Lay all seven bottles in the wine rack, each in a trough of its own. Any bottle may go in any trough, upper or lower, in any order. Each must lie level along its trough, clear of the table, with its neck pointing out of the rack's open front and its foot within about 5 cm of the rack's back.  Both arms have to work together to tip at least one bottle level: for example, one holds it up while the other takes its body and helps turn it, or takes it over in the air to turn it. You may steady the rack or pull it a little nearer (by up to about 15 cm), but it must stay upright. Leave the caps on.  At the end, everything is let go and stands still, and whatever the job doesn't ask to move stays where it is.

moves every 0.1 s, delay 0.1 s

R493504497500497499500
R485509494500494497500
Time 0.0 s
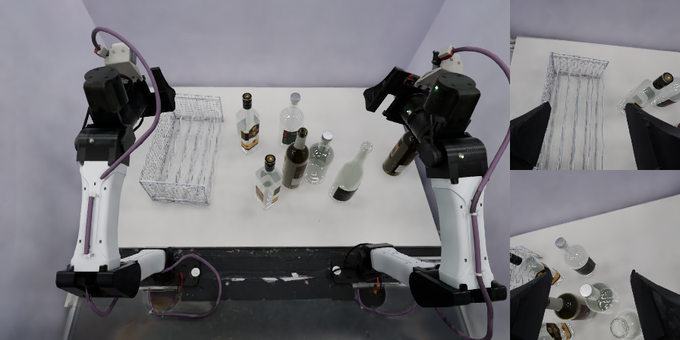C560 R574629377494526596595532498084 L437635386509526596598481496085

R475515489501489495495
R467514485503485492495
R466510485506484491488
R466505487508484490491
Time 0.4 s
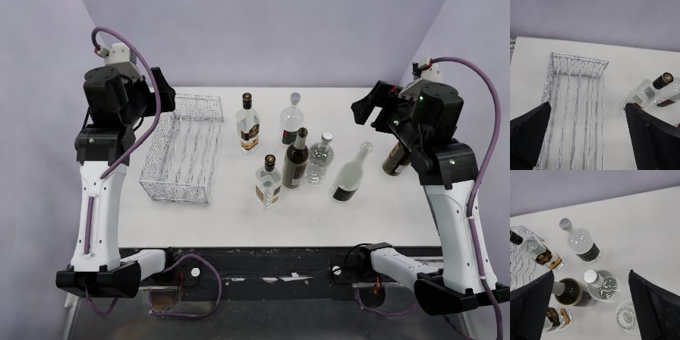C560 R566637373484530594596528508079 L437635386509526596598481496085

R468504489510485490487
R468505491510485490493
R468507490510485491494
R467508488510485492500
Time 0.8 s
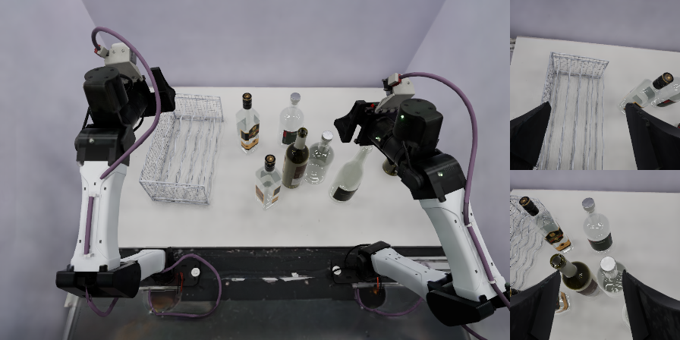C560 R555643368468530590594519527065 L437635386509526596598481496085

R473504491509488494500
R474506490507489495500
R474507490506489496500
R472511488505488496500
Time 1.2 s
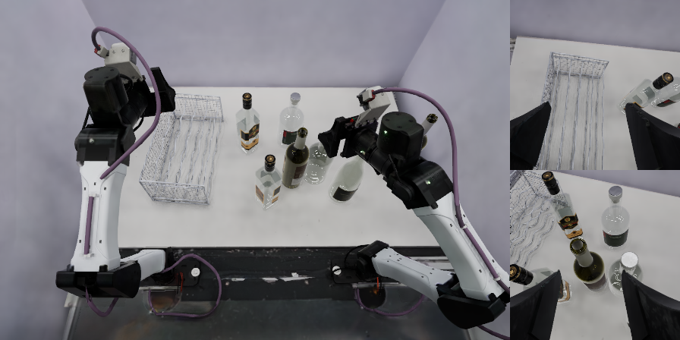C560 R545648364456530585590511542064 L437635386509526596598481496085

R471515485504487496500
R471516484504487496500
R471516484504487497500
R471516483504487496500
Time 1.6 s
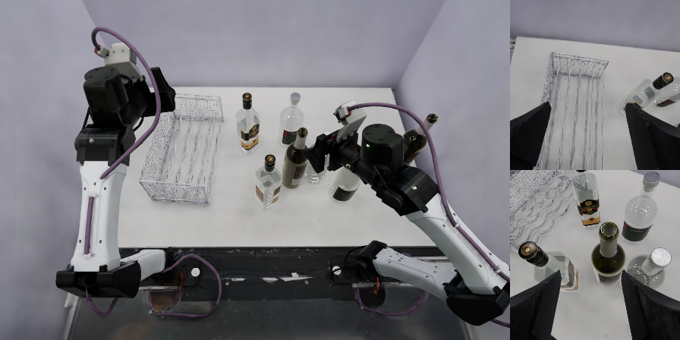C560 R536657358445534577583507556064 L437635386509526596598481496085

R473515484504488497500
R475512485504489497500
R481508490504492498500
R485504493504494499500
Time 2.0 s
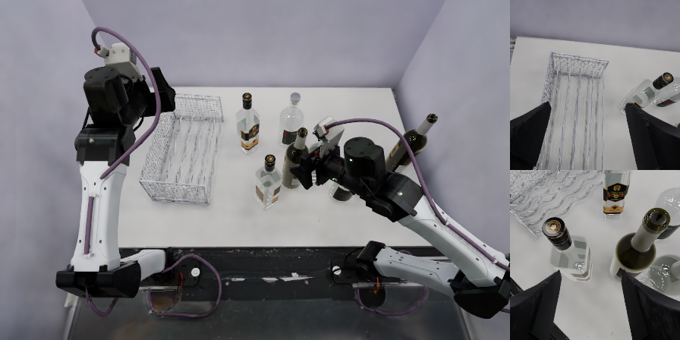C560 R528664352437537569575504566064 L437635386509526596598481496085

R487503495504495499500
R487504496504496499500
R488504496503496499500
R490502498503497500500
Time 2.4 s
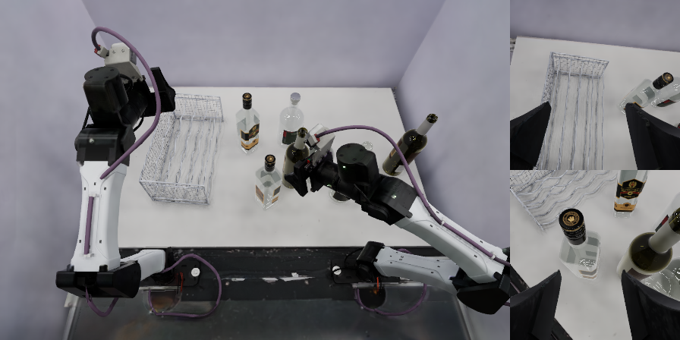C560 R524668348433539564569501572064 L437635386509526596598481496085

R492501499503498500500
R492500499503498500500
R491501498503497500500
R491501498503497500500
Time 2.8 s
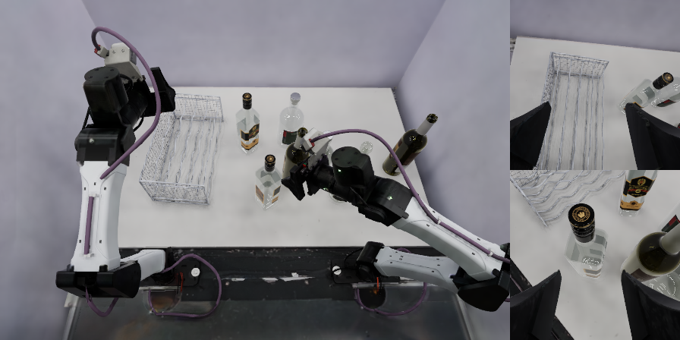C560 R522669347432540562567500574064 L437635386509526596598481496085

R493500500503498500500
R495497501503499501500
R496495502503500501500
R497495502503500502500
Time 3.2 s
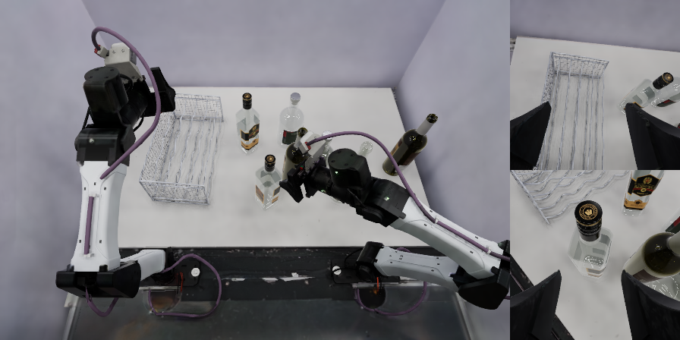C560 R521671346431540560566499576064 L437635386509526596598481496085

R497495502503500501500
R497495503503500501500
R498495502
R498496502
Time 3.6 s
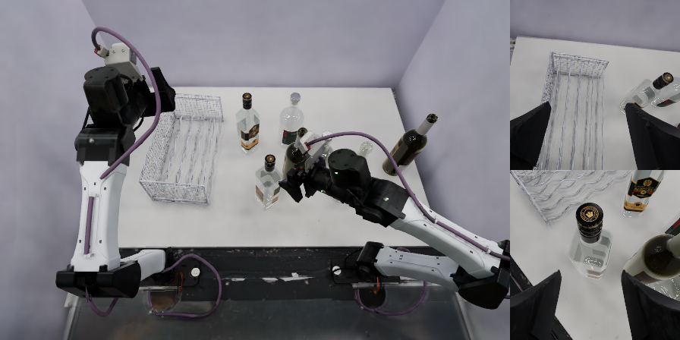C560 R520670346431539560565499576064 L437635386509526596598481496085

R499497501
hold
hold
hold
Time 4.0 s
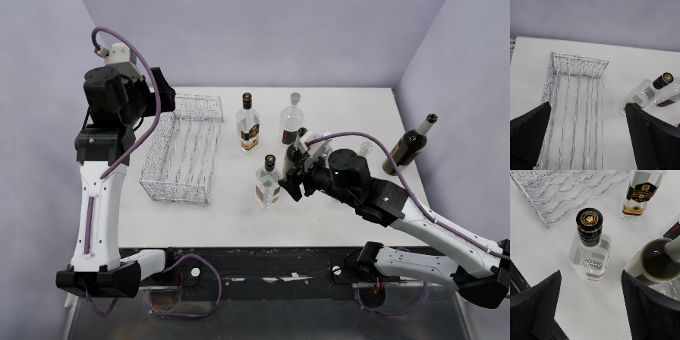C560 R520670347431538561565498576064 L437635386509526596598481496085

R495502504
R489504509
R481507515
R478507518
R482503515
R485497514501500504494
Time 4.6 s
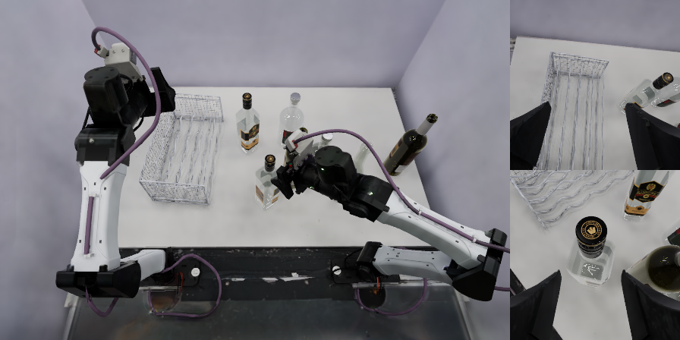C560 R514674350432541560565497576064 L437635386509526596598481496085

R486493512502500504494
R486493512502500504500
R488494511501500503500
R490491510501500504488
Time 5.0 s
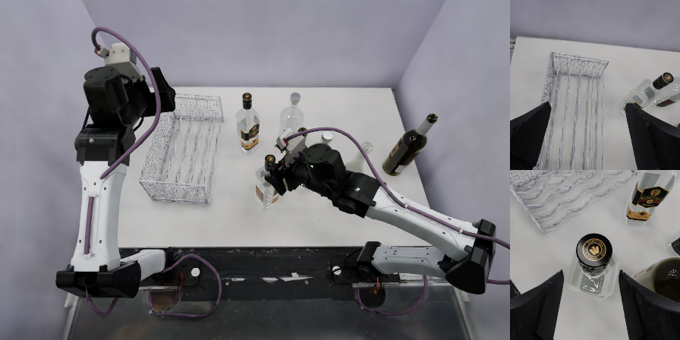C560 R510677353432541560565497576059 L437635386509526596598481496085

R491488509502499504488
R492487510502500504491
R491486510502500504500
R492486511502500504500
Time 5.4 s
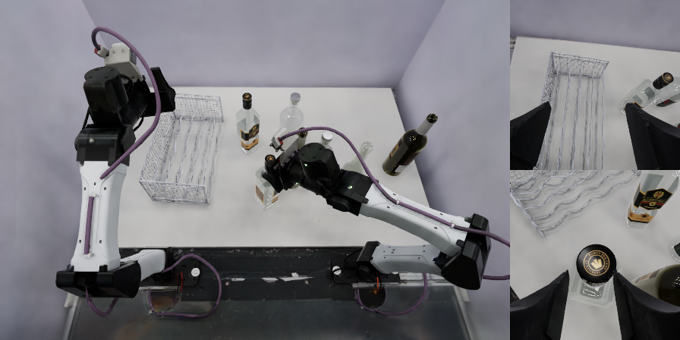C560 R508678355432541560565497576047 L437635386509526596598481496085

R494486509502500504500
R496485507501500504500
R499485506501500504500
R499485506501500504500
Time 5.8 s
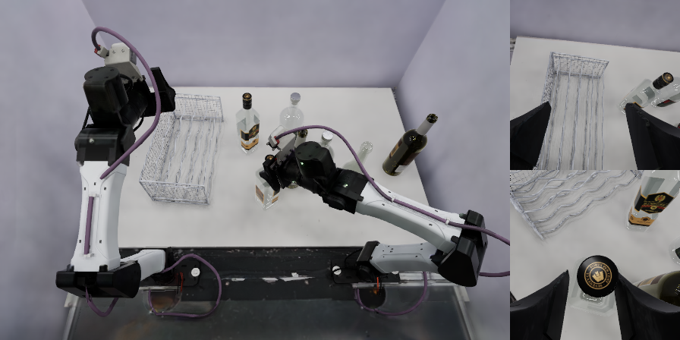C560 R506678356432541561565497576047 L437635386509526596598481496085

R500486505501500503500
R499486504501500503500
R499488503501500503500
R499494502
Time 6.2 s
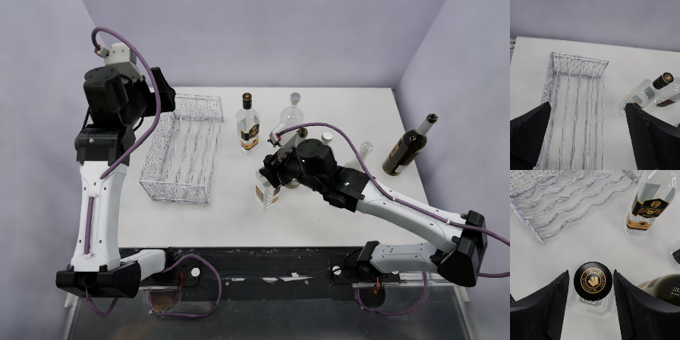C560 R506676357431538561566498575047 L437635386509526596598481496085

R500500500
hold
hold
hold
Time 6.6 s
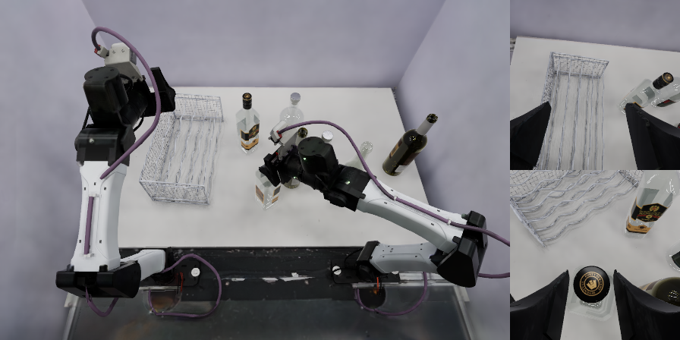C560 R506675358431538561566498576047 L437635386509526596598481496085

R500501500500500500460
R500501500500500500460
R500501500500500500465
R501501500500500500472
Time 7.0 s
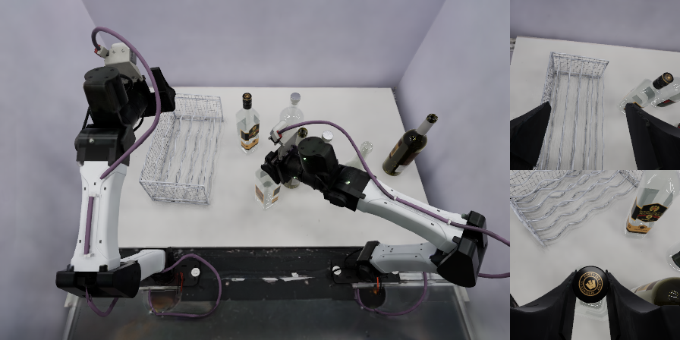C560 R506675358430538561566498576029 L437635386509526596598481496085

R500501500500500500472
R500501500500500500472
R500493500
R500486500
R501478500
R502470500499500499490
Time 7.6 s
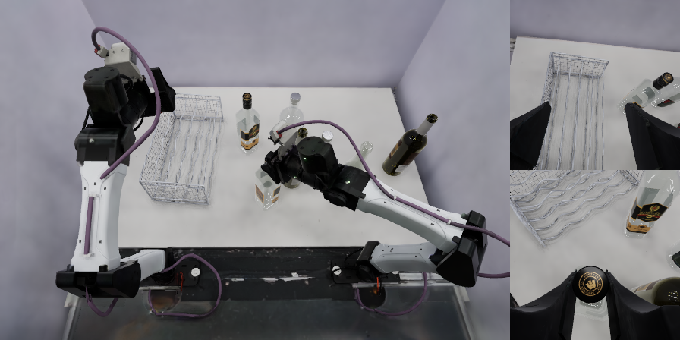C560 R506675358431539561565498576029 L437635386509526596598481496085

R502463502498500498490
R501457506499500499490
R498452510500500500490
R497450512500500501490
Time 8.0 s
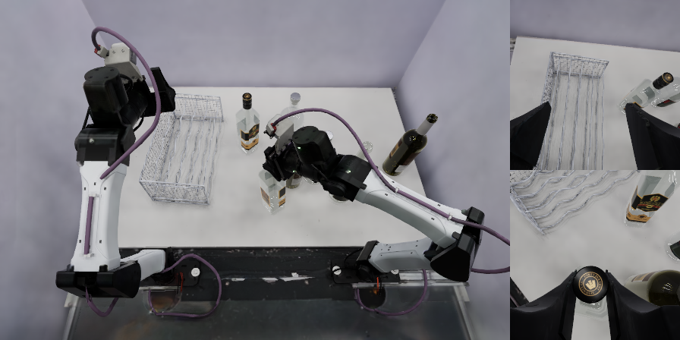C560 R507672358435549558565498576029 L437635386509526596598481496085

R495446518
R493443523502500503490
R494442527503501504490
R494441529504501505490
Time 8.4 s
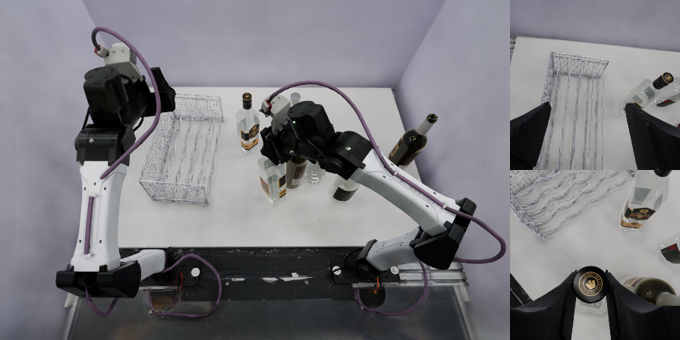C560 R505661364437553556566499575029 L437635386509526596598481496085

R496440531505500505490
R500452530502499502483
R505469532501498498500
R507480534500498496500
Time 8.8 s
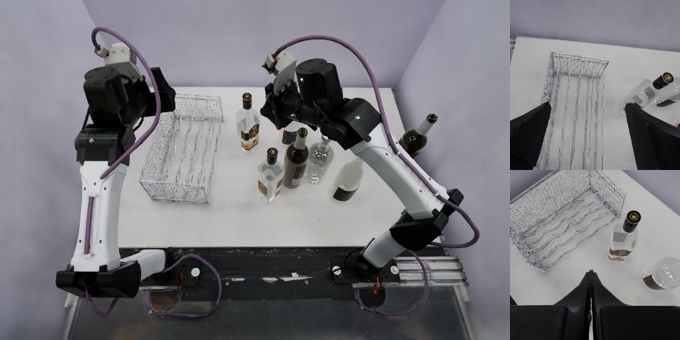C560 R502638376433540562568500573000 L437635386509526596598481496085

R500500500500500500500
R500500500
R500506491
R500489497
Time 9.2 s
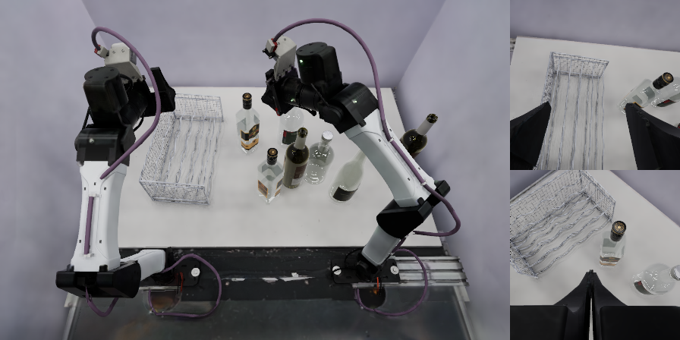C560 R503638383434541563569499573000 L437635386509526596598481496085

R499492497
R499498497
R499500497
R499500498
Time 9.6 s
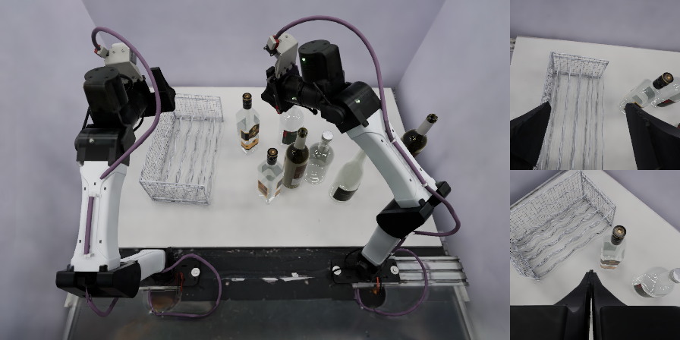C560 R503635382433539563569499573000 L437635386509526596598481496085

R503506490500500499514
R507512483499499499507
R513521473499499499540
R518522466500499500539
R518516464503499501535
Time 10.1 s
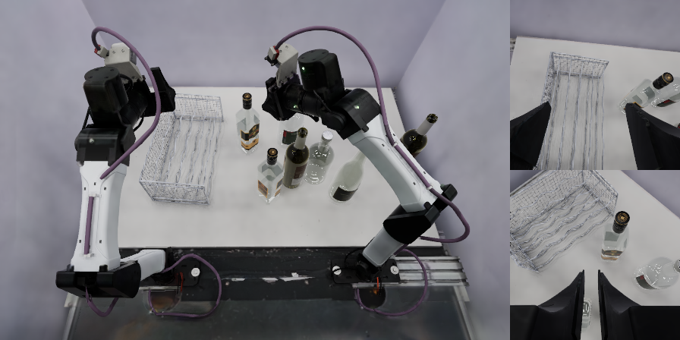C560 R506642379435544561568500573028 L437635386509526596598481496085

R516514466505498503522
R515517470505499503515
R516525472504499503510
R511520480503500502500
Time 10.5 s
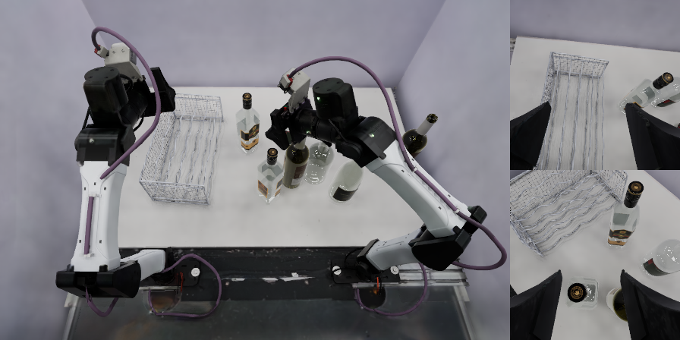C560 R511648369432543560566500575063 L437635386509526596598481496085

R511521481504500502500
R510520481504500503500
R512527480503500502500
R512524481503500502500
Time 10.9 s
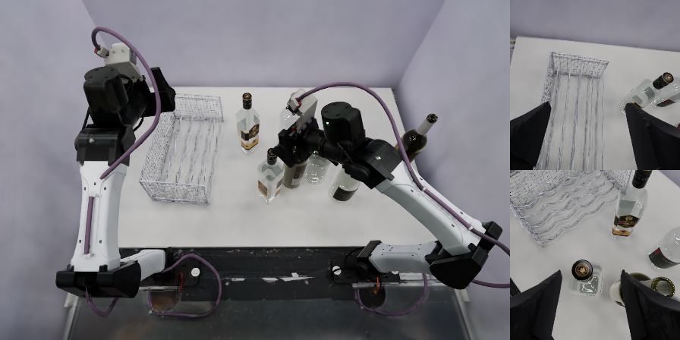C560 R516657360431541559565499576063 L437635386509526596598481496085

R509518486504501503500
R507516490503501502500
R505515492
R504514494502501501500
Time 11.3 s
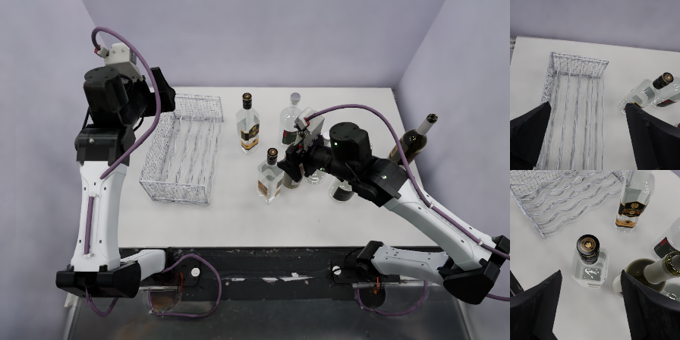C560 R519662355429538559564499577063 L437635386509526596598481496085

R504513495
R504513495
R504511495
R504512495
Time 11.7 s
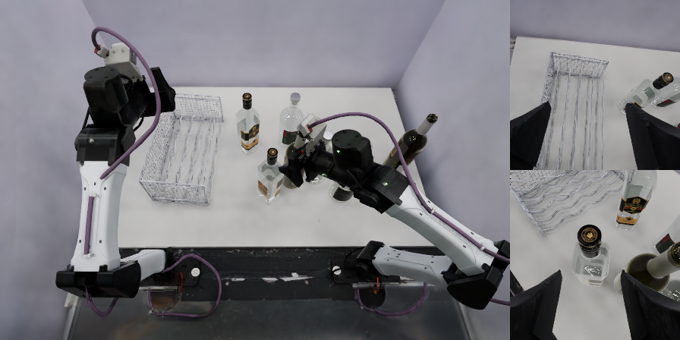C560 R520665354429537560564499577063 L437635386509526596598481496085

R504513495
R503511496
R502509498
R501507499
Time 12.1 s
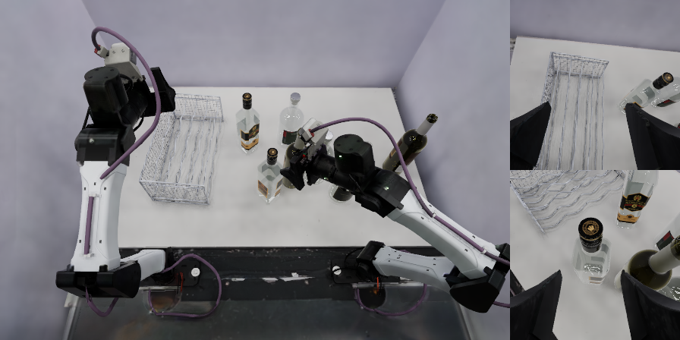C560 R521666353429537560564499577063 L437635386509526596598481496085

R501507499
R501508499
R501508499
R501507499
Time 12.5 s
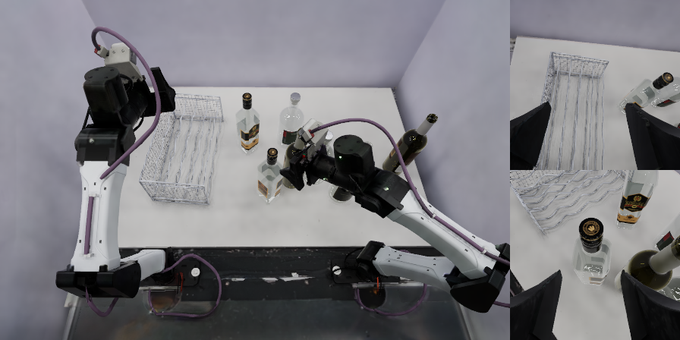C560 R521667352429536560564498577063 L437635386509526596598481496085

R501503500
hold
hold
hold
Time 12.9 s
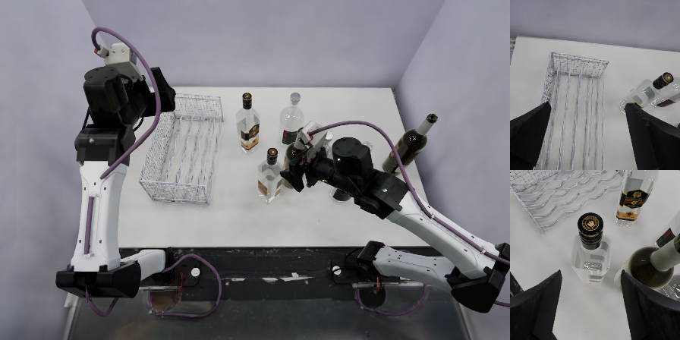C560 R521668352430537561565498576063 L437635386509526596598481496085

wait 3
R495504504
R489507509
R482512516500499500500
R477516519
R481514516
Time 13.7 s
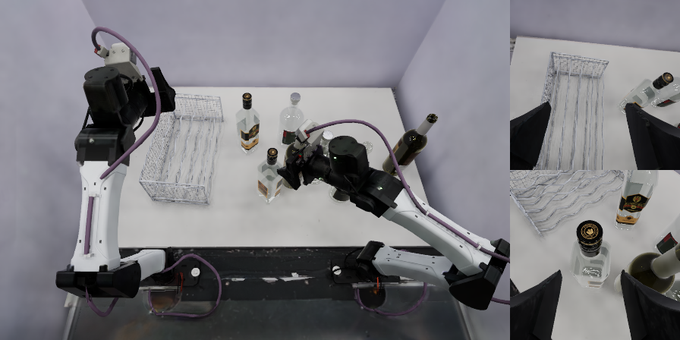C560 R519669354430536561565498576063 L437635386509526596598481496085

R483508514
R484502513
R484502512
R486502511
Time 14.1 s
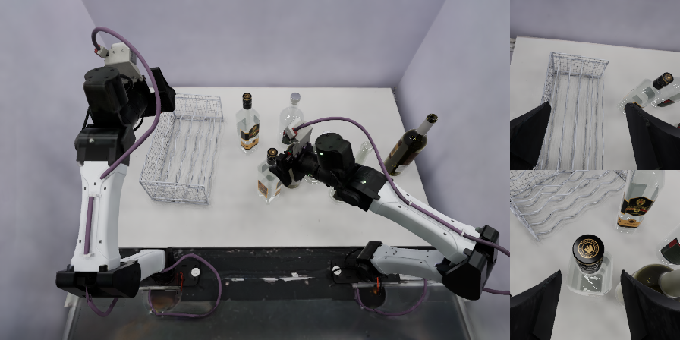C560 R514673359430538561565498576063 L437635386509526596598481496085

R488499509500498501483
R489495508501498501483
R489494508501498502488
R488492509
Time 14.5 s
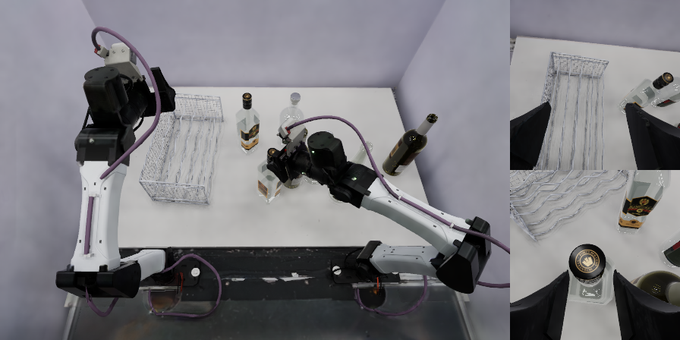C560 R511677361431539560565498576047 L437635386509526596598481496085

R488489510502499502500
R489488508502499503500
R492487506502499503500
R494487504502499503500
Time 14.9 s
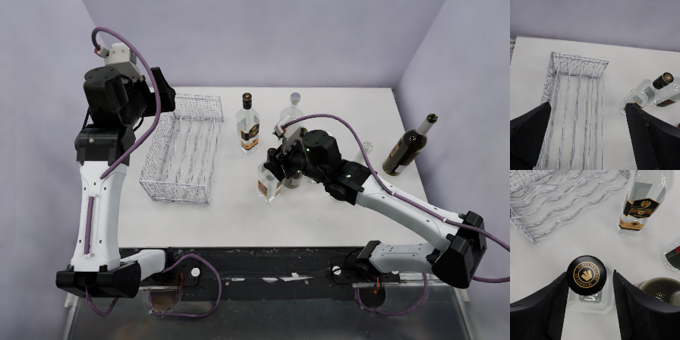C560 R509678363431540560565498576046 L437635386509526596598481496085

R495488503502499502500
R495488503
R495489503
R496490502
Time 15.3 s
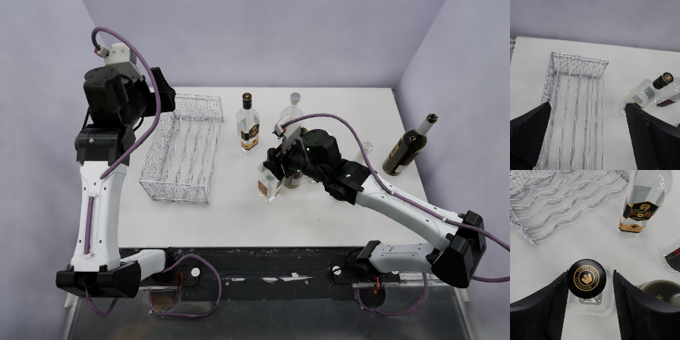C560 R509676363430538561565498576046 L437635386509526596598481496085

R498495501
hold
hold
hold
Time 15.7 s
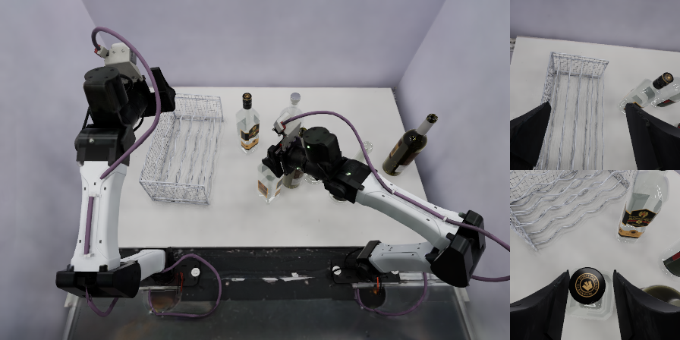C560 R508674364430537561565498576046 L437635386509526596598481496085

hold
hold
hold
R500500500500500500460
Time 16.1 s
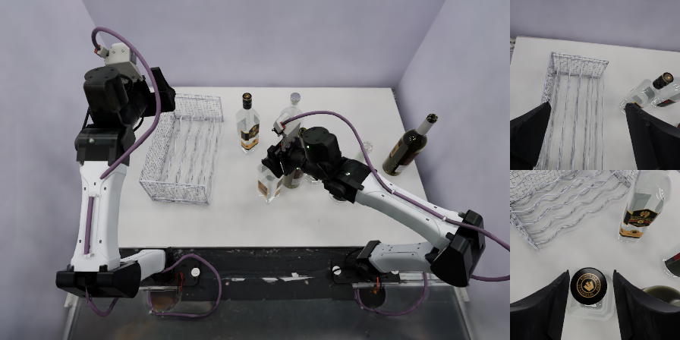C560 R508675364429537560564498577046 L437635386509526596598481496085

R500500500500500500460
R500500501500500500465
R501500501500500500473
R501500501500500500472
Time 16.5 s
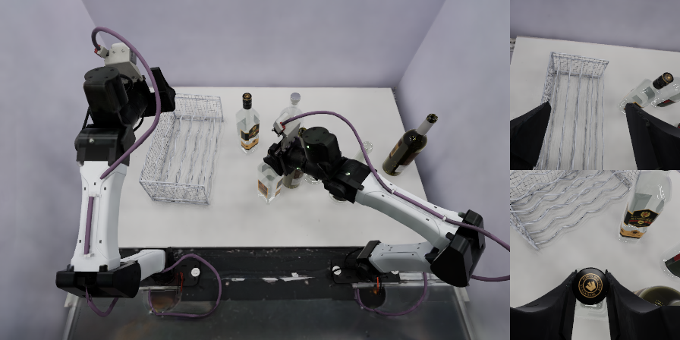C560 R508675364429537560564498577029 L437635386509526596598481496085

R500500500500500500472
R500492499
R500485499
R500476500
R500467499499500500490
R498461502499500500490
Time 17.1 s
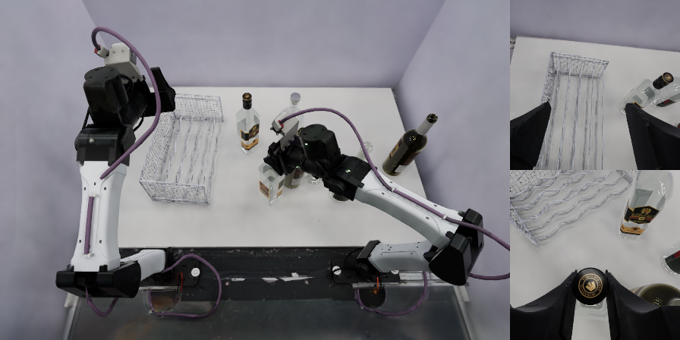C560 R508674363431542559564498577029 L437635386509526596598481496085

R495455504499500501490
R494453508499500502490
R495454510499500501490
R495452516499501501490
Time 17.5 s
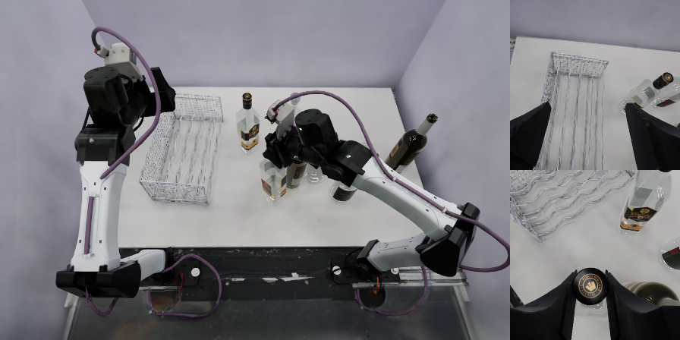C560 R507668364433549555563499577029 L437635386509526596598481496085

R496450521500502501490
R498446528501504502490
R501445531502505502490
R503442533504504504490
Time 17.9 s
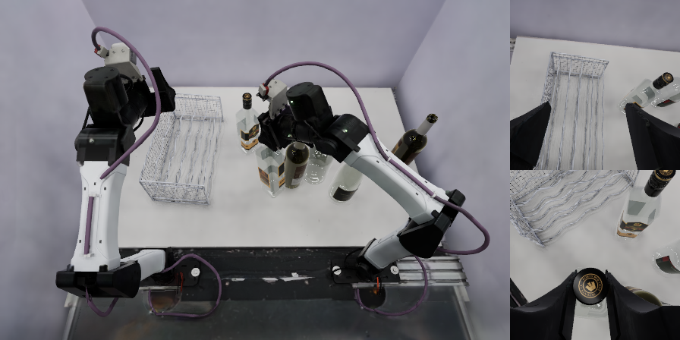C560 R503657371435553554564500577029 L437635386509526596598481496085

R505440534506503505490
R510438537510503508490
R515436539513502509490
R524441537514502510490
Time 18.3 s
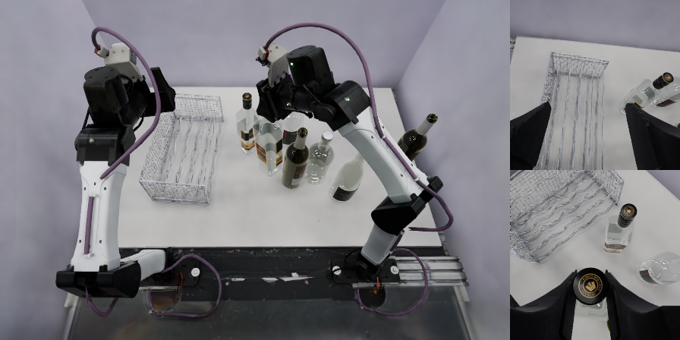C560 R503643383436550558568501574029 L437635386509526596598481496085

R530443535515502509490
R537453527514502507490
R541458520513502505490
R531466510511500505490
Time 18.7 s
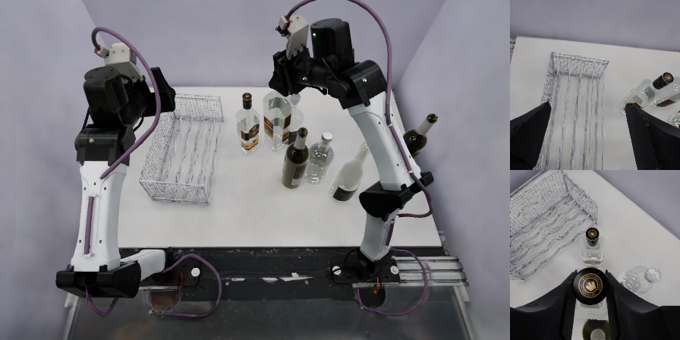C560 R510634394437543564571499570029 L437635386509526596598481496085

R533465505511500504490
R535462503513499504490
R530460500513498505490
R537456501516500505490
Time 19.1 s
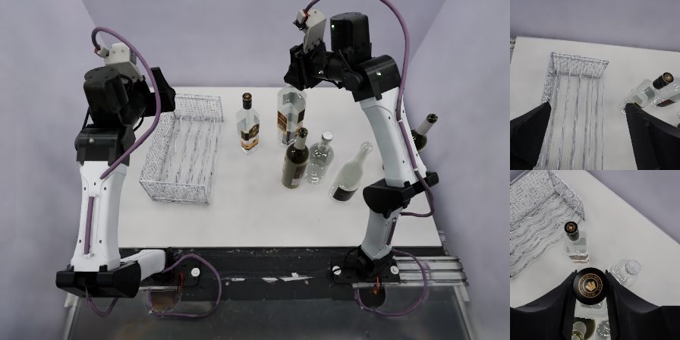C560 R522634400439544566573498568029 L437635386509526596598481496085

R541453500518500505490
R533452496518499505490
R535452499519499505490
R535453504520499504490
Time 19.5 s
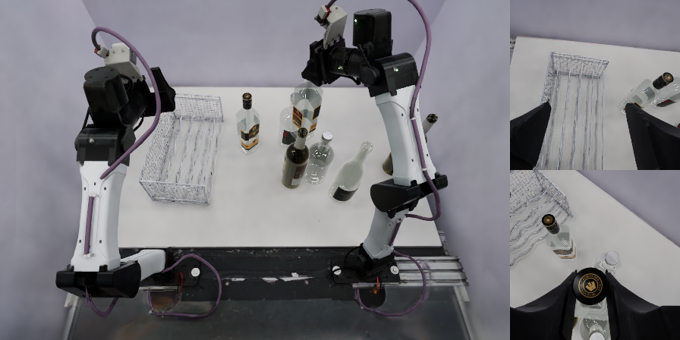C560 R533633403442543569575497566029 L437635386509526596598481496085

R528458504519498504490
R532464508518500503490
R533469509518500503490
R527467505518499503490
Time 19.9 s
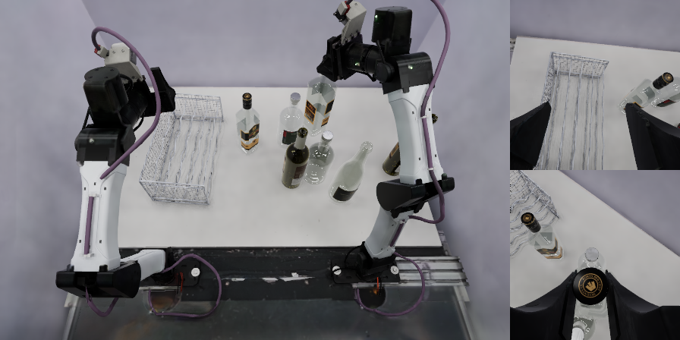C560 R543633407443541571577496564029 L437635386509526596598481496085

R530468505518499503490
R532467506519499502490
R525465503519497502490
R528470503519498501490
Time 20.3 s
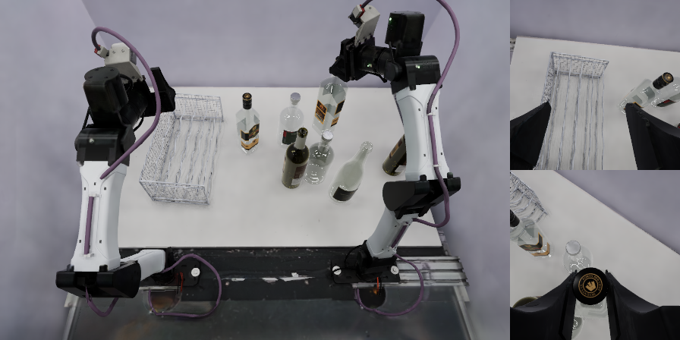C560 R552637412445541573579497561029 L437635386509526596598481496085

R529475503518498501490
R523475500518497501490
R526478501517498501490
R526478502518498500490
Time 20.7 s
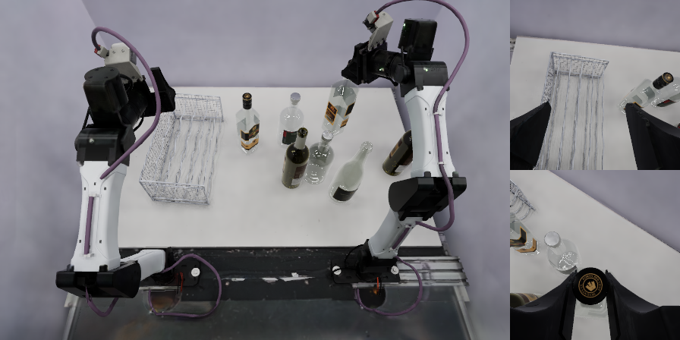C560 R563644415447541574581498559029 L437635386509526596598481496085

R521474499518497500490
R523477499518497499490
R524480499518497499490
R519479497518497499490
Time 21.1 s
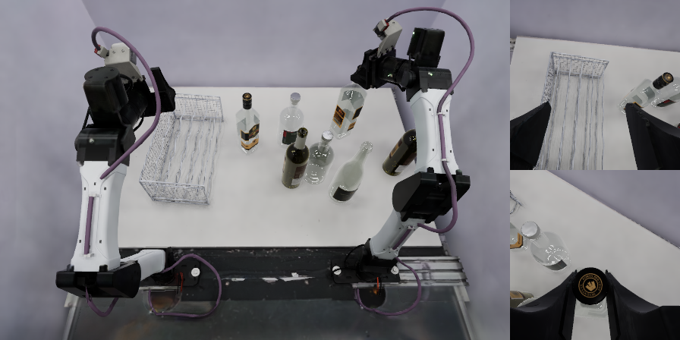C560 R572650418448541575582499557029 L437635386509526596598481496085

R521484497517498499490
R522486498517498499490
R518482497518497499490
R518486496516498499490
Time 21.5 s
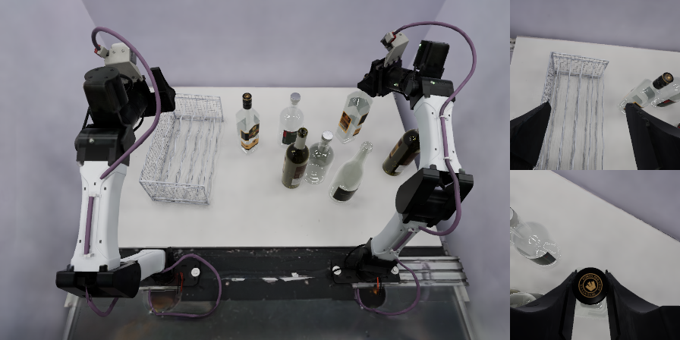C560 R580659419450541576583500555029 L437635386509526596598481496085

R517489495514499499490
R516493493512499499490
R511486493512498499490
R507486493512498499490
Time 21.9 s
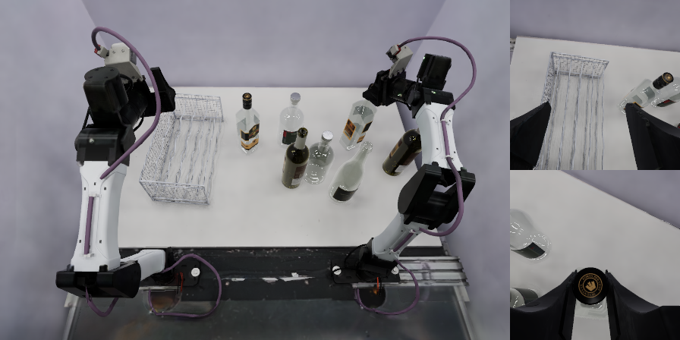C560 R586668419452542577585501553029 L437635386509526596598481496085

R502484493512497499490
R499485493512497499490
R498485492511497500490
R499484492510497500490
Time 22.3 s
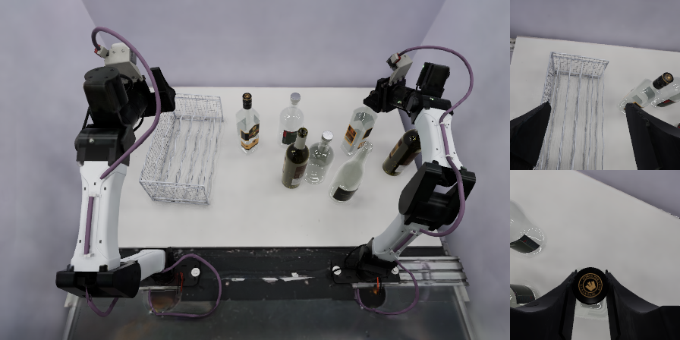C560 R589674418453543577586503551029 L437635386509526596598481496085

R499487493509497500490
R499490494507498500490
R499493494506498500490
R499496493505498500490
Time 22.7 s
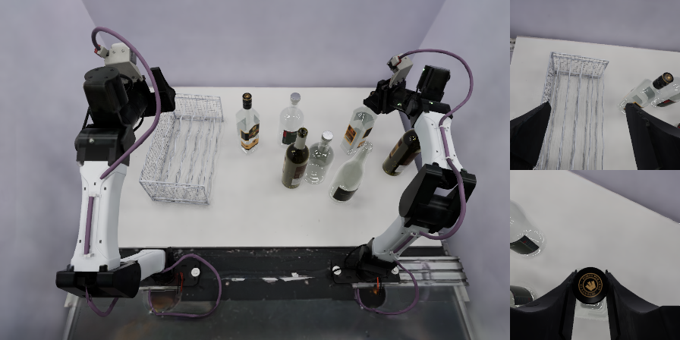C560 R589674418452540578585501552029 L437635386509526596598481496085

R499499493504499500490
R500501492503499500490
R500501492
R501501493
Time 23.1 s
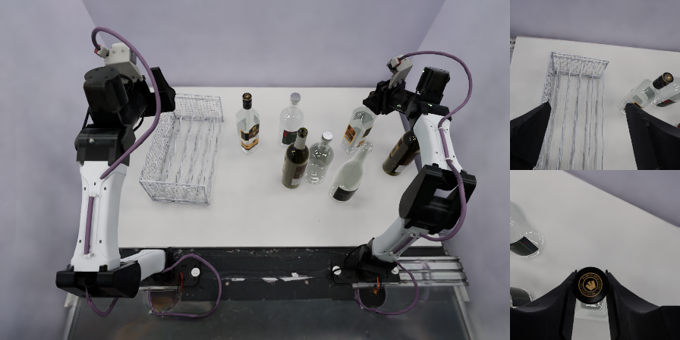C560 R588675418451538579585499553029 L437635386509526596598481496085

R500501493
R500501492
R501501492
R501501492
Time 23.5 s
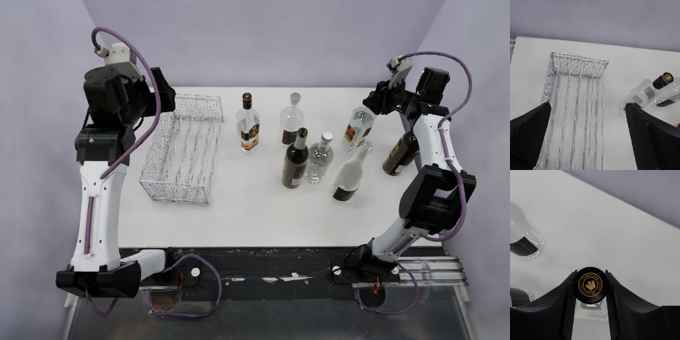C560 R588675418451537579585499553029 L437635386509526596598481496085

R501501493
R501501495
R500500496
R500500497
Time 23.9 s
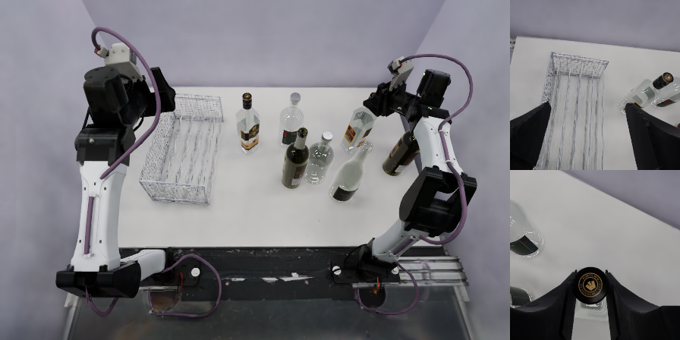C560 R588675417451536579585498553029 L437635386509526596598481496085

R500501497
R499500498
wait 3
R499500499500500500540
R499500500500500500540
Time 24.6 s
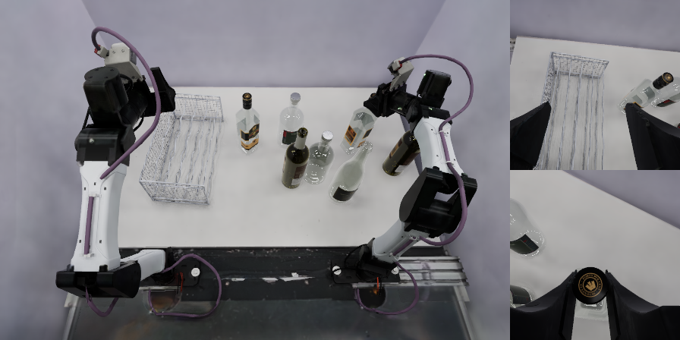C560 R589675416451537579585498553029 L437635386509526596598481496085

R499500500500500500540
R500502501500500501508
R500503501
R500503501
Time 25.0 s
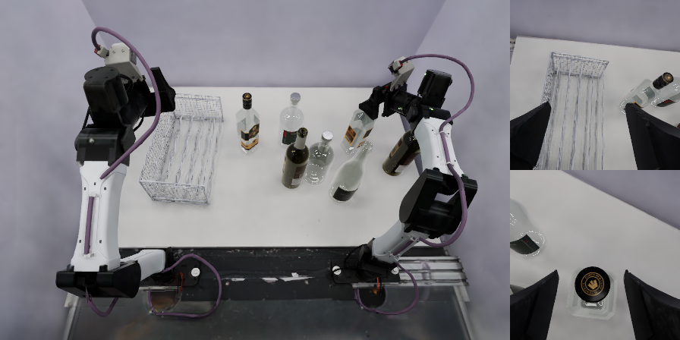C560 R588674416451536579585498553071 L437635386509526596598481496085

R500503502
R500502502
R500502502
R505501494
R510499487499500500500
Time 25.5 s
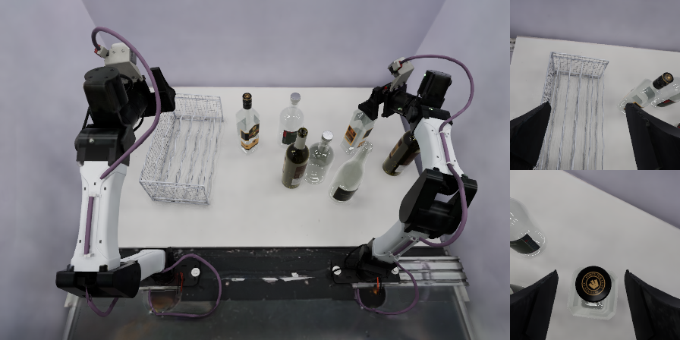C560 R588674415451536579584498554071 L437635386509526596598481496085

R514496475498499500500
R516490466
R512489456498496498500
R509492450496494497500
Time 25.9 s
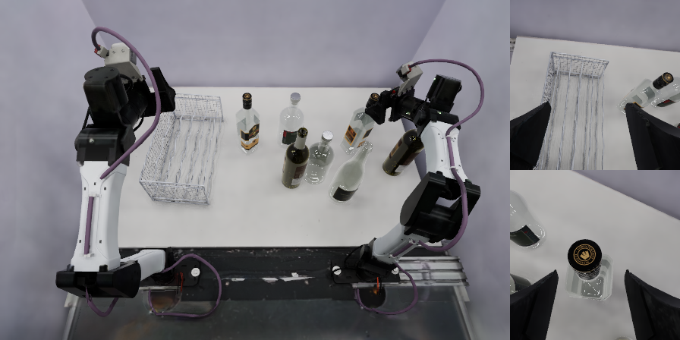C560 R593675411451537579585500552071 L437635386509526596598481496085

R503497462495494497500
R499497465495495493500
R496493467496496488500
R487477470502495481505
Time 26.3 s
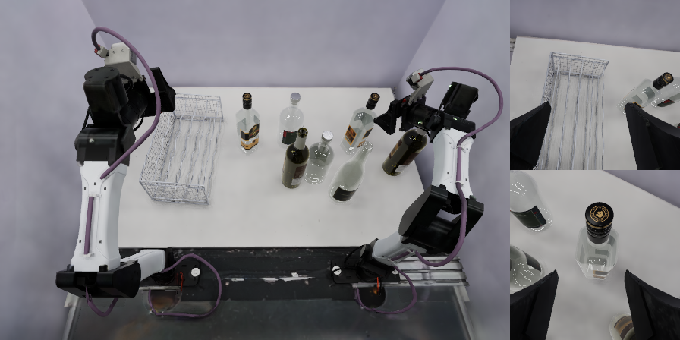C560 R596672399450541576584499555071 L437635386509526596598481496085

R480462474507494476505
R470459481510492474506
R462464487509489475500
R470480491505492480500
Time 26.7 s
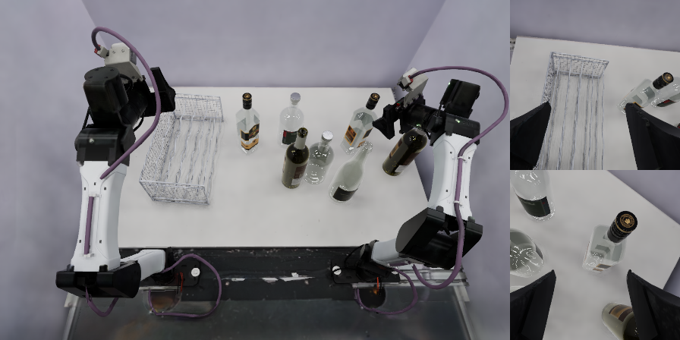C560 R589662392453544576577480560077 L437635386509526596598481496085

R472489492503492480500
R472493492503491480500
R476492493503492482500
R473489491504490481505
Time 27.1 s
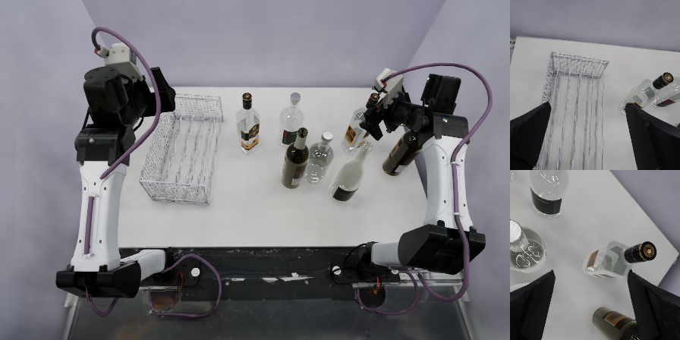C560 R579660390451549573567467567078 L437635386509526596598481496085

R472489489504489479505
R466493487504486476505
R462496484503484475500
R468500484503485474500
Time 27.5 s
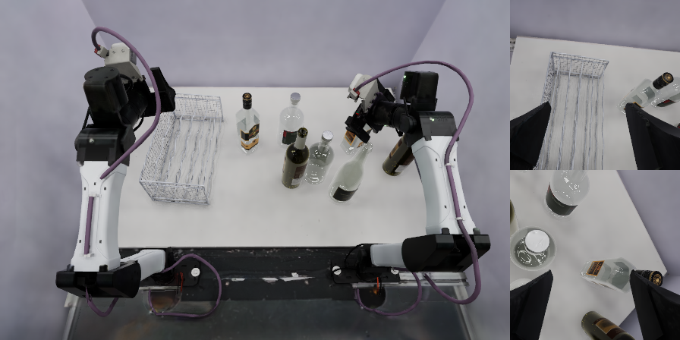C560 R566658386448555566547454575083 L437635386509526596598481496085

R472501485503486473500
R474503487502486473500
R476505488502486473500
R477508490501486472500
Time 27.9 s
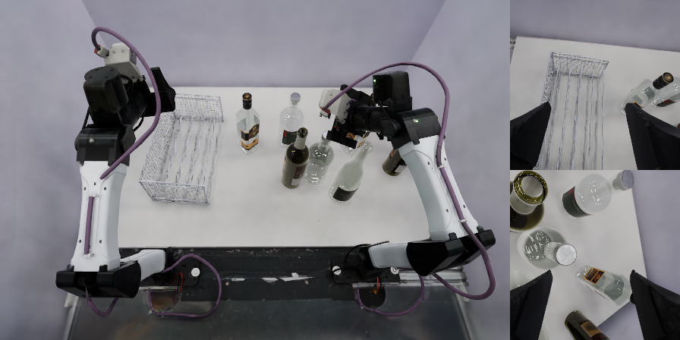C560 R553658381449564558522444580084 L437635386509526596598481496085

R478510490501486472500
R478509491501486471500
R479509492502486471500
R479510493502486471500
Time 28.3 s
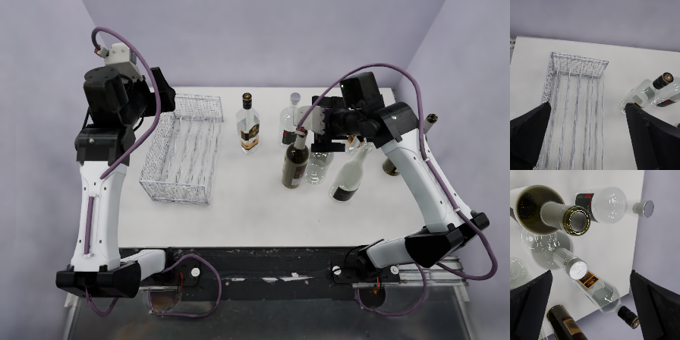C560 R543660377455574550494442581084 L437635386509526596598481496085

R480512493502486471500
R481514493502487471500
R482516494502487470500
R486520493502488470500
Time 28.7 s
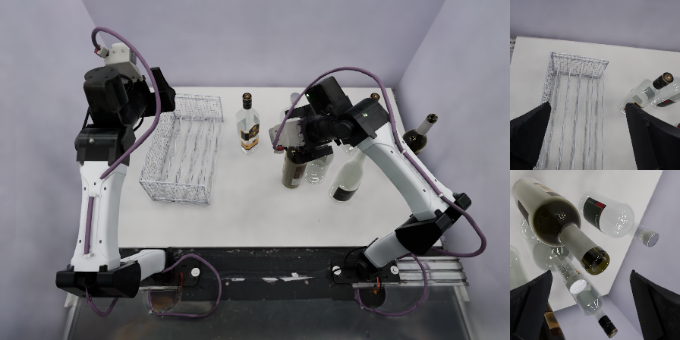C560 R533665374465583543468446578084 L437635386509526596598481496085

R489522493501488470500
R493525491500488469500
R495526490500488469500
R495529488499488469500
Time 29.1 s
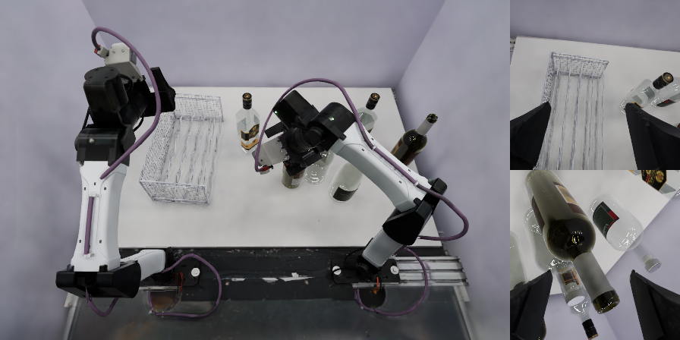C560 R527672371478590539448456573084 L437635386509526596598481496085

R494531486499488470500
R499524489499491476500
R501525489499492477500
R504524490498492478500
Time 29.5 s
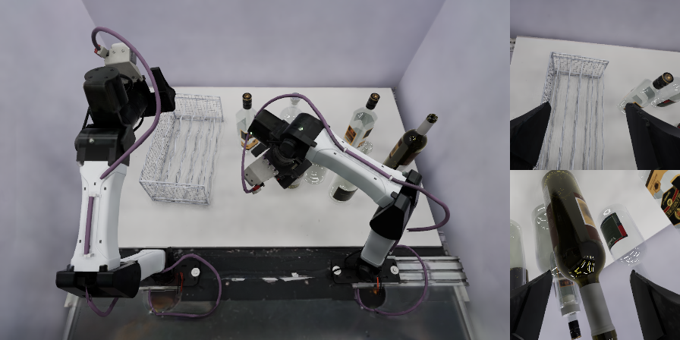C560 R521681367495594535431471567084 L437635386509526596598481496085

R504524490498492478500
R503523490498492479500
R505520491499493480500
R507515493500494482500
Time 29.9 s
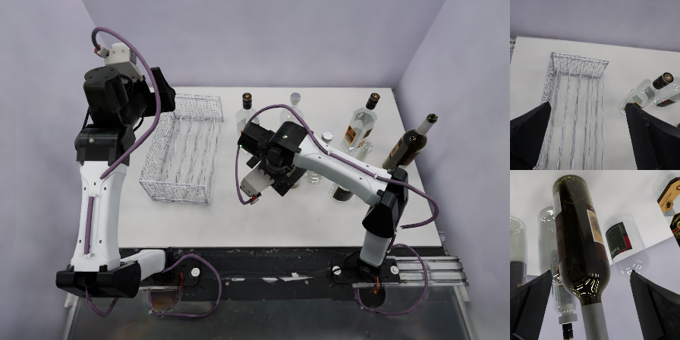C560 R520688364504595532425481563084 L437635386509526596598481496085

R507512494500495483500
R508511495500495484500
R508511495500495484500
R508511494500495484500
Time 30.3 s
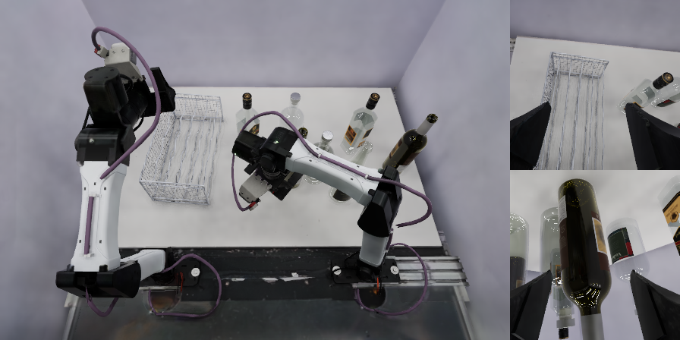C560 R519691363509594532422487561084 L437635386509526596598481496085

R508510494500494484500
R509508495500495485500
R510505497500496487500
R510503498500497488500
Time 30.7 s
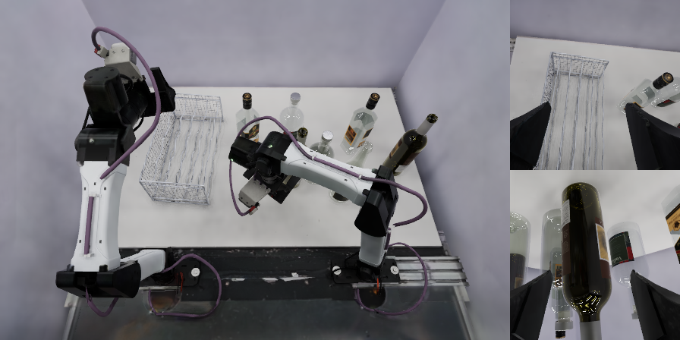C560 R518693362513594532420491559084 L437635386509526596598481496085

R510502498500497489500
R509502498500497489500
R509501498500497489500
R508501498500497491500
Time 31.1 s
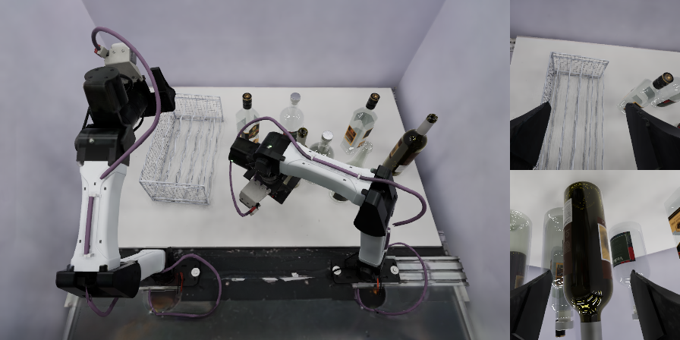C560 R519694361515594531419493559084 L437635386509526596598481496085

R505499499501497494500
R503497500501498497500
R501497501
R501498500
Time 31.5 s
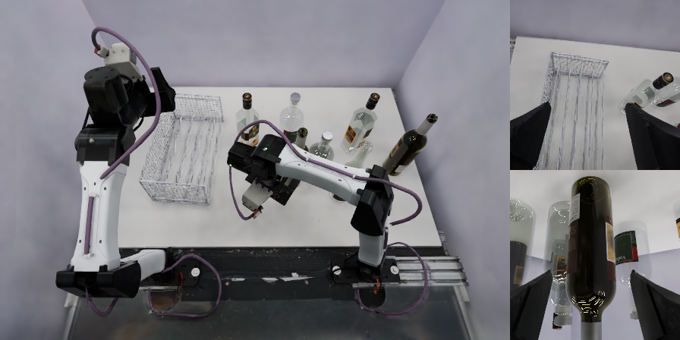C560 R521694361521592532418499557084 L437635386509526596598481496085

hold
hold
R498499500
R498499500
R498499500
R498499500
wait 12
R504500505
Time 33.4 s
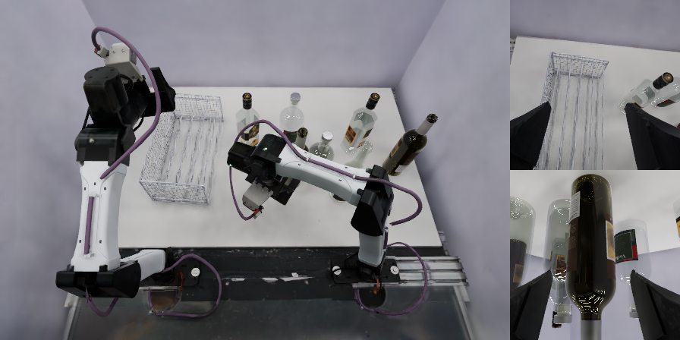C560 R521694361521592532417499556084 L437635386509526596598481496085

R508500510
R514500518
R519501524
R525502529500501500500
R525502528
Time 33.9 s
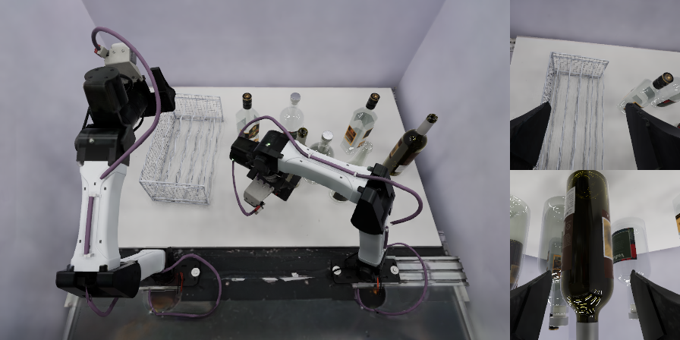C560 R522694365520592533417498556084 L437635386509526596598481496085

R520502519
R517503515
R515504512
R516504512
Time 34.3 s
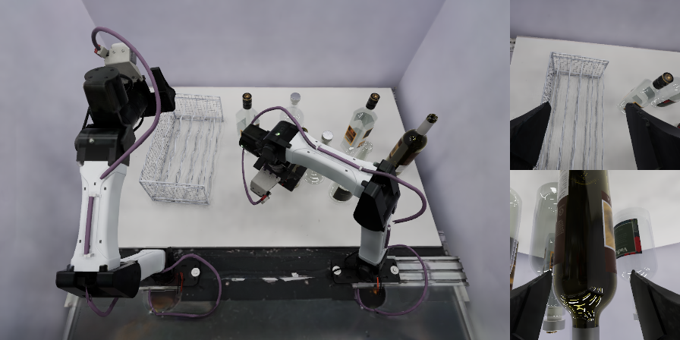C560 R527694372520592533418498557084 L437635386509526596598481496085

R516504511
R514504510
R513504509
R513504509
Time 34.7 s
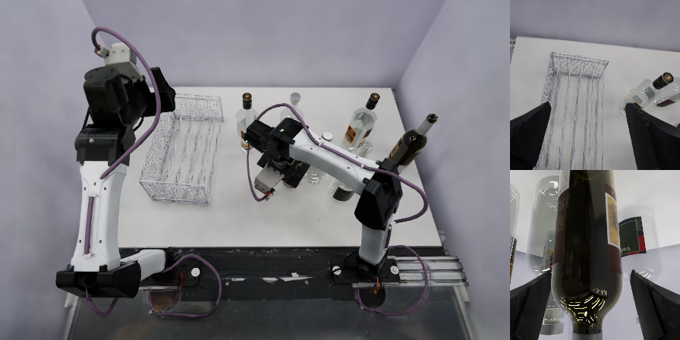C560 R529695375521592532418499556084 L437635386509526596598481496085

R513504509
R513504508
R511503506
R510503503
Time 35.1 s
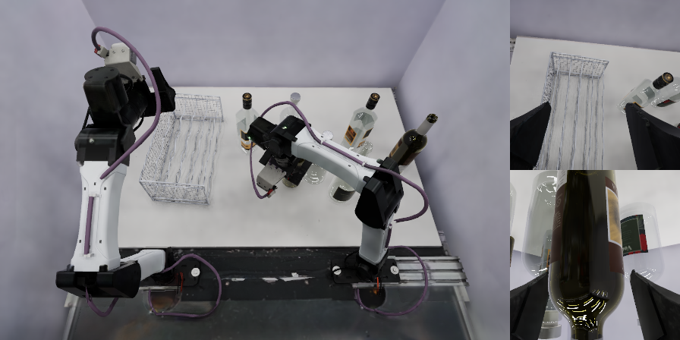C560 R531695377520592532417499556084 L437635386509526596598481496085

R509502502
R508502501
R508502501
R508502501
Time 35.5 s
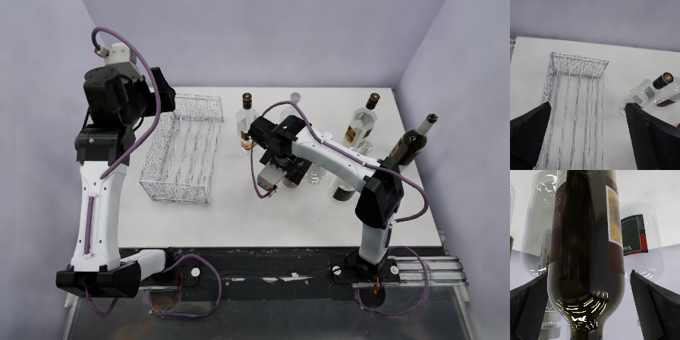C560 R531695377520592532417499556084 L437635386509526596598481496085

R508502501
R506501500
R503501500
hold
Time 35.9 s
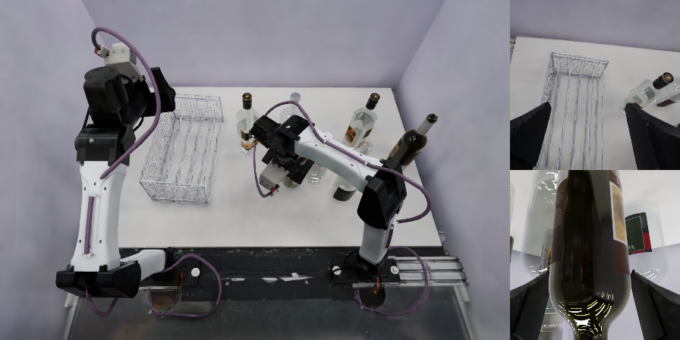C560 R532696378520592532417498556084 L437635386509526596598481496085

hold
hold
R500501499499501499460
R500501499499501499460
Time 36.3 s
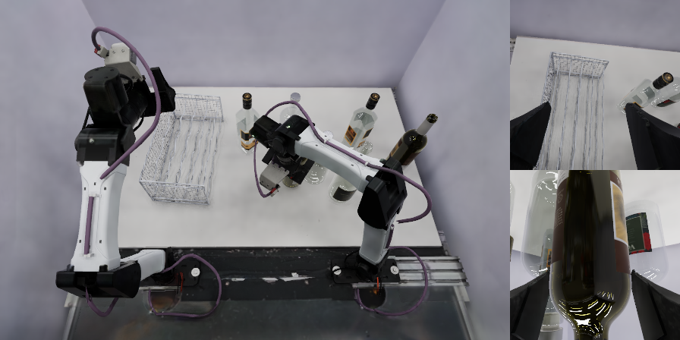C560 R533696378520592532417498556079 L437635386509526596598481496085

R500500499500501499460
R500500499500501500460
R500501499500500500460
R500490499
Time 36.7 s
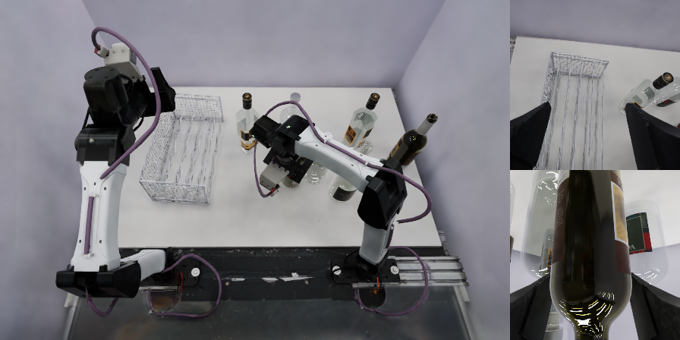C560 R533696378520592532417498556075 L437635386509526596598481496085

R500480500
R500470496498502503490
R499461494498503505490
R495465494499506512490
R492474492498508517490
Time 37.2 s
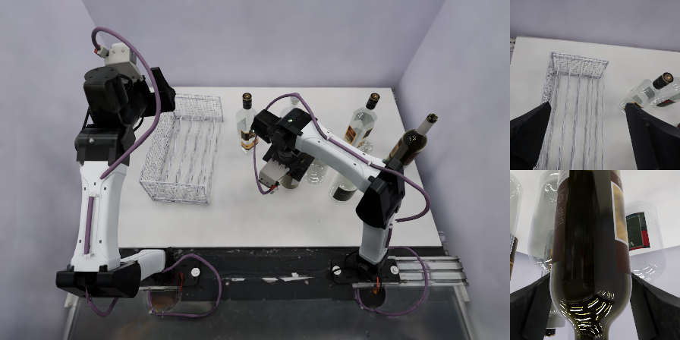C560 R531690376517595528418498557075 L437635386509526596598481496085

R488485491497509521490
R484485492498511525490
R481481494500511528490
R480478495502512530490
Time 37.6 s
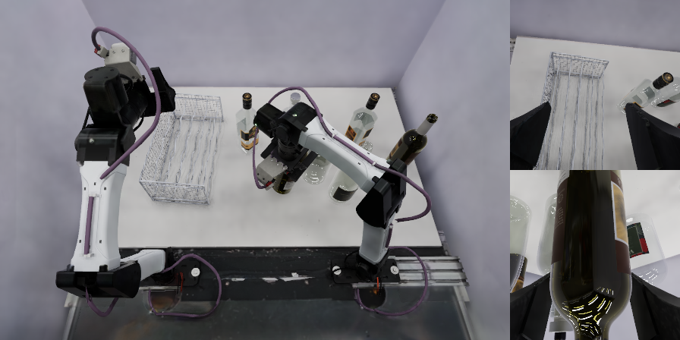C560 R529690372506598518423493564075 L437635386509526596598481496085

R481478495502513532490
R481481494501513532490
R481484495499513532490
R478485497499513533490
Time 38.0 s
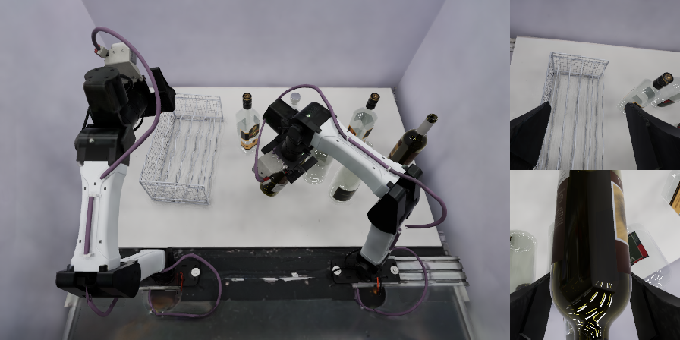C560 R527688369489598515433481572075 L437635386509526596598481496085

R475486498499513534490
R472486500499514535490
R469486501498514535490
R466485503498513536490
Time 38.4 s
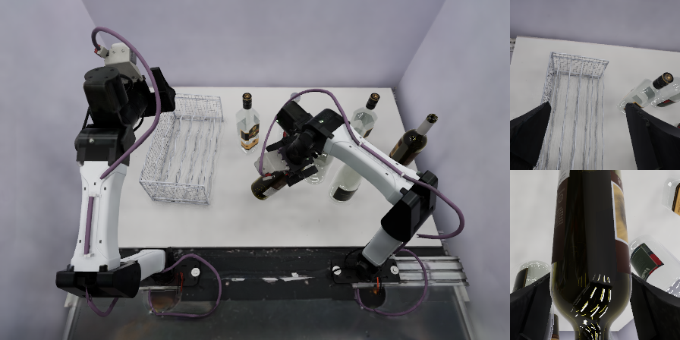C560 R526691364470595510451475583075 L437635386509526596598481496085

R464485505498513536490
R462485506497512537490
R461483507497512537490
R459480509497511538490
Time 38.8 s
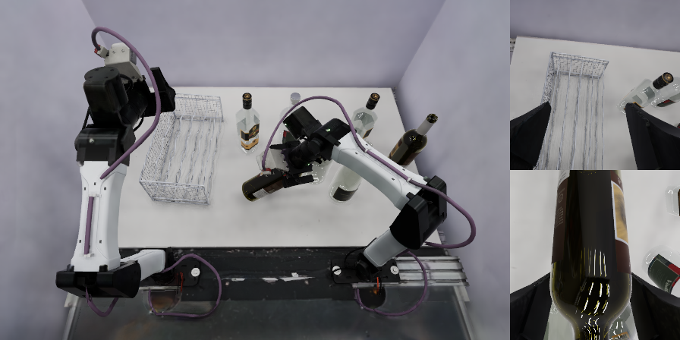C560 R524696362455589508470477592075 L437635386509526596598481496085

R459479511497510539490
R459477513497510540490
R461477514498509540490
R462477515498508540490
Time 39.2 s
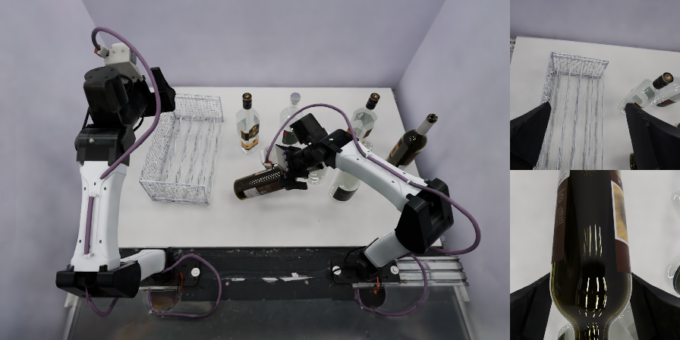C560 R521702361442581507487482598075 L437635386509526596598481496085

R466481514499507537490
R470484513500506535490
R474488510501504528490
R475488507503501524490
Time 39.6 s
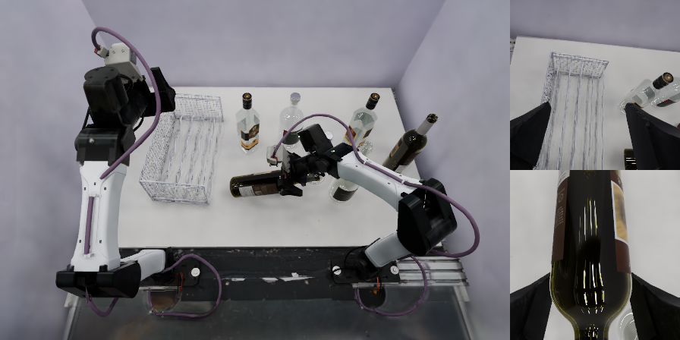C560 R520712360430571508507495600075 L437635386509526596598481496085

R475485507504499520490
R475481509506497519490
R474483507505496516490
R473485507505495514490
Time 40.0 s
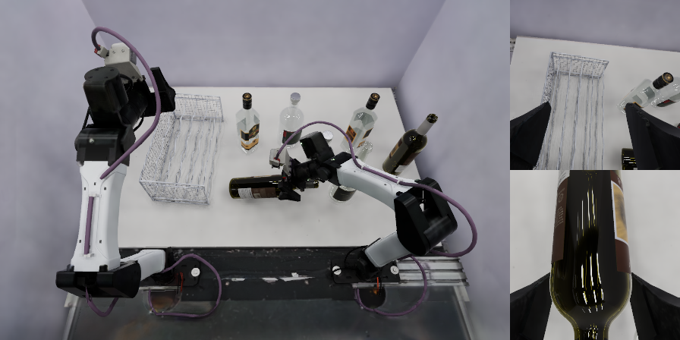C560 R519716359426567509512500599075 L437635386509526596598481496085

R472487506505495513490
R472488505505494512490
R472488504505494511490
R472488503505494511490
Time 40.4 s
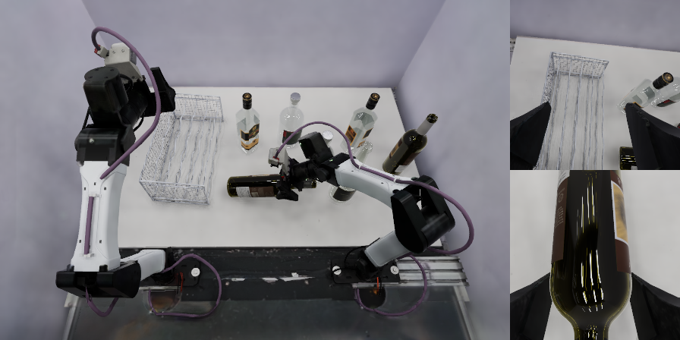C560 R517717360424565509513501599075 L437635386509526596598481496085

R472488503505494510490
R472488503504495510490
R474488503504495509490
R477487504504495509490
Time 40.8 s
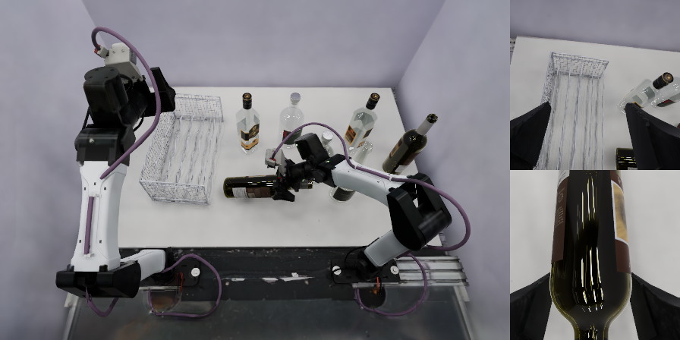C560 R514718360423564508511501599075 L437635386509526596598481496085

R480486504505496508490
R481486505505496508490
R482485505505496508490
R482485505505496508490
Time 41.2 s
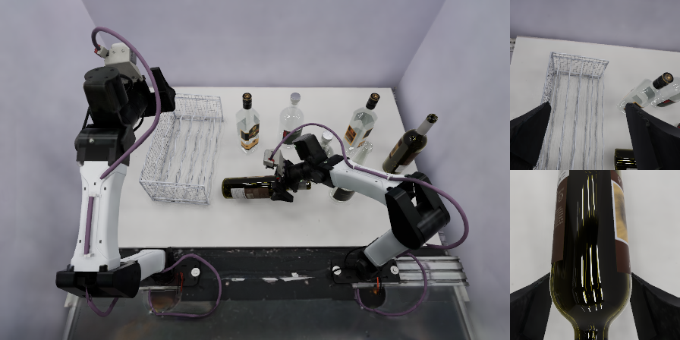C560 R513718359423564508511502599075 L437635386509526596598481496085

R483485505505496508490
R485485506505497508490
R488485506504497507490
R490485507504498507490
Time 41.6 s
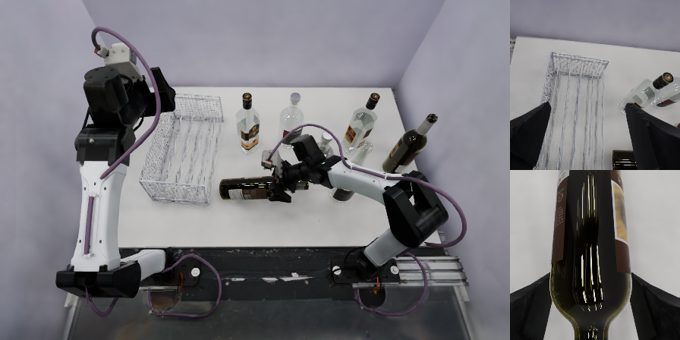C560 R511719359422562506509501600075 L437635386509526596598481496085

R492486506504498506490
R493487506504499505490
R495489506503499504490
R497492504502500502490
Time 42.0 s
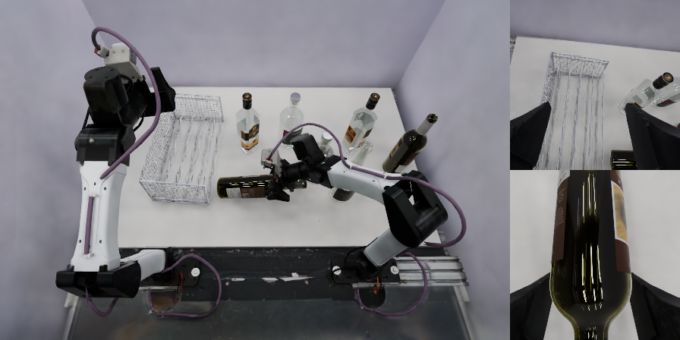C560 R509717360420559506508500600075 L437635386509526596598481496085

R499495503
R501499501
R502500500
R502501500
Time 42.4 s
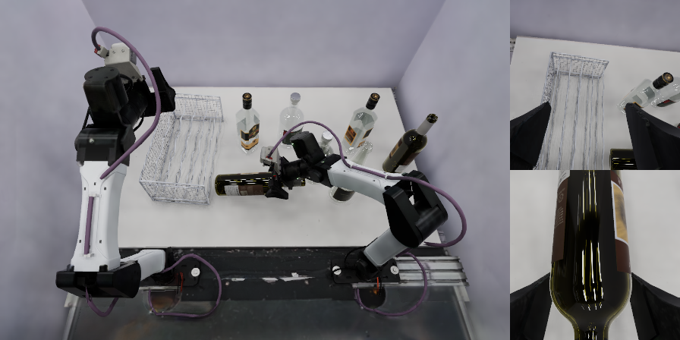C560 R508715361418557507507499600075 L437635386509526596598481496085

R502501499
R500502501
R497503502
R494504503499499499490
R492505505
R491507504
R491509502
R492508500
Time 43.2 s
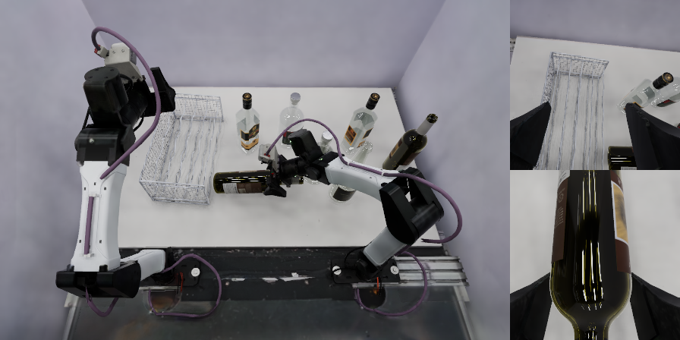C560 R507715363418557507507499600075 L437635386509526596598481496085

R493505501
R495503502
R496502502
R497502502
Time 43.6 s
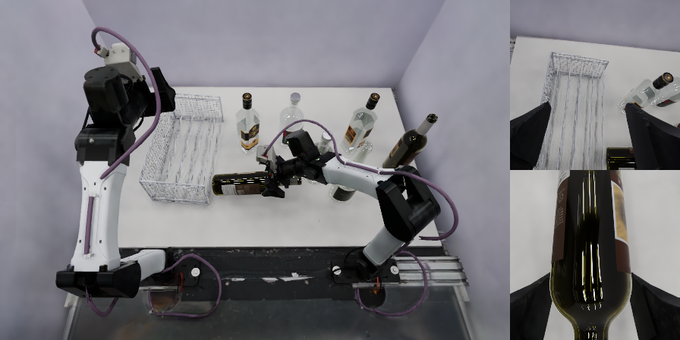C560 R505716362419558505506500600075 L437635386509526596598481496085

R497503501
R498503501
R499502501
hold
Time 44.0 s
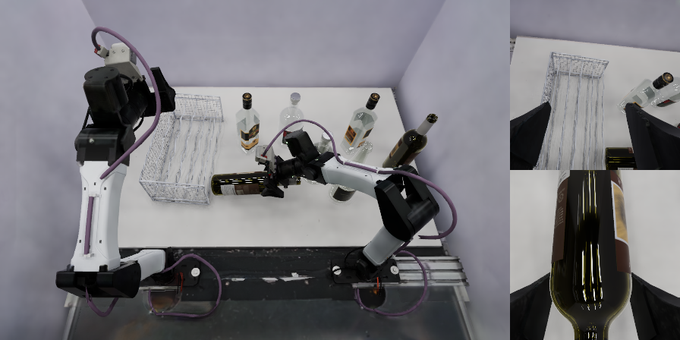C560 R505717362419558505506500600075 L437635386509526596598481496085

R498500502500499500490
R495500503
R492500504
R492501502500498500490
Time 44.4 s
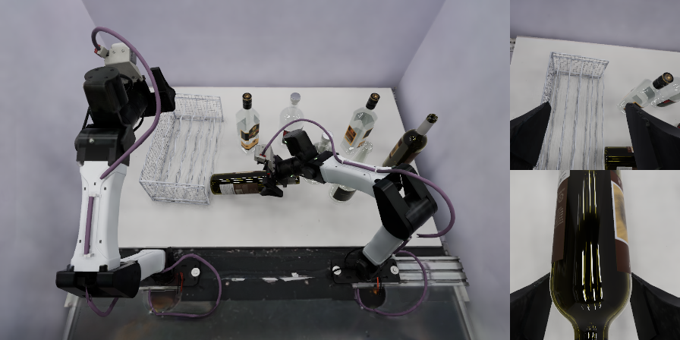C560 R504717363418558505506500600075 L437635386509526596598481496085

R492500501
R493498501501498500490
R493497501
R493496501501498501490
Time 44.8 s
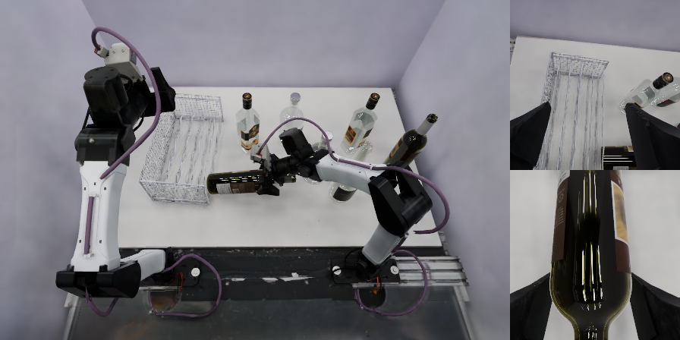C560 R501716364418557504504499600075 L437635386509526596598481496085

R493496501
R495498501
R495500501501499500490
R494501500
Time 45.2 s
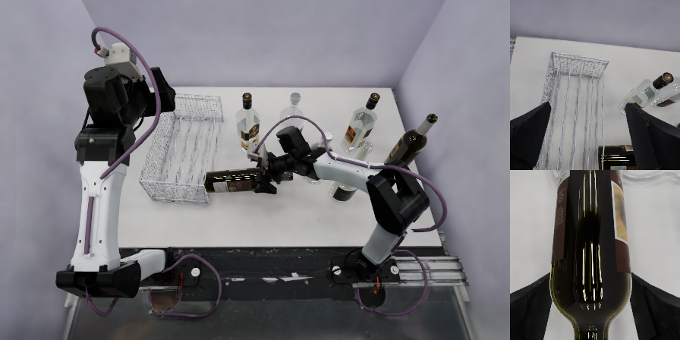C560 R498715365418556503503498600075 L437635386509526596598481496085

R493503501500498499490
R492503502
R492502504
R495502502
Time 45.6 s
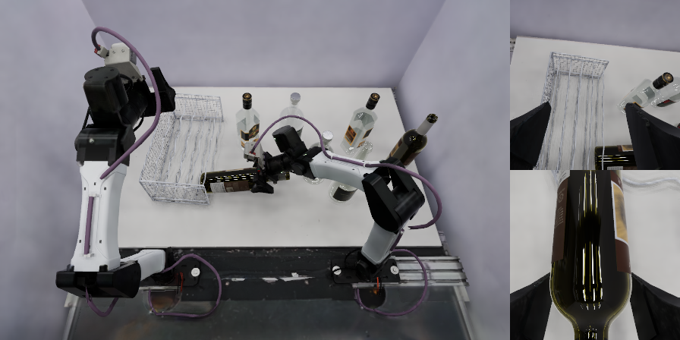C560 R496716365417556502501498600075 L437635386509526596598481496085

R498502500
hold
hold
hold
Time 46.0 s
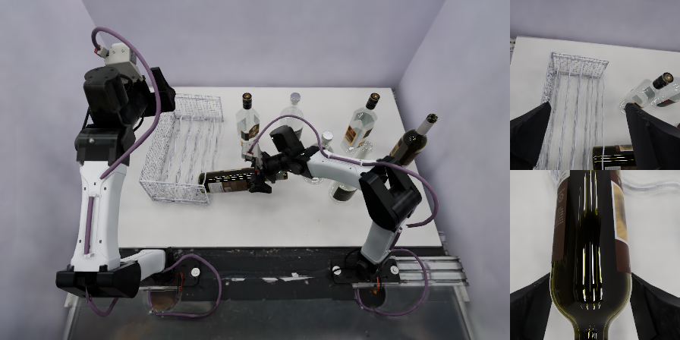C560 R494716365418557501500498600075 L437635386509526596598481496085

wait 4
R497496504502501503490
R492492508504502507490
R492493507504502509490
R493497504503502510490
R496504499501502509490
R496505496501502509490
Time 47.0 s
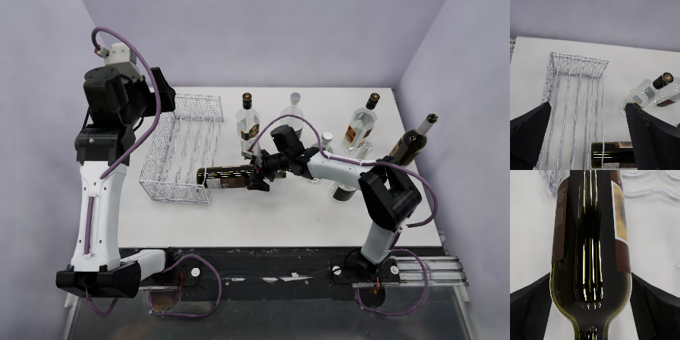C560 R493715367415553505503496600075 L437635386509526596598481496085

R497504496501501509490
R498505494501501509490
R498506492500501508490
R499507491500500508490
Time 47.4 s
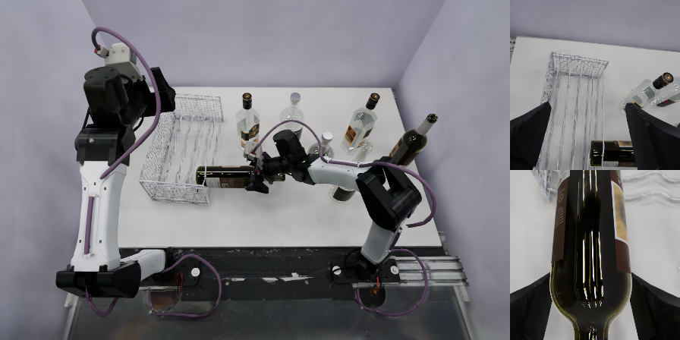C560 R492717367413548509507495600075 L437635386509526596598481496085

R499507490500500507490
R500508490500500507490
R498507491500499507490
R496505493500499507490
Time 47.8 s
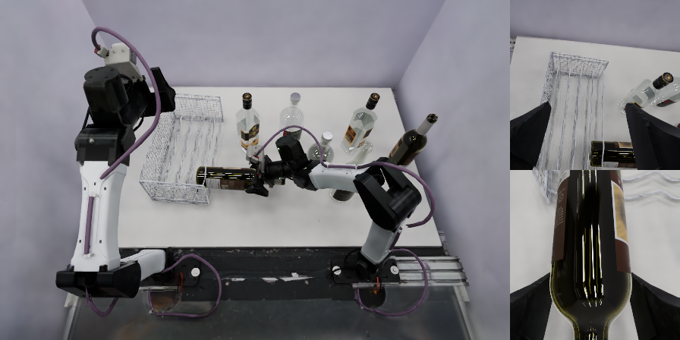C560 R492719366411544510509495599075 L437635386509526596598481496085

R492504495500500508490
R489504496501500508490
R487510495499500506490
R485515496498501504490
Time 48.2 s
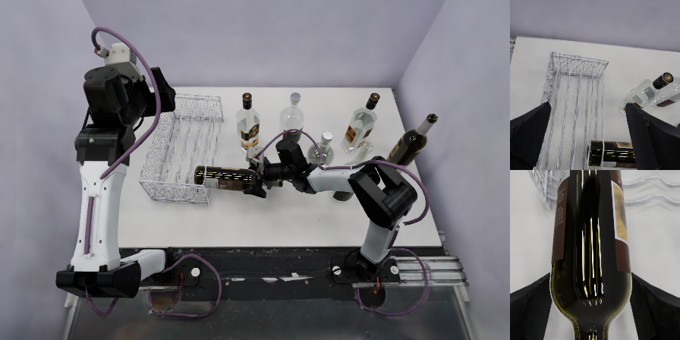C560 R490720366409540511511496599075 L437635386509526596598481496085

R480518497497502502490
R475517499497502500490
R465509503
R460503508501504500490
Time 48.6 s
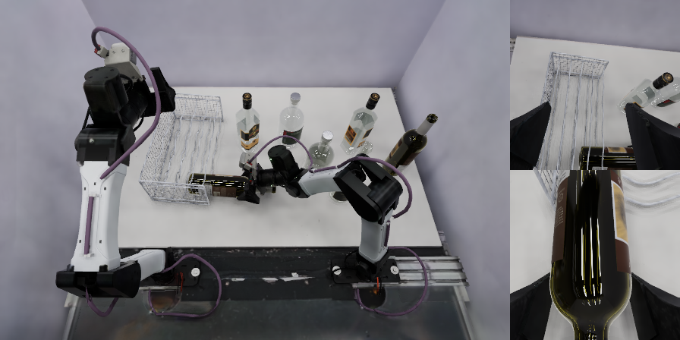C560 R483726362408539507508502600075 L437635386509526596598481496085

R473501511502505500490
R477501511502505500490
R481501510501504500490
R478500510502504500490
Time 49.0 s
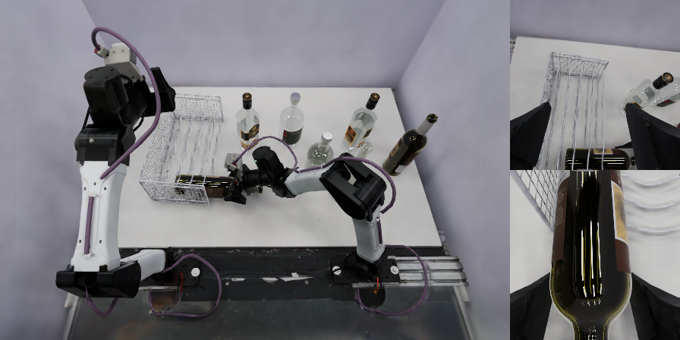C560 R473727363408538506507501600075 L437635386509526596598481496085

R482501508502504500490
R486502506502503499490
R489502506501503500490
R489501508502503500490
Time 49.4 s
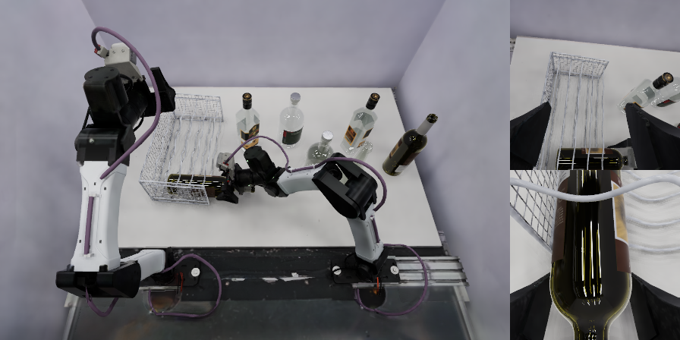C560 R467727363408538506506500600075 L437635386509526596598481496085

R490501508502503500490
R491501507502503500490
R492501507502503500490
R492501507502503500490
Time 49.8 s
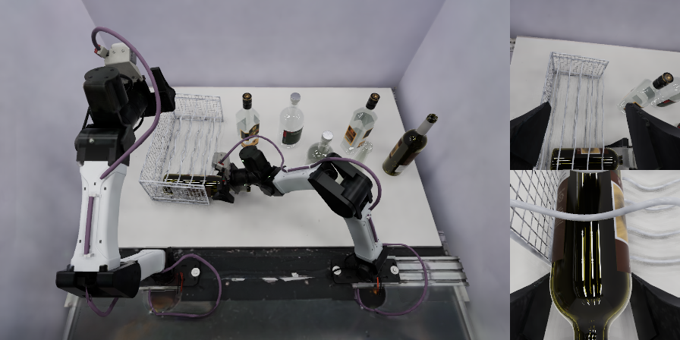C560 R463727363407537505505500600075 L437635386509526596598481496085

R493501507502503500490
R496501506502503500490
R499501506502504500490
R500501507502504500490
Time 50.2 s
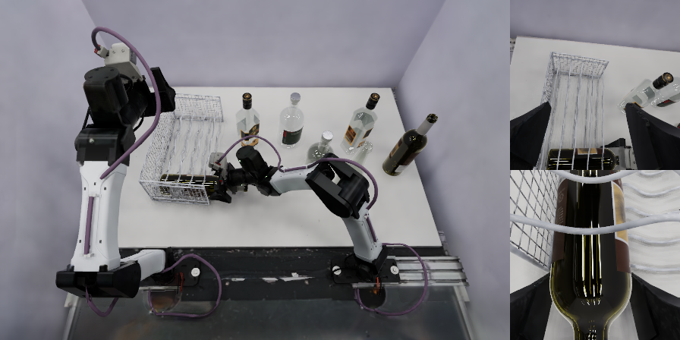C560 R461727363407537504505500600075 L437635386509526596598481496085

R500501507502504500490
R501501507502504500490
R501501507502503500490
R501501506501503500490
R501501506
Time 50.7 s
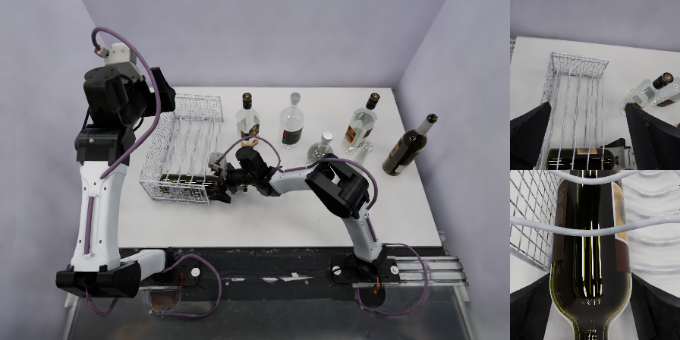C560 R461727363407537505506499600075 L437635386509526596598481496085

R501501506
R501501504
R501501503
R501502501
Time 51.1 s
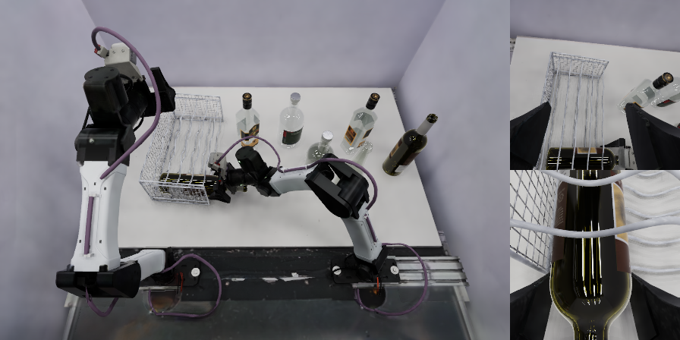C560 R461727364407537506506499600075 L437635386509526596598481496085

hold
hold
hold
hold
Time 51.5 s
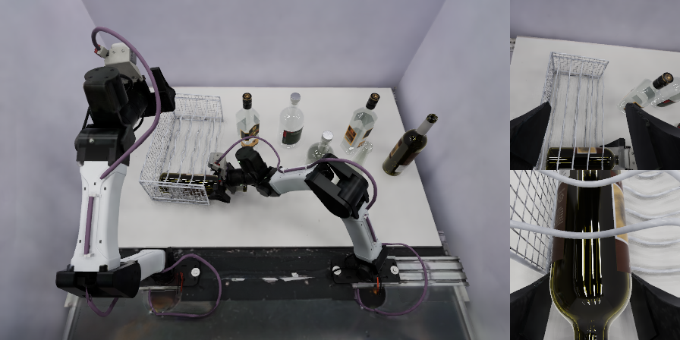C560 R460727364407537506506499600075 L437635386509526596598481496085

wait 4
R501501500500500499514
R501501500500500499510
R501501500500500499510
R503506498498500497500
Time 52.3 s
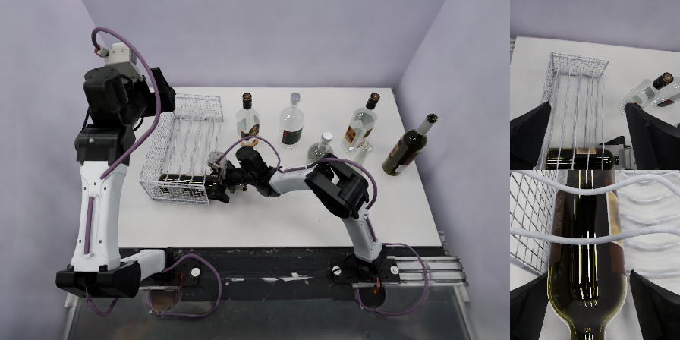C560 R460725365406534508507497600083 L437635386509526596598481496085

R504509496497500496500
R504509496497500496500
R504509496497500496500
R505502496497500496500
R506495496497500496500
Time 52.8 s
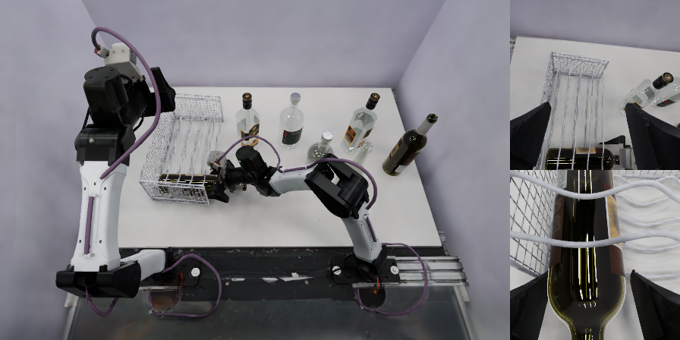C560 R459725365406534508507497600084 L437635386509526596598481496085

R507487495497500496500
R508478494497500496500
R510470493497498496500
R512466492497497497500
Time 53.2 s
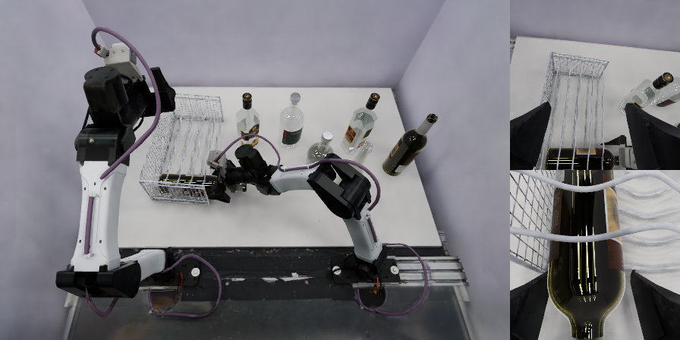C560 R461724364408539508508499600084 L437635386509526596598481496085

R519466493497499497500
R527471495497501496500
R536474500497506496500
R543479503497511496500
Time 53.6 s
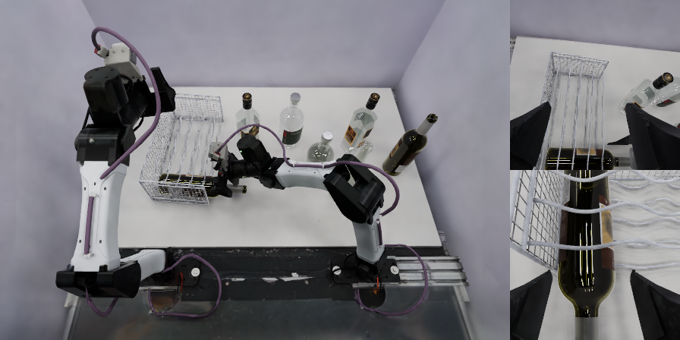C560 R464712365409539509510499600084 L437635386509526596598481496085

R546487504496514495500
R548492504495517495500
R548493504495520495500
R543497502495518496500
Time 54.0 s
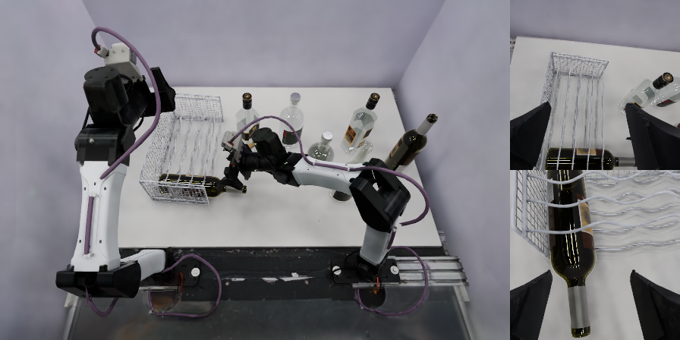C560 R475703368411540522523497597084 L437635386509526596598481496085

R544496502495521497491
R545496502495523497491
R548499502495527497489
R549499502495529497495
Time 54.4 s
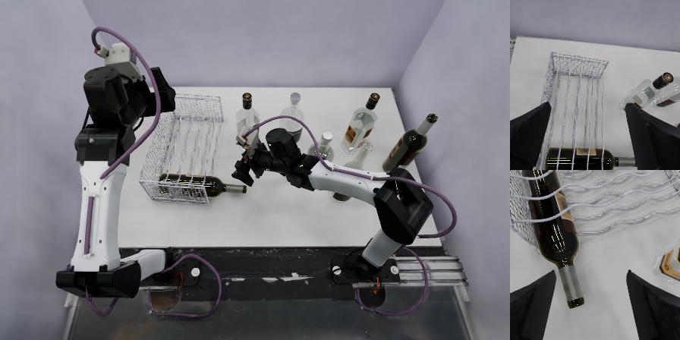C560 R486698370417541539541496591075 L437635386509526596598481496085

R548501502496530498492
R547504501495531497495
R546507499495531497493
R545508498495531497500
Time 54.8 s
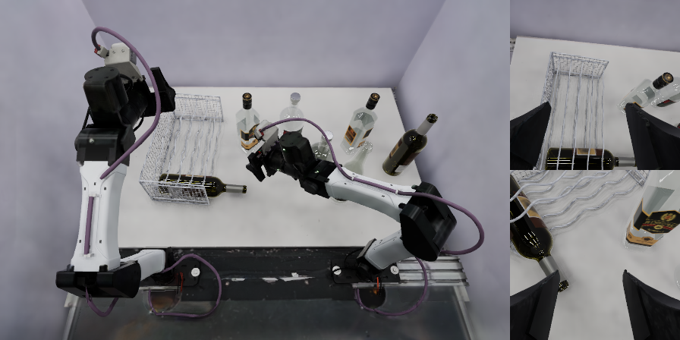C560 R499692373431540561565496576067 L437635386509526596598481496085

R544510495496530498500
R544511494496530498500
R545512494497531498500
R545511494497531499500
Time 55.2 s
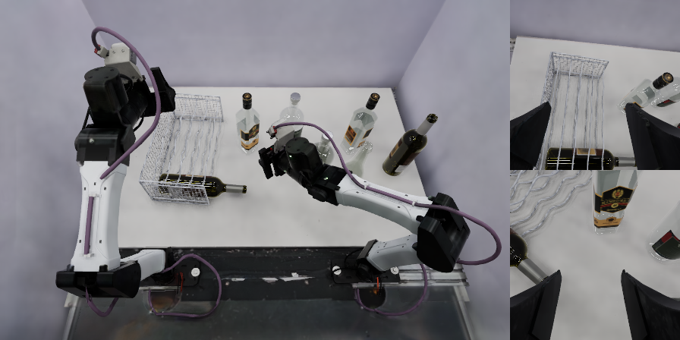C560 R510689373451539578583496555064 L437635386509526596598481496085

R546512493498531499500
R547512492498531499500
R547512492499531498500
R547512491499530498500
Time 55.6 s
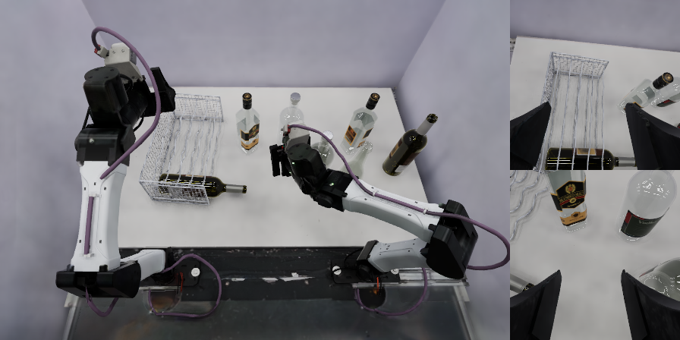C560 R521686373473537589595497530064 L437635386509526596598481496085

R547513491500530498500
R548512490501530498500
R545510490502528499500
R543509491502526499500
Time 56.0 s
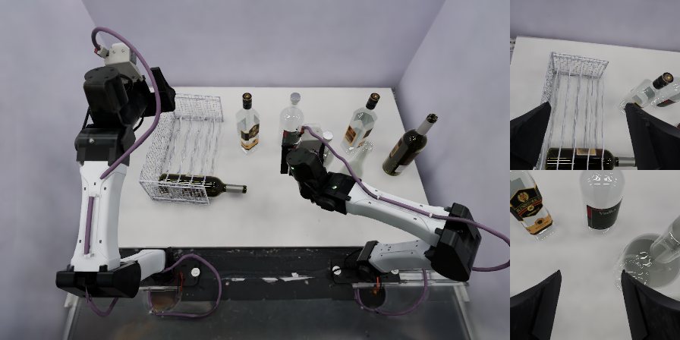C560 R531686372497534594600498503064 L437635386509526596598481496085

R539509493503524498500
R535509494502521497500
R530508495502518497500
R523508495501513497500
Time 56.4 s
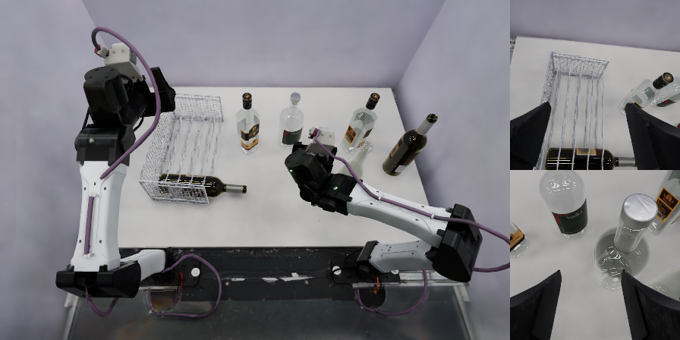C560 R540685371516531594598500483064 L437635386509526596598481496085

R519507496501511497500
R517507497501510496500
R517507498500510496500
R517507498500509496500
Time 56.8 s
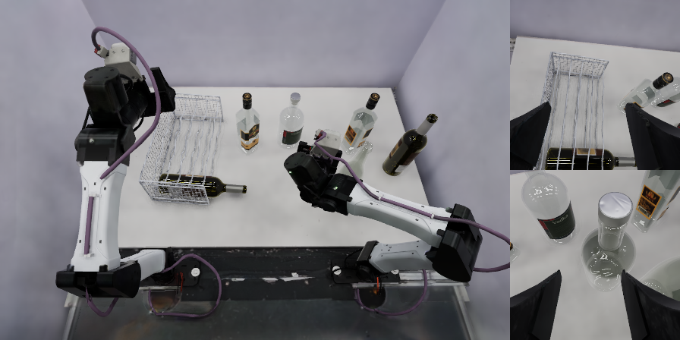C560 R544685370524529593597502474064 L437635386509526596598481496085

R517507499500509496500
R517507499500509496500
R514507499500507495500
R511507499499506495500
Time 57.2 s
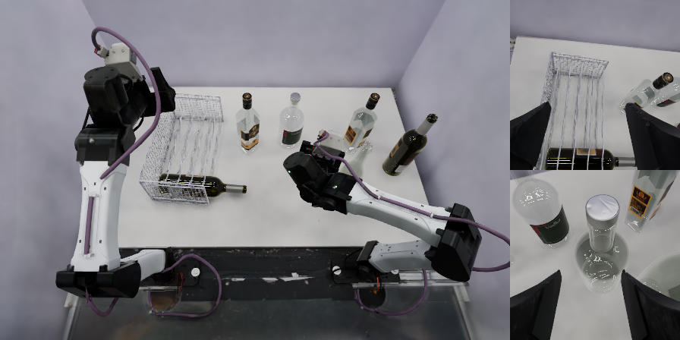C560 R546685370528528592595503470064 L437635386509526596598481496085

R510507498499504495500
R509508498498504495500
R509508498498503495500
R508507498498503495500
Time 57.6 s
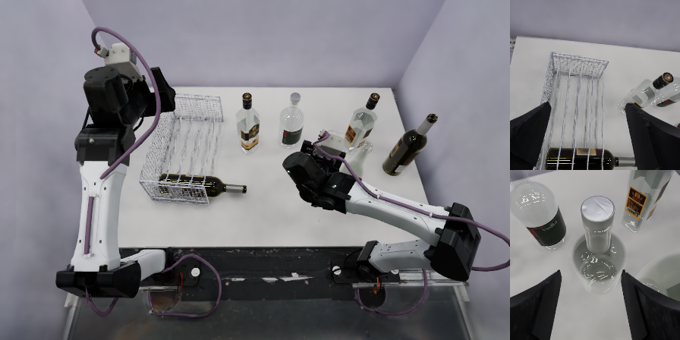C560 R547685370531528591594502467064 L437635386509526596598481496085

R506505499499502497500
R504503499
R502502500
R501502500
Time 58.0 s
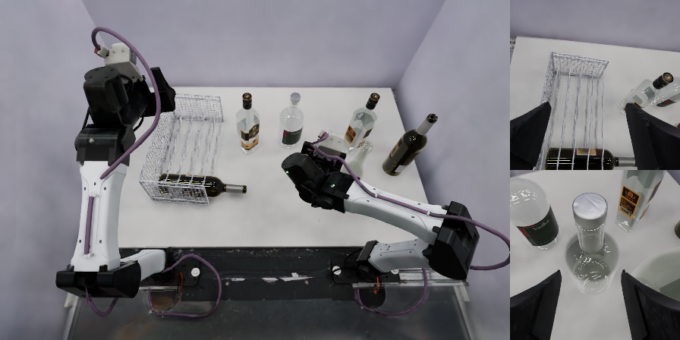C560 R549686370534527590594499465064 L437635386509526596598481496085

R500502499
R500502499
R500502499
R500502499
R500502499
R500502499
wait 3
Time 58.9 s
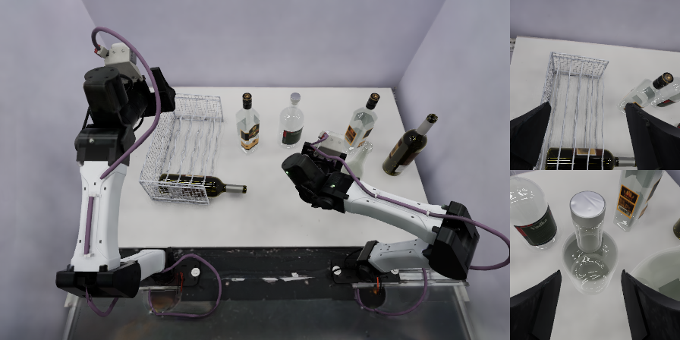C560 R549687370535527590593498465064 L437635386509526596598481496085

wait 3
R501501506
R503502512
R507504521
R508504529
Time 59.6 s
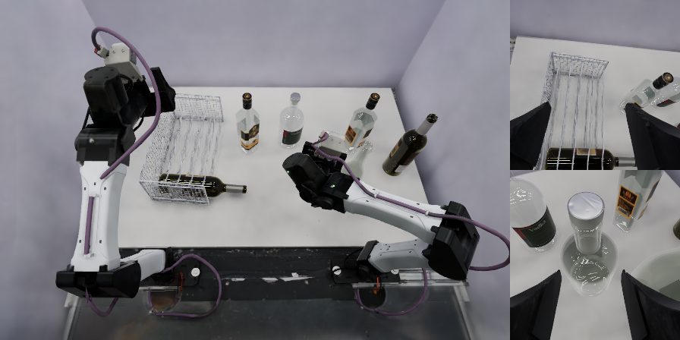C560 R551688372536527589593499463064 L437635386509526596598481496085

R505505532499497500500
R501505532499495500500
R496505525499494500500
R495505522499494500500
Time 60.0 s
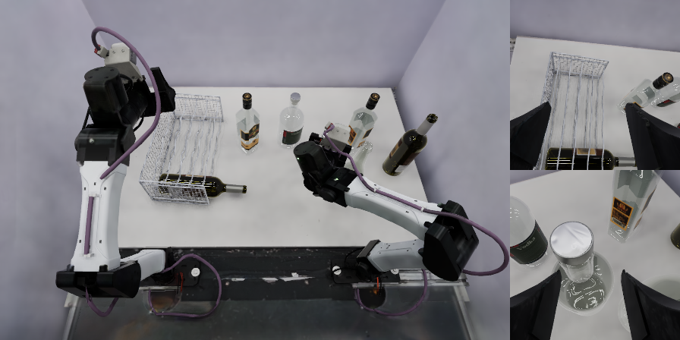C560 R555689379539526588592499460064 L437635386509526596598481496085

R495503520499494501500
R496504519499495501500
R497504516499495500500
R495504514499495500500
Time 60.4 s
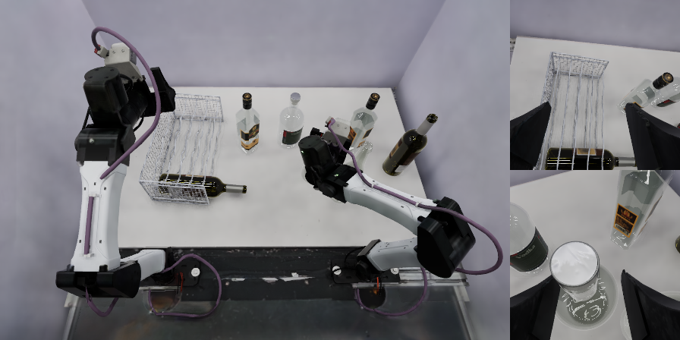C560 R556690384538526589592499461064 L437635386509526596598481496085

R495504513499495500500
R496504514499496500500
R497505514499496500500
R497504513499496501500
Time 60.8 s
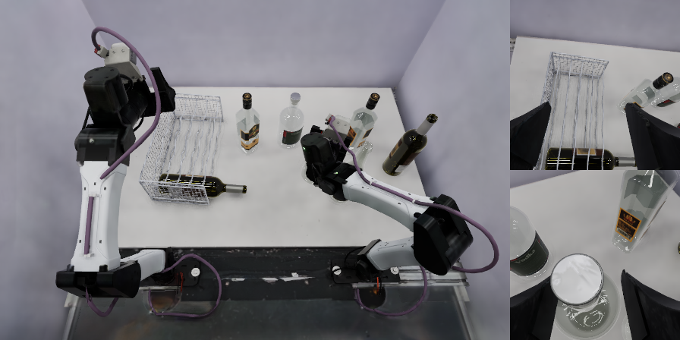C560 R557690387538526589592498462064 L437635386509526596598481496085

R496502510499496501500
R495501508499496501500
R494501506499496501500
R493501506499496501500
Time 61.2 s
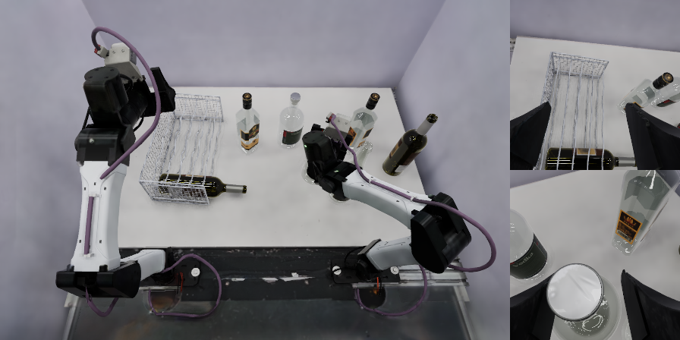C560 R558691388537527589592498462064 L437635386509526596598481496085

R494501506499496501500
R494501506499496501500
R495500505500497501500
R495498504
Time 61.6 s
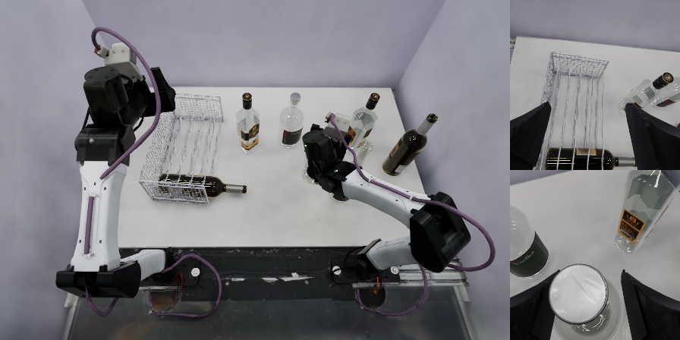C560 R557692389536528589593498463064 L437635386509526596598481496085

R497496503
R498497502
R499496501
R500497501
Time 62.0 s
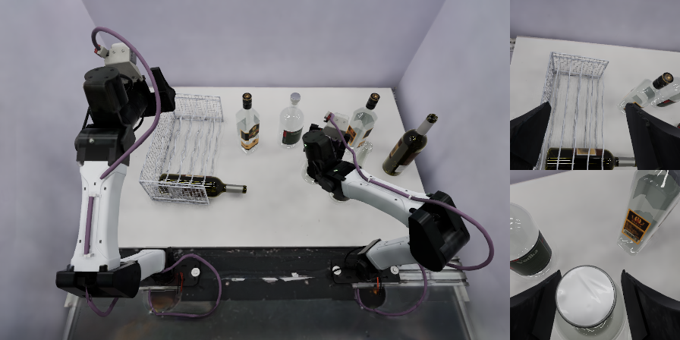C560 R556692390534528590594498465064 L437635386509526596598481496085

R500497500
R500497500
R500497500
R500497500
R500498500
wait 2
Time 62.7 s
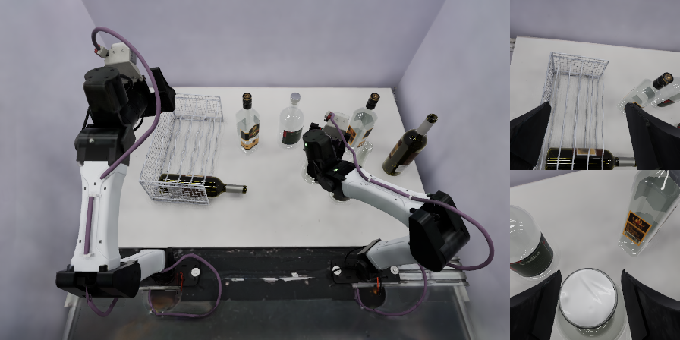C560 R556691390534527590594499465064 L437635386509526596598481496085

hold
R501500499500501500460
R501500499500501500460
R501500499500501500460
R501500499500500499470
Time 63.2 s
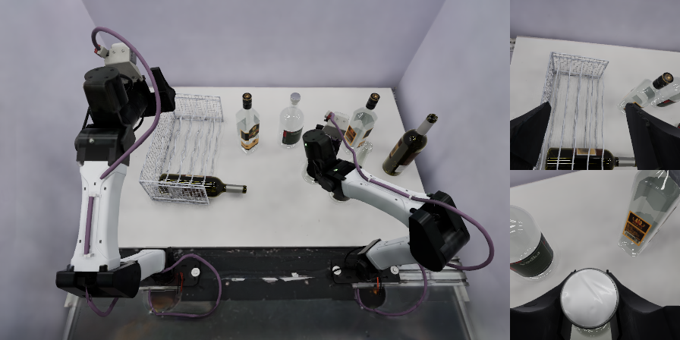C560 R556691390534527590594499465031 L437635386509526596598481496085

R501500499500500499470
R501500499500500499470
R501493500
R501486500
R500477499499500500490
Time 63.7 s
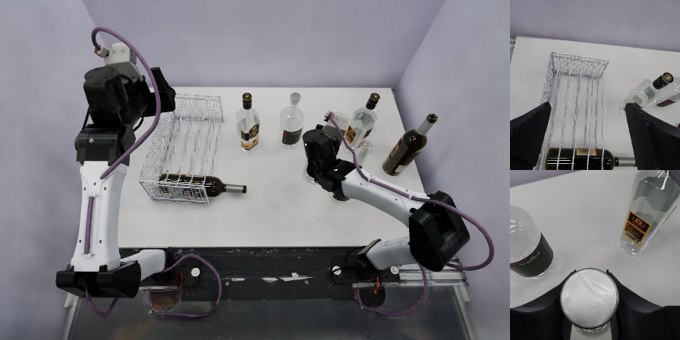C560 R556691390534528590594499465031 L437635386509526596598481496085

R500468498
R492459498502499507490
R484451498505498514490
R474442501511497524490
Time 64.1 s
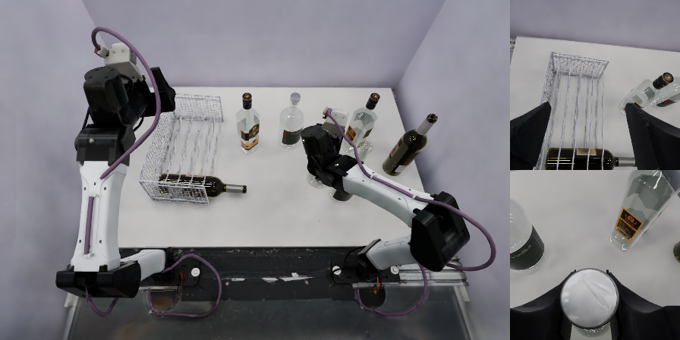C560 R557690388536533588593491465031 L437635386509526596598481496085

R466436503515496530490
R459433502519495534490
R455430502520494536490
R453428501521494538490
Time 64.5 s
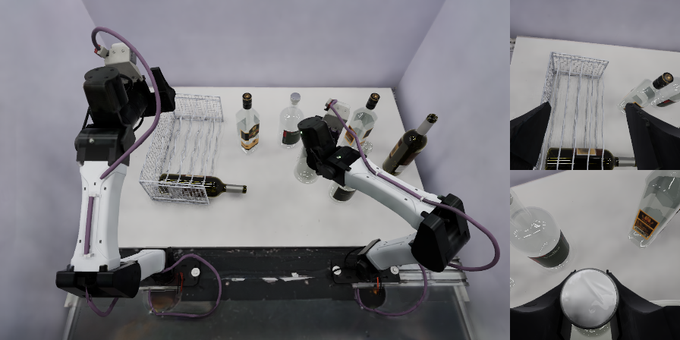C560 R549682388528536589594507468031 L437635386509526596598481496085

R464436502519496532490
R464434502520496534490
R462434501520497536490
R455429500521496541490
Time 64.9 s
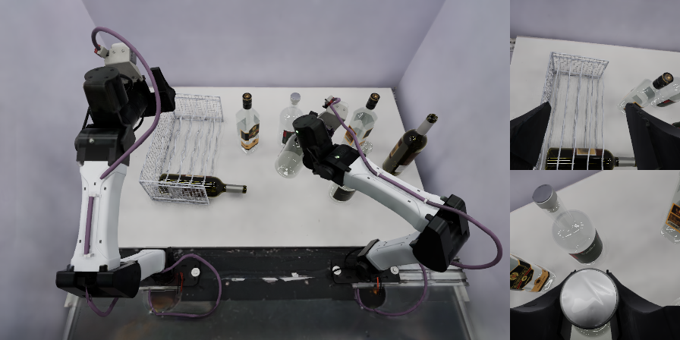C560 R540676387518535592593525472031 L437635386509526596598481496085

R461430501520496538490
R458428502521496541490
R469435505519498535490
R464433504520498539490
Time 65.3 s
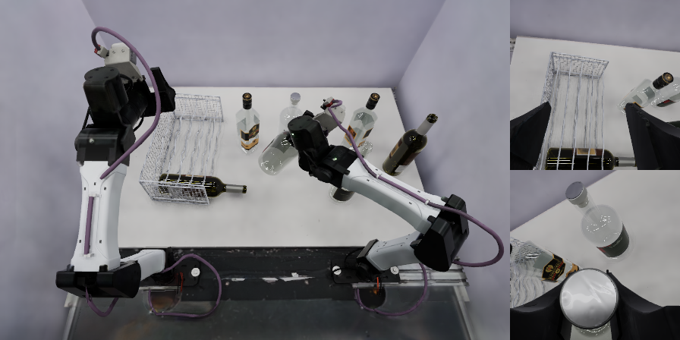C560 R532672386510533594589539476031 L437635386509526596598481496085

R468435504519498535490
R460431504520498541490
R466432505519499538490
R460429504520499543490
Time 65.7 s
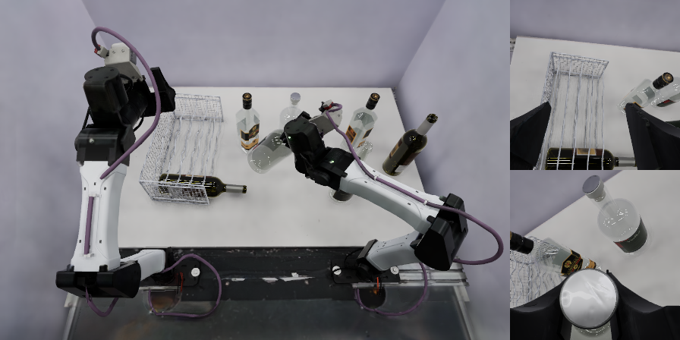C560 R526670384505531595584550479031 L437635386509526596598481496085

R468430505519499539490
R475430506519500536490
R470427504519500541490
R474429505519500539490
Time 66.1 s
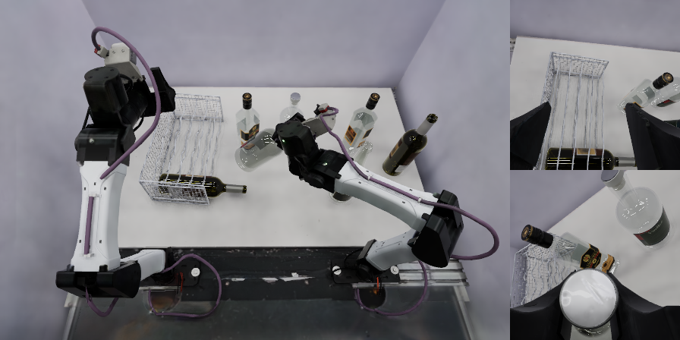C560 R520670384501530596579558482031 L437635386509526596598481496085

R476430504518500537490
R481431504517500534490
R474428503518500540490
R476429503518500539490
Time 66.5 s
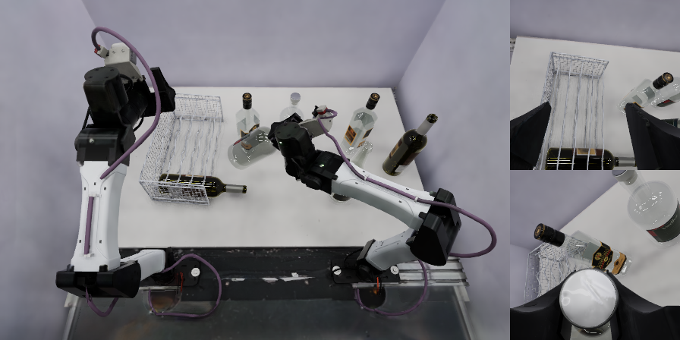C560 R516669384498527596575564483031 L437635386509526596598481496085

R477429503518500538490
R482429503517500535490
R475428501518500541490
R477430501517501540490
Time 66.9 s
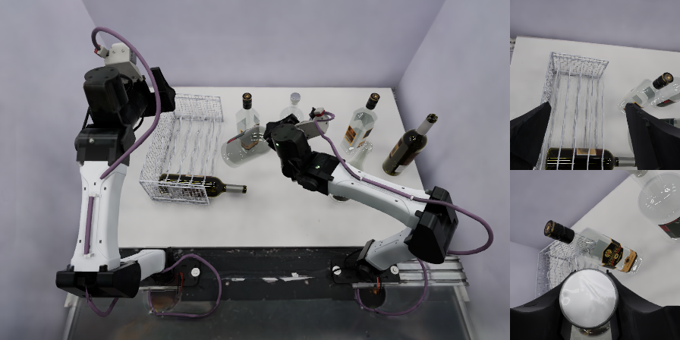C560 R513668384496525597571569485031 L437635386509526596598481496085

R478430501517501539490
R471428499517499545490
R478427500517500542490
R482427501517501541490
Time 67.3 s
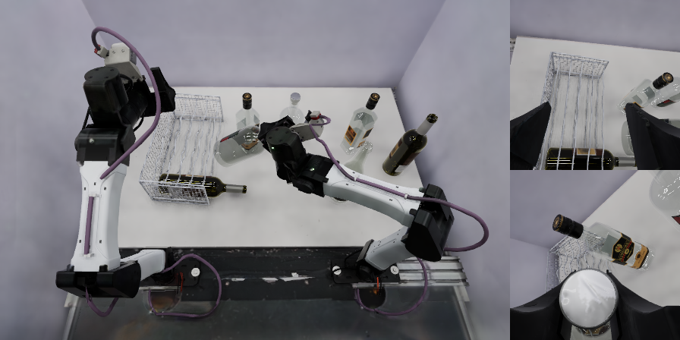C560 R508668383494523597566574486031 L437635386509526596598481496085

R487428501516501538490
R492429502515501536490
R481430499516501543490
R481431498516500542490
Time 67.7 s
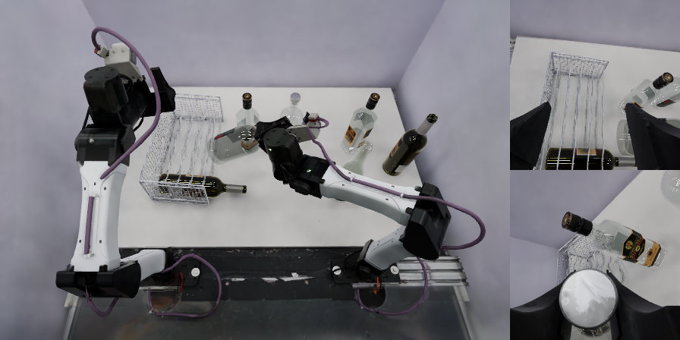C560 R505667383493521597562578488031 L437635386509526596598481496085

R469432495517499548490
R460439492516497552490
R455445490516497555490
R453454487515496556490
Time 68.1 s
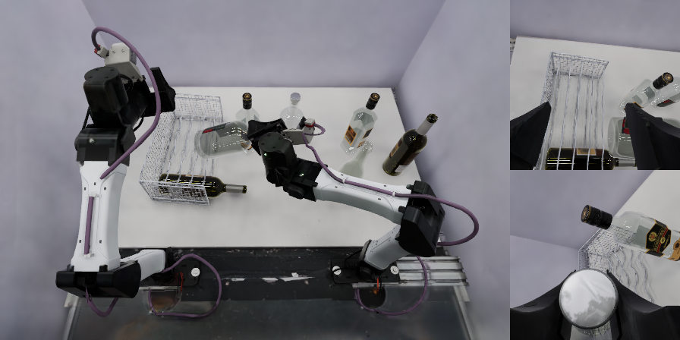C560 R497665382490515598548587492031 L437635386509526596598481496085

R455458484514495556490
R467456485513496553490
R473461486511497549490
R477466488509497545490
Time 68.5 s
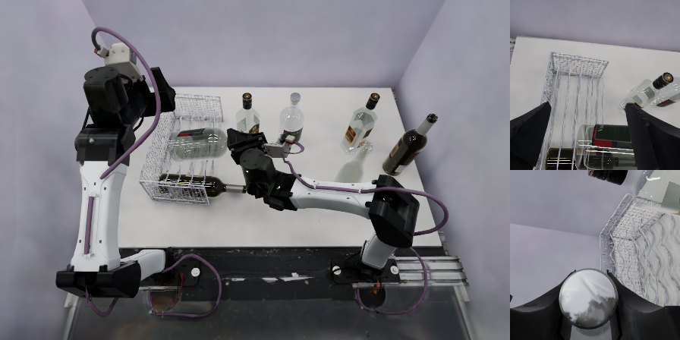C560 R484669378484509598532595496031 L437635386509526596598481496085

R478472488508497543490
R484469489508497539490
R484474489507496536490
R484477488507496533490
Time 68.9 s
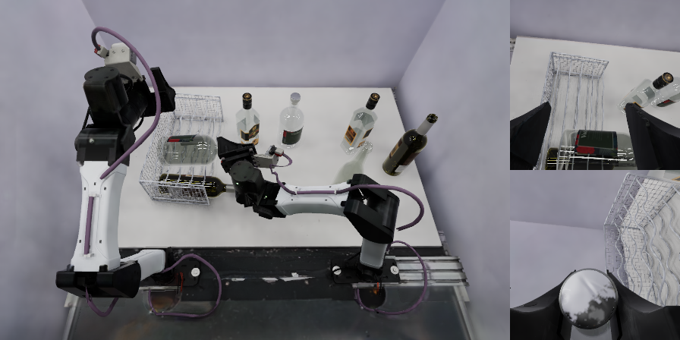C560 R475678376482507598522598498031 L437635386509526596598481496085

R482481489506496533490
R485476490506496533490
R486480490505496531490
R486481491505496531490
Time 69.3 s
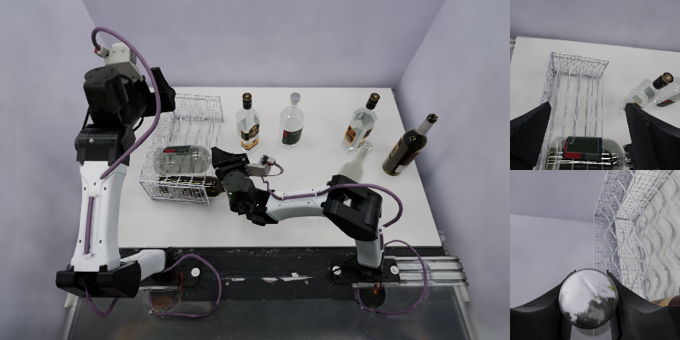C560 R470688374480507598522598497031 L437635386509526596598481496085

R490475493506497531490
R491484495505498528490
R494488497504498524490
R496488498504499522490
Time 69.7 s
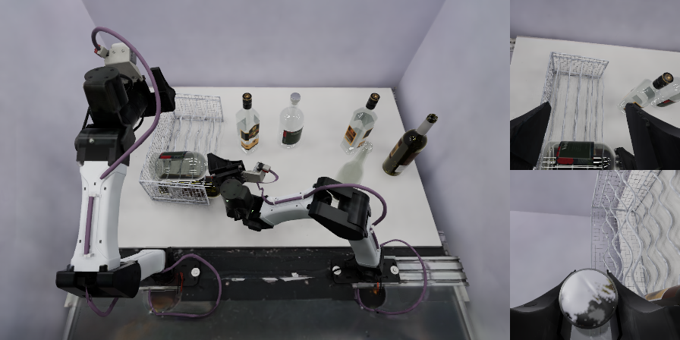C560 R466693372478505597516599498031 L437635386509526596598481496085

R498492499503499519490
R499495499503499516490
R501497500502499514490
R501498500502499512490
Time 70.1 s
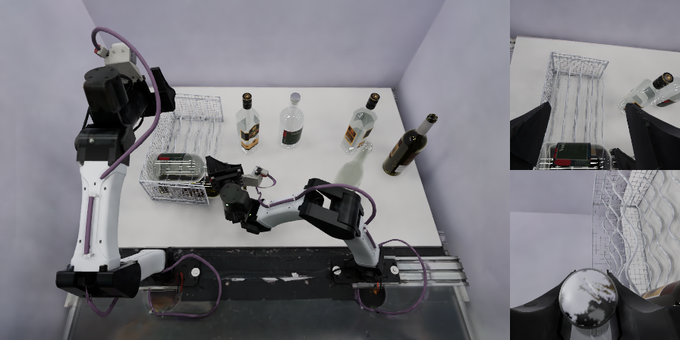C560 R465696372477503597509600499031 L437635386509526596598481496085

R502497500502499510490
R502498499502499509490
R502500499501499508490
R502503498501499507490
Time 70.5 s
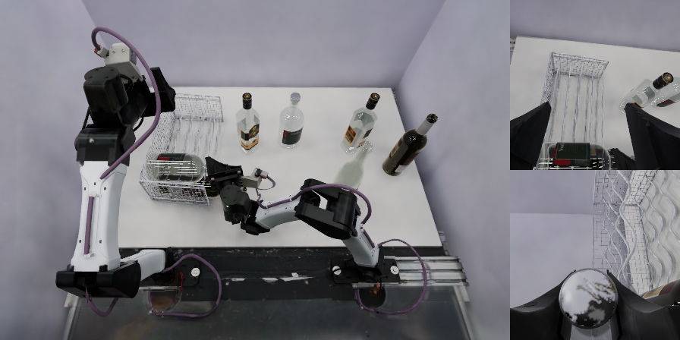C560 R464697372477502597507600499031 L437635386509526596598481496085

R502505499501499507490
R502507499501499506490
R503507499501499505490
R503505498501499504490
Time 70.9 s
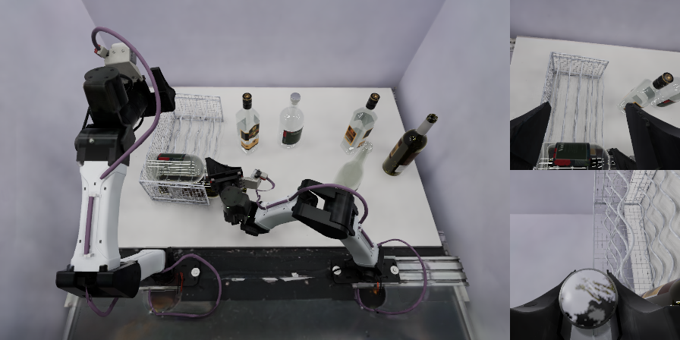C560 R464698372477501597504600500031 L437635386509526596598481496085

R503504498501499504490
R503504498500499503490
R503504499500499503490
R503504499500499503490
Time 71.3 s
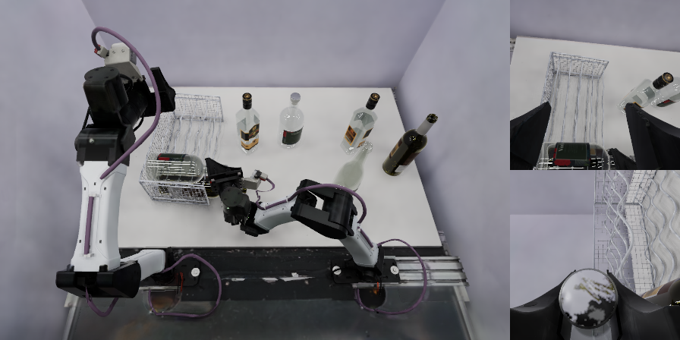C560 R464698372477501597503600500031 L437635386509526596598481496085

R503504499500499503490
R502503498
R501502499
hold
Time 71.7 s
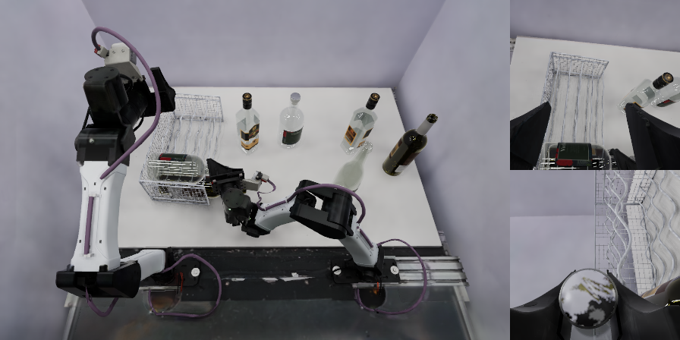C560 R465699371477500597500600500031 L437635386509526596598481496085

R498500499
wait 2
R499500500500499499540
R499500500500499499540
R499500500500499499540
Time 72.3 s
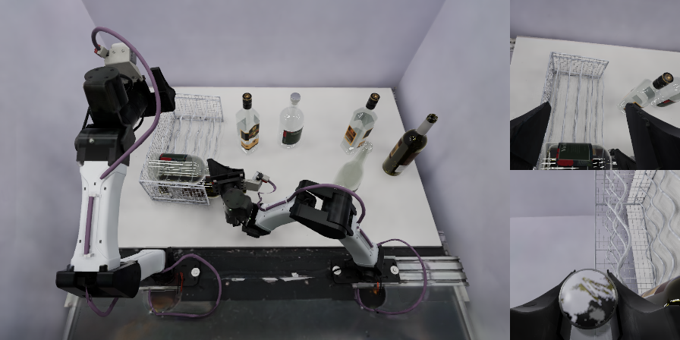C560 R465698371477499597498600500049 L437635386509526596598481496085

R498506500500499495507
R499508500500500493500
R499508500499500493500
R499508500499500493500
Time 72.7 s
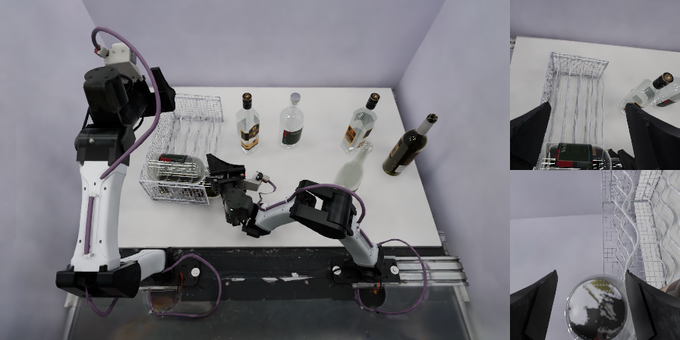C560 R465697371477498597494600501072 L437635386509526596598481496085

R499508500499500494500
R504508492500500495500 L506504503500503501500
R508508484500500496500 L513508507499507502500
R514505475 L523513512500513504493
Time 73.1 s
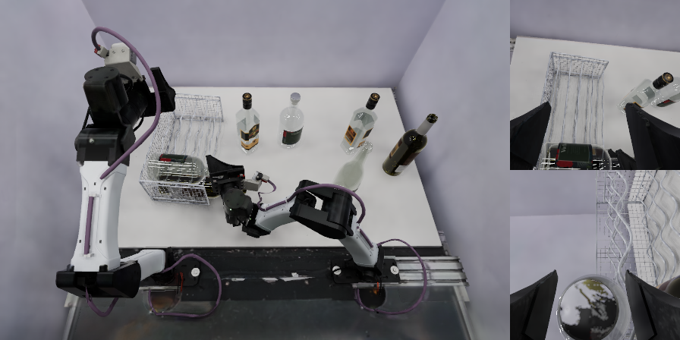C560 R465700371477500597500600500072 L437635386509526596598481496085

R518497469500502500500 L532518518500518506493
R520486463501503500500 L540520520502522508487
R522483461502504497500 L542518521503524509491
R521488465502501490500 L542515519506525509489
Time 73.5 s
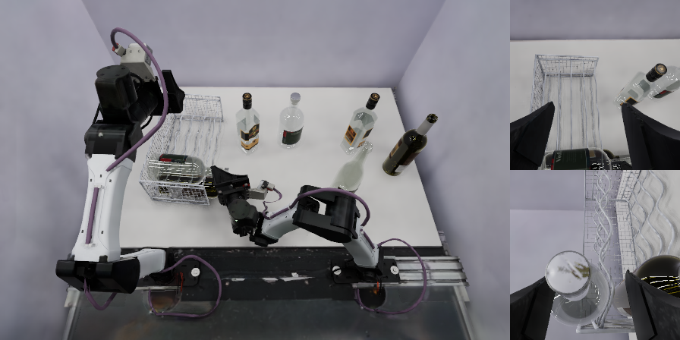C560 R470703363475503597508600499073 L445640390521528594597485482074

R519490472503499484500 L541511517508526509494
R519488477503497480500 L543516517507526509495
R519488478503494477500 L545521517505526509500
R514491483503495482500 L535517513504520507500
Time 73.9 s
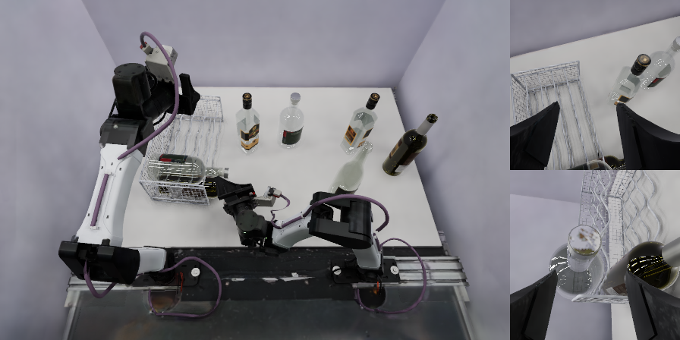C560 R475701354473504596522597502073 L456644395540526588592493461065

R514491484503494483500 L532523511502517506500
R513492485503492483500 L531527510500516505500
R515493484503491482500 L533529510499516504500
R518484487503490483500 L536536512497517505500
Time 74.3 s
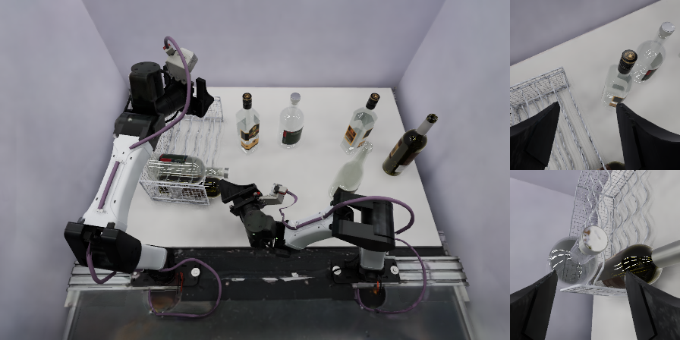C560 R480698351469507595538592506073 L465650399552528581585498447065

R520480491504489483500 L536540512497517505500
R520484493504490482500 L534537510498516505500
R525483498505489479500 L535536509499517504500
R529483504506489476500 L536535508499518504500
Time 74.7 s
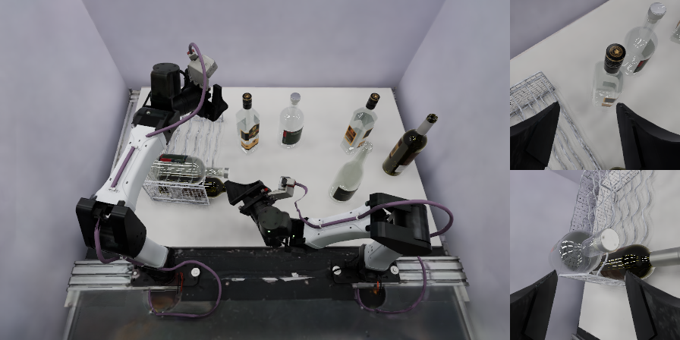C560 R485690347460508591549586514073 L474661403561534572576499436065

R525490506505491479500 L529526505500515503500
R526488506506491479500 L520517502500511502500
R526491504506489477500 L511505499502507501500
R522497503505490479500 L506497498503504500500
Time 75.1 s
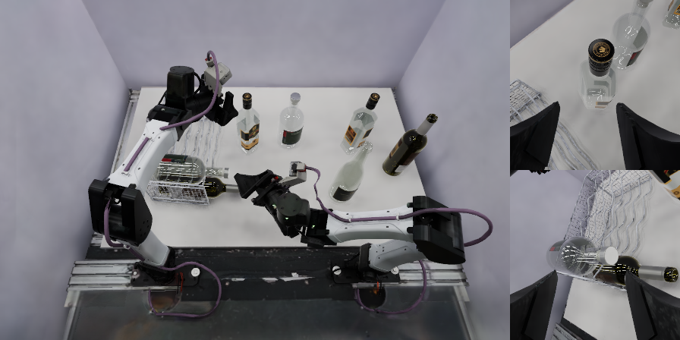C560 R493682350454509588560576524073 L481669405567538564569499428065

R527489504506490480500 L506497498503504499500
R528487503507488479500 L505498498502503499500
R523491502506489481500 L505498497501503499500
R525482502507489483500 L504500497
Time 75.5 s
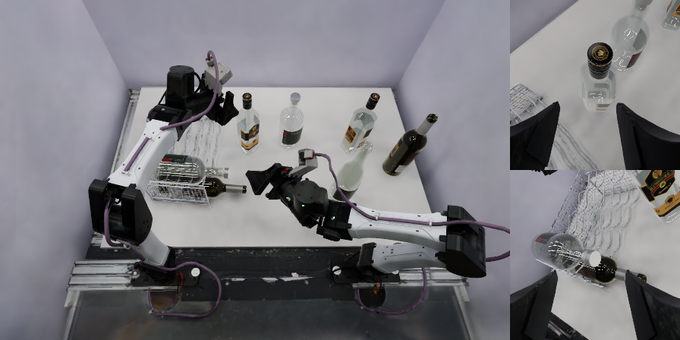C560 R503678352448513584571562534073 L482668405568537563568501427065

R524476501508488483500 L504501497
R520476502507489486500 L502501498
R524470501509489487500 L501502499
R526470499509488486500
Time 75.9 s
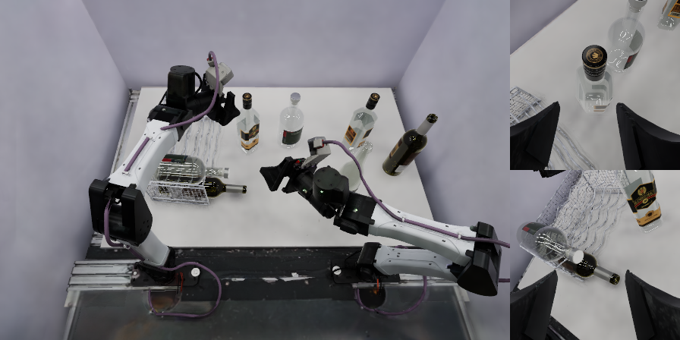C560 R511674353444517581576549543073 L483668405569536562566501425065

R522475498508489487500 L499502500
R525470498509489488500
R525468497510489488500
R524471498510490489500
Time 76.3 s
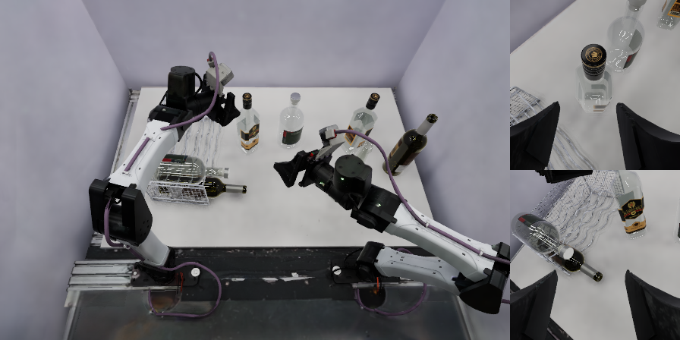C560 R520666354438518577577535553073 L483669405570536562566501425065

R525465500510493492500
R524463500511495494500
R527460502511497495500
R521465501510498497500
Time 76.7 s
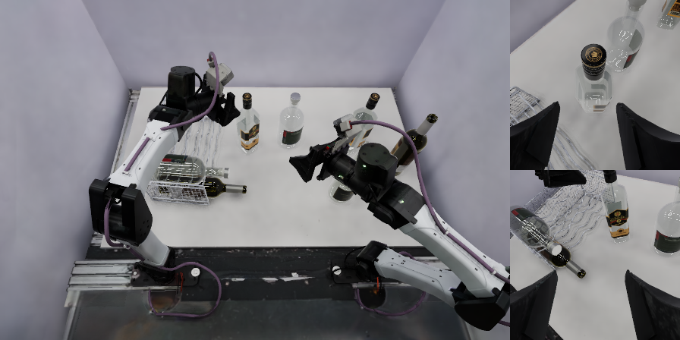C560 R530658356437518575577523559073 L483669405570536562566501425065

R522464501510499497500
R522465501510500497500
R524464503510501497500
R523464502510501498500
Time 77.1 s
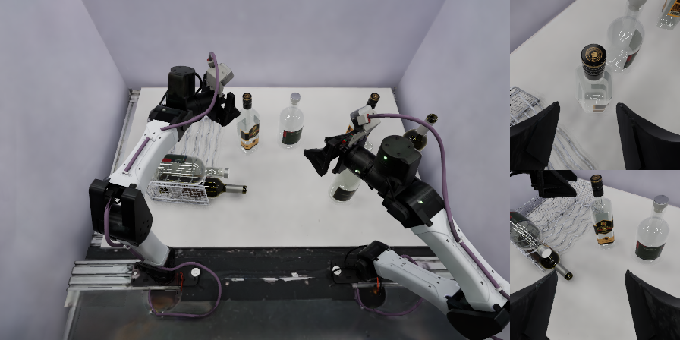C560 R538650357438515577579515560073 L483669405570536562566501425065

R513472500508500499500
R510476498507499498500
R509479498507499497500
R511478500507500497500
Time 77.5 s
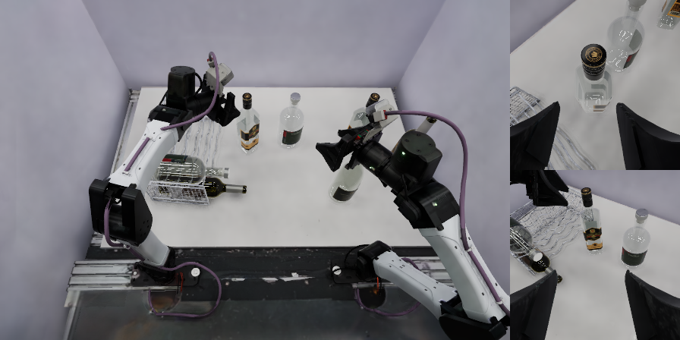C560 R543643357440512579580508560073 L483669405570536562566501425065

R511479501506500498500
R508480500506499498500
R507481500505499499500
R505481500505499499500
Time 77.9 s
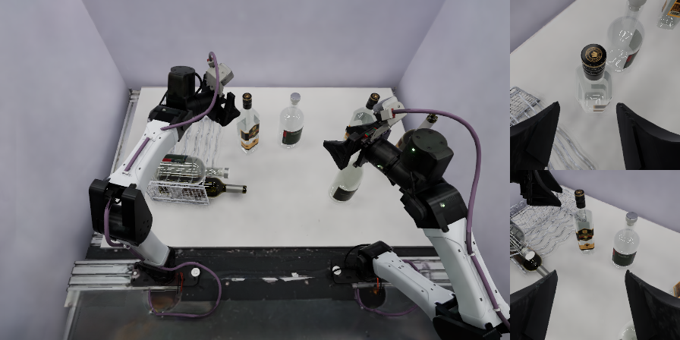C560 R547641357441512580580503559073 L483669405570536562566501425065

R505482501505500499500
R504483501505500499500
R503485502504500500500
R502487503503500501500
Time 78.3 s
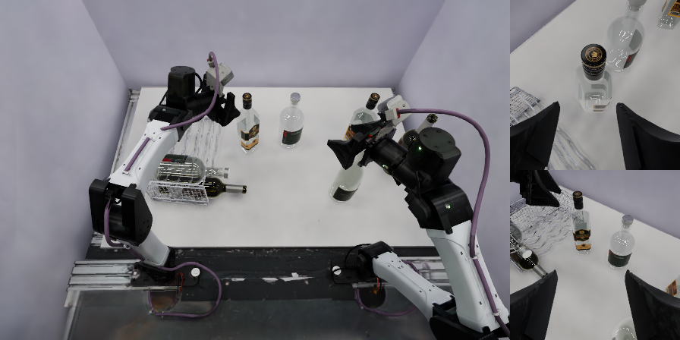C560 R549639356441511580580499560073 L483669405570536562566501425065

R500488503503500502500
R499488503503500502500
R499488503503500502500
R499488503503500502500
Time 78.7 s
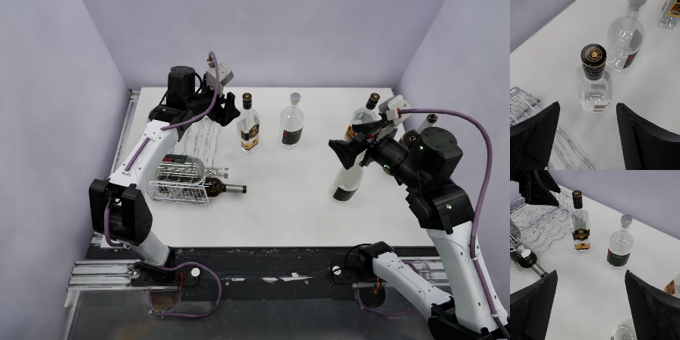C560 R550638356441511580580499560073 L483669405570536562566501425065

R499489503503500502500
R500490503502501502500
R500493502
R500494502
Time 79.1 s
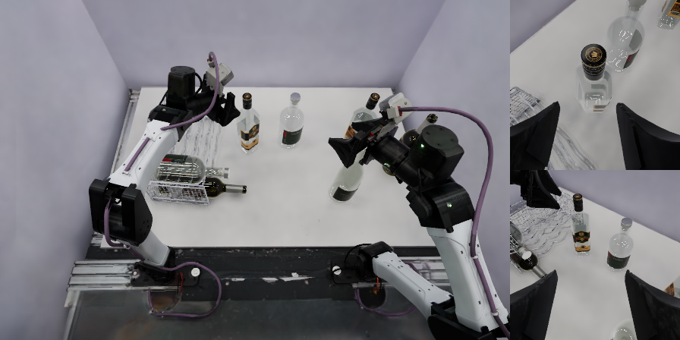C560 R549637357440510579580499560073 L483669405570536562566501425065

R501496501
hold
hold
hold
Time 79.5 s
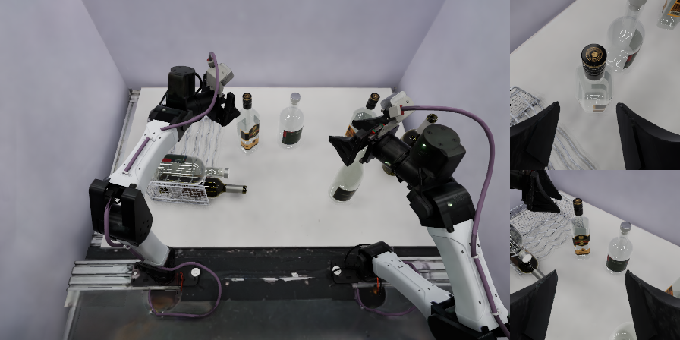C560 R549635357440508580580498560073 L483669405570536562566501425065

hold
hold
L506502504
L511504509
L519507516
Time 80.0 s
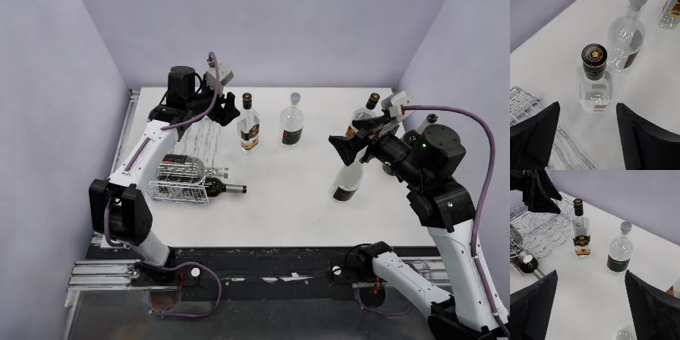C560 R549635357440508580580499560073 L483669405569537562567501425065

L525509521
L522504520
L519495520504500499494
L516487519505500498494
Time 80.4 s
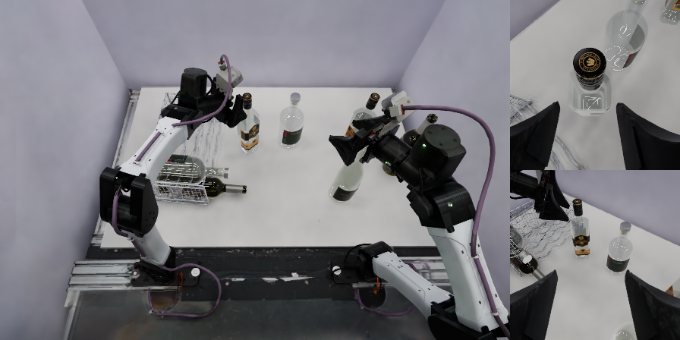C560 R549635357440508580580499560073 L488676408569541560566499425064

L517484519506500498500
L516487517505500498500
L515490514504500498488
L513491513503500498488
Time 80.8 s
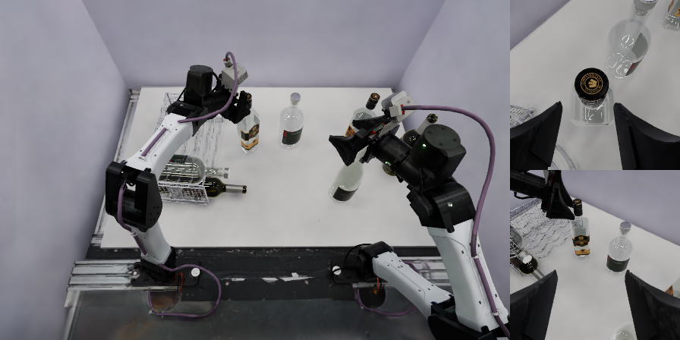C560 R549635357440508580580499560073 L491676412569539561566500425058

L513489514503500498491
L513488513504500498500
L513489513503500498500
L511490510503500498500
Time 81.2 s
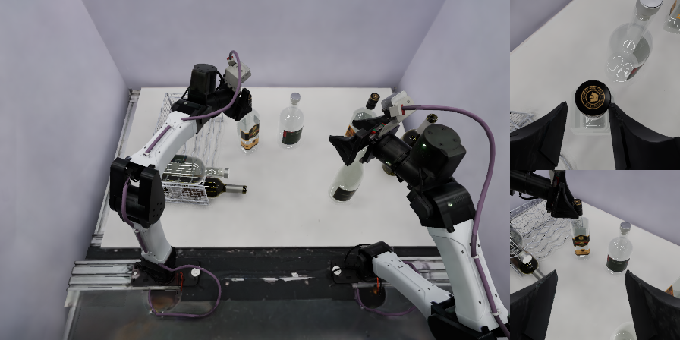C560 R549635357440508580580499560073 L493676414569539561566500425048

L509489509503500498500
L507489507503500498500
L507488506503500498500
L507488506503500498500
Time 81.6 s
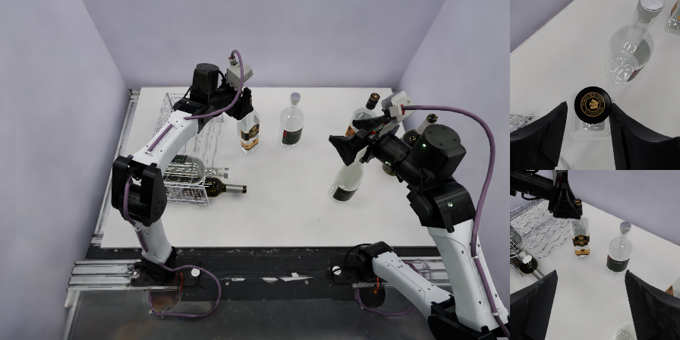C560 R549635357440508580580499560073 L494676415569539561566500425048

L506489506503500498500
L504493504
L501498502
hold
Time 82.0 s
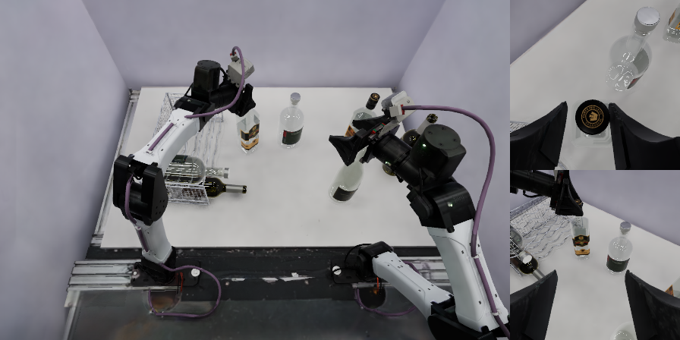C560 R549635357440508580580499560073 L496673416569536562566501425048

hold
hold
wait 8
L500501500500500500460
L500502500500501500460
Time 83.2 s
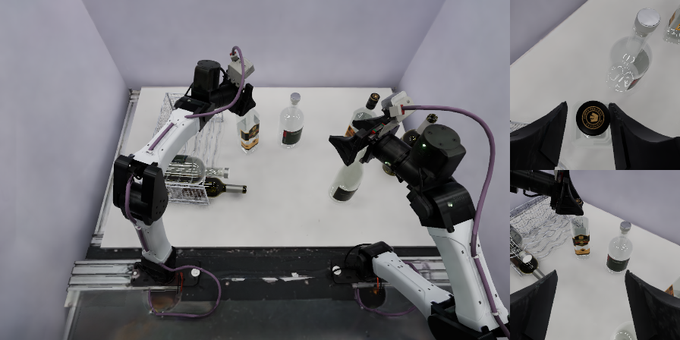C560 R549635357440509580580499560073 L496673416569536562567501425042

L500501500500500500464
L499502499500501500473
L499502499500501500472
L499502500500501501472
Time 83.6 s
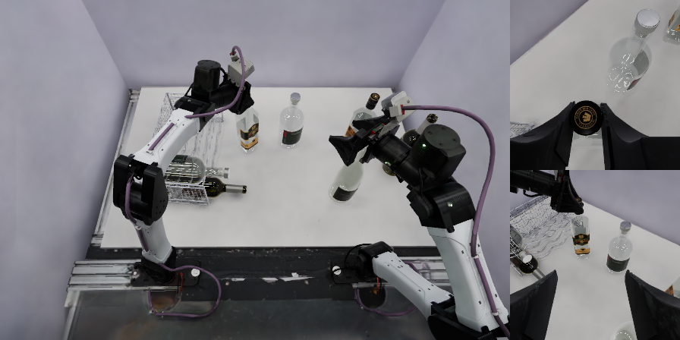C560 R549635357440509580580499560073 L496673416569536562567501425029

L500496499
L500490499
L500480499
L499471499
R500504501497501501500 L503462488
R499507502494502502500 L507454477503502498490
R500514504488504504500 L513452465505502497490
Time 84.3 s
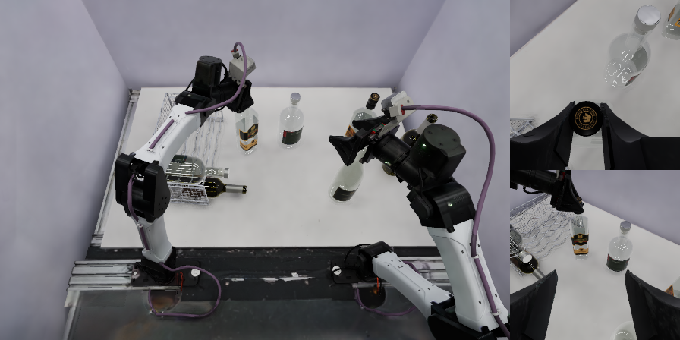C560 R549636357441509580580500560073 L496673416568541560566499425029

R500519505483506506500 L518449455507503496490
R500518505484506505500 L515449457507503496490
R500520503482507506500 L513449454508503494490
R500521501481508507500 L511449457510502493490
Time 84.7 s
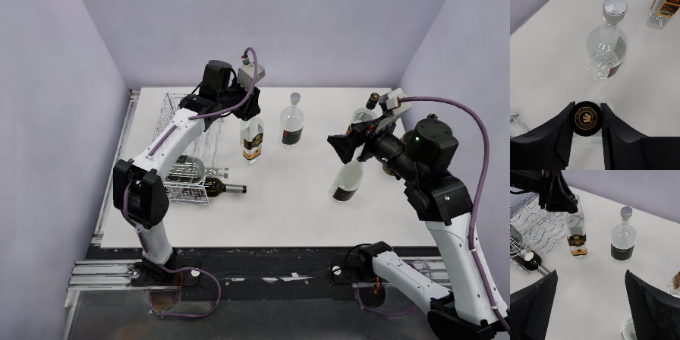C560 R550640359445518581583510555073 L502672405570545555563498422029

R499517499484506506500 L507453466511500493490
R499519498482507507500 L510453464511501493490
R499520498481508507500 L514452462511501492490
R499517498484507506500 L511454468511501492490
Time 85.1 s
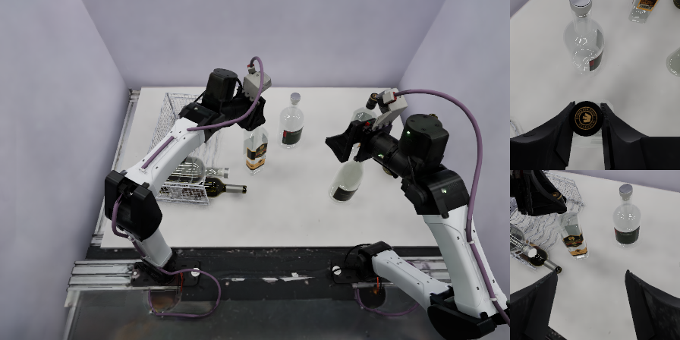C560 R550645360449528581586523546073 L506671395571546553561498421029

R498519498483507506505 L511454464510501492490
R497520498481508507505 L511453463510501491490
R497516497484507506500 L507456469510500491490
R495517498483507506500 L508458463509501491490
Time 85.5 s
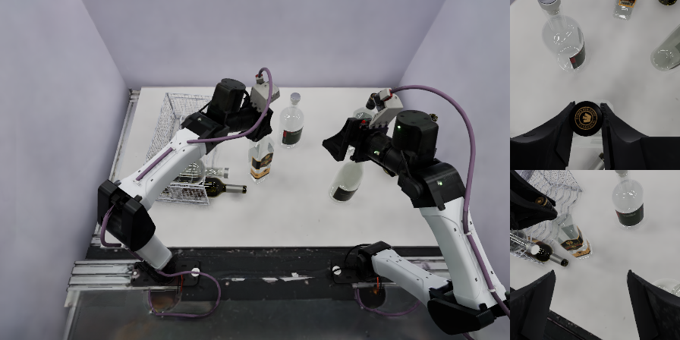C560 R550650360453538580587532536077 L510669386572546551559499419029

R494519498482508506500 L508458461509502490490
R494516498484506505500 L506460468509501491490
R493515498483507506505 L504460464508501490490
R493517497481508506505 L502459462508501490490
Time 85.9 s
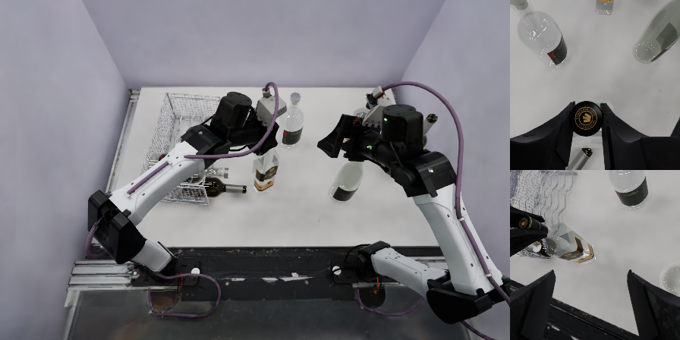C560 R548656361456551574588542522078 L514669373575546548554499416029

R494513496485507505500 L500461468508500490490
R492516496482508505500 L496461464508501490490
R491519495480509505500 L493462463507500490490
R489520496477510506500 L489465464508500490490
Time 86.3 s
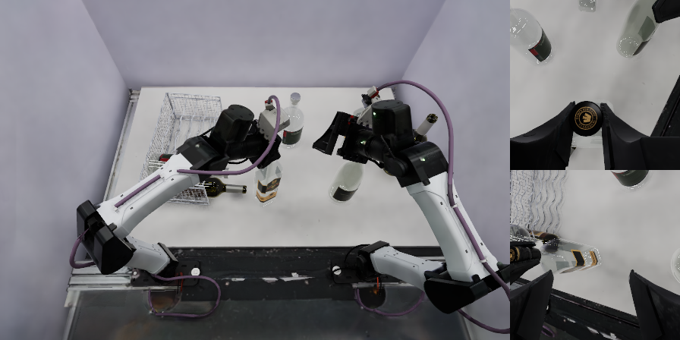C560 R546661361459560568587549509082 L515667361577546545551499414029

R488523495475511506500 L486467466507500491490
R488523493474512506500 L486468476507500491490
R487522491474512505500 L487469484507499491490
R486520490474512505500 L492471493507498491490
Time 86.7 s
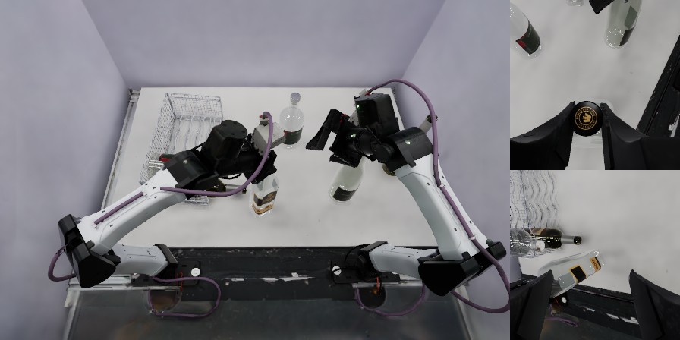C560 R542667362463573557584552488082 L512666351578545543549499413029

R486520489474512505500 L496472497507498492490
R485519487473512505500 L499471499507498491490
R485519485473512505500 L500470500507498491490
R483517484472512505500 L500469501507499490490
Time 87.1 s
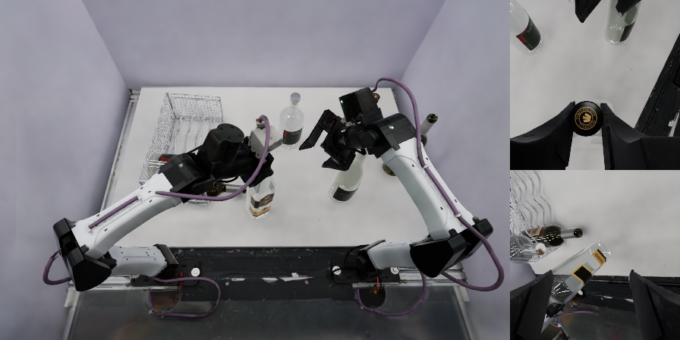C560 R539672362467584544580550466082 L510666349577546544549500413029

R483517482472512505500 L500469501507499490490
R483516482472512504500 L500471501506499491490
R483515480471512504500 L501474502506499492490
R483514480471512504500 L503481503504499493490
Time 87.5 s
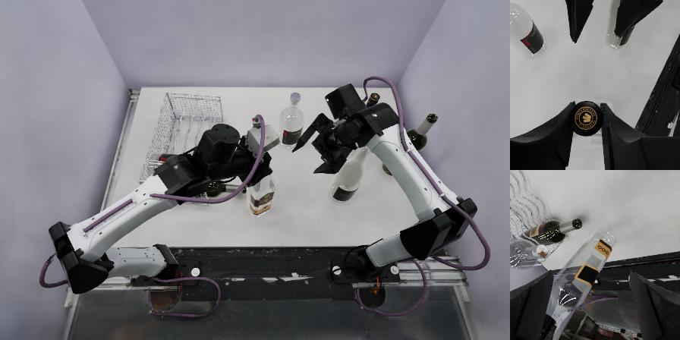C560 R534677361468591527573542445082 L509663349579542545550500413029

R483513480471512504500 L505488503503500496490
R483514481471512502500 L504493502502500497490
R483514483472511502500 L503496501
R487510484478508501500 L502498501
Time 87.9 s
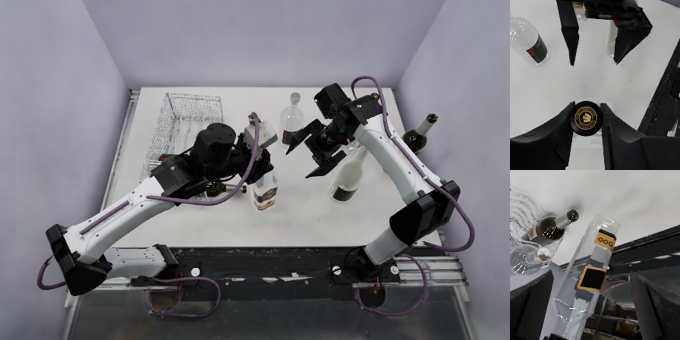C560 R530682360468594509564529429082 L510659349580537547550501414029

R489509484480506501500
R490506484483505500500
R490505486484505500500
R491507486484504500500
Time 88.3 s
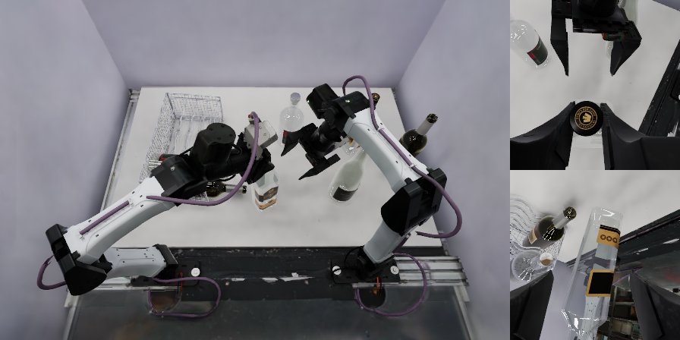C560 R526685360468595499558519421082 L510658349580536547550501414029

R492507485483504500500
R492506484483504500500
R492505484483505500500
R493503484485504500500
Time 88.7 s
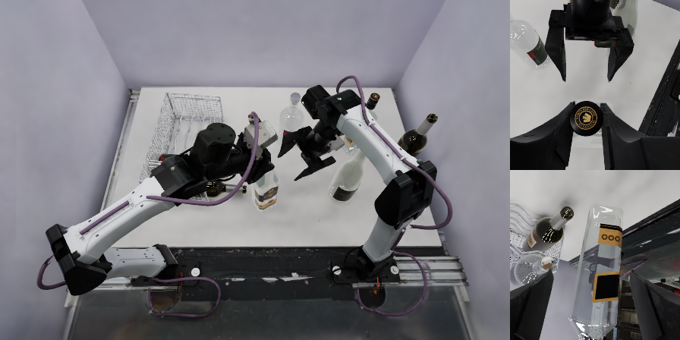C560 R524687360467594491555511417082 L510658349580536547550501414029

R495501484488503500500
R497499484490501500500
R498498484492500500500
R499498484493500500500
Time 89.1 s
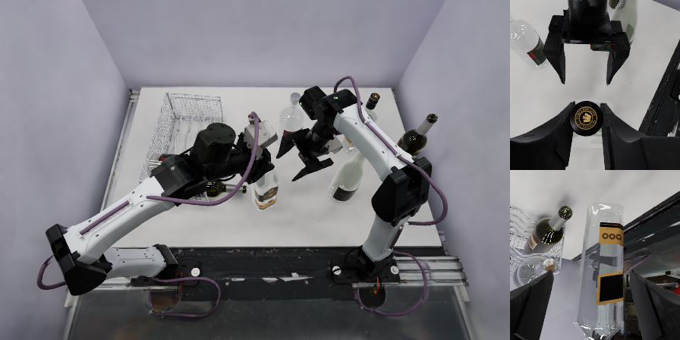C560 R523688360467593487552506415082 L510658349580536547550501414029

R499499485493500500500
R499499487494500500500
R500500490495500499500
R501500493497500499500
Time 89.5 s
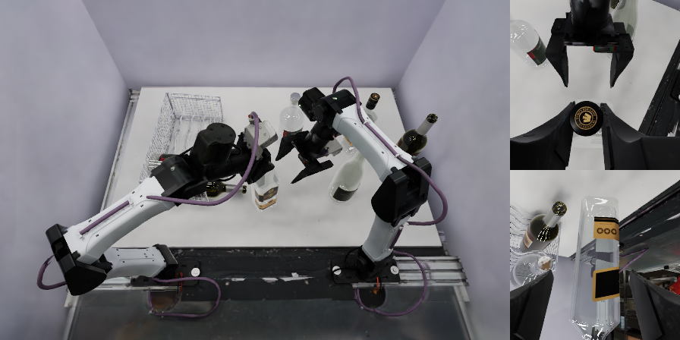C560 R522688358466593483552503414082 L510659349580536547550501414029

R501501497
hold
hold
hold
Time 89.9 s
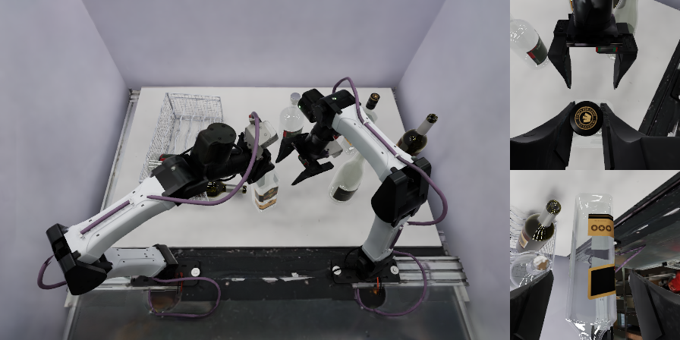C560 R522687356467592481552501414082 L510659350580536547550501414029

R495501497
R489501494
R481500489
R475499487
R473498487
R474497489
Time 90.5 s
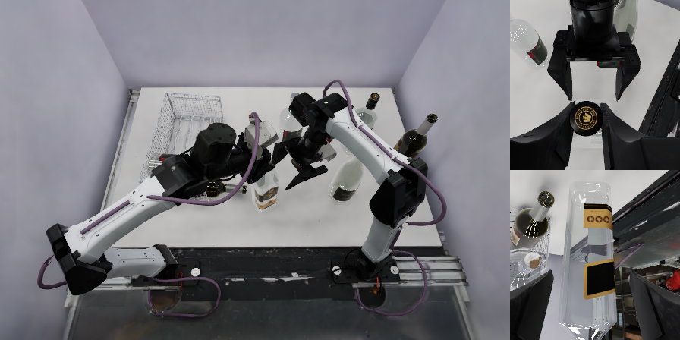C560 R517687351468592479553499415082 L510659350580536547550501414029

R481497495502502501500
R484496498502503501500
R486495500503503502500
R485494500503502502500
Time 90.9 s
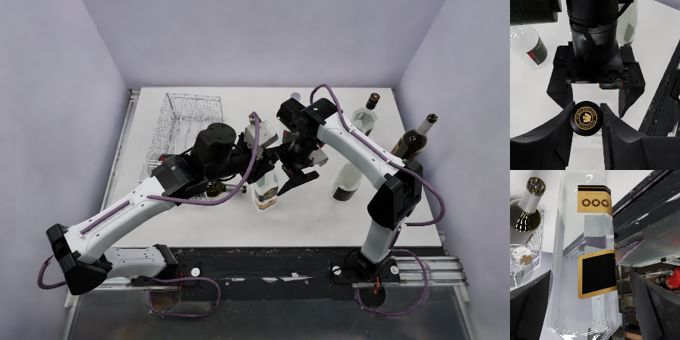C560 R511687347469592478553498416082 L510659350580536547550501414029

R486494501503501502500
R488493502504501502500
R489493503503501502500
R488494502503501502500
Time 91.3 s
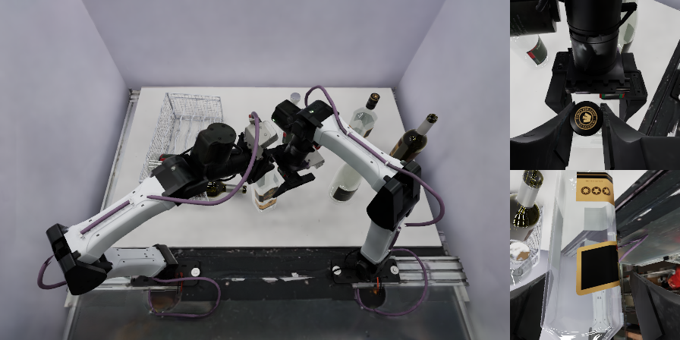C560 R508686345468592478553498415082 L510659350580536547550501414029

R488494502503501502500
R489495502503501501500
R491496504503501501500
R493497505503500501500
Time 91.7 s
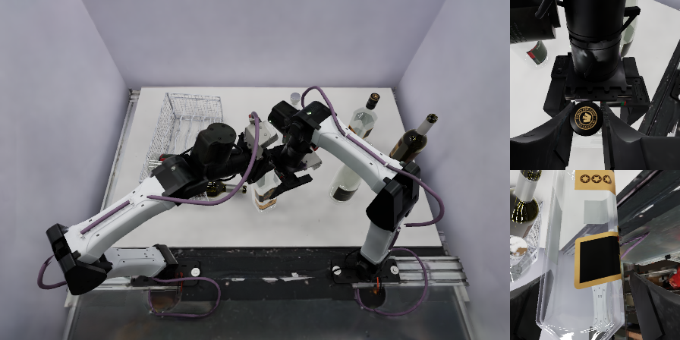C560 R506685344468592478552498415082 L510659350580536547550501414029

R496498507503501501500
R497499507503501501500
R497499507503501501500
R497499507503500501500
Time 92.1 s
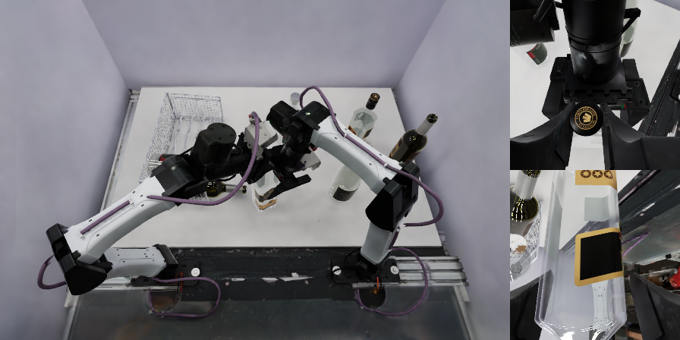C560 R505685344468592478552498415082 L510659350580536547550501414029

R497499506503500501500
R498499506
R499500504
R500500503
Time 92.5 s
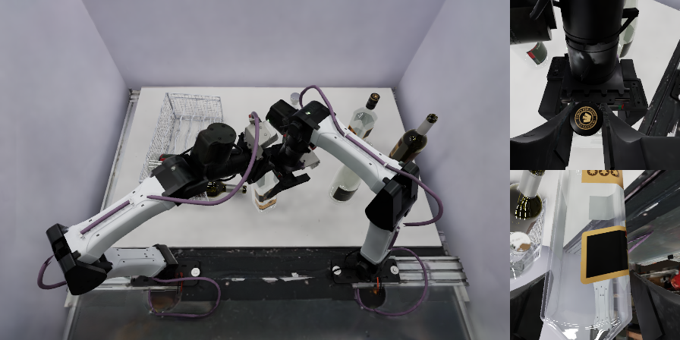C560 R504685345467592480552500415082 L510659350580536547550501414029

hold
hold
hold
R501500500500500500460
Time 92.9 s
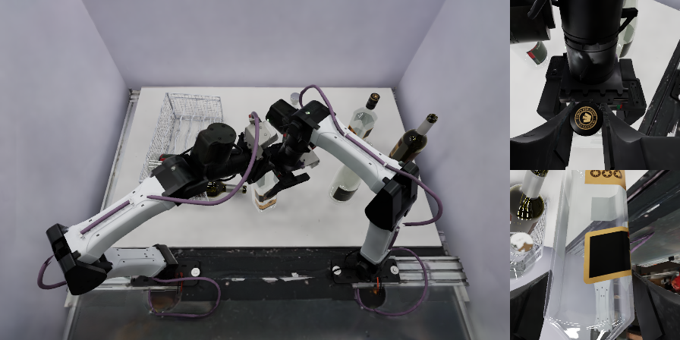C560 R504685345467592481552501414082 L510659350580536547550501414029

R501500500500500500460
R500500500500500500460
R500499499499500500460
R500499499499500500460
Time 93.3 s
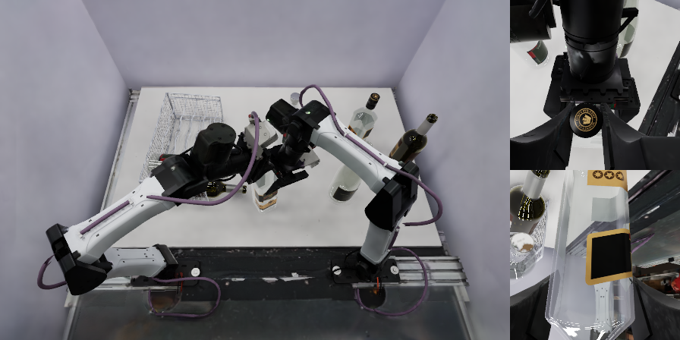C560 R504685345467593481552501415067 L510659350580536548551501414029

R500499499499500500460
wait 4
L500500500500500500535
L500500500500500500535
L500500500500500501533
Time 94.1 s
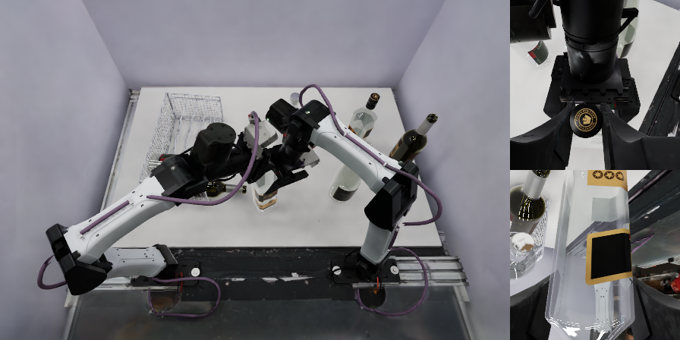C560 R504685346468593481552500415067 L511657350581534548551501414045

R499496499 L497515497496500505500
R499492498501500503490 L494528495494500509500
R499492498502500503490 L494529495493500509500
R499492498501500503490 L494529496493500509500
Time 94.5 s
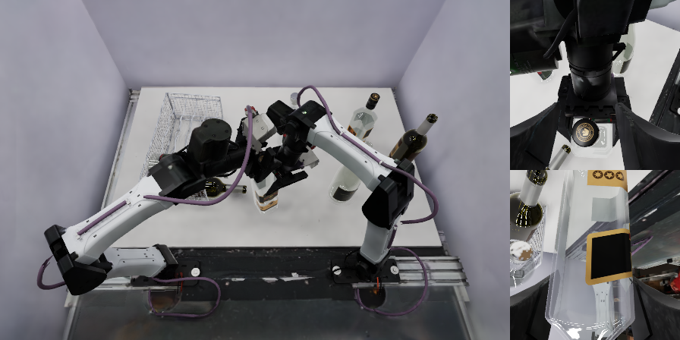C560 R505687346470593479552498415067 L512651351582528550551502414063

R499492498502500503490 L488525492494500508500
R499491498502500503490 L482521489495500507500
R499492498502500503490 L474514484496500506500
R499494498 L468503480497501504500
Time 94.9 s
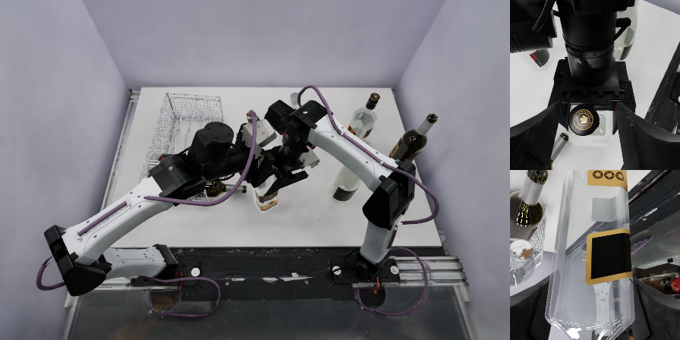C560 R505687346470593480552498415067 L510657350581534548551501414063

R502497499502497502490 L464501475496503504500
R505500500504495502490 L462507471494504507500
R510501502508488502490 L460510471493505508500
R515503504513482503490 L459510471493505508500
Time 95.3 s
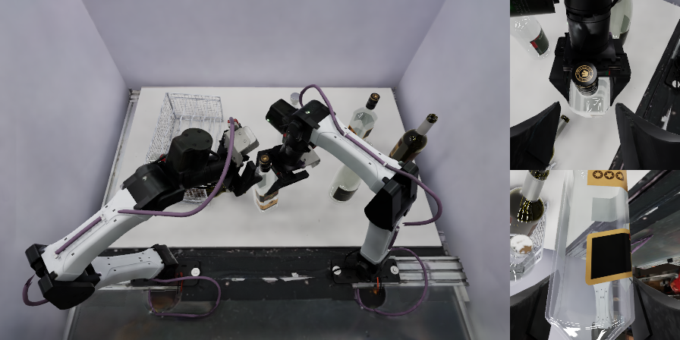C560 R505685345468593481553501415067 L499655342581537546549501413063

R516504506516480503490 L457499483496501503500
R516506510517480502490 L457488493499497499500
R513506512516482501490 L463482499502495497500
R510506514516482502490 L466479506503493496500
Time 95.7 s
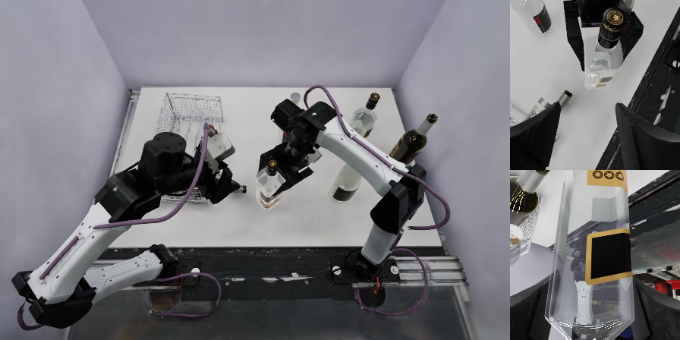C560 R509685345467593485566511426067 L485655338578541547552500415063

R509507515516483502490 L468478510504491496500
R510507516516484502490 L468480514504489496500
R510506517517484502490 L467480516504488497500
R509504518518483502490 L467480516504488497500
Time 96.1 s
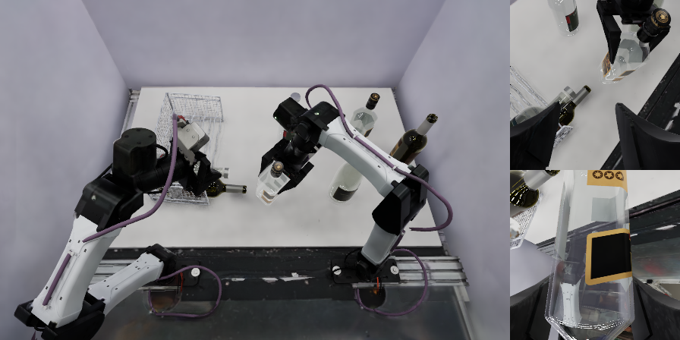C560 R510686346467594490575519437067 L475651342573537558562501422063

R509504518517484502490 L469481515504489497500
R509505519518484502490 L469481515505489497500
R509505520519484503490 L469482515505489497500
R509505520518484502490 L470482515505489498500
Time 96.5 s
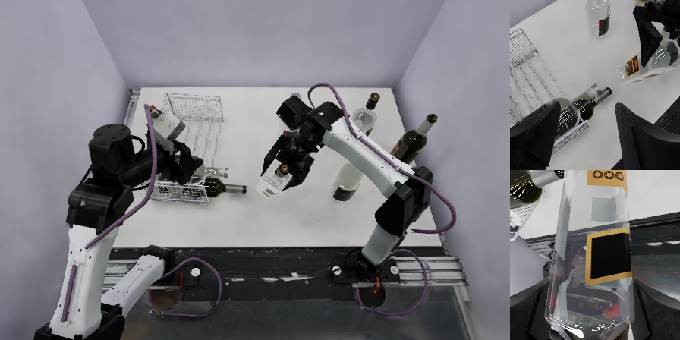C560 R513686349465593496583529452067 L461646349561532573576502435063

R508504522519484503490 L468482516505488498500
R506504523520483503490 L468483517504488498500
R505504523519485503490 L468486517503488499500
R504504523520484504490 L466485517503487499500
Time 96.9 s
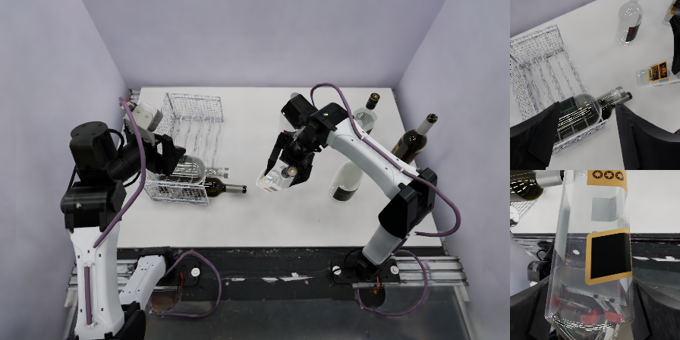C560 R515687351462593501588536468067 L449643354547529583587502450063

R503503524520484504490 L464484516504487499500
R503503524520485504490 L464484514505487499500
R501502524520485504490 L461484513505487500500
R500501524520484505490 L461484513505488500500
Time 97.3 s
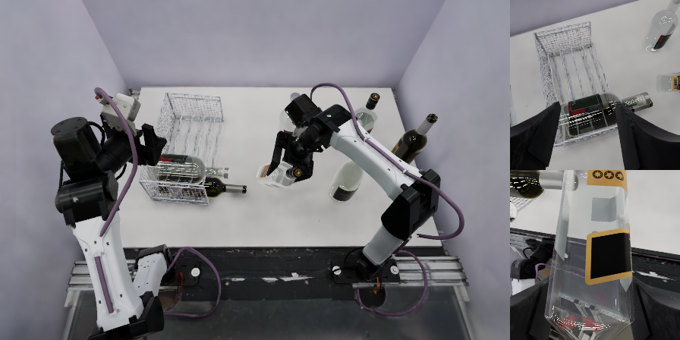C560 R517688354459591505590541485067 L437642358532529590594501466063

R499501524521484505490 L458484513504487500500
R498500525521483506490 L456484513504487500500
R497500525522482507490 L457484512504488500500
R495499524520483507490 L462484510505490500500
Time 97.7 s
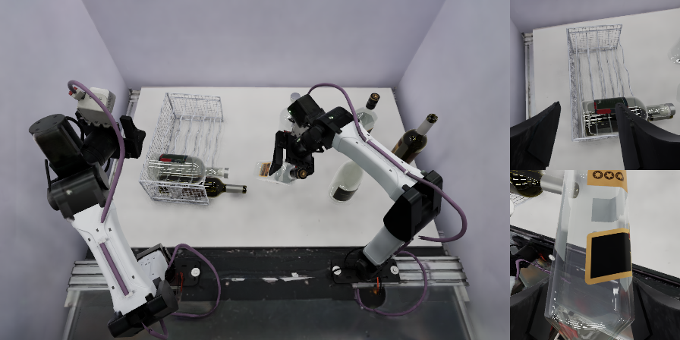C560 R518690356457589510590544502067 L423641361516528594598500483063

R494499525522481508490 L477485506505495501500
R493499525524479508490 L491486504504500501500
R492499526526477509490 L500487502504502501500
R492499528527476509490 L501486501504502502500
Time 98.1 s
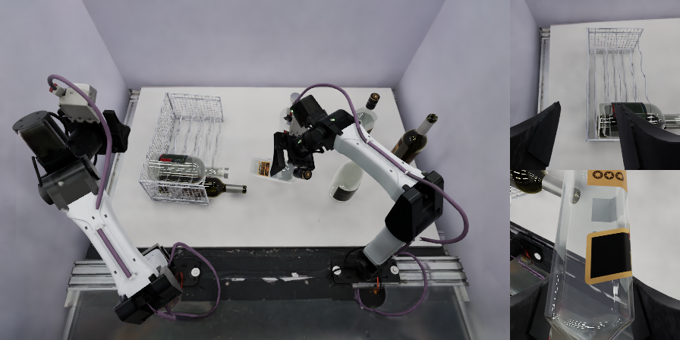C560 R518692359452587513587545522067 L414641363509528595600499491063

R491498529527475509490 L500489501504501502500
R490498530528475510490 L500489501503501502500
R489498530528475510490 L500490501503501501500
R489499529529474510490 L500492501
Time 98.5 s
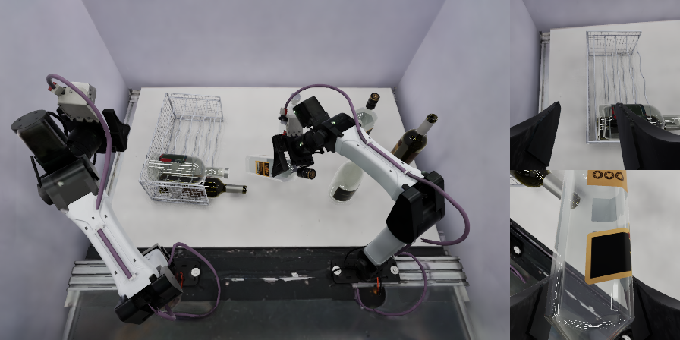C560 R519695362445583514578543546067 L415639363510526596599500490063

R489498529529474510490 L499498501
R489498530529474510490 L499502501
R489498530529474511490 L499503501
R489499530529473511490 L499503501
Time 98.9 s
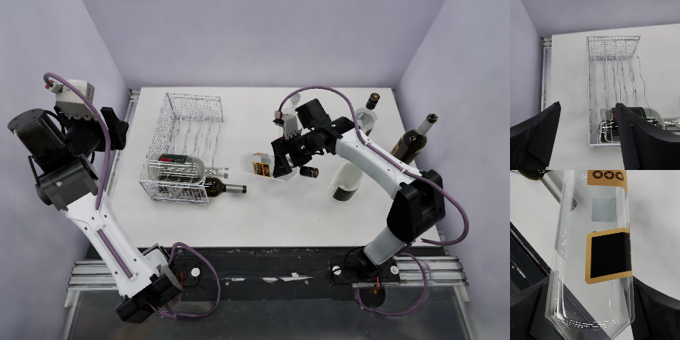C560 R519698365439578514563537568067 L415637364511525596599501489063

R488501530529473511490 L499502500
R487502530529473510490 L500502500
R486504530529473510490
R486507530529473510490
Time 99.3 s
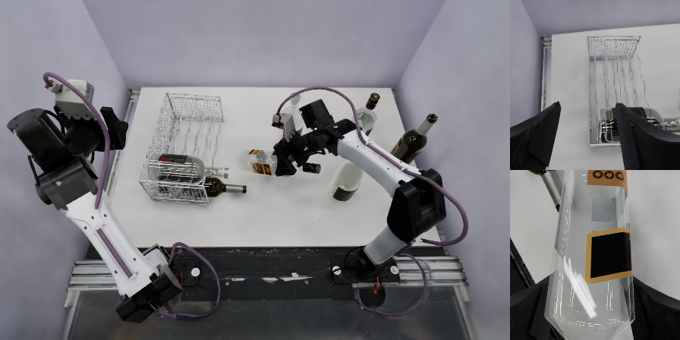C560 R519699369432572514545526586067 L415637364511525596599501489063

R485511532528474511490
R485512533528475511490
R484513534526478512490
R483513535524480512490
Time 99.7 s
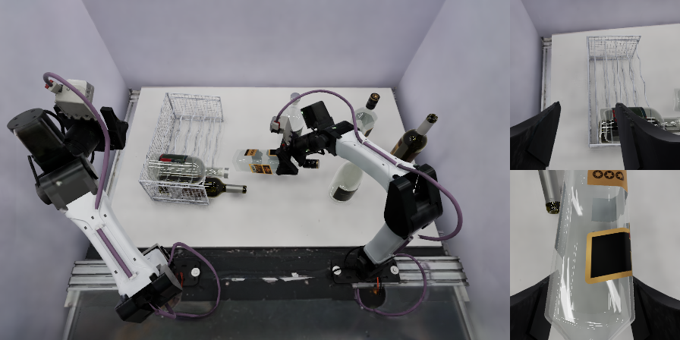C560 R518703374426567511525511596067 L415637364511525596599501489063

R482517531518485511490
R482520526513489509490
R484518521510492508490
R482514516507493507490 L499502500
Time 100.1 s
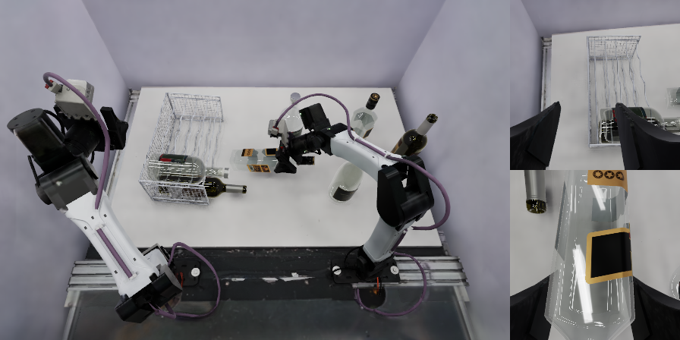C560 R516710379423563509514503599067 L415637364511525596599501489063

R480509513507494507490
R478506511506494507490
R480503511506495508490
R478501510506495507490
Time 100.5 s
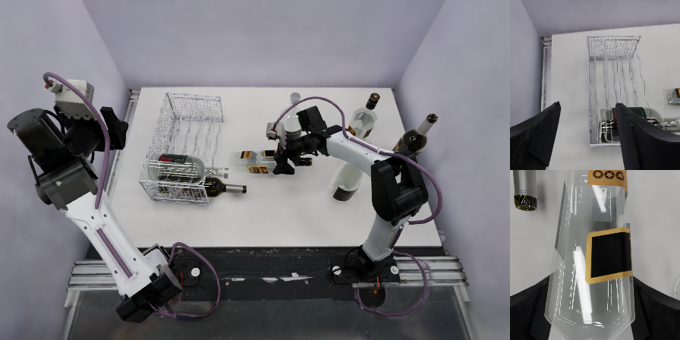C560 R515714380423564508513503599067 L415637364511525596599501489063

R477500509506495507490
R476500509506495507490
R475500509506495507490
R477499511506496507490
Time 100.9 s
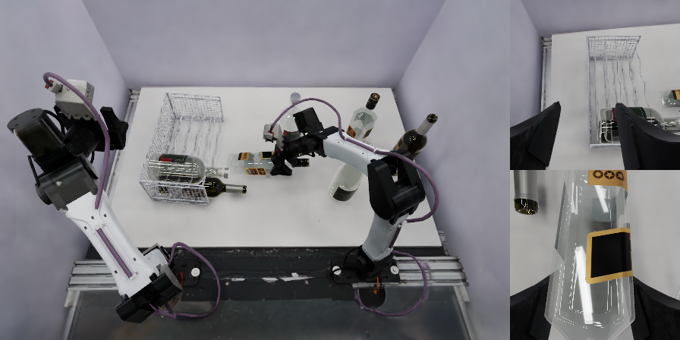C560 R513716380423563507511503599067 L414637364511525596599501489063

R480497512506497507490
R483495513506497507490
R484494514506497507490
R485494514507497507490
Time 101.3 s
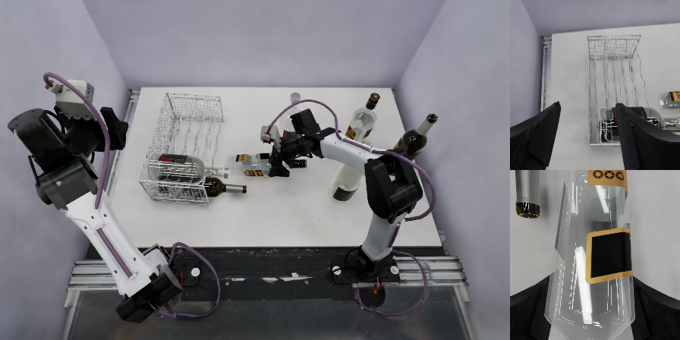C560 R511717379423563506510503599067 L414638364510525596599501489063

R485493514507497507490
R485492513507497507490
R487489511506497507490
R489487509506498506490
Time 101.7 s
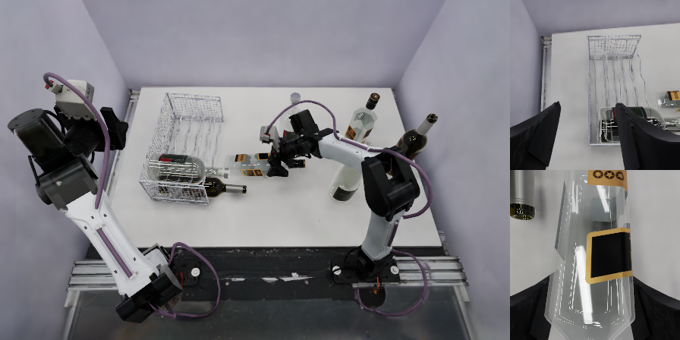C560 R510719381422562506510503599067 L414638364510525596599501489063

R492488507505498505490
R496493504503499502490
R499497501
hold
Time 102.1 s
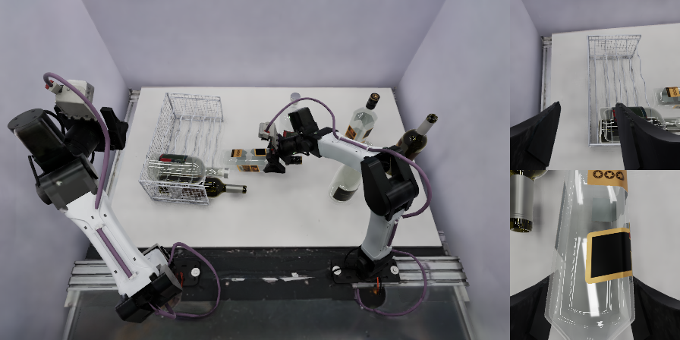C560 R507715383418557507508498600067 L414638364510525596599501489063

R502502499
R502502499
R502502499
R499503499
R497504499499499499490
R494505499
R493506500
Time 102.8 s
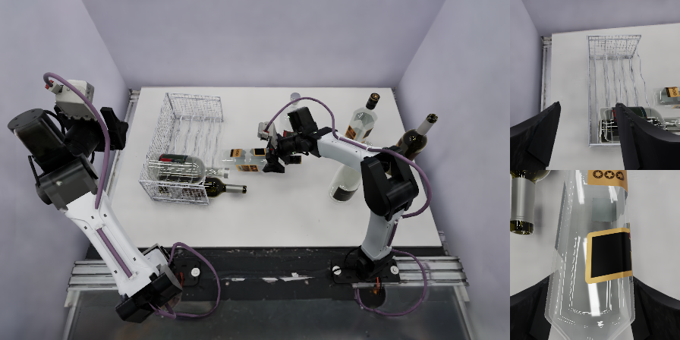C560 R506715383418557507507498600067 L414638364510525596599501489063

R492508500499499499490
R492508501499499500490
R493507503
R496504503
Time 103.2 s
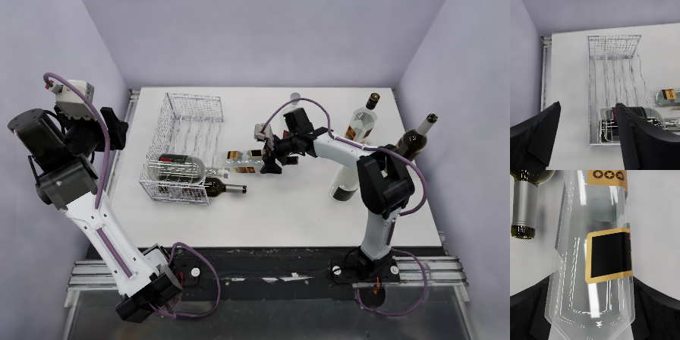C560 R503717382418558504505499600067 L414638364510525596599501489063

R498502504
R498500504
R498499504
R498500503
R499500503
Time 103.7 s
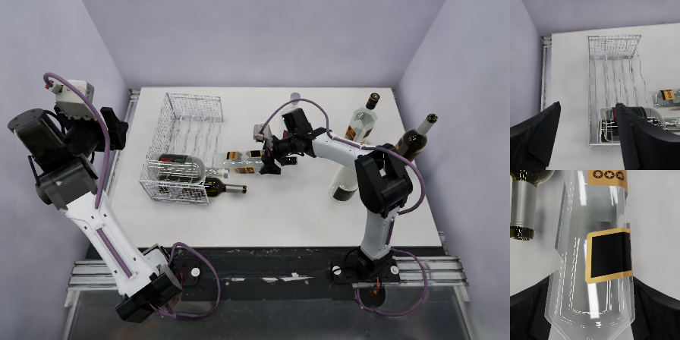C560 R503717382418558504505499600067 L414638364510525596599501489063

R499501502
hold
R497501501500499500490
R495500502
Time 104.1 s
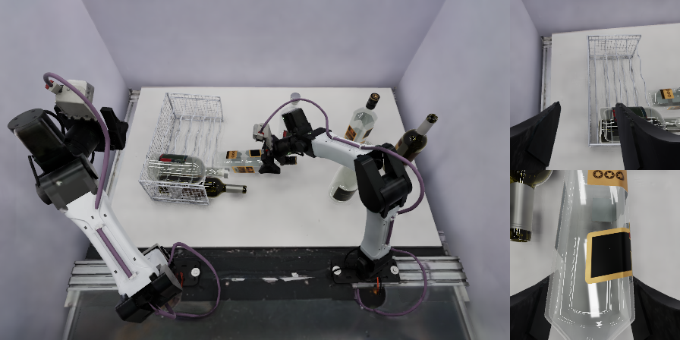C560 R503718383418557505505499600067 L414638364510525596599501489063

R492500502
R492499501501498500490
R492499500
R493497500501498500490
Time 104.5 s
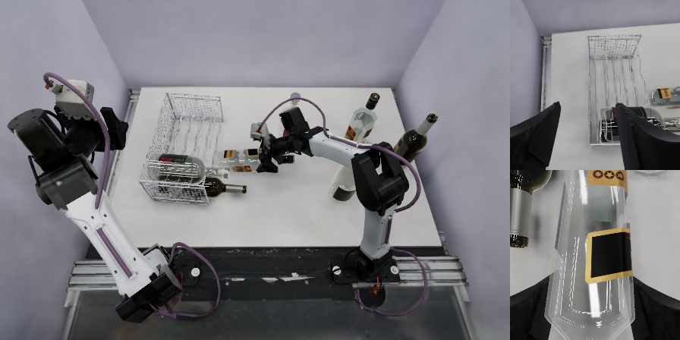C560 R500717384418557504504498600067 L414638364510525596599501489063

R493496501
R493495501501498500490
R494496501501498500490
R494500500
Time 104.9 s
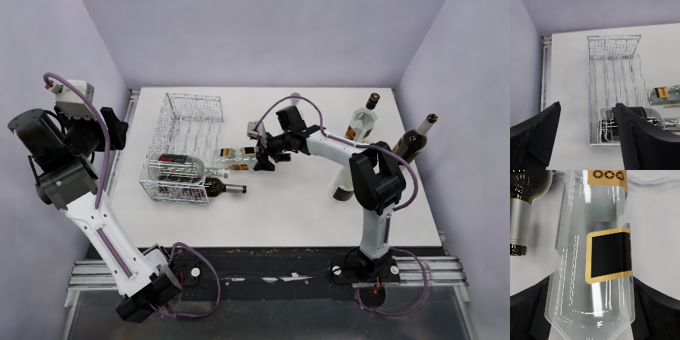C560 R497716385417556504502496600067 L414638364510525596599501489063

R495503498
R494505498499498499490
R493505499
R492504501
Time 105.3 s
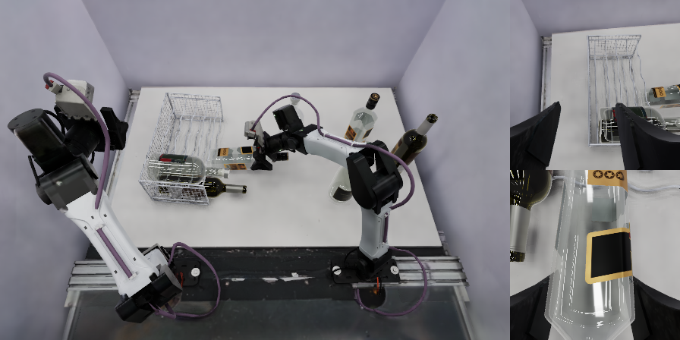C560 R495716386417556503501496600067 L414638364510525596599501489063

R494502501500498500490
R497501500
hold
hold
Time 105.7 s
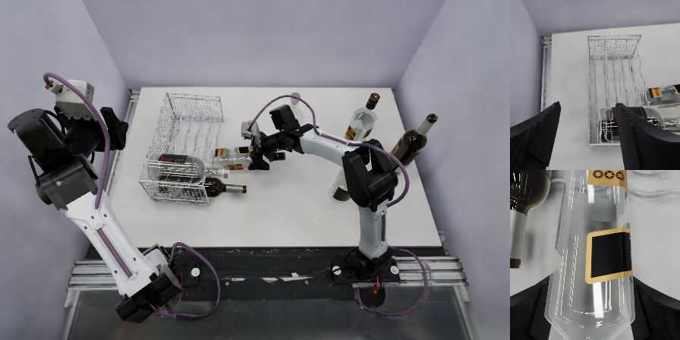C560 R493717386417556502500496600067 L414638364510525596599501489063

R500499498
R500499498
R500499498
R500499498
hold
R497495502502501503490
R493491506503502506490
R492492506503503507490
R493496503502503508490
R496501499501503508490
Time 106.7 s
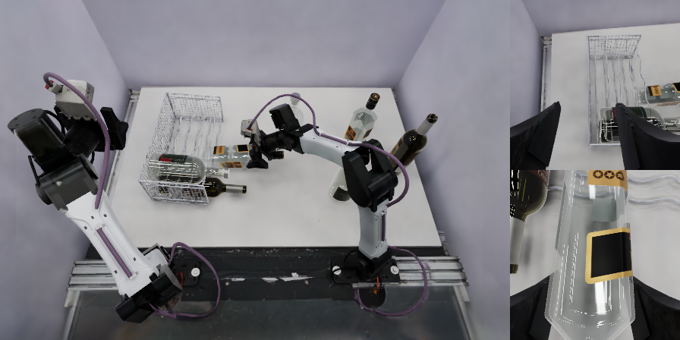C560 R492716387415553503501495600067 L414638364510525596599501489063

R496502498501503508490
R497501497501503508490
R498500497501504508490
R499501496501504508490
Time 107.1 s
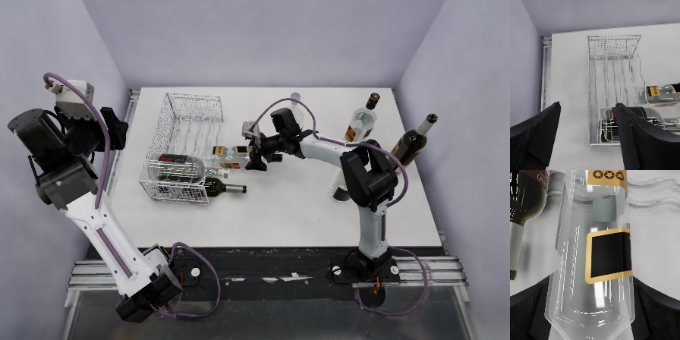C560 R491718387413549505502495600067 L414638364510525596599501489063

R500501495501504507490
R500499495501504506490
R500498496501503506490
R499496497502503506490
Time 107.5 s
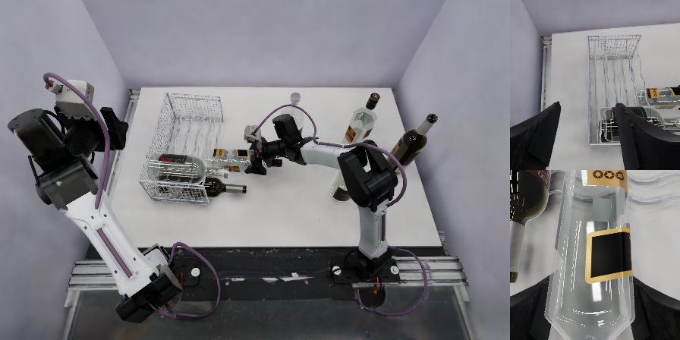C560 R491721385411545506505497600067 L414638364510525596599501489063

R499495498502503506490
R497494500502504507490
R494494501502504507490
R491498502502504507490
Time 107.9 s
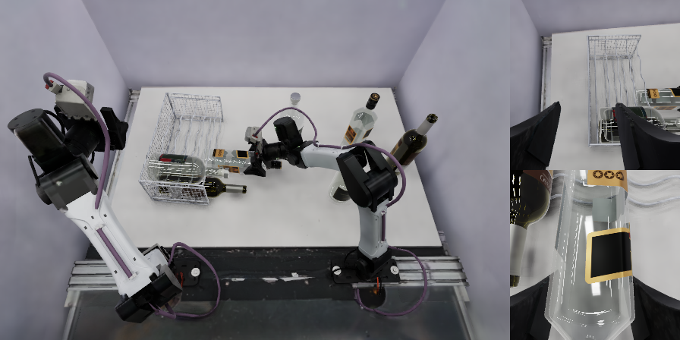C560 R490721384409541507507498600067 L414638364510525596599501489063

R488503502501504506490
R483510502500504504490
R479514502499505502490
R472513503499505501490
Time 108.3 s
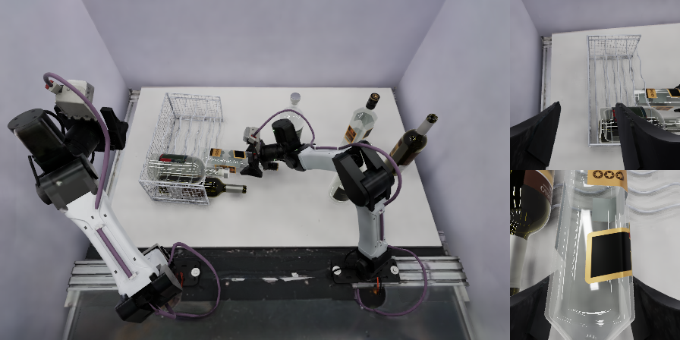C560 R486723384408537507507500600067 L414638364510525596599501489063

R467510508500506500490
R461502516502507500490
R460501517502507499490
R473501516502508499490
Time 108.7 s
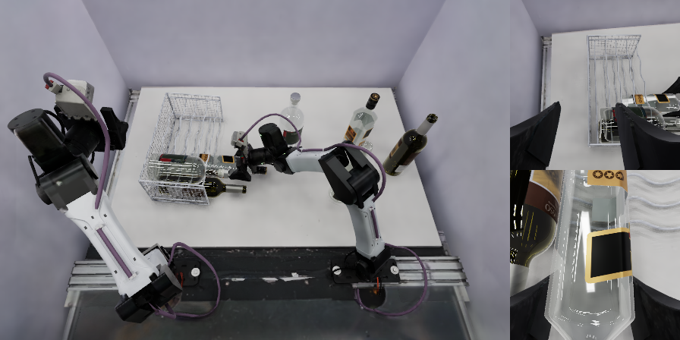C560 R475726382407537503504503600067 L414638364510525596599501489063

R478501515502508498490
R484502515502508498490
R483502518503508498490
R484502516503508499490
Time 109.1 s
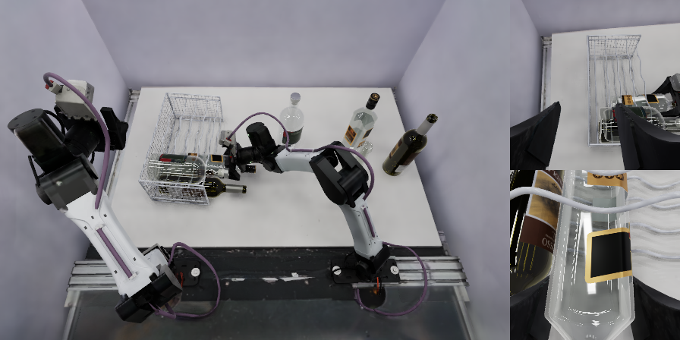C560 R467725382407536502503502600067 L414638364510525596599501489063

R487502514503508499490
R489502513503507499490
R490503513503507499490
R491504513503507499490
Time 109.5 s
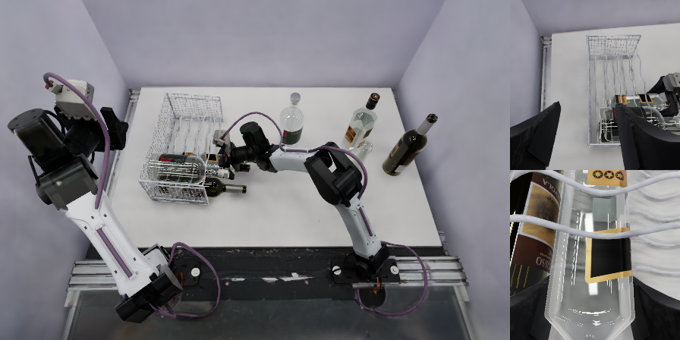C560 R462725383407536502503501600067 L414638364510525596599501489063

R491504513503507499490
R491504512502507499490
R492504512502507499490
R495504511502507499490
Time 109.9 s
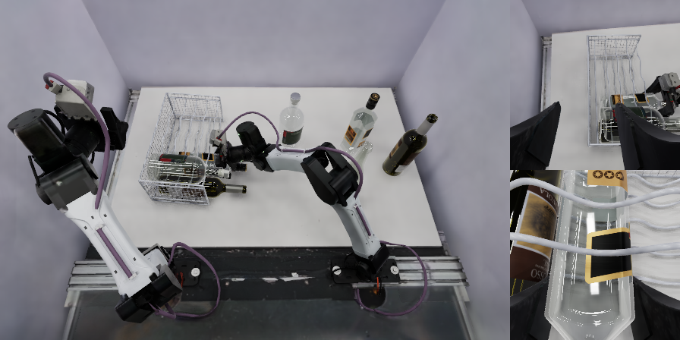C560 R459726384406535502502500600067 L414638364510525596599501489063

R498504510502507499490
R500504510502508498490
R500504510502508498490
R500504511502508498490
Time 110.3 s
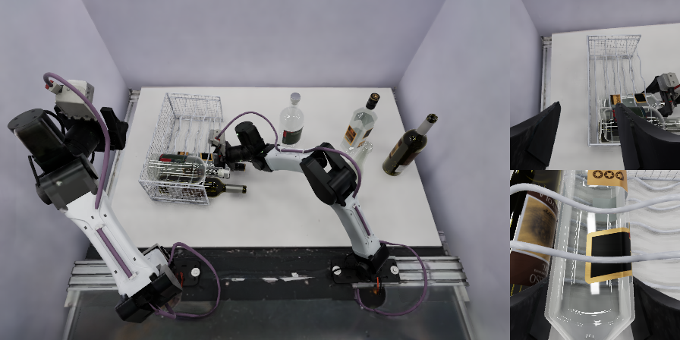C560 R458726384406535502502500600067 L414638364510525596599501489063

R500504510502507499490
R500504508501506499490
R501503507501504500490
R501502505
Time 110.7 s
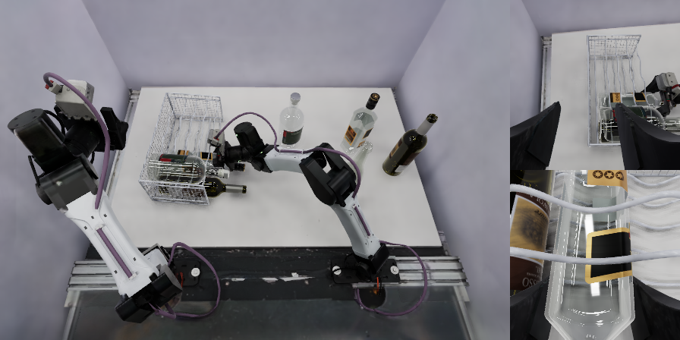C560 R458726385407536506506499600067 L414638364510525596599501489063

R501501504
R502501503
R502501503
R502502503
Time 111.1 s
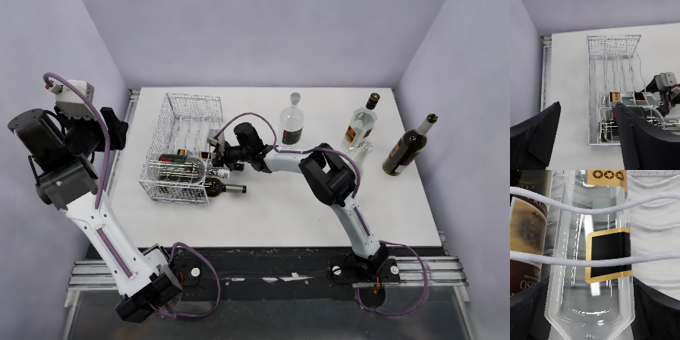C560 R458726386407536507507499600067 L414638364510525596599501489063

R502502503
R502501503
R502502502
R502502501
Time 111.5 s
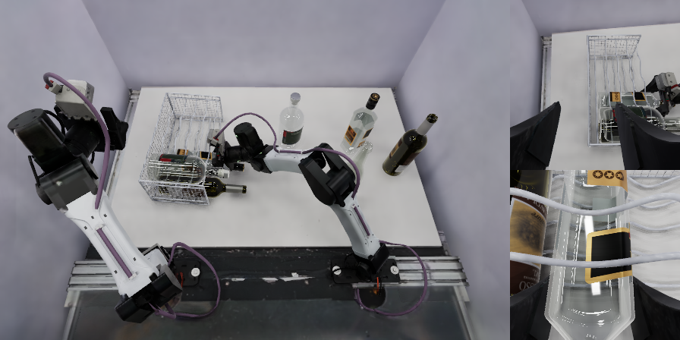C560 R457726386407535507507499600067 L414638364510525596599501489063

R501502500
R501502500
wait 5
R501502499
R501502499500500499518
R501501499500500499518
R501502499500500499518
R504507497497500497500
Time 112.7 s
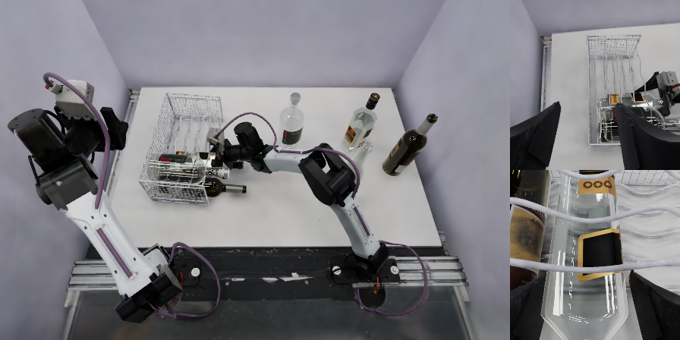C560 R456724387406532509507495600083 L414638364510525596599501489063

R505512495496500495500
R506512494495500495500
R505512494495500495500
R506504494495500495500
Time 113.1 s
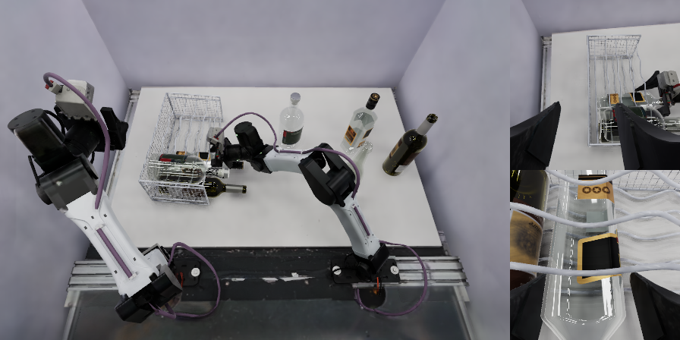C560 R456724387406532509508495600084 L414638364510525596599501489063

R506495495496500496500
R506484495497500497500
R505473496498500498500
R507465494498499498500
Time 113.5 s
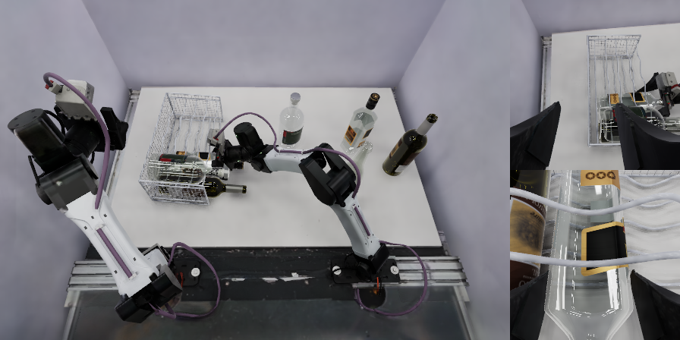C560 R458726386407536508508498600084 L414638364510525596599501489063

R509459494498498499500
R514454497499499500500
R519451501501501501500
R533448512502508502500
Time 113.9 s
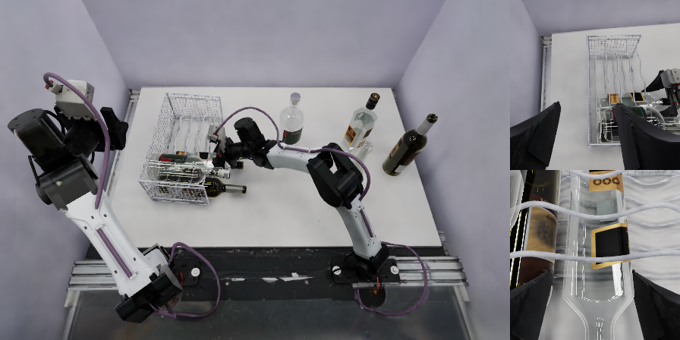C560 R461719384409540507508501600084 L414638364510525596599501489063

R545449520502515502500
R552459522501520501494
R551468523500523500494
R540479518499521500495
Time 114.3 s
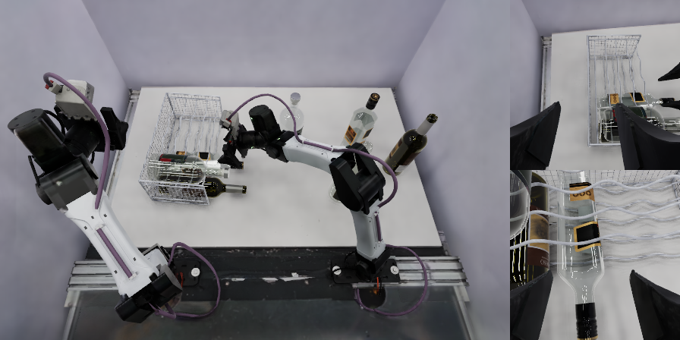C560 R472704389409538519520497598081 L414638364510525596599501489063

R537484517498523501494
R538484518498525501495
R542482520499529502491
R543477524501531503494
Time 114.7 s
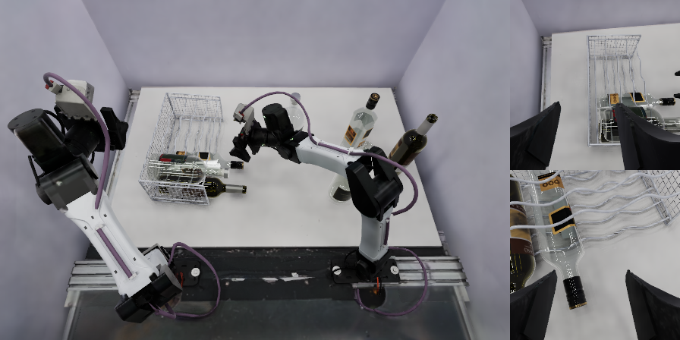C560 R483701392416541536539497592073 L414638364510525596599501489063

R542476524502532504491
R540478523503532504495
R540482522502533504500
R541484521502533504500
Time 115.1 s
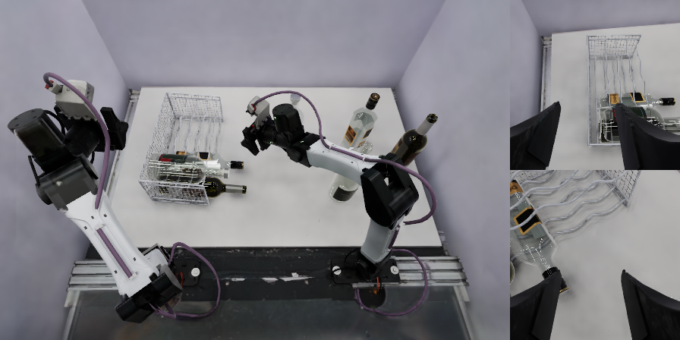C560 R494696397429540558562496579064 L414638364510525596599501489063

R542484520503534505500
R543483518504534505500
R543483516504534505500
R542483515505533506500
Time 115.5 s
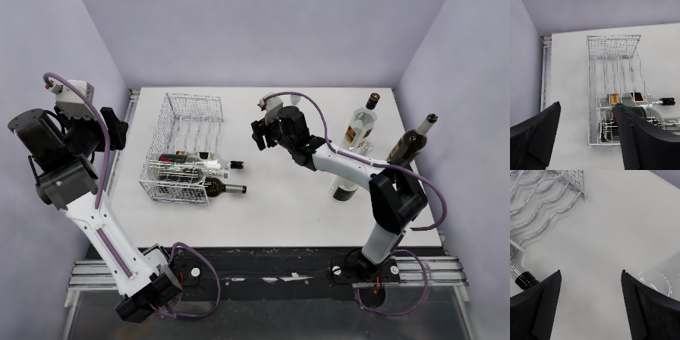C560 R503695401446539574579494561064 L414638364510525596599501489063

R541483513505533506500
R542486511505533506500
R539486509505531506500
R537487506505529506500
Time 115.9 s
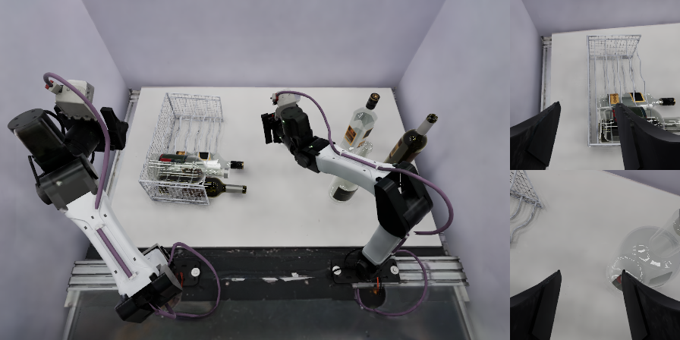C560 R516691405472536589595494532064 L414638364510525596599501489063

R527489503504522505500
R523491502504519505500
R520492501504517504500
R519493501504516504500
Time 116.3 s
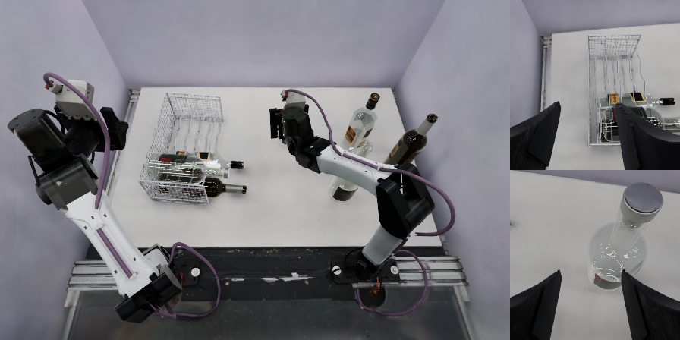C560 R523689407489532594599495514064 L414638364510525596599501489063

R514494500503513504500
R512494500503511504500
R511495500503510503500
R511495500503510503500
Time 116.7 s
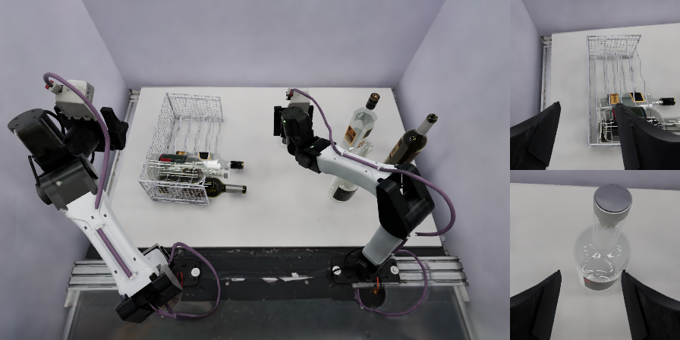C560 R528688408500530595600496501064 L414638364510525596599501489063

R512495500503511503500
R511495500502510503500
R508496500502508503500
R505497500502506503500
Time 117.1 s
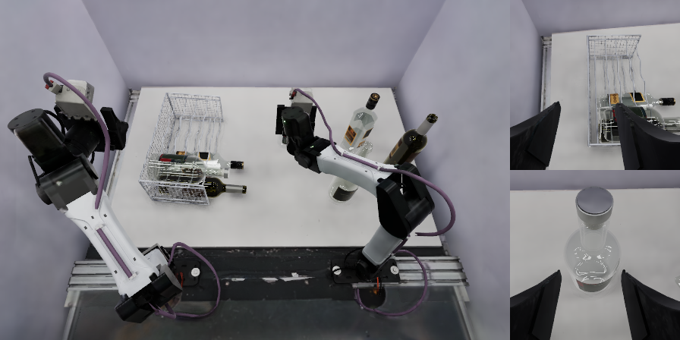C560 R530688408506529596600496495064 L414638364510525596599501489063

R503497500501504502500
R502497500501503502500
R501497500501503502500
R501497500501503502500
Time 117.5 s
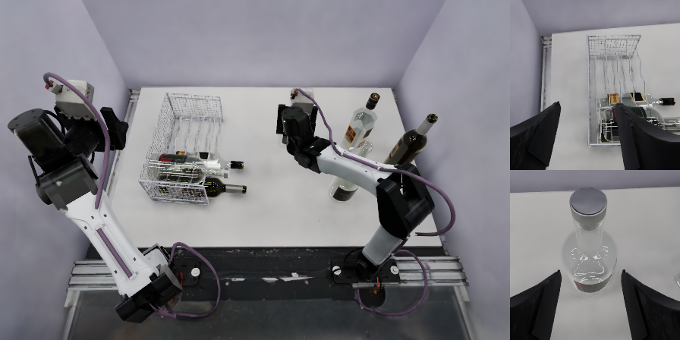C560 R531688408509528596600497492064 L414638364510525596599501489063

R501497500501502502500
R500498500
R499498500
R498498500
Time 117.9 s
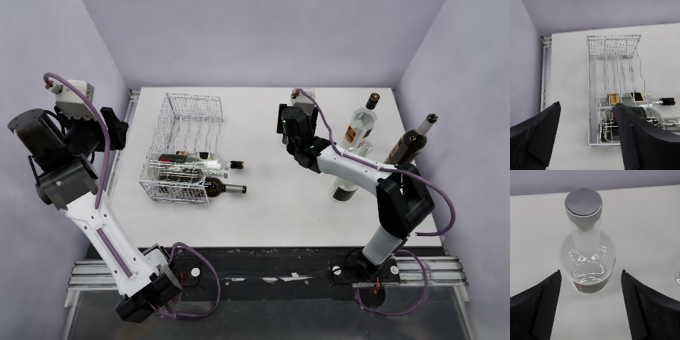C560 R532688408510528595599498490064 L414638364510525596599501489063

R498498500
R498498500
R498498500
R499498500
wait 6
R500501507
R501502513
R501504523
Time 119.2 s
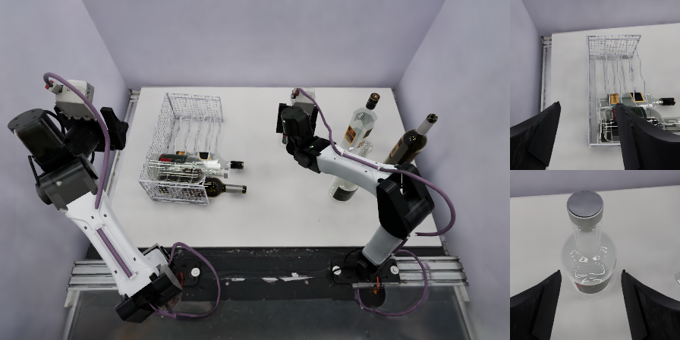C560 R531686408510527596599499490064 L414638364510525596599501489063

R500511530
R502518536
R505519535498499498500
R504514527
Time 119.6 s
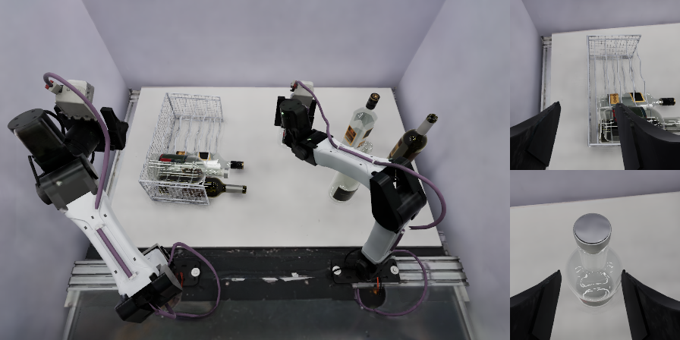C560 R530686415511527596599500489064 L414638364510525596599501489063

R503510524
R501508522
R502508522
R503510519
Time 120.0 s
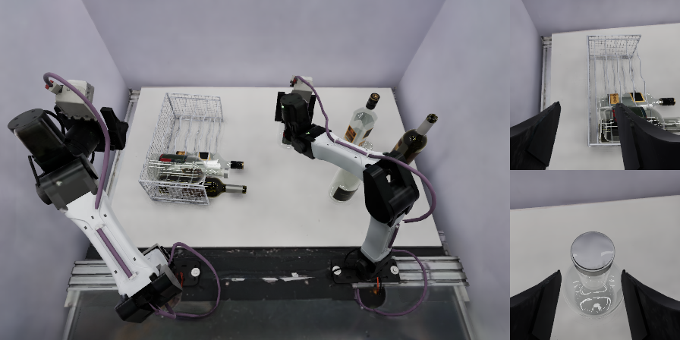C560 R531688420510527596599500489064 L414638364510525596599501489063

R504511517
R503510516
R503510517
R504510517
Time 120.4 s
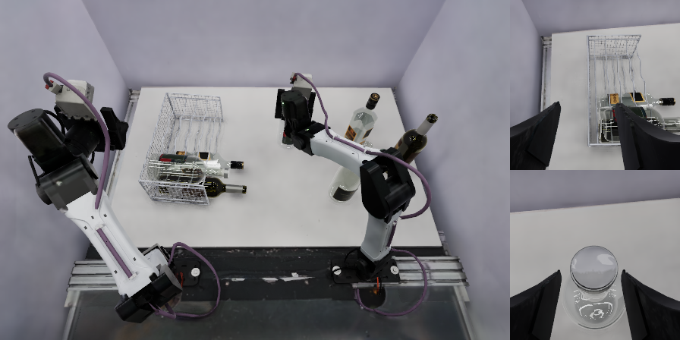C560 R531688424510527596599500490064 L414638364510525596599501489063

R504510516
R504510513
R504509510
R503510508
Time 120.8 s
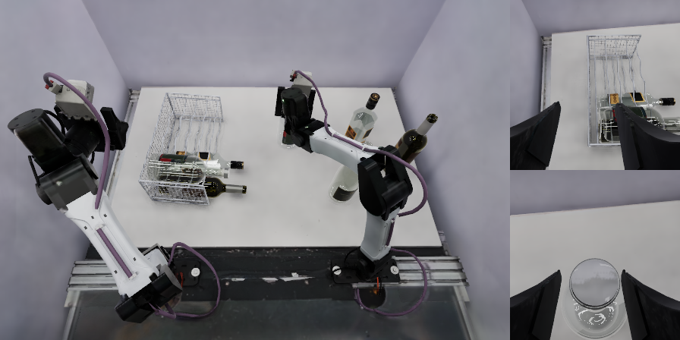C560 R531688426510527596599500490064 L414638364510525596599501489063

R503510508
R504510508
R503509507
R502505505
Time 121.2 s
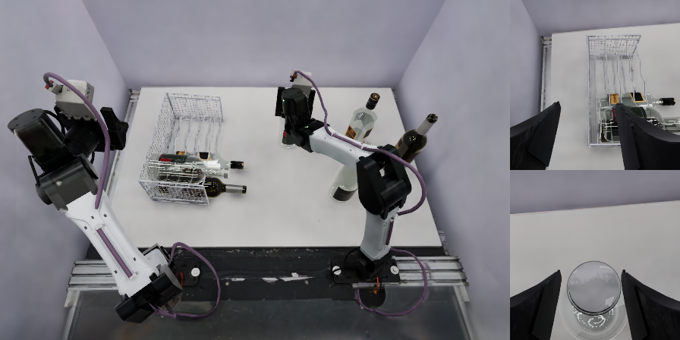C560 R532690427510528596599499490064 L414638364510525596599501489063

R500501502
R499498500
R499498500
hold
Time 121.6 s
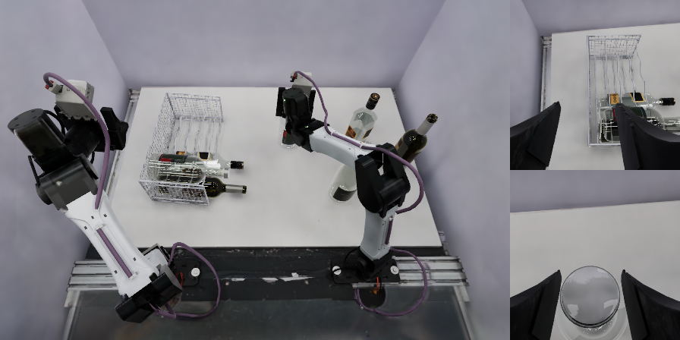C560 R532691428509528596600499491064 L414638364510525596599501489063

hold
hold
R500499499500501500460
R500500499500501499460
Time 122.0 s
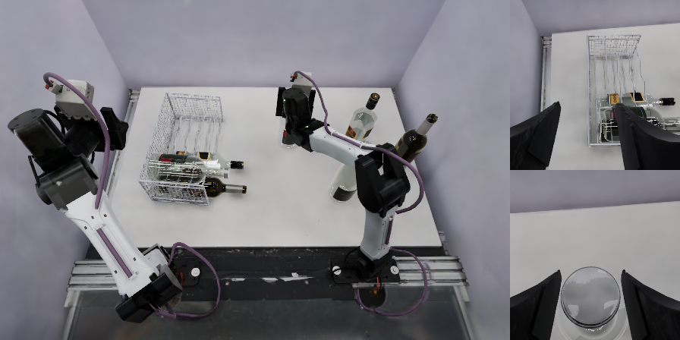C560 R532691428509528596600499491059 L414638364510525596599501489063

R500500499500501500460
R500500499500500500470
R500500499500500500470
R500500499500500500470
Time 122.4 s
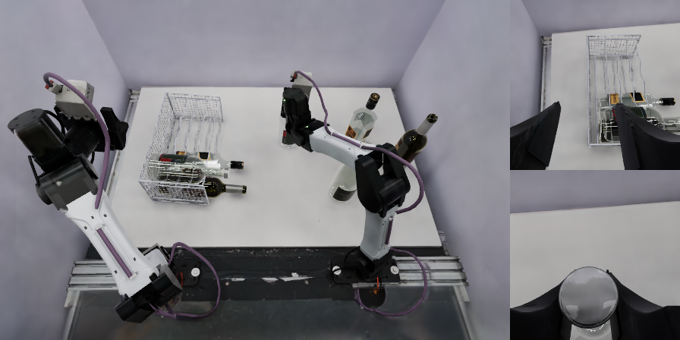C560 R532691428509528596600499490031 L414638364510525596599501489063

R500492499
R500483499
R500474498
R500466497499500502490
R494457495500499510490
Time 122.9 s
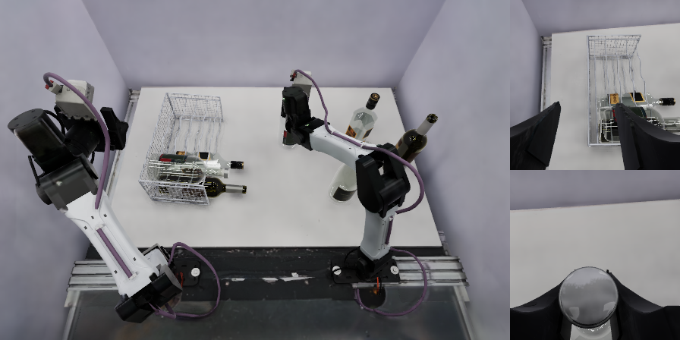C560 R532691428510530595600497491031 L414638364510525596599501489063

R489448494502497518490
R482439495505497526490
R478429496509496533490
R482430498512498529490
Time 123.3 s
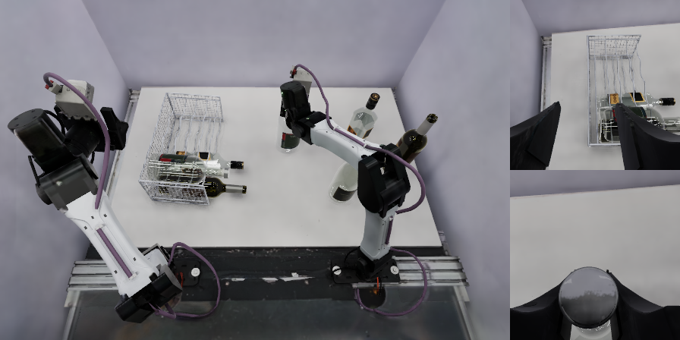C560 R531691426508539592600499492031 L414638364510525596599501489063

R487430500514499524490
R488419500517500527490
R491418501517500524490
R491419502518500522490
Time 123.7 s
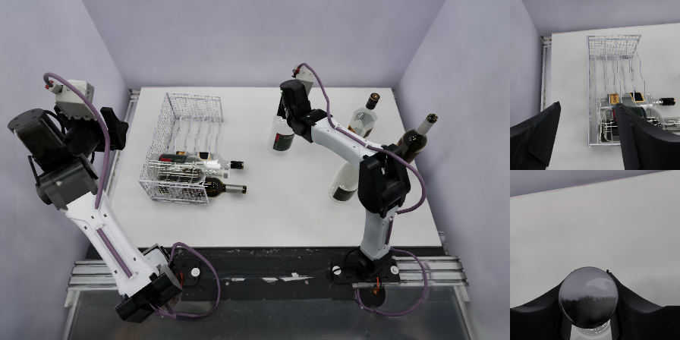C560 R527691425502544590599512492031 L414638364510525596599501489063

R494418504518500519490
R496419505519501517490
R496419505519501517490
R497419505520501516490
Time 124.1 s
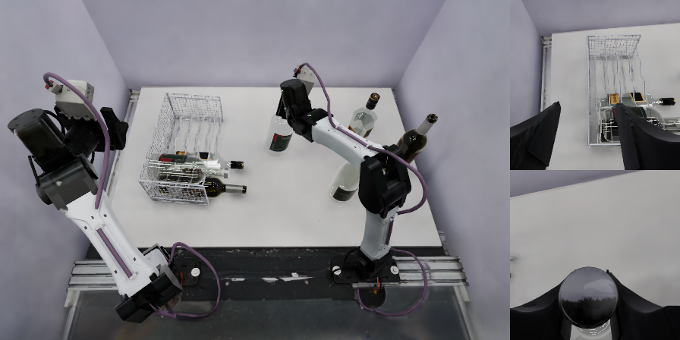C560 R526691424500545589598517492031 L414638364510525596599501489063

R497422505519501515490
R493421503518500521490
R488429503516500526490
R484442502513499530490
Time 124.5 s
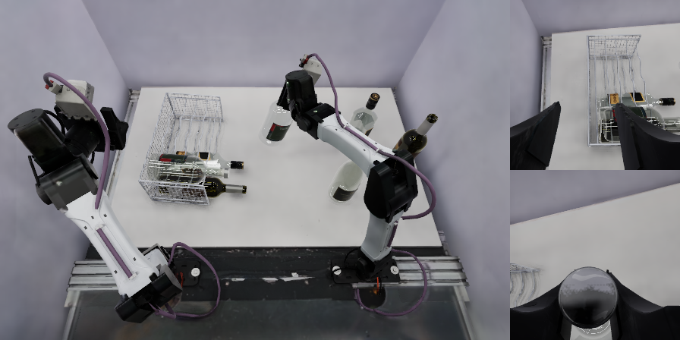C560 R525675424496536593595529493031 L414638364510525596599501489063

R480458503510499531490
R477469504507498532490
R475473506506498533490
R473470507507499534490
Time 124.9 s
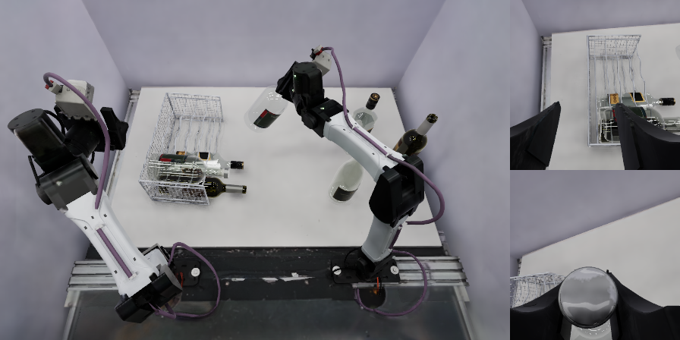C560 R521664424489528595586551495031 L414638364510525596599501489063

R469466509509499536490
R466463511510499538490
R463466515510499539490
R458471516510499539490
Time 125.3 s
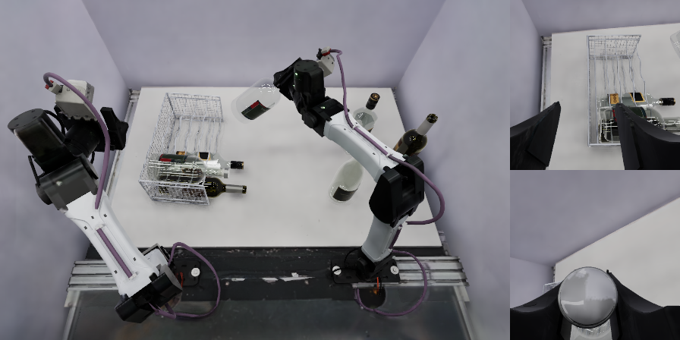C560 R518658425486523596571570494031 L414638364510525596599501489063

R452479518510498539490
R449488518509498539490
R448496519508498539490
R449498520508499540490
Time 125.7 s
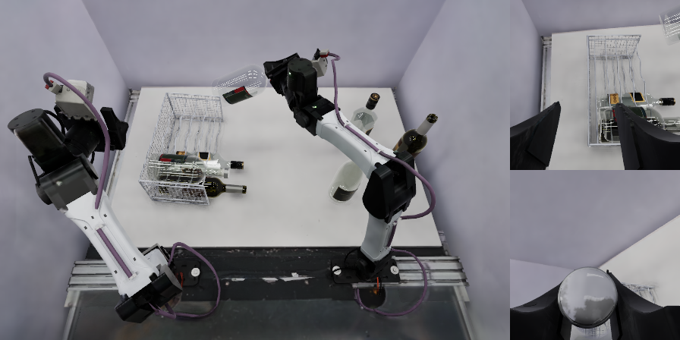C560 R508653428481513597549587498031 L414638364510525596599501489063

R450500520509500540490
R450500519510501541490
R460494515510501536490
R463497511509500533490
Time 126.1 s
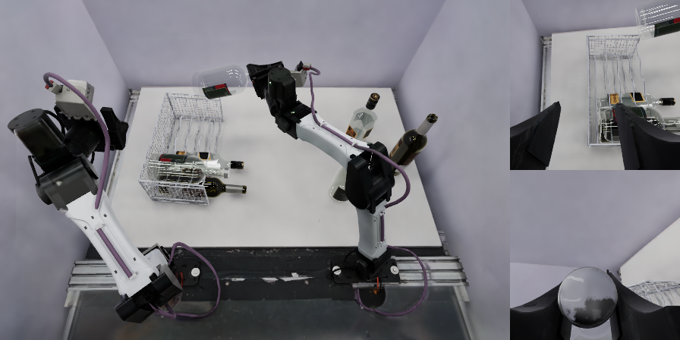C560 R495661433479509597529596497031 L414638364510525596599501489063

R465500509509500530490
R464503509509500529490
R471499507509500526490
R471508504508499522490
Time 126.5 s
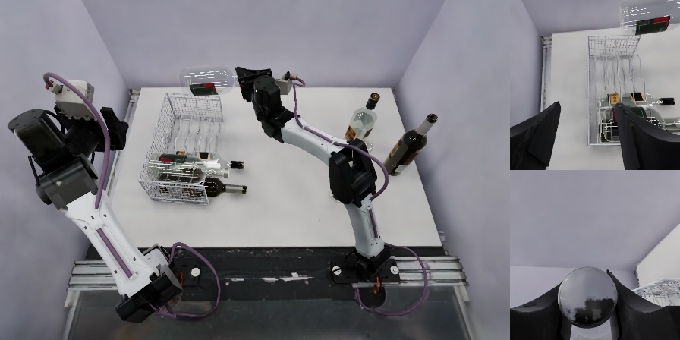C560 R486667436479505598516599499031 L414638364510525596599501489063

R472514502507498519490
R470517503507498518490
R475511502507499518490
R475515500506498516490
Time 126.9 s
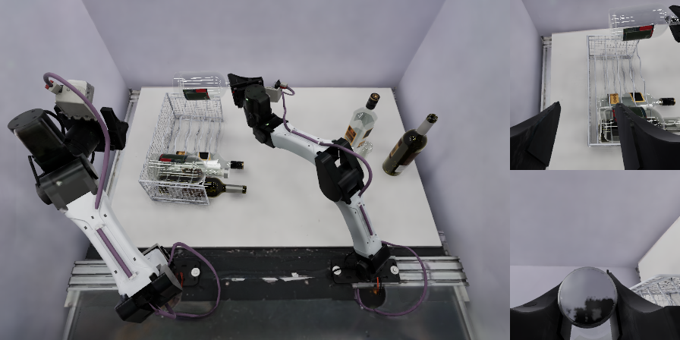C560 R479676438478504598512599498031 L414638364510525596599501489063

R476517499506498516490
R480507499507499517490
R483511499507499516490
R486513498506499515490
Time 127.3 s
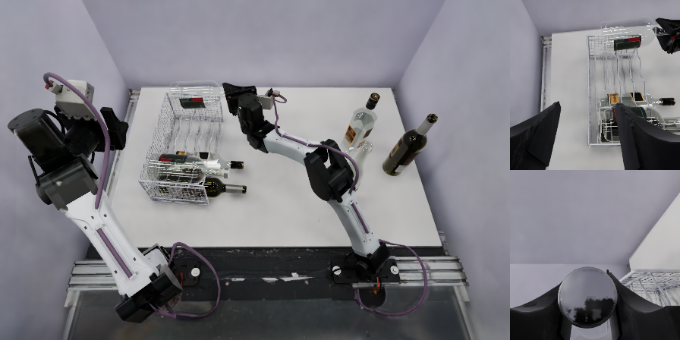C560 R474686438477506597513599497031 L414638364510525596599501489063

R488509497506499515490
R489510497506499515490
R490509497505499515490
R490509496505499515490
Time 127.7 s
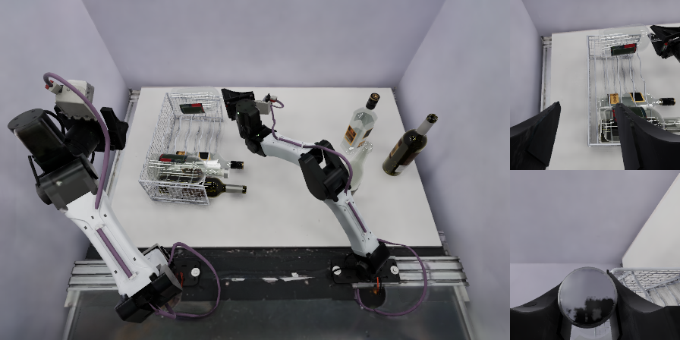C560 R473692439477507597513599496031 L414638364510525596599501489063

R491509496505500514490
R492506496505500514490
R493507496504500513490
R494509497504500512490
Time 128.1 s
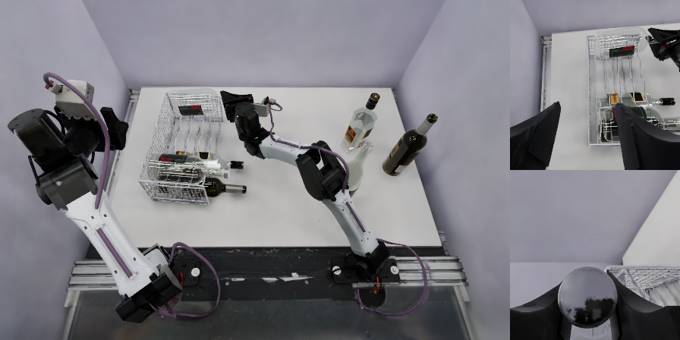C560 R472694438477506597511599497031 L414638364510525596599501489063

R495511497503500512490
R495514497503500512490
R495517497503500511490
R495517497503500511490
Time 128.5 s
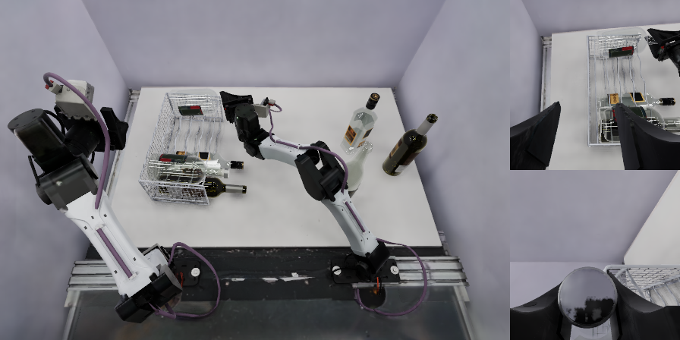C560 R471695438477505597510599498031 L414638364510525596599501489063

R496516497502500510490
R497515497502500509490
R497515497501500509490
R497515497501500509490
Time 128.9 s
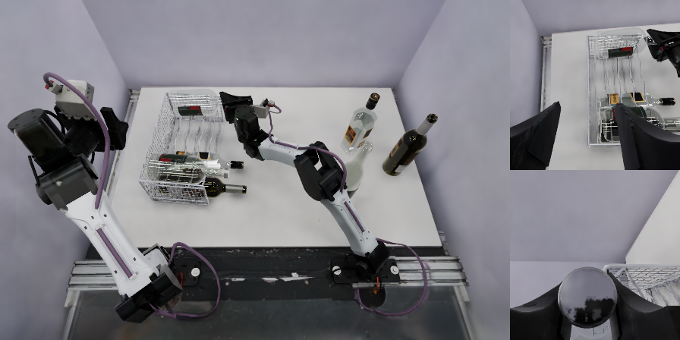C560 R471695438476503597509600499031 L414638364510525596599501489063

R497515497501500509490
R498513497501500508490
R499510498501500506490
R501506498501501503490
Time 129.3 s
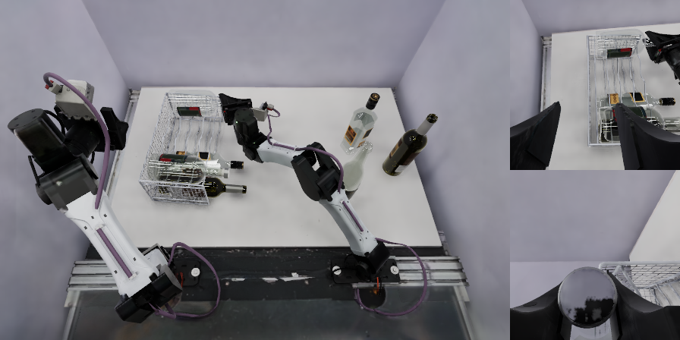C560 R470698438476502597503600499031 L414638364510525596599501489063

R501503498
R501502499
hold
hold
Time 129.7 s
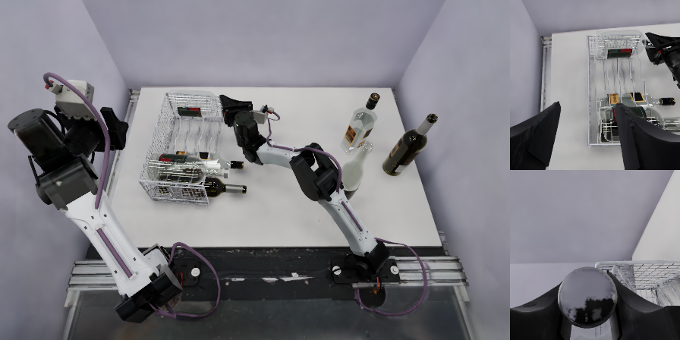C560 R470699438477500597500600500031 L414638364510525596599501489063

hold
R499500499500499499540
R499500499500499499540
R499500500500499499540
R498517500496499491506
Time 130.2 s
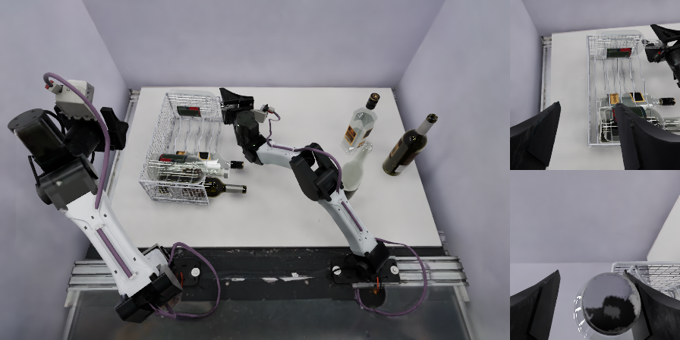C560 R471693438478493597491599505069 L414638364510525596599501489063

R497524501494500488500
R497525501493500488500
R498525501493500488500
R498524501493500489500
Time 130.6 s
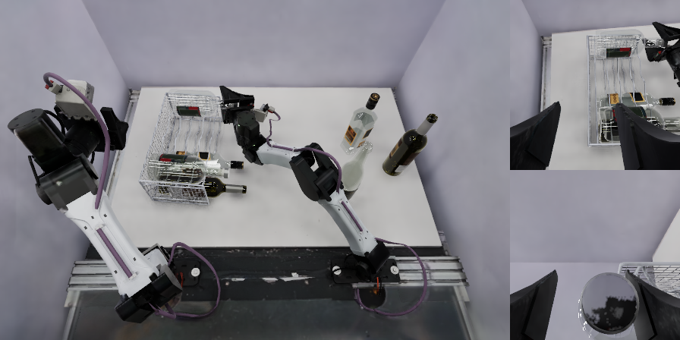C560 R471692438478492597491599506072 L414638364510525596599501489063

R502526493493500490500
R507526485493500491500
R512522475494500493500
R514512468497500496500
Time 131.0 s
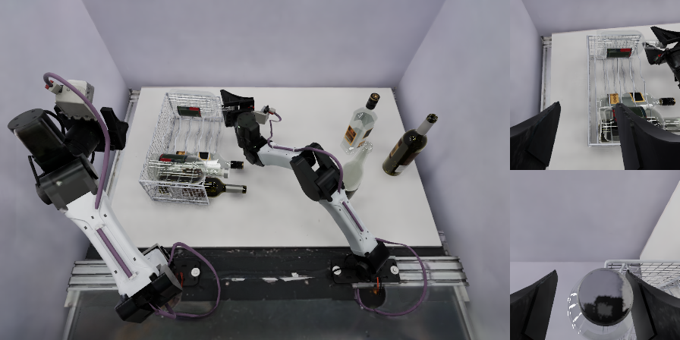C560 R472697436477497597498600502072 L414638364510525596599501489063

R513501463499498495500
R512496460501496493500
R509501462500493487500
R506509465499490481500
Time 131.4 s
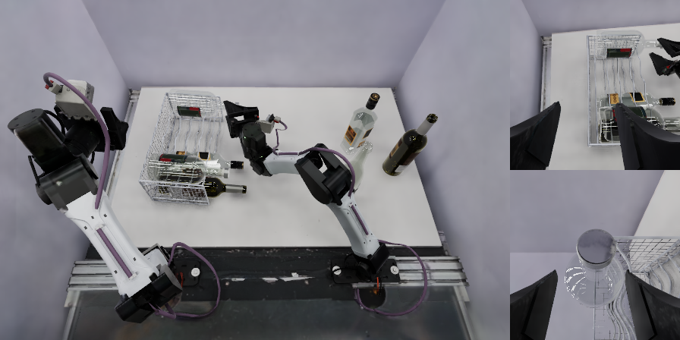C560 R476697425475499597503600502072 L414638364510525596599501489063

R507518468497487476500
R509526468495485473500
R513530469494483471500
R517531471493483469500
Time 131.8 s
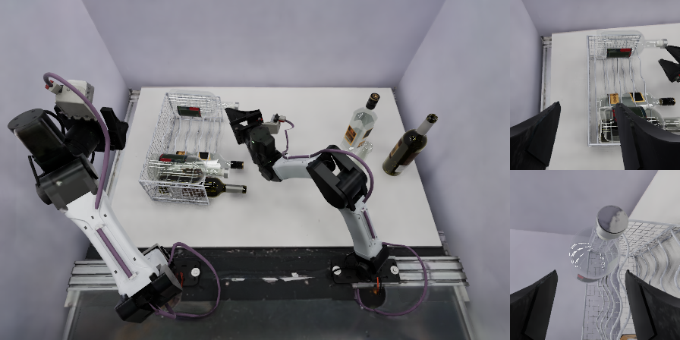C560 R479695415465502594519598505072 L414638364510525596599501489063

R520533476493483468500
R525534482493484467500
R527537486493484467500
R527541485492483466500
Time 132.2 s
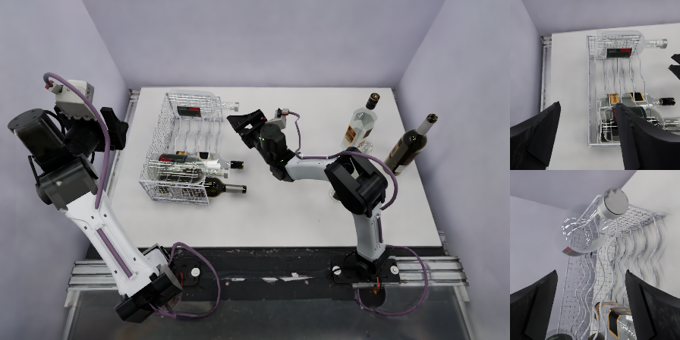C560 R482694408454510588537592509072 L414638364510525596599501489063

R527543484492482466506
R528543483492482466506
R530542482492481467506
R532541482492481467500
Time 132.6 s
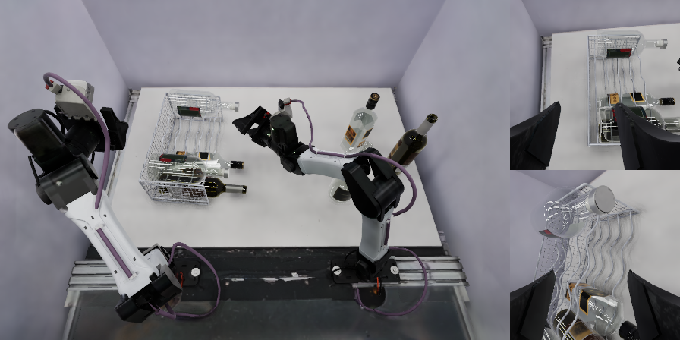C560 R489696406445524580560578518078 L414638364510525596599501489063

R532539483493481468500
R533535483493481469500
R532529485494480470500
R532522486495480471500
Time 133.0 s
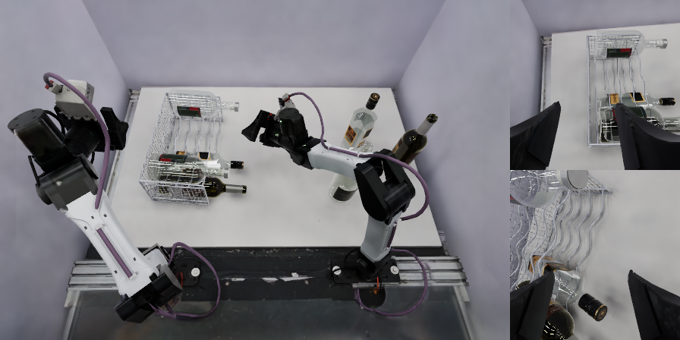C560 R498702403442540570575560528079 L414638364510525596599501489063

R534518486496480472505
R535519484496480472505
R537520483495480472500
R538520483495479472500
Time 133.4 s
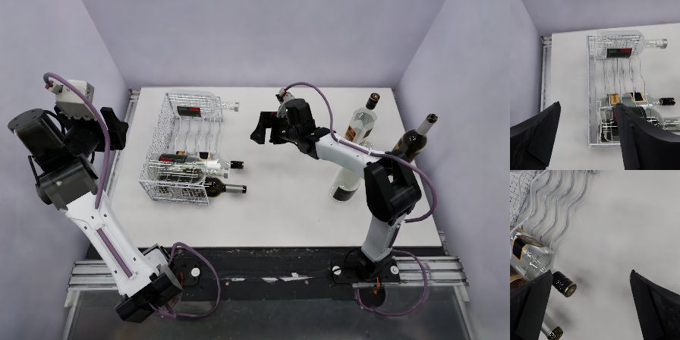C560 R505702401441553561581541542083 L414638364510525596599501489063

R539520483494479473500
R540519483494479473500
R540519482494479473500
R540519482493479473500
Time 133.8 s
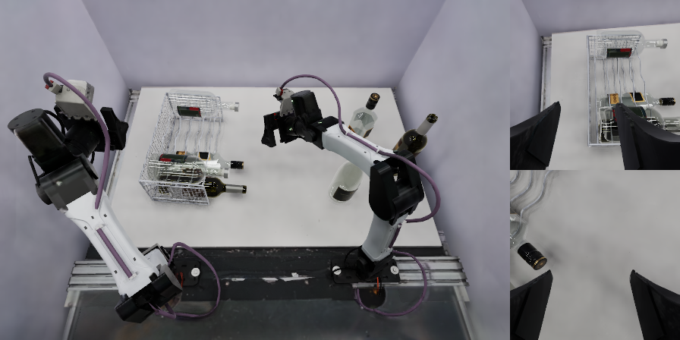C560 R514703401444564553579521558083 L414638364510525596599501489063

R540520482493479473500
R542522482492479473500
R543525482490480473500
R544528482489480472500
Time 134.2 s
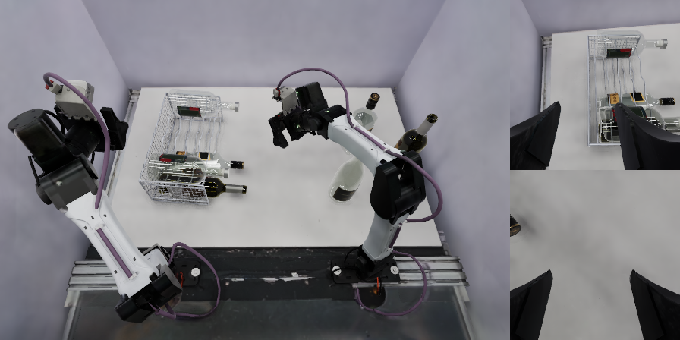C560 R523700400450573546569501572083 L414638364510525596599501489063

R544529484489481471500
R545530484488481471500
R546528484488481470500
R547526485488481471500
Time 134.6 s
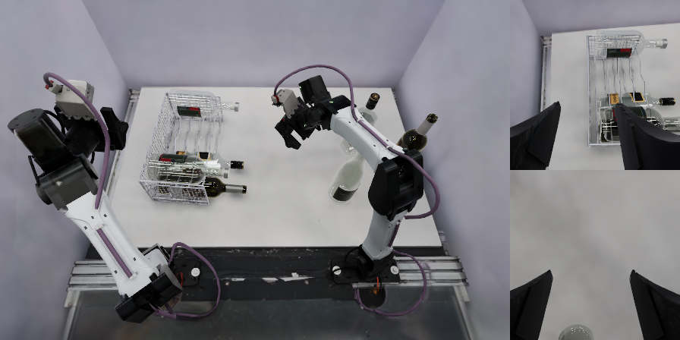C560 R530699399458581540555488583083 L414638364510525596599501489063

R548524486488481471500
R548523486487481471500
R548521487487481470500
R548520487486481470500
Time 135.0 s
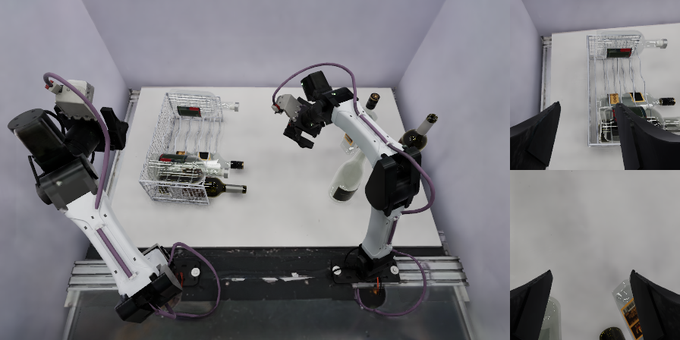C560 R541699400472590534532476591083 L414638364510525596599501489063

R548519487486481470500
R548517487485482470500
R549516489485482470500
R548514490485482470500
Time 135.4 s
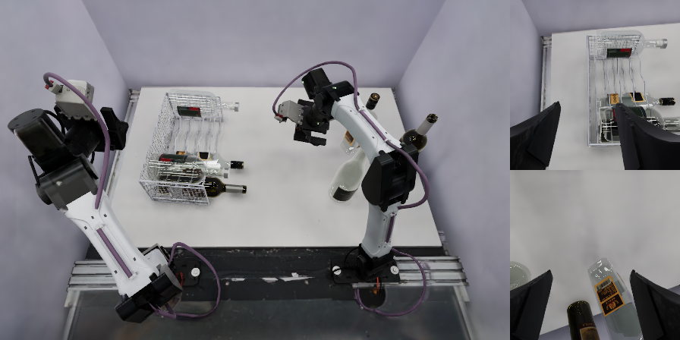C560 R550698401488595530509471595083 L414638364510525596599501489063

R548513490484482470500
R548511491484482470500
R546511493484483471500
R543510494484485473500
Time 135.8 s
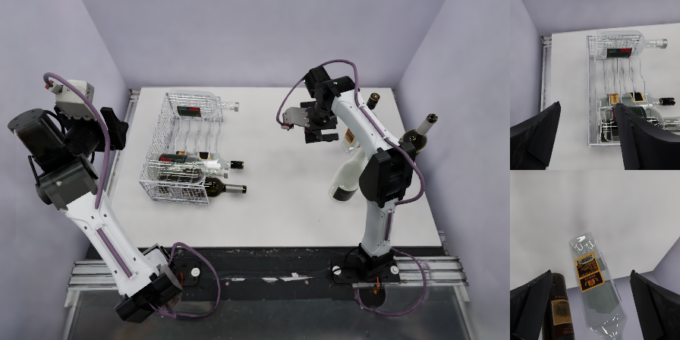C560 R559695404504596528485473595083 L414638364510525596599501489063

R535513492485490479500
R532513492485492481500
R530514491485493482500
R529514491485494483500
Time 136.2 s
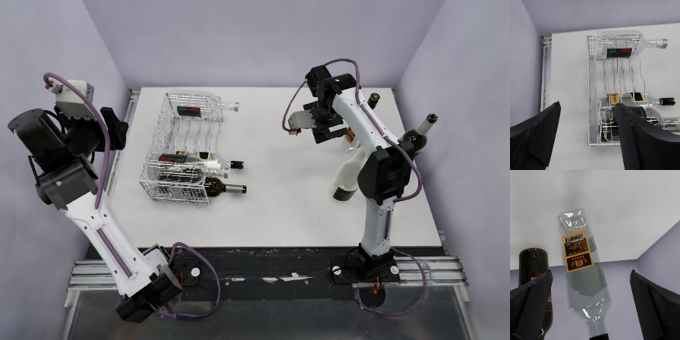C560 R565693406516595527470478593083 L414638364510525596599501489063

R527515490485496485500
R525515489485497486500
R524515489486497486500
R524515489486497486500
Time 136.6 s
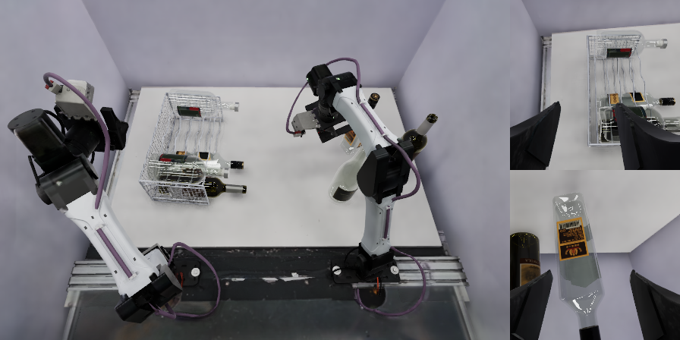C560 R568692408522594528462482591083 L414638364510525596599501489063

R525515489485497486500
R524516489485498487500
R521517488486499489500
R518518487486501491500
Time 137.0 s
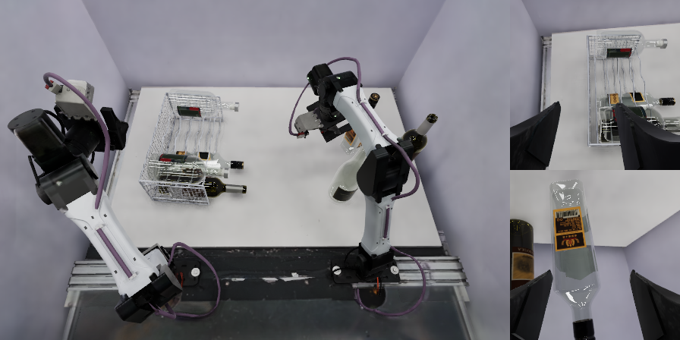C560 R570691409527592528457485589083 L414638364510525596599501489063

R516519486487501492500
R516519485487502492500
R515519486487502493500
R514519486487503493500
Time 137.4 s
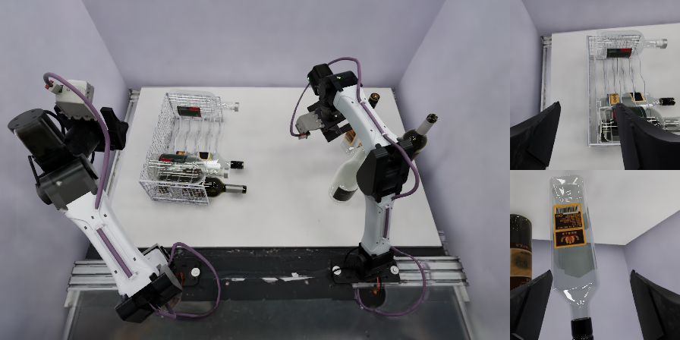C560 R571691409528592528455487588083 L414638364510525596599501489063

R511515487489502495500
R507506489493501497500
R503497492
R501495495
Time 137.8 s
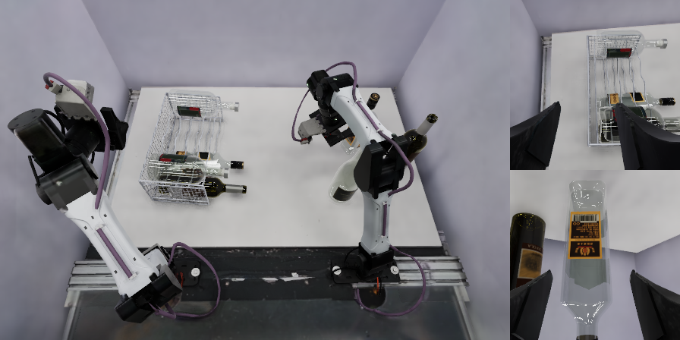C560 R574697406534592517456500590083 L414638364510525596599501489063

R500495498
R499495499
R499495500
R499495500
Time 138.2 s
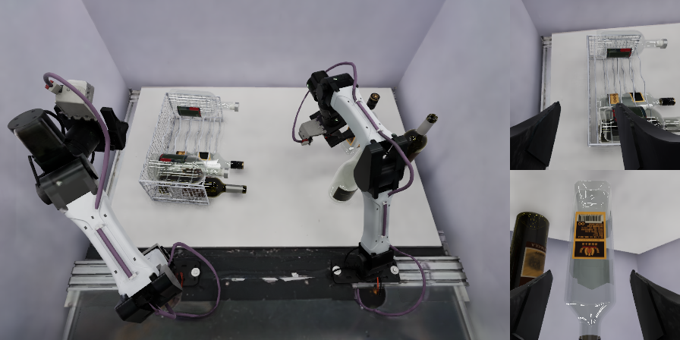C560 R575697406535593515456501590083 L414638364510525596599501489063

R499495500
R499495500
R499496500
R499498500
hold
R499502501
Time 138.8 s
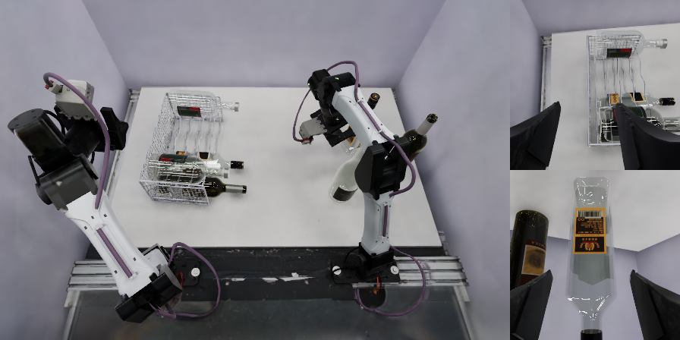C560 R575695405534592517456500590083 L414638364510525596599501489063

R499503501
R499503501
R499503501
R499503501
R499503500
R499503500
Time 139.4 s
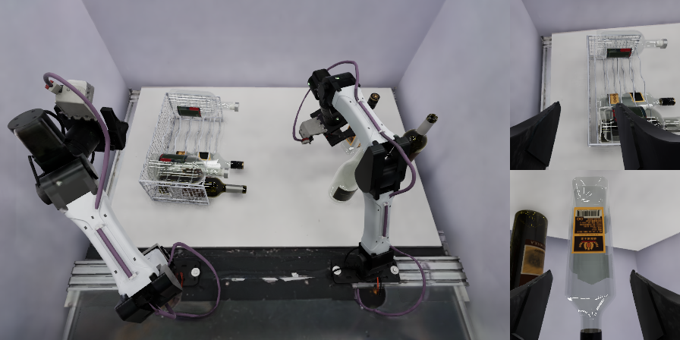C560 R575695406534592518456499590083 L414638364510525596599501489063

R499503500
R508503503
R516503506
R527504511
R534504513
R527504512
R521506511498497500500
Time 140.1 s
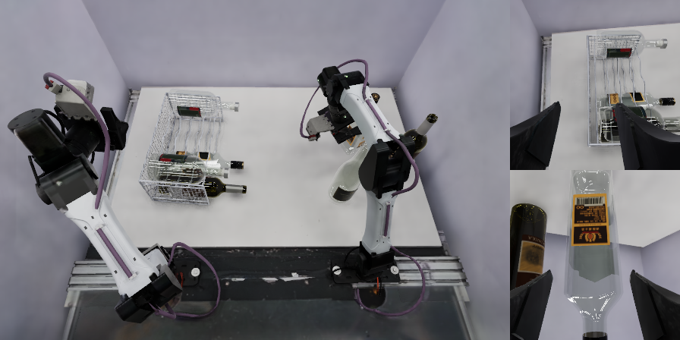C560 R582695408535592517459498591083 L414638364510525596599501489063

R515506511498496500500
R513507512498495500500
R513507511498496500500
R512508511498497500500
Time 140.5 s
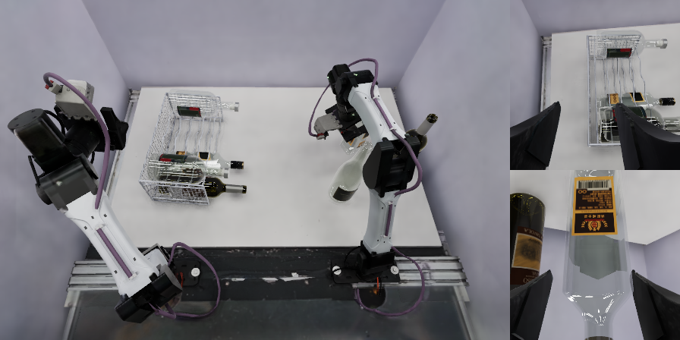C560 R588695410535592517458499591083 L414638364510525596599501489063

R509509510498497501500
R508510510498497501500
R508509510
R508509510
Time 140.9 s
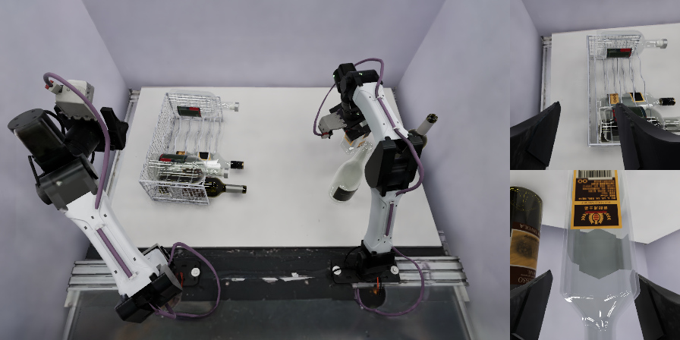C560 R591695411535592517458499591084 L414638364510525596599501489063

R507510510
R504509509
R503508508
R502507507
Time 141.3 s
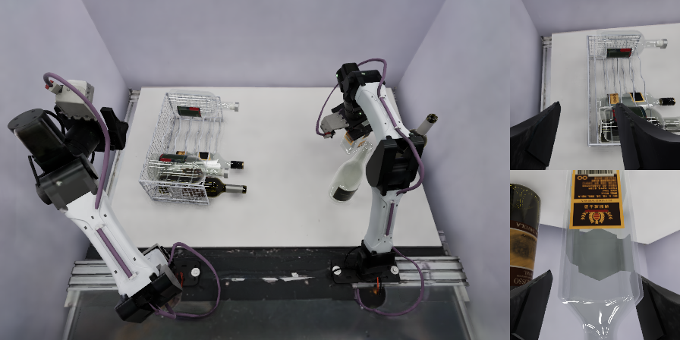C560 R593696412535592517457499590084 L414638364510525596599501489063

R501506507
R502506507
R501506507
R501505506
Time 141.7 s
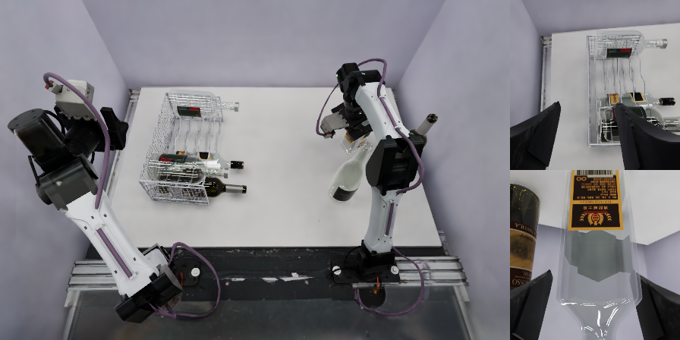C560 R593696412534592517457500590084 L414638364510525596599501489063

R501504504
hold
hold
hold
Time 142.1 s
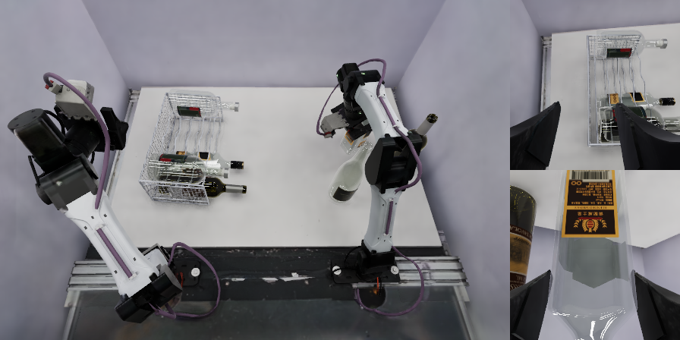C560 R593698414534593516456500590084 L414638364510525596599501489063

hold
hold
R500499499500501499460
R500499499500501499460
R501499499500501499460
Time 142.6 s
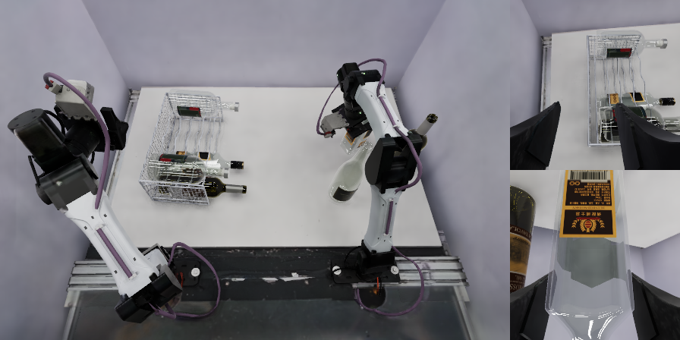C560 R593698414534593516456500590070 L414638364510525596599501489063

R500500500500500500460
R500499500501500500460
R500500500500500500460
R500490499
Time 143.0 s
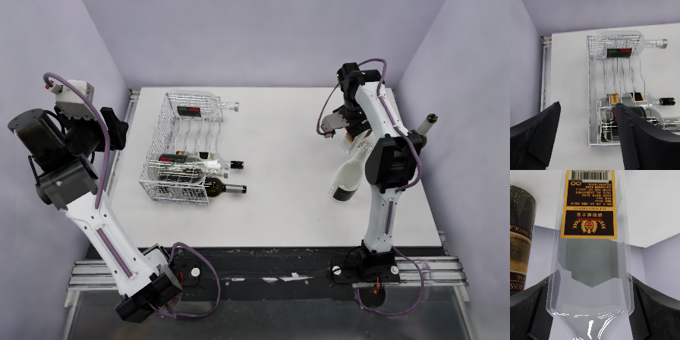C560 R593698414534593516456500590066 L414638364510525596599501489063

R500480499
R496471499502500503490
R493463496505501506490
R484465494507502512490
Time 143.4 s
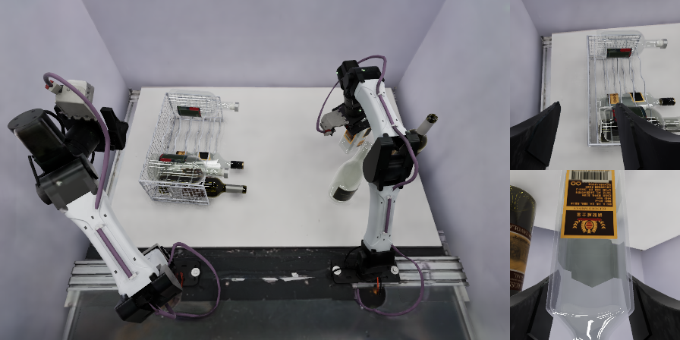C560 R592696414532594515455501590066 L414638364510525596599501489063

R476470493508504517490
R469477492508505522490
R463480492508506525490
R457478495509506528490
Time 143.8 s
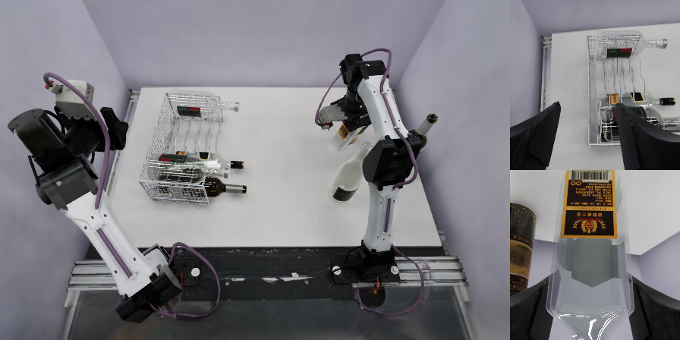C560 R587694413518597515459493591066 L414638364510525596599501489063

R453473496510506529490
R449470499511507530490
R446466502512507531490
R441464505513506532490
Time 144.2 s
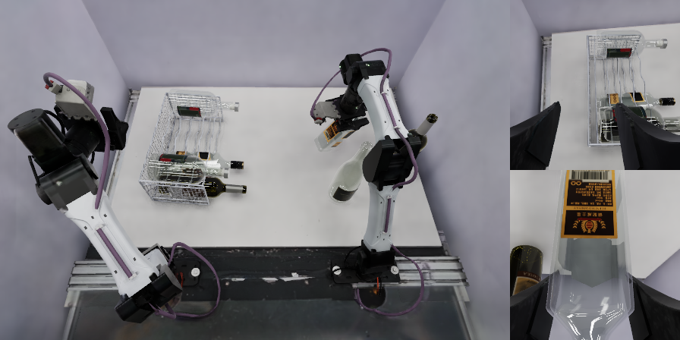C560 R578696411498599513470487594066 L414638364510525596599501489063

R435463508514505533490
R431463509513505535490
R429465508512505535490
R443466504511503529490
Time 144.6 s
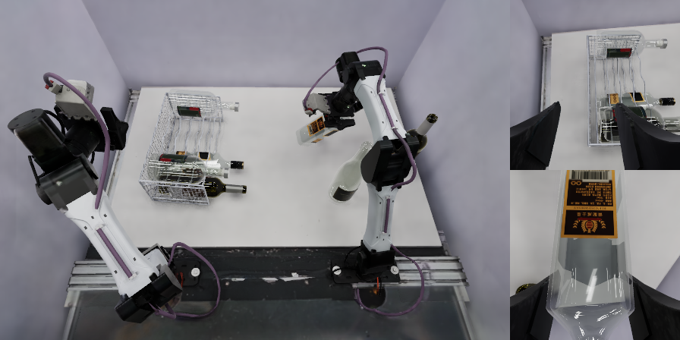C560 R566697413477596517483478596066 L414638364510525596599501489063

R443469502509503529490
R440468501508502530490
R447465502509501527490
R440464502508500529490
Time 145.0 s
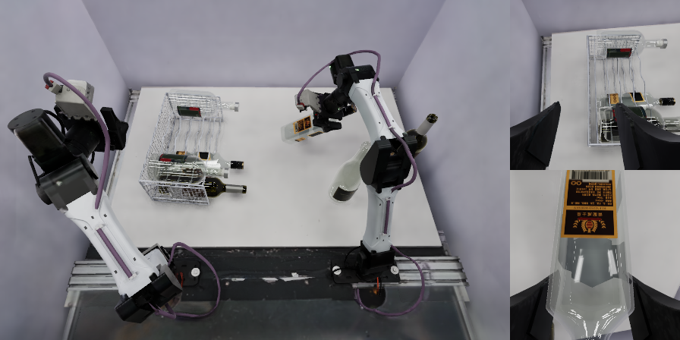C560 R557699413464592518492478597066 L414638364510525596599501489063

R435464500507500531490
R440463500507500529490
R436464498506499531490
R432462498506498533490
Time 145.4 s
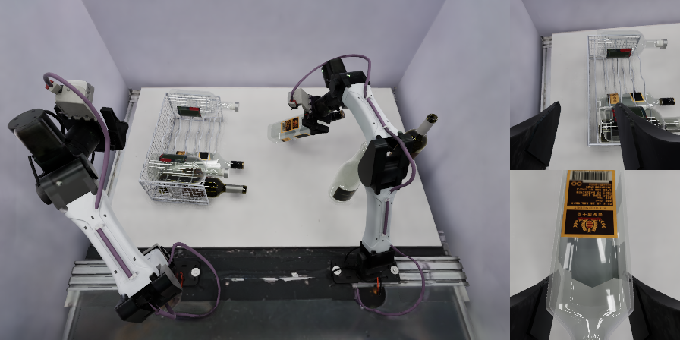C560 R545703413451586517502482598066 L414638364510525596599501489063

R438460499507497531490
R434460498507495532490
R432460498507494534490
R440459499508494531490
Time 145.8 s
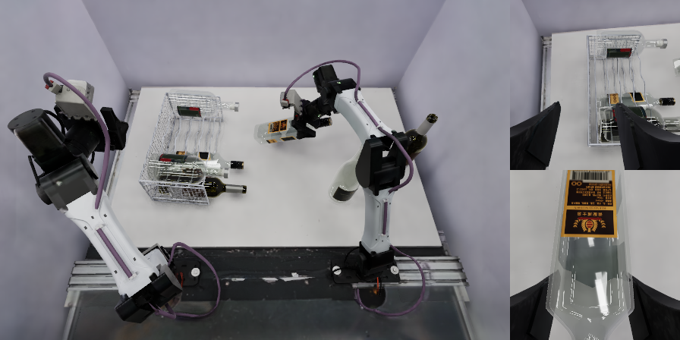C560 R534707412440578515509488599066 L414638364510525596599501489063

R444467495506494530490
R448472494505494529490
R454480491503494525490
R460481488502493522490
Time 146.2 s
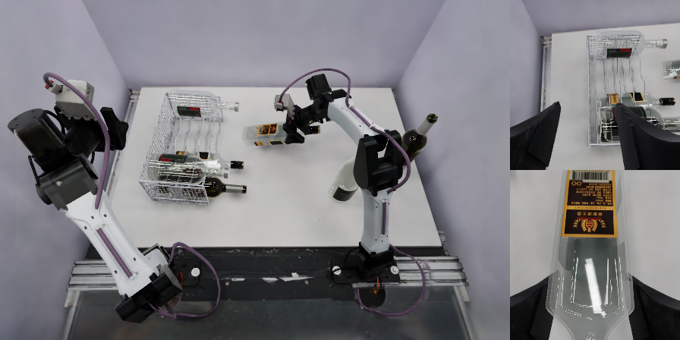C560 R526715410431571513513495599066 L414638364510525596599501489063

R464477489503493519490
R467475492504492518490
R467477491504492516490
R466478491504492514490
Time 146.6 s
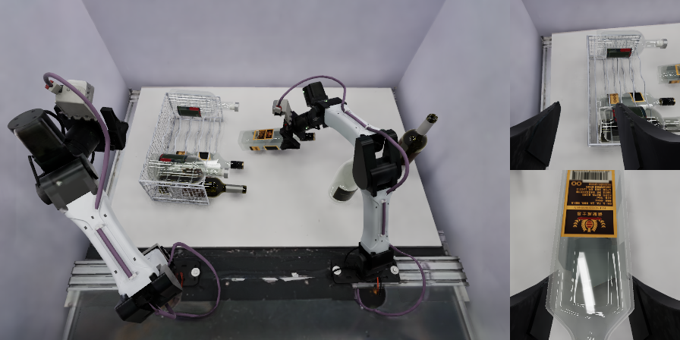C560 R523719408427567511515499599066 L414638364510525596599501489063

R465480490504492514490
R466480490503492513490
R468480491503492512490
R469480493503493512490
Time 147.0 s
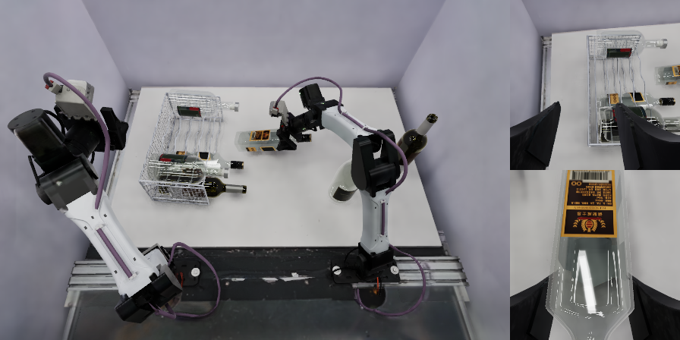C560 R519719407426566511514499599066 L414638364510525596599501489063

R469481494503493512490
R469482495503493512490
R470482496504493511490
R473481496504493511490
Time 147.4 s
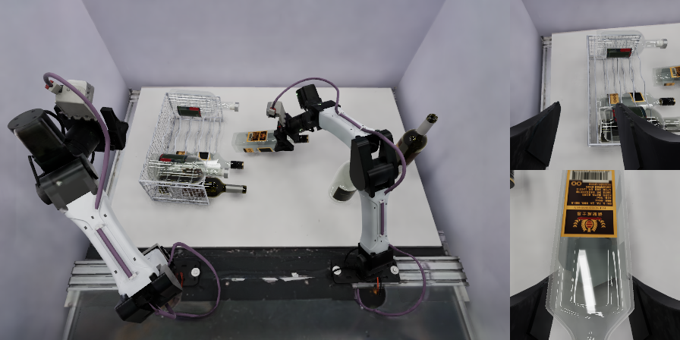C560 R517719406425566510513500599066 L414638364510525596599501489063

R475481496503493511490
R477481496503494511490
R478481496503494510490
R478480496503494510490
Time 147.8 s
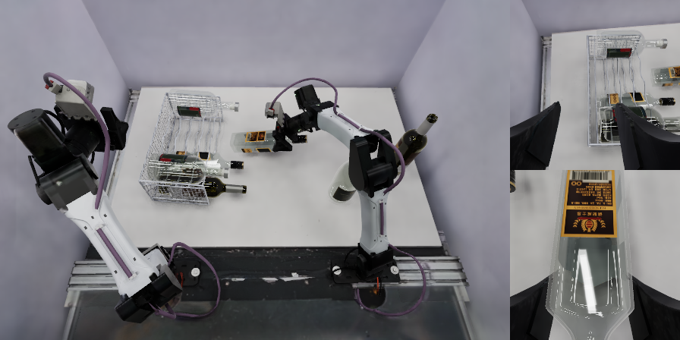C560 R516720406425565510513500599066 L414638364510525596599501489063

R479480496503494510490
R480481497503494510490
R482481498504494510490
R486482500503495509490
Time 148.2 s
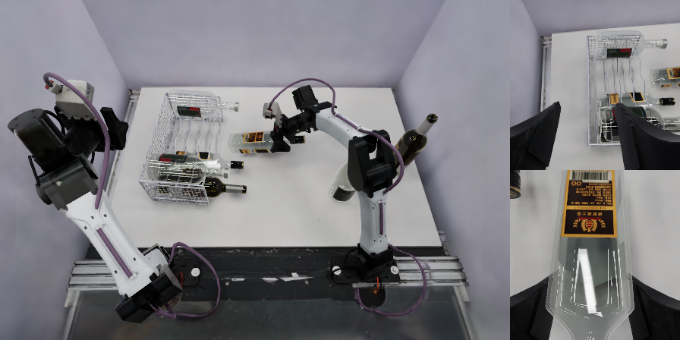C560 R514719405424565509512500599066 L414638364510525596599501489063

R491484500503496508490
R495487499502497506490
R497490499501498504490
R500493499
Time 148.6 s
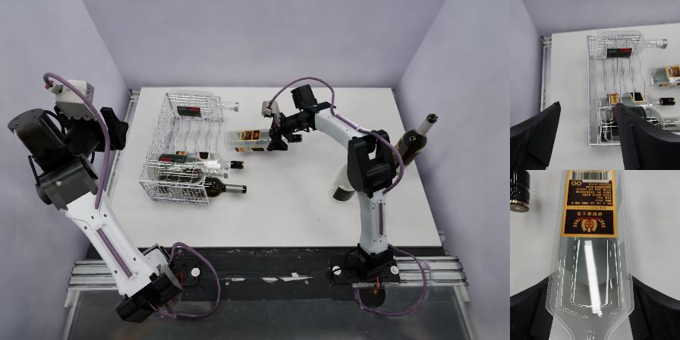C560 R510717406420560507508499600066 L414638364510525596599501489063

R502495500
R503496501
R502496501
R502496500
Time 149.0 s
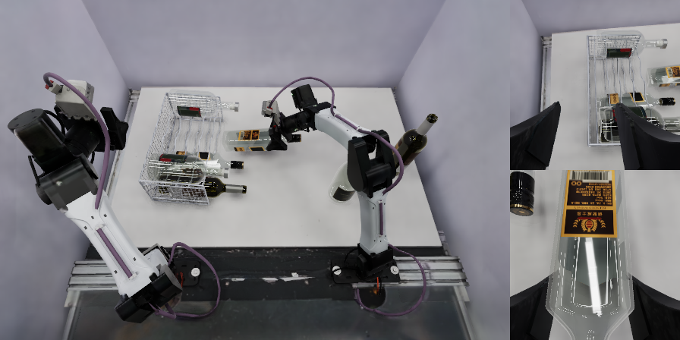C560 R509716405418558506507499600066 L414638364510525596599501489063

R498497500
R496499501
R493500502501499500490
R492501503
R490502504
R488504504501498501490
R487506504
R489508504
R491510504
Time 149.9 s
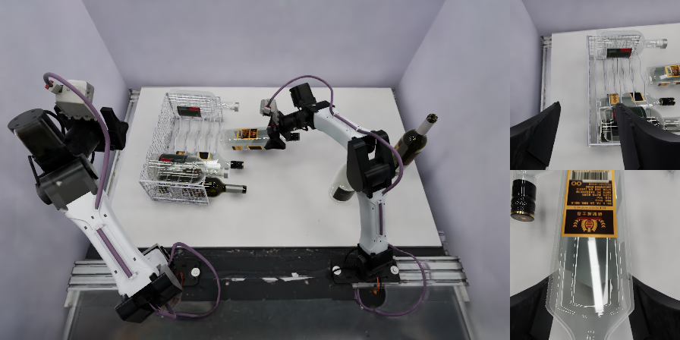C560 R507714406418557506506497600066 L414638364510525596599501489063

R493512503
R494512503
R495512503
R494511503
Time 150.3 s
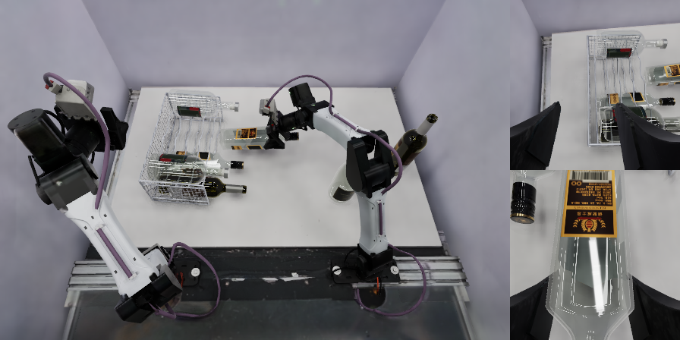C560 R507714406418556506505497600066 L414638364510525596599501489063

R495511503
R497507501
R496502501
R494498503502499500490
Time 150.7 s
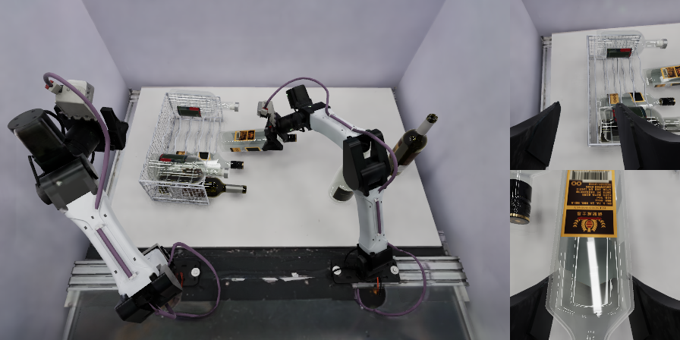C560 R506718406418557505505499600066 L414638364510525596599501489063

R492497504
R492498504502498500490
R493500503502498500490
R494499502
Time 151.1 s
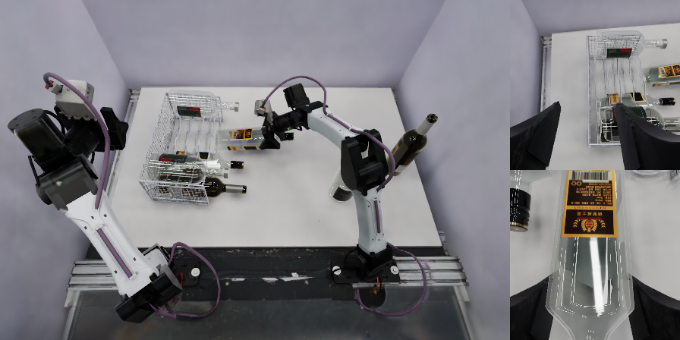C560 R503717407417556505504497600066 L414638364510525596599501489063

R495498501501499500490
R494496501502499500490
R494495501
R494498501502499500490
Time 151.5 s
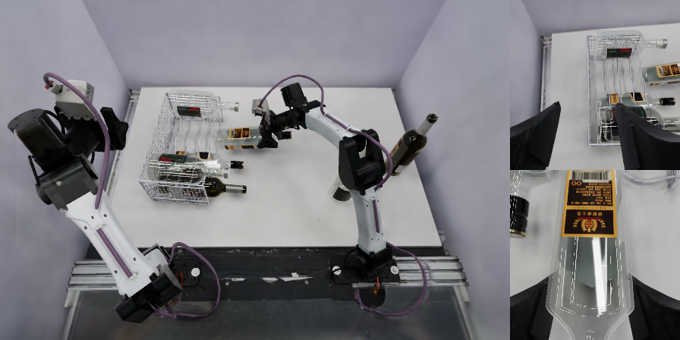C560 R501716408417555505502495600066 L414638364510525596599501489063

R493501502
R494503503501499500490
R493504504
R493504505501499500490
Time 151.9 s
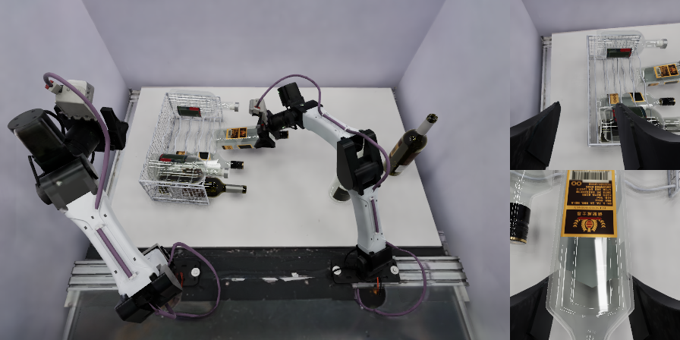C560 R498716408417555504501495600066 L414638364510525596599501489063

R493502504
R496500503
R498499502
hold
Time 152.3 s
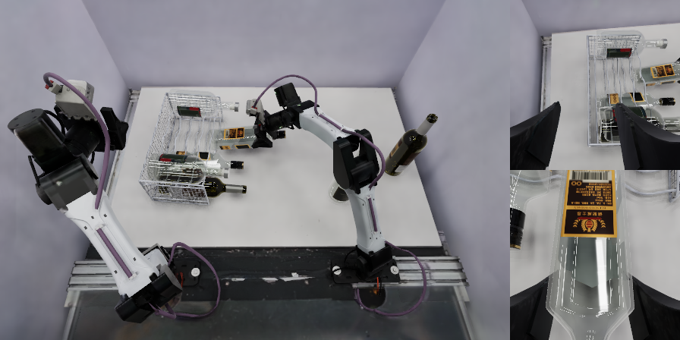C560 R496717409416555503500494600066 L414638364510525596599501489063

R501498501
R501499501
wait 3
R497495505502501503490
R494491509504502506490
R493493508504502508490
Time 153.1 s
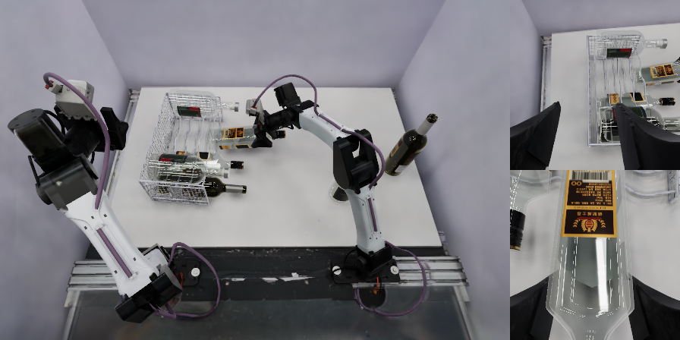C560 R495717409416554504500494600066 L414638364510525596599501489063

R494496505502502508490
R495499501501502509490
R497499498501502509490
R498499496500502509490
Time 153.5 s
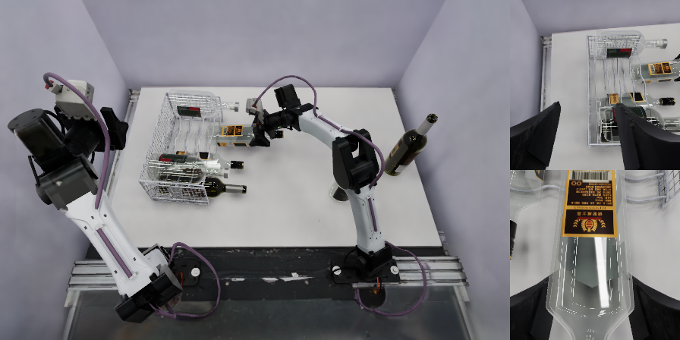C560 R494718411414550506503493600066 L414638364510525596599501489063

R500496496501502508490
R500491497501502508490
R500488498503502508490
R501486498503502508490
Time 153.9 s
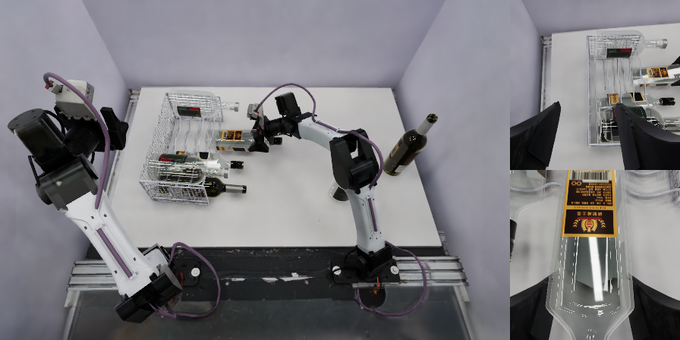C560 R493723409411546506506498600066 L414638364510525596599501489063

R502486498503503507490
R501483500503503507490
R499481502504503507490
R496481504505504506490
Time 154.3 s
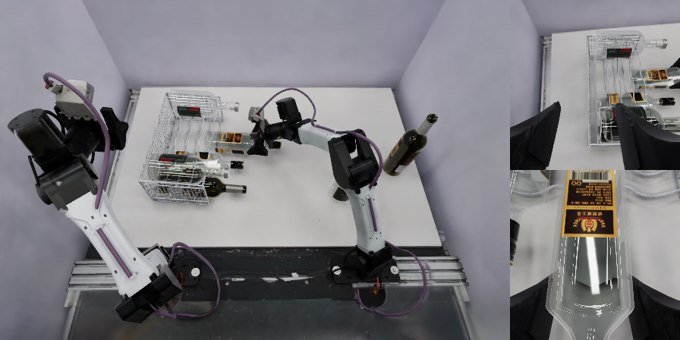C560 R492726407409541506507500600066 L414638364510525596599501489063

R493483505505504507490
R488489503503504505490
R482496501501504503490
R474502500500503501490
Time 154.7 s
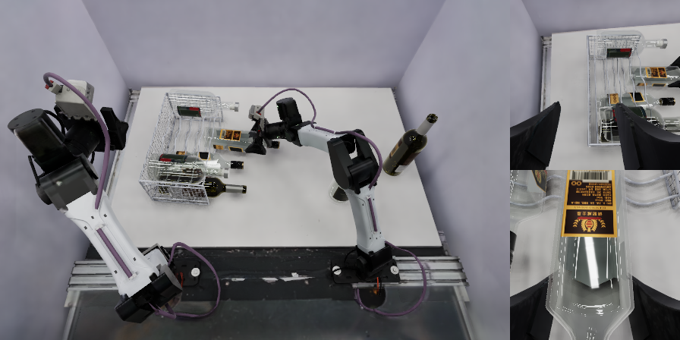C560 R491724409408538508509500600066 L414638364510525596599501489063

R468508501499504499490
R461510506499504498490
R460509511501505497490
R473504514502507498490
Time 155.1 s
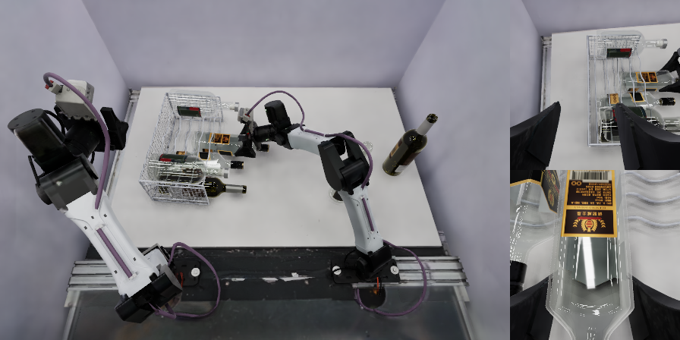C560 R479726405407536504506504600066 L414638364510525596599501489063

R478500515503507498490
R482500514503507498490
R481501517504506498490
R484502515504506497490
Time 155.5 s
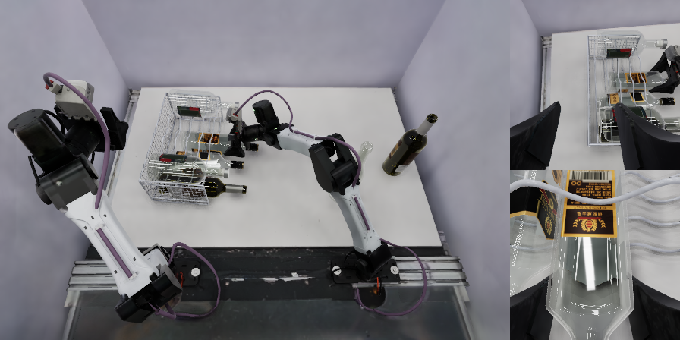C560 R470725406406535503505504600066 L414638364510525596599501489063

R486502512504506498490
R489502511504506498490
R490501513504506498490
R491502514504506499490
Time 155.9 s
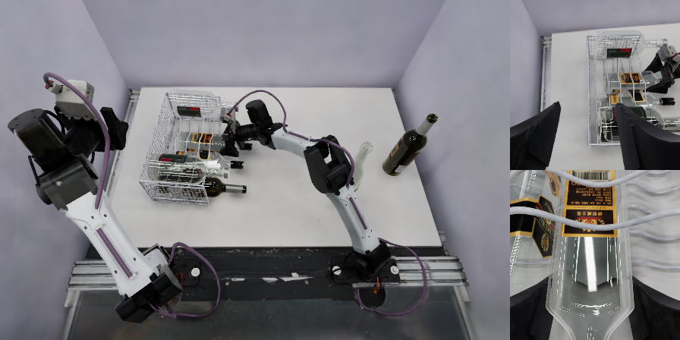C560 R466726406406535503504503600066 L414638364510525596599501489063

R491502513504506499490
R492502512505505499490
R491502512505505499490
R492502512505505498490
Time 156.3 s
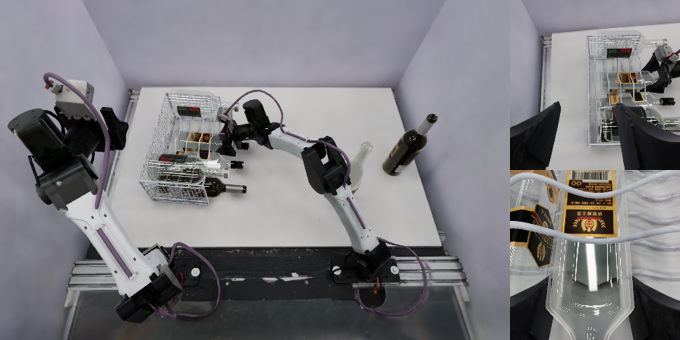C560 R463726407406534503503502600066 L414638364510525596599501489063

R495501511504506498490
R498502510504506498490
R500502510504506498490
R501502510504506498490
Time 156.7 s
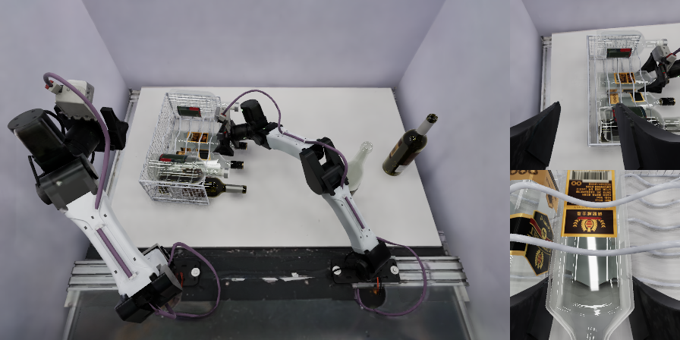C560 R461726407406534502503501600066 L414638364510525596599501489063

R501502510504506498490
R501502510503506498490
R501501508503505498490
R501501507502504499490
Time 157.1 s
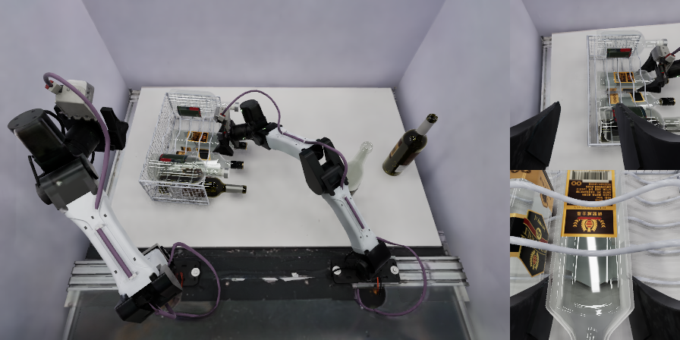C560 R461726408407535505506500600066 L414638364510525596599501489063

R501500505502502500490
R502500505
R502500505
R502500504
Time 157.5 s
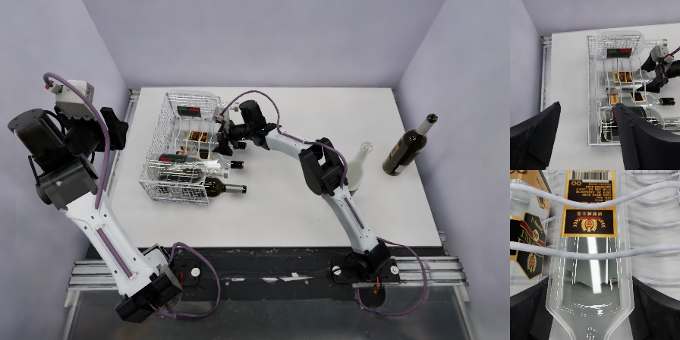C560 R460726408407536507507499600066 L414638364510525596599501489063

R502500504
R502500503
R502500502
hold
hold
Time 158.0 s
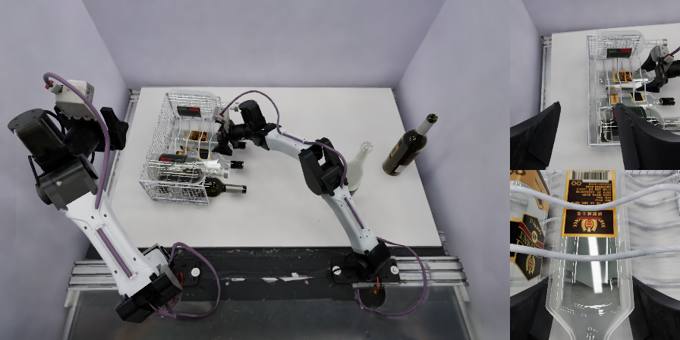C560 R460726409407535507507498600066 L414638364510525596599501489063

hold
hold
hold
hold
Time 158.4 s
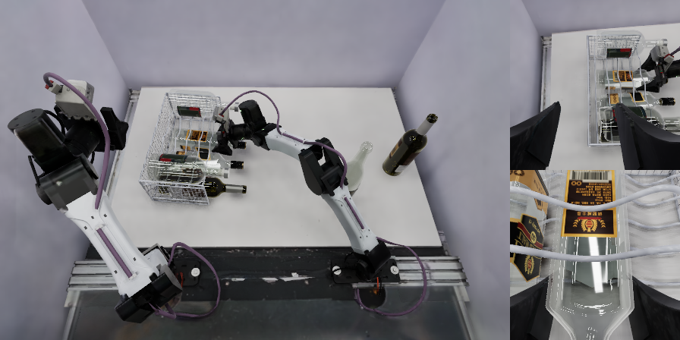C560 R460726409407535508508498600066 L414638364510525596599501489063

hold
hold
R501501499
hold
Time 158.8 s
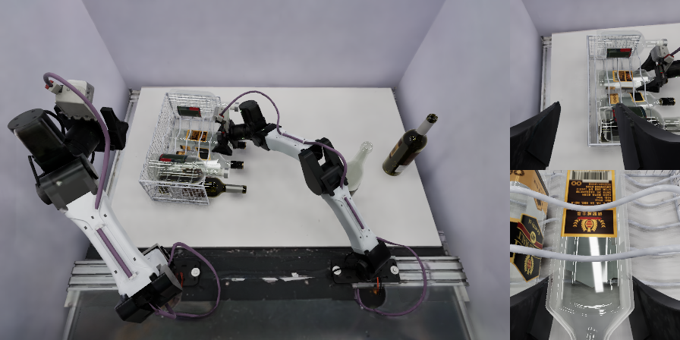C560 R460726409407535508507498600066 L414638364510525596599501489063

R501501499499500499519
R501501499499500499519
R501501499499500499518
R502504497497500498500
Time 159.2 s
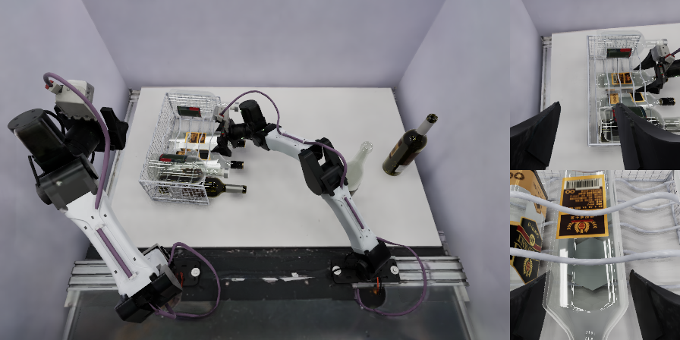C560 R459725410406533508507495600083 L414638364510525596599501489063

R503506496496500497500
R503507496496500497500
R503506496496500497500
R503498496496500497500
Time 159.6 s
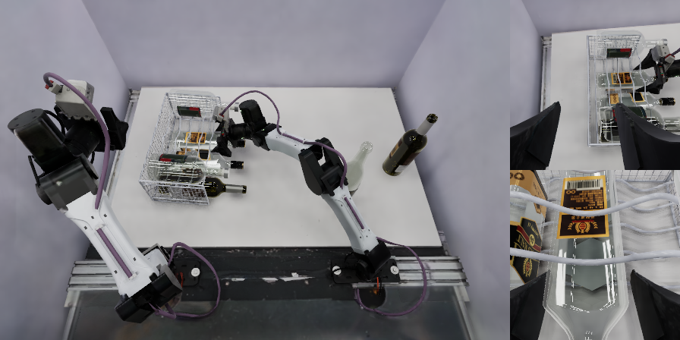C560 R460725409406534508507496600084 L414638364510525596599501489063

R503489497497500498500
R503479497
R504472498498500499500
R505465498
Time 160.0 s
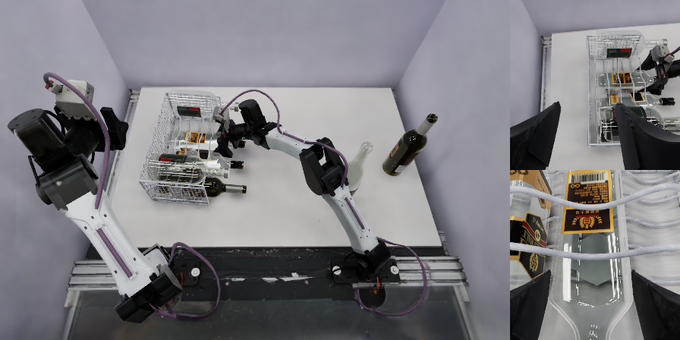C560 R461725408407537507507500600084 L414638364510525596599501489063

R507463497500499500500
R514464496500498500500
R519466496501496501500
R533466498500498500500
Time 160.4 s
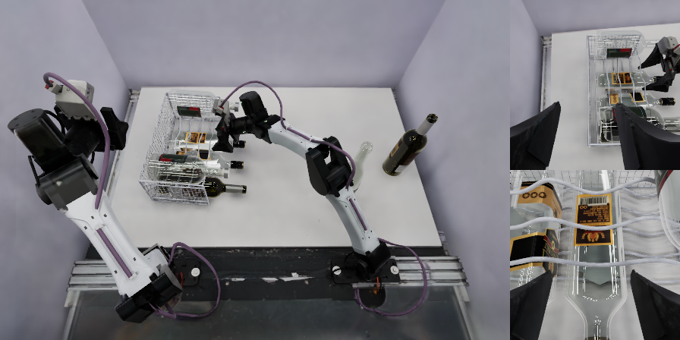C560 R462716407407537506507500600084 L414638364510525596599501489063

R545468499499500500500
R551476497498503499500
R550483497497504498500
R546489496496505498500
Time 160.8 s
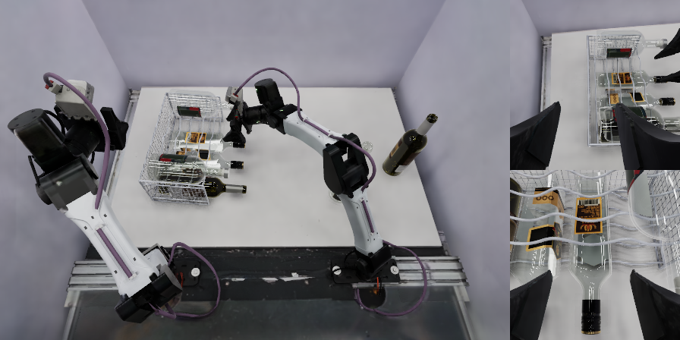C560 R475701408407536509509497600084 L414638364510525596599501489063

R530499496496503498500
R531502495495503498495
R533501496495504498495
R541498495495505498500
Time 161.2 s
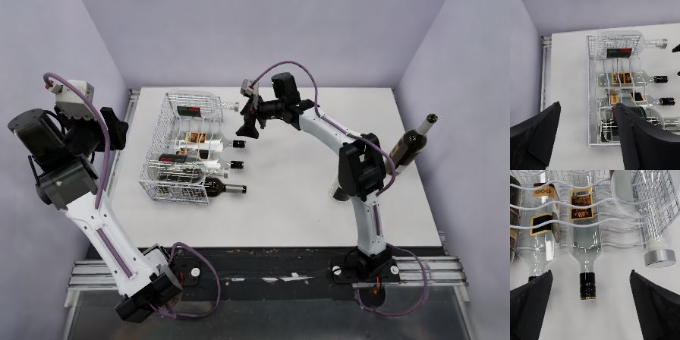C560 R486695408408536514514498599082 L414638364510525596599501489063

R535497497496505499500
R535493497497505500500
R535494496497506500500
R539497494495507499500
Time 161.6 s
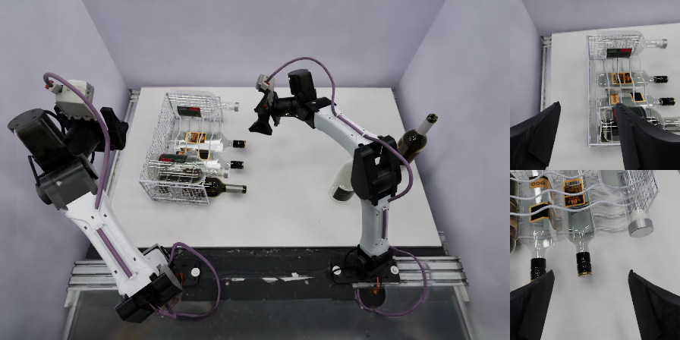C560 R497690409409537520521498598080 L414638364510525596599501489063

R533500496495506499500
R534498498496506500492
R536499497495507500492
R541501495494508500494
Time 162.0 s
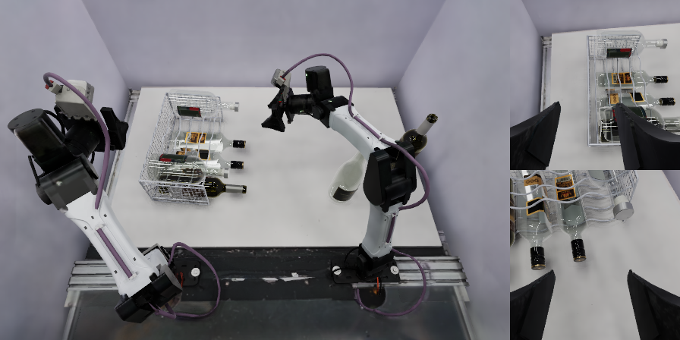C560 R508684408411536527528497596075 L414638364510525596599501489063

R533503496494507500500
R533500496496507500495
R533500495496507501495
R539502494495509501500
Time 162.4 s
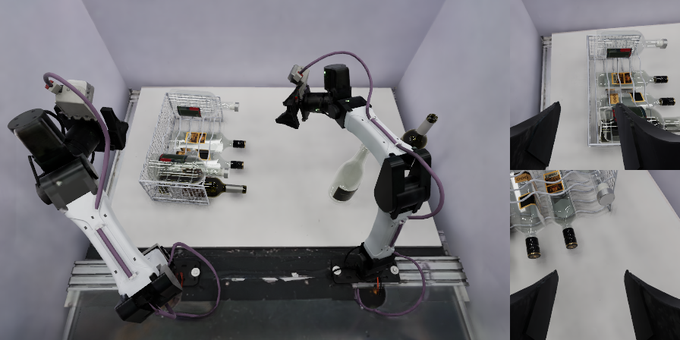C560 R518680409413536534535497594071 L414638364510525596599501489063

R533504496495508501500
R534502496495508501500
R534503496496508502500
R540504495495510502500
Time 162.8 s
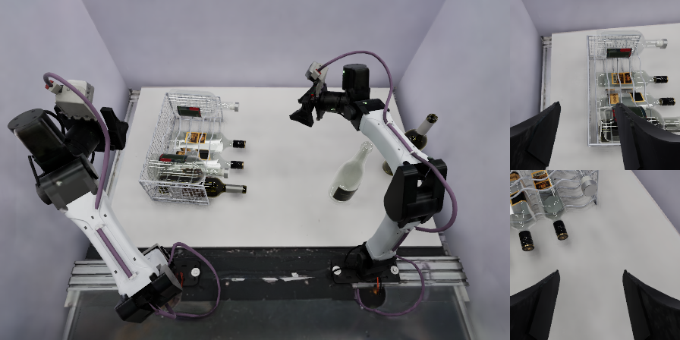C560 R530675408416534543544495590068 L414638364510525596599501489063

R533507496495509502500
R533504496496509503500
R533506494496509503500
R540507494497511503500
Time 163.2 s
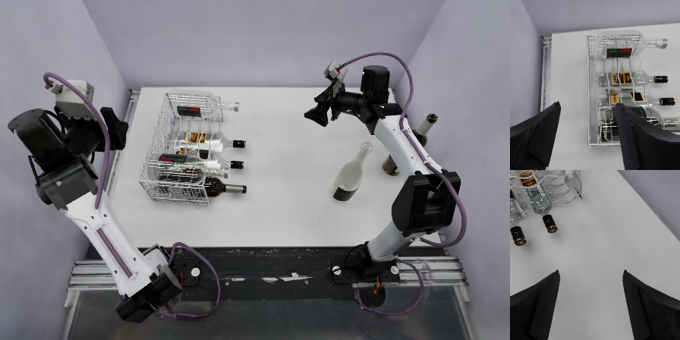C560 R542672406421533551552495585068 L414638364510525596599501489063

R533507497497509503500
R532505496499509503500
R533506495499509504500
R540509492498511504500
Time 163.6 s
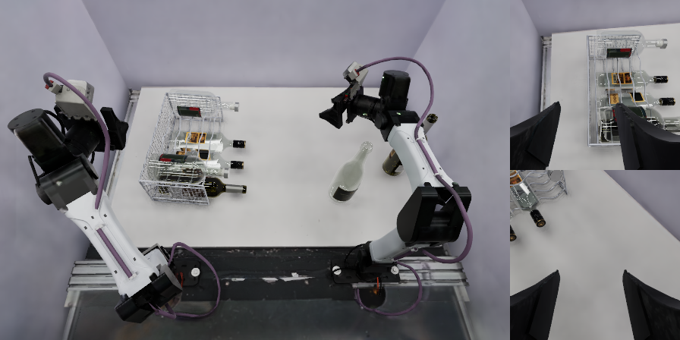C560 R554670404426531560561494579068 L414638364510525596599501489063

R533509495498510504500
R532507494499510504500
R532510493499510504500
R540512490499512505500
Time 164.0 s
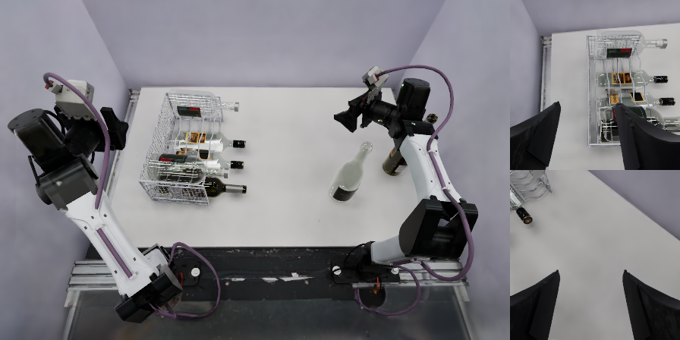C560 R564668401432529568569494572068 L414638364510525596599501489063

R534511494499510504500
R532510492499510504500
R532510491500510504500
R539513487499513505500
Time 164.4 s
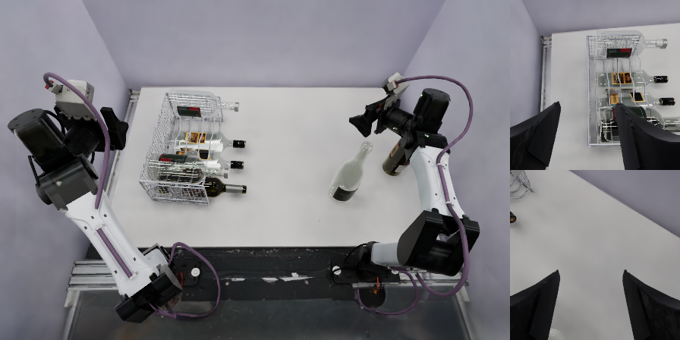C560 R576668397442526577579493562068 L414638364510525596599501489063

R532513491499511505500
R532511491500511505500
R533512490500511505500
R540515487500513505500
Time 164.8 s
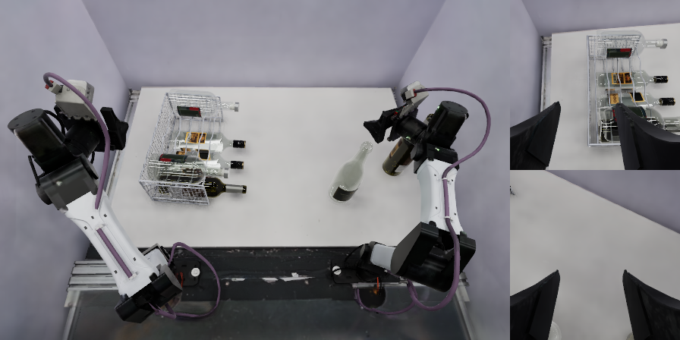C560 R587667392452522585586493551068 L414638364510525596599501489063

R533514490499511504500
R531514491500511504500
R533516490499511504500
R541519487499514505500
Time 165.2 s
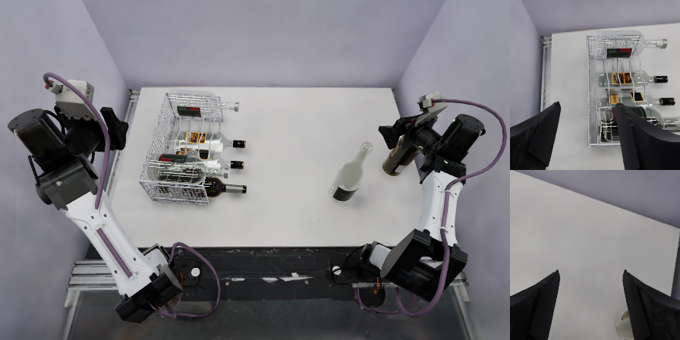C560 R597667387462520590591493540068 L414638364510525596599501489063

R534517490499512505500
R533517491499511505500
R534518491499511505500
R539520490498513505500
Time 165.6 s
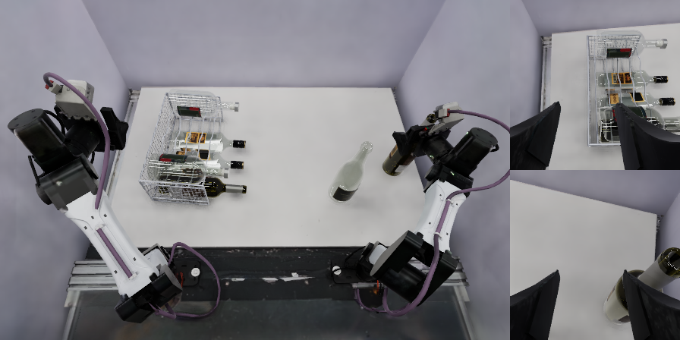C560 R609669382476518596597493525068 L414638364510525596599501489063

R535520492498511505500
R529519495498509505500
R525517497499507505500
R523518498499507506500
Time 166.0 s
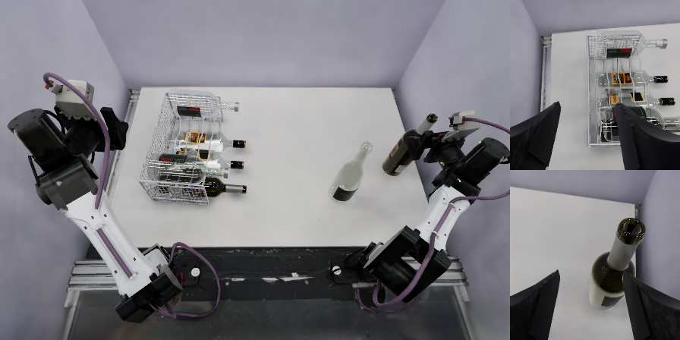C560 R618670379487517598599494514068 L414638364510525596599501489063

R520519499498506506500
R517520500498504506500
R516520501498504506500
R516521501497504506500
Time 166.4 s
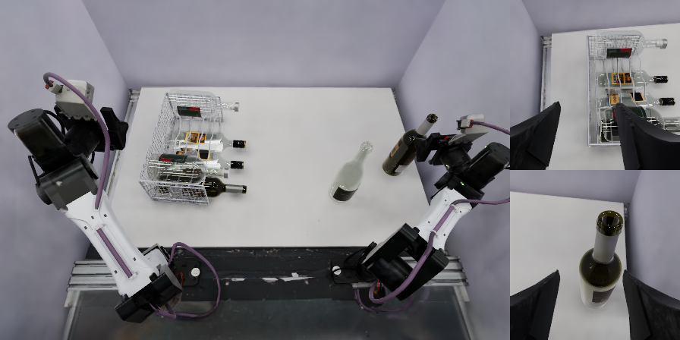C560 R624670377493515599599493508068 L414638364510525596599501489063

R515522501497504507500
R515522501497504506500
R515521502497503506500
R512521503497502506500
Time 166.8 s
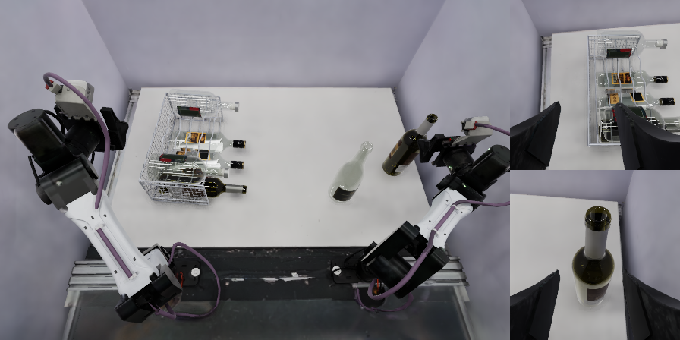C560 R626671376496515599600494505068 L414638364510525596599501489063

R509521503497502506500
R507519503497501506500
R506518503497501506500
R506518503497501506500
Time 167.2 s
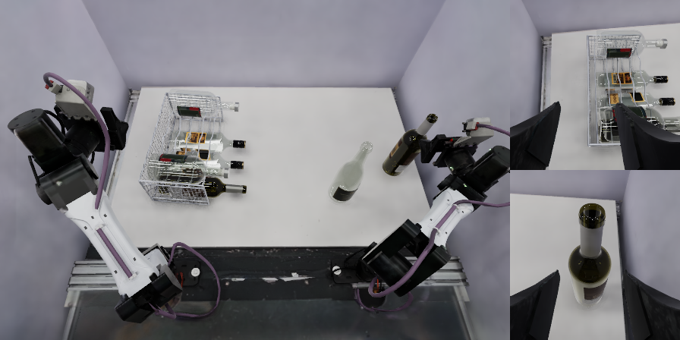C560 R627671376497515599600494504068 L414638364510525596599501489063

R505517503498501505500
R503512501498501504500
R502504500
R502498500
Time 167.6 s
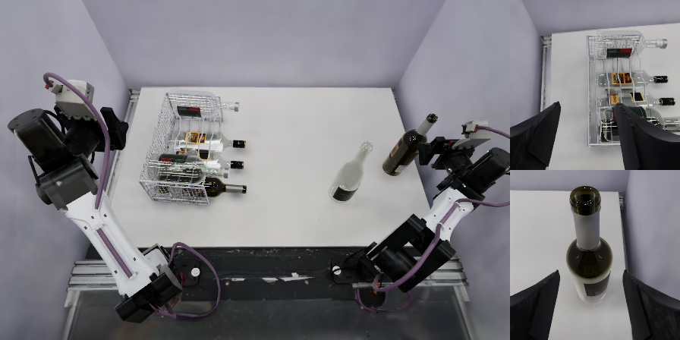C560 R628676377497518598600500503068 L414638364510525596599501489063

R501497500
R501497501
R501497501
R500498501
R500497501
R500498501
R501498501
R501498501
R501498501
R501497501
R500497501
R500497500
hold
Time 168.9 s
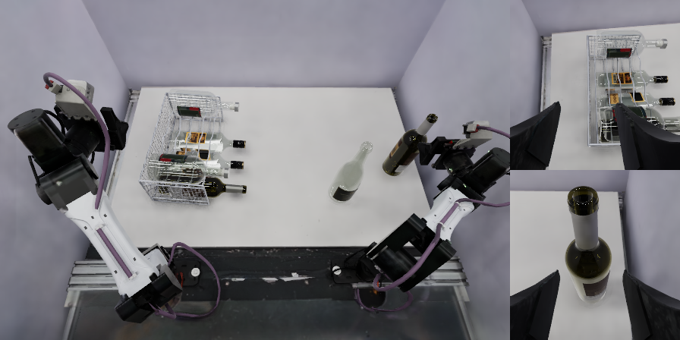C560 R629676377497518598600500503068 L414638364510525596599501489063

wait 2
R499500507
R498501513
R498503523
R497504530
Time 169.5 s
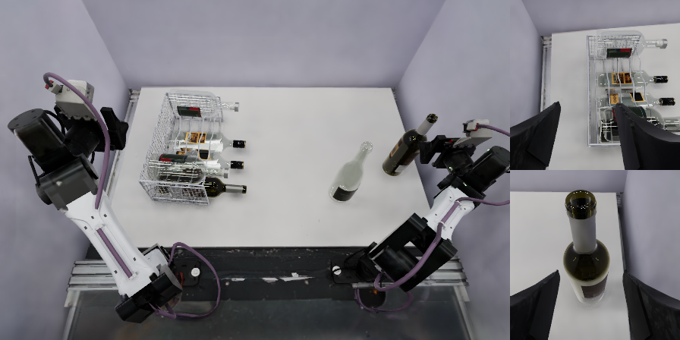C560 R629676378498518598600499502068 L414638364510525596599501489063

R498504533
R500502531
R502499523502502499500
R503497520503502499490
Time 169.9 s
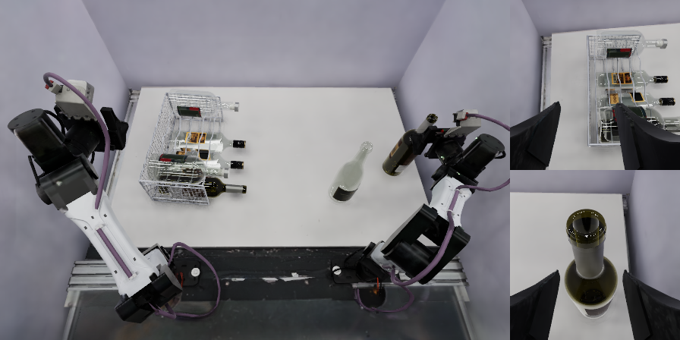C560 R627679387496520598600500504067 L414638364510525596599501489063

R502497517503502499490
R501497517502501499492
R500498515
R500497513502501500489
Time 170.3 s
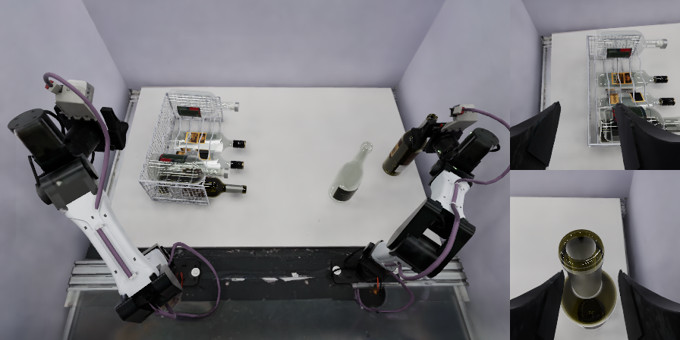C560 R628679392497519598600499503058 L414638364510525596599501489063

R500498511502501500489
R499499511501500500492
R499499512
R499498511
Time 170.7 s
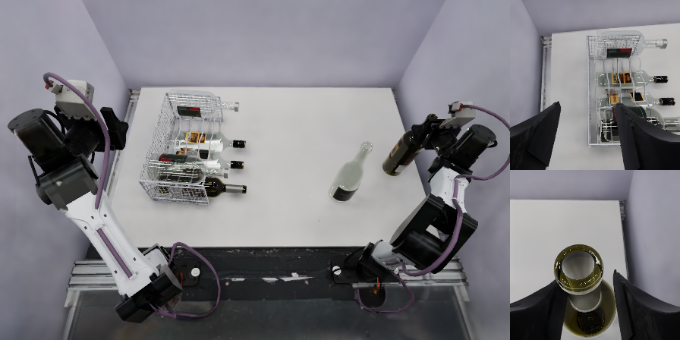C560 R628679395498518598600499502047 L414638364510525596599501489063

R499499508
R499499505
R499499503
R498498503
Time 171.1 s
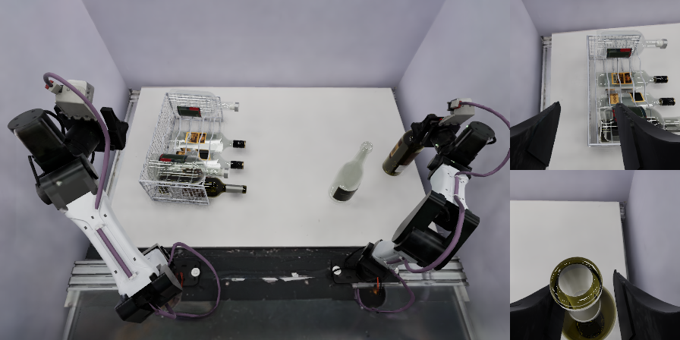C560 R628679397498519598600499502047 L414638364510525596599501489063

R498498503
R498498503
R498499502
hold
hold
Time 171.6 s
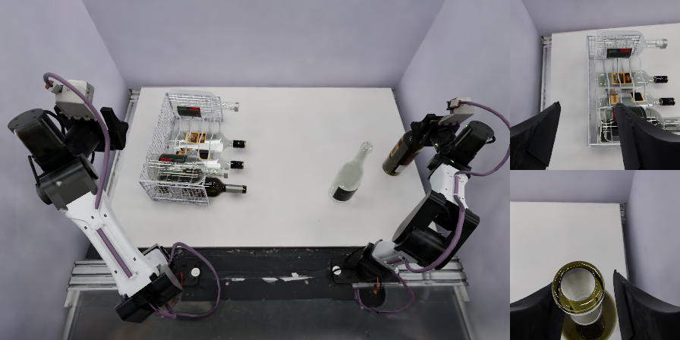C560 R628679398498518598600499503047 L414638364510525596599501489063

hold
hold
hold
hold
R500502500500500500460
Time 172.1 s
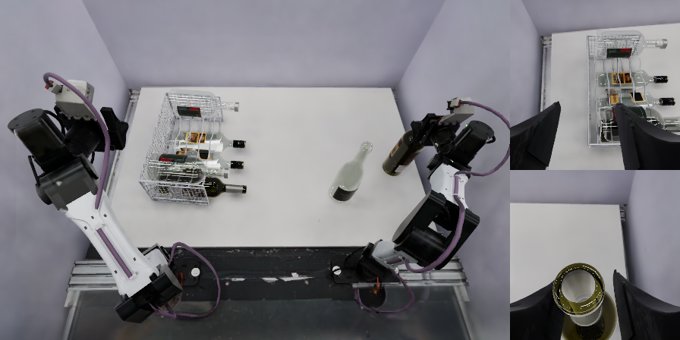C560 R628678398498517598600499503047 L414638364510525596599501489063

R500501500500500500460
R500502500500500500465
R501502499500500500474
R501502499500500500474
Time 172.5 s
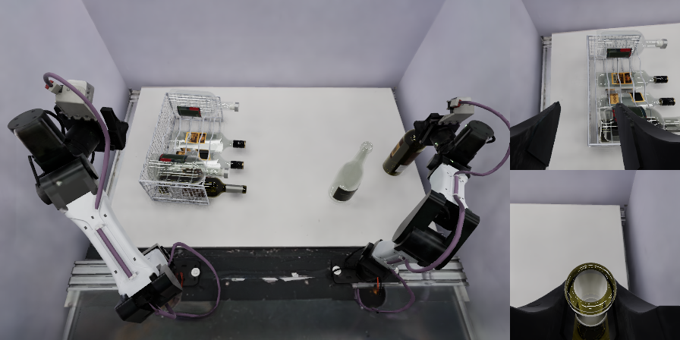C560 R628678398497517598600499503027 L414638364510525596599501489063

R501502499500500500474
R501495499
R501487499
R499478499499501502490
R497469499498501504490
R492462499497505509490
R486455501497508514490
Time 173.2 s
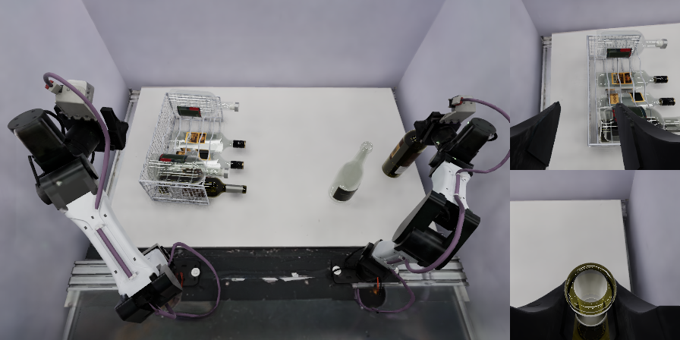C560 R628678397498522597600503501027 L414638364510525596599501489063

R480446505502512516490
R477438507506515518490
R466429510511514518490
R474434507512511512490
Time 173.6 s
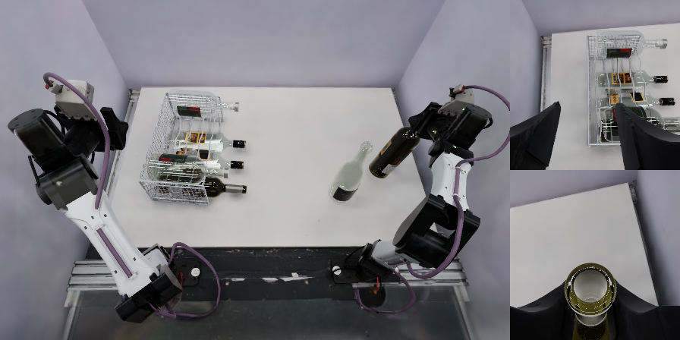C560 R622676400503532595598520490027 L414638364510525596599501489063

R466426510516509512490
R466428509517508511490
R462430510518507512490
R471434506517505509490
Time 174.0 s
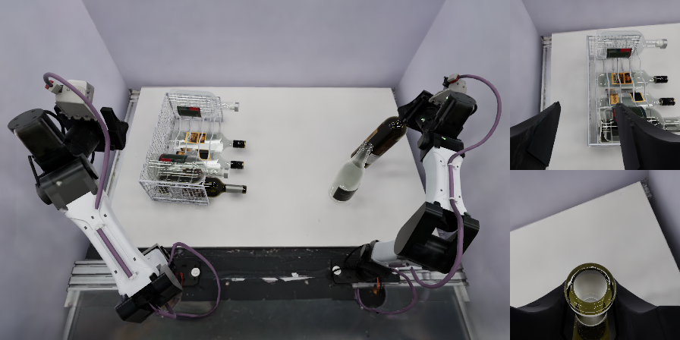C560 R613670403506532594594530483027 L414638364510525596599501489063

R471433504518505510490
R483436501518505507490
R476434503519505509490
R466431505521503511490
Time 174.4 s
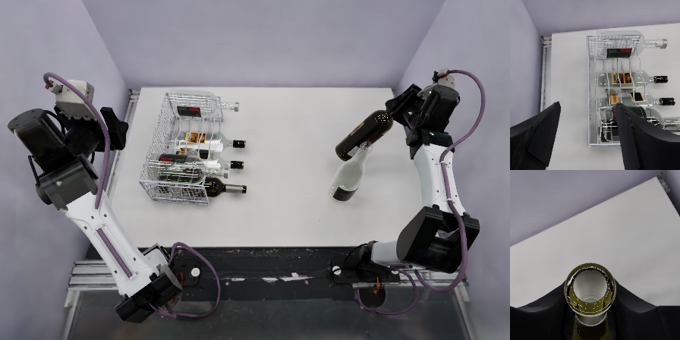C560 R602667406507532595590539480027 L414638364510525596599501489063

R471432504520502510490
R467428505522502512490
R482429502521503509490
R489431501521504507490
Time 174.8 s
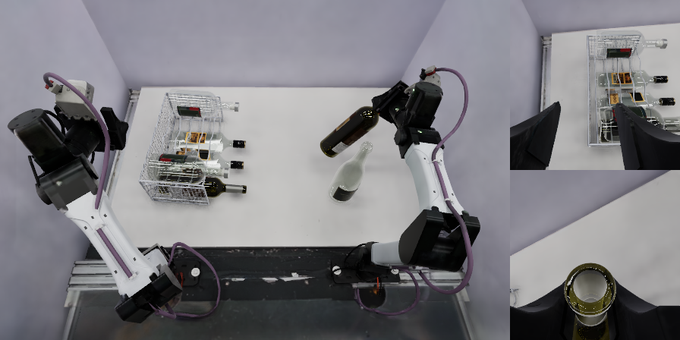C560 R592666408504531595587546481027 L414638364510525596599501489063

R480430502522503510490
R468429504523502514490
R471429504523501513490
R480429503523501511490
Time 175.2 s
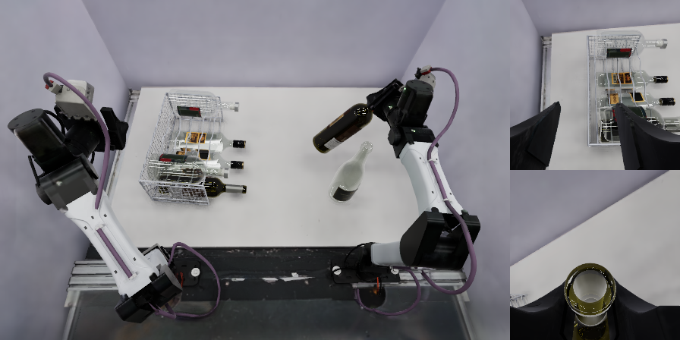C560 R586665409505531595584551479027 L414638364510525596599501489063

R481427505524502513490
R489428504523504510490
R491429504523503509490
R491430503523501509490
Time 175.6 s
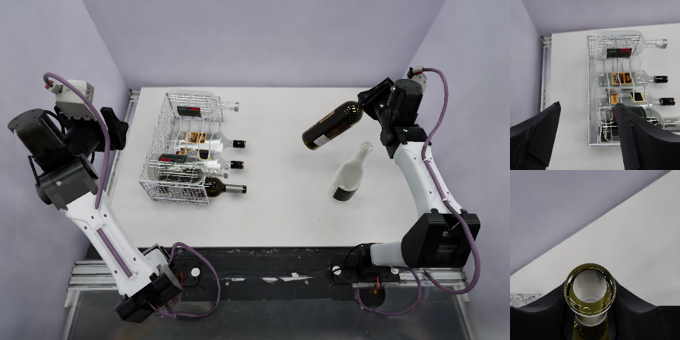C560 R580663410505529596581555479027 L414638364510525596599501489063

R481430505523501513490
R468429507524501517490
R470429507524501516490
R478431506523500515490
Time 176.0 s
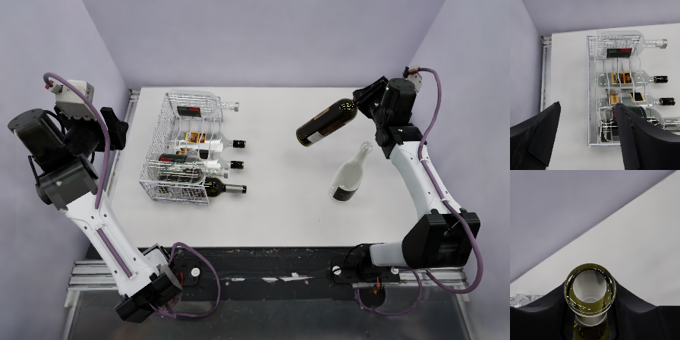C560 R575662410504527596578559480027 L414638364510525596599501489063

R480430507524502517490
R488430507523503516490
R475428508525503520490
R478429506524501518490
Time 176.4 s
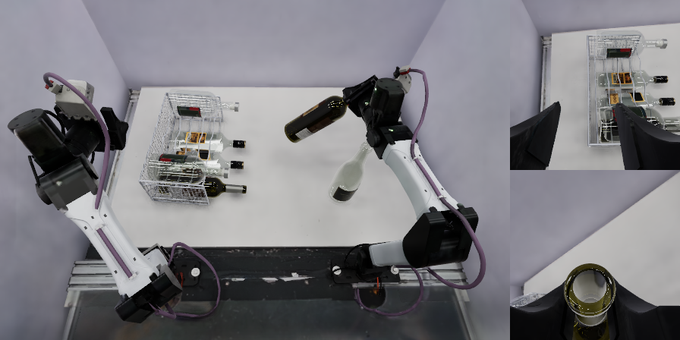C560 R569661411503526597574564481027 L414638364510525596599501489063

R483429504523501516490
R479428505524501519490
R485429505523502518490
R489429505523502517490
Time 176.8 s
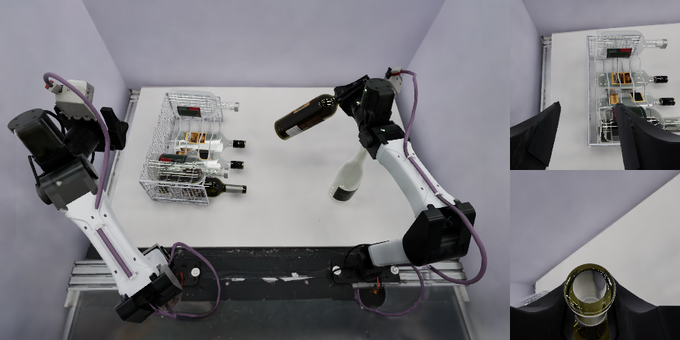C560 R562661412501524597571568482027 L414638364510525596599501489063

R478427504524501520490
R484426503524501519490
R486425503524501518490
R493426502523501516490
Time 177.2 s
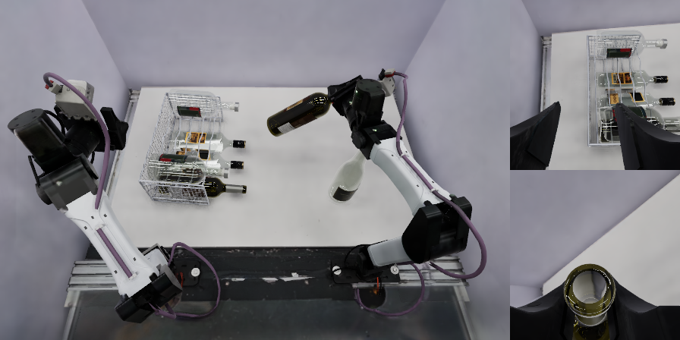C560 R557661413501523597567572482027 L414638364510525596599501489063

R499427502523501515490
R499427502523501514490
R499427502523501514490
R484430502523501519490
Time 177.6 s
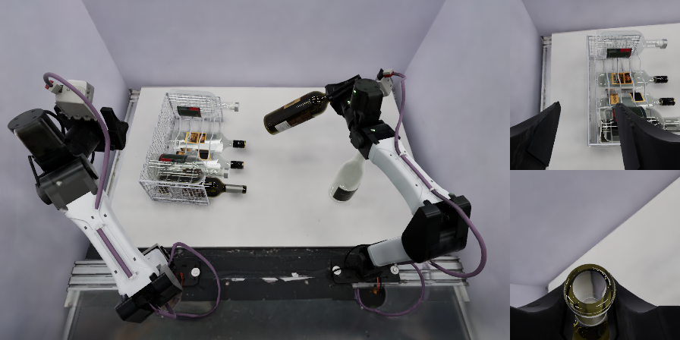C560 R556659414500521598565574484027 L414638364510525596599501489063

R470440503521500522490
R459455502518499524490
R451473503514497524490
R452486505511498524490
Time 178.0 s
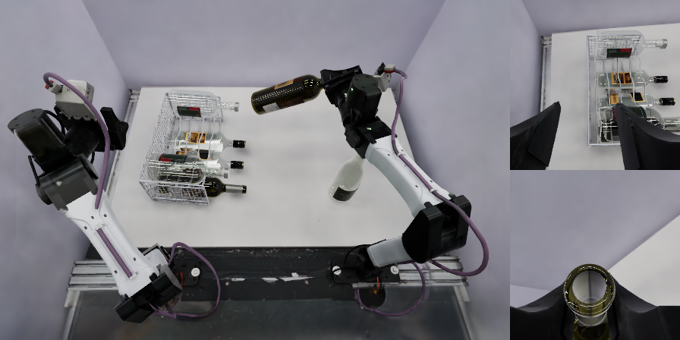C560 R547647414497507600553585495027 L414638364510525596599501489063

R457491506509500524490
R461491505510501525490
R461489504510502526490
R461487503511502527490
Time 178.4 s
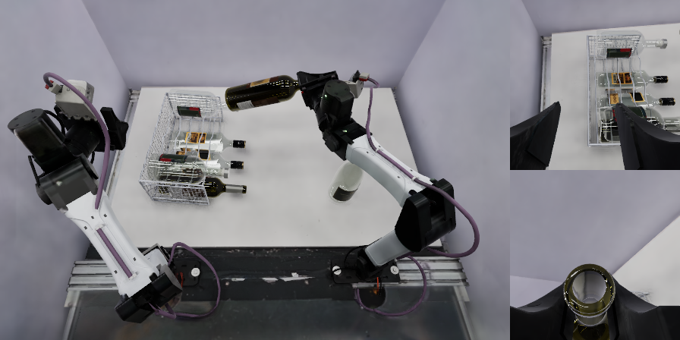C560 R533651415493506600541591497027 L414638364510525596599501489063

R461490502511501527490
R461491501510501526490
R462491501510501526490
R475485500510502523490
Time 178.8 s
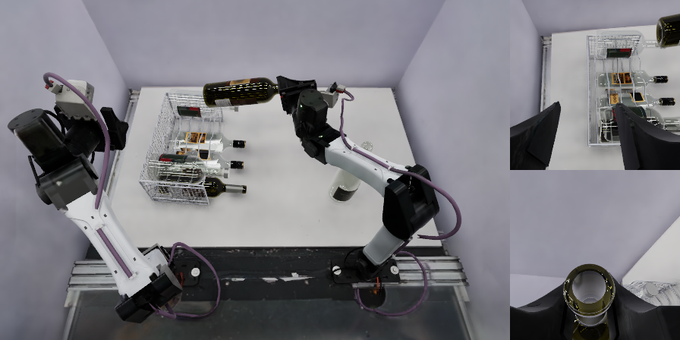C560 R517657416492504600524597498027 L414638364510525596599501489063

R476484500511501522490
R476484500511501522490
R471487500511501523490
R476485499510501521490
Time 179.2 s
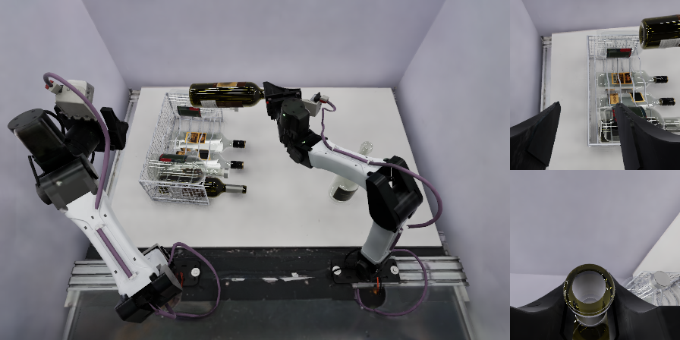C560 R507663417492502600514599499027 L414638364510525596599501489063

R475491497509500518490
R476495497508499517490
R474497499508500517490
R480493499508500516490
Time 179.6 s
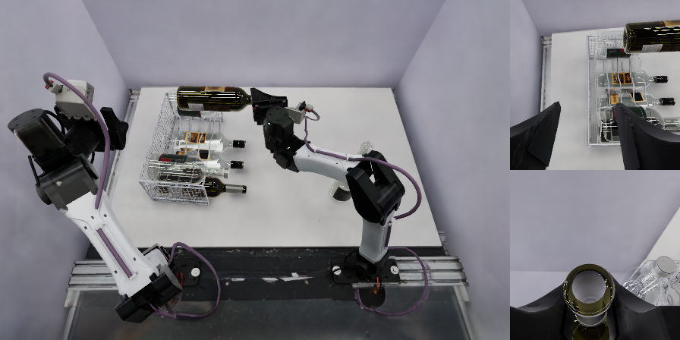C560 R497669417490501600507600500027 L414638364510525596599501489063

R480498498507499514490
R480501497506499512490
R478503498507499513490
R483498498507499512490
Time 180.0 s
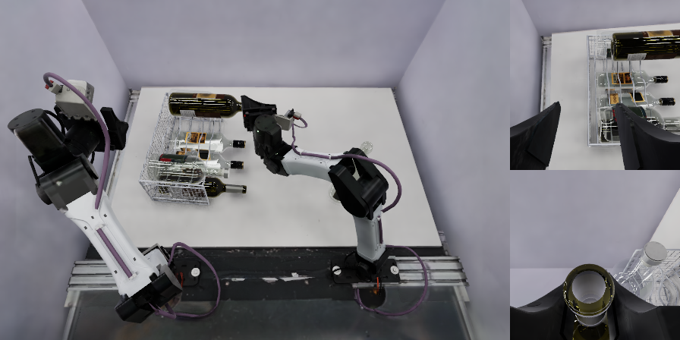C560 R490678417489502599505600499027 L414638364510525596599501489063

R483503497506499511490
R485506497506499510490
R489499498507500511490
R491504498506500510490
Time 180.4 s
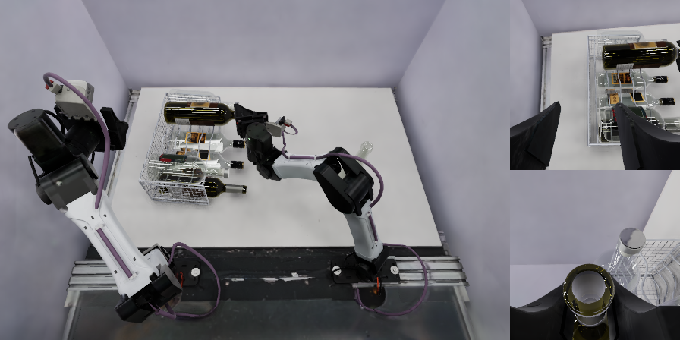C560 R484688417487503599505600498027 L414638364510525596599501489063

R493506498505500509490
R496500498505500509490
R497500498505500509490
R498497498505500509490
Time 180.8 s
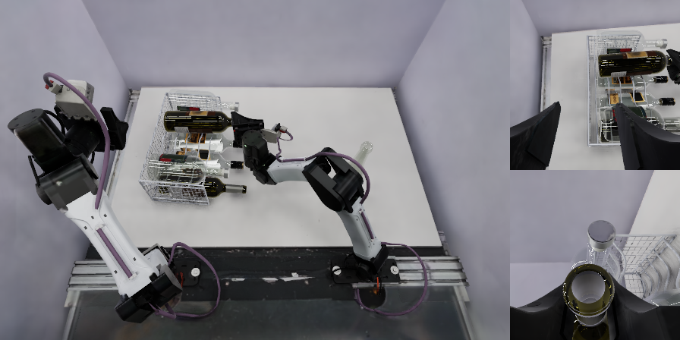C560 R482697417487505599507600496027 L414638364510525596599501489063

R499494498506500510490
R499494498506500510490
R499492497505500509490
R500493497504500508490
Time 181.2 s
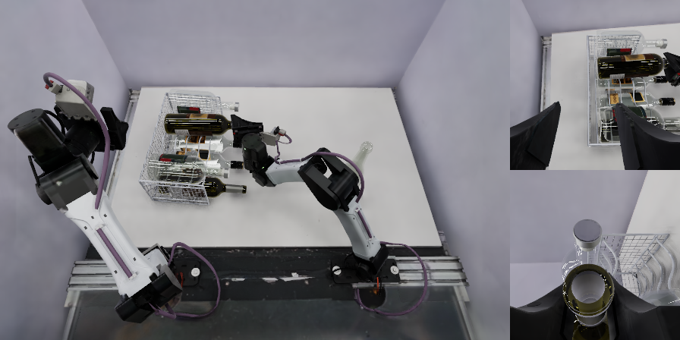C560 R481700417487504599505600497027 L414638364510525596599501489063

R500495497504501506490
R500497497504501506490
R500500497504501506490
R501502498503501505490
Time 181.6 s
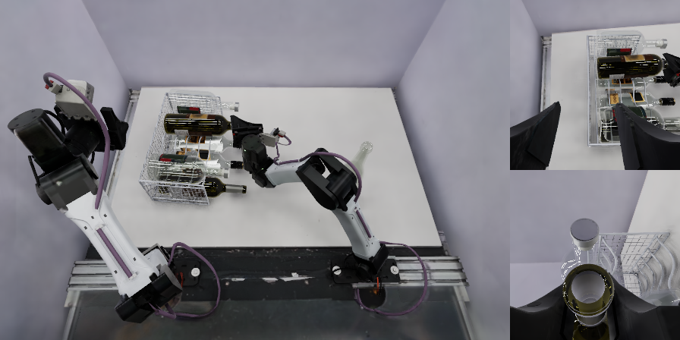C560 R481701417487503599503600497027 L414638364510525596599501489063

R501501498503501504490
R502500498502501503490
R502499498502501502490
R502499498
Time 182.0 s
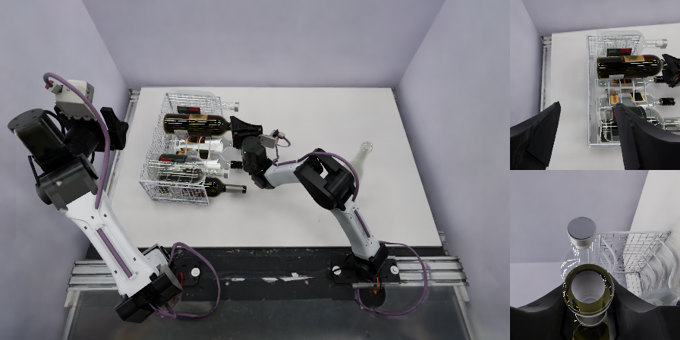C560 R481702417487502599501600498027 L414638364510525596599501489063

R502499498
R502499498
R502499498
R502499498
R502499499
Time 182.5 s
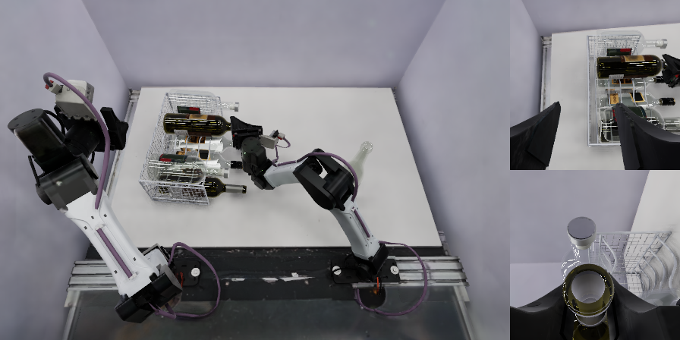C560 R481702417487501599501600499027 L414638364510525596599501489063

R502499499
R501499499
hold
hold
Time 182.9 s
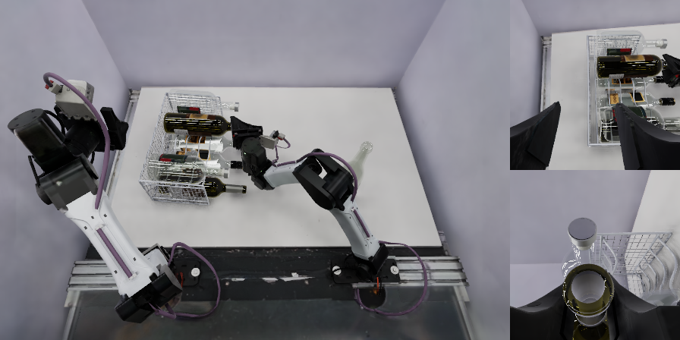C560 R481702417488500599500600500027 L414638364510525596599501489063

hold
hold
hold
hold
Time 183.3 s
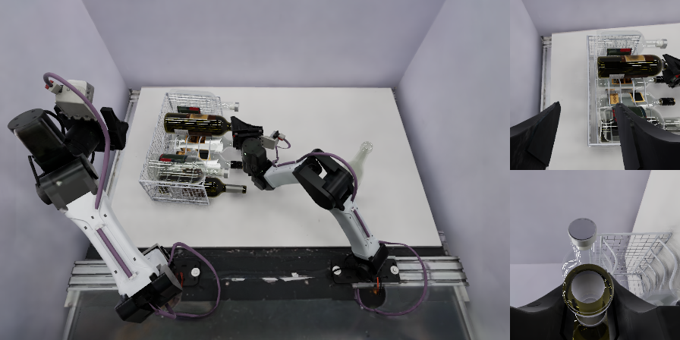C560 R481702416488500599500600500027 L414638364510525596599501489063

hold
R500499500500499501540
R500499499500499501540
R500501500499499500540
R499516501495500491510
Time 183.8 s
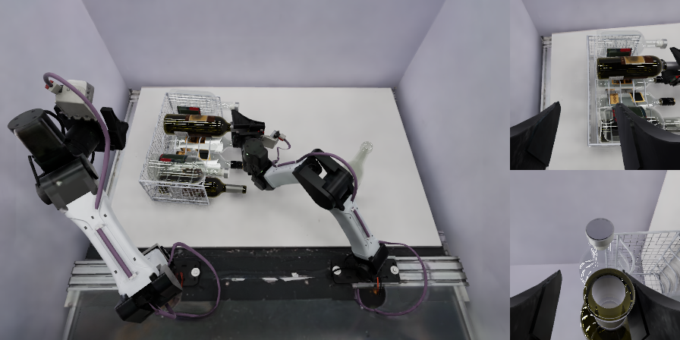C560 R481697416488494599490599505065 L414638364510525596599501489063

R498522501494500488505
R498522501494500488500
R498522501494500488500
R498521501494500489500
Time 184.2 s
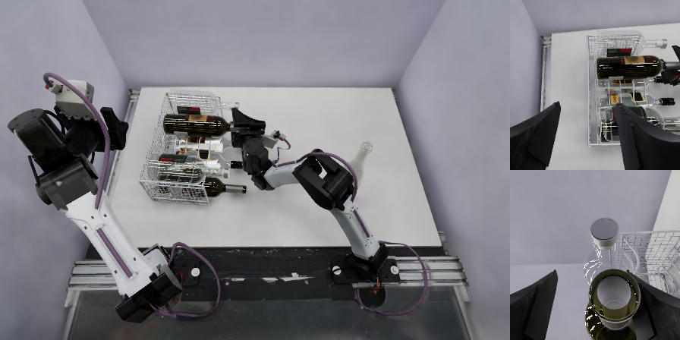C560 R481696416488493599489599505072 L414638364510525596599501489063

R499520501494500490500
R499518501494500491500
R499514500495500493500
R500510500497500496500
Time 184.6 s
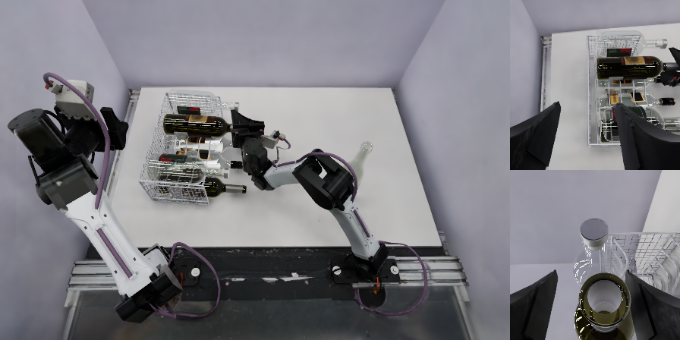C560 R481699416488497599496600502072 L414638364510525596599501489063

R500505500
hold
hold
hold
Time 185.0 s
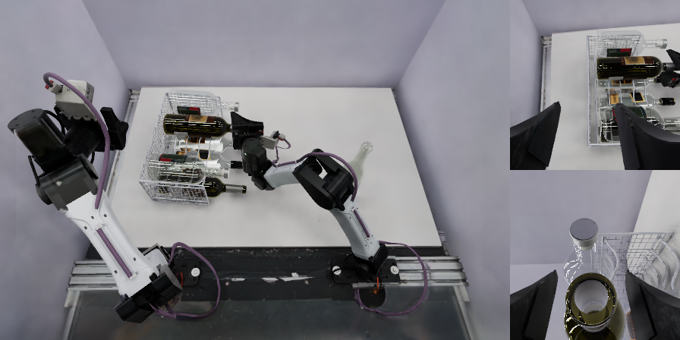C560 R481701416488500599499600500072 L414638364510525596599501489063

R503502491500500500500
R507504483500500499500
R511502473
R513496466501501501500
R512490463502500500500
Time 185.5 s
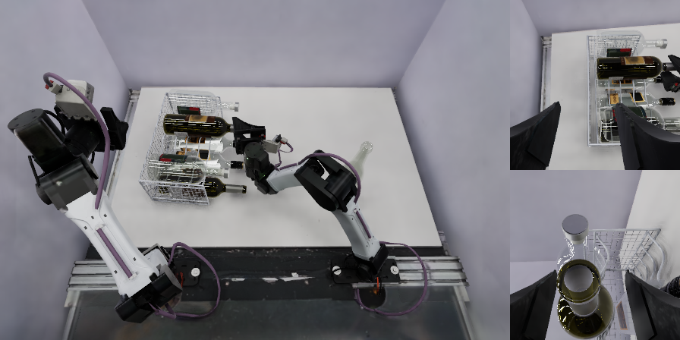C560 R483704411486503599502600498072 L414638364510525596599501489063

R513488462503501499500
R510493464502497492500
R507501466501494485500
R506506467500491480500
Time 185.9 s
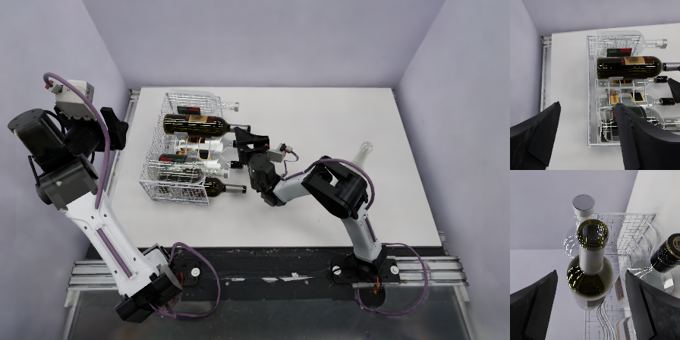C560 R486702399483503599507600498072 L414638364510525596599501489063

R506508466500489477500
R506511465499486475500
R506513466498485473500
R506514470498484473500
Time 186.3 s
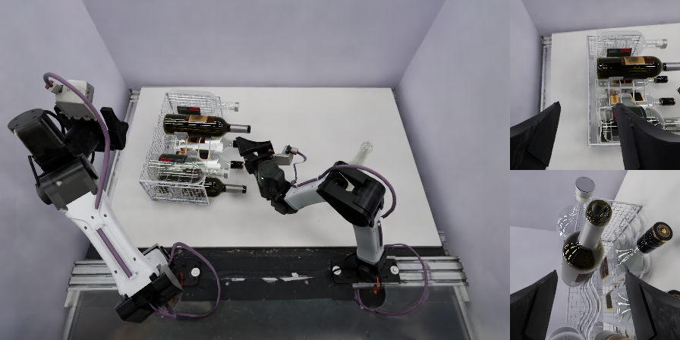C560 R489701389474507596526597500072 L414638364510525596599501489063

R506516473498483472500
R506520475499483471500
R508523477498483470500
R509525479499483470505
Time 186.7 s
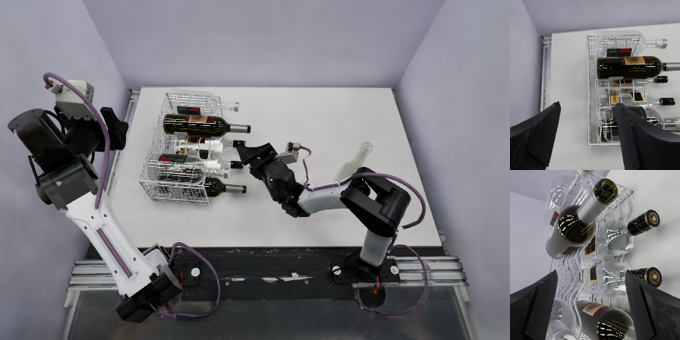C560 R491700381462514591546588506072 L414638364510525596599501489063

R511525481499483470505
R514524484499483470506
R517525486499483470500
R518524486499483470500
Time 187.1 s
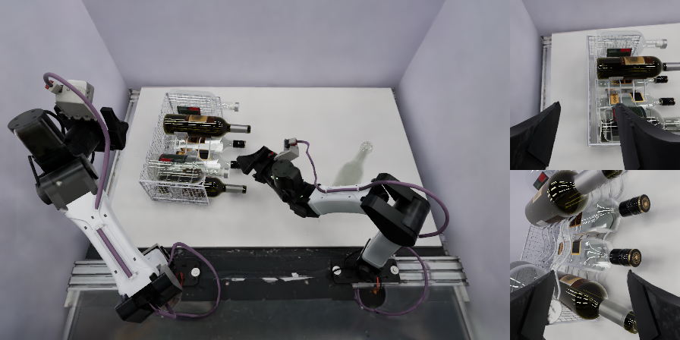C560 R494701375451523584564575517078 L414638364510525596599501489063

R518525485499483471500
R519525485499483471500
R520524485499483471500
R521522487500482471500
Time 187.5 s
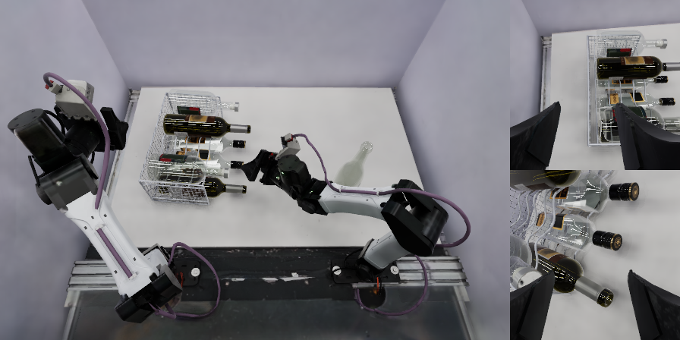C560 R498703370444535575576557530078 L414638364510525596599501489063

R521518488501482472500
R520513490501482473505
R519508491502482474505
R519505492502481475500
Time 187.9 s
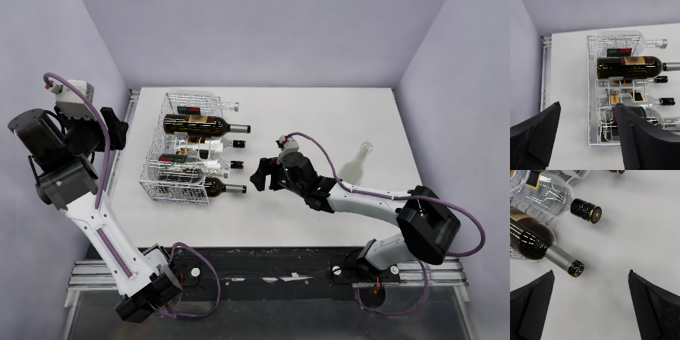C560 R505708365443549566582536544081 L414638364510525596599501489063

R520505492502481475500
R522506492502481475500
R522506492501481475500
R523506492501481475500
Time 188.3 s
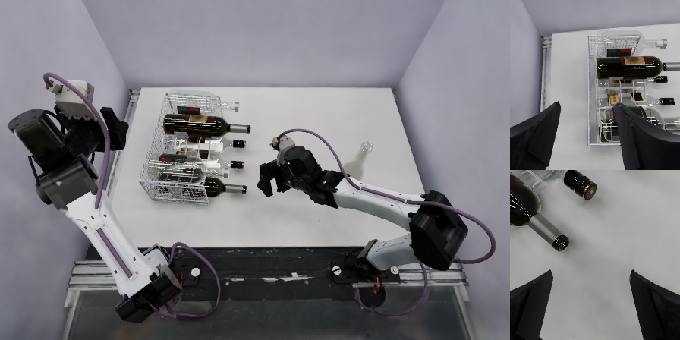C560 R511707362444560557578517560083 L414638364510525596599501489063

R524504493501481476500
R525504493501481476500
R526503493501481476500
R526502494501481476500
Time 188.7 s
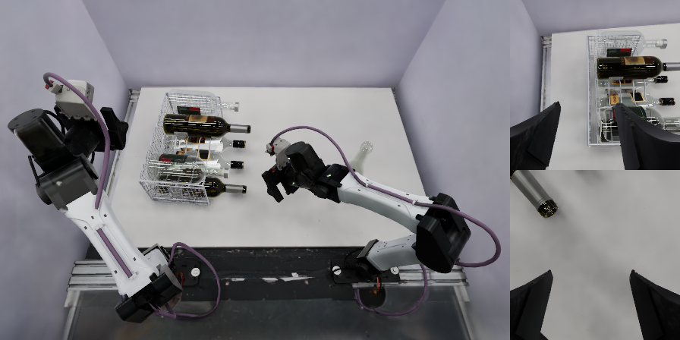C560 R517708359449571547568500574083 L414638364510525596599501489063

R526502494501481476500
R527501495501481475500
R528501495501481475500
R529501496500481475500
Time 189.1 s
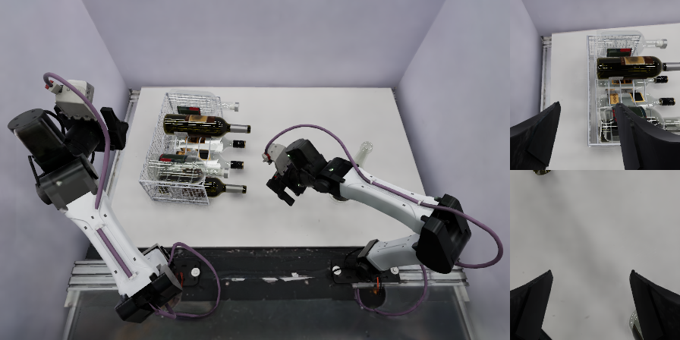C560 R524706356456581540550485585083 L414638364510525596599501489063

R529502496500481475500
R531502497500481474500
R531503499500482473500
R532502499499482472500
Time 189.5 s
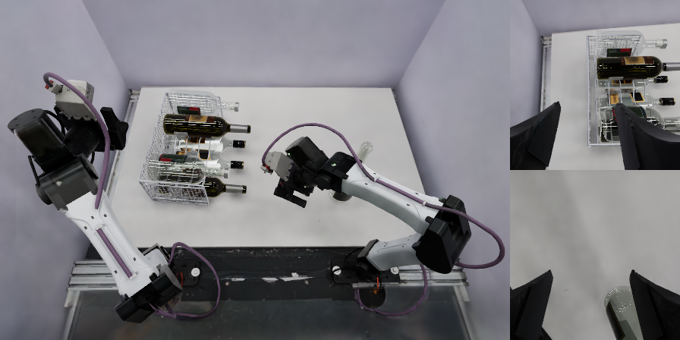C560 R531704353465588533528476593083 L414638364510525596599501489063

R531502500499482472500
R531503499498482472500
R531502499498481472500
R531501499498481471500
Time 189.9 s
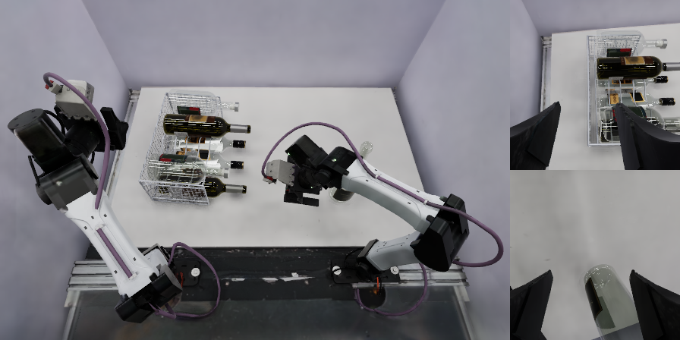C560 R538703353479593529506471596083 L414638364510525596599501489063

R530500500498481471500
R530499500498481471500
R529498500498480471500
R528496500498480471500
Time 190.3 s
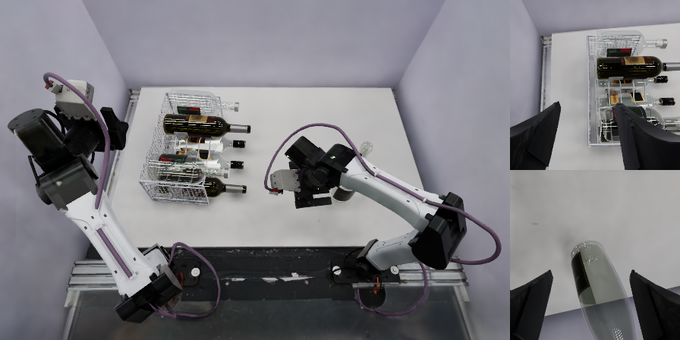C560 R546701352494596527482473595083 L414638364510525596599501489063

R528494501497480471500
R526494501497481471500
R524494501497482472500
R518497502498487478500
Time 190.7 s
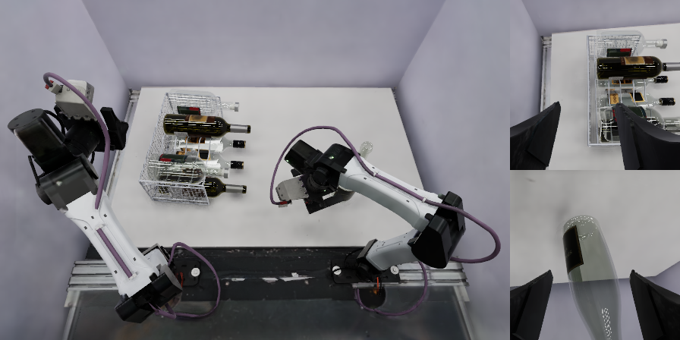C560 R552699352509596527460479589083 L414638364510525596599501489063

R516497501497489480500
R515498502498490481500
R514498501497490481500
R514498501497490481500
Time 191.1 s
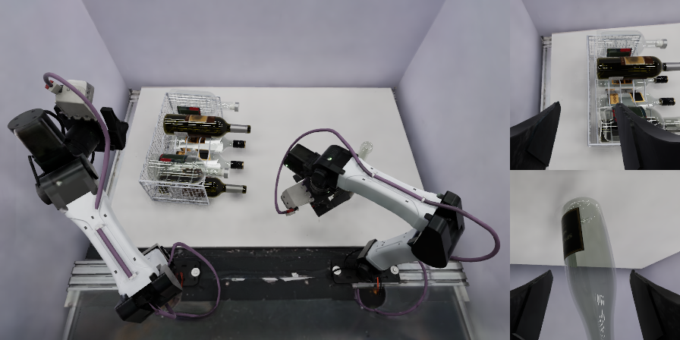C560 R555697351518594528447485584083 L414638364510525596599501489063

R515498500497490481500
R516498500497490481500
R513500500497493483500
R511501500498496486500
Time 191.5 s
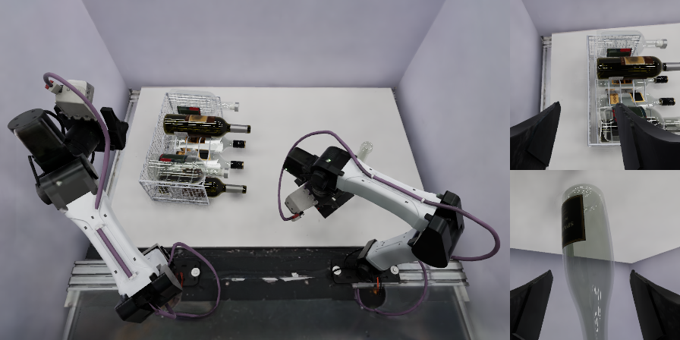C560 R557696351524593529439491578083 L414638364510525596599501489063

R509503500498498488500
R508504500498499490500
R508504500498499490500
R508504500497499491500
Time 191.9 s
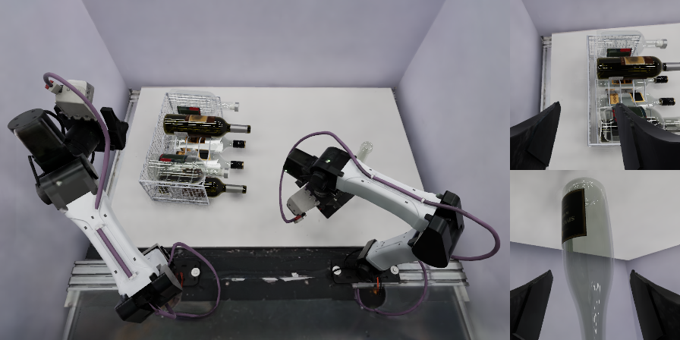C560 R558695351526592530436493577083 L414638364510525596599501489063

R507504500497500492500
R505504500498500494500
R503502500499500497500
hold
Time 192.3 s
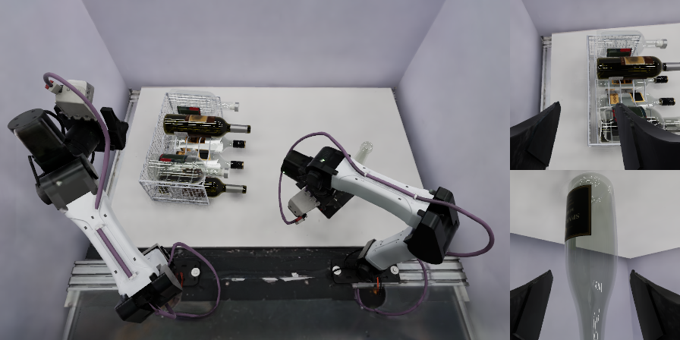C560 R559696352532590528436499576083 L414638364510525596599501489063

hold
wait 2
R505500504
R510500508
R517500515
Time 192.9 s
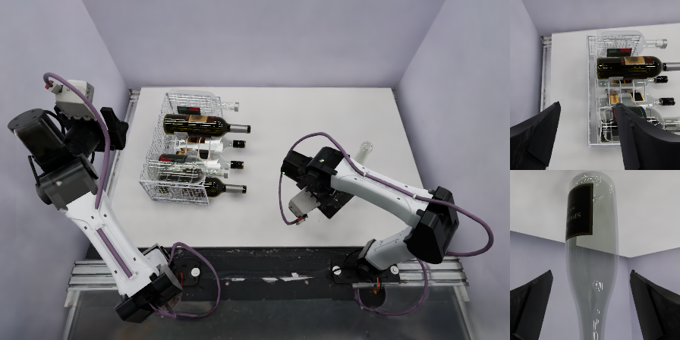C560 R560696352534590528435500576083 L414638364510525596599501489063

R522500520
R523499524503500502500
R521498525503499503500
R513498520504498502500
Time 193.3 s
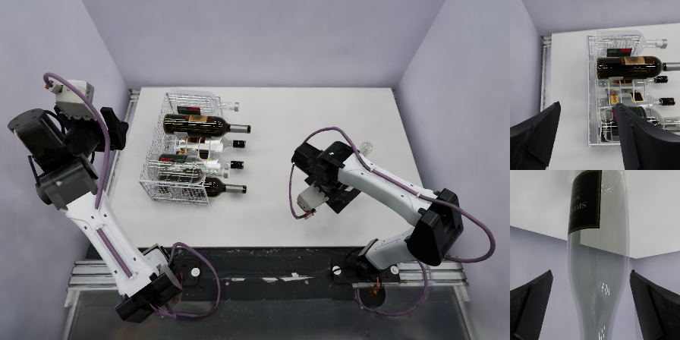C560 R568697356536590525437503577083 L414638364510525596599501489063

R510498519504498503500
R508499516504497502500
R509499516503499503500
R508498514504499503500
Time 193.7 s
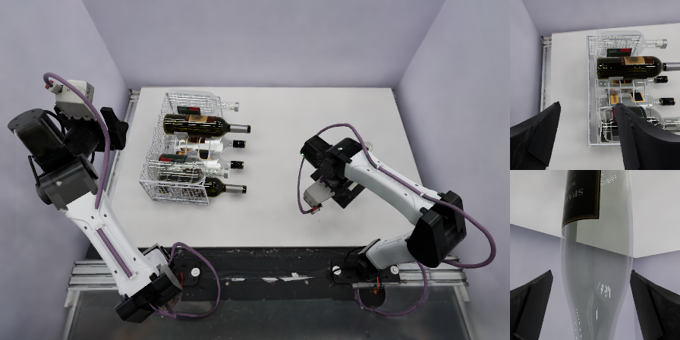C560 R571698359535590526436503577083 L414638364510525596599501489063

R507498513503499503500
R506498511503499503500
R506498511503500503500
R505498511504500503500
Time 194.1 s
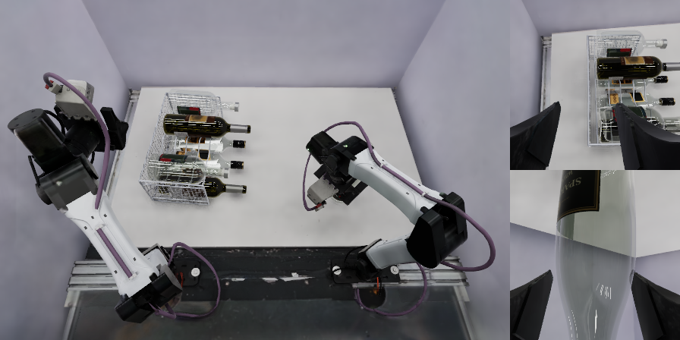C560 R574698362535590526435503576083 L414638364510525596599501489063

R504499510504500503500
R502498508504500503500
R501497507504501503500
R501497506503501503500
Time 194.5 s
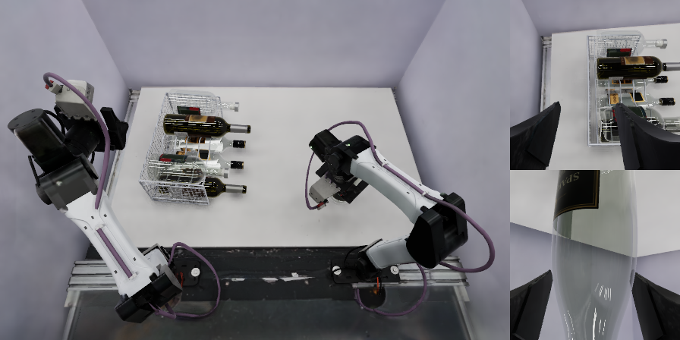C560 R576699364535590527434503575083 L414638364510525596599501489063

R501497505503502503500
R501497505503502503500
R501497505503502503500
R500497504503502503500
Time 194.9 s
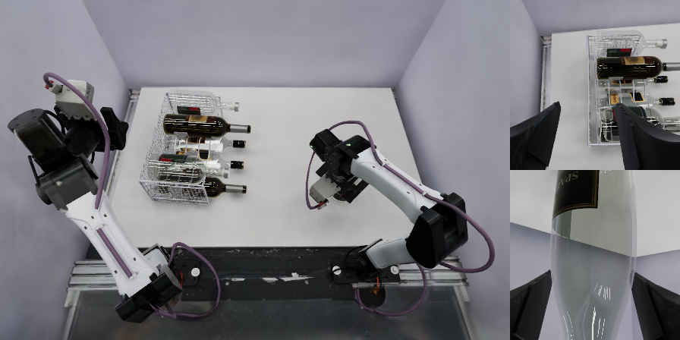C560 R576699364535590527434503575083 L414638364510525596599501489063

R499497503503501503500
R498498502
R498498501
hold
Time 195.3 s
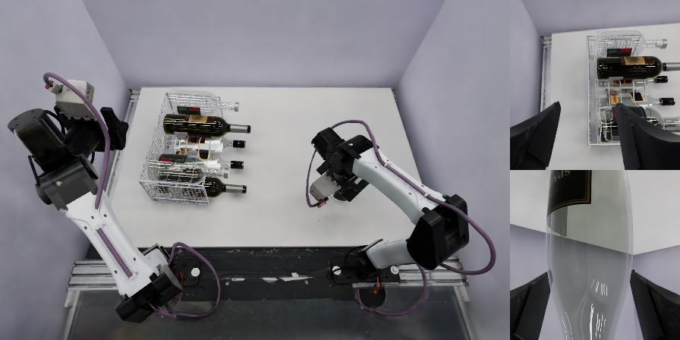C560 R576698365534590529435500576083 L414638364510525596599501489063

hold
hold
R500500500499500500460
R500500500499500500460
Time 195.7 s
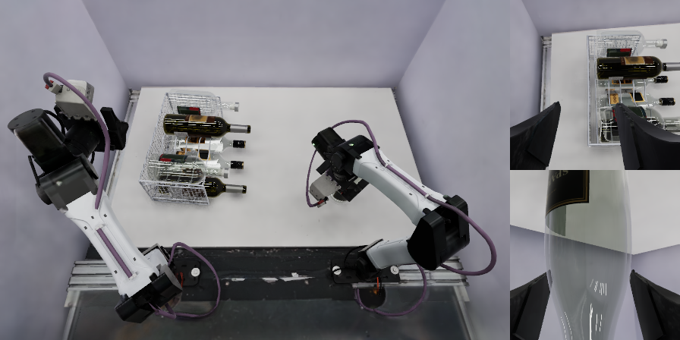C560 R576698365533590529435500576079 L414638364510525596599501489063

R500500500499500500460
R499500501500500500460
R499500501500500500460
hold
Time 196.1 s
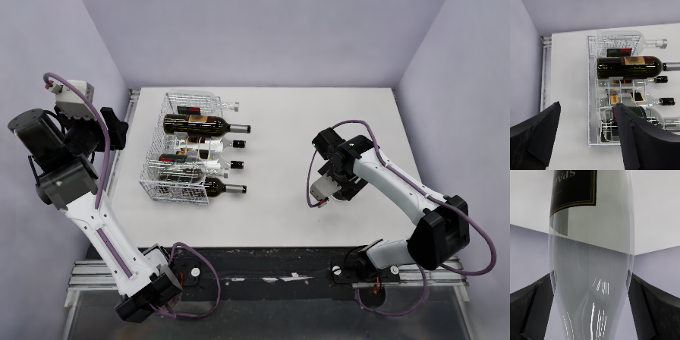C560 R576698365533590528435500576074 L414638364510525596599501489063

R499490502
R499480502
R496469499500501502490
R495457497501503503490
R488456497503507509490
R481460496504512513490
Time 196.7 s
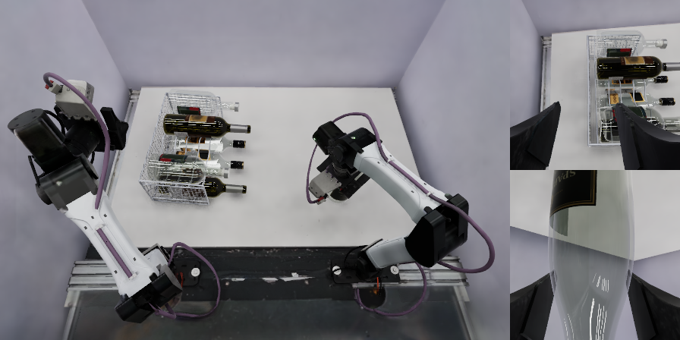C560 R574693364528593524436500577074 L414638364510525596599501489063

R472471497504514518490
R466478499504515520490
R458480503505514523490
R453479507506513525490
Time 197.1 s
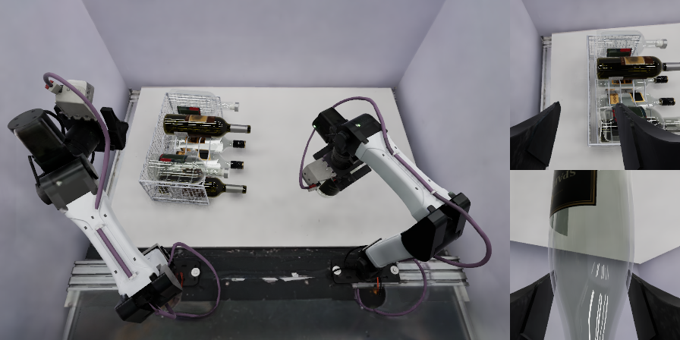C560 R567686364516596521447490584074 L414638364510525596599501489063

R464481508507510519490
R461480509507509520490
R457480511507509521490
R461480512507508519490
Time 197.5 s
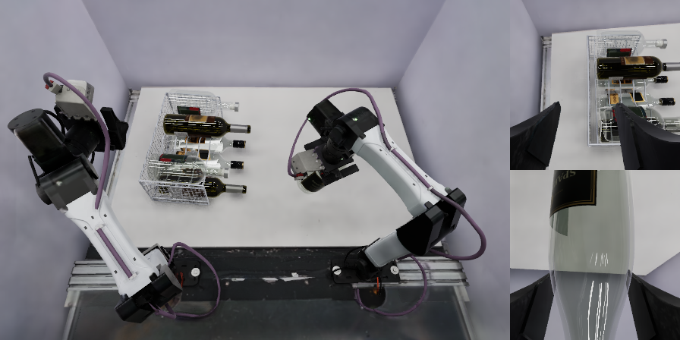C560 R558685364501598520459482589074 L414638364510525596599501489063

R453478515507508523490
R449476516507508525490
R455476515507507523490
R449473517507506526490
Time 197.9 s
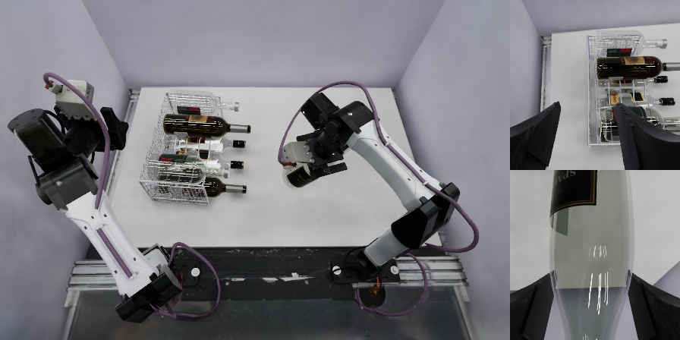C560 R549683366489598519470478593074 L414638364510525596599501489063

R445471518507506529490
R451471516507505525490
R445468519507505528490
R441464520506505531490
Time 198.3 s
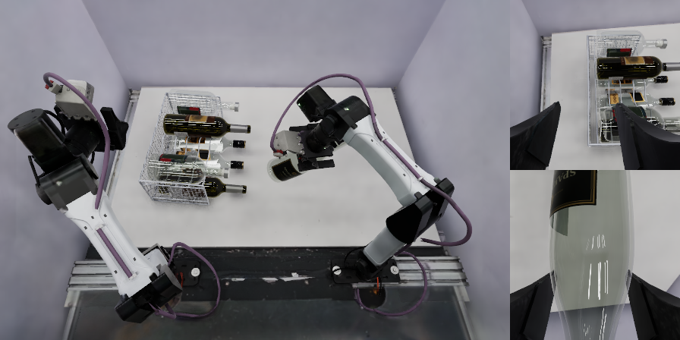C560 R540682368476595519480476595074 L414638364510525596599501489063

R447465518506504528490
R442461520506504531490
R439457520506504533490
R444459518506502530490
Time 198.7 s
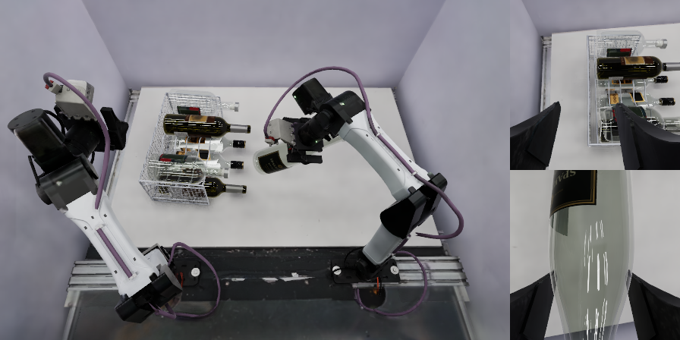C560 R531680371464591519491476597074 L414638364510525596599501489063

R439455520506502533490
R435451521506501535490
R443453517507500531490
R448453516508499529490
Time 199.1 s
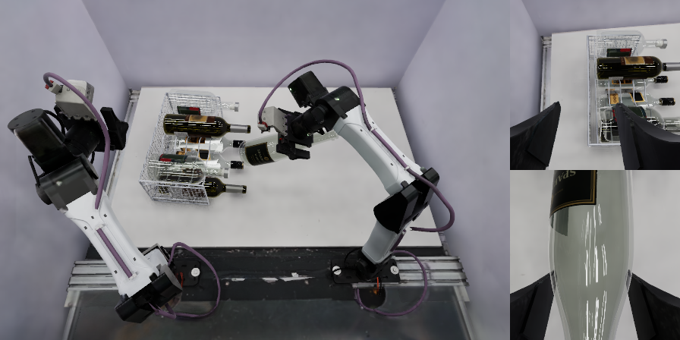C560 R522678374452586518501480598074 L414638364510525596599501489063

R445449516508498530490
R437445517507498533490
R441446516509497531490
R449448513511496528490
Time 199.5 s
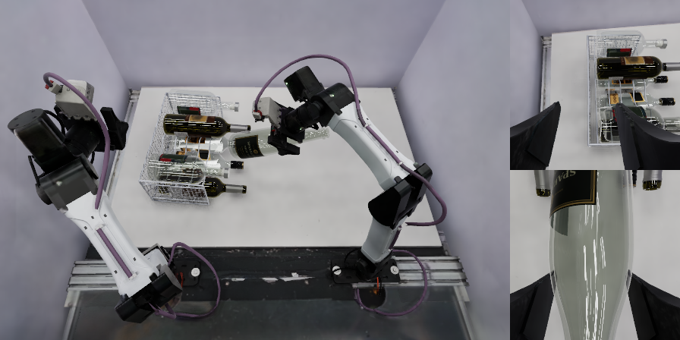C560 R515677377444581518509484598074 L414638364510525596599501489063

R453447509510495527490
R445444510509495529490
R447445510510495528490
R451446510512494526490
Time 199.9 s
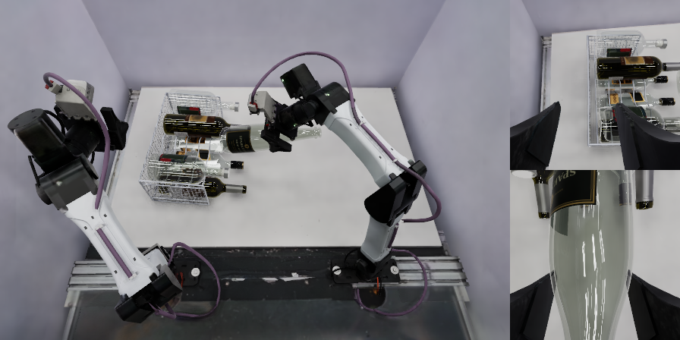C560 R509676379438576518513488598074 L414638364510525596599501489063

R445443510511494528490
R452442508511493527490
R455443508512493525490
R449441509512493528490
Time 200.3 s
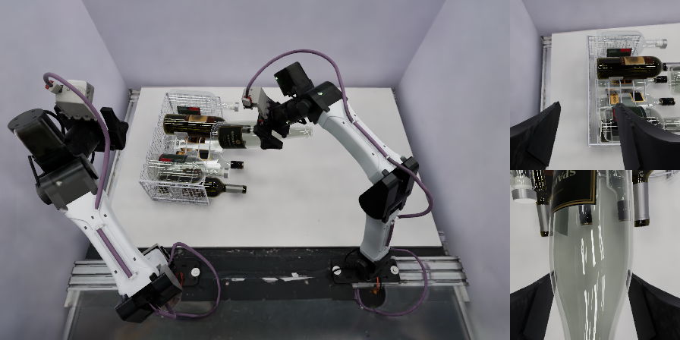C560 R504676381434573517516491598074 L414638364510525596599501489063

R455441506513493526490
R457439505513493525490
R447439507513492528490
R451439506513492526490
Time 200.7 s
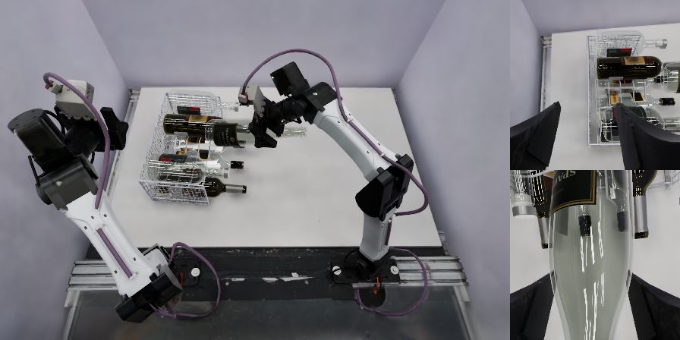C560 R500676383431570517518493598074 L414638364510525596599501489063

R454440506514492525490
R446440507514491528490
R452438505514492527490
R455436504515492526490
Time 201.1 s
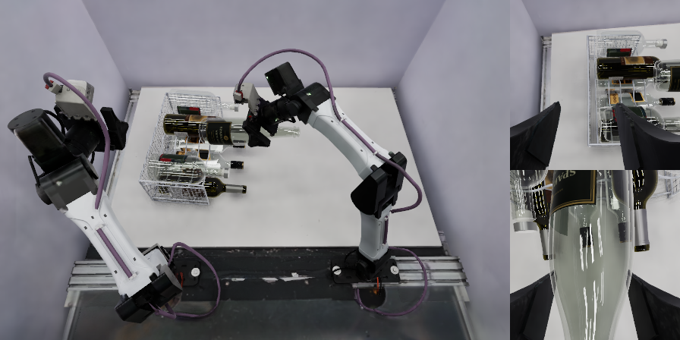C560 R495678384428568516519496598074 L414638364510525596599501489063

R461435502515491524490
R466433501515491523490
R468433501516491523490
R455435503514491526490
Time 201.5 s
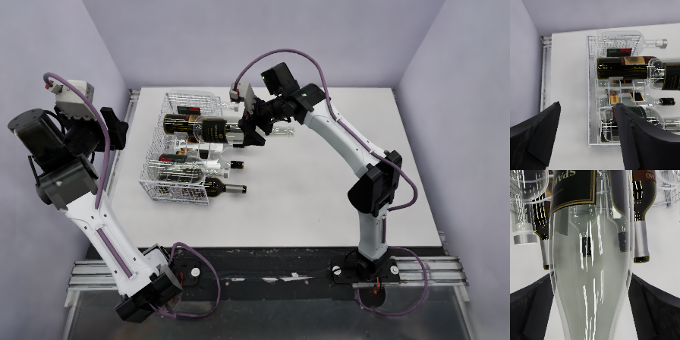C560 R491677385426565516519496598074 L414638364510525596599501489063

R457440503514492525490
R462447504513493522490
R457463508511493521490
R452475513508494519490
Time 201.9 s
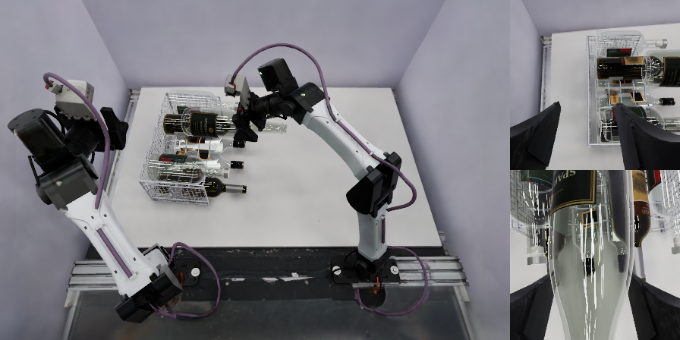C560 R485670384419556516516495599074 L414638364510525596599501489063

R444481517508495520490
R440489517508494519490
R442493513509494519490
R448488510510494518490
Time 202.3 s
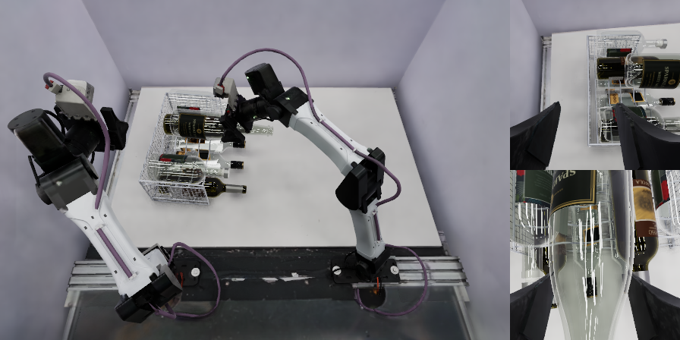C560 R476675387417554513515499599074 L414638364510525596599501489063

R453487509511494518490
R456490509511494517490
R462494508511495516490
R467500507510495515490
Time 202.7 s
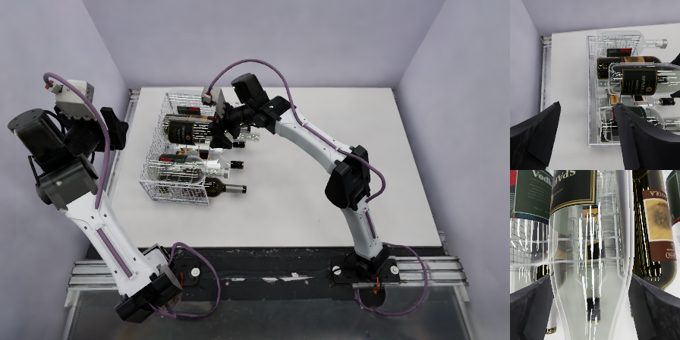C560 R465685387415551510512501599074 L414638364510525596599501489063

R474508504508496512490
R478510503507496511490
R480502504508496511490
R481498504508496511490
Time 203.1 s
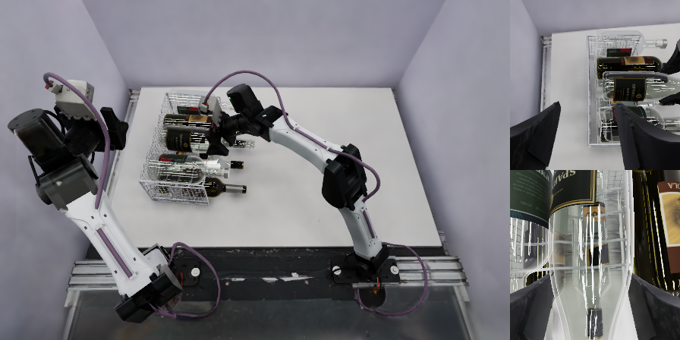C560 R462693387415551509512502599074 L414638364510525596599501489063

R481492505509496512490
R482490505509497512490
R483491504508497511490
R485492504507497510490
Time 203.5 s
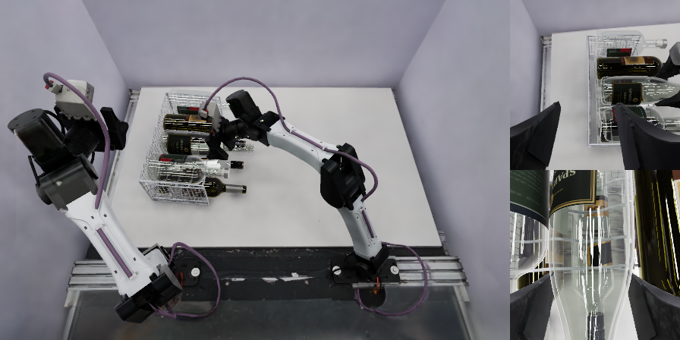C560 R461699386415552508511503599074 L414638364510525596599501489063

R487493504507498509490
R488495505507498509490
R488497505506498508490
R489499505506499508490
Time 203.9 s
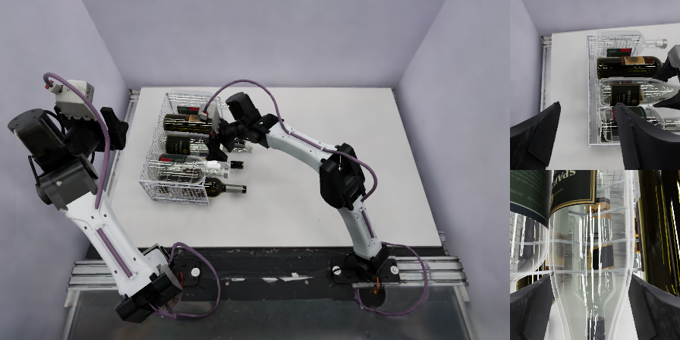C560 R460701386414550507509503600074 L414638364510525596599501489063

R490498505506499507490
R490498506506499507490
R492496506506500506490
R492496506505500506490
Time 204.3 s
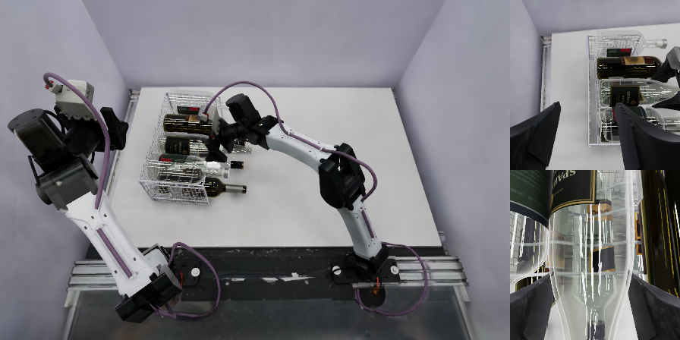C560 R460701385413549506508502600074 L414638364510525596599501489063

R492496506505500506490
R492496506505500506490
R493495506505500505490
R494494506505500504490
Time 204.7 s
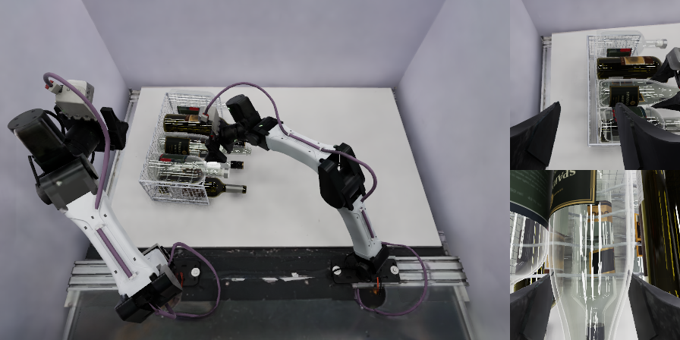C560 R459702386412547506508502600074 L414638364510525596599501489063

R495494505504501504490
R495493505504501503490
R496493505504501503490
R497493505503501502490
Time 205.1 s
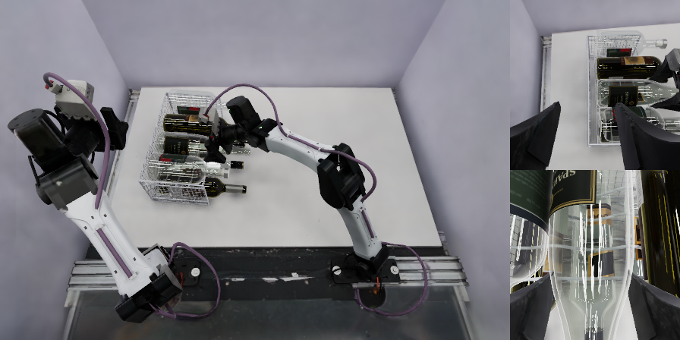C560 R458702386411546507508500600074 L414638364510525596599501489063

R498493504503501502490
R498493504
R498494503
R499495502
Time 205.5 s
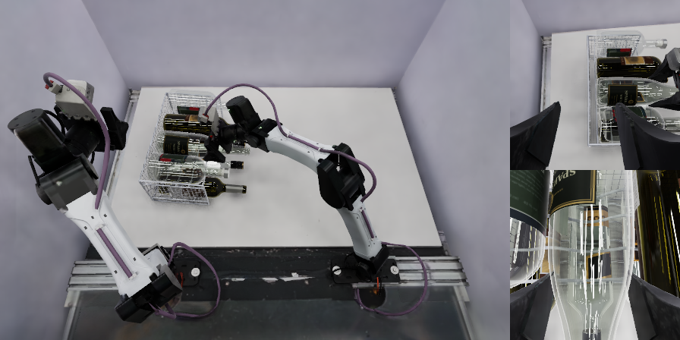C560 R458702387411545508509499600074 L414638364510525596599501489063

R499495501
R499496500
R499496500
R499496500
R499496499500499501514
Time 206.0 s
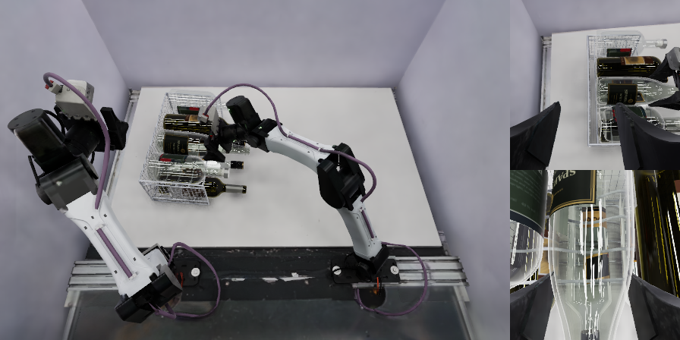C560 R458702387411545509509498600074 L414638364510525596599501489063

R499496499500499501511
R499496500500499501511
R504504499498500497500
R509513498496502494500
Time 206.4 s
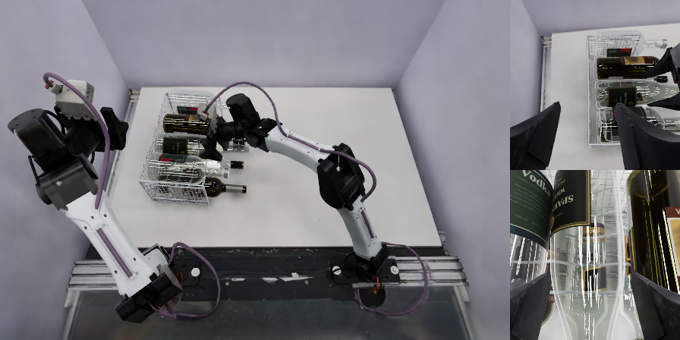C560 R455697387408538508506495600084 L414638364510525596599501489063

R510518497495502492500
R510520497495503492500
R511514496494503491500
R512508495494502491500
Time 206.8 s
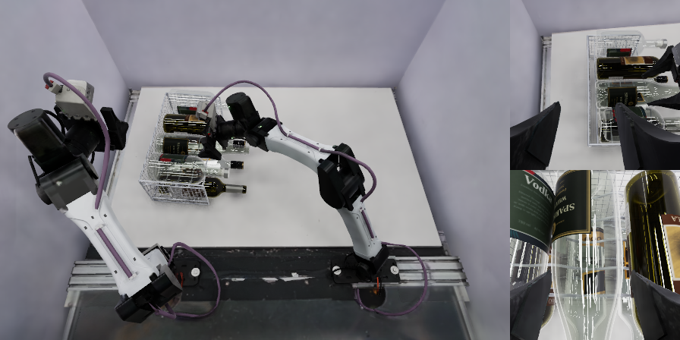C560 R455696387408537508506494600084 L414638364510525596599501489063

R513496495494502492500
R512486494495501494500
R516476493496500495500
R521471491496500495500
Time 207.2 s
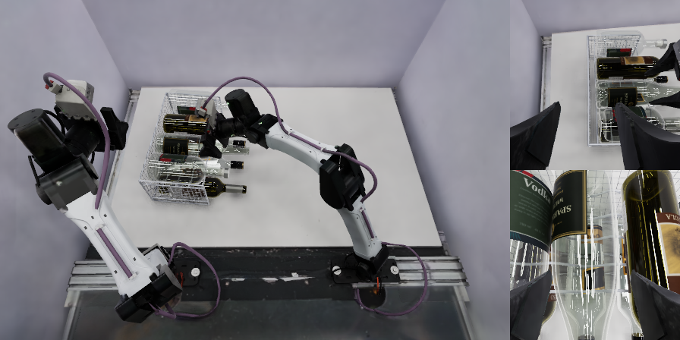C560 R456694388409540509508495600084 L414638364510525596599501489063

R531470491495500495500
R541471491495500494500
R548474492494500494500
R551476491494499494500
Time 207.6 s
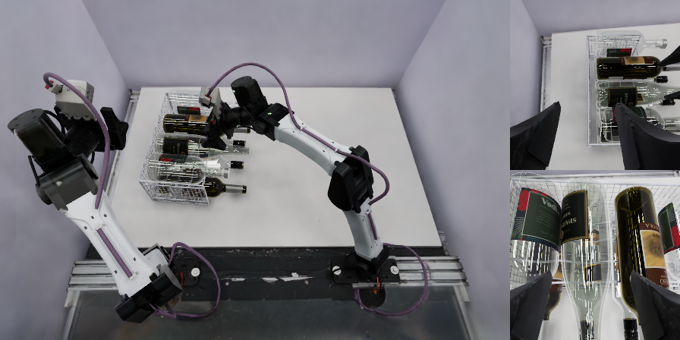C560 R462679387409539512510493599084 L414638364510525596599501489063

R549479487493497494500
R548482485492496494500
R541488484492495494500
R535494484491495495500
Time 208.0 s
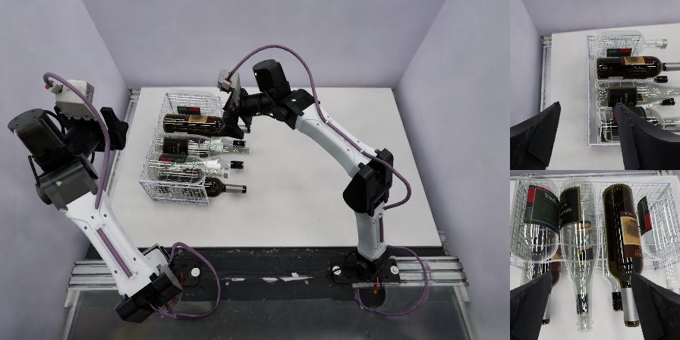C560 R475666388409540514512492599084 L414638364510525596599501489063

R523504485491496495500
R514512485491496495500
R507516487491496495500
R505517489492496496500
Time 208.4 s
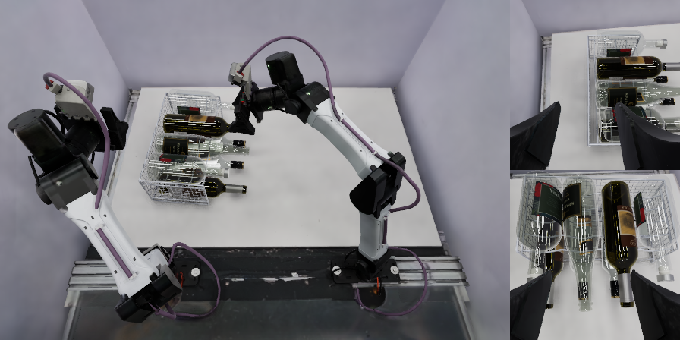C560 R481661387410540514511492599084 L414638364510525596599501489063

R505516490492496496500
R504515491493496496500
R504514492493497496500
R503512495495498497500
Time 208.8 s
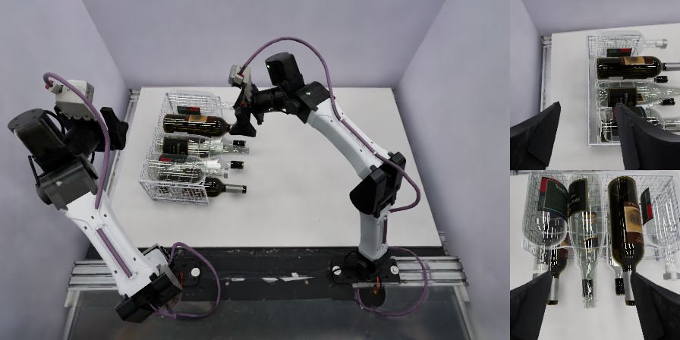C560 R482662385410542510509495599084 L414638364510525596599501489063

R502510499496499498500
R500509501
R499508502
R498506502
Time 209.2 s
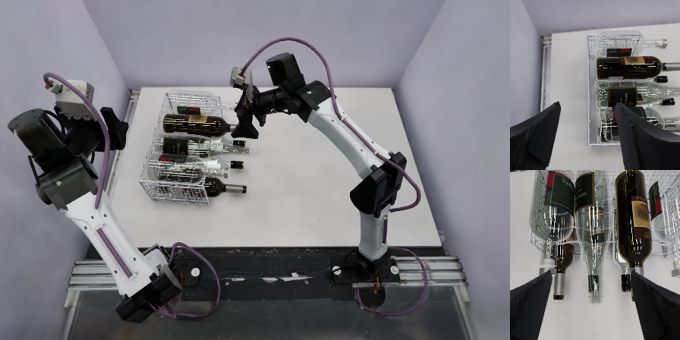C560 R483663383410544508507498600084 L414638364510525596599501489063

R498506502
R498505502
R498503502
R499501501
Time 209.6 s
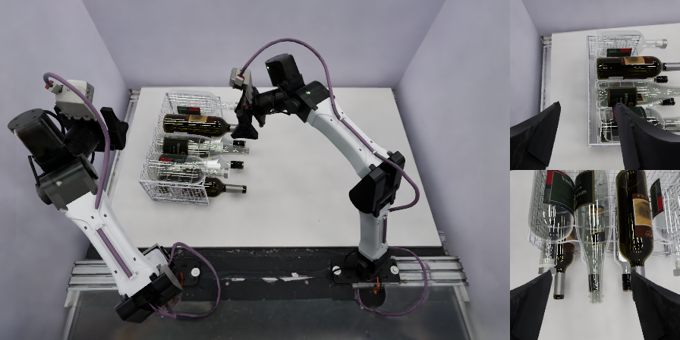C560 R483665384411545507507499600084 L414638364510525596599501489063

hold
hold
hold
hold
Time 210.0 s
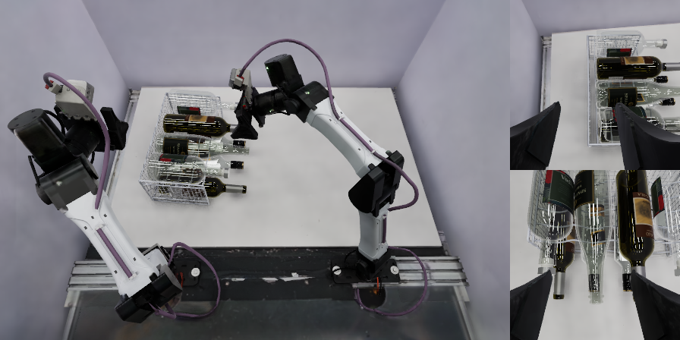C560 R483665384411545507507499600084 L414638364510525596599501489063

hold
hold
hold
hold
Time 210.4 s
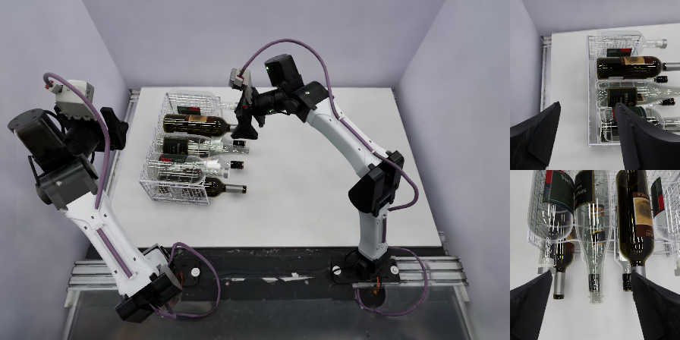C560 R483665384411545507507499600084 L414638364510525596599501489063

hold
hold
hold
hold
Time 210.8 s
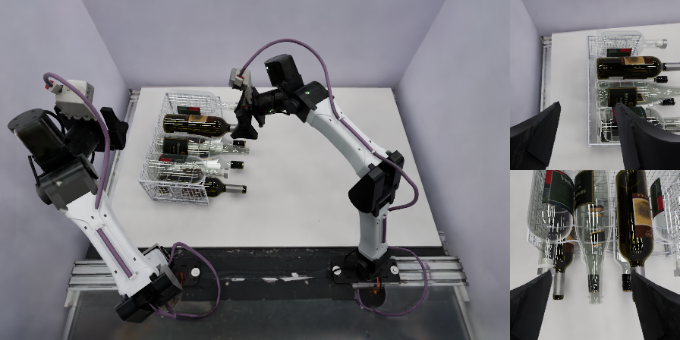C560 R483665384411545507507499600084 L414638364510525596599501489063

hold
hold
hold
hold
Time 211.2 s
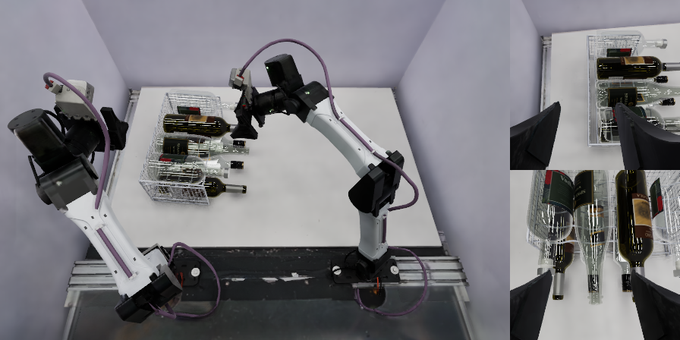C560 R483665384411545507507499600084 L414638364510525596599501489063

done
